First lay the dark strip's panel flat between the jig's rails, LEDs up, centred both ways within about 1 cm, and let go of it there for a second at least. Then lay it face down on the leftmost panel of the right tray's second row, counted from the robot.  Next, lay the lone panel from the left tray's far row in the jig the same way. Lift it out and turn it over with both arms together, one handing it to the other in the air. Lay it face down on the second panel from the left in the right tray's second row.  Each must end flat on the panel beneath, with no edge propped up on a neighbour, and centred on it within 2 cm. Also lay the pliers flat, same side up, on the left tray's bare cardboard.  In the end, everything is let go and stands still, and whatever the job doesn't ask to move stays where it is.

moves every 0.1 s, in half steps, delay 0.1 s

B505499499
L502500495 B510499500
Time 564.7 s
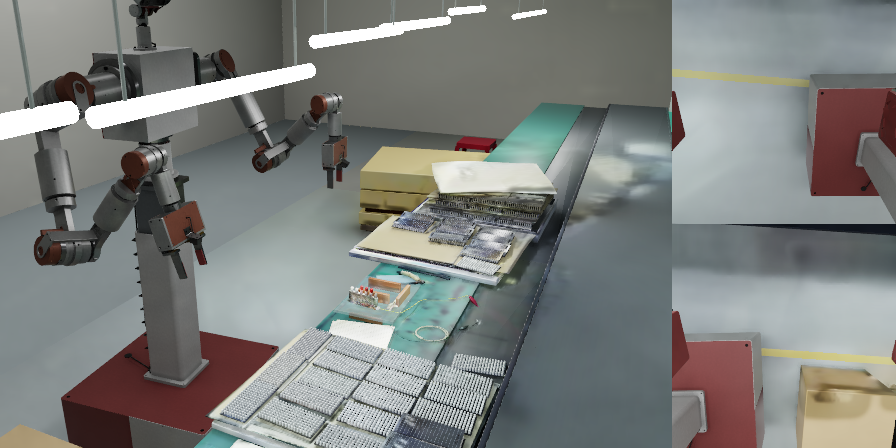C520 R407666623526596490463501407084e334654632 L498665814500600501465501406084e444641842 E500545

L502500495 B515498500
B518498500
B520498500
B520498500
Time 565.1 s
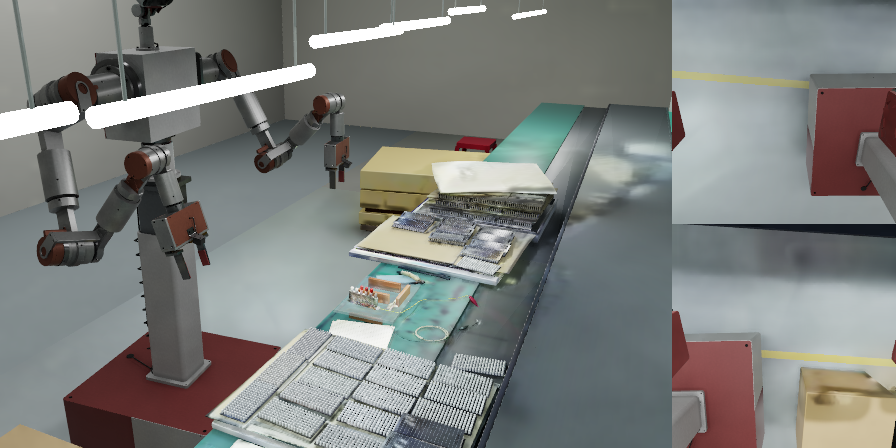C520 R410666622526596490463501407084e337654631 L501665813500600501465501406084e447641841 E500545

B520497500
B520497500
B520497500
B520497500
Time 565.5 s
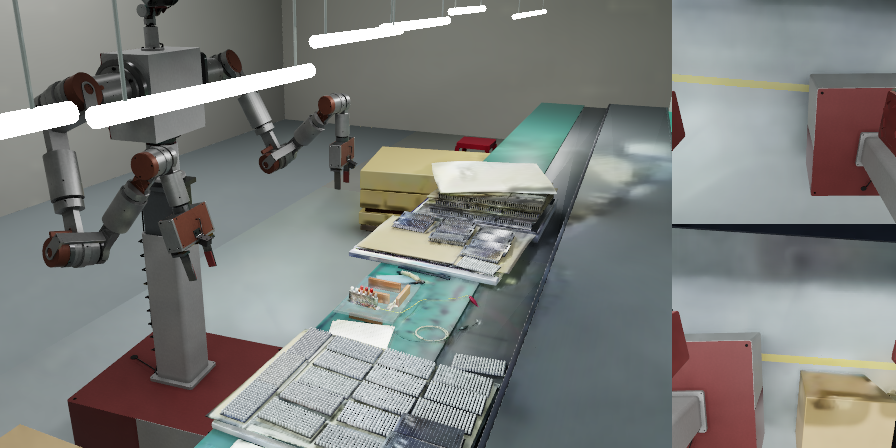C520 R414666620526596490463501407084e341654629 L506665811500600501465501406084e451641839 E500545

B520497500
B520497500
B520497500
B520497500
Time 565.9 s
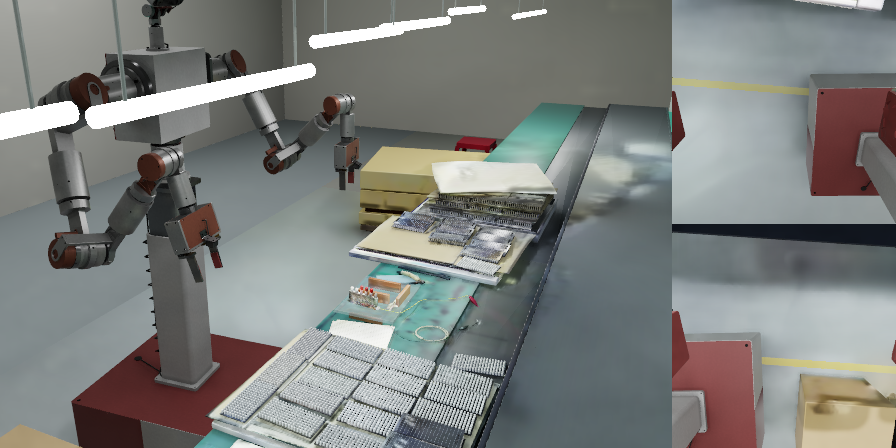C520 R419666618526596490463501407084e346654627 L510665809500600501465501406084e456641837 E500545

B520498500
B520498500
B520498500
B520497500
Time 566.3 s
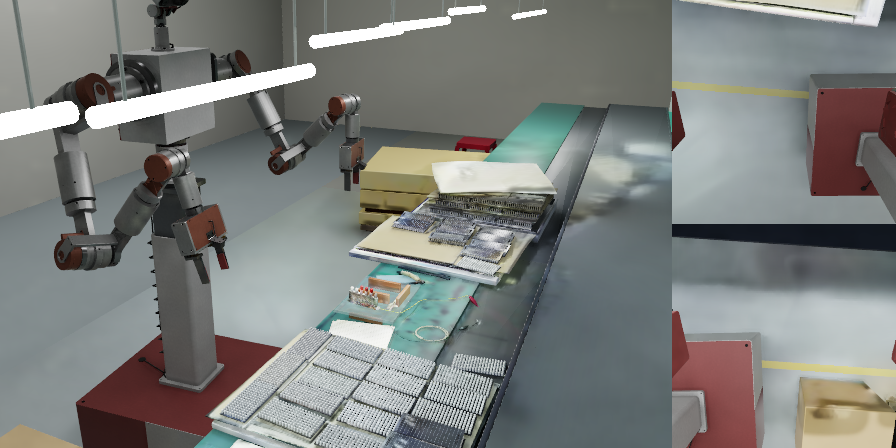C520 R423666616526596490463501407084e350654625 L514665807500600501465501406084e460641835 E500545

B520497500
B520497500
B520497500
B520497500
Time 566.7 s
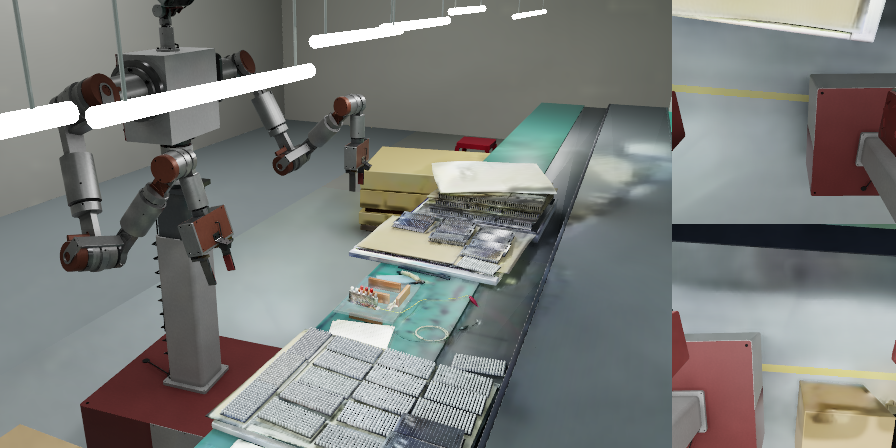C520 R428666614526596490463501407084e355654623 L519665805500600501465501406084e465641833 E500545

B520497500
B519497500
B519497499
B519497499
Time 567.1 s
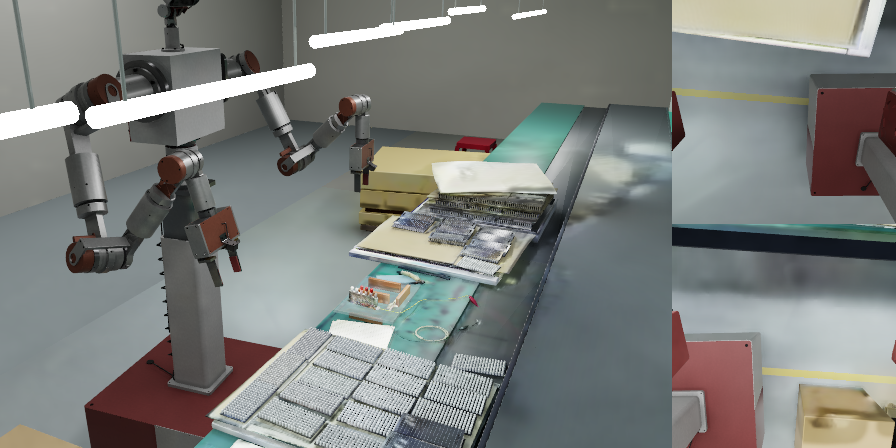C520 R432666611526596490463501407084e359654620 L523665803500600501465501406084e469641831 E500545

B520497500
B520498500
B520498500
B520498500
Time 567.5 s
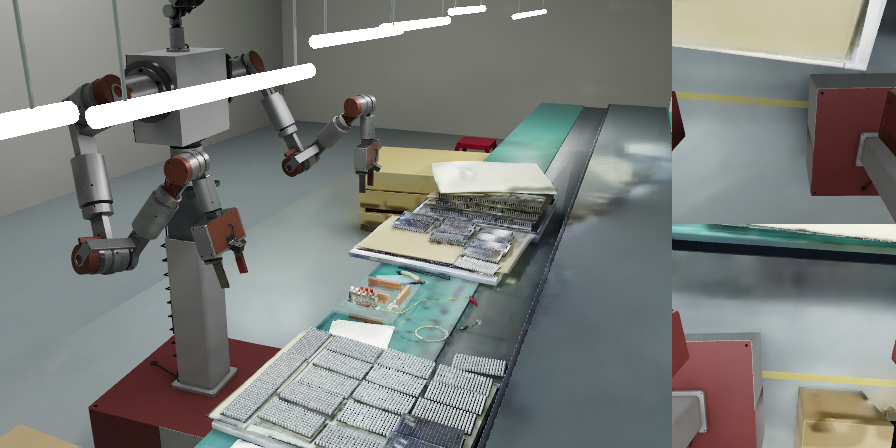C520 R436666609526596490463501407084e363654618 L528665801500600501465501406084e473641829 E500545

B520497500
B520497500
B520497500
B520497500
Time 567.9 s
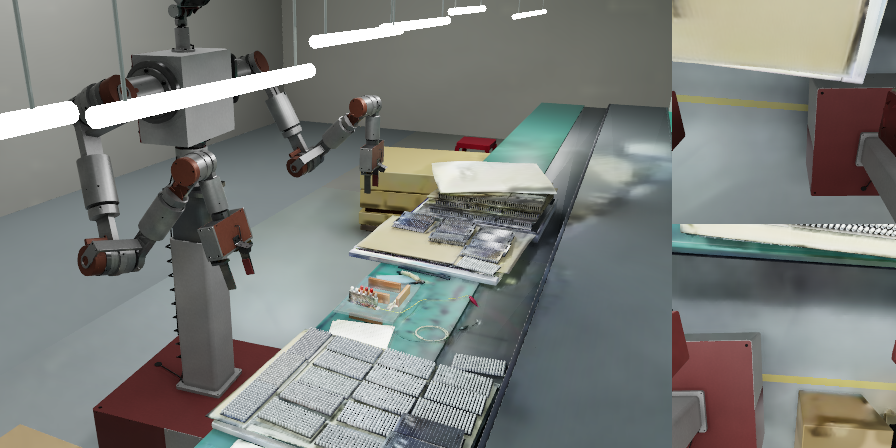C520 R441666607526596490463501407084e368654616 L532665799500600501465501406084e478641827 E500545

B520497500
B520497500
B520497500
B520497500
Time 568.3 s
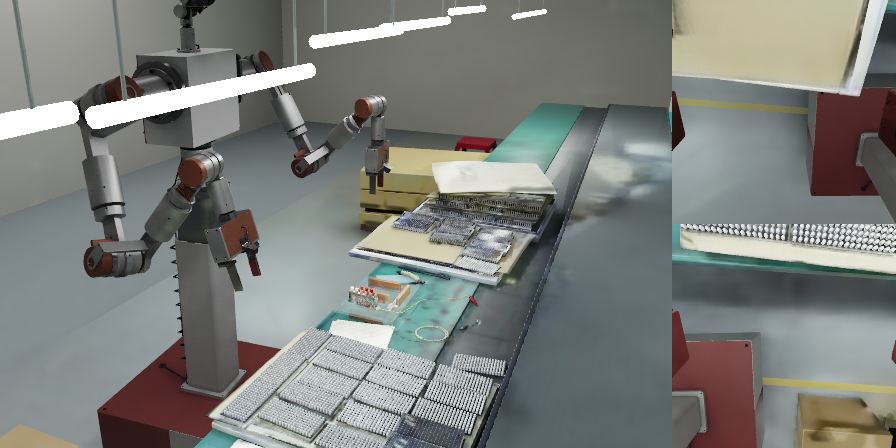C520 R445666605526596490463501407084e372654614 L537665796500600501465501406084e482641825 E500545

B520497500
B520497500
B520498500
B520498500
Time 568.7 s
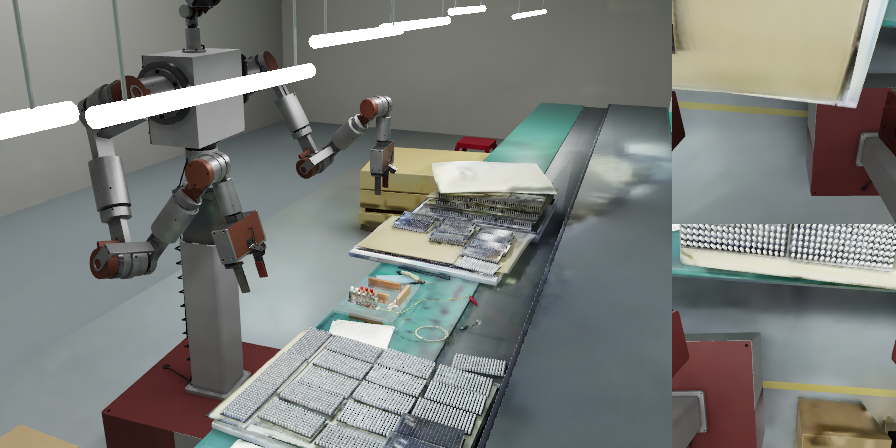C520 R450666603526596490463501407084e377654612 L541665794500600501465501406084e487641822 E500545

B520498500
B520497500
B520497500
B520497500
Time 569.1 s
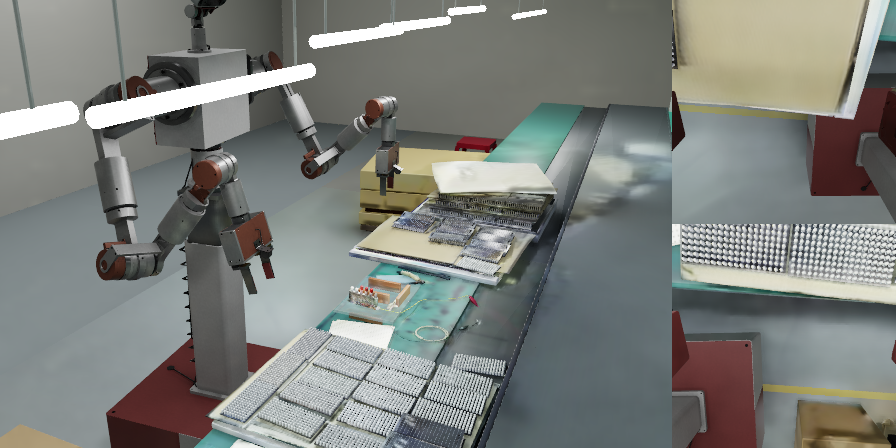C520 R454666601526596490463501407084e381654610 L546665792500600501465501406084e491641821 E500545

B520497500
B520497500
B520497500
B520497500
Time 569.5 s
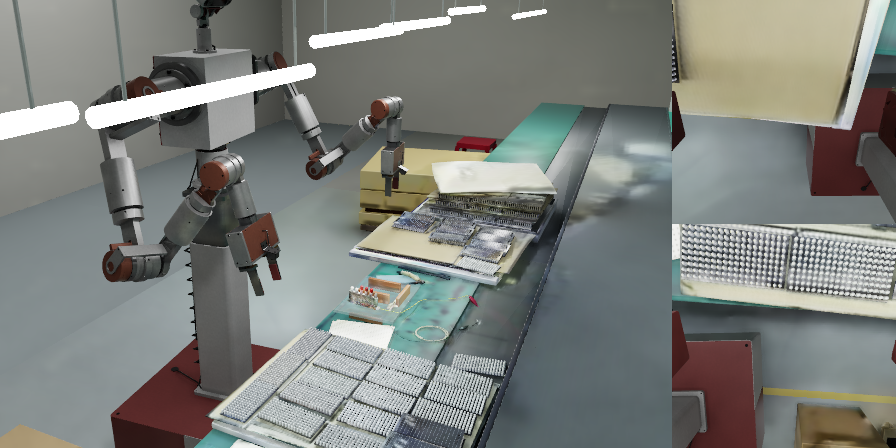C520 R459666599526596490463501407084e386654608 L550665790500600501465501406084e496641818 E500545

B520497500
B520497500
B519497500
B519498500
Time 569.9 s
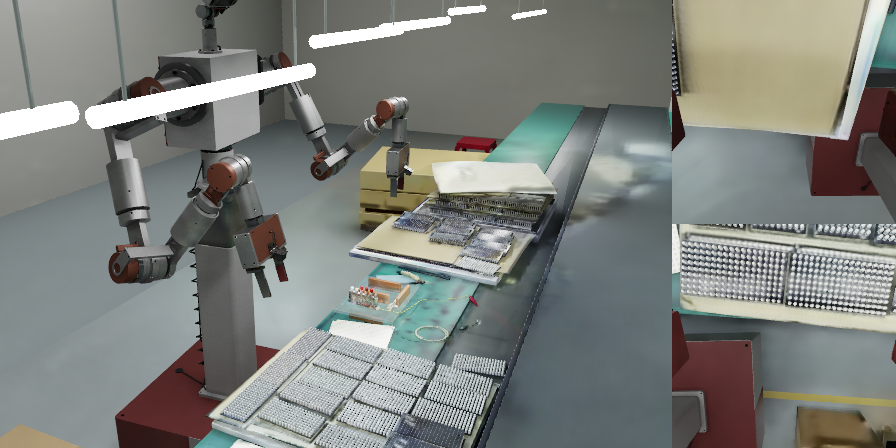C520 R463666597526596490463501407084e390654606 L554665788500600501465501406084e500641816 E500545

B519498500
B520498500
B520497500
B520497500
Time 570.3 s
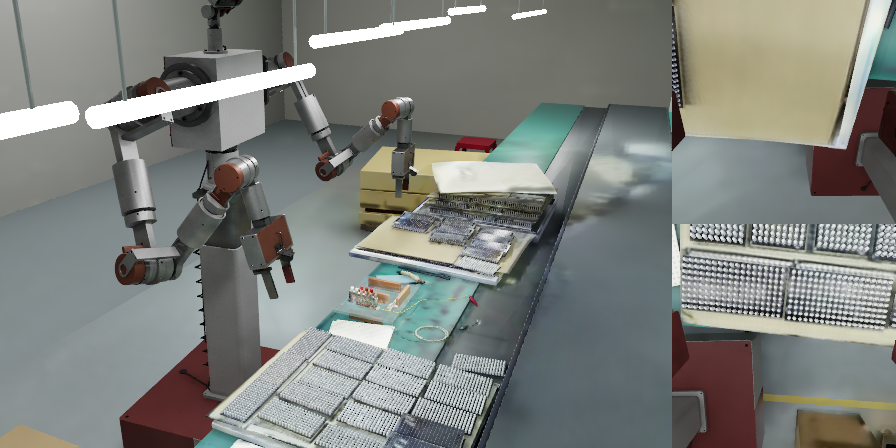C520 R467666595526596490463501407084e394654604 L559665786500600501465501406084e504641814 E500545

B520497500
B520497499
B520497500
B520497500
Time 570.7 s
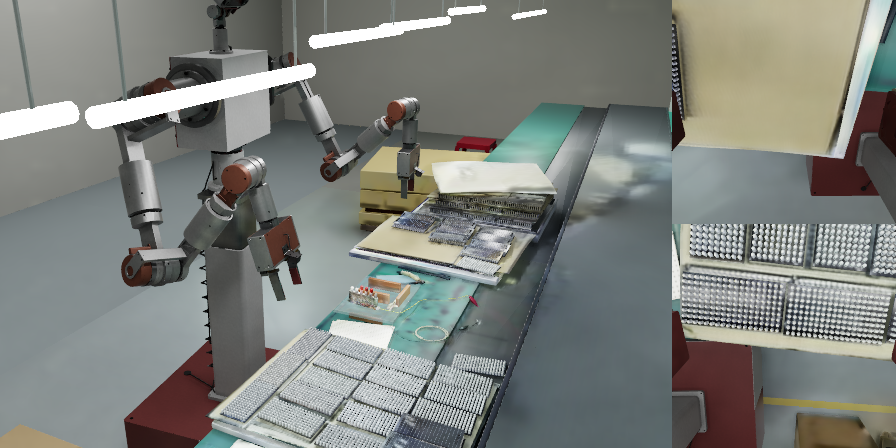C520 R472666593526596490463501407084e399654602 L563665784500600501465501406084e509641812 E500545

B520497500
B520497500
B520497500
B520498500
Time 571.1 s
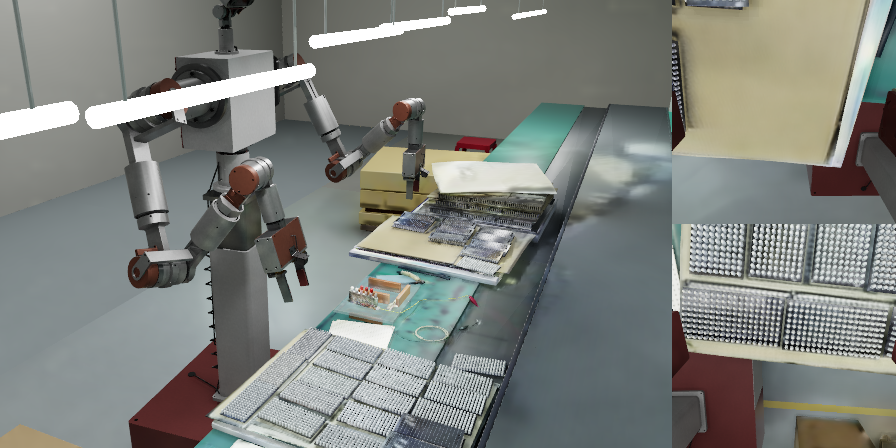C520 R476666590526596490463501407084e403654600 L568665782500600501465501406084e513641810 E500545

B520498500
B520498500
B520497500
B520497500
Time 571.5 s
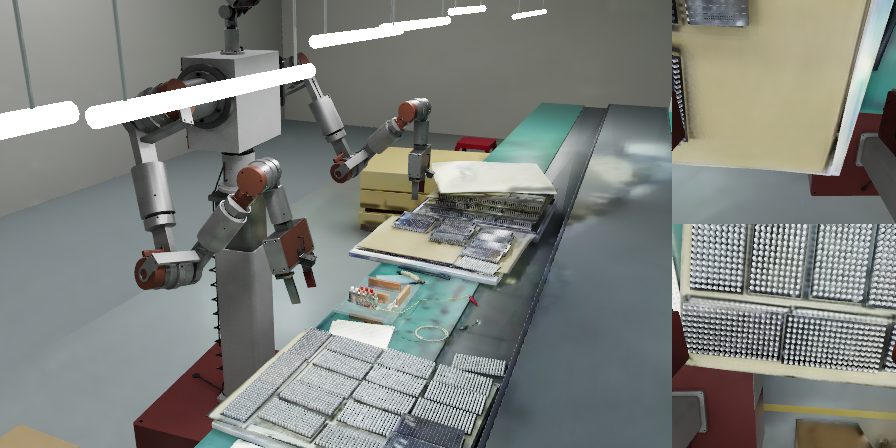C520 R481666588526596490463501407084e408654598 L572665780500600501465501406084e518641808 E500545

B520497500
B520497499
B520497500
B520497500
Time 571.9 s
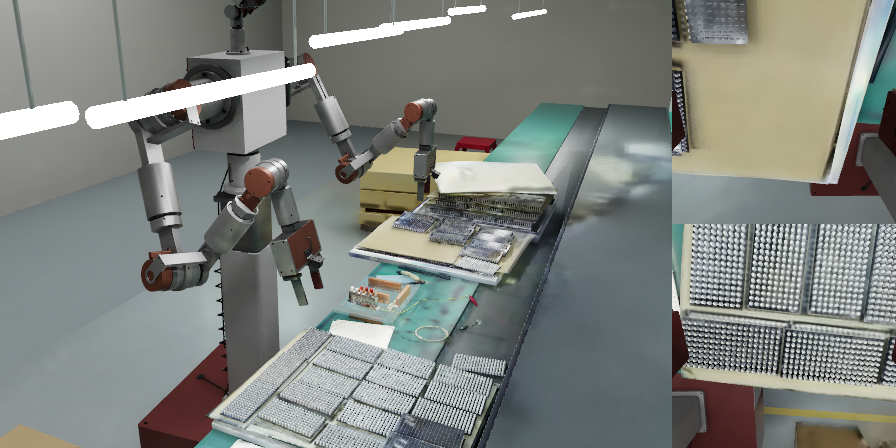C520 R485666586526596490463501407084e412654595 L577665777500600501465501406084e522641806 E500545

B520497500
B520497500
B520497500
B519497500
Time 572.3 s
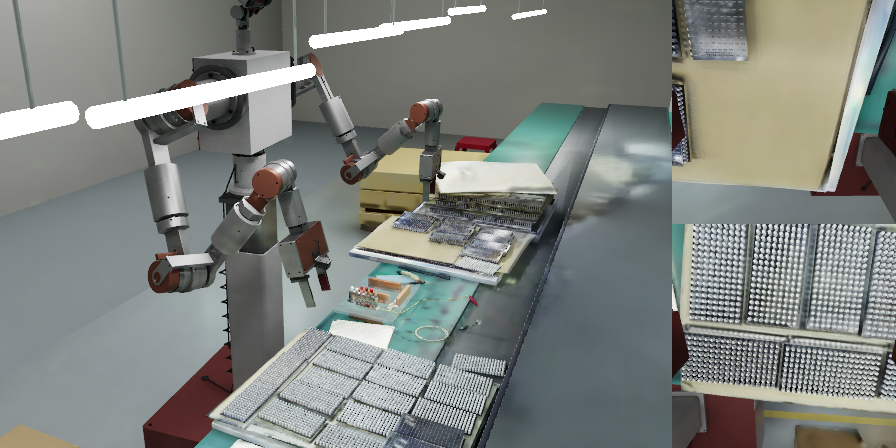C520 R490666584526596490463501407084e416654593 L581665775500600501465501406084e527641804 E500545

B519498500
B519498500
B520498500
B520497500
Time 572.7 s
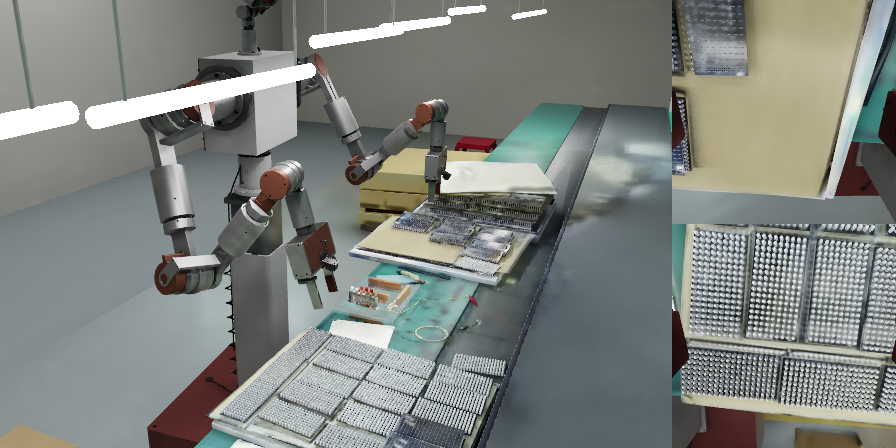C520 R494666582526596490463501407084e421654591 L585665773500600501465501406084e531641802 E500545

B520497500
B520497500
B520497500
B520497500
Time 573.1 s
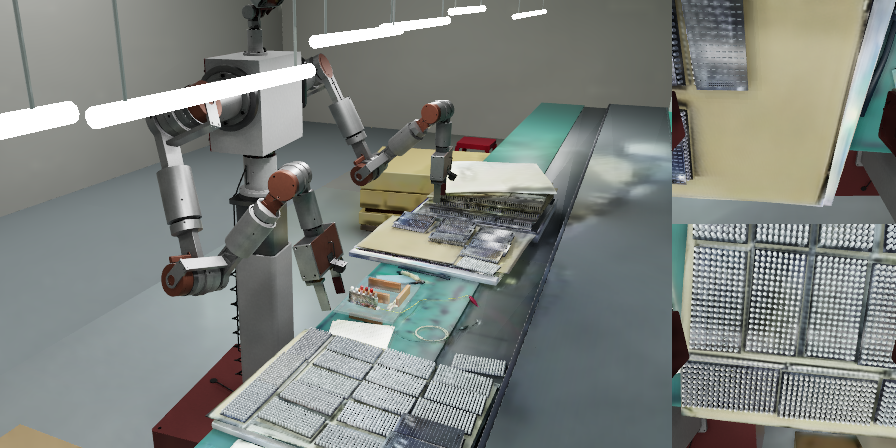C520 R498666580526596490463501407084e425654589 L590665771500600501465501406084e536641799 E500545

B520497500
B520497500
B520497500
B520497500
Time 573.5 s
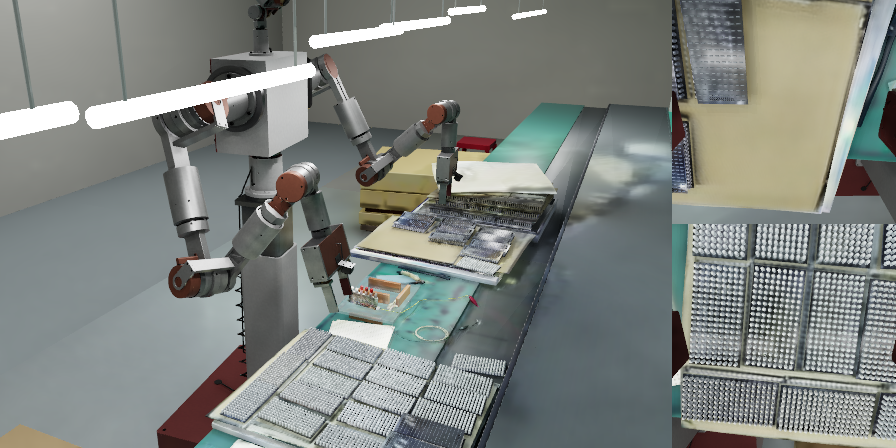C520 R503666578526596490463501407084e430654587 L594665769500600501465501406084e540641797 E500545

B520498500
B515498500
B510498500
B505499500
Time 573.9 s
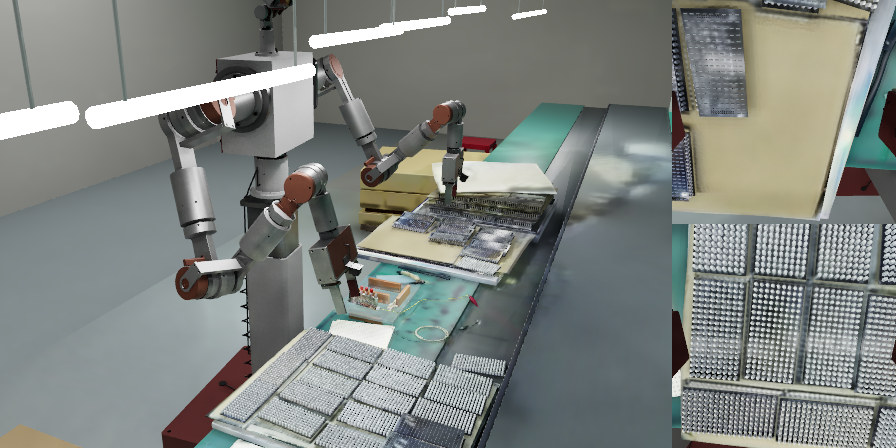C520 R507666576526596490463501407084e434654585 L598665767500600501465501406084e544641795 E500545

hold
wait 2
R510506505500500500495
R518510508501500502495
R536516517
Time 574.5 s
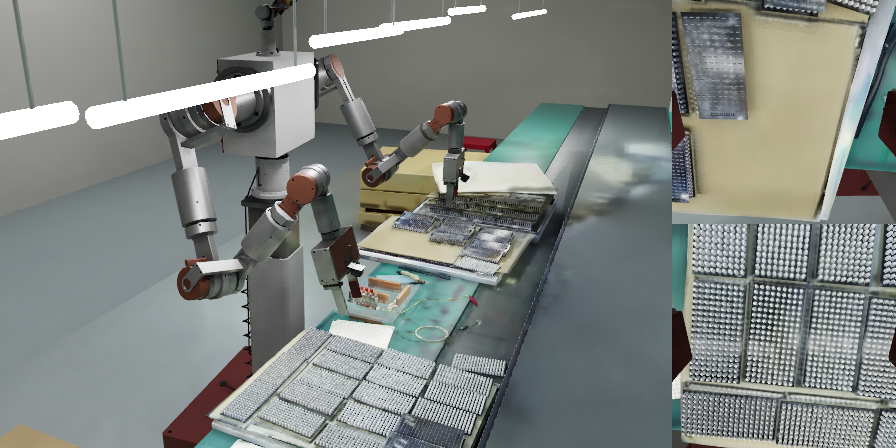C520 R508667576525596491463501407081e435654585 L599665767500600501465501406084e545641795 E500545

R551522522501500504500
R574534533502498506500
R594542540502498506500
R605546547503498508500
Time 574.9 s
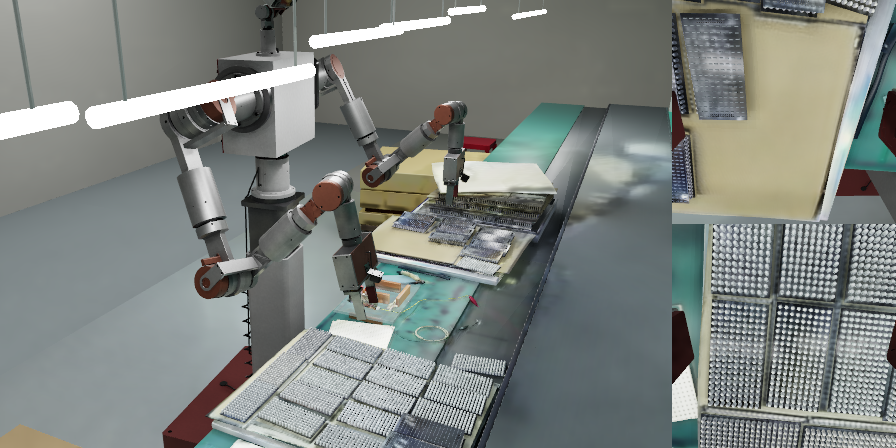C520 R520674581522597492464500407080e444653590 L599665767500600501465501406084e545641795 E500545

R608546550503498508500
R612546550502498506500
R610546549502498506500
R610548549503498508500
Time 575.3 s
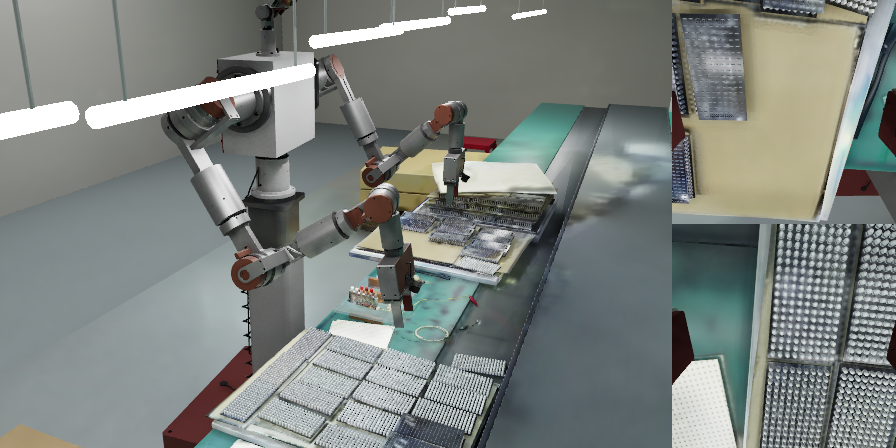C520 R543684591516598494464500407080e461649598 L599665766500600501465501406084e545641795 E500545

R612546548503498508500
R610546551503498508500
R610544549503498508500
R581556534502500506500
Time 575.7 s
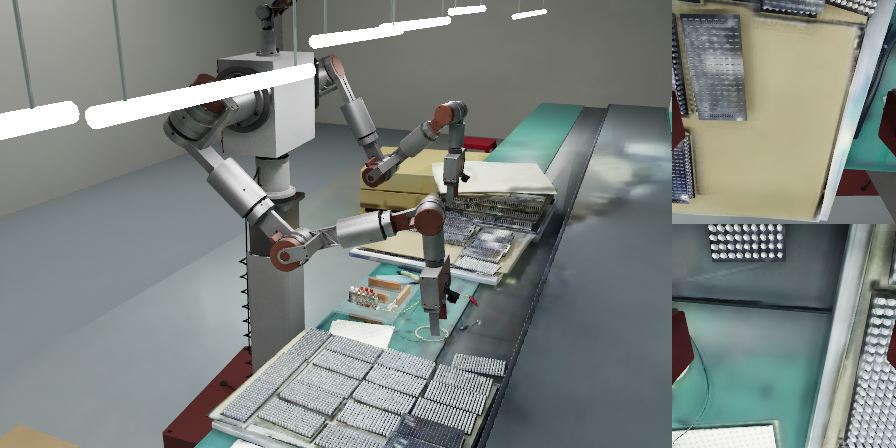C520 R567696601510599497465500406080e479639606 L599665766500600501465501406084e545641795 E500545

R554564525
R524556513
R506542504
R500522500
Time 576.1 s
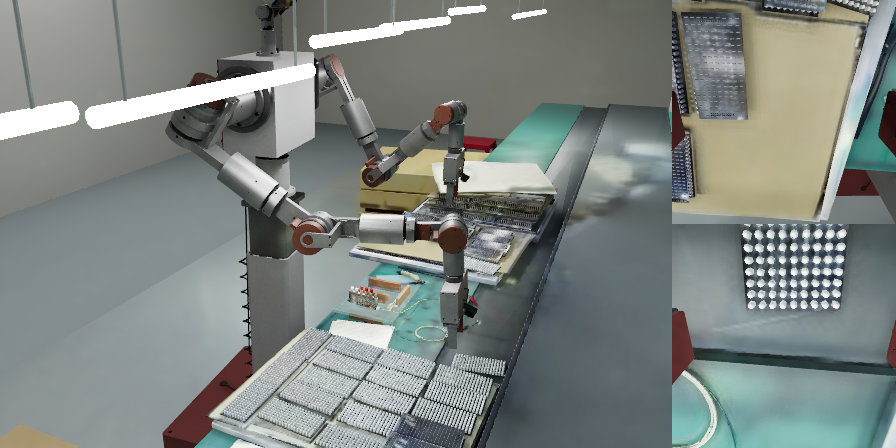C520 R577708606509600497466500406080e488631609 L599665767500600501465501406084e545641795 E500545

R500506500
hold
hold
R497518499503498508500
R495534498503498514500
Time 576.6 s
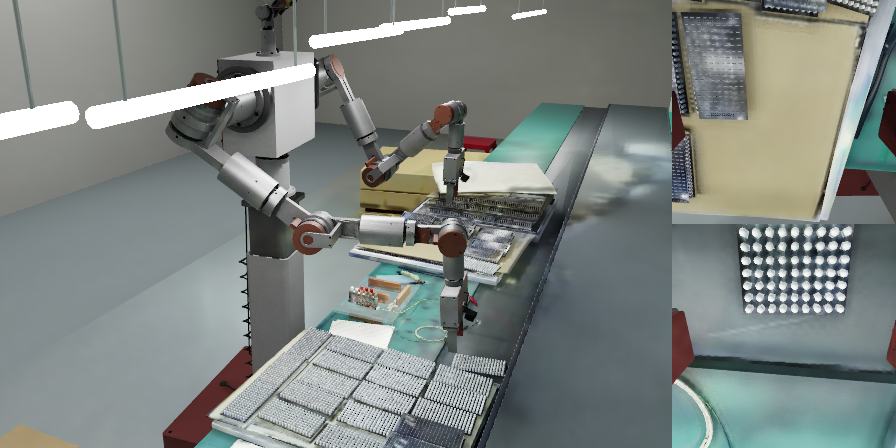C520 R576711606508600497466500406080e489630610 L599665767500600501465501406084e545641795 E500545

R497536497502500512500
R499536498503498509500
R502530499
R500522500
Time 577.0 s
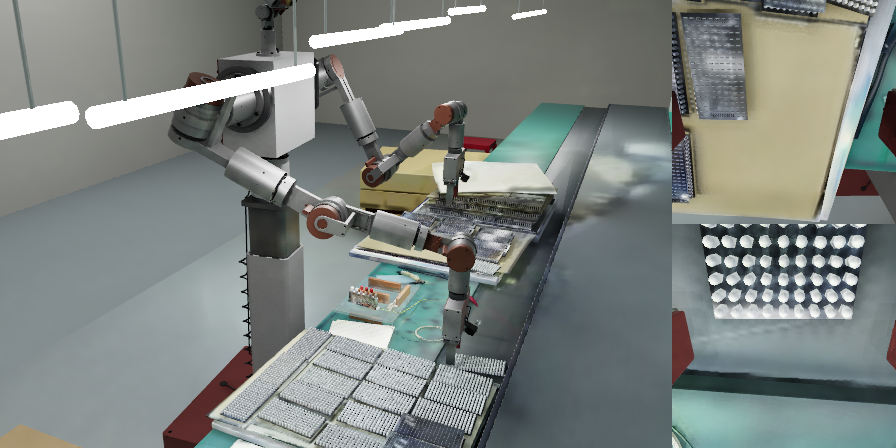C520 R575719605499600499467499406080e497621609 L599665767500600501465501406084e545641795 E500545

R501520502
R501520502
R502510499500500500472
R502500499500500500472
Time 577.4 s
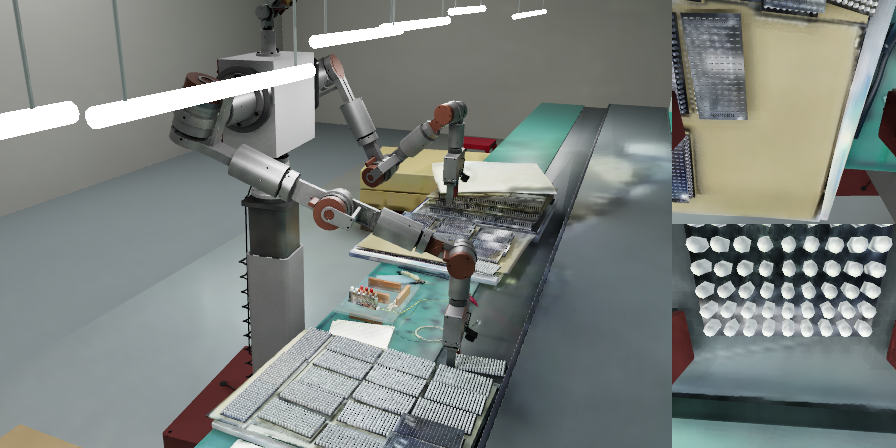C520 R575723605499600500467499406074e500616609 L599665767500600501465501406084e545641795 E500545

R500500500500500500486
R501500502500500500485
R501500502500500500485
Re494508500
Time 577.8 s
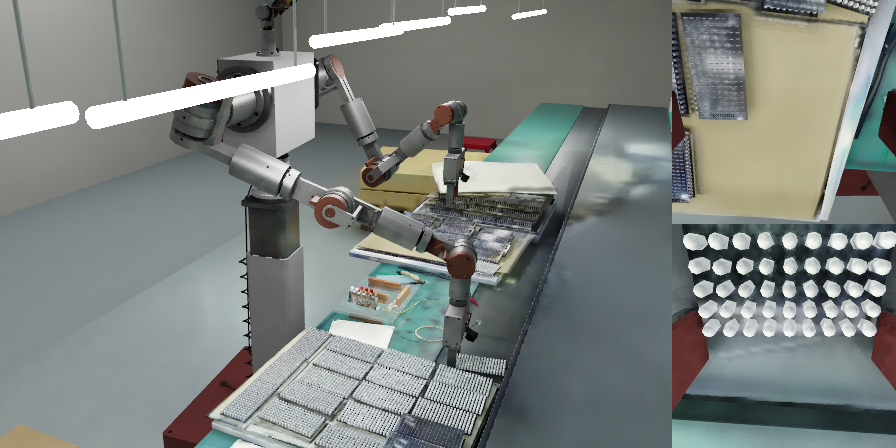C520 R576723605499600500467499406067e501615609 L599665767500600501465501406084e545641795 E500545

hold
hold
hold
hold
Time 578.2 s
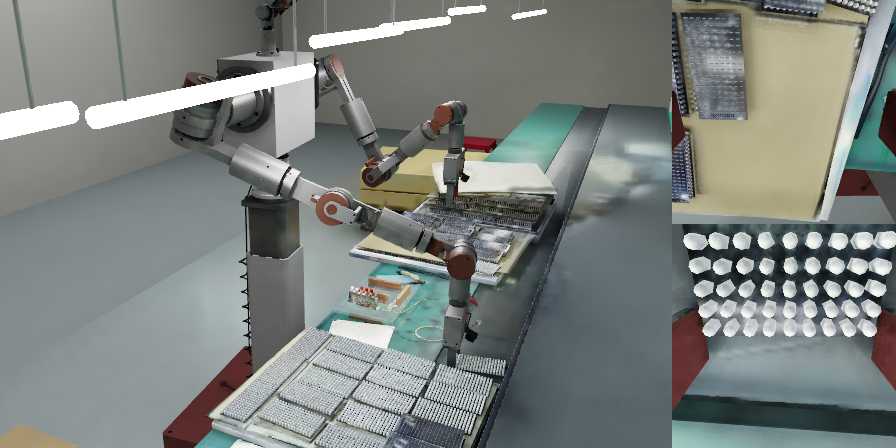C520 R576723605499600499467499406067e500616609 L599665767500600501465501406084e545641795 E500545

hold
hold
hold
hold
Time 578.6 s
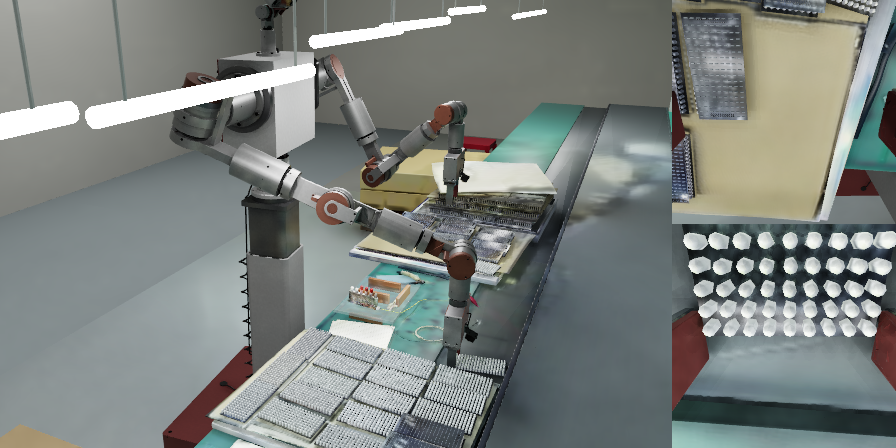C520 R576723606499600500467500406067e500617609 L599665767500600501465501406084e545641795 E500545

R500480500
R500462500
R491442510
R484424525
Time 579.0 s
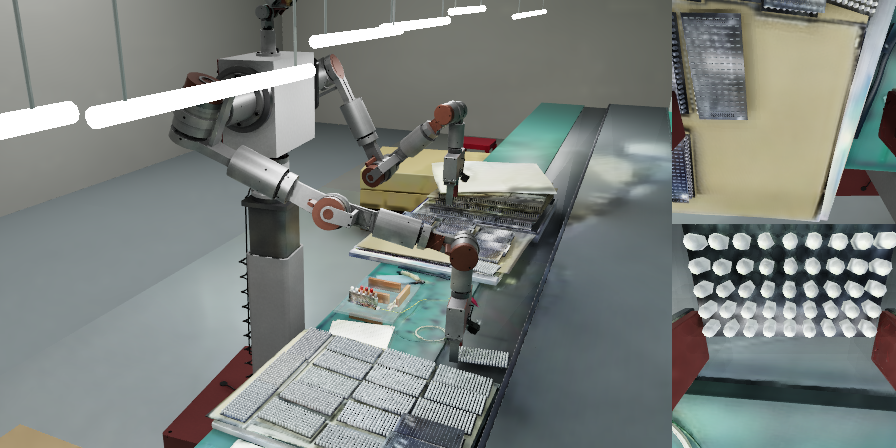C520 R577716606500600499467499405067e497621608 L599665767500600501465501406084e545641795 E500545

R467440561500504500490
R450462591
R447472605500502500490
R446480609500504500490
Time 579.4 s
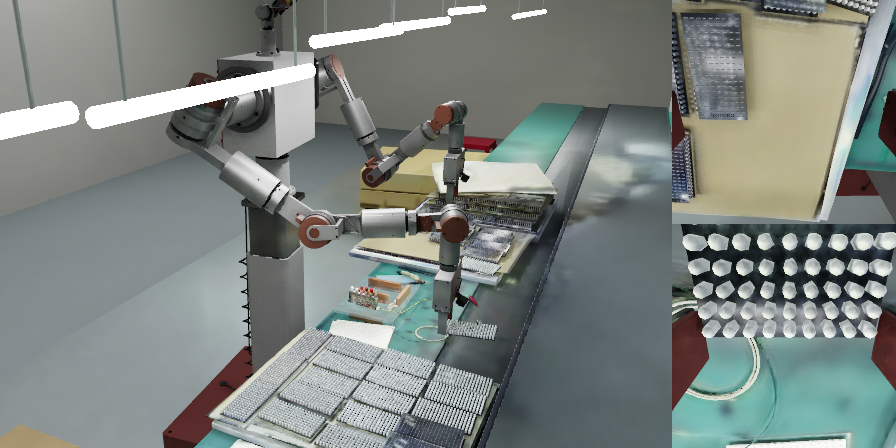C520 R569704620500600500464500407067e488631613 L599665767500600501465501406084e545641795 E500545

R445484607
R445484607500502500490
R446484609500504500490
R445482612500504500490
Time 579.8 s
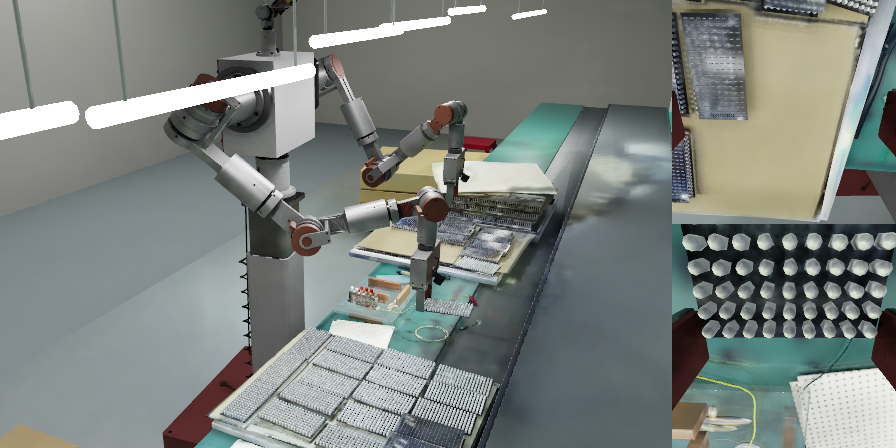C520 R558699643501600499461500408067e480639624 L599665767500600501465501406084e545641795 E500545

R448482608
R446482609502502499490e479510542
R450482601502504499490e484506533
R452482596
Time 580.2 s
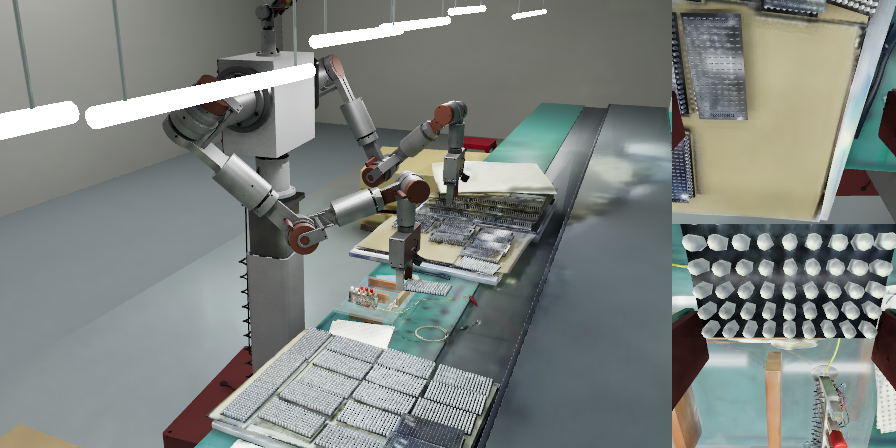C520 R547695666501600500457500409067e475642636 L599665767500600501465501406084e545641795 E500545

R463486579500502500490
R471490562
R481494537e506498500
R489496521e513496484
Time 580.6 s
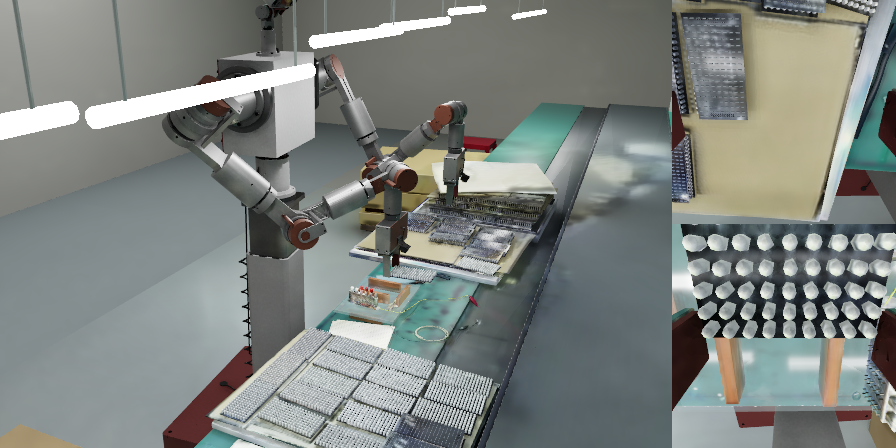C520 R540693681501600500456500410067e472642643 L599665767500600501465501406084e545641795 E500545

R493498511
R494498513
R496498508
Re509498490
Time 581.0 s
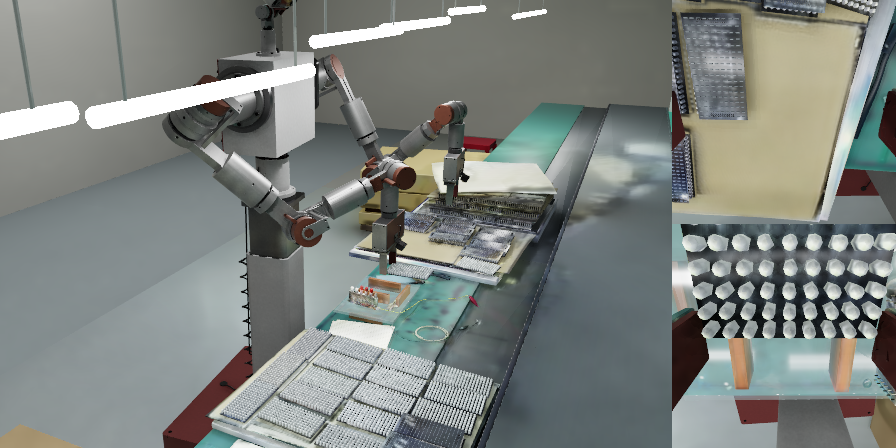C520 R538692684501600500456501410067e473642642 L599665767500600501465501406084e545641795 E500545

Re509498488
hold
hold
hold
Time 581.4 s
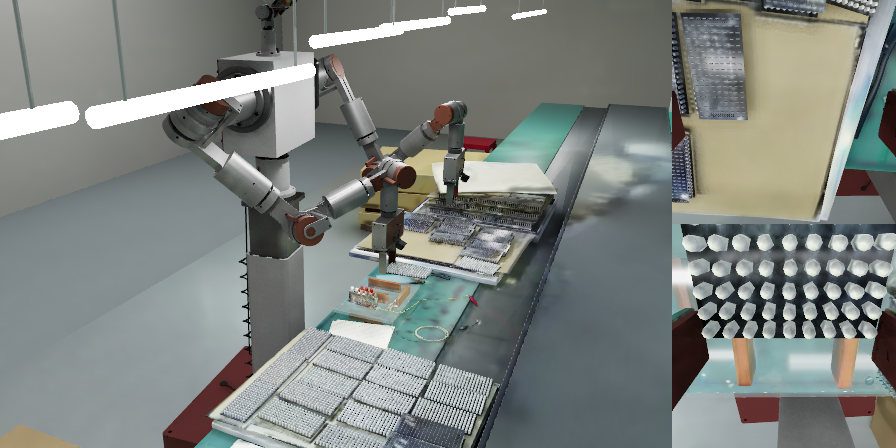C520 R538692685501600500456501410067e473642641 L599665767500600501465501406084e545641795 E500545

R488504507
R474506511
R457510518499500498490
R444514522e471524489
R427518529497500497490e464528488
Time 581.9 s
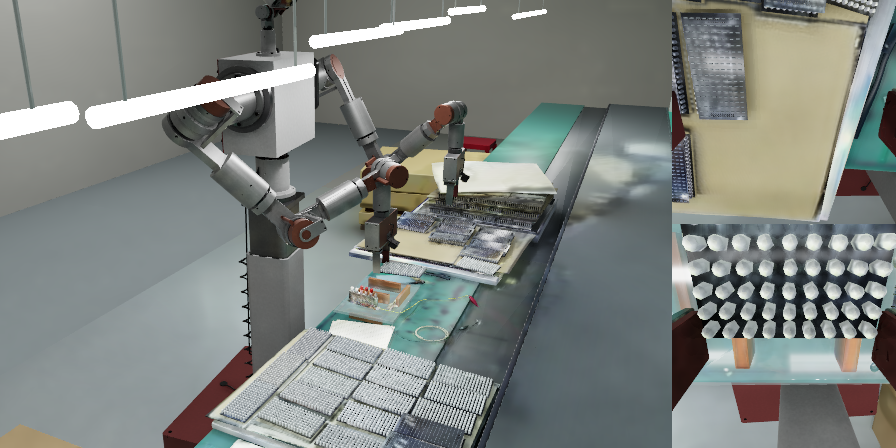C520 R532693688502600500456501410067e469644642 L599665767500600501465501406084e545641795 E500545

R421520529
R438534523499498498490
R461548514
R483540506
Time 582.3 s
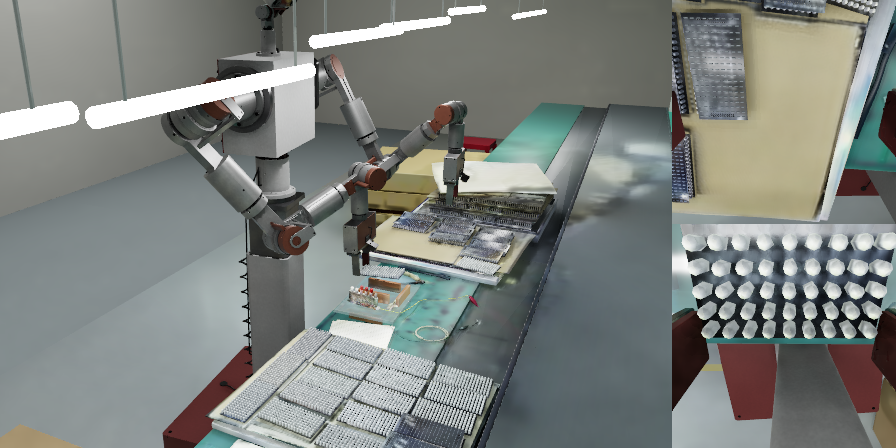C520 R518698693504600499457501410067e461649640 L599665767500600501465501406084e545641795 E500545

R494532502e503504484
R498516501e509500484
R499504498
hold
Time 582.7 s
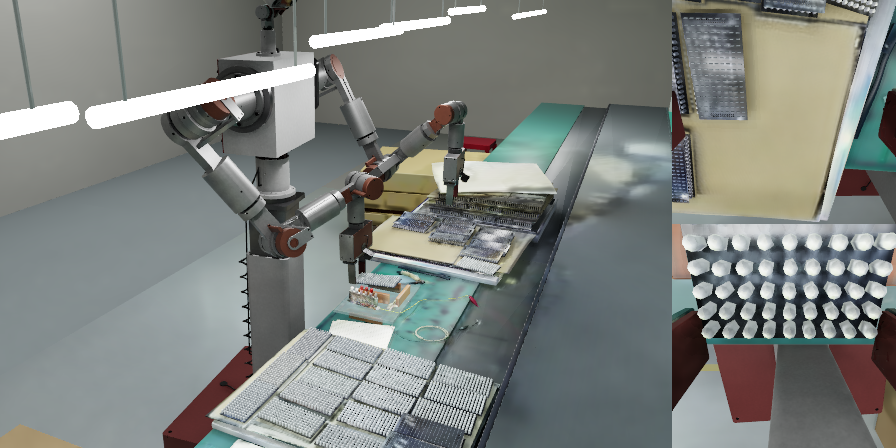C520 R516704693504600499457500410067e458651638 L599665767500600501465501406084e545641795 E500545

hold
R504506505507498495490
R506512511514496491490
R501518504516498492490
R499518498515500495490
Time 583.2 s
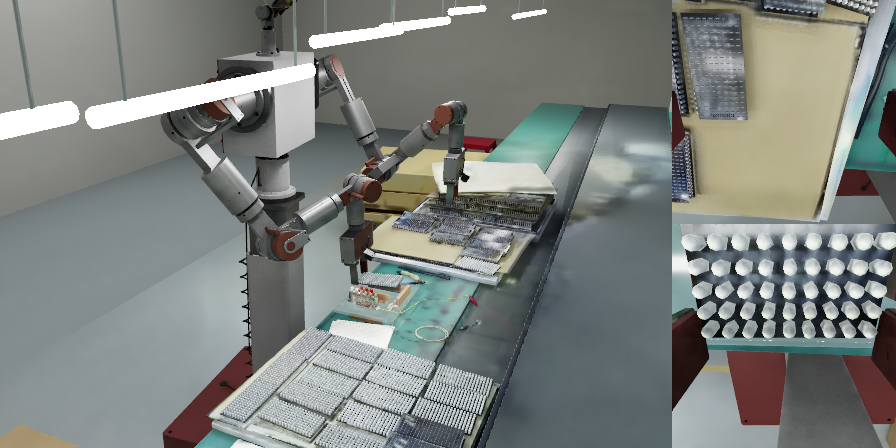C520 R517705694508600505458508410067e456653635 L599665767500600501465501406084e545641795 E500545

R497512491508500497490e492510467
R493508488e506502475
R497510491492500503490
R499514496488500507490
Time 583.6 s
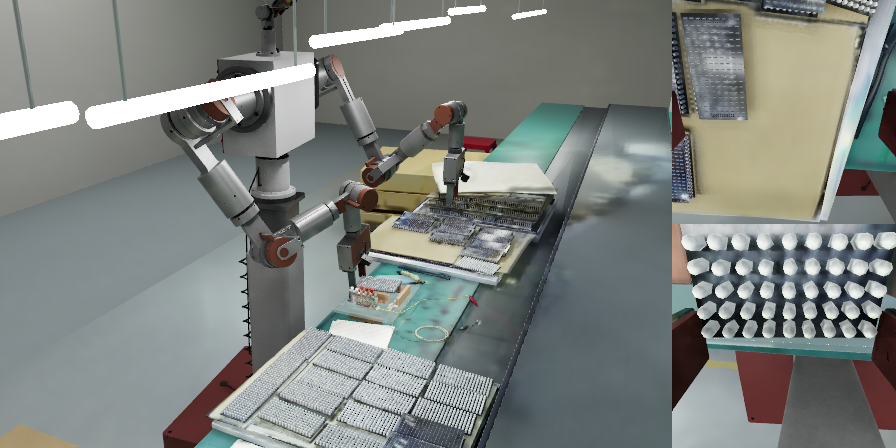C520 R516708693509599509458513410067e454654631 L599665767500600501465501406084e545641795 E500545

R501514502484500508490
R501516502481500507490
R503512503491500505490
R508510504
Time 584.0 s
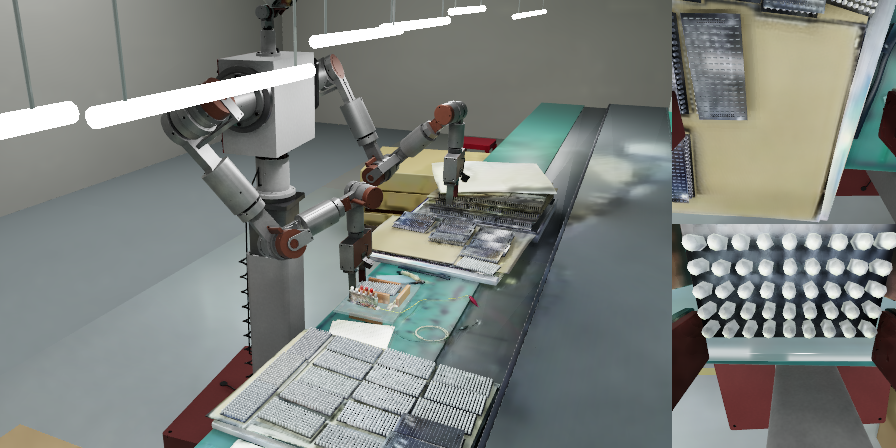C520 R516712693504600499458500409067e458652635 L599665767500600501465501406084e545641795 E500545

R505510502501500504490e514496493
R502508499e516496490
R504504499
hold
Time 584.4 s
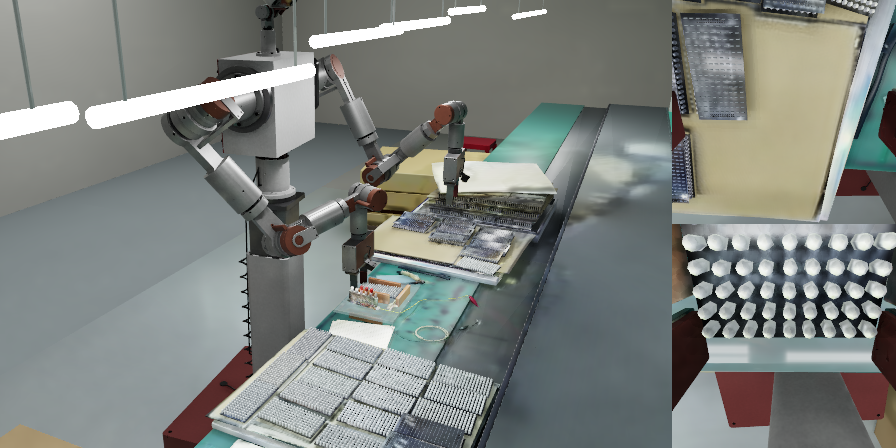C520 R517713693502600499458500409067e461651635 L599665767500600501465501406084e545641795 E500545

hold
hold
hold
R500500500501498502514
R500500500501498502512
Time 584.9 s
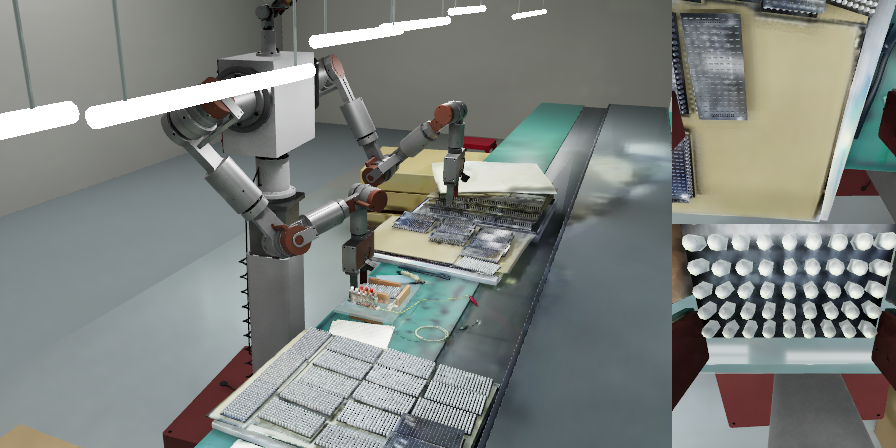C520 R517713693502600499458500409071e461651635 L599665767500600501465501406084e545641795 E500545

R500500500500500500505
hold
hold
hold
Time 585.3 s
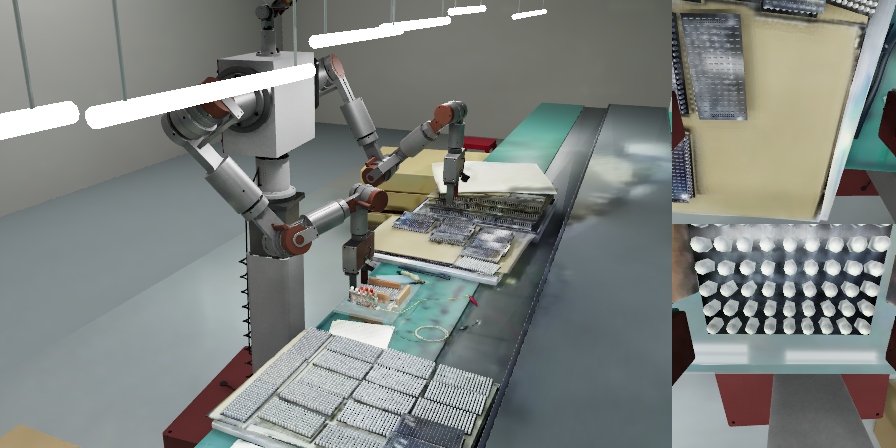C520 R517713693501600499458500409079e461650635 L599665767500600501465501406084e545641795 E500545

R498480501 L491504493500500500494
R498460501 L484506487500500500494
R501434497506500498500 L478506480
R502410495509500497500 L474508475
R516422475527498488500 L458514460499502498500
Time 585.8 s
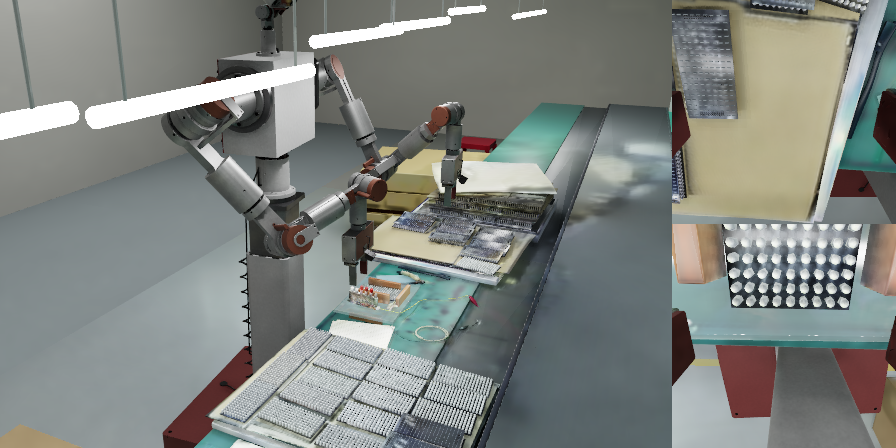C520 R517702693502600501459502409079e462650633 L596666764501600501465501406080e542643793 E500545

R530436459544498482500 L440520445
R533456450548500480500 L426524431499502498500
R530472447549498482500e431528399 L417526424497504499500
R530472449548498480500e427522410 L411528420
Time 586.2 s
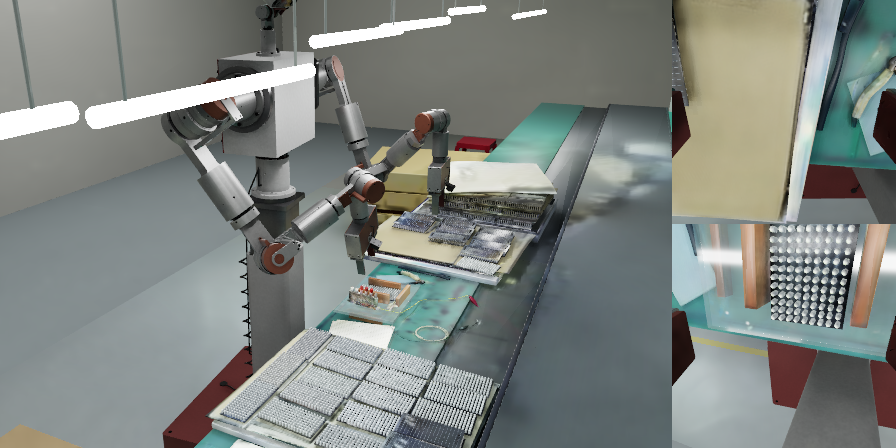C520 R523689686515593533463536414079e455655617 L583670751503600500464501407080e533648786 E500545

R532472448548500480500 L410528418499502498500
R531474450549500482500 L413528419499502496500e449520482
R530472449549500482500 L411528420e455516489
R530472447549500482500 L412528421499506498500
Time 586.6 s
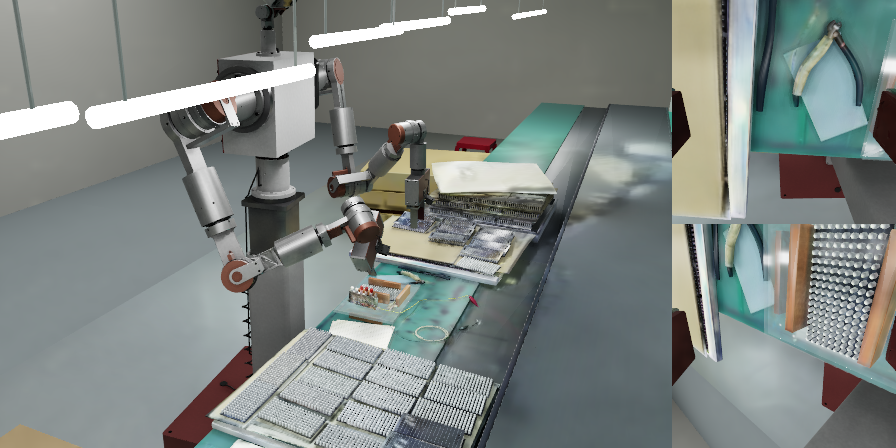C520 R530682676526572565474570433079e440658602 L564675734504600499463501407080e520653779 E500545

R531468450550498484500 L414528421
R531468450551498482500 L411528420497502499500
R529468451551500482500e492502514 L411526420497502497500e465506481
R528474454546500485500 L413526419e474502480
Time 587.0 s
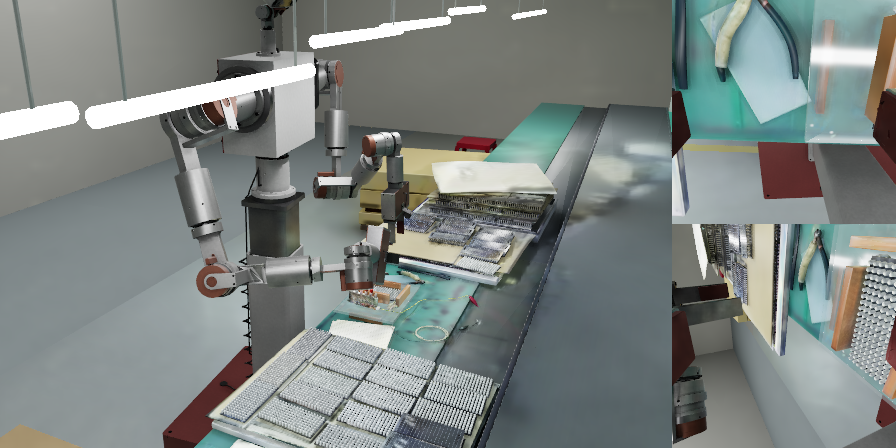C520 R537675665533539586487592464079e432659598 L545681716506600498462500408080e509655773 E500545

R528470460543498484500 L414528421499506498500
R521476471534498488500 L411528420
R515484477525500493500 L412528422499504498500
R510488486515500495500 L436544442
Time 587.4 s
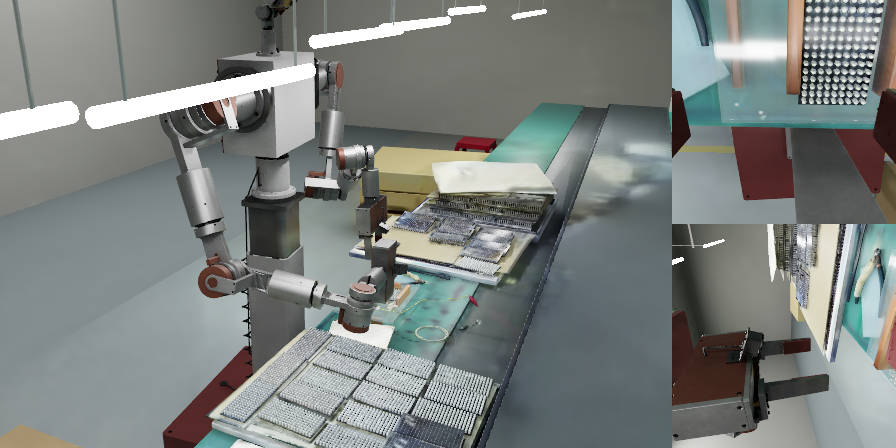C520 R541671657535510593496600491079e435658601 L526687699507600497459501409079e501655767 E500545

R505494492508500497500 L464562466
R504496494508498497500 L484554487
R504496494508498497500 L495540498
R503496497 L500520500
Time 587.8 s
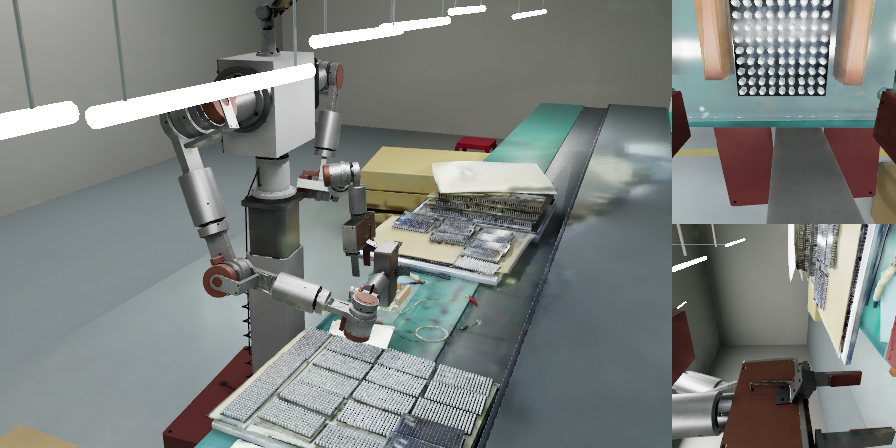C520 R543669655534502594499600498079e438658602 L519698692508600496458500409079e496655766 E500545

L501506502
hold
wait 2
L491518505502498506500
L482538509507498512500
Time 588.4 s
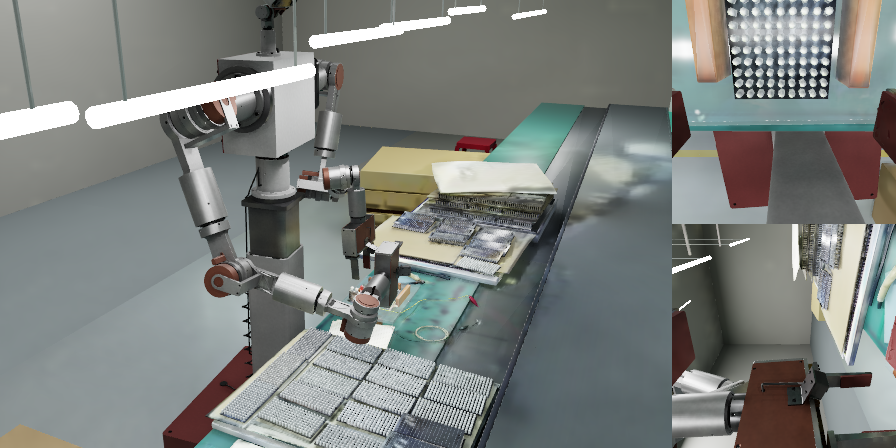C520 R543669655534501594499600499079e439658602 L519700692507600497458500409079e495656767 E500545

L486542507506500511500
L494538502502500506500
L498534501
L502530499
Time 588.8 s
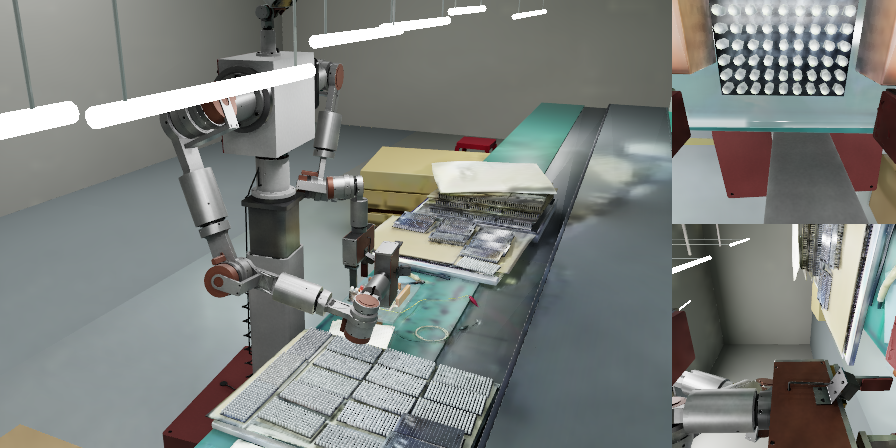C520 R543669655534501594499600500079e439658602 L517708693502600500459500409079e495656768 E500545

L504526499
L506522498
L504512499500500500473
L501504502500500500473
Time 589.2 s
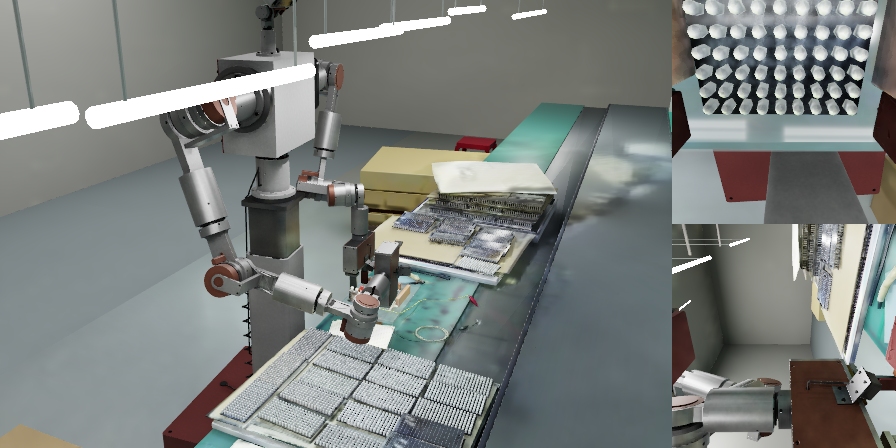C520 R543669655534501594499600500079e439658602 L517713693501600500459500409073e495656769 E500545

L500500500500500500486
L500500500500500500486
L500500500500500500486
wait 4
L495482498
L492466496
L497454497
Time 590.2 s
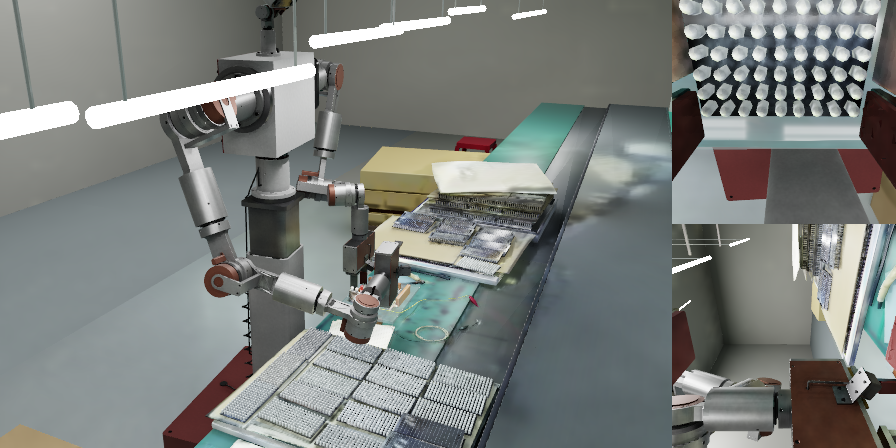C520 R543669655534501594499600500079e439658602 L517712693500600500459500409067e495656769 E500545

L499448498
L499430498498500501490
L501414497
L510422486476498509490
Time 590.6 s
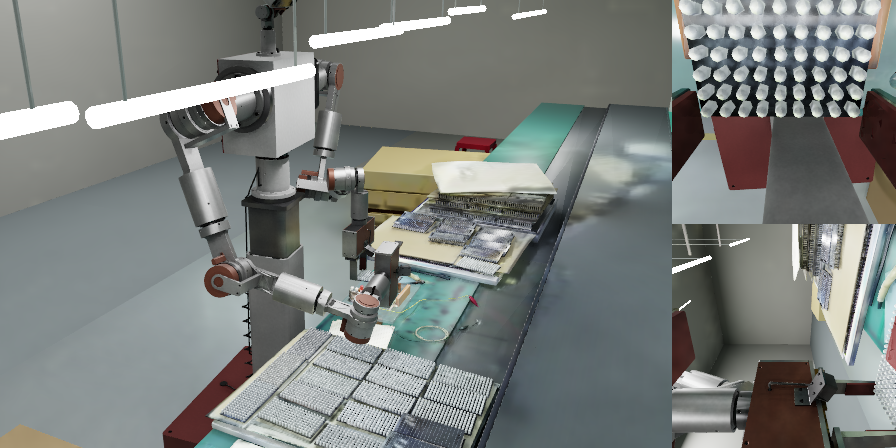C520 R543669655534501594499600500079e439658602 L516699693500600500459500409067e495655766 E500545

L515434477456498518490e521514541
L520454480452498520490e526520561
L520472480452498520490
L520478480453498522490
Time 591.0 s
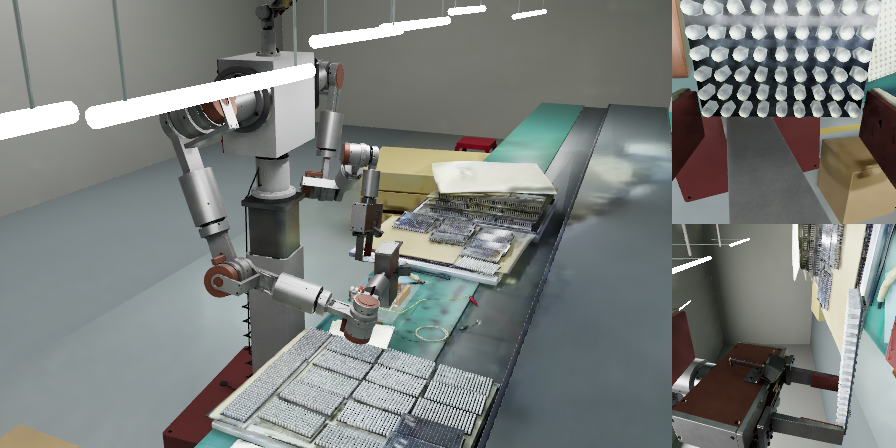C520 R543669655534501594499600500079e439658602 L520685688489595469462468413067e498657772 E500545

L518480479453498522490e513518581
L520480478452496520490e517516587
L518480480452498520490
L520478480453498522490
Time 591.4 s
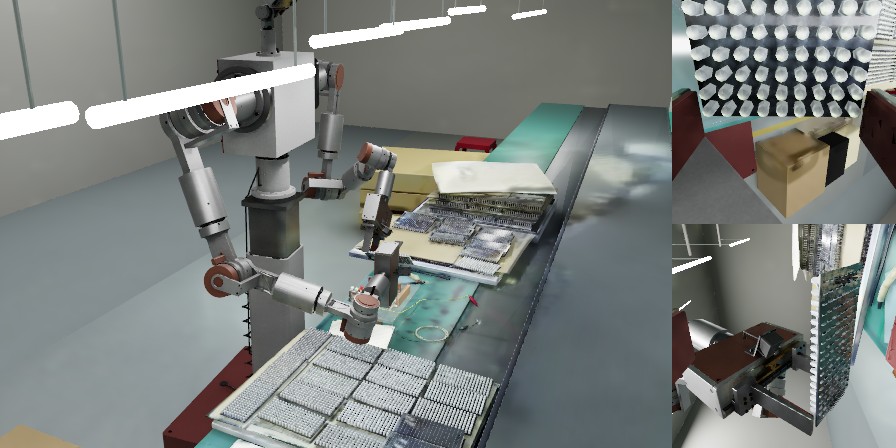C520 R543669655534501594499600500079e439658602 L524680682476574437471433432067e498660788 E500545

L518478479453496522490
L518476479451496522490e500502553
L518476480451498522490e508500546
L522478484454498521490
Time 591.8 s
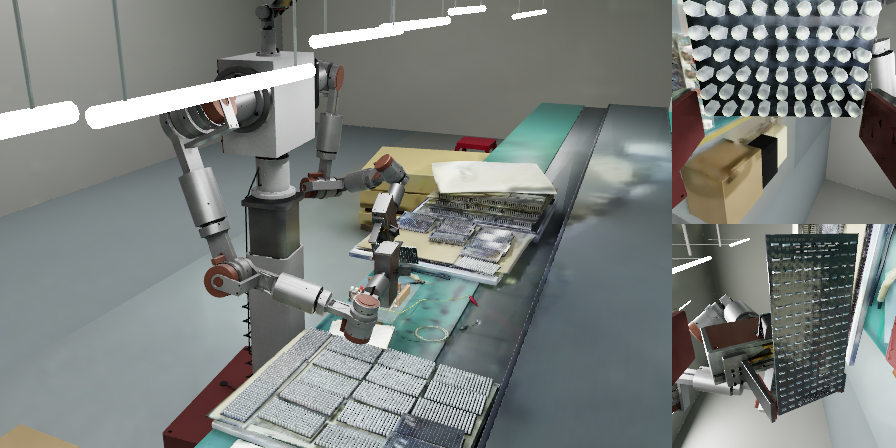C520 R543669655534501594499600500079e439658602 L527675678468541415484409462067e496661798 E500545

L520476480456496520490
L518482485464496518490
L512486487471498515490
L507488491482500509490e514498497
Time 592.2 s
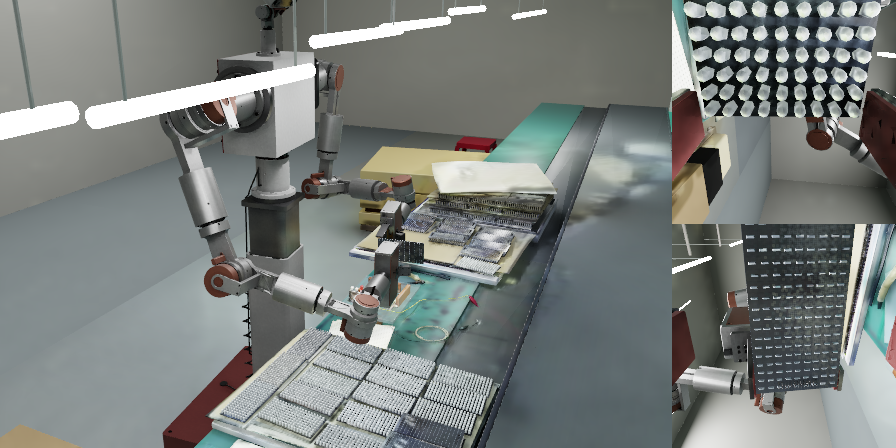C520 R543669655534501594499600500079e439658602 L531671674466510407496401491067e496661799 E500545

L505494496493500505490e518498508
L504498499494500502490
L503498497494500502490
hold
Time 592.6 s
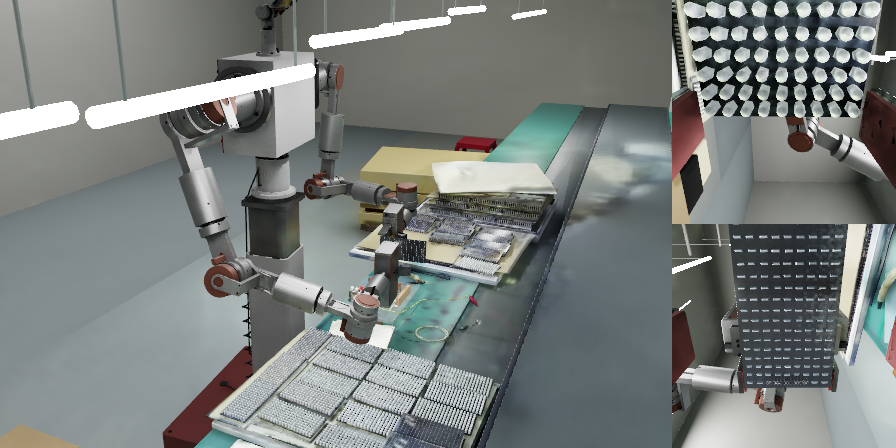C520 R543669655534501594499600500079e439658602 L532670673466502406500400498067e497661798 E500545

hold
hold
hold
R506502515
R510502528500498500500
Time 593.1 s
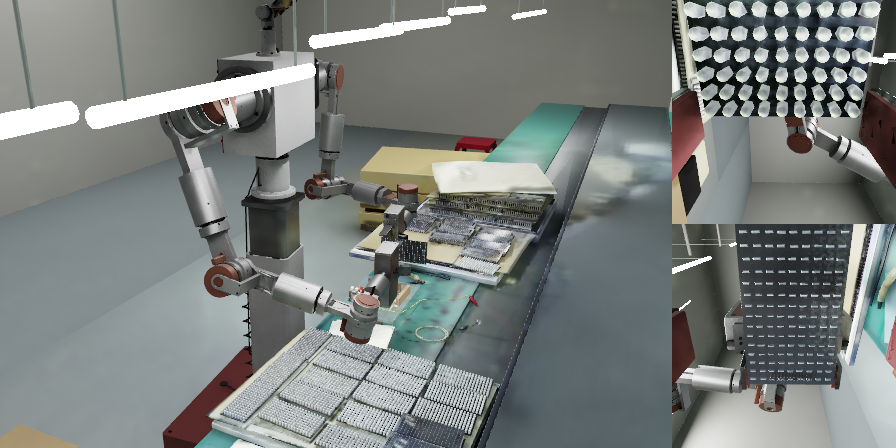C520 R543669655534500594500600500079e439658602 L533670673466501406501400498067e498661798 E500545

R515502541500494500500
R520502550500494500500
R516500543
R513500536
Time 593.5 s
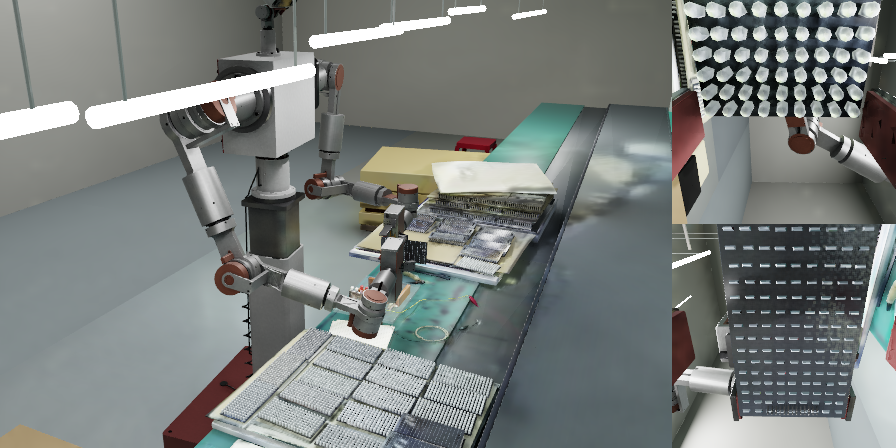C520 R546669663531500595500600500079e444657606 L533670673466501406501400498067e498661798 E500545

R510502528
R506500523
R502500512500500500473
R501500504500500500473
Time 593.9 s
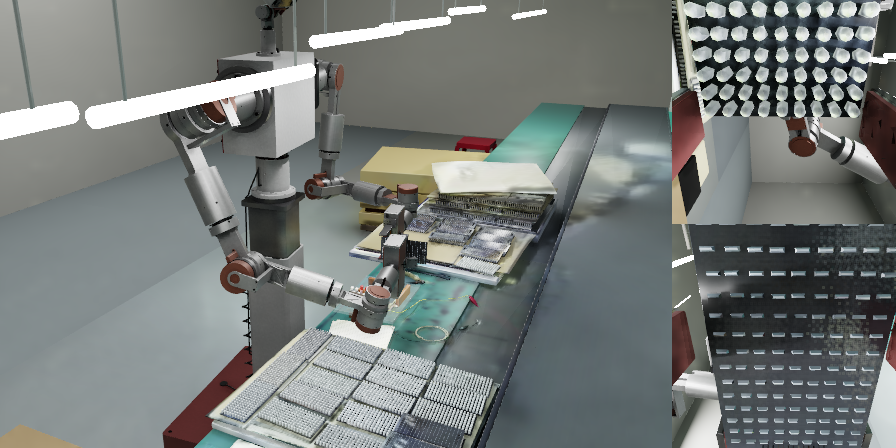C520 R548669669531500595500600500073e445657609 L533670673466501406500400499067e498661798 E500545

R500500500500500500485
R500500500500500500485
R500500500500498500485
hold
hold
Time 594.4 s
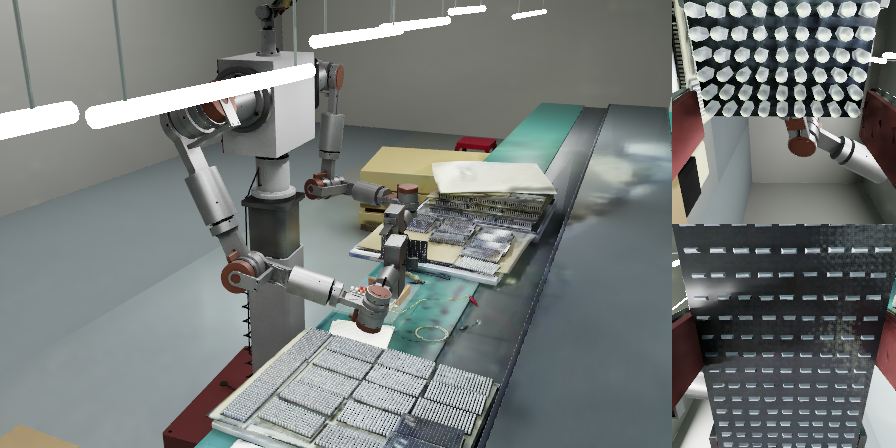C520 R549669669531500595499600500067e446657609 L533669673466501406500400499067e498661798 E500545

hold
hold
L500500500500500500514
L500500500500500500513
L500500500499500498505
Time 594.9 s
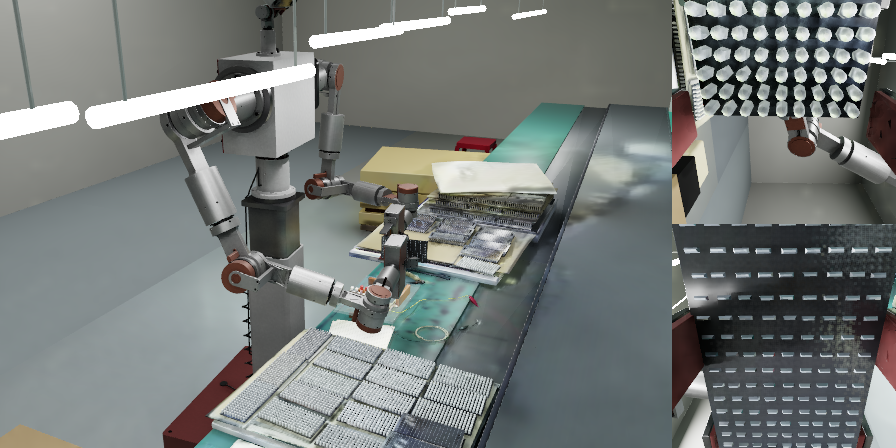C520 R549669669531500595500600500067e446657609 L533669673466501406501400499077e498661798 E500545

hold
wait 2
R492500479 L505500519
R487500460 L514500539
R475510437484502508490 L540506558507500495500
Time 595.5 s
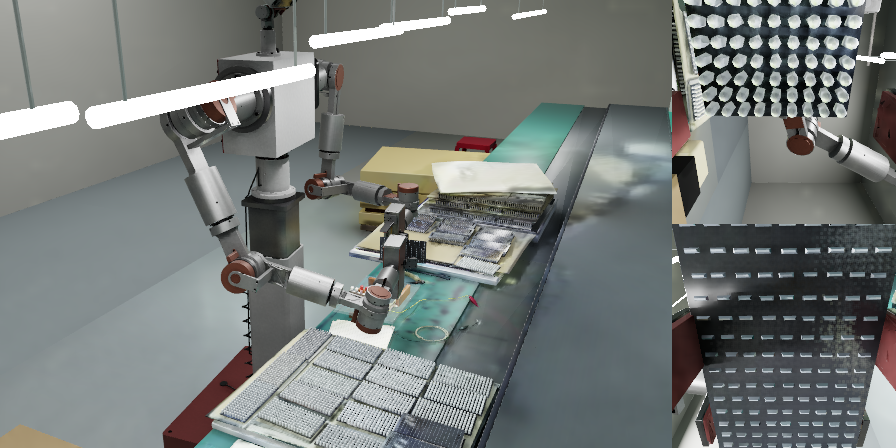C520 R547670667530500595500600500067e445657606 L534669675466501406500400499080e499661800 E500545

R464518424469504514490 L559510568516502492500
R455528418457504518490 L590516561532502482466
R456530425452504520490 L611522549542504474466
R455532423448504521490 L622524549545506471484
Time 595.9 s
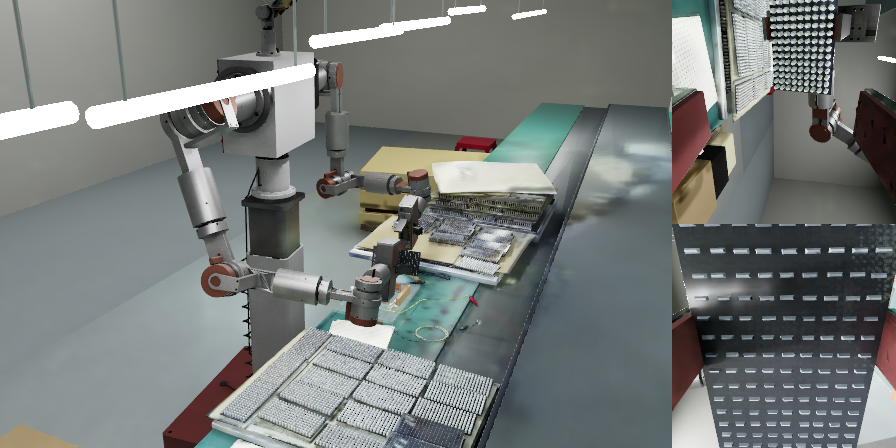C520 R540672651531526592488596476067e437657593 L549672688466519408492402482056e511658808 E500545

R453530423448502521490 L620524548545504473500
R454534421448502521490e488482445 L620522548545504473500
R455530418447504519490e497480452 L622522549547506470500e605442485
R454528421450504520490 L624520548547504470500e597438475
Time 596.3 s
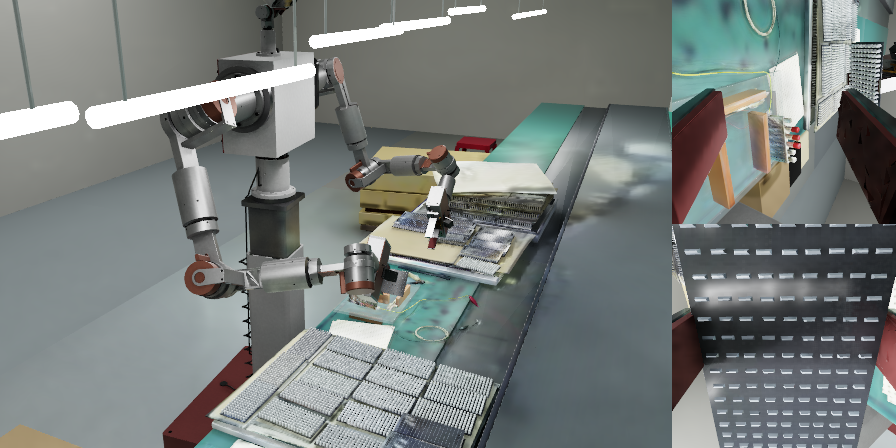C520 R530680636525563573472577443067e433653579 L574677698470555422472417451047e536647811 E500545

R455528423451504522490 L621518545545504473500
R455528423450502520490 L620518548545504473500
R455528423450502520490 L620520548545504473500
R455526423450504520490 L622518547545504473500
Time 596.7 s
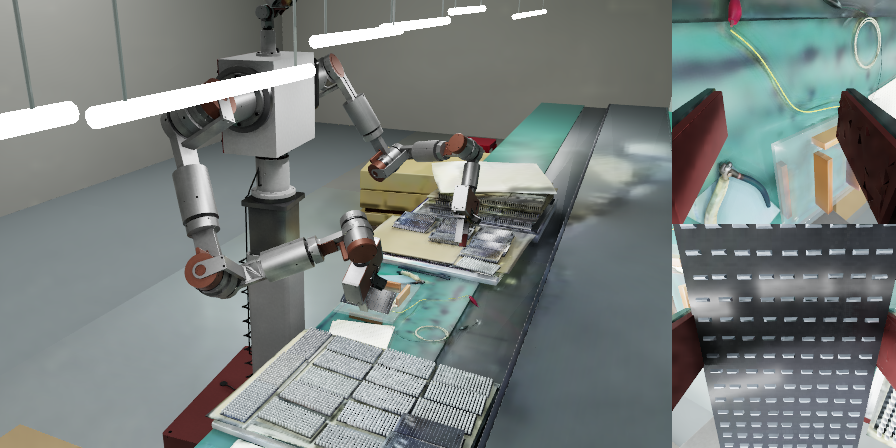C520 R520686619514589544460546420067e435648570 L600682709483584448456446428047e555632804 E500545

R457526422450504520490 L619516546545504473500
R465544440460502519490 L619516546544506473500
R475562454471502513490 L621514545546506475500
R487556477485500505490e488512513 L588534532534502481500
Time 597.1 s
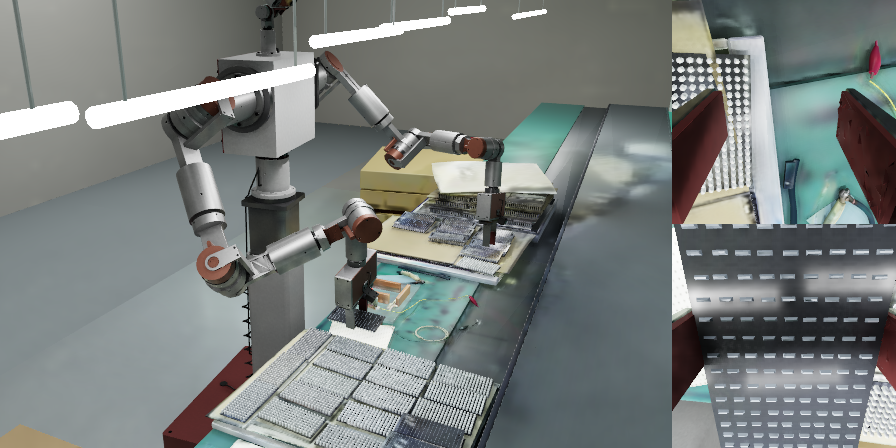C520 R512694604502599512454511412067e440645566 L625688721499598481447484417047e568618793 E500545

R496542495e486514516 L557556522521502488500e501480438
R498522501 L527550509510502492500
R500506500 L506540498
L499524498
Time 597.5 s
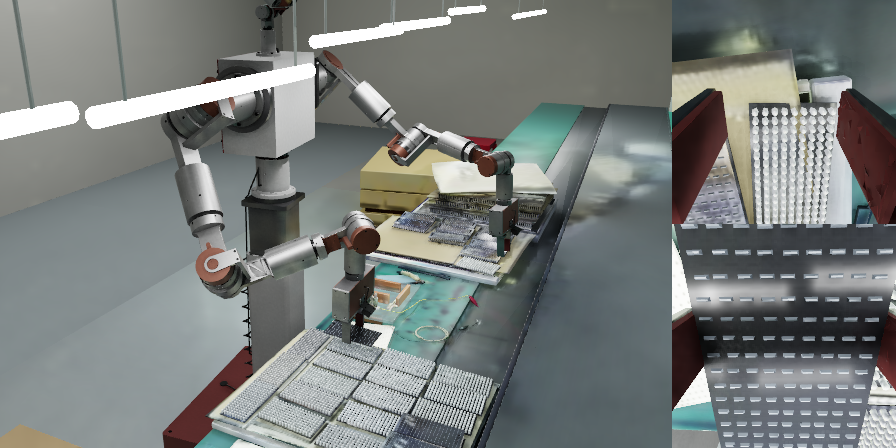C520 R510701602499600508454507412067e437647568 L636697724508600496444501417047e570611781 E500545

L499506498
hold
hold
hold
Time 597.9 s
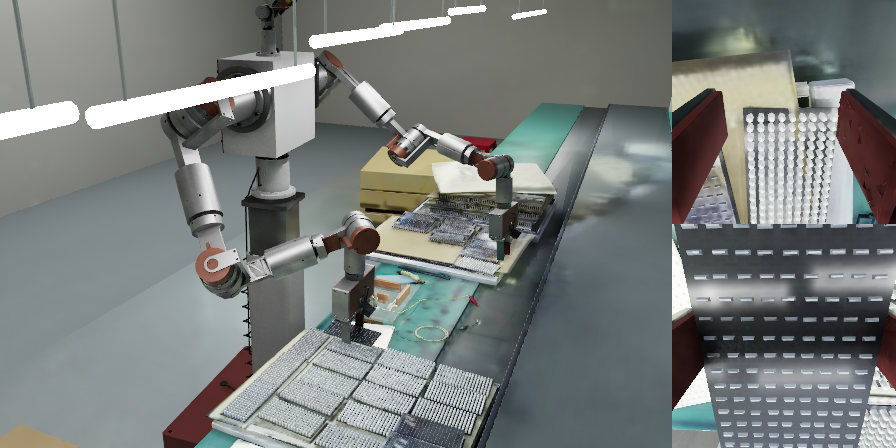C520 R510701602500600508454507412067e437647568 L636700724507600496445500417047e569612780 E500545

R500516500503500501490
R501528502
R501528502503500501490
R500524500
R498512501
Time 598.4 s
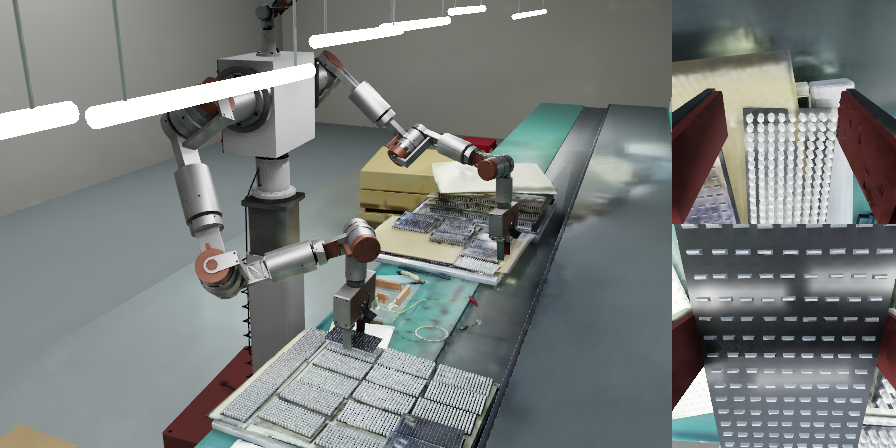C520 R511706602499600509454508412067e436647569 L636700724507600496445500417047e569612780 E500545

hold
hold
hold
R500500500500500500514
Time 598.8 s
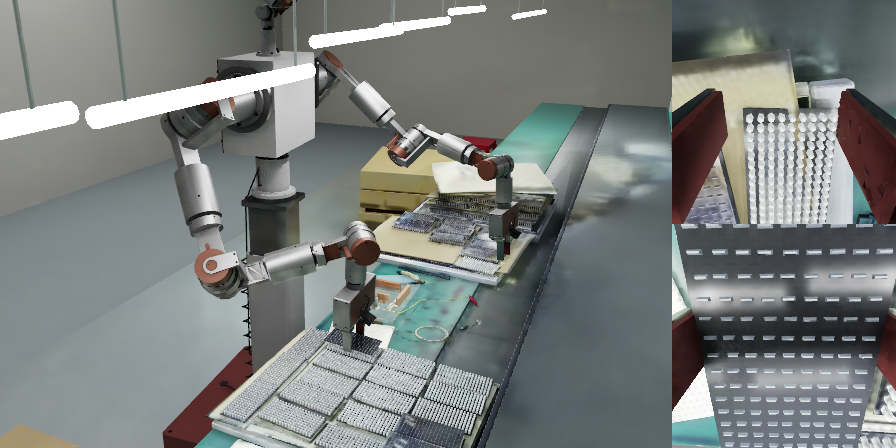C520 R510707602499600510454508412067e436647569 L636700724507600496445500417047e569612780 E500545

R500500500500500500507
hold
hold
hold
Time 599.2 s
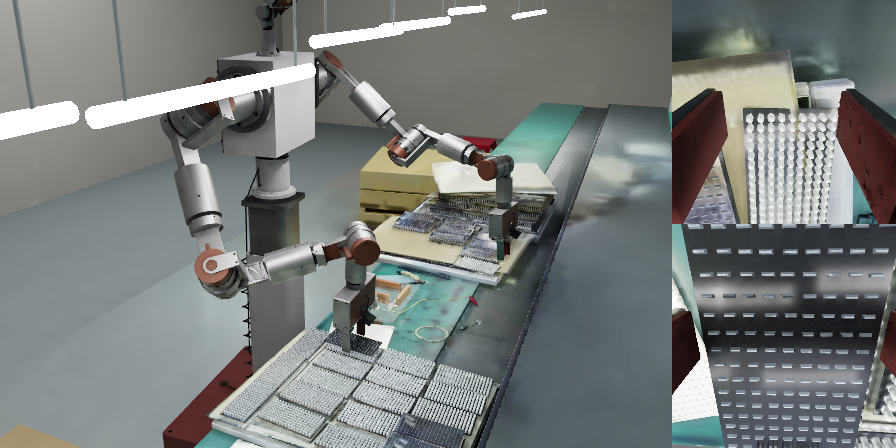C520 R510707602499600510454508412075e436647569 L636700724507600496445500417047e569612780 E500545

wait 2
R500486500
R500470500
R502452499
R502438499
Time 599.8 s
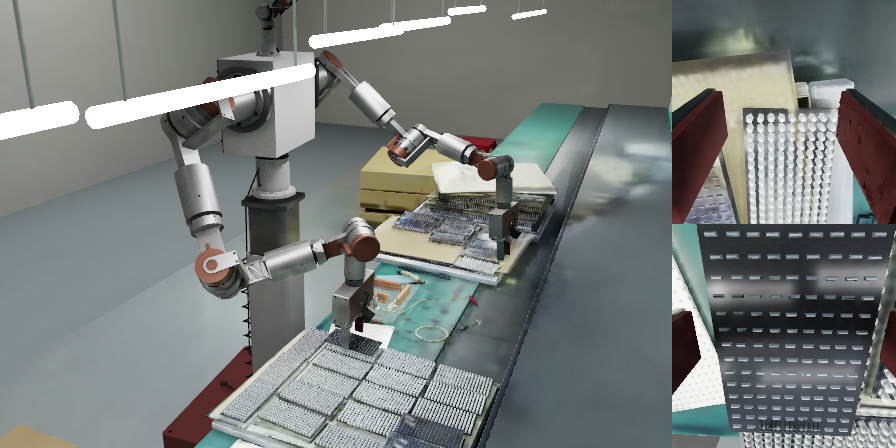C520 R509703603498600510454508411074e437647569 L636700724507600496445500417047e569612780 E500545

R502438499
R502446499
R502460499
R502474499
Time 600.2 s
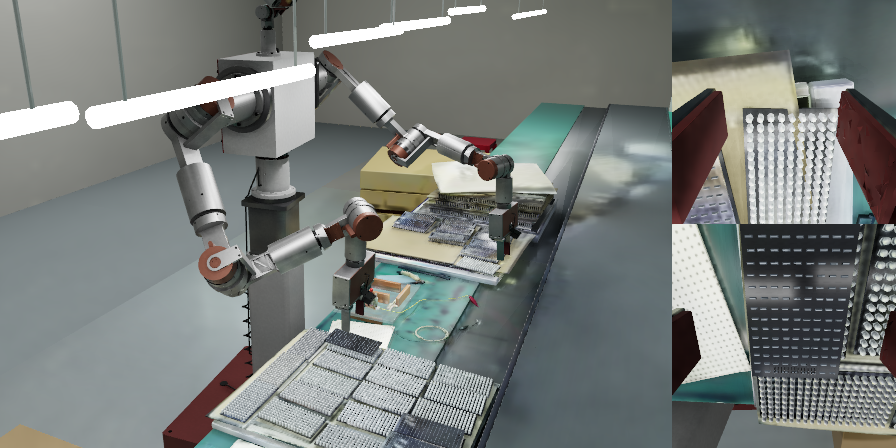C520 R510691603498600510454508411074e441645567 L636700724507600496445500417047e569612780 E500545

R502488499
hold
hold
hold
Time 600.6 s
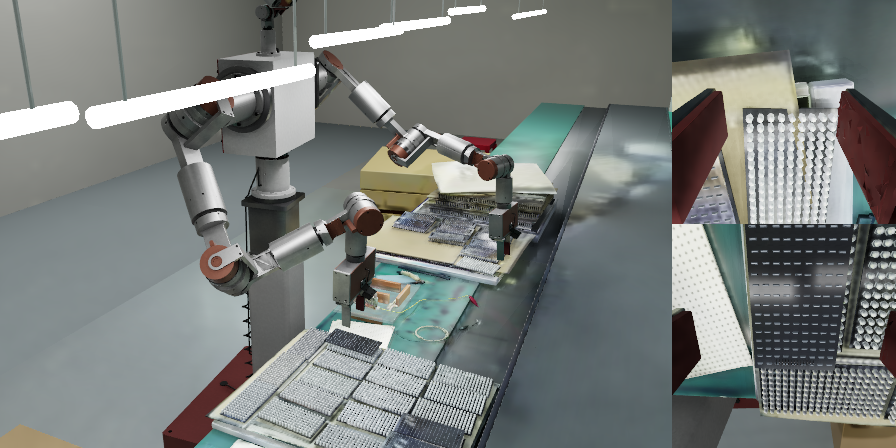C520 R510689603498600510454508411074e442644567 L636700724507600496445500417047e569611779 E500545

L501518502503502508465
L503534501507502514465
L501534497508500510484
L502524487504500505500
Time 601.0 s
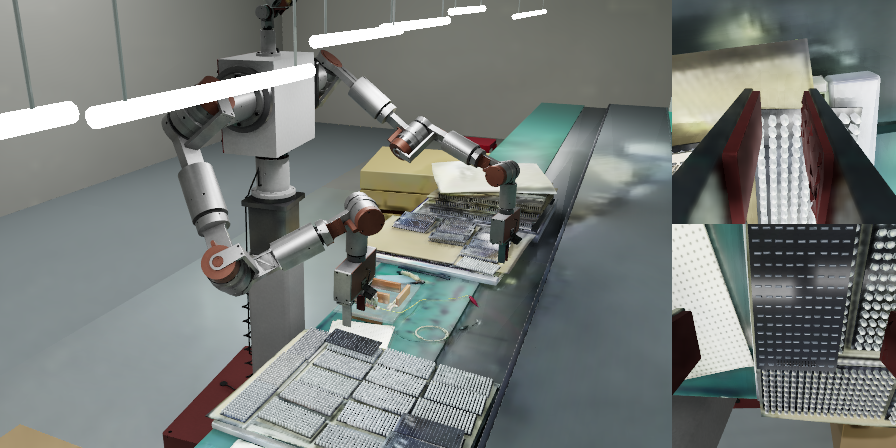C520 R510689603498600510455508411074e443645567 L637704726502600499443501418015e570604769 E500545

L504528494e504514475
L502526495
R497496499 L493522505
R499488498 L484514510
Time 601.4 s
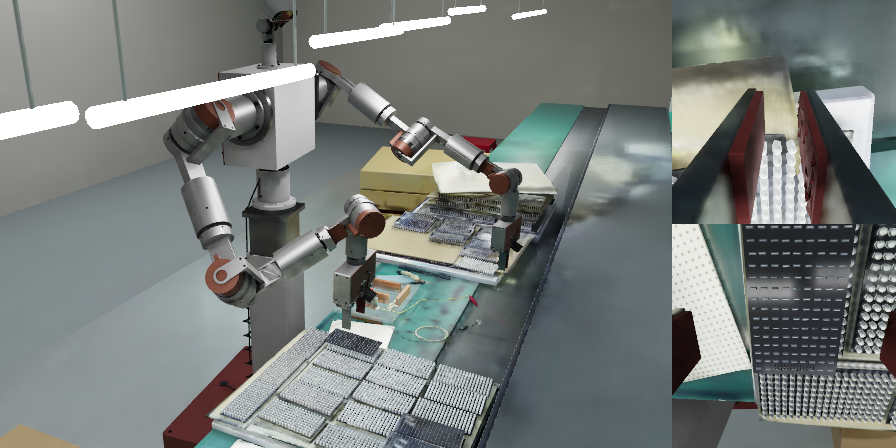C520 R511691603499600510454508411074e445651566 L636710724500600500443500418014e570604763 E500545

R498478501 L477500513
R500482500 L471498515
L467506527e496582606
L467506527
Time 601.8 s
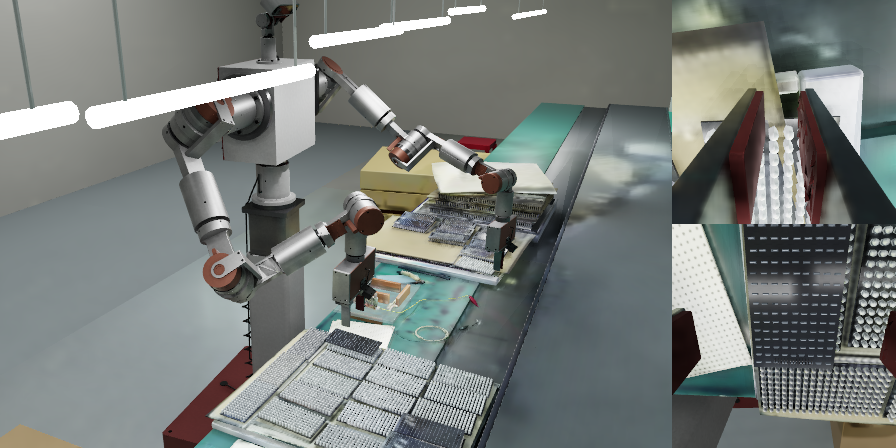C520 R510689602498600510454508411074e444649566 L632710724500600499443499418013e570613774 E500545

L473502520
L475502518
L488482509
L499464503
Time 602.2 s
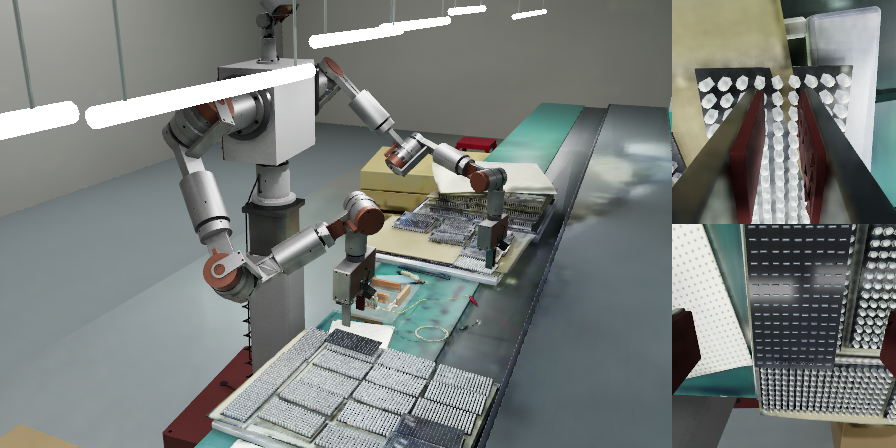C520 R510689602498600510454508411074e444649566 L626710729500600499443500418013e569620785 E500545

L495440504
L490422508
L452444533497500497540
L415470553495502493540
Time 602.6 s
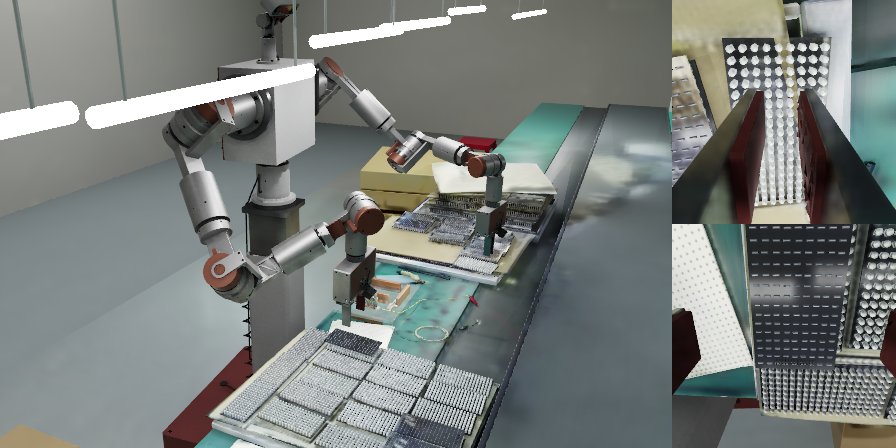C520 R510689602499600510454508411074e444649566 L623697730501600498443499418022e569621793 E500545

L404486563495502493540e447570611
L403494572498500494527e442564603
L419506551496500495513
L438518540
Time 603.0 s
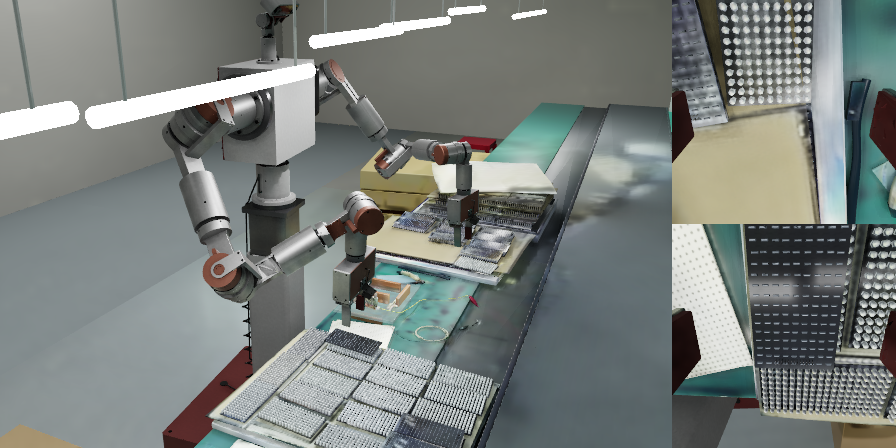C520 R510689602499600510454508411074e444648566 L604694742506600495442499418077e560633814 E500545

L468526523
L490534508
L498520501
L500504500
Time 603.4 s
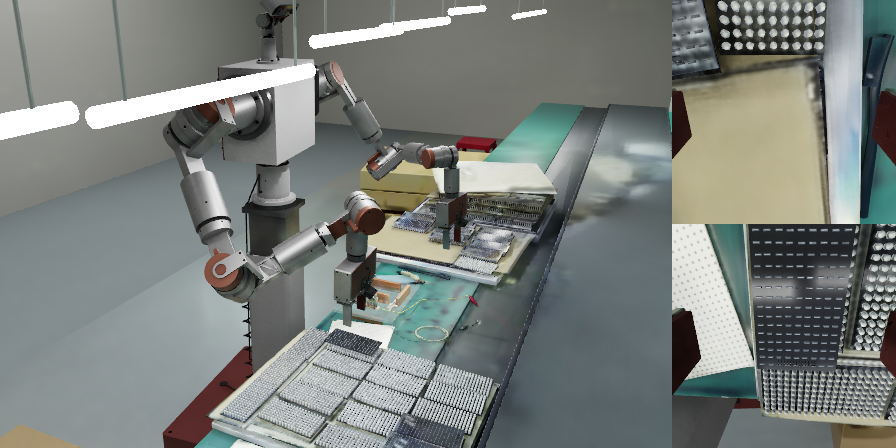C520 R511689603499600510455508411074e445648566 L598699747506600495444499417079e555637821 E500545

hold
hold
L500488500498500494500
L499474498495500491500
L500458500492500490500
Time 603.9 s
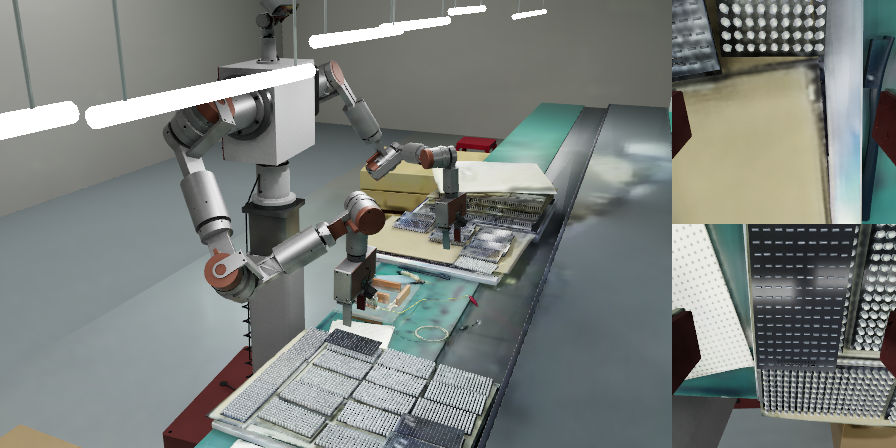C520 R510689603499600510455508411074e445648566 L598697747509599494443500418079e554637822 E500545

L501446502493500488500
L500448500493500488500
L500454500491500488500
L501466502495500491500
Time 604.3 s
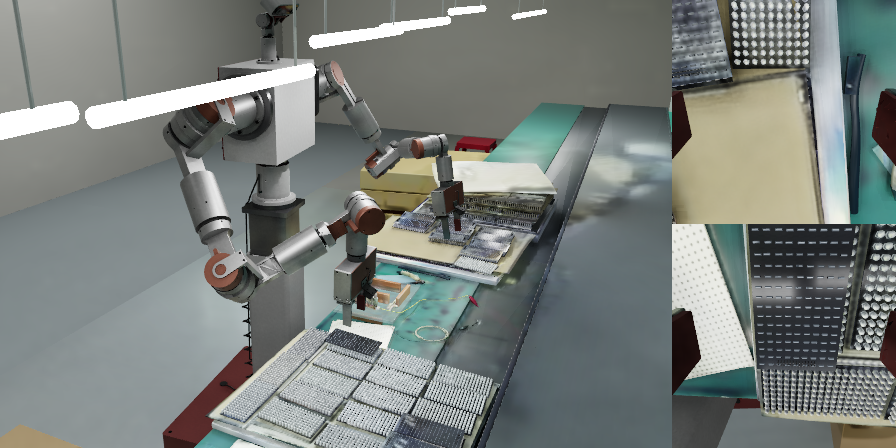C520 R510689603499600510455508411074e445648566 L598687746517598487443500418079e553636826 E500545

L501478502498500494500
L500488500
hold
hold
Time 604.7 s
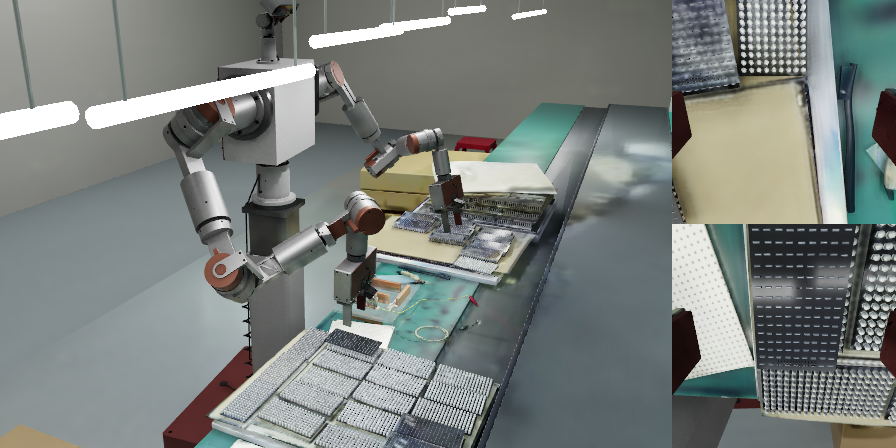C520 R510689603499600510455508411074e445648566 L598683746521597485443500418079e553636828 E500545

hold
L509510497502500506500
L517522494505498509500
L528532490509498512500
L534542488511498517500
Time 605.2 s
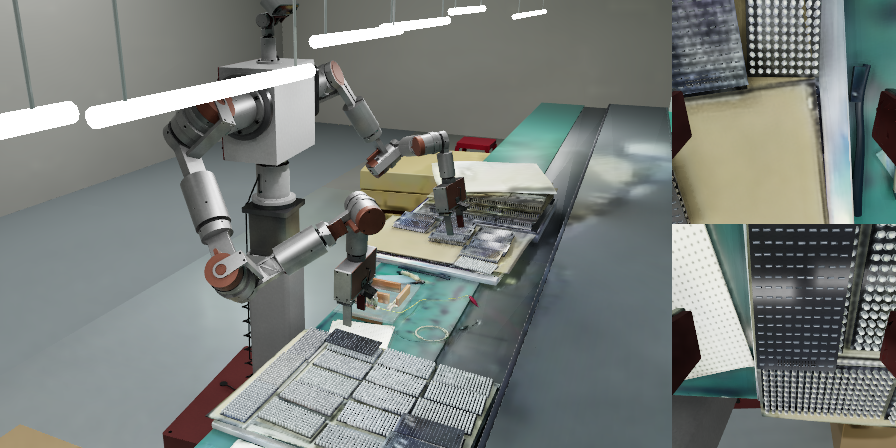C520 R511689603499600510455508411074e445648566 L601687747517598490444501417079e555635826 E500545

L528546488507498514500
L519550489505500509500
L509540495
L502528499
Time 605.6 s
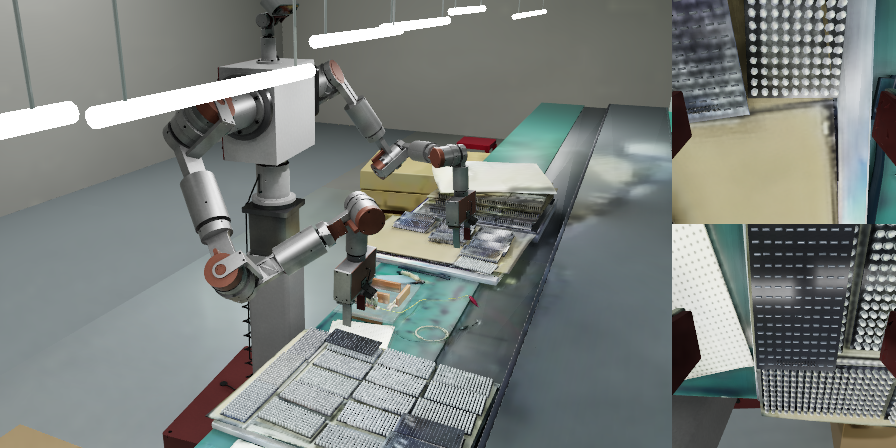C520 R510689603499600510455508411074e445648566 L606697745508600496445501417079e558634818 E500545

L497514499
L497504499
hold
hold
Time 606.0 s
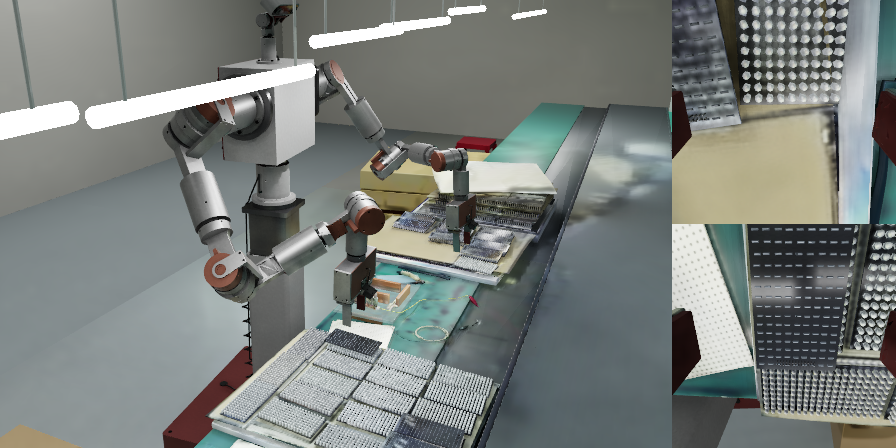C520 R510689603499600510455508411074e445648566 L606700745508600495445500417079e558635817 E500545

L513496489500500500467
L525492480500500500467
L546486464500500500485
L566480448
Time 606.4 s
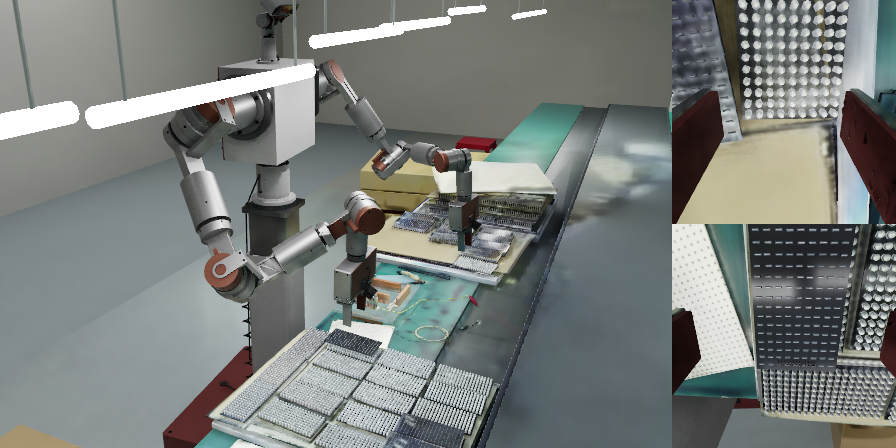C520 R511689603499600510455508411074e445648566 L610699742508600496445501417049e560632812 E500545

L584474433
L595472427
L587480428
L571492438
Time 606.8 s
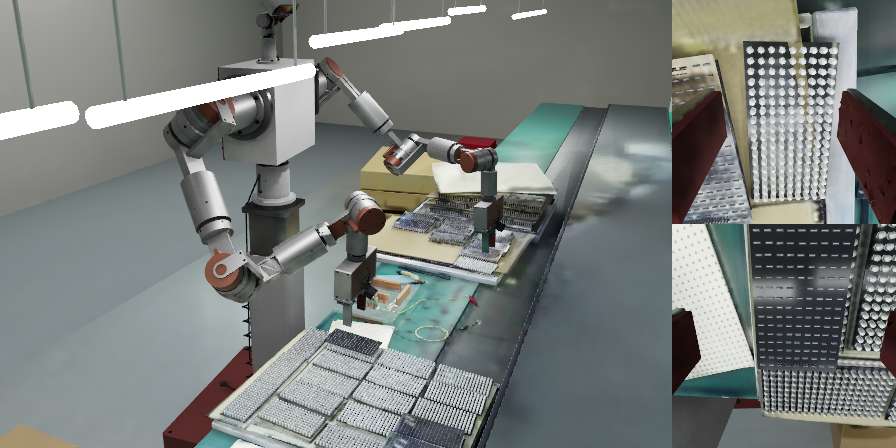C520 R511689603499600510455508411074e445648566 L628695730508600496444501417047e568623795 E500545

L538510465
L509530490
L500522500
L497504499
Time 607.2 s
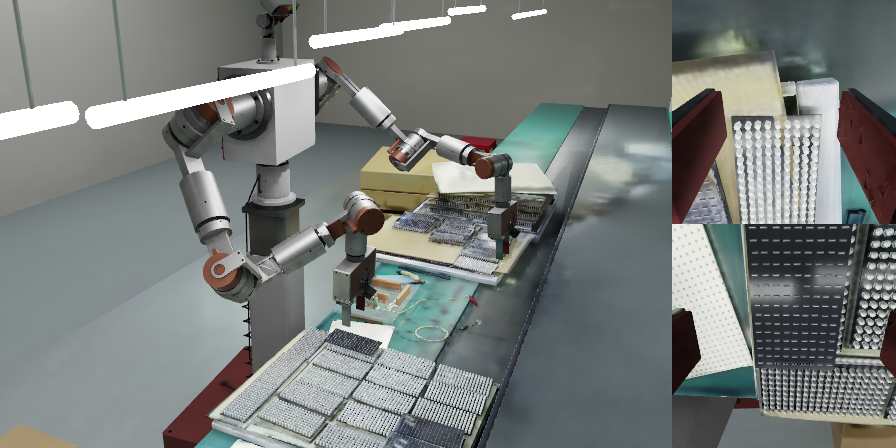C520 R510689602499600510454508411074e444648566 L635699723508600496444501417047e571616782 E500545

hold
hold
hold
L503516508502502506465
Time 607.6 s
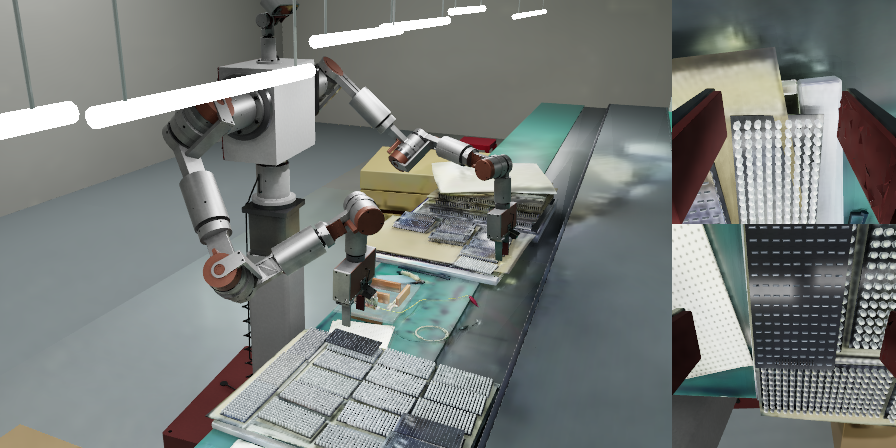C520 R510689602499600510454508411074e444648566 L634699723507600496444501417047e570616781 E500545

L503530514507502512465
L503532509506500511483
L503530503505500507495
L501528502
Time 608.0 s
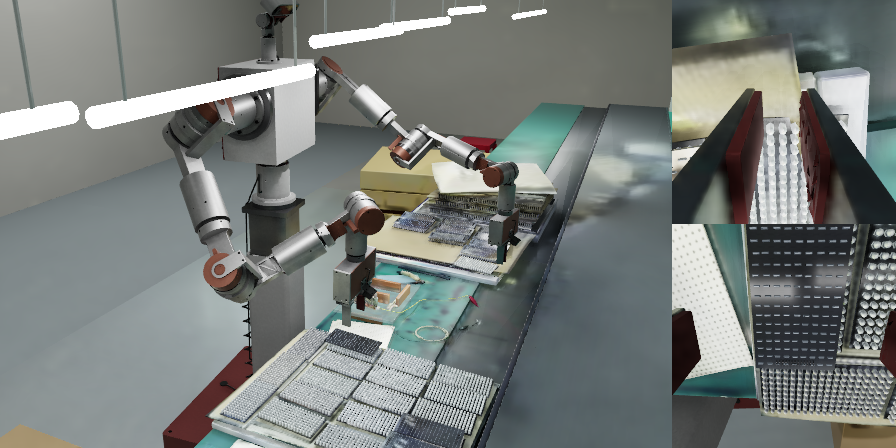C520 R510689603499600510454508411074e445648566 L635706726501600500443501418014e571610774 E500545

L500520494
L496518500
L491512505e497534533
L481508513e496556563
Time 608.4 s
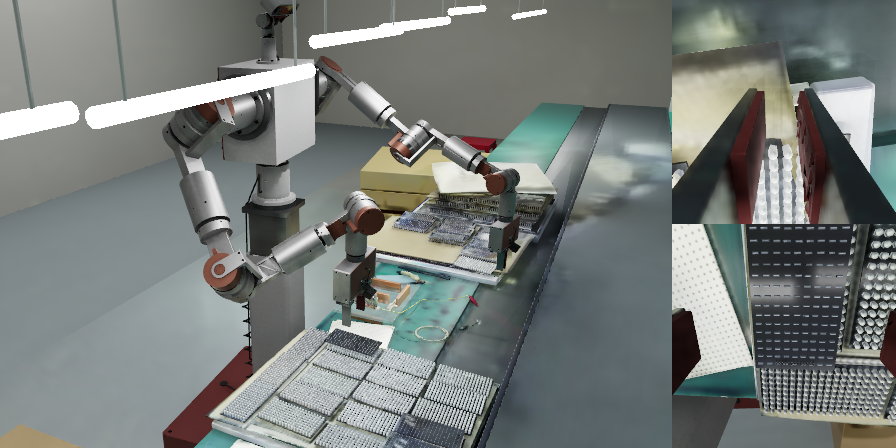C520 R510689602499600510454508411074e445648566 L635710724500600499443500418013e570607767 E500545

L474502516e495560574
L470504522
L469504520
L473504519
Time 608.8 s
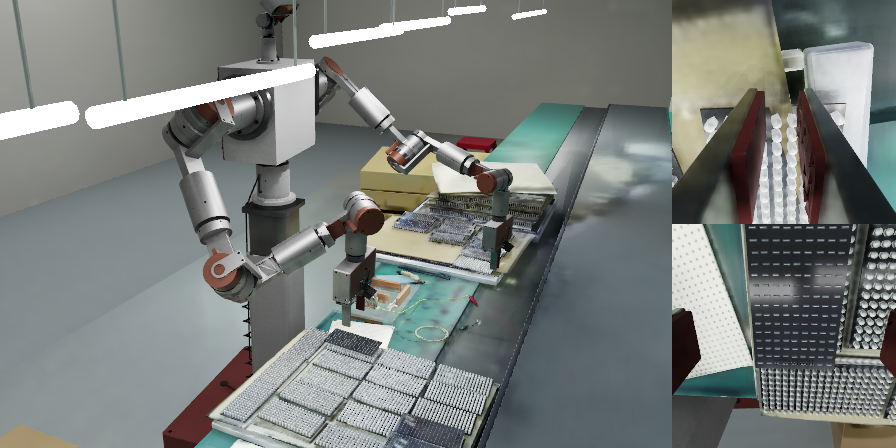C520 R510689602499600510454508411074e444648566 L629710726500600499443499418013e569617779 E500545

L477504517
L488482509
L499464503
L495442504
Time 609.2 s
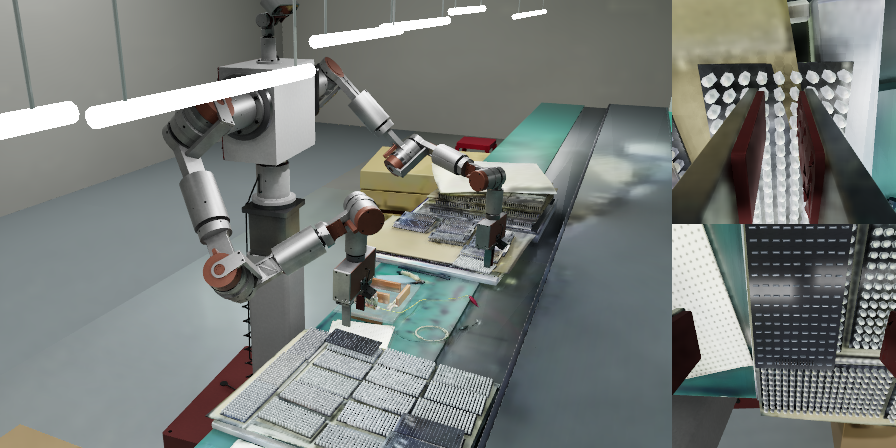C520 R510689602499600510454508411074e444648566 L626709729500600500443500418013e568622787 E500545

L490424508499500498500
L452444533496500495540
L416470555495500493540
L402482564495502493540
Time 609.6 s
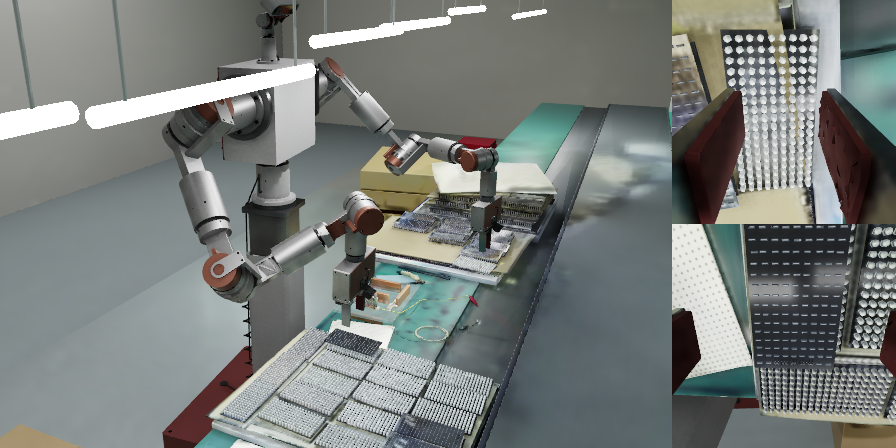C520 R510689602499600510454508412074e444648566 L619695732503600497443499418042e567625798 E500545

L400488565496502495527e440562597
L422502554498500494513e444550572
L439518542
L468528524
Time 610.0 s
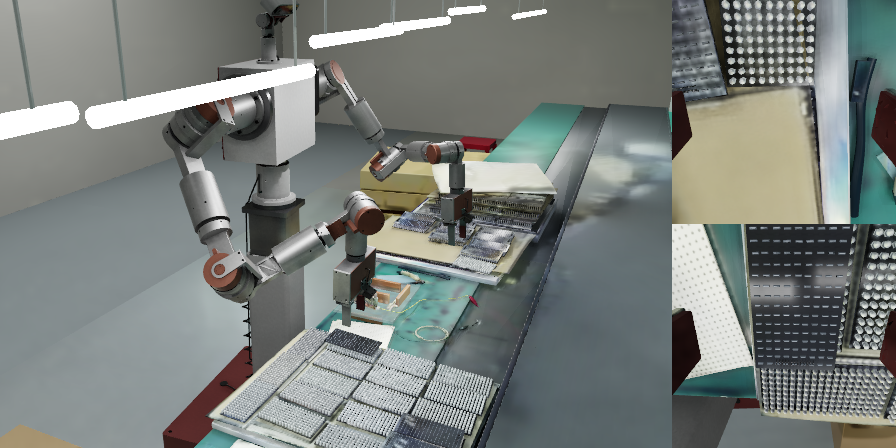C520 R510689603499600510454508411074e445648566 L600694745507600495443499418078e556636817 E500545

L490534508
L500518500
L500504500
hold
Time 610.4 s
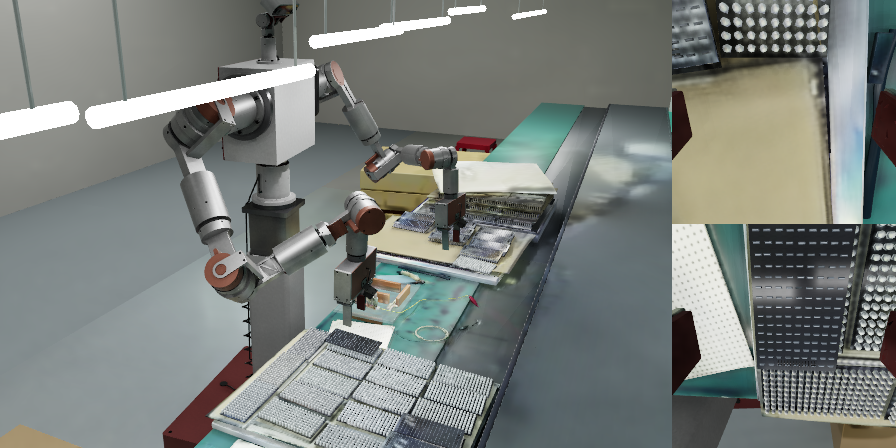C520 R511689603499600510455508411074e445648566 L597699748507600495444500417078e553639821 E500545

hold
L500486500496500495500
L500474500495500493500
L500460500492500490500
L502446499491500486500
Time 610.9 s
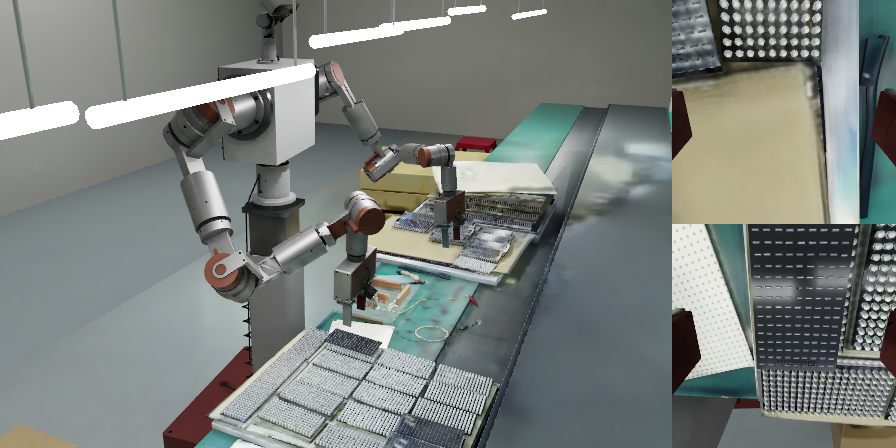C520 R510689603499600510455508411074e445648566 L597695747510599492443499418078e552639822 E500545

L501448504493500488500
L501452502492500490500
L501466502495500491500
L501478502498500494500
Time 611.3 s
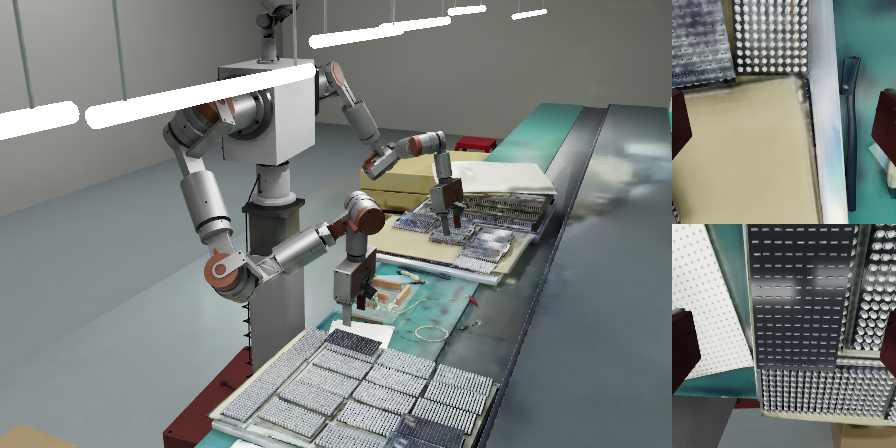C520 R510689603499600510455508411074e445648566 L598685746519597486443499418078e551638827 E500545

L501490502
hold
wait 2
L507510495501500504500
L514522493505500507500
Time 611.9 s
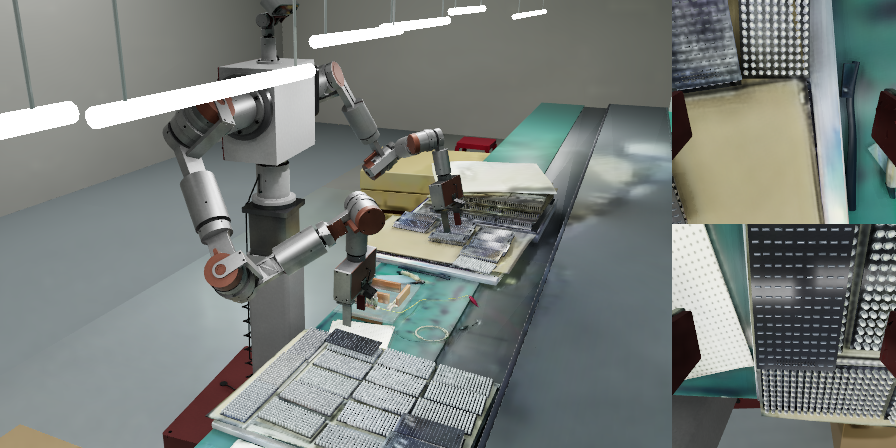C520 R510689603499600510455508411074e445648566 L598684747520597486443500418078e552638827 E500545

L524534491509498514500
L531542486511498517500
L525546487509498512500
L514548491505500509500
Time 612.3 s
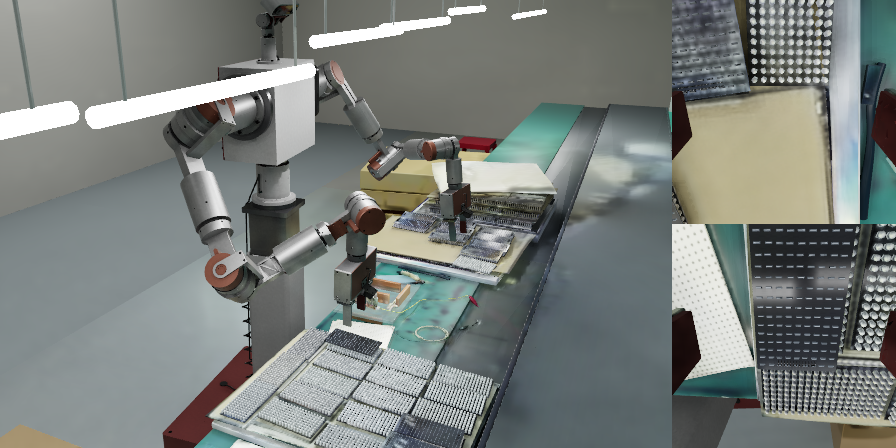C520 R511689603499600510455508411074e445648566 L604692747511599493445501417078e555636820 E500545

L506538494
L503526497
L500514500
hold
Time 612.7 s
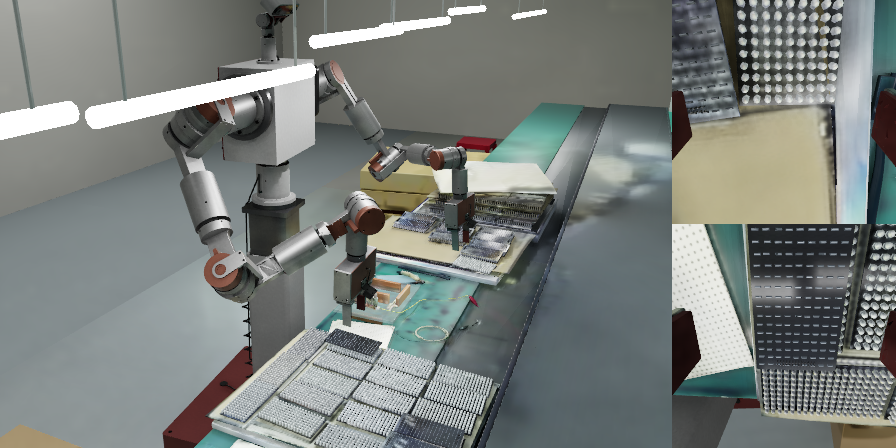C520 R510689603499600510455508411074e445648566 L605699745508600495445500417078e556636817 E500545

hold
hold
L514496491500500500468
L525492480500500500468
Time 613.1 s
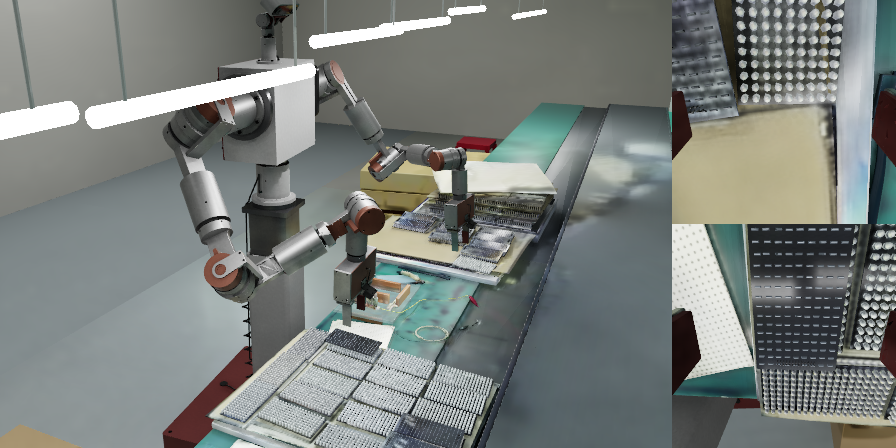C520 R510689603499600510455508411074e445648566 L605699745507600495444500417070e557636816 E500545

L546486464500500500485
L565482451
L582478438
L596472425
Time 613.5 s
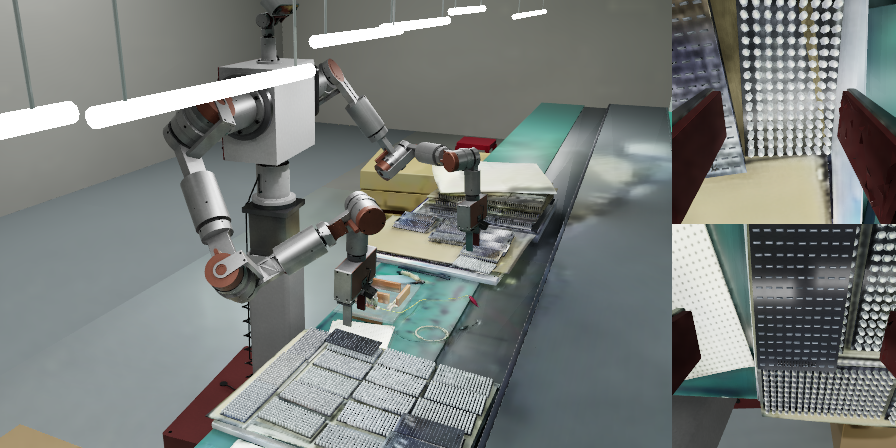C520 R511689603499600510455508411074e445648566 L616697738508600496444501417048e562631805 E500545

L587480430
L573492444501500497500
L539512467
L510528488
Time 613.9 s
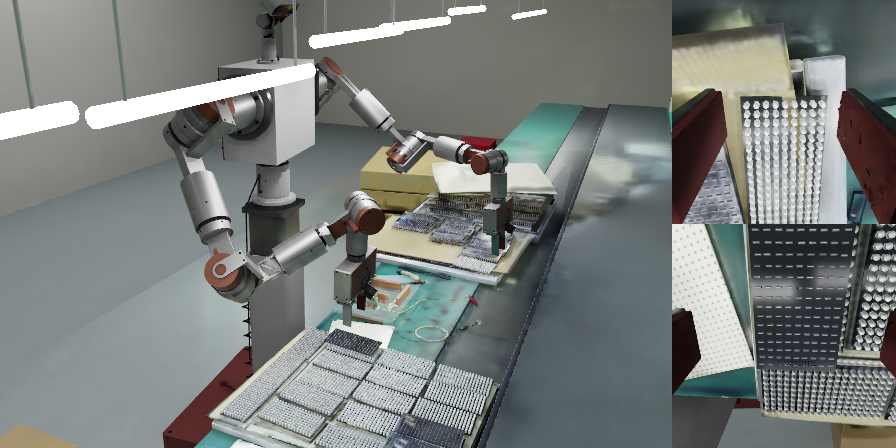C520 R510689603499600510455508411074e445648566 L633696724508600496444501417047e569619787 E500545

L500522500
L499504498
hold
hold
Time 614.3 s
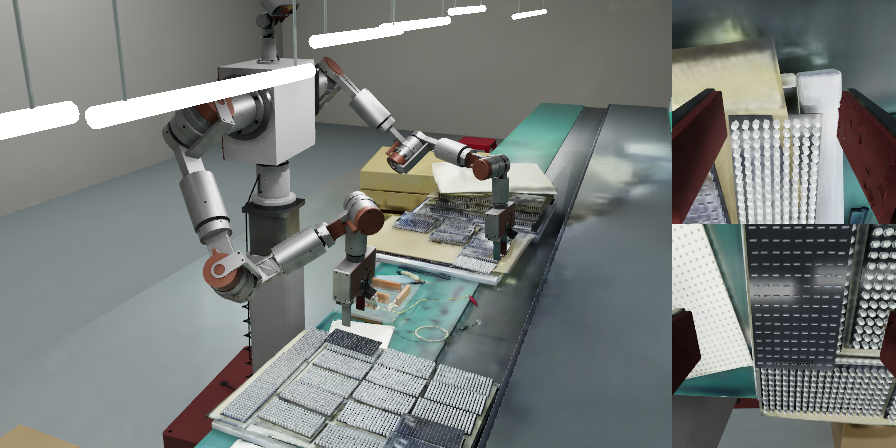C520 R510689602499600510454508411074e444648566 L633699723508600496444501417047e569618783 E500545

L503516509503500508465
L507534519507500512465
L504536511506498511483
L501534504503500508495
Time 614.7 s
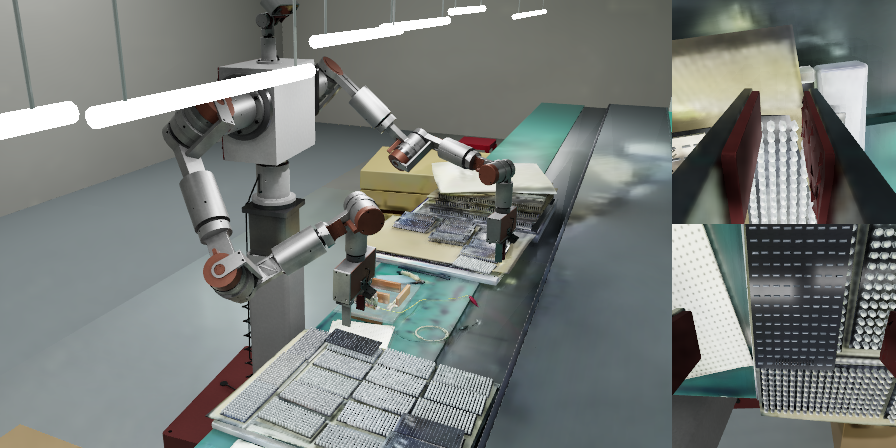C520 R510689602499600510454508411074e445648566 L634704726503600499443501418016e570615778 E500545

L502530499
L501524497
L491514503
L481506511
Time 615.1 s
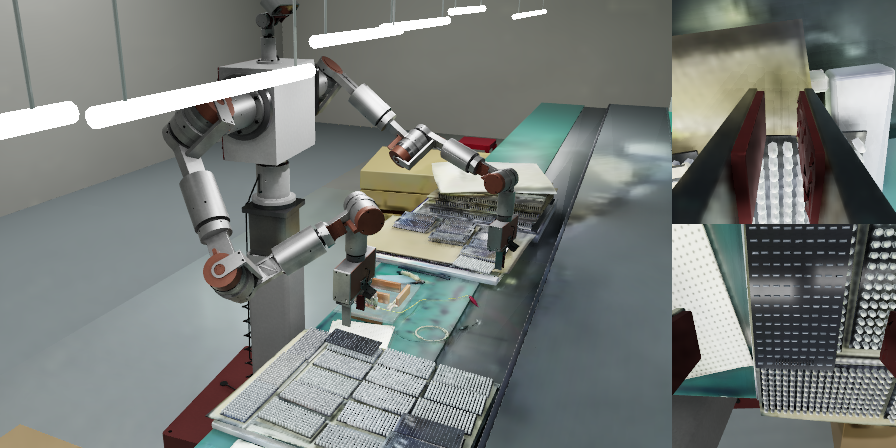C520 R510689602499600510454508411074e445648566 L634710726500600499443500418013e570612772 E500545

L472506521
L469502520
L469504520
L474502516
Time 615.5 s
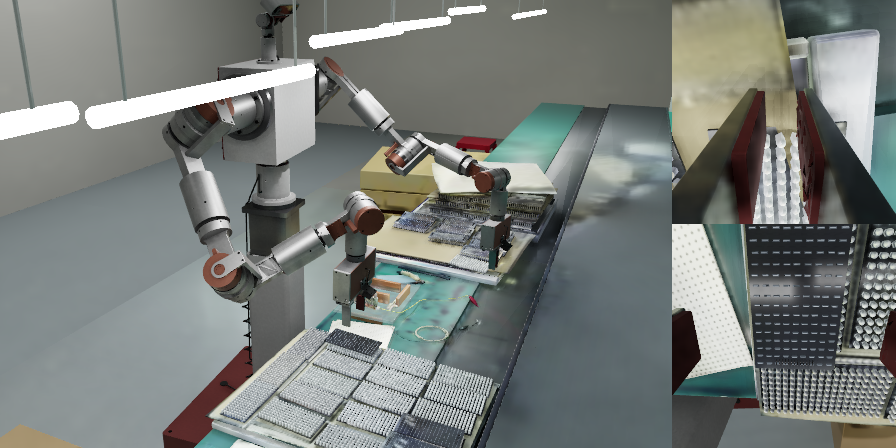C520 R510689602499600510454508411074e444648566 L628710727500600498443499418013e568620782 E500545

L486482509
L496466506
L495440504
L490422508499498498500
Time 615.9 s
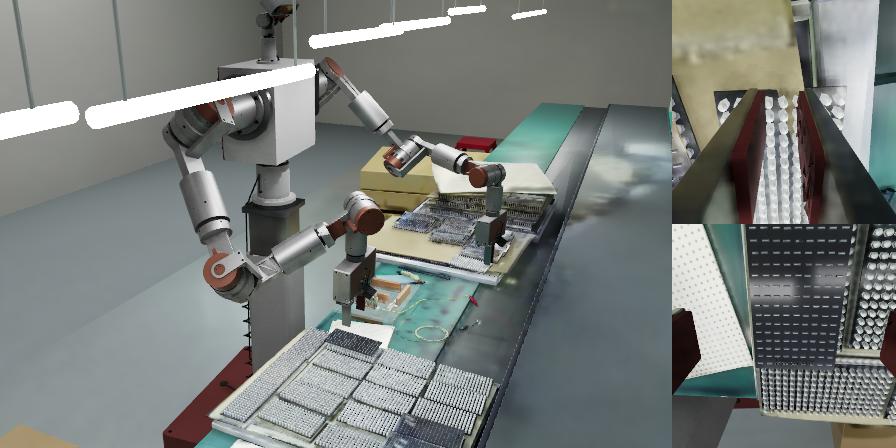C520 R510689602499600510454508411074e444648566 L625706730500600499443499418013e567624789 E500545

L452446533498500494540
L415472553495502493540
L401490571498500494540e441572605
L402490568498500494527e437564594
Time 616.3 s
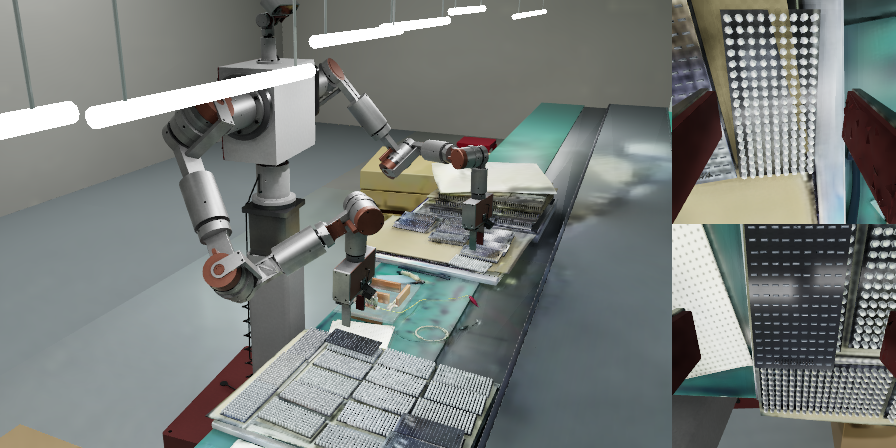C520 R510689602499600510454508411074e444648566 L613695737504600496443499418058e563630804 E500545

L422506554496500495513
L439518542
L468528523
L490534508
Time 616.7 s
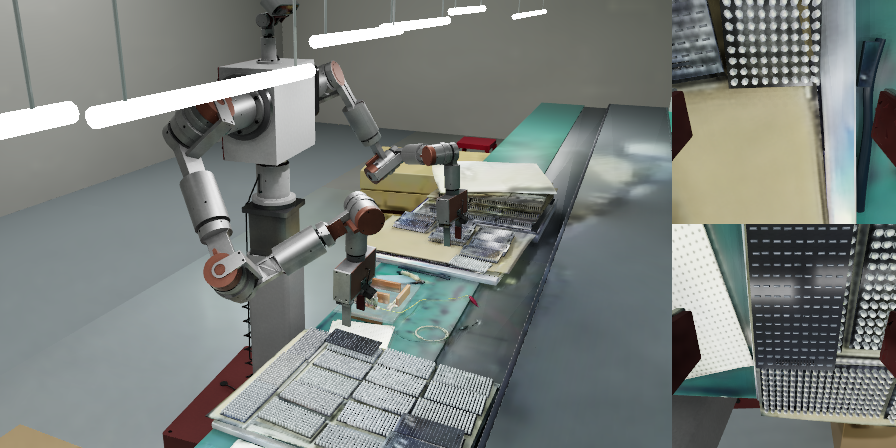C520 R510689603499600510454508411074e445648566 L598696747507600494443499418078e552640819 E500545

L499518503
L500504500
hold
hold
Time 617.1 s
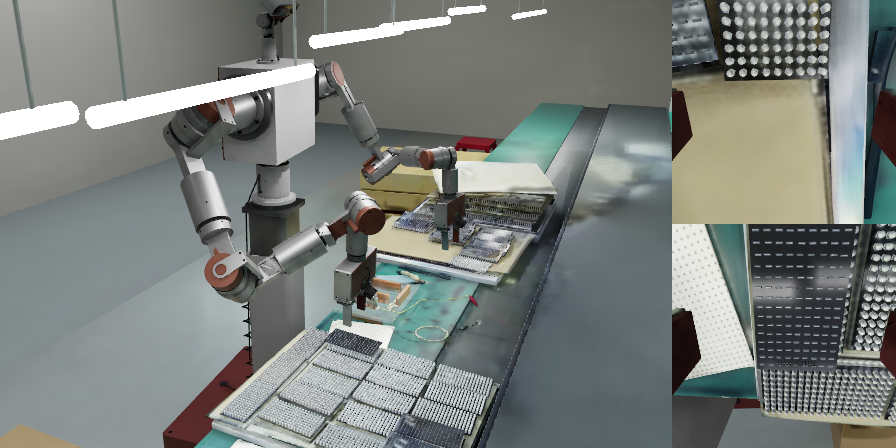C520 R511689603499600510455508411074e445648566 L597699748507600494444499417078e551641820 E500545

L511496494499498498468
L523492487499498498468
L544486473500500500485
L557480462
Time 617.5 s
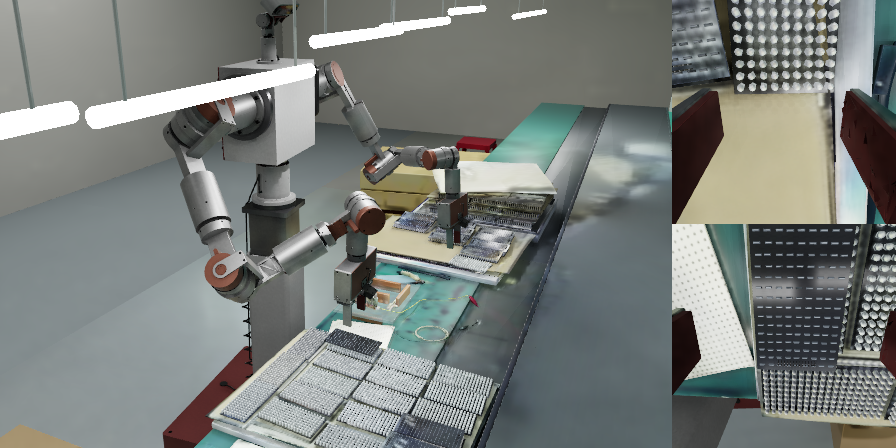C520 R511689603499600510455508411074e445648566 L601699747508600495445500417049e553639817 E500545

L573472450
L589466440499498498500
L593466439
L595464434
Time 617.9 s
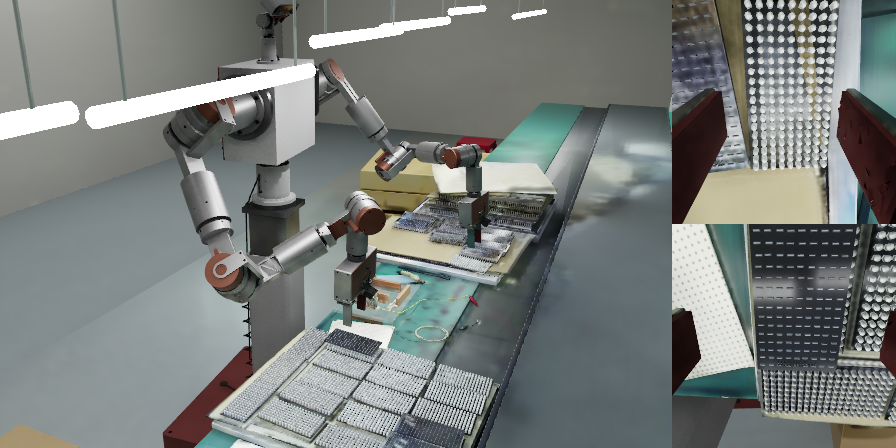C520 R511689603499600510455508411074e445648566 L618694737508600496445501417047e562631804 E500545

L572498453
L548532463
L522540484e496494461
L503534497
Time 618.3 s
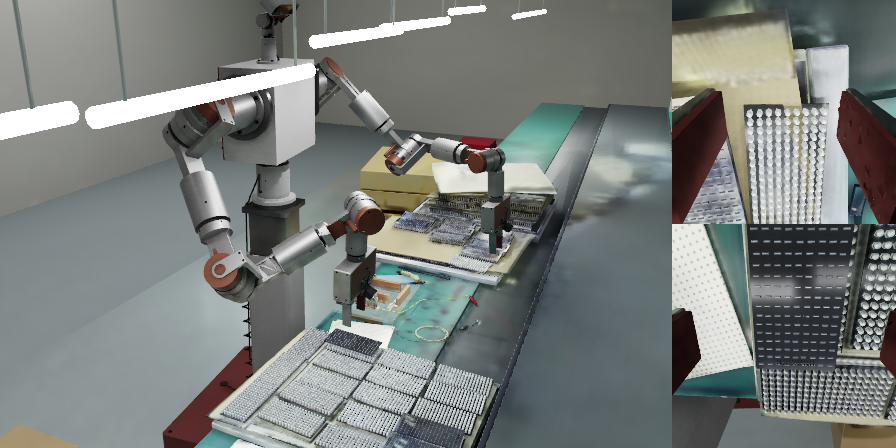C520 R510689603499600510454508411074e445648566 L631696727508600495445500417047e568623790 E500545

L499518498
L500504500
hold
hold
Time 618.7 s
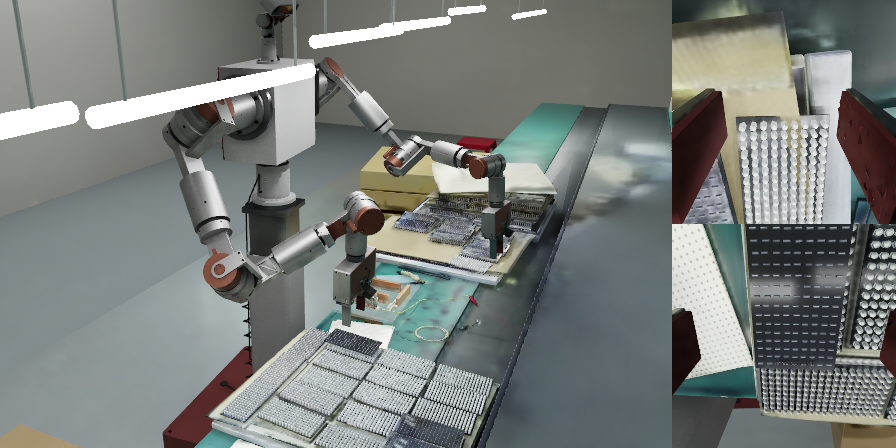C520 R510689602499600510454508411074e445648566 L631699727508600495445500417047e567623787 E500545

L497518503507498506467
L496534506510498511467
L496534501506500511485
L498534501505500507500
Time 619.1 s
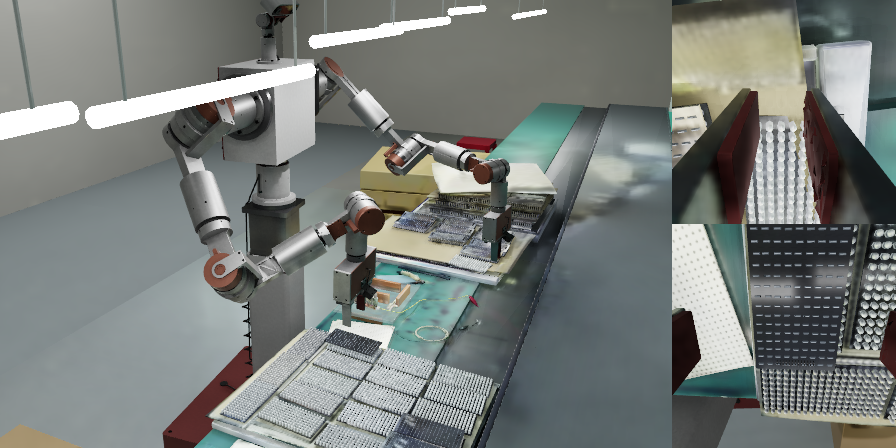C520 R510689603499600510454508411074e445648566 L631704728503600500445501416017e567621782 E500545

L499530503
L499520498
L499518498
L500518500
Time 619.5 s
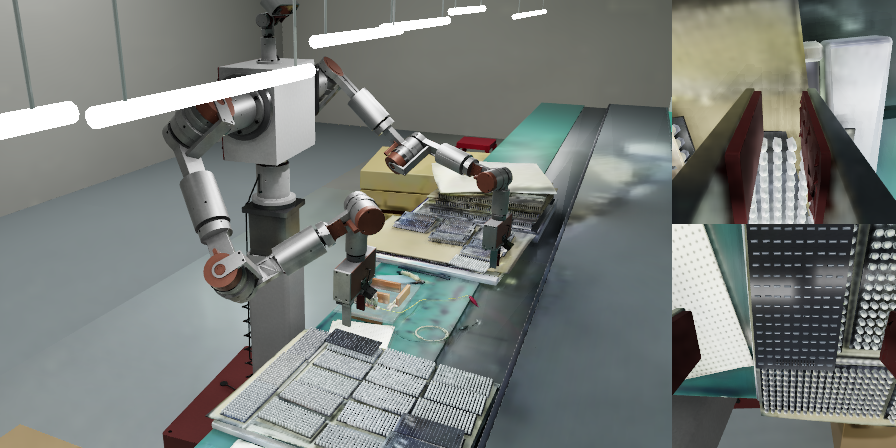C520 R510689603499600510454508411074e445648566 L630710728501600501445501416015e568619778 E500545

L500510500
hold
hold
hold
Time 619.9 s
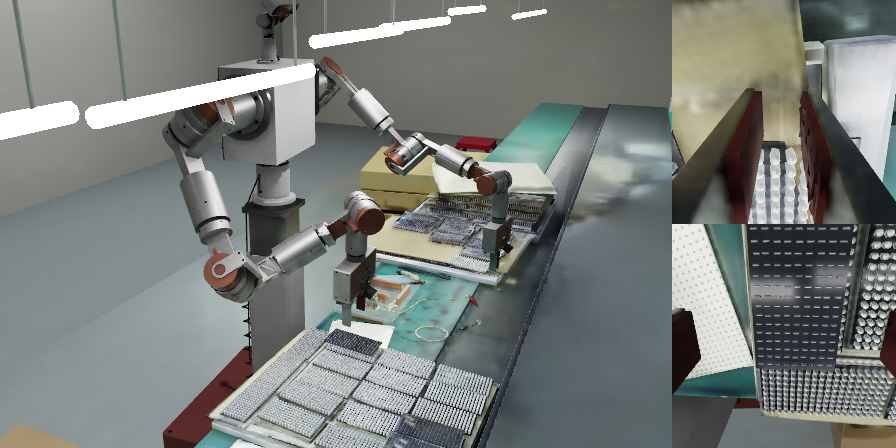C520 R510689603499600510454508411074e445648566 L630712728500600501446501416015e567619777 E500545

L493500505
L486500507
L483500511
L483500513499500503500
L485502512
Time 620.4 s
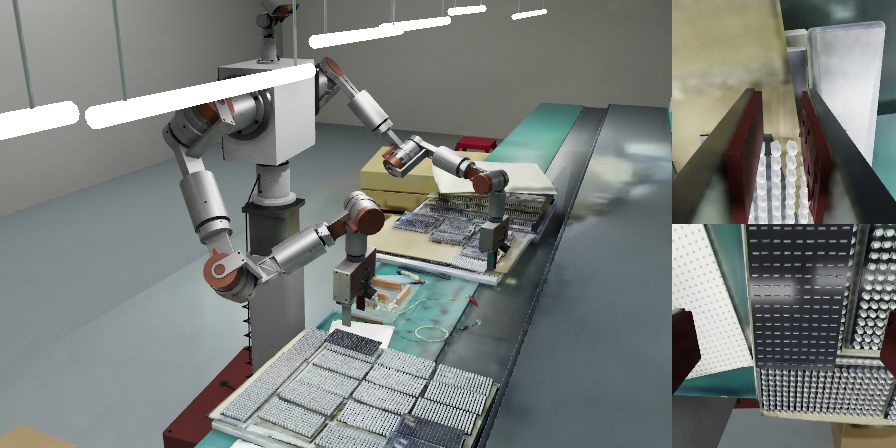C520 R510689603499600510454508411074e445648566 L628712728501600500445500417015e566622780 E500545

L484500510
L491482505
L499464503
L495440504
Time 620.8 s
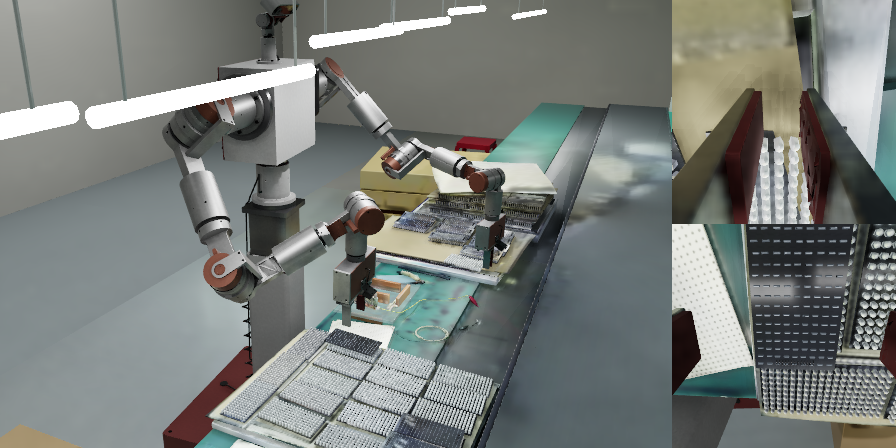C520 R510689603499600510454508411074e445648566 L625710730500600500444500417015e565625785 E500545

L488424509
L451444535498500494540
L416468556495500493540
L403482566495502493540
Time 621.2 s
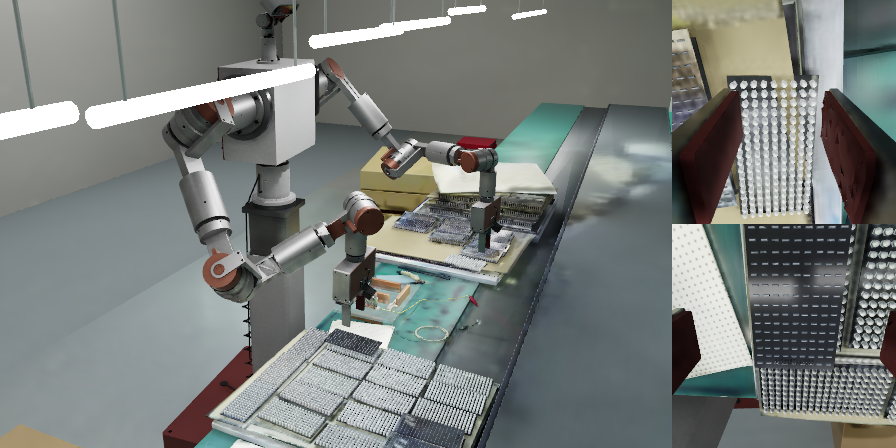C520 R510689602499600510454508411074e444648566 L618696733503600498445500417044e563629795 E500545

L400488569495500493525e433568595
L417504558498500494511e437554570
L437518543
L466528523
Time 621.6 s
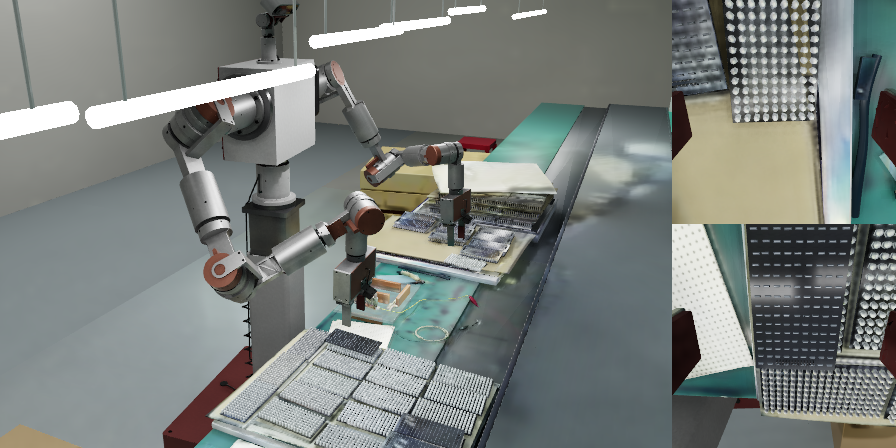C520 R510689603499600510454508411074e445648566 L600695746507600495445500417078e552641813 E500545

L492534507
L500518500
L500504500
hold
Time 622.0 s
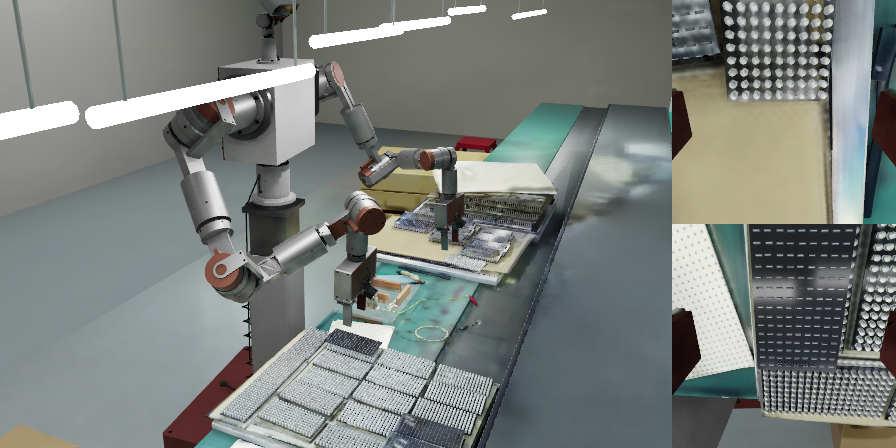C520 R511689603499600510455508411074e445648566 L597699749507600496445500416078e548644817 E500545

hold
L497516503505500502500
L493530509512500504500
L495536508512500504500
L497536503508500504500
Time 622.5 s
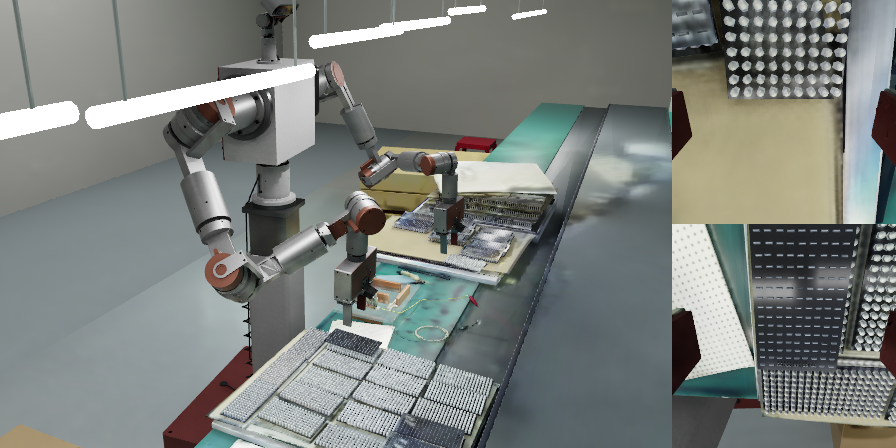C520 R511689603499600510455508411074e445648566 L596704750505600501445504416078e548644816 E500545

L496530501
L498522501
L500520500
L500520500
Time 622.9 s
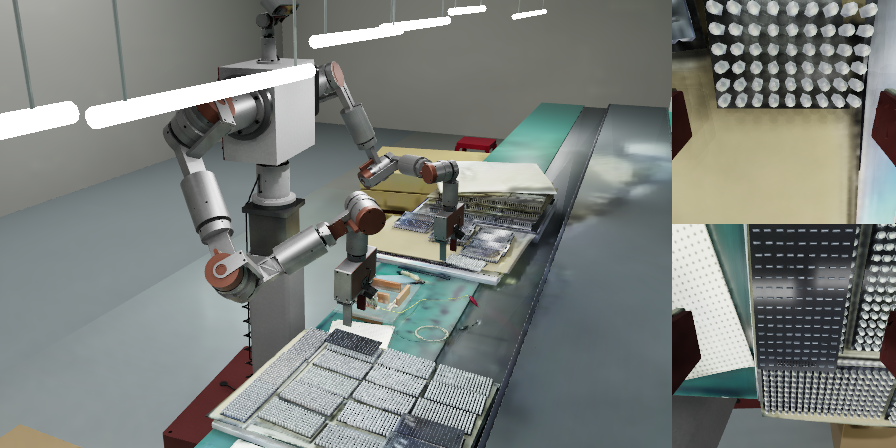C520 R511689603499600510455508411074e445648566 L596710751504600504445505416078e547645814 E500545

L500510500500500500473
L500502500500500500473
L500500500500500500487
L500498500500500500487
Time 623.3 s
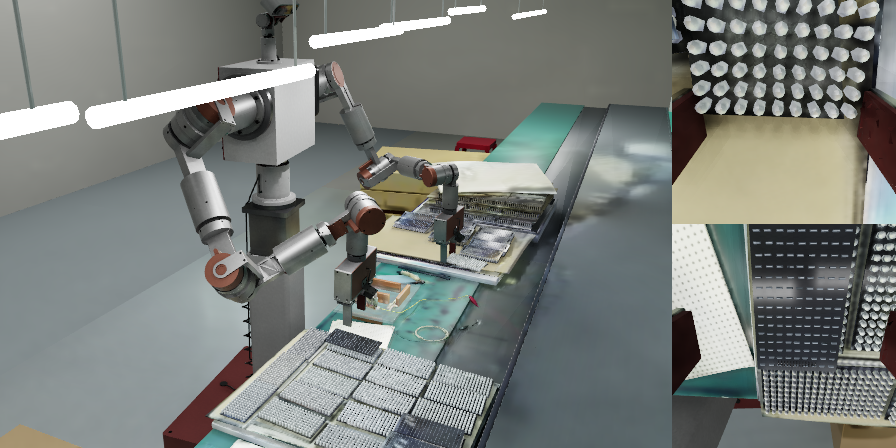C520 R511689603499600510455508411074e445648566 L596712751504600504445505416065e547645814 E500545

L500498500500500500487
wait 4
L492498490
L486496479
L485472478
L487450481
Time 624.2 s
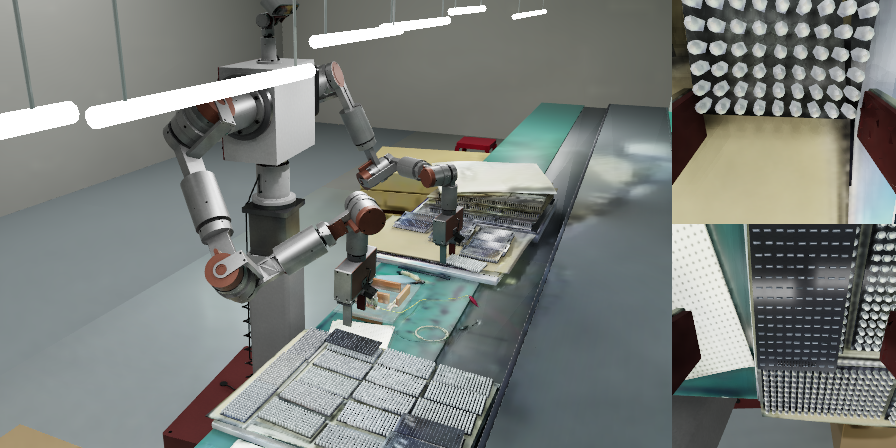C520 R511689603499600510455508411074e445648566 L595711748504600504445506416065e547646812 E500545

L469438469
L449434455499498498490
L426464442497496499490
L406488434497494499490
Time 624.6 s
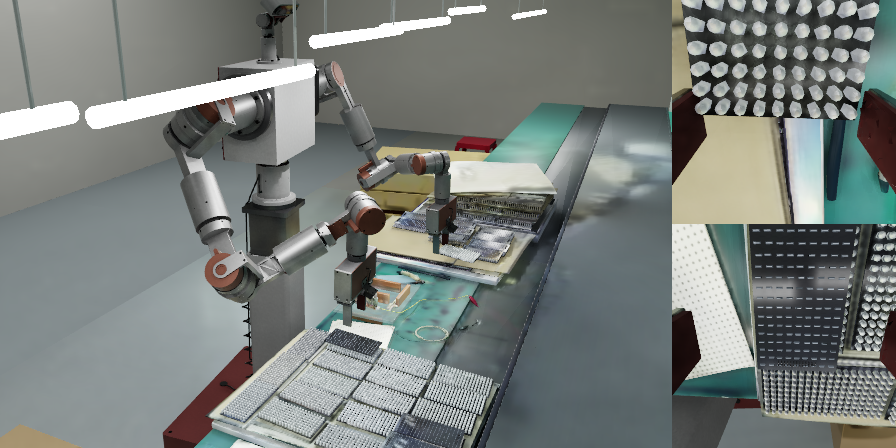C520 R511689603499600510455508411074e445648566 L586699740505600503447505415065e546647807 E500545

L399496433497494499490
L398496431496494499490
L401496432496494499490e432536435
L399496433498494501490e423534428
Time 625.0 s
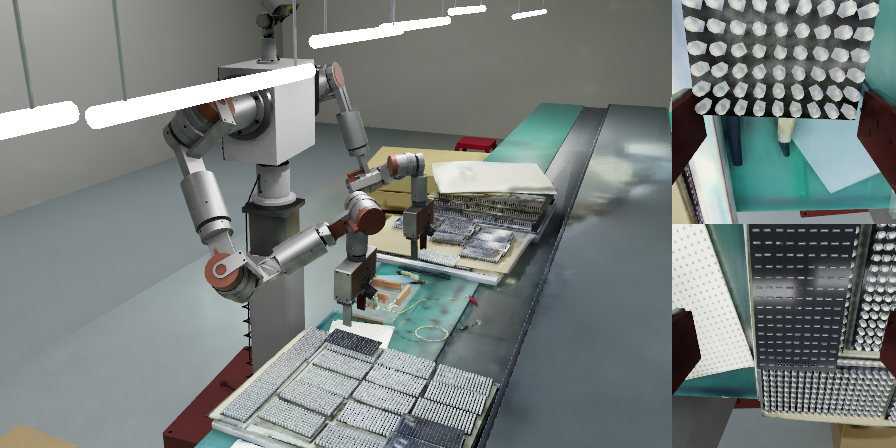C520 R511689603499600510455508411074e445648566 L565698726505600501451504413061e536653795 E500545

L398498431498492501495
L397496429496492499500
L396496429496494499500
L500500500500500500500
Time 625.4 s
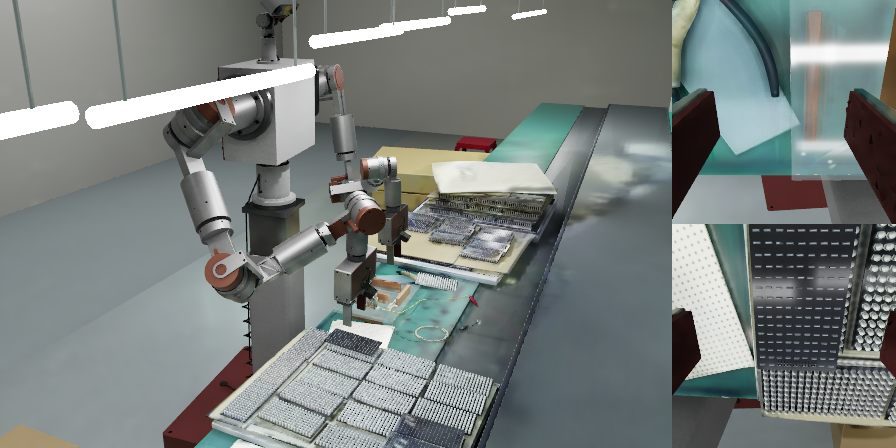C520 R511689603499600510455508411074e445648566 L543697711506600499457502410053e523658782 E500545

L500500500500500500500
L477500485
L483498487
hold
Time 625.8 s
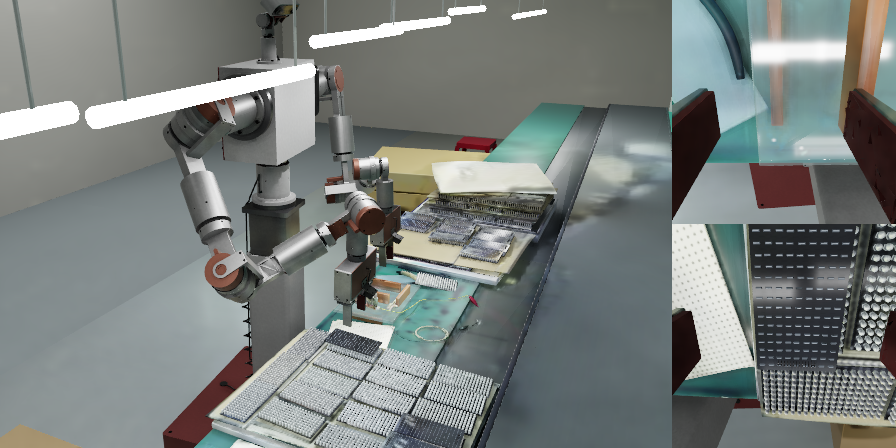C520 R511689603499600510455508411074e445648566 L539697708505600499457501410053e519659779 E500545

hold
hold
L512490504499500496526
L524482506495500493526
L545466511493502488509
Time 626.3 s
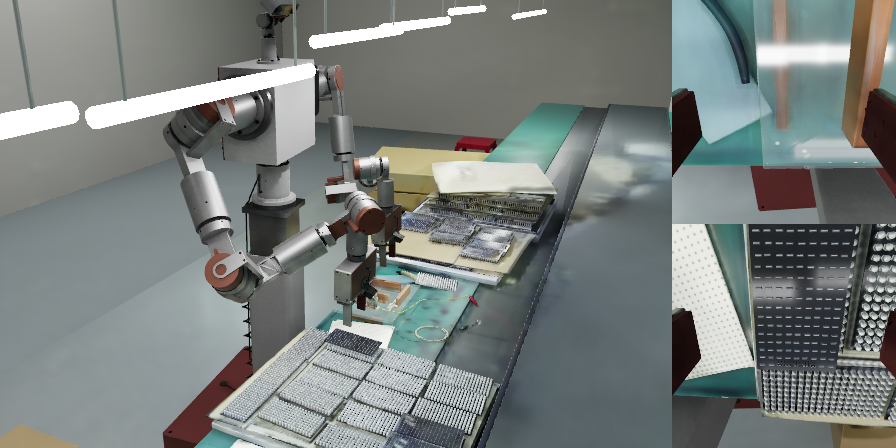C520 R511689603499600510455508411074e445648566 L541696709507600498457501410074e520659780 E500545

L561456516489504483500e509500518
L573446520488504479500e509500524
L579442524487502477500
L569450520489502481500
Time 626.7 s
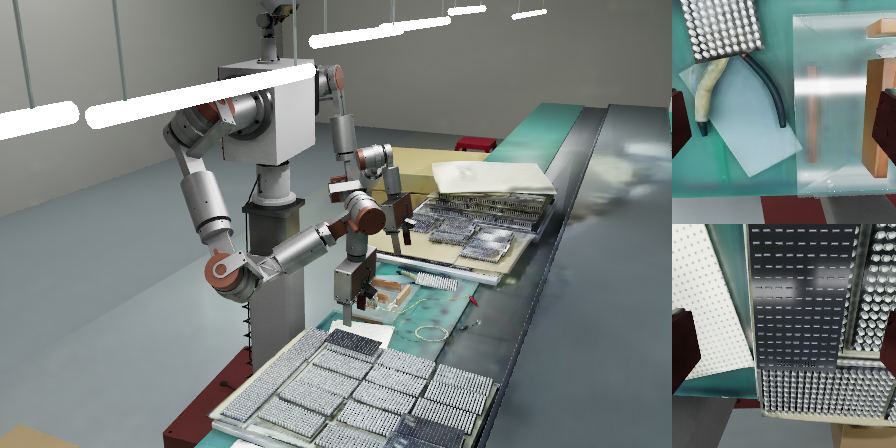C520 R511689603499600510455508411074e445648566 L555686713520597490455500411079e523659784 E500545

L552462515493502486500e504500516
L536474510494500489500e488504502
L519486506496498495500
L507494502
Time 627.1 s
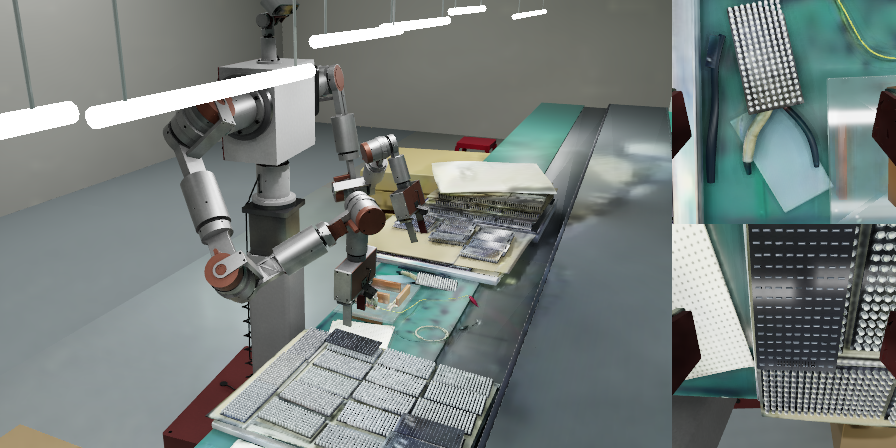C520 R511689603499600510455508411074e445648566 L566679717531594486455501411079e526658788 E500545

hold
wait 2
L502508499504498505500
L504518501505494509500
L508534499508488516500
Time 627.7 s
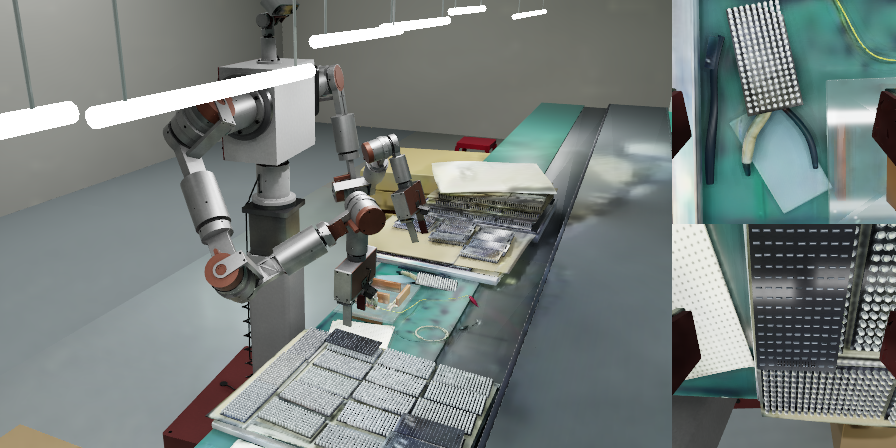C520 R511689603499600510455508411074e445648566 L566680716529595486456501410079e526658787 E500545

L510544498513486523500
L512556498517482530500
L514564497521478533500
L512564498517480528500
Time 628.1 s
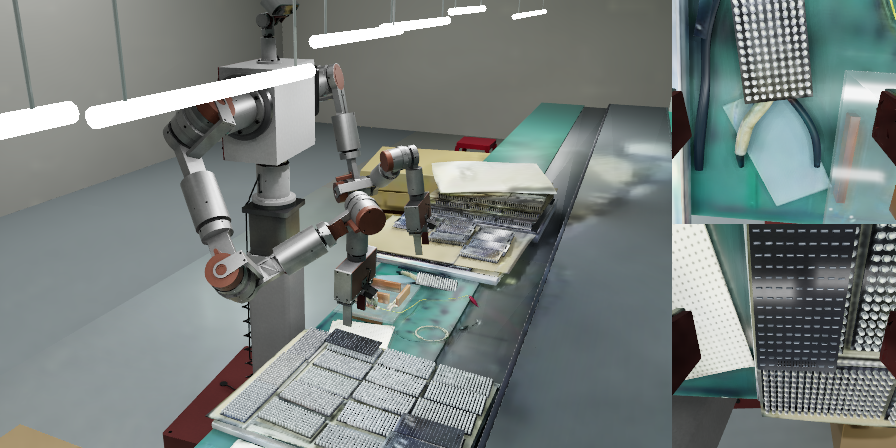C520 R511689603499600510455508411074e445648566 L569691716512599500467504406079e527656780 E500545

L506562500512486521500
L501548502506492511500e522490507
L499534503e519496523
L499518503
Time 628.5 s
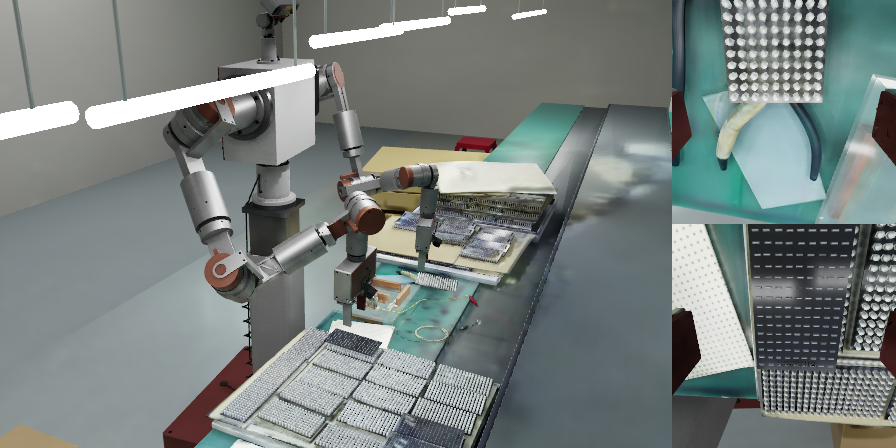C520 R511689603499600510455508411074e445648566 L569703716498600507475507403079e530653776 E500545

L500504500
hold
hold
L491514505500500506500
L483528511502498512500
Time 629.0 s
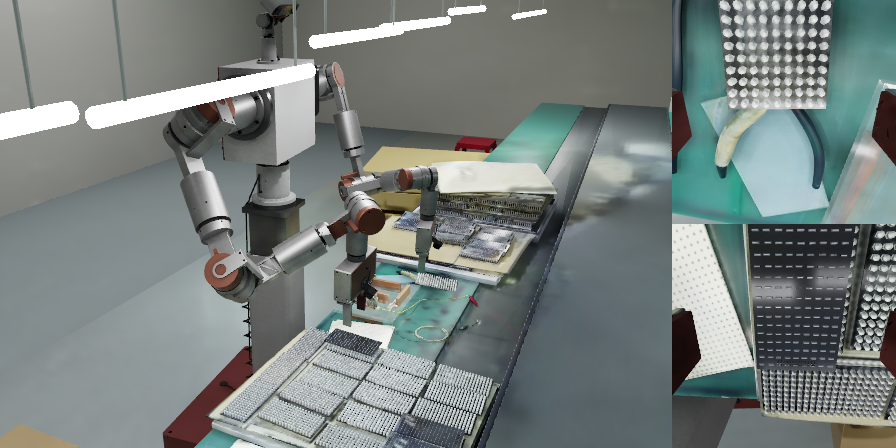C520 R510689603499600510455508411074e445648566 L569705716498600508474507404079e531653777 E500545

L483534512505498513500
L485536512504500511500e511496513
L489530506e512498517
L498524505
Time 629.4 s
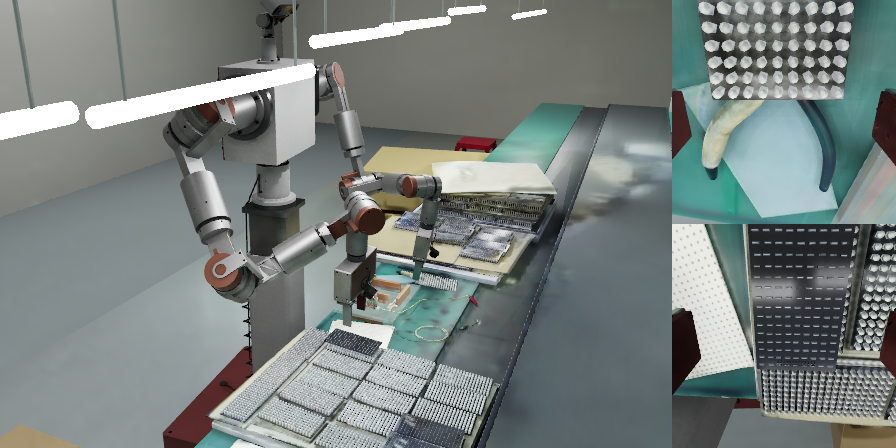C520 R510689603499600510455508411074e445648566 L566712719489599510475507404079e532653779 E500545

L497520503
L499518503
L498510501500500500473
L500502500500500500473e507496506
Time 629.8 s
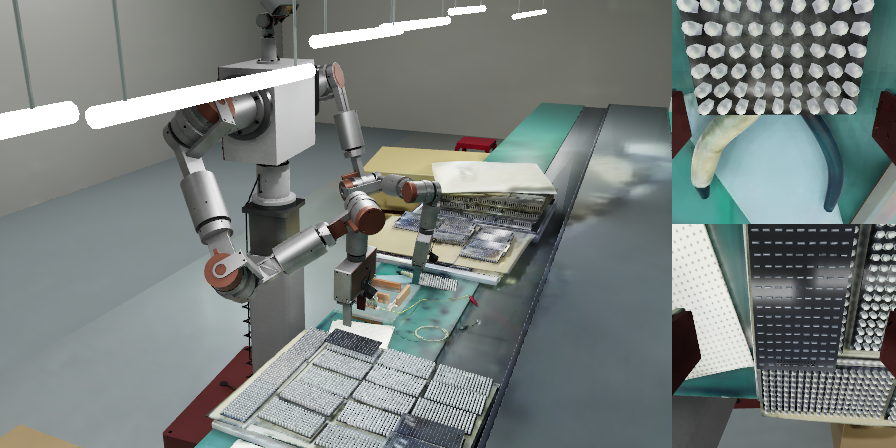C520 R510689603499600510455508411074e445648566 L565716719489599510475507403072e532653780 E500545

L500498500500500500488e509496507
L501500502500500500488
L500500500500500500488
hold
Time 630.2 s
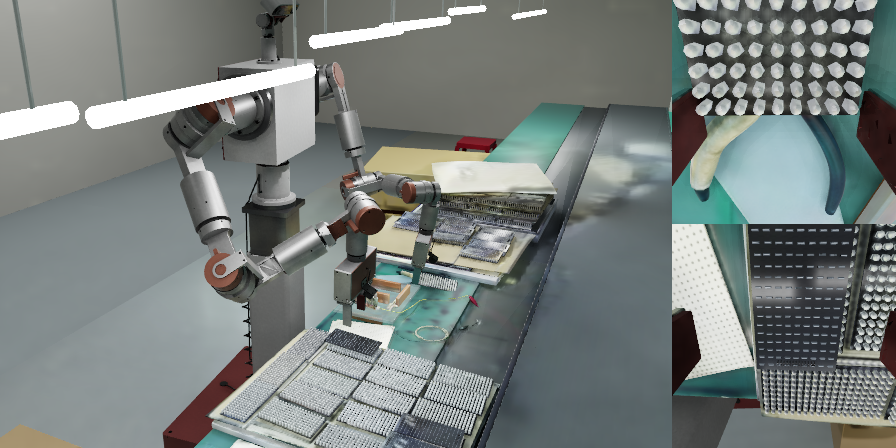C520 R510689603499600510455508411074e445648566 L565716719489599510474507404065e533653781 E500545

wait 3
L500486500
L500472500
L497458499496500495490
L494450496492502490490
L489446493488506485490
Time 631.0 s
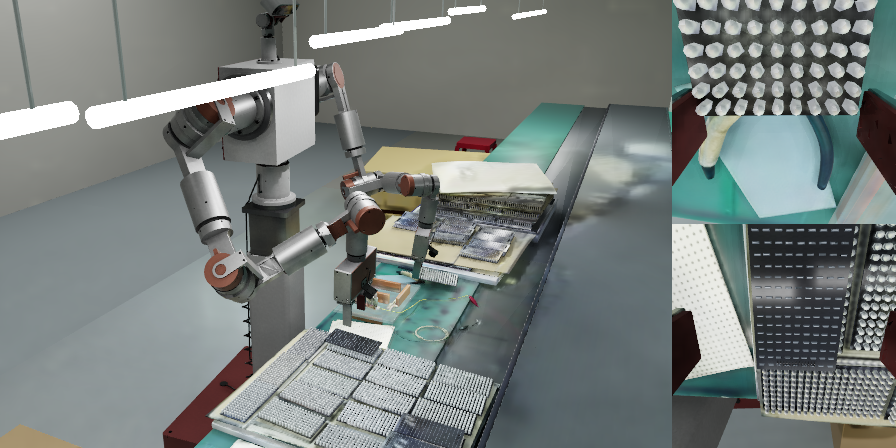C520 R510689603499600510455508411074e445648566 L565710718491599507474505403065e533653782 E500545

L485444495487508481490e495510532
L488458496491504486490e499506526
L490470497493504492490
L495484498496502495490
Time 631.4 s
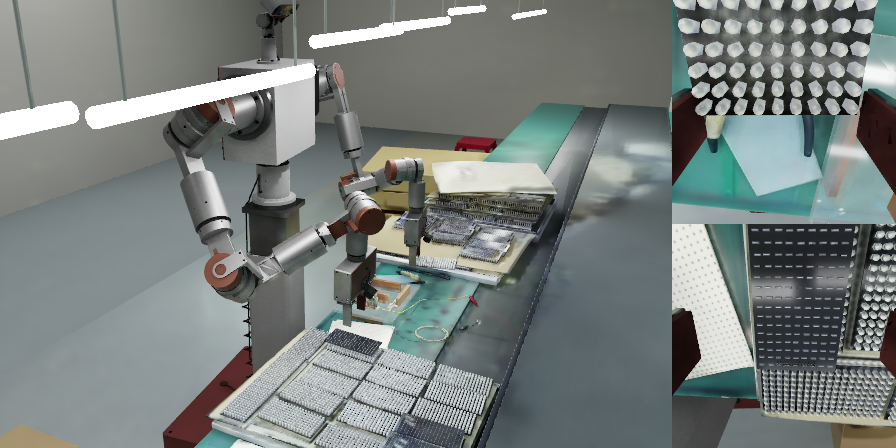C520 R510689603499600510455508411074e445648566 L562700717502600499471500404065e532655786 E500545

L498496501
hold
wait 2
L489498493
L476498487500502500490
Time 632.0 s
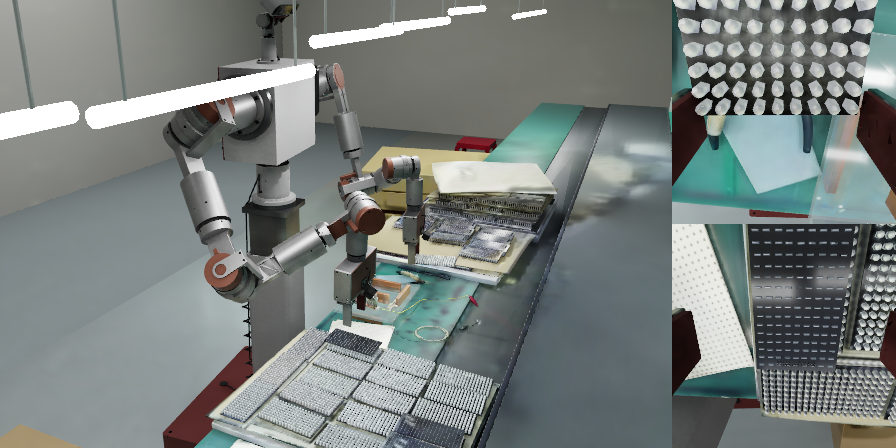C520 R510689603499600510455508411074e445648566 L562699717504600499471500404065e531655787 E500545

L455498476500504500490
L439496467500506500490
L425494457501508502490
L414494452501508502490
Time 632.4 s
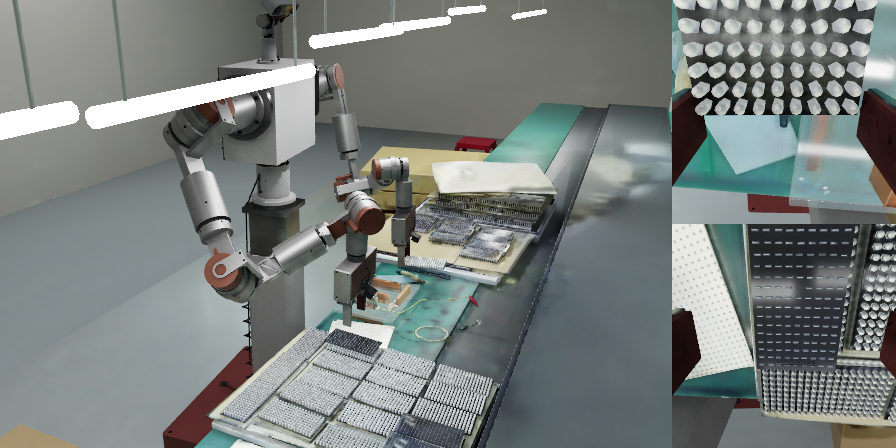C520 R510689603499600510455508411074e445648566 L551698712504600499467500405065e526657783 E500545

L409494450498508501490e440512452
L407494449498508501490e433510450
L409494450501506502490
L407494451501508502490
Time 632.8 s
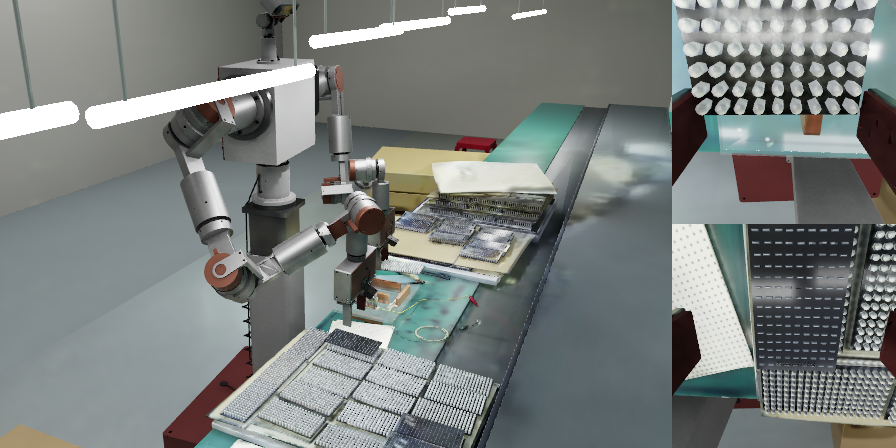C520 R510689603499600510455508411074e445648566 L532697701503600498462500407065e515659773 E500545

L423508458500508500490
L436524464
L465530481e457506492
L490534495e465508504
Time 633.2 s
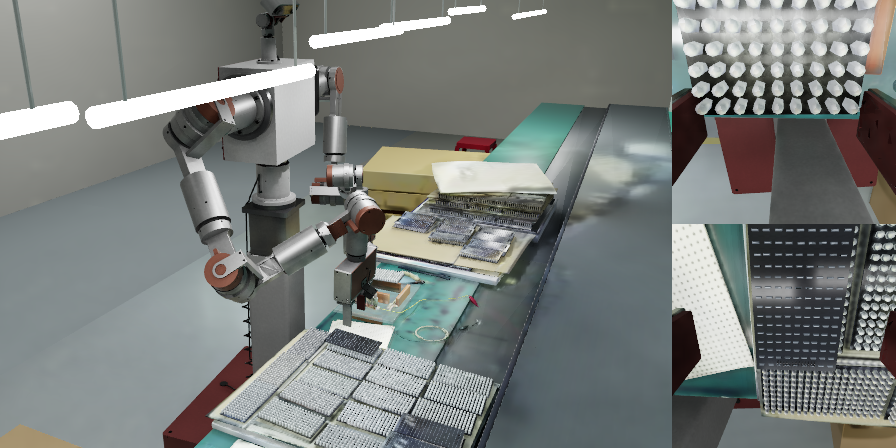C520 R510689603499600510455508411074e445648566 L517700694503600500458501409065e507659767 E500545

L498520501
L500504500
hold
hold
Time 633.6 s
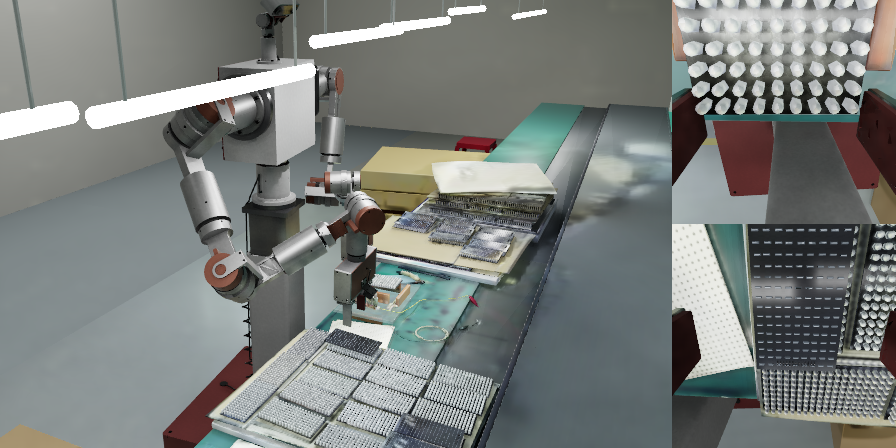C520 R510689603499600510455508411074e445648566 L516704693503600500458501409065e503660768 E500545

L496502495491502503490
L494504489481504507490
L497512497483502506490
L500514500486500507490e476514532
L502510506493500505490e474508516
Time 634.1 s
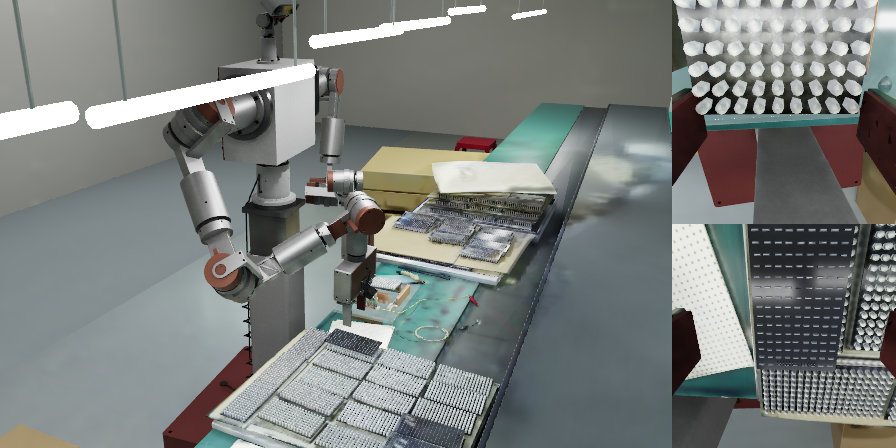C520 R510689603499600510455508411074e445648566 L516705691499599488457489410065e502662773 E500545

L502506510
L502510506507500495490
L501514502512500493490
L499514498514500493490
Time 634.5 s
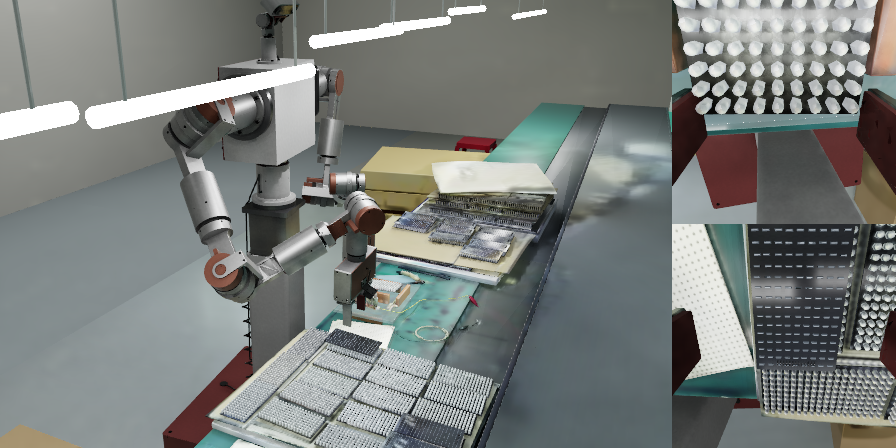C520 R510689603499600510455508411074e445648566 L516708693499599490457490410065e499663774 E500545

L499514496516500492490e486488462
L501516496512500498490e483492472
L502516493
L502512495501500504490
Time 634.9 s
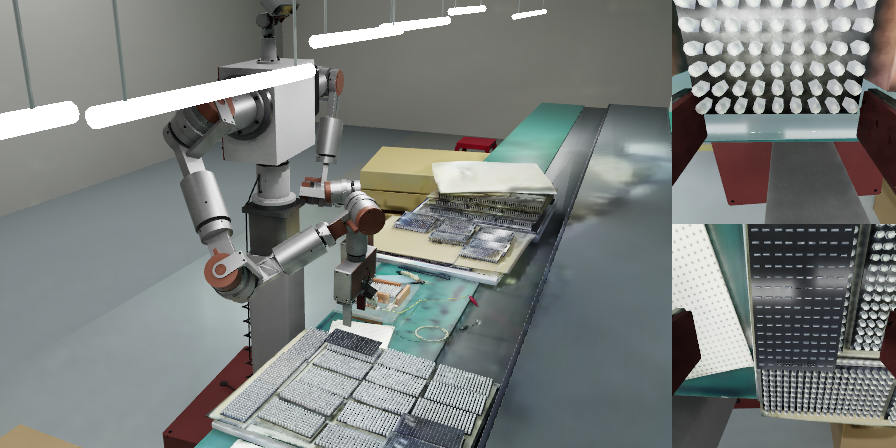C520 R510689603499600510455508411074e445648566 L516711693503600499457500410065e498661769 E500545

L501506497
hold
hold
hold
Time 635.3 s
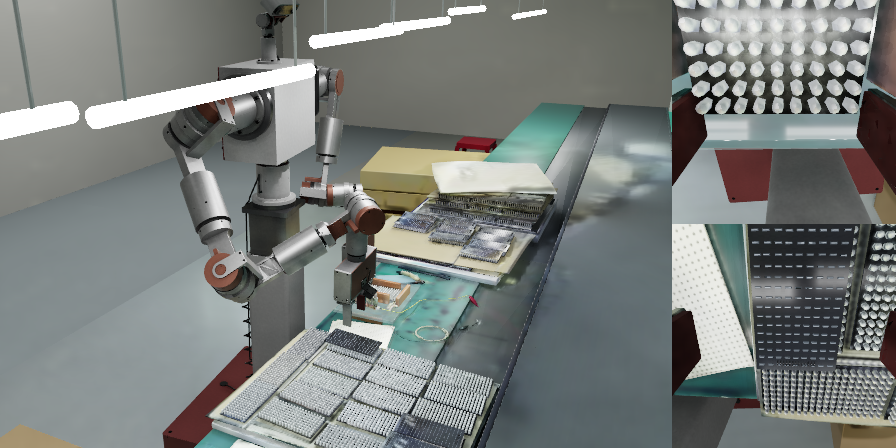C520 R510689603499600510455508411074e445648566 L517713693501600500457501410065e498661768 E500545

hold
L500500500500500500515
L500500500500500500515
L500500500500500500507
hold
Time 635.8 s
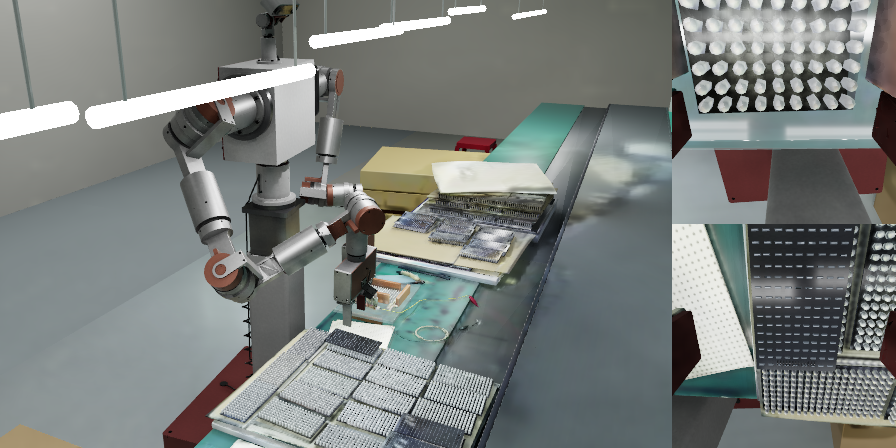C520 R510689603499600510455508411074e445648566 L517713693501600500457501410079e498661768 E500545

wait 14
L500502500
L501508502501500502500
L501506502501500502473
L501502502501500502473
L500500500500500500488
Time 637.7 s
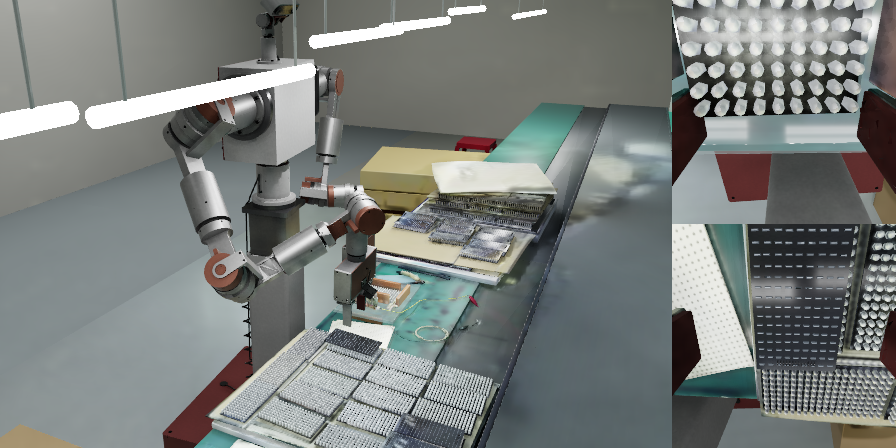C520 R510689603499600510455508411074e445648566 L517714693500600500457500410065e498661768 E500545

L500500500500500500488
L500500500500500500488
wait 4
L498482501
L496464499
R502496506504500499505 L496450499
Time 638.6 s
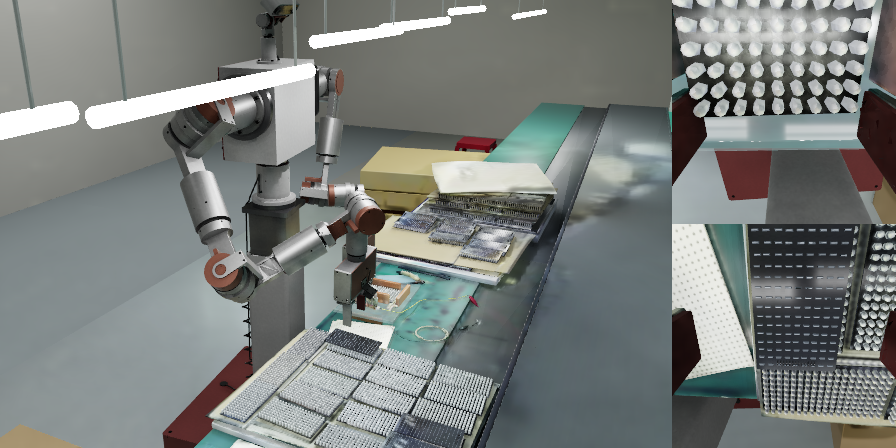C520 R510689603499600510455508411074e445649566 L516712693500600500457500410065e498661768 E500545

R506494511508500497505 L500446500
R513494517512500493500 L502428499
R514492520516500492500 L501412497498500501490
R521488533526500489500 L510420486476498511490
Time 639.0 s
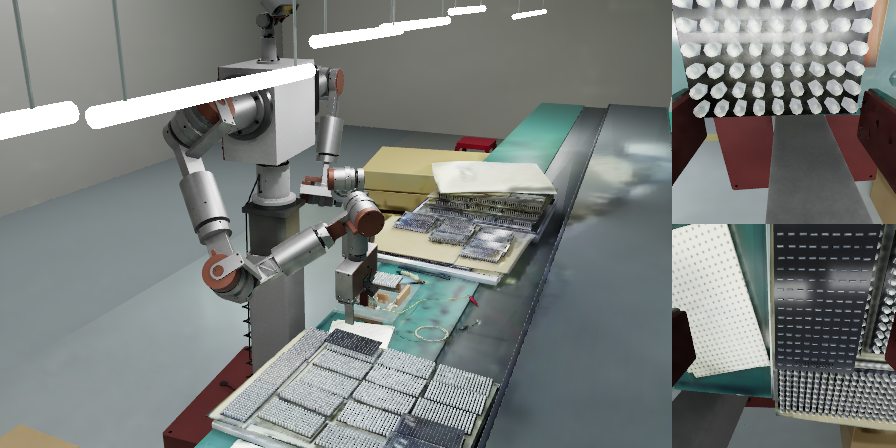C520 R513687606502599517455516412079e444649567 L516699693500600500457500410065e498659764 E500545

R527484545532498484500 L517432477456498518490
R533480554540498481500 L519454476452496520490
R538478563546500479500 L519468476452496520490e520522572
R539478565547500478500 L518474479452496520490e526522584
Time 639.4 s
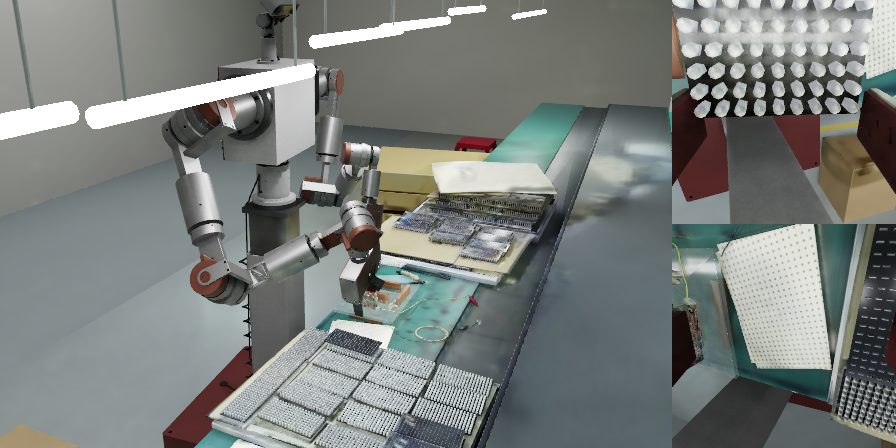C520 R519684616514590542460544419079e438652569 L519685687488594470461467414065e498661768 E500545

R539478565547498478500 L518478480452498520490
R538476563547498478500 L520478480453498522490
R539474565547498478500e485528563 L520478480453498522490e501512578
R539474565547500478500e494528570 L518476480452496520490e504510581
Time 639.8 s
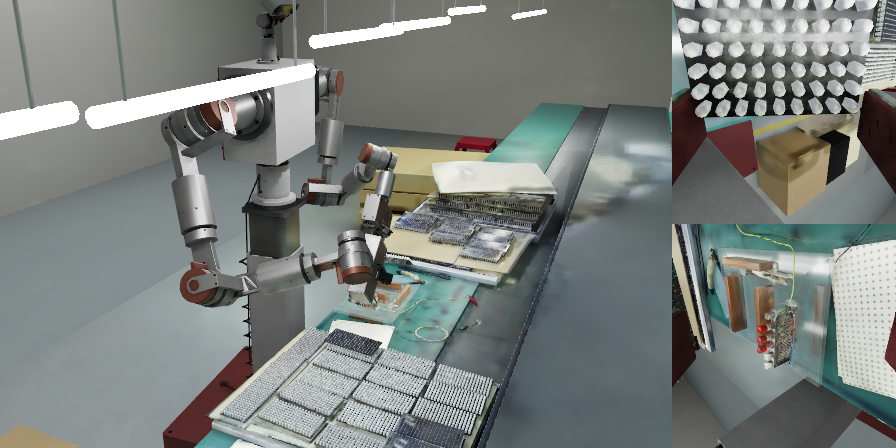C520 R528679629526566570472575440079e432657578 L524680682475574438470433432065e498665784 E500545

R539474567548500480500 L521478482452496520490
R538474563546498479500 L518478480453498522490
R538474563547498478500 L518476479453496524490
R534478558543498482500 L520476480455496523490
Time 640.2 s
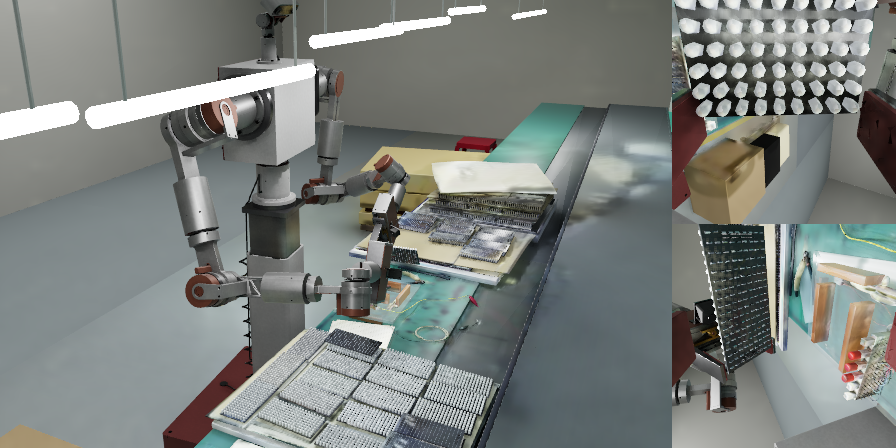C520 R536673643533532589487595470079e433662592 L528674677468542415483409462065e497666796 E500545

R529478551537500484500 L519478482454496521490e504498518
R521484533526500488500 L516480486464498518490e509498512
R515488522517500494500 L514486491473498514490
R509492514509500497500 L508490493484498508490
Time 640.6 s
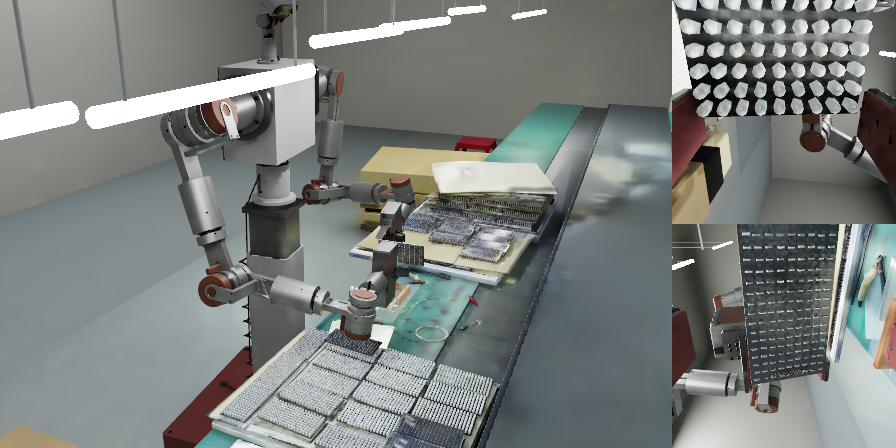C520 R542670652535507593497600493079e437663603 L531671674465511407496401490065e496666799 E500545

R506494511508500497500 L504492494491500505490
R505494507506500498500 L503496497494500502490e514498508
R505496507506498498500 L503496497494500502490e513498512
R501496504
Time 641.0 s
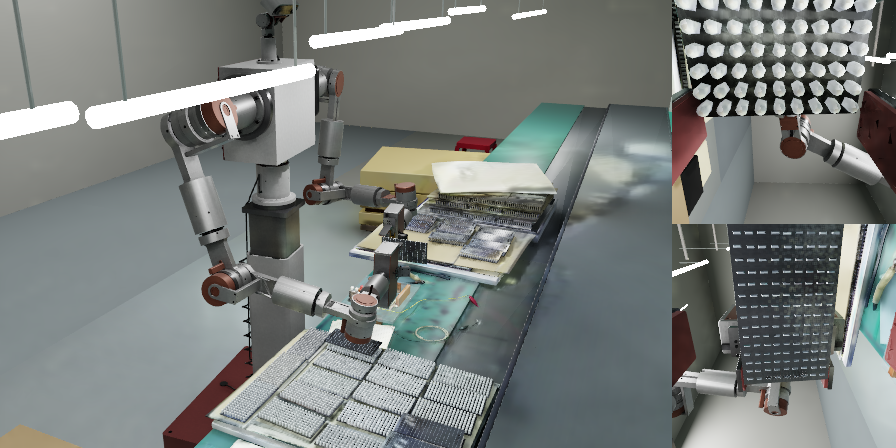C520 R543669654535502594498600499079e438664605 L532669673466502406500400498065e497666798 E500545

R501496502
hold
hold
R505500513
R510498528
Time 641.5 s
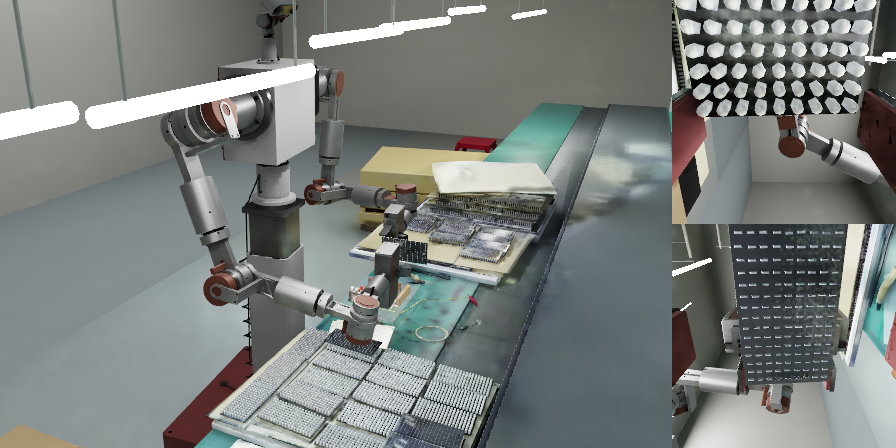C520 R543669655535500594499600500079e440663606 L532669673466501406500400499065e498666798 E500545

R515498541
R519498551499500498500
R516498545
R513498536
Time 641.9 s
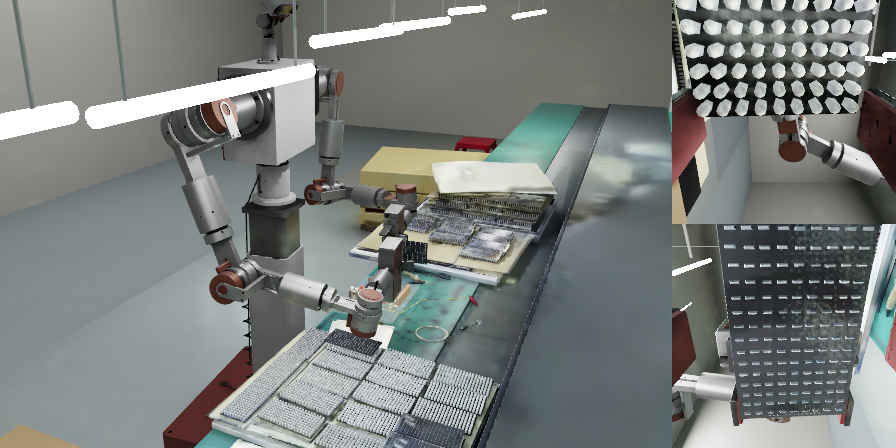C520 R546669663535500594500600500079e441663610 L532669673466501406500400499065e498666798 E500545

R510498526
R508498523
R505500513500500500473
R501498504502500499473
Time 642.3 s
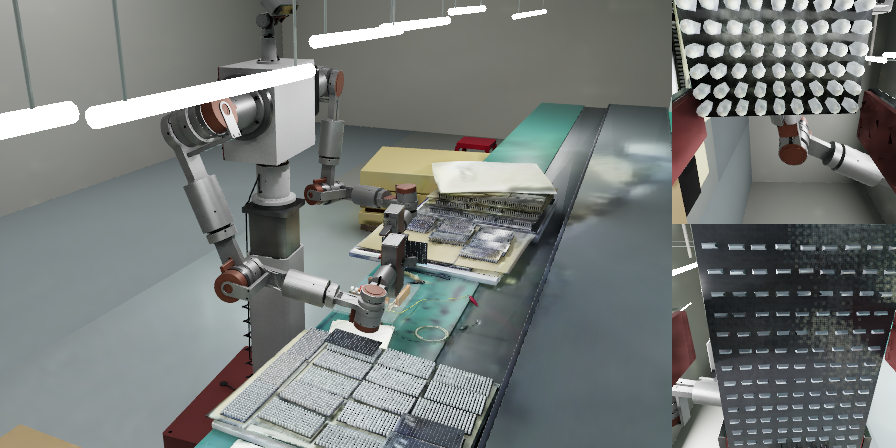C520 R548669668535500594500600500072e443663613 L532669673466501406500400499065e498666798 E500545

R500498500502500499487
R500498500500500500487
R500498500500500500487
hold
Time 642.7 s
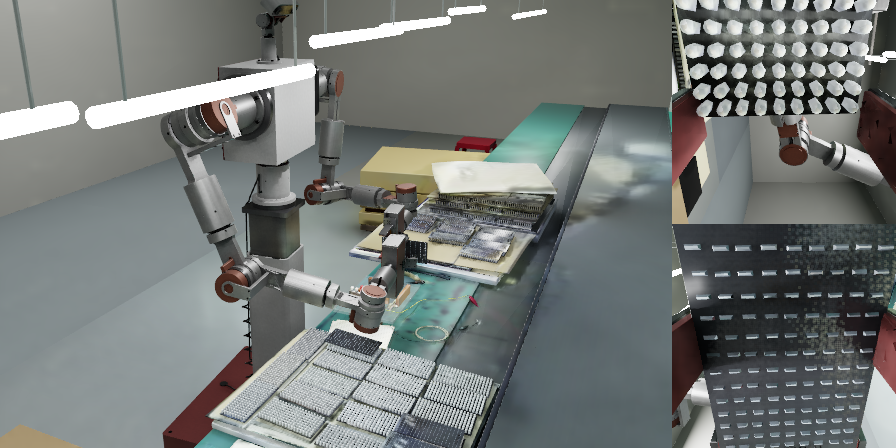C520 R549669668535500594500600500066e443663614 L533669673466501406500400499065e498666798 E500545

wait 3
L500498500500500500515
L500498500500500500515
L500500500500500500506
hold
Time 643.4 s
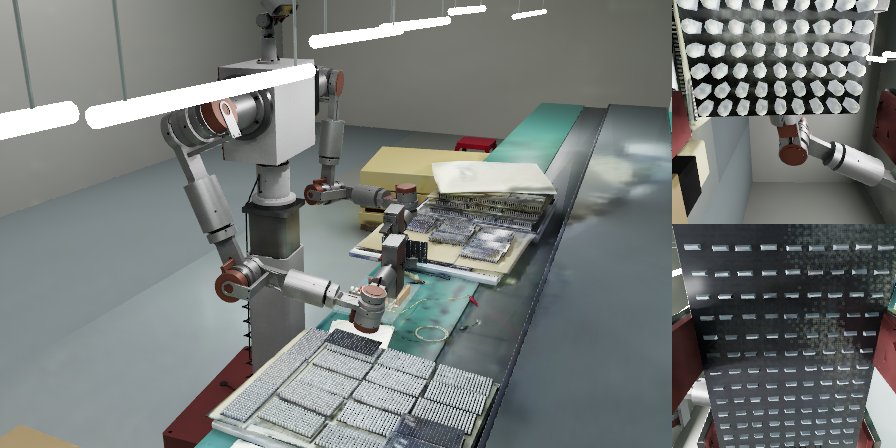C520 R549669668535500594500600500066e443663613 L533669673466501406500400499079e498666798 E500545

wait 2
R493500481 L508500521
R486500461 L514498539
R473508438485500505490 L525506557509502490500
R460516421473502512490 L535514572519506482500
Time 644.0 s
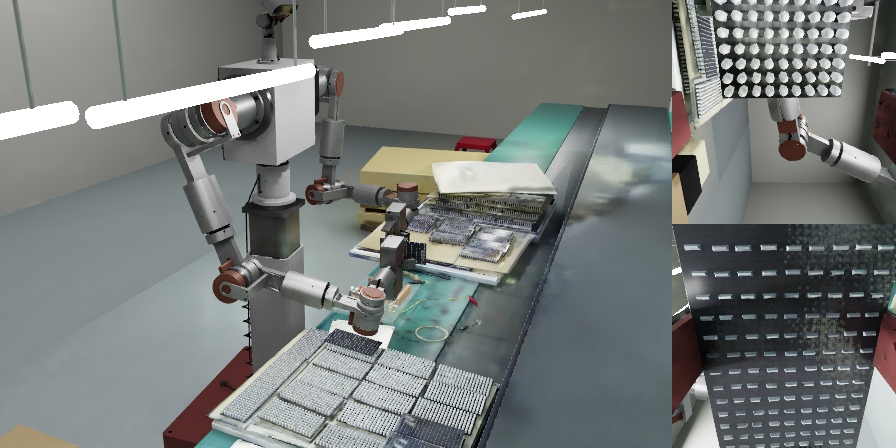C520 R546669663534502594499600498066e441663610 L535669678466502406499400498079e500666802 E500545

R454522415461502516490 L537522565529510475491
R451530412454502521490 L534526553536512465491
R450530410451502522490 L535526549538512463500
R448530408451502522490 L536526546538514463500
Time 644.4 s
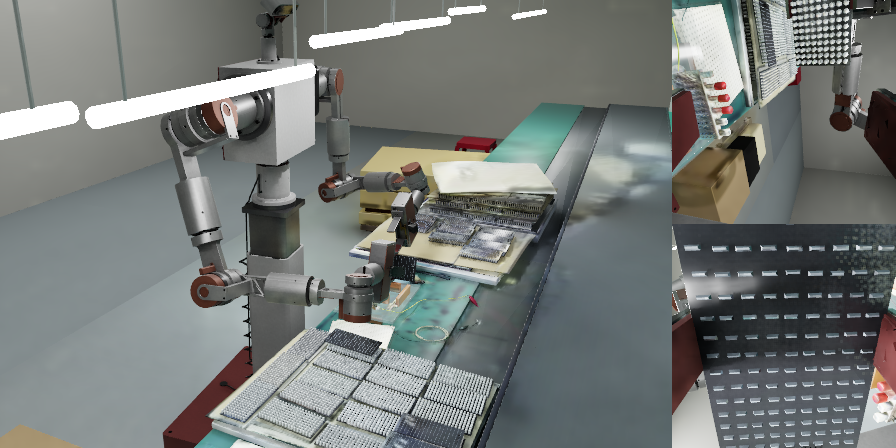C520 R537674645533533588485594470066e433662594 L542674691463530412478405476071e512663813 E500545

R450530410453502522490e488480436 L536528546538514465500
R449528408451502522490e495478440 L538524546538514465500
R450528410449502523490 L538524546538514463500e561472497
R449526408451502522490 L536524546538514463500e555474493
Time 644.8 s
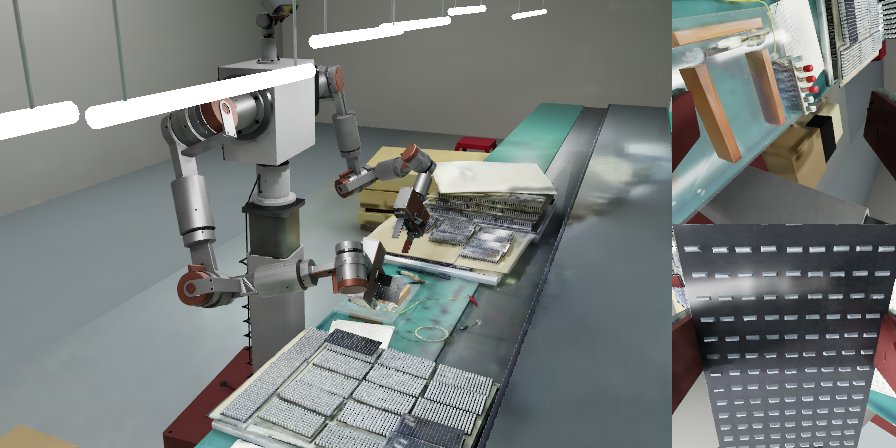C520 R525680626525568569469573439066e431658579 L549680701466563430452425455071e528657816 E500545

R449526408451502522490 L536522546536514465500
R450524410451502522490 L536522546536512465500
R449524408451502522490 L539522548538512463500
R451524405451502522490 L538522546538514463500
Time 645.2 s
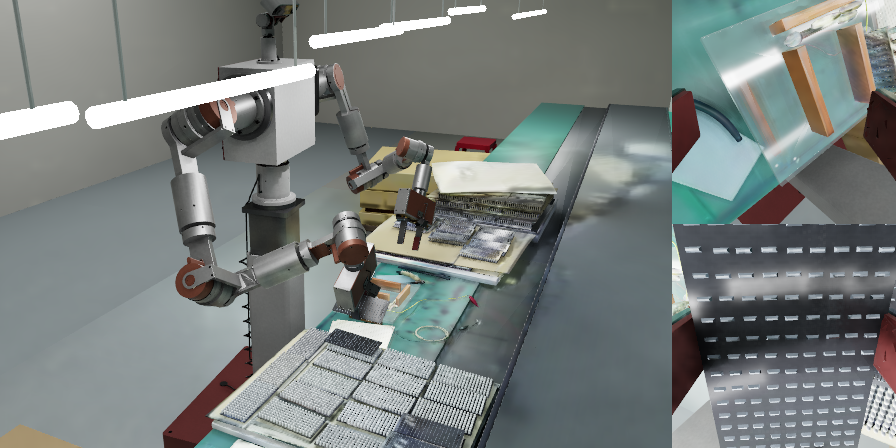C520 R514686607512591539458541419066e433652568 L557685711481587454431455444071e539651814 E500545

R450524410451502522490 L535526545538514465500
R449524412453502523490e513486484 L535528545536514465500
R462542431464502517490e499498496 L530542536530510472500
R475560454474502511490 L520558527522508479500e472522481
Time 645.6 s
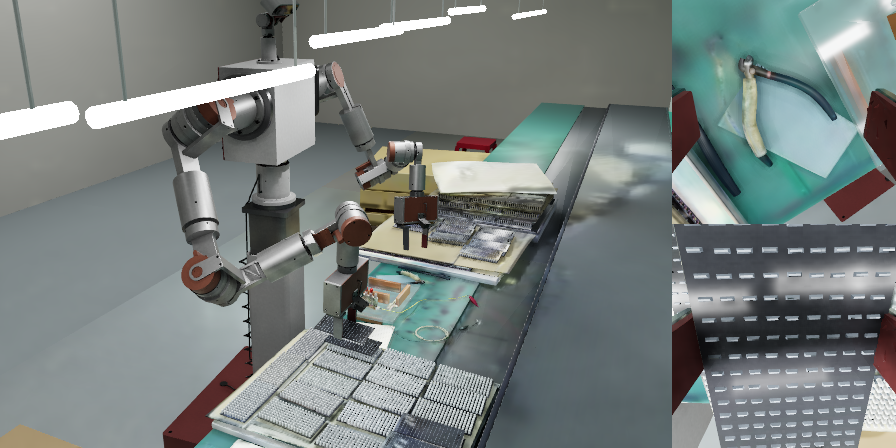C520 R504692588497600505453503412066e435649563 L564691720501598480418490444071e546647809 E500545

R485554478488500507490 L512552515511504490500e455534487
R495542493 L499542503
R499522498 L498520501
R500506500 L498506501e490506497
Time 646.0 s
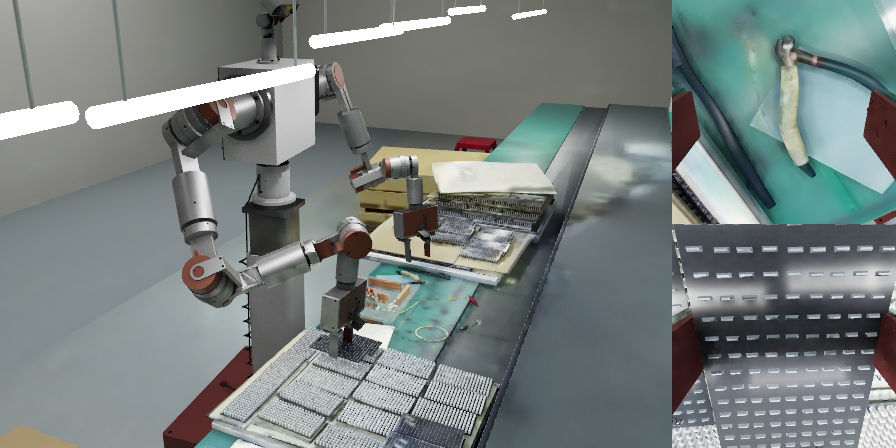C520 R501702584493600497453494412066e433649563 L566702724508599489416501446071e541651808 E500545

hold
hold
hold
hold
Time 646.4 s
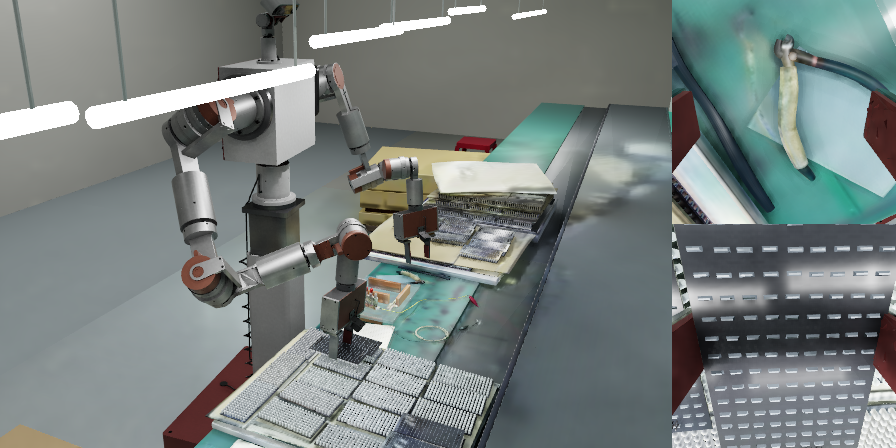C520 R501702584493600497453494412066e433650563 L566702724508599489416501446071e540651808 E500545

R500512500
R502524499
R500524500501498502490
R500522500
R500512500
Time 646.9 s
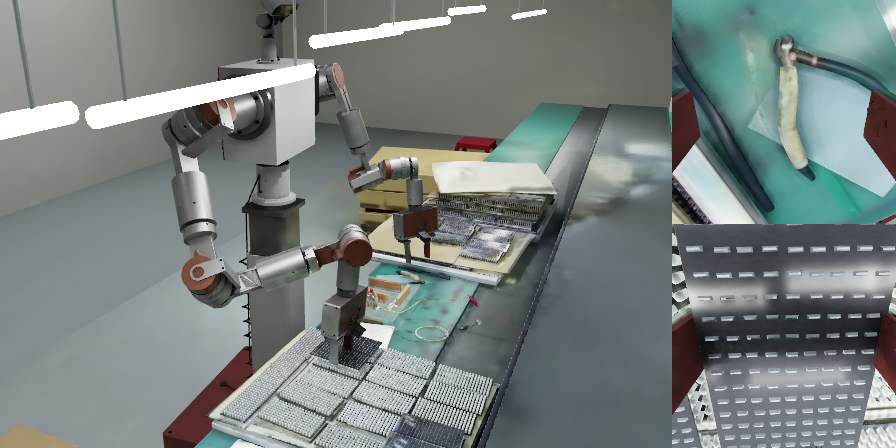C520 R502706583492600497454494412066e432650563 L566702724508599489416501446071e540651808 E500545

hold
hold
hold
R500498500500500500514
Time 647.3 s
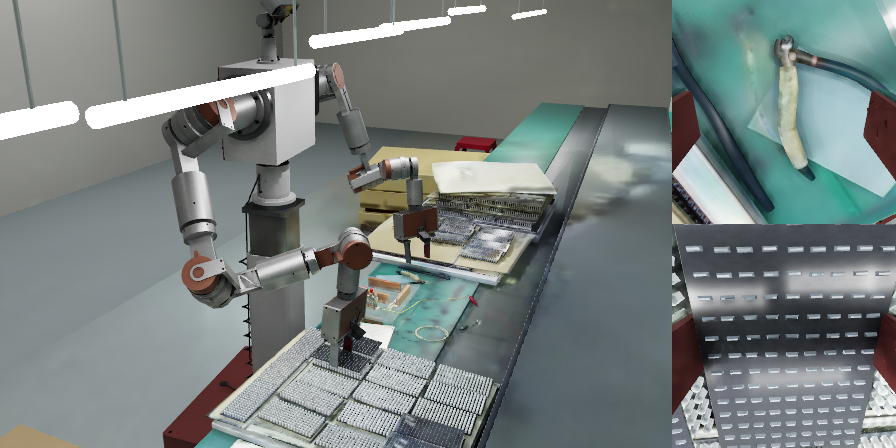C520 R502707583492600497454493412066e432650564 L566702724508599489416500446071e540651808 E500545

R500498500500500500507
hold
hold
hold
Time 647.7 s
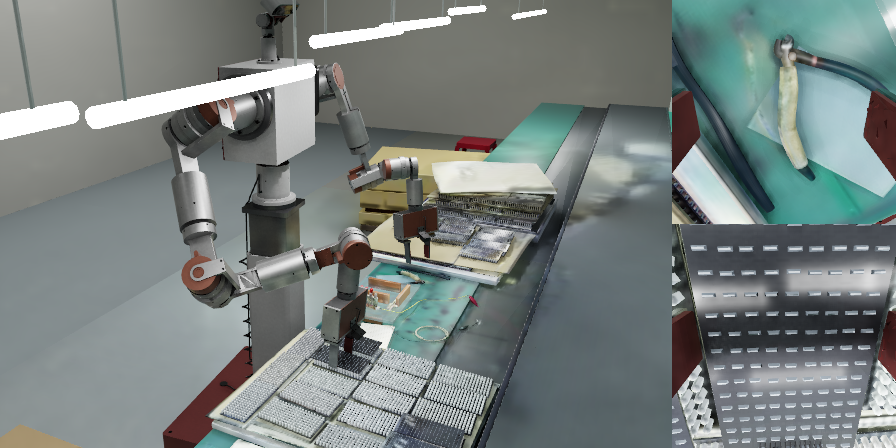C520 R502707583492600497454493412073e432650564 L566702724508599489416500446071e540651808 E500545

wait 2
R500484500
R500470500
R501452502
R500438500
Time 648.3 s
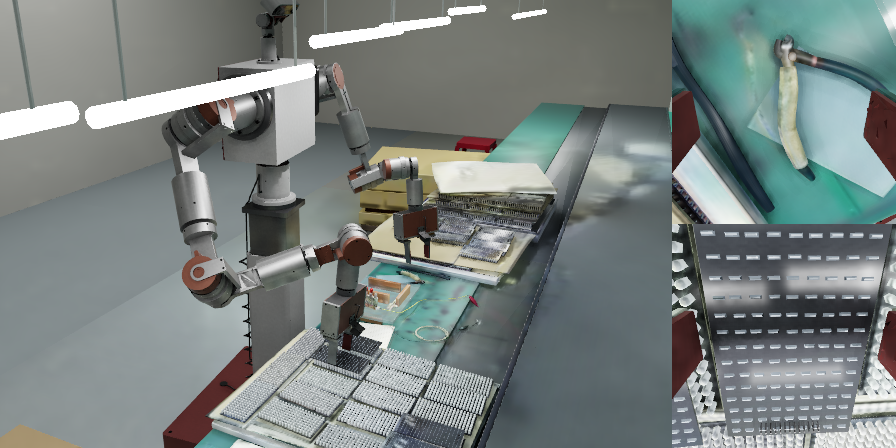C520 R501704584491600497455493411073e433650563 L566702724508599489416500446071e540651808 E500545

R502438499
R502446499
R502460499
R500474500
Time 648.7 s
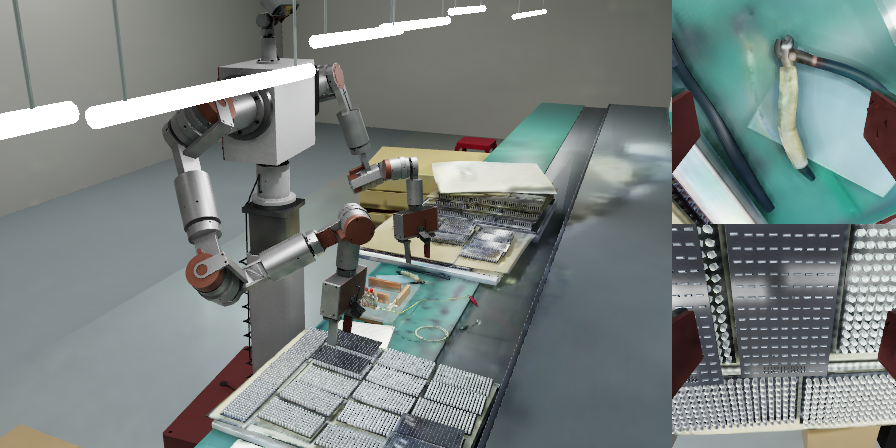C520 R501692584491600497454493411073e437648562 L566702724508599489416500446071e540651808 E500545

R500486500
hold
hold
hold
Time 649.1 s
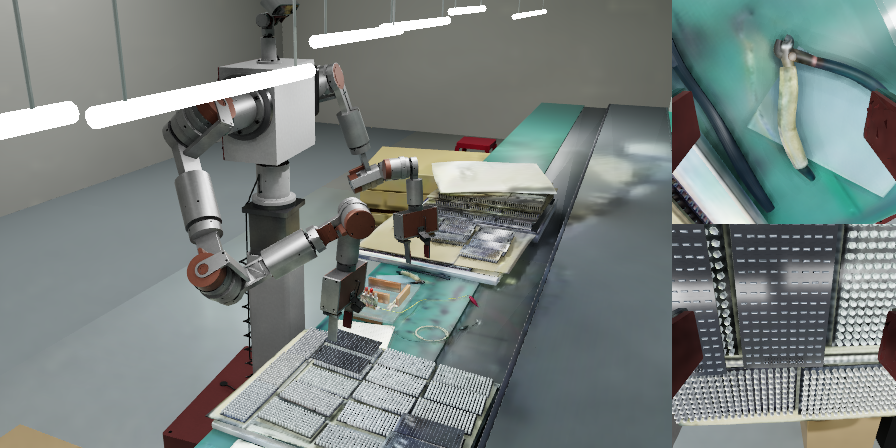C520 R501690584492600497455493411073e438647561 L566702724508599489416500446071e540651807 E500545

L495518504506502504461
L488536509512504509461
L487548511514506510480
L487558511514506510495e472516470
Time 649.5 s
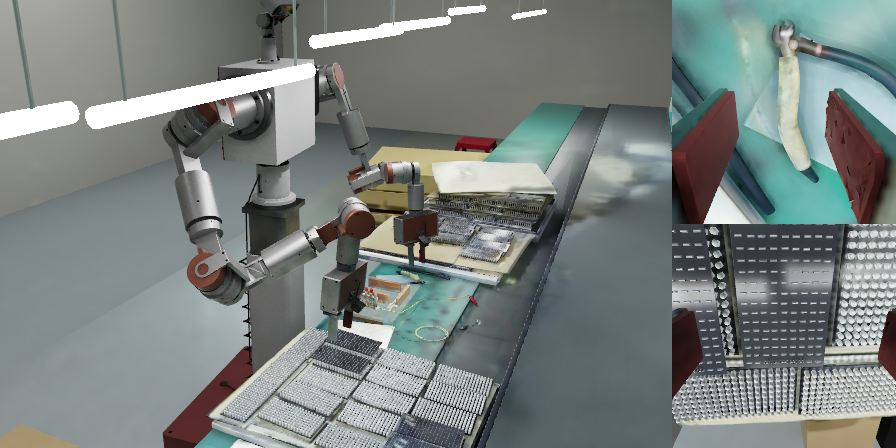C520 R501690584492600497454493411073e438647561 L565708726504600494415501447036e539652806 E500545

L494546506508502505500e463522475
L494534502
L498528501
L498526501
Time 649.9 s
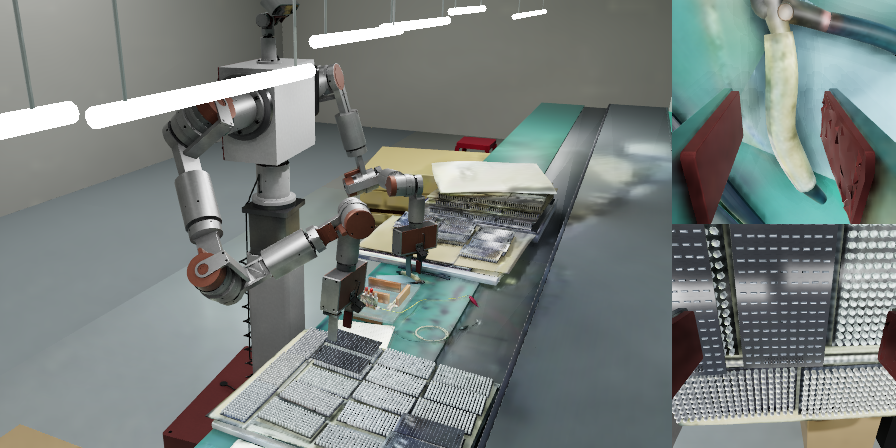C520 R501690584492600497454493411073e438647561 L563717727500600500414500449033e535654802 E500545

L500514500500500500467e483508494
L500502500500500500467e486506492
L497500499500500500486
L500500500500500500487
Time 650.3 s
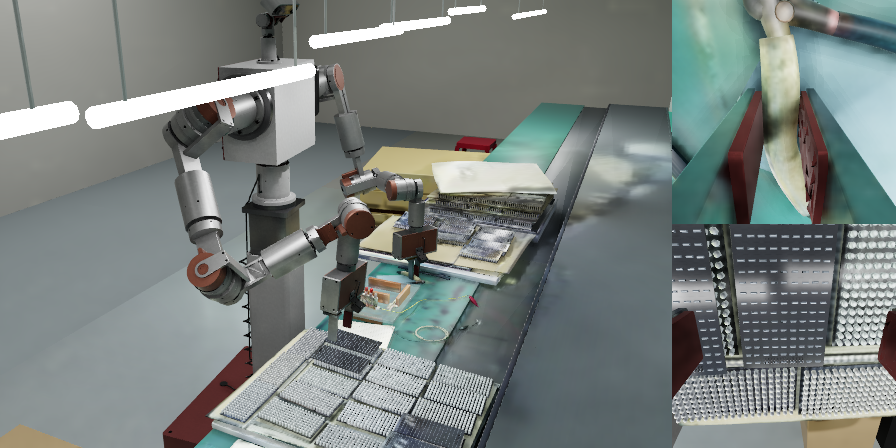C520 R501690584492600497454493411073e438647561 L564719726501600499414500449014e533655802 E500545

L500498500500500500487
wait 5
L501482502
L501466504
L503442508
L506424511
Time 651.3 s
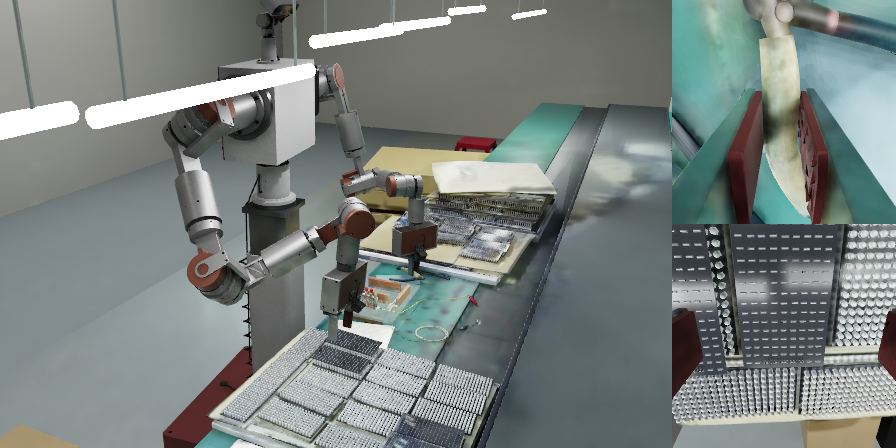C520 R501690584492600497454493411073e438647561 L564714727501600499414500450014e534655802 E500545

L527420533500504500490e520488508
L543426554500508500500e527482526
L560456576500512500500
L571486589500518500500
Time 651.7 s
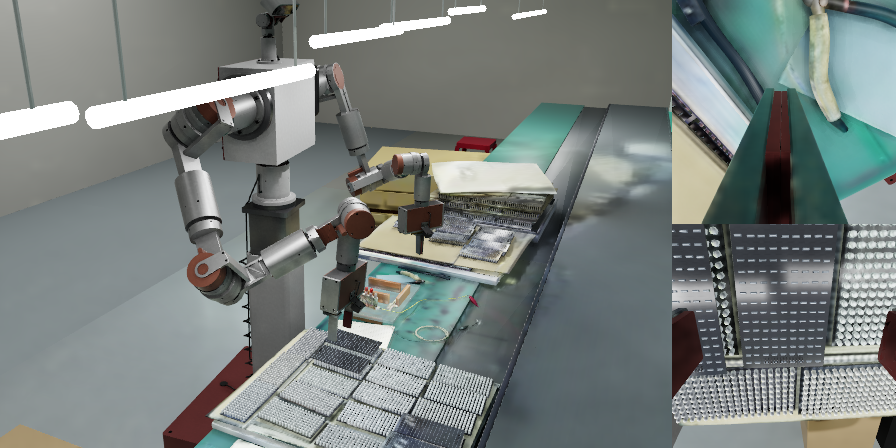C520 R501690584492600497454493411073e438647561 L570699735500600499411500454000e538652804 E500545

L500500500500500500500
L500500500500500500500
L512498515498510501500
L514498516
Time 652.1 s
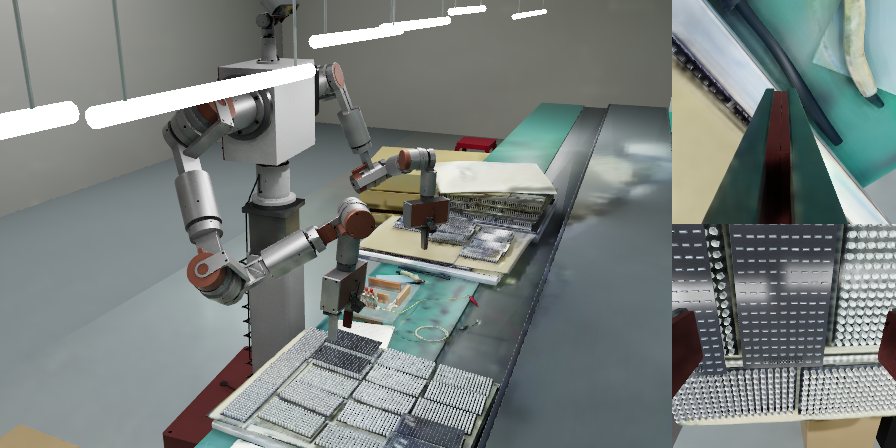C520 R501690584492600497454493411073e438647561 L575698742500600499409500459000e541650810 E500545

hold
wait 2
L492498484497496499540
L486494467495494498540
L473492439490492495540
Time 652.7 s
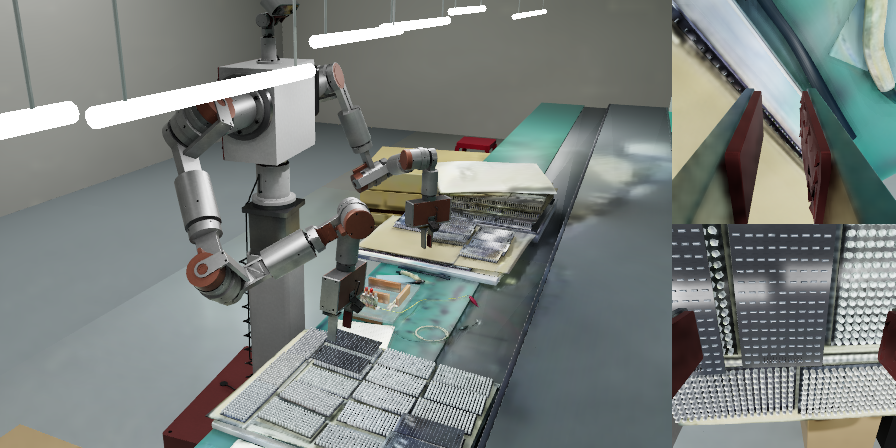C520 R501690584492600497454493411073e438647561 L575698741501600499410500457027e541650811 E500545

L466490419487490494532
L461498416487490494519
L465508423489490493500
L480524458494494496500
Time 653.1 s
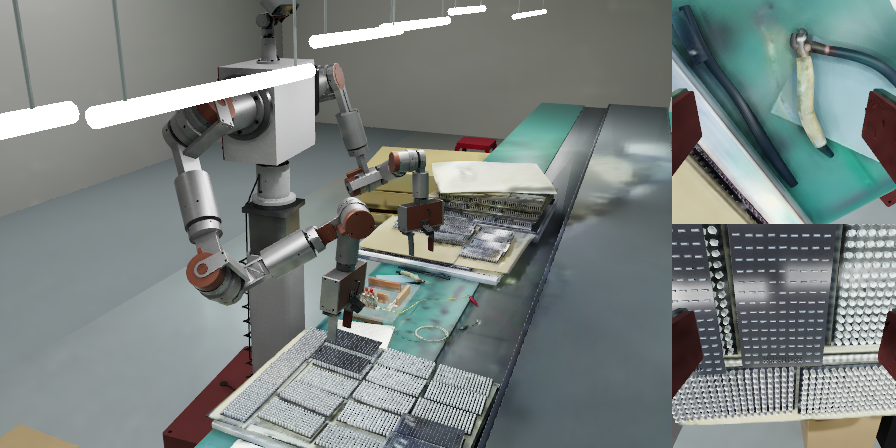C520 R501690584492600497454493411073e438647561 L568697725506599490413500450069e536654803 E500545

L494534489
L500520500
L500506500
hold
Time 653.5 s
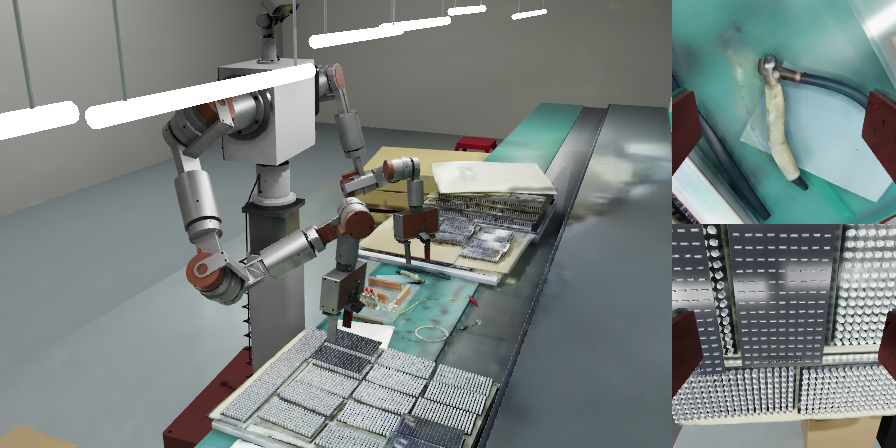C520 R501690584492600497454493411073e438647561 L566702721507599488414500449069e533656800 E500545

hold
L495512510503498503460
L492526520508496505460
L490542529514494508477
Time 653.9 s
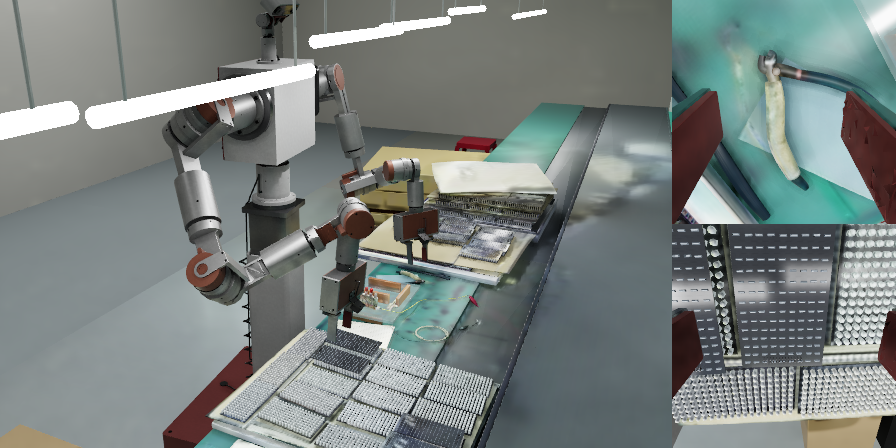C520 R501690584492600497454493411073e438647561 L566704722506599490414500448043e533656801 E500545

L485550535517494511493
L490542525511496507500
L496536512503498503500
L498528505
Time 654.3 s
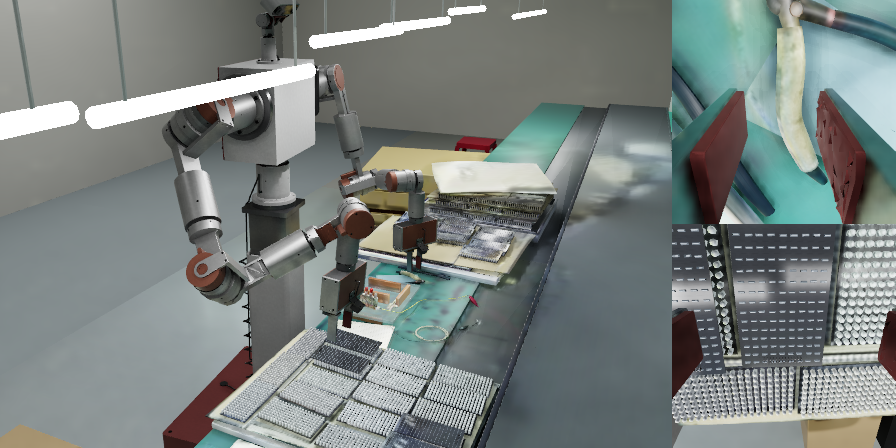C520 R501690584492600497454493411073e438647561 L564713728501600499416500445029e531656801 E500545

L498522501
L500520500
L500518500
L500510500
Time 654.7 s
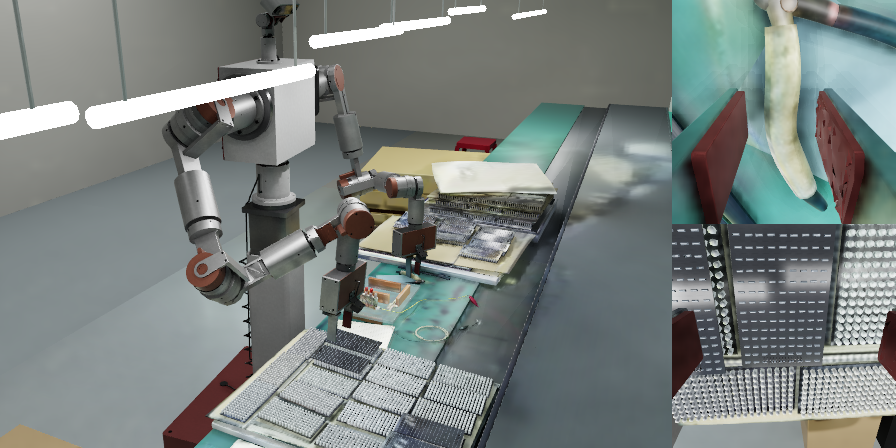C520 R501690584492600497454493411073e438647561 L563718728500600499417499445029e530657802 E500545

hold
hold
hold
L500502500
L500504500502498499500
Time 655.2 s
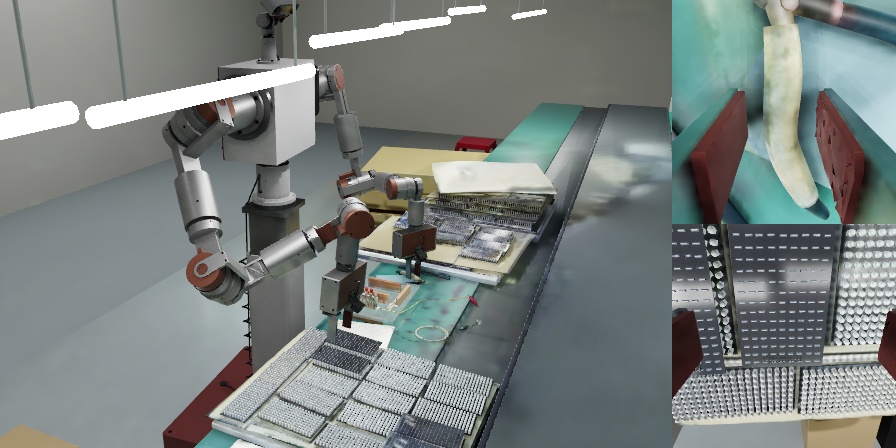C520 R501690584492600497454493411073e438647561 L563719728500600499417499445029e530657802 E500545

L500504500
L500504500
hold
hold
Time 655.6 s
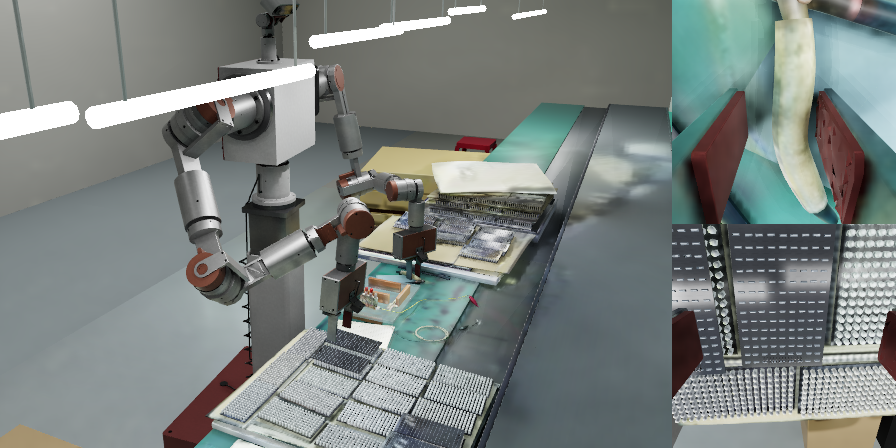C520 R501690584492600497454493411073e438647561 L564720729500600500417500444029e530657802 E500545

hold
hold
L500500500500500500471
L500500500500500500471
L500500500500500500486
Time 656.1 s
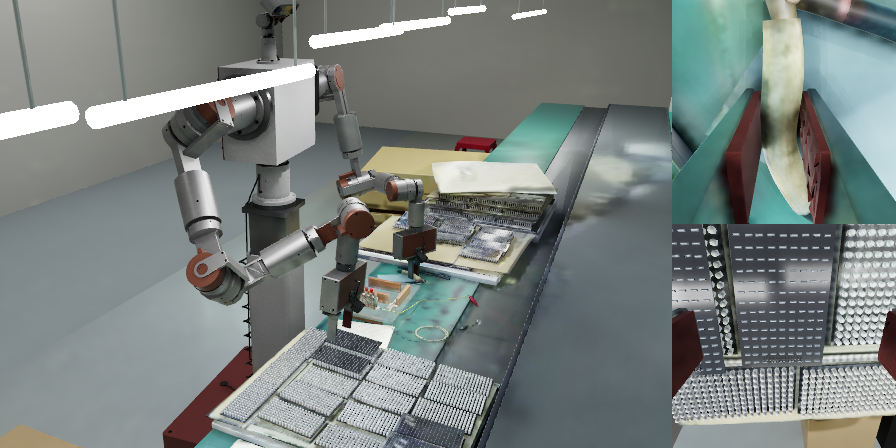C520 R501690584492600497454493411073e438647561 L564720729500600500417500444015e530657802 E500545

L500500500500500500486
L500500500500500500486
hold
hold
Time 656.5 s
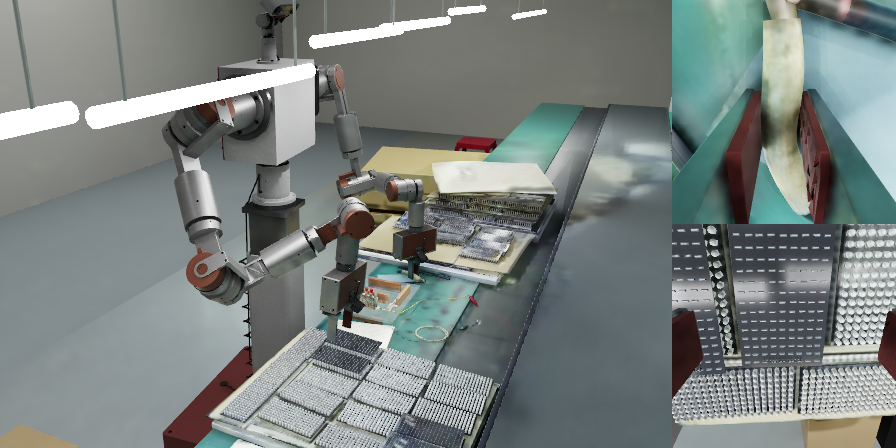C520 R501690584492600497454493411073e438647561 L564720729500600500417500444015e530657802 E500545

hold
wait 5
L501488502
L501478502
L501470504
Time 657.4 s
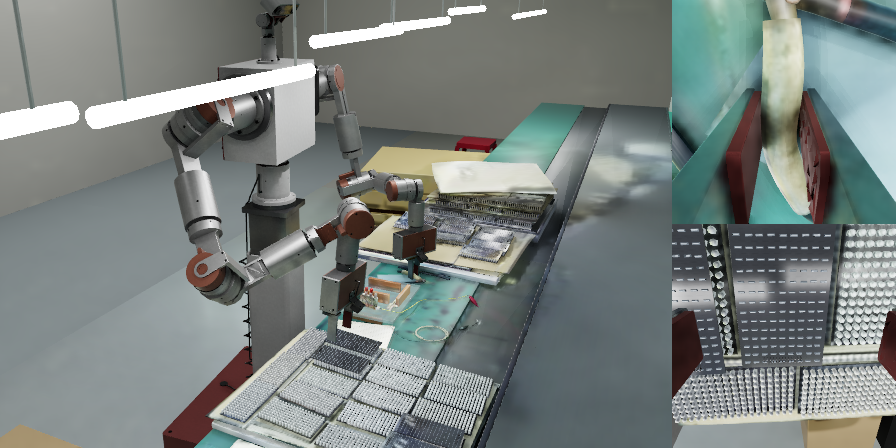C520 R501690584492600497454493411073e438647561 L564719729501600500417500444015e530657802 E500545

L502462506
L505452507
L505446507
L504458505
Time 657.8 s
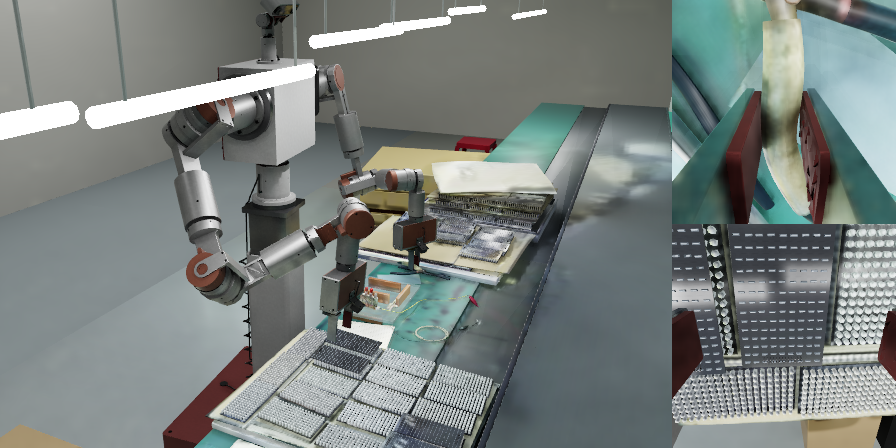C520 R501690584492600497454493411073e438647561 L564710730501600500417500444015e532656801 E500545

L504470505
L501486504
L500496500
L500498500
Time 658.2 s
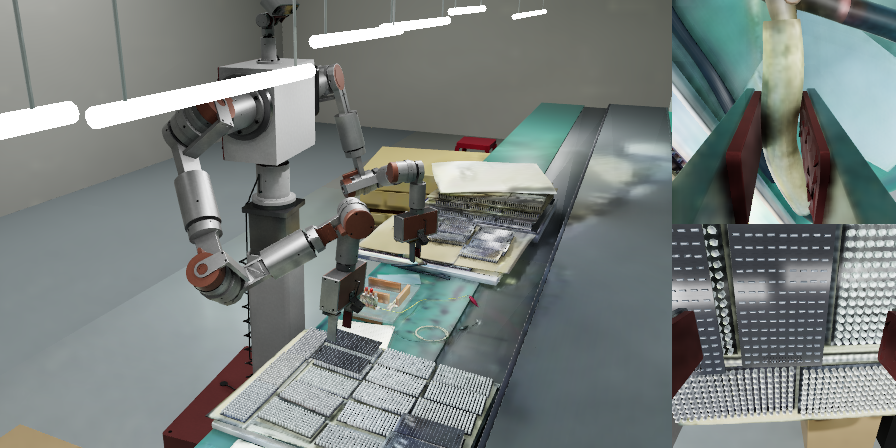C520 R501690584492600497454493411073e438647561 L564705730501600500417500444015e533655801 E500545

hold
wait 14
L507488512500504500490
L514474527500508500490
L528470552500512500490
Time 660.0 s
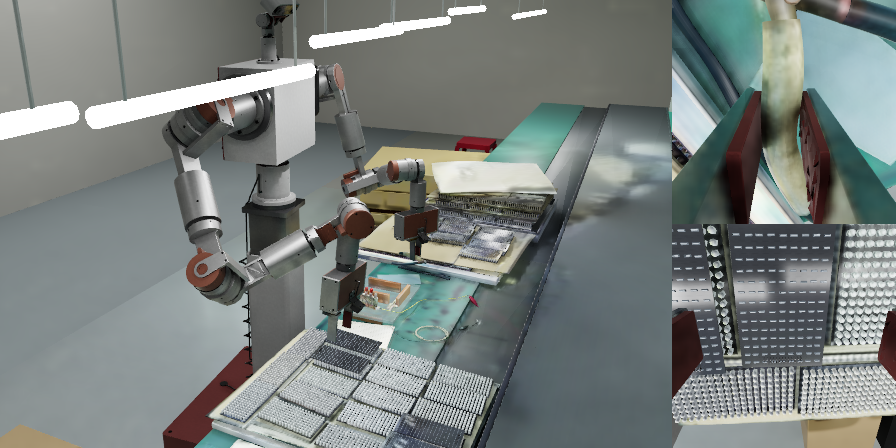C520 R501690584492600497454493411073e438647561 L565704732501600500416500446015e534655803 E500545

L538472569500514500490
L547486581502514499490
L550496588502514499490
L550500590500514500490
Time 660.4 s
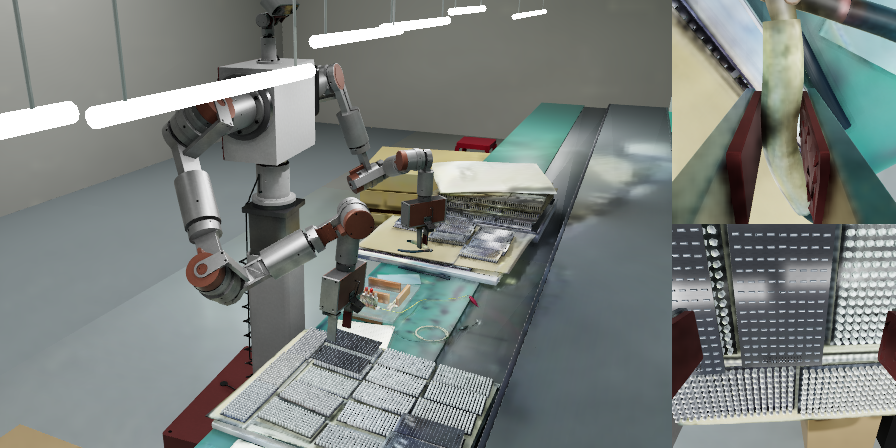C520 R501690584492600497454493411073e438647561 L574699748500600501410501456015e539650815 E500545

L553500591500516500490
L550506584500514500490
L547514581500514500490
L527534550501508502490
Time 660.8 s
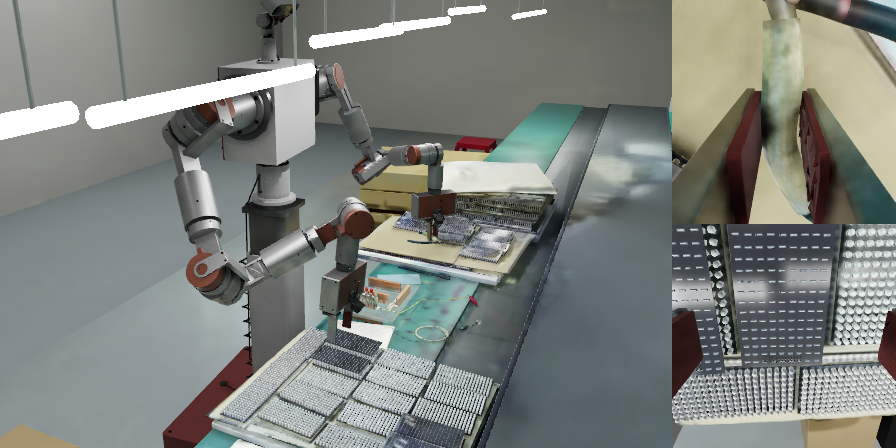C520 R501690584492600497454493411073e438647561 L585700765501600500406501467015e542645831 E500545

L509552518e481510505
L499544503e481516494
L497530499
L500520500
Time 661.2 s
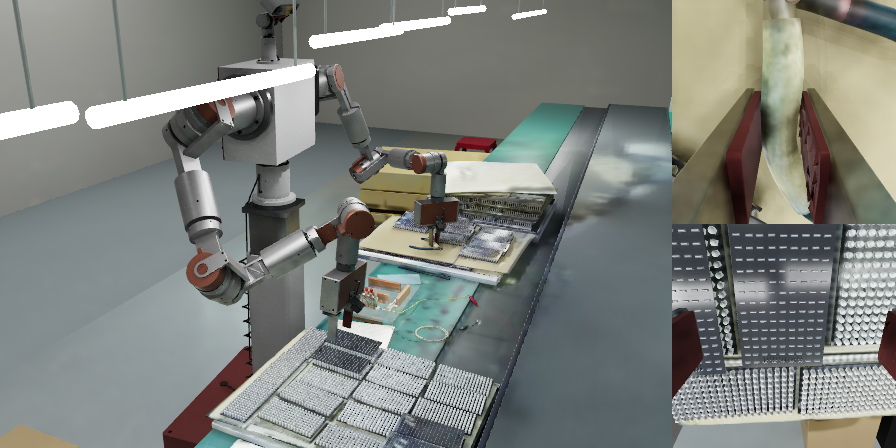C520 R501690584492600497454493411073e438647561 L587709771499600500405499469015e539645835 E500545

L500518500
L499510498
hold
hold
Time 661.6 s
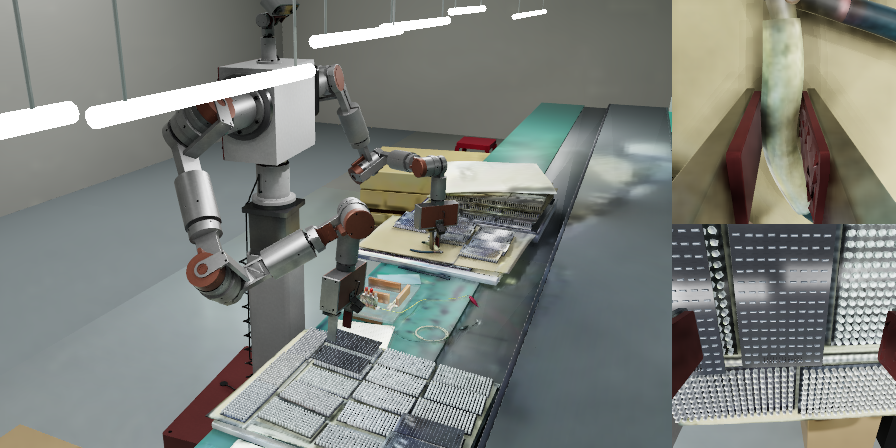C520 R501690584492600497454493411073e438647561 L587711771500600500405500468015e539645835 E500545

hold
L500498500499500498516
L500498500500500500516
L500500500500500500508
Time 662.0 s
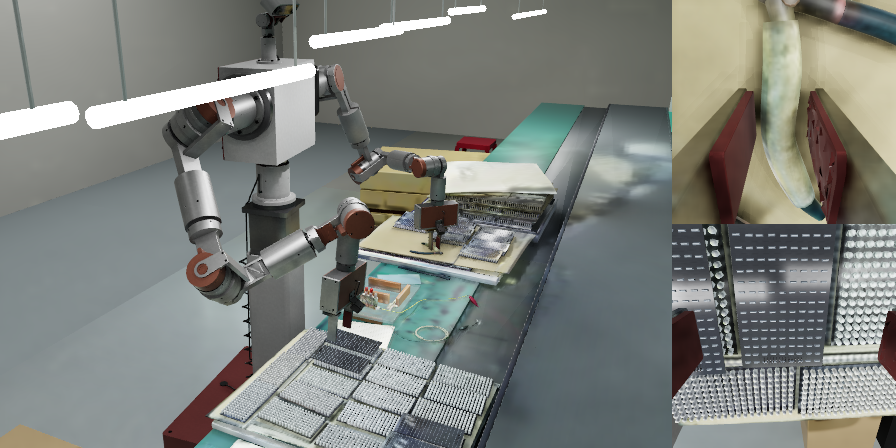C520 R501690584492600497454493411073e438647561 L587711771500600500405500468026e538645835 E500545

hold
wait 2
L500482500
L500464500
L511442496500500500530
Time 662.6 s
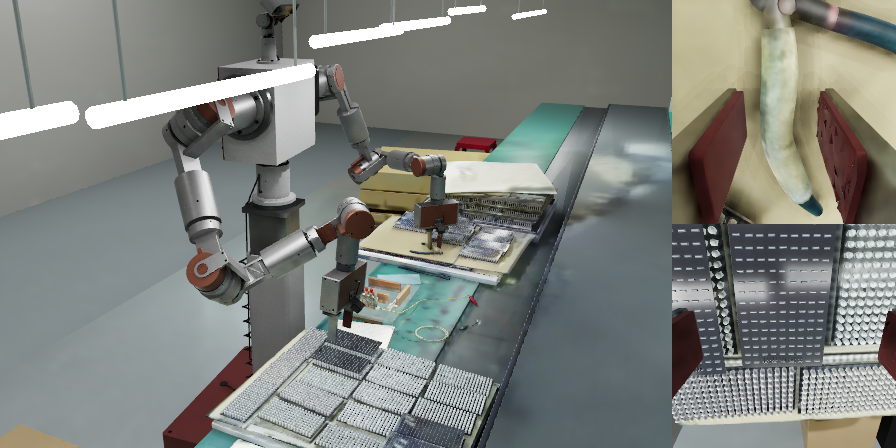C520 R501690584492600497454493411073e438647561 L587709770500600500405500469030e539645834 E500545

L524428491500500500530
L530430489500500500513
L530436489
L523454492
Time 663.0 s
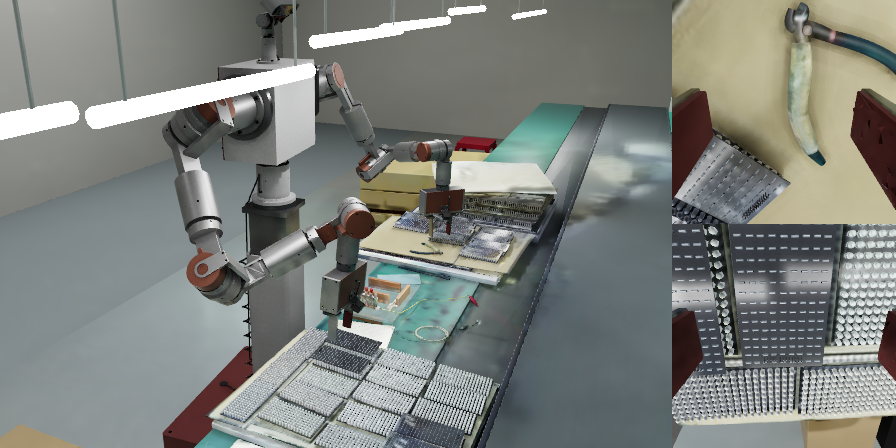C520 R501690584492600497454493411073e438647561 L591696769500600500405500469059e545641832 E500545

L515472494
L508486497
L504496499
hold
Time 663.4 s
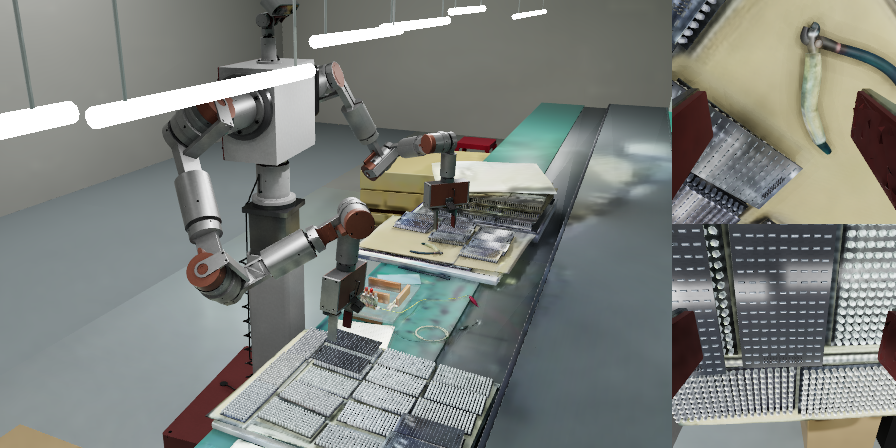C520 R501690584492600497454493411073e438647561 L594690768500600500405500469060e549639831 E500545

hold
hold
hold
hold
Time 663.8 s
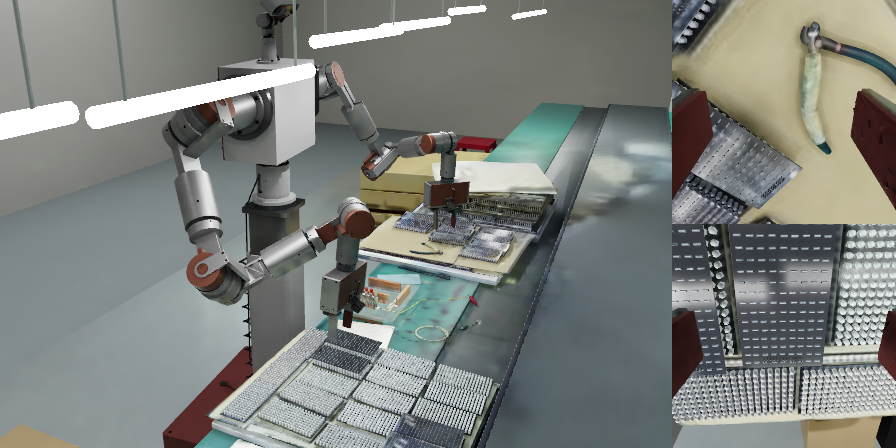C520 R501690584492600497454493411073e438647561 L594690768500600500405500469060e549639830 E500545

hold
hold
hold
hold
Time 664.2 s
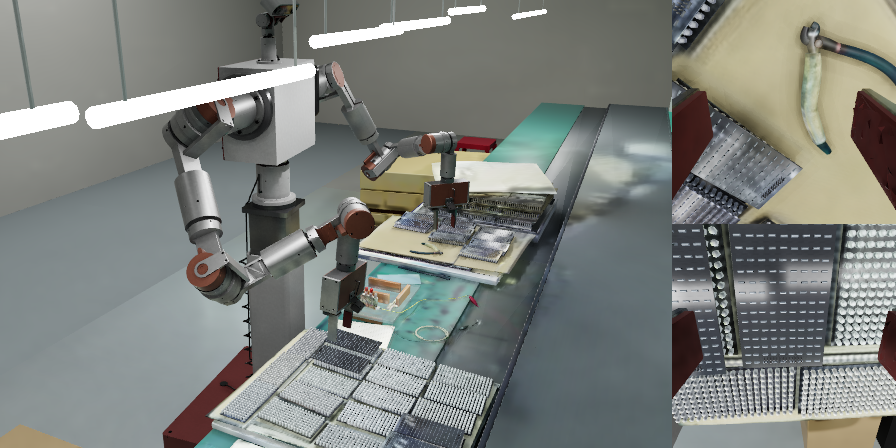C520 R501690584492600497454493411073e438647561 L594690768500600500405500469060e549639830 E500545

hold
hold
hold
hold
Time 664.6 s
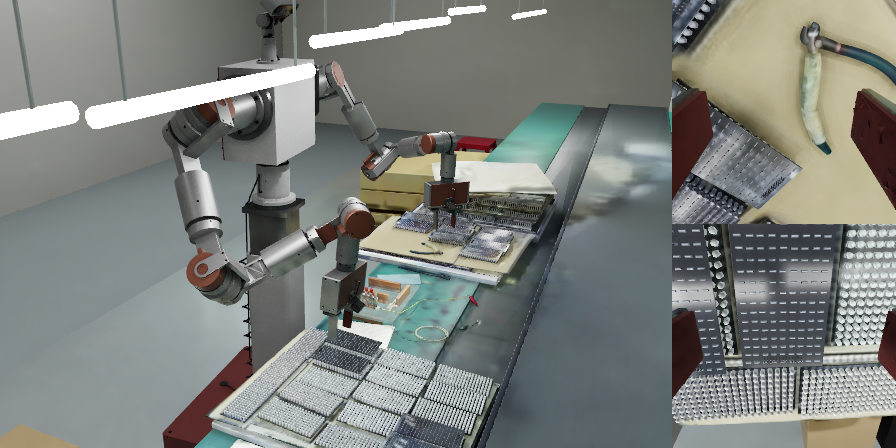C520 R501690584492600497454493411073e438647561 L594690768500600500405500469060e549639830 E500545

done
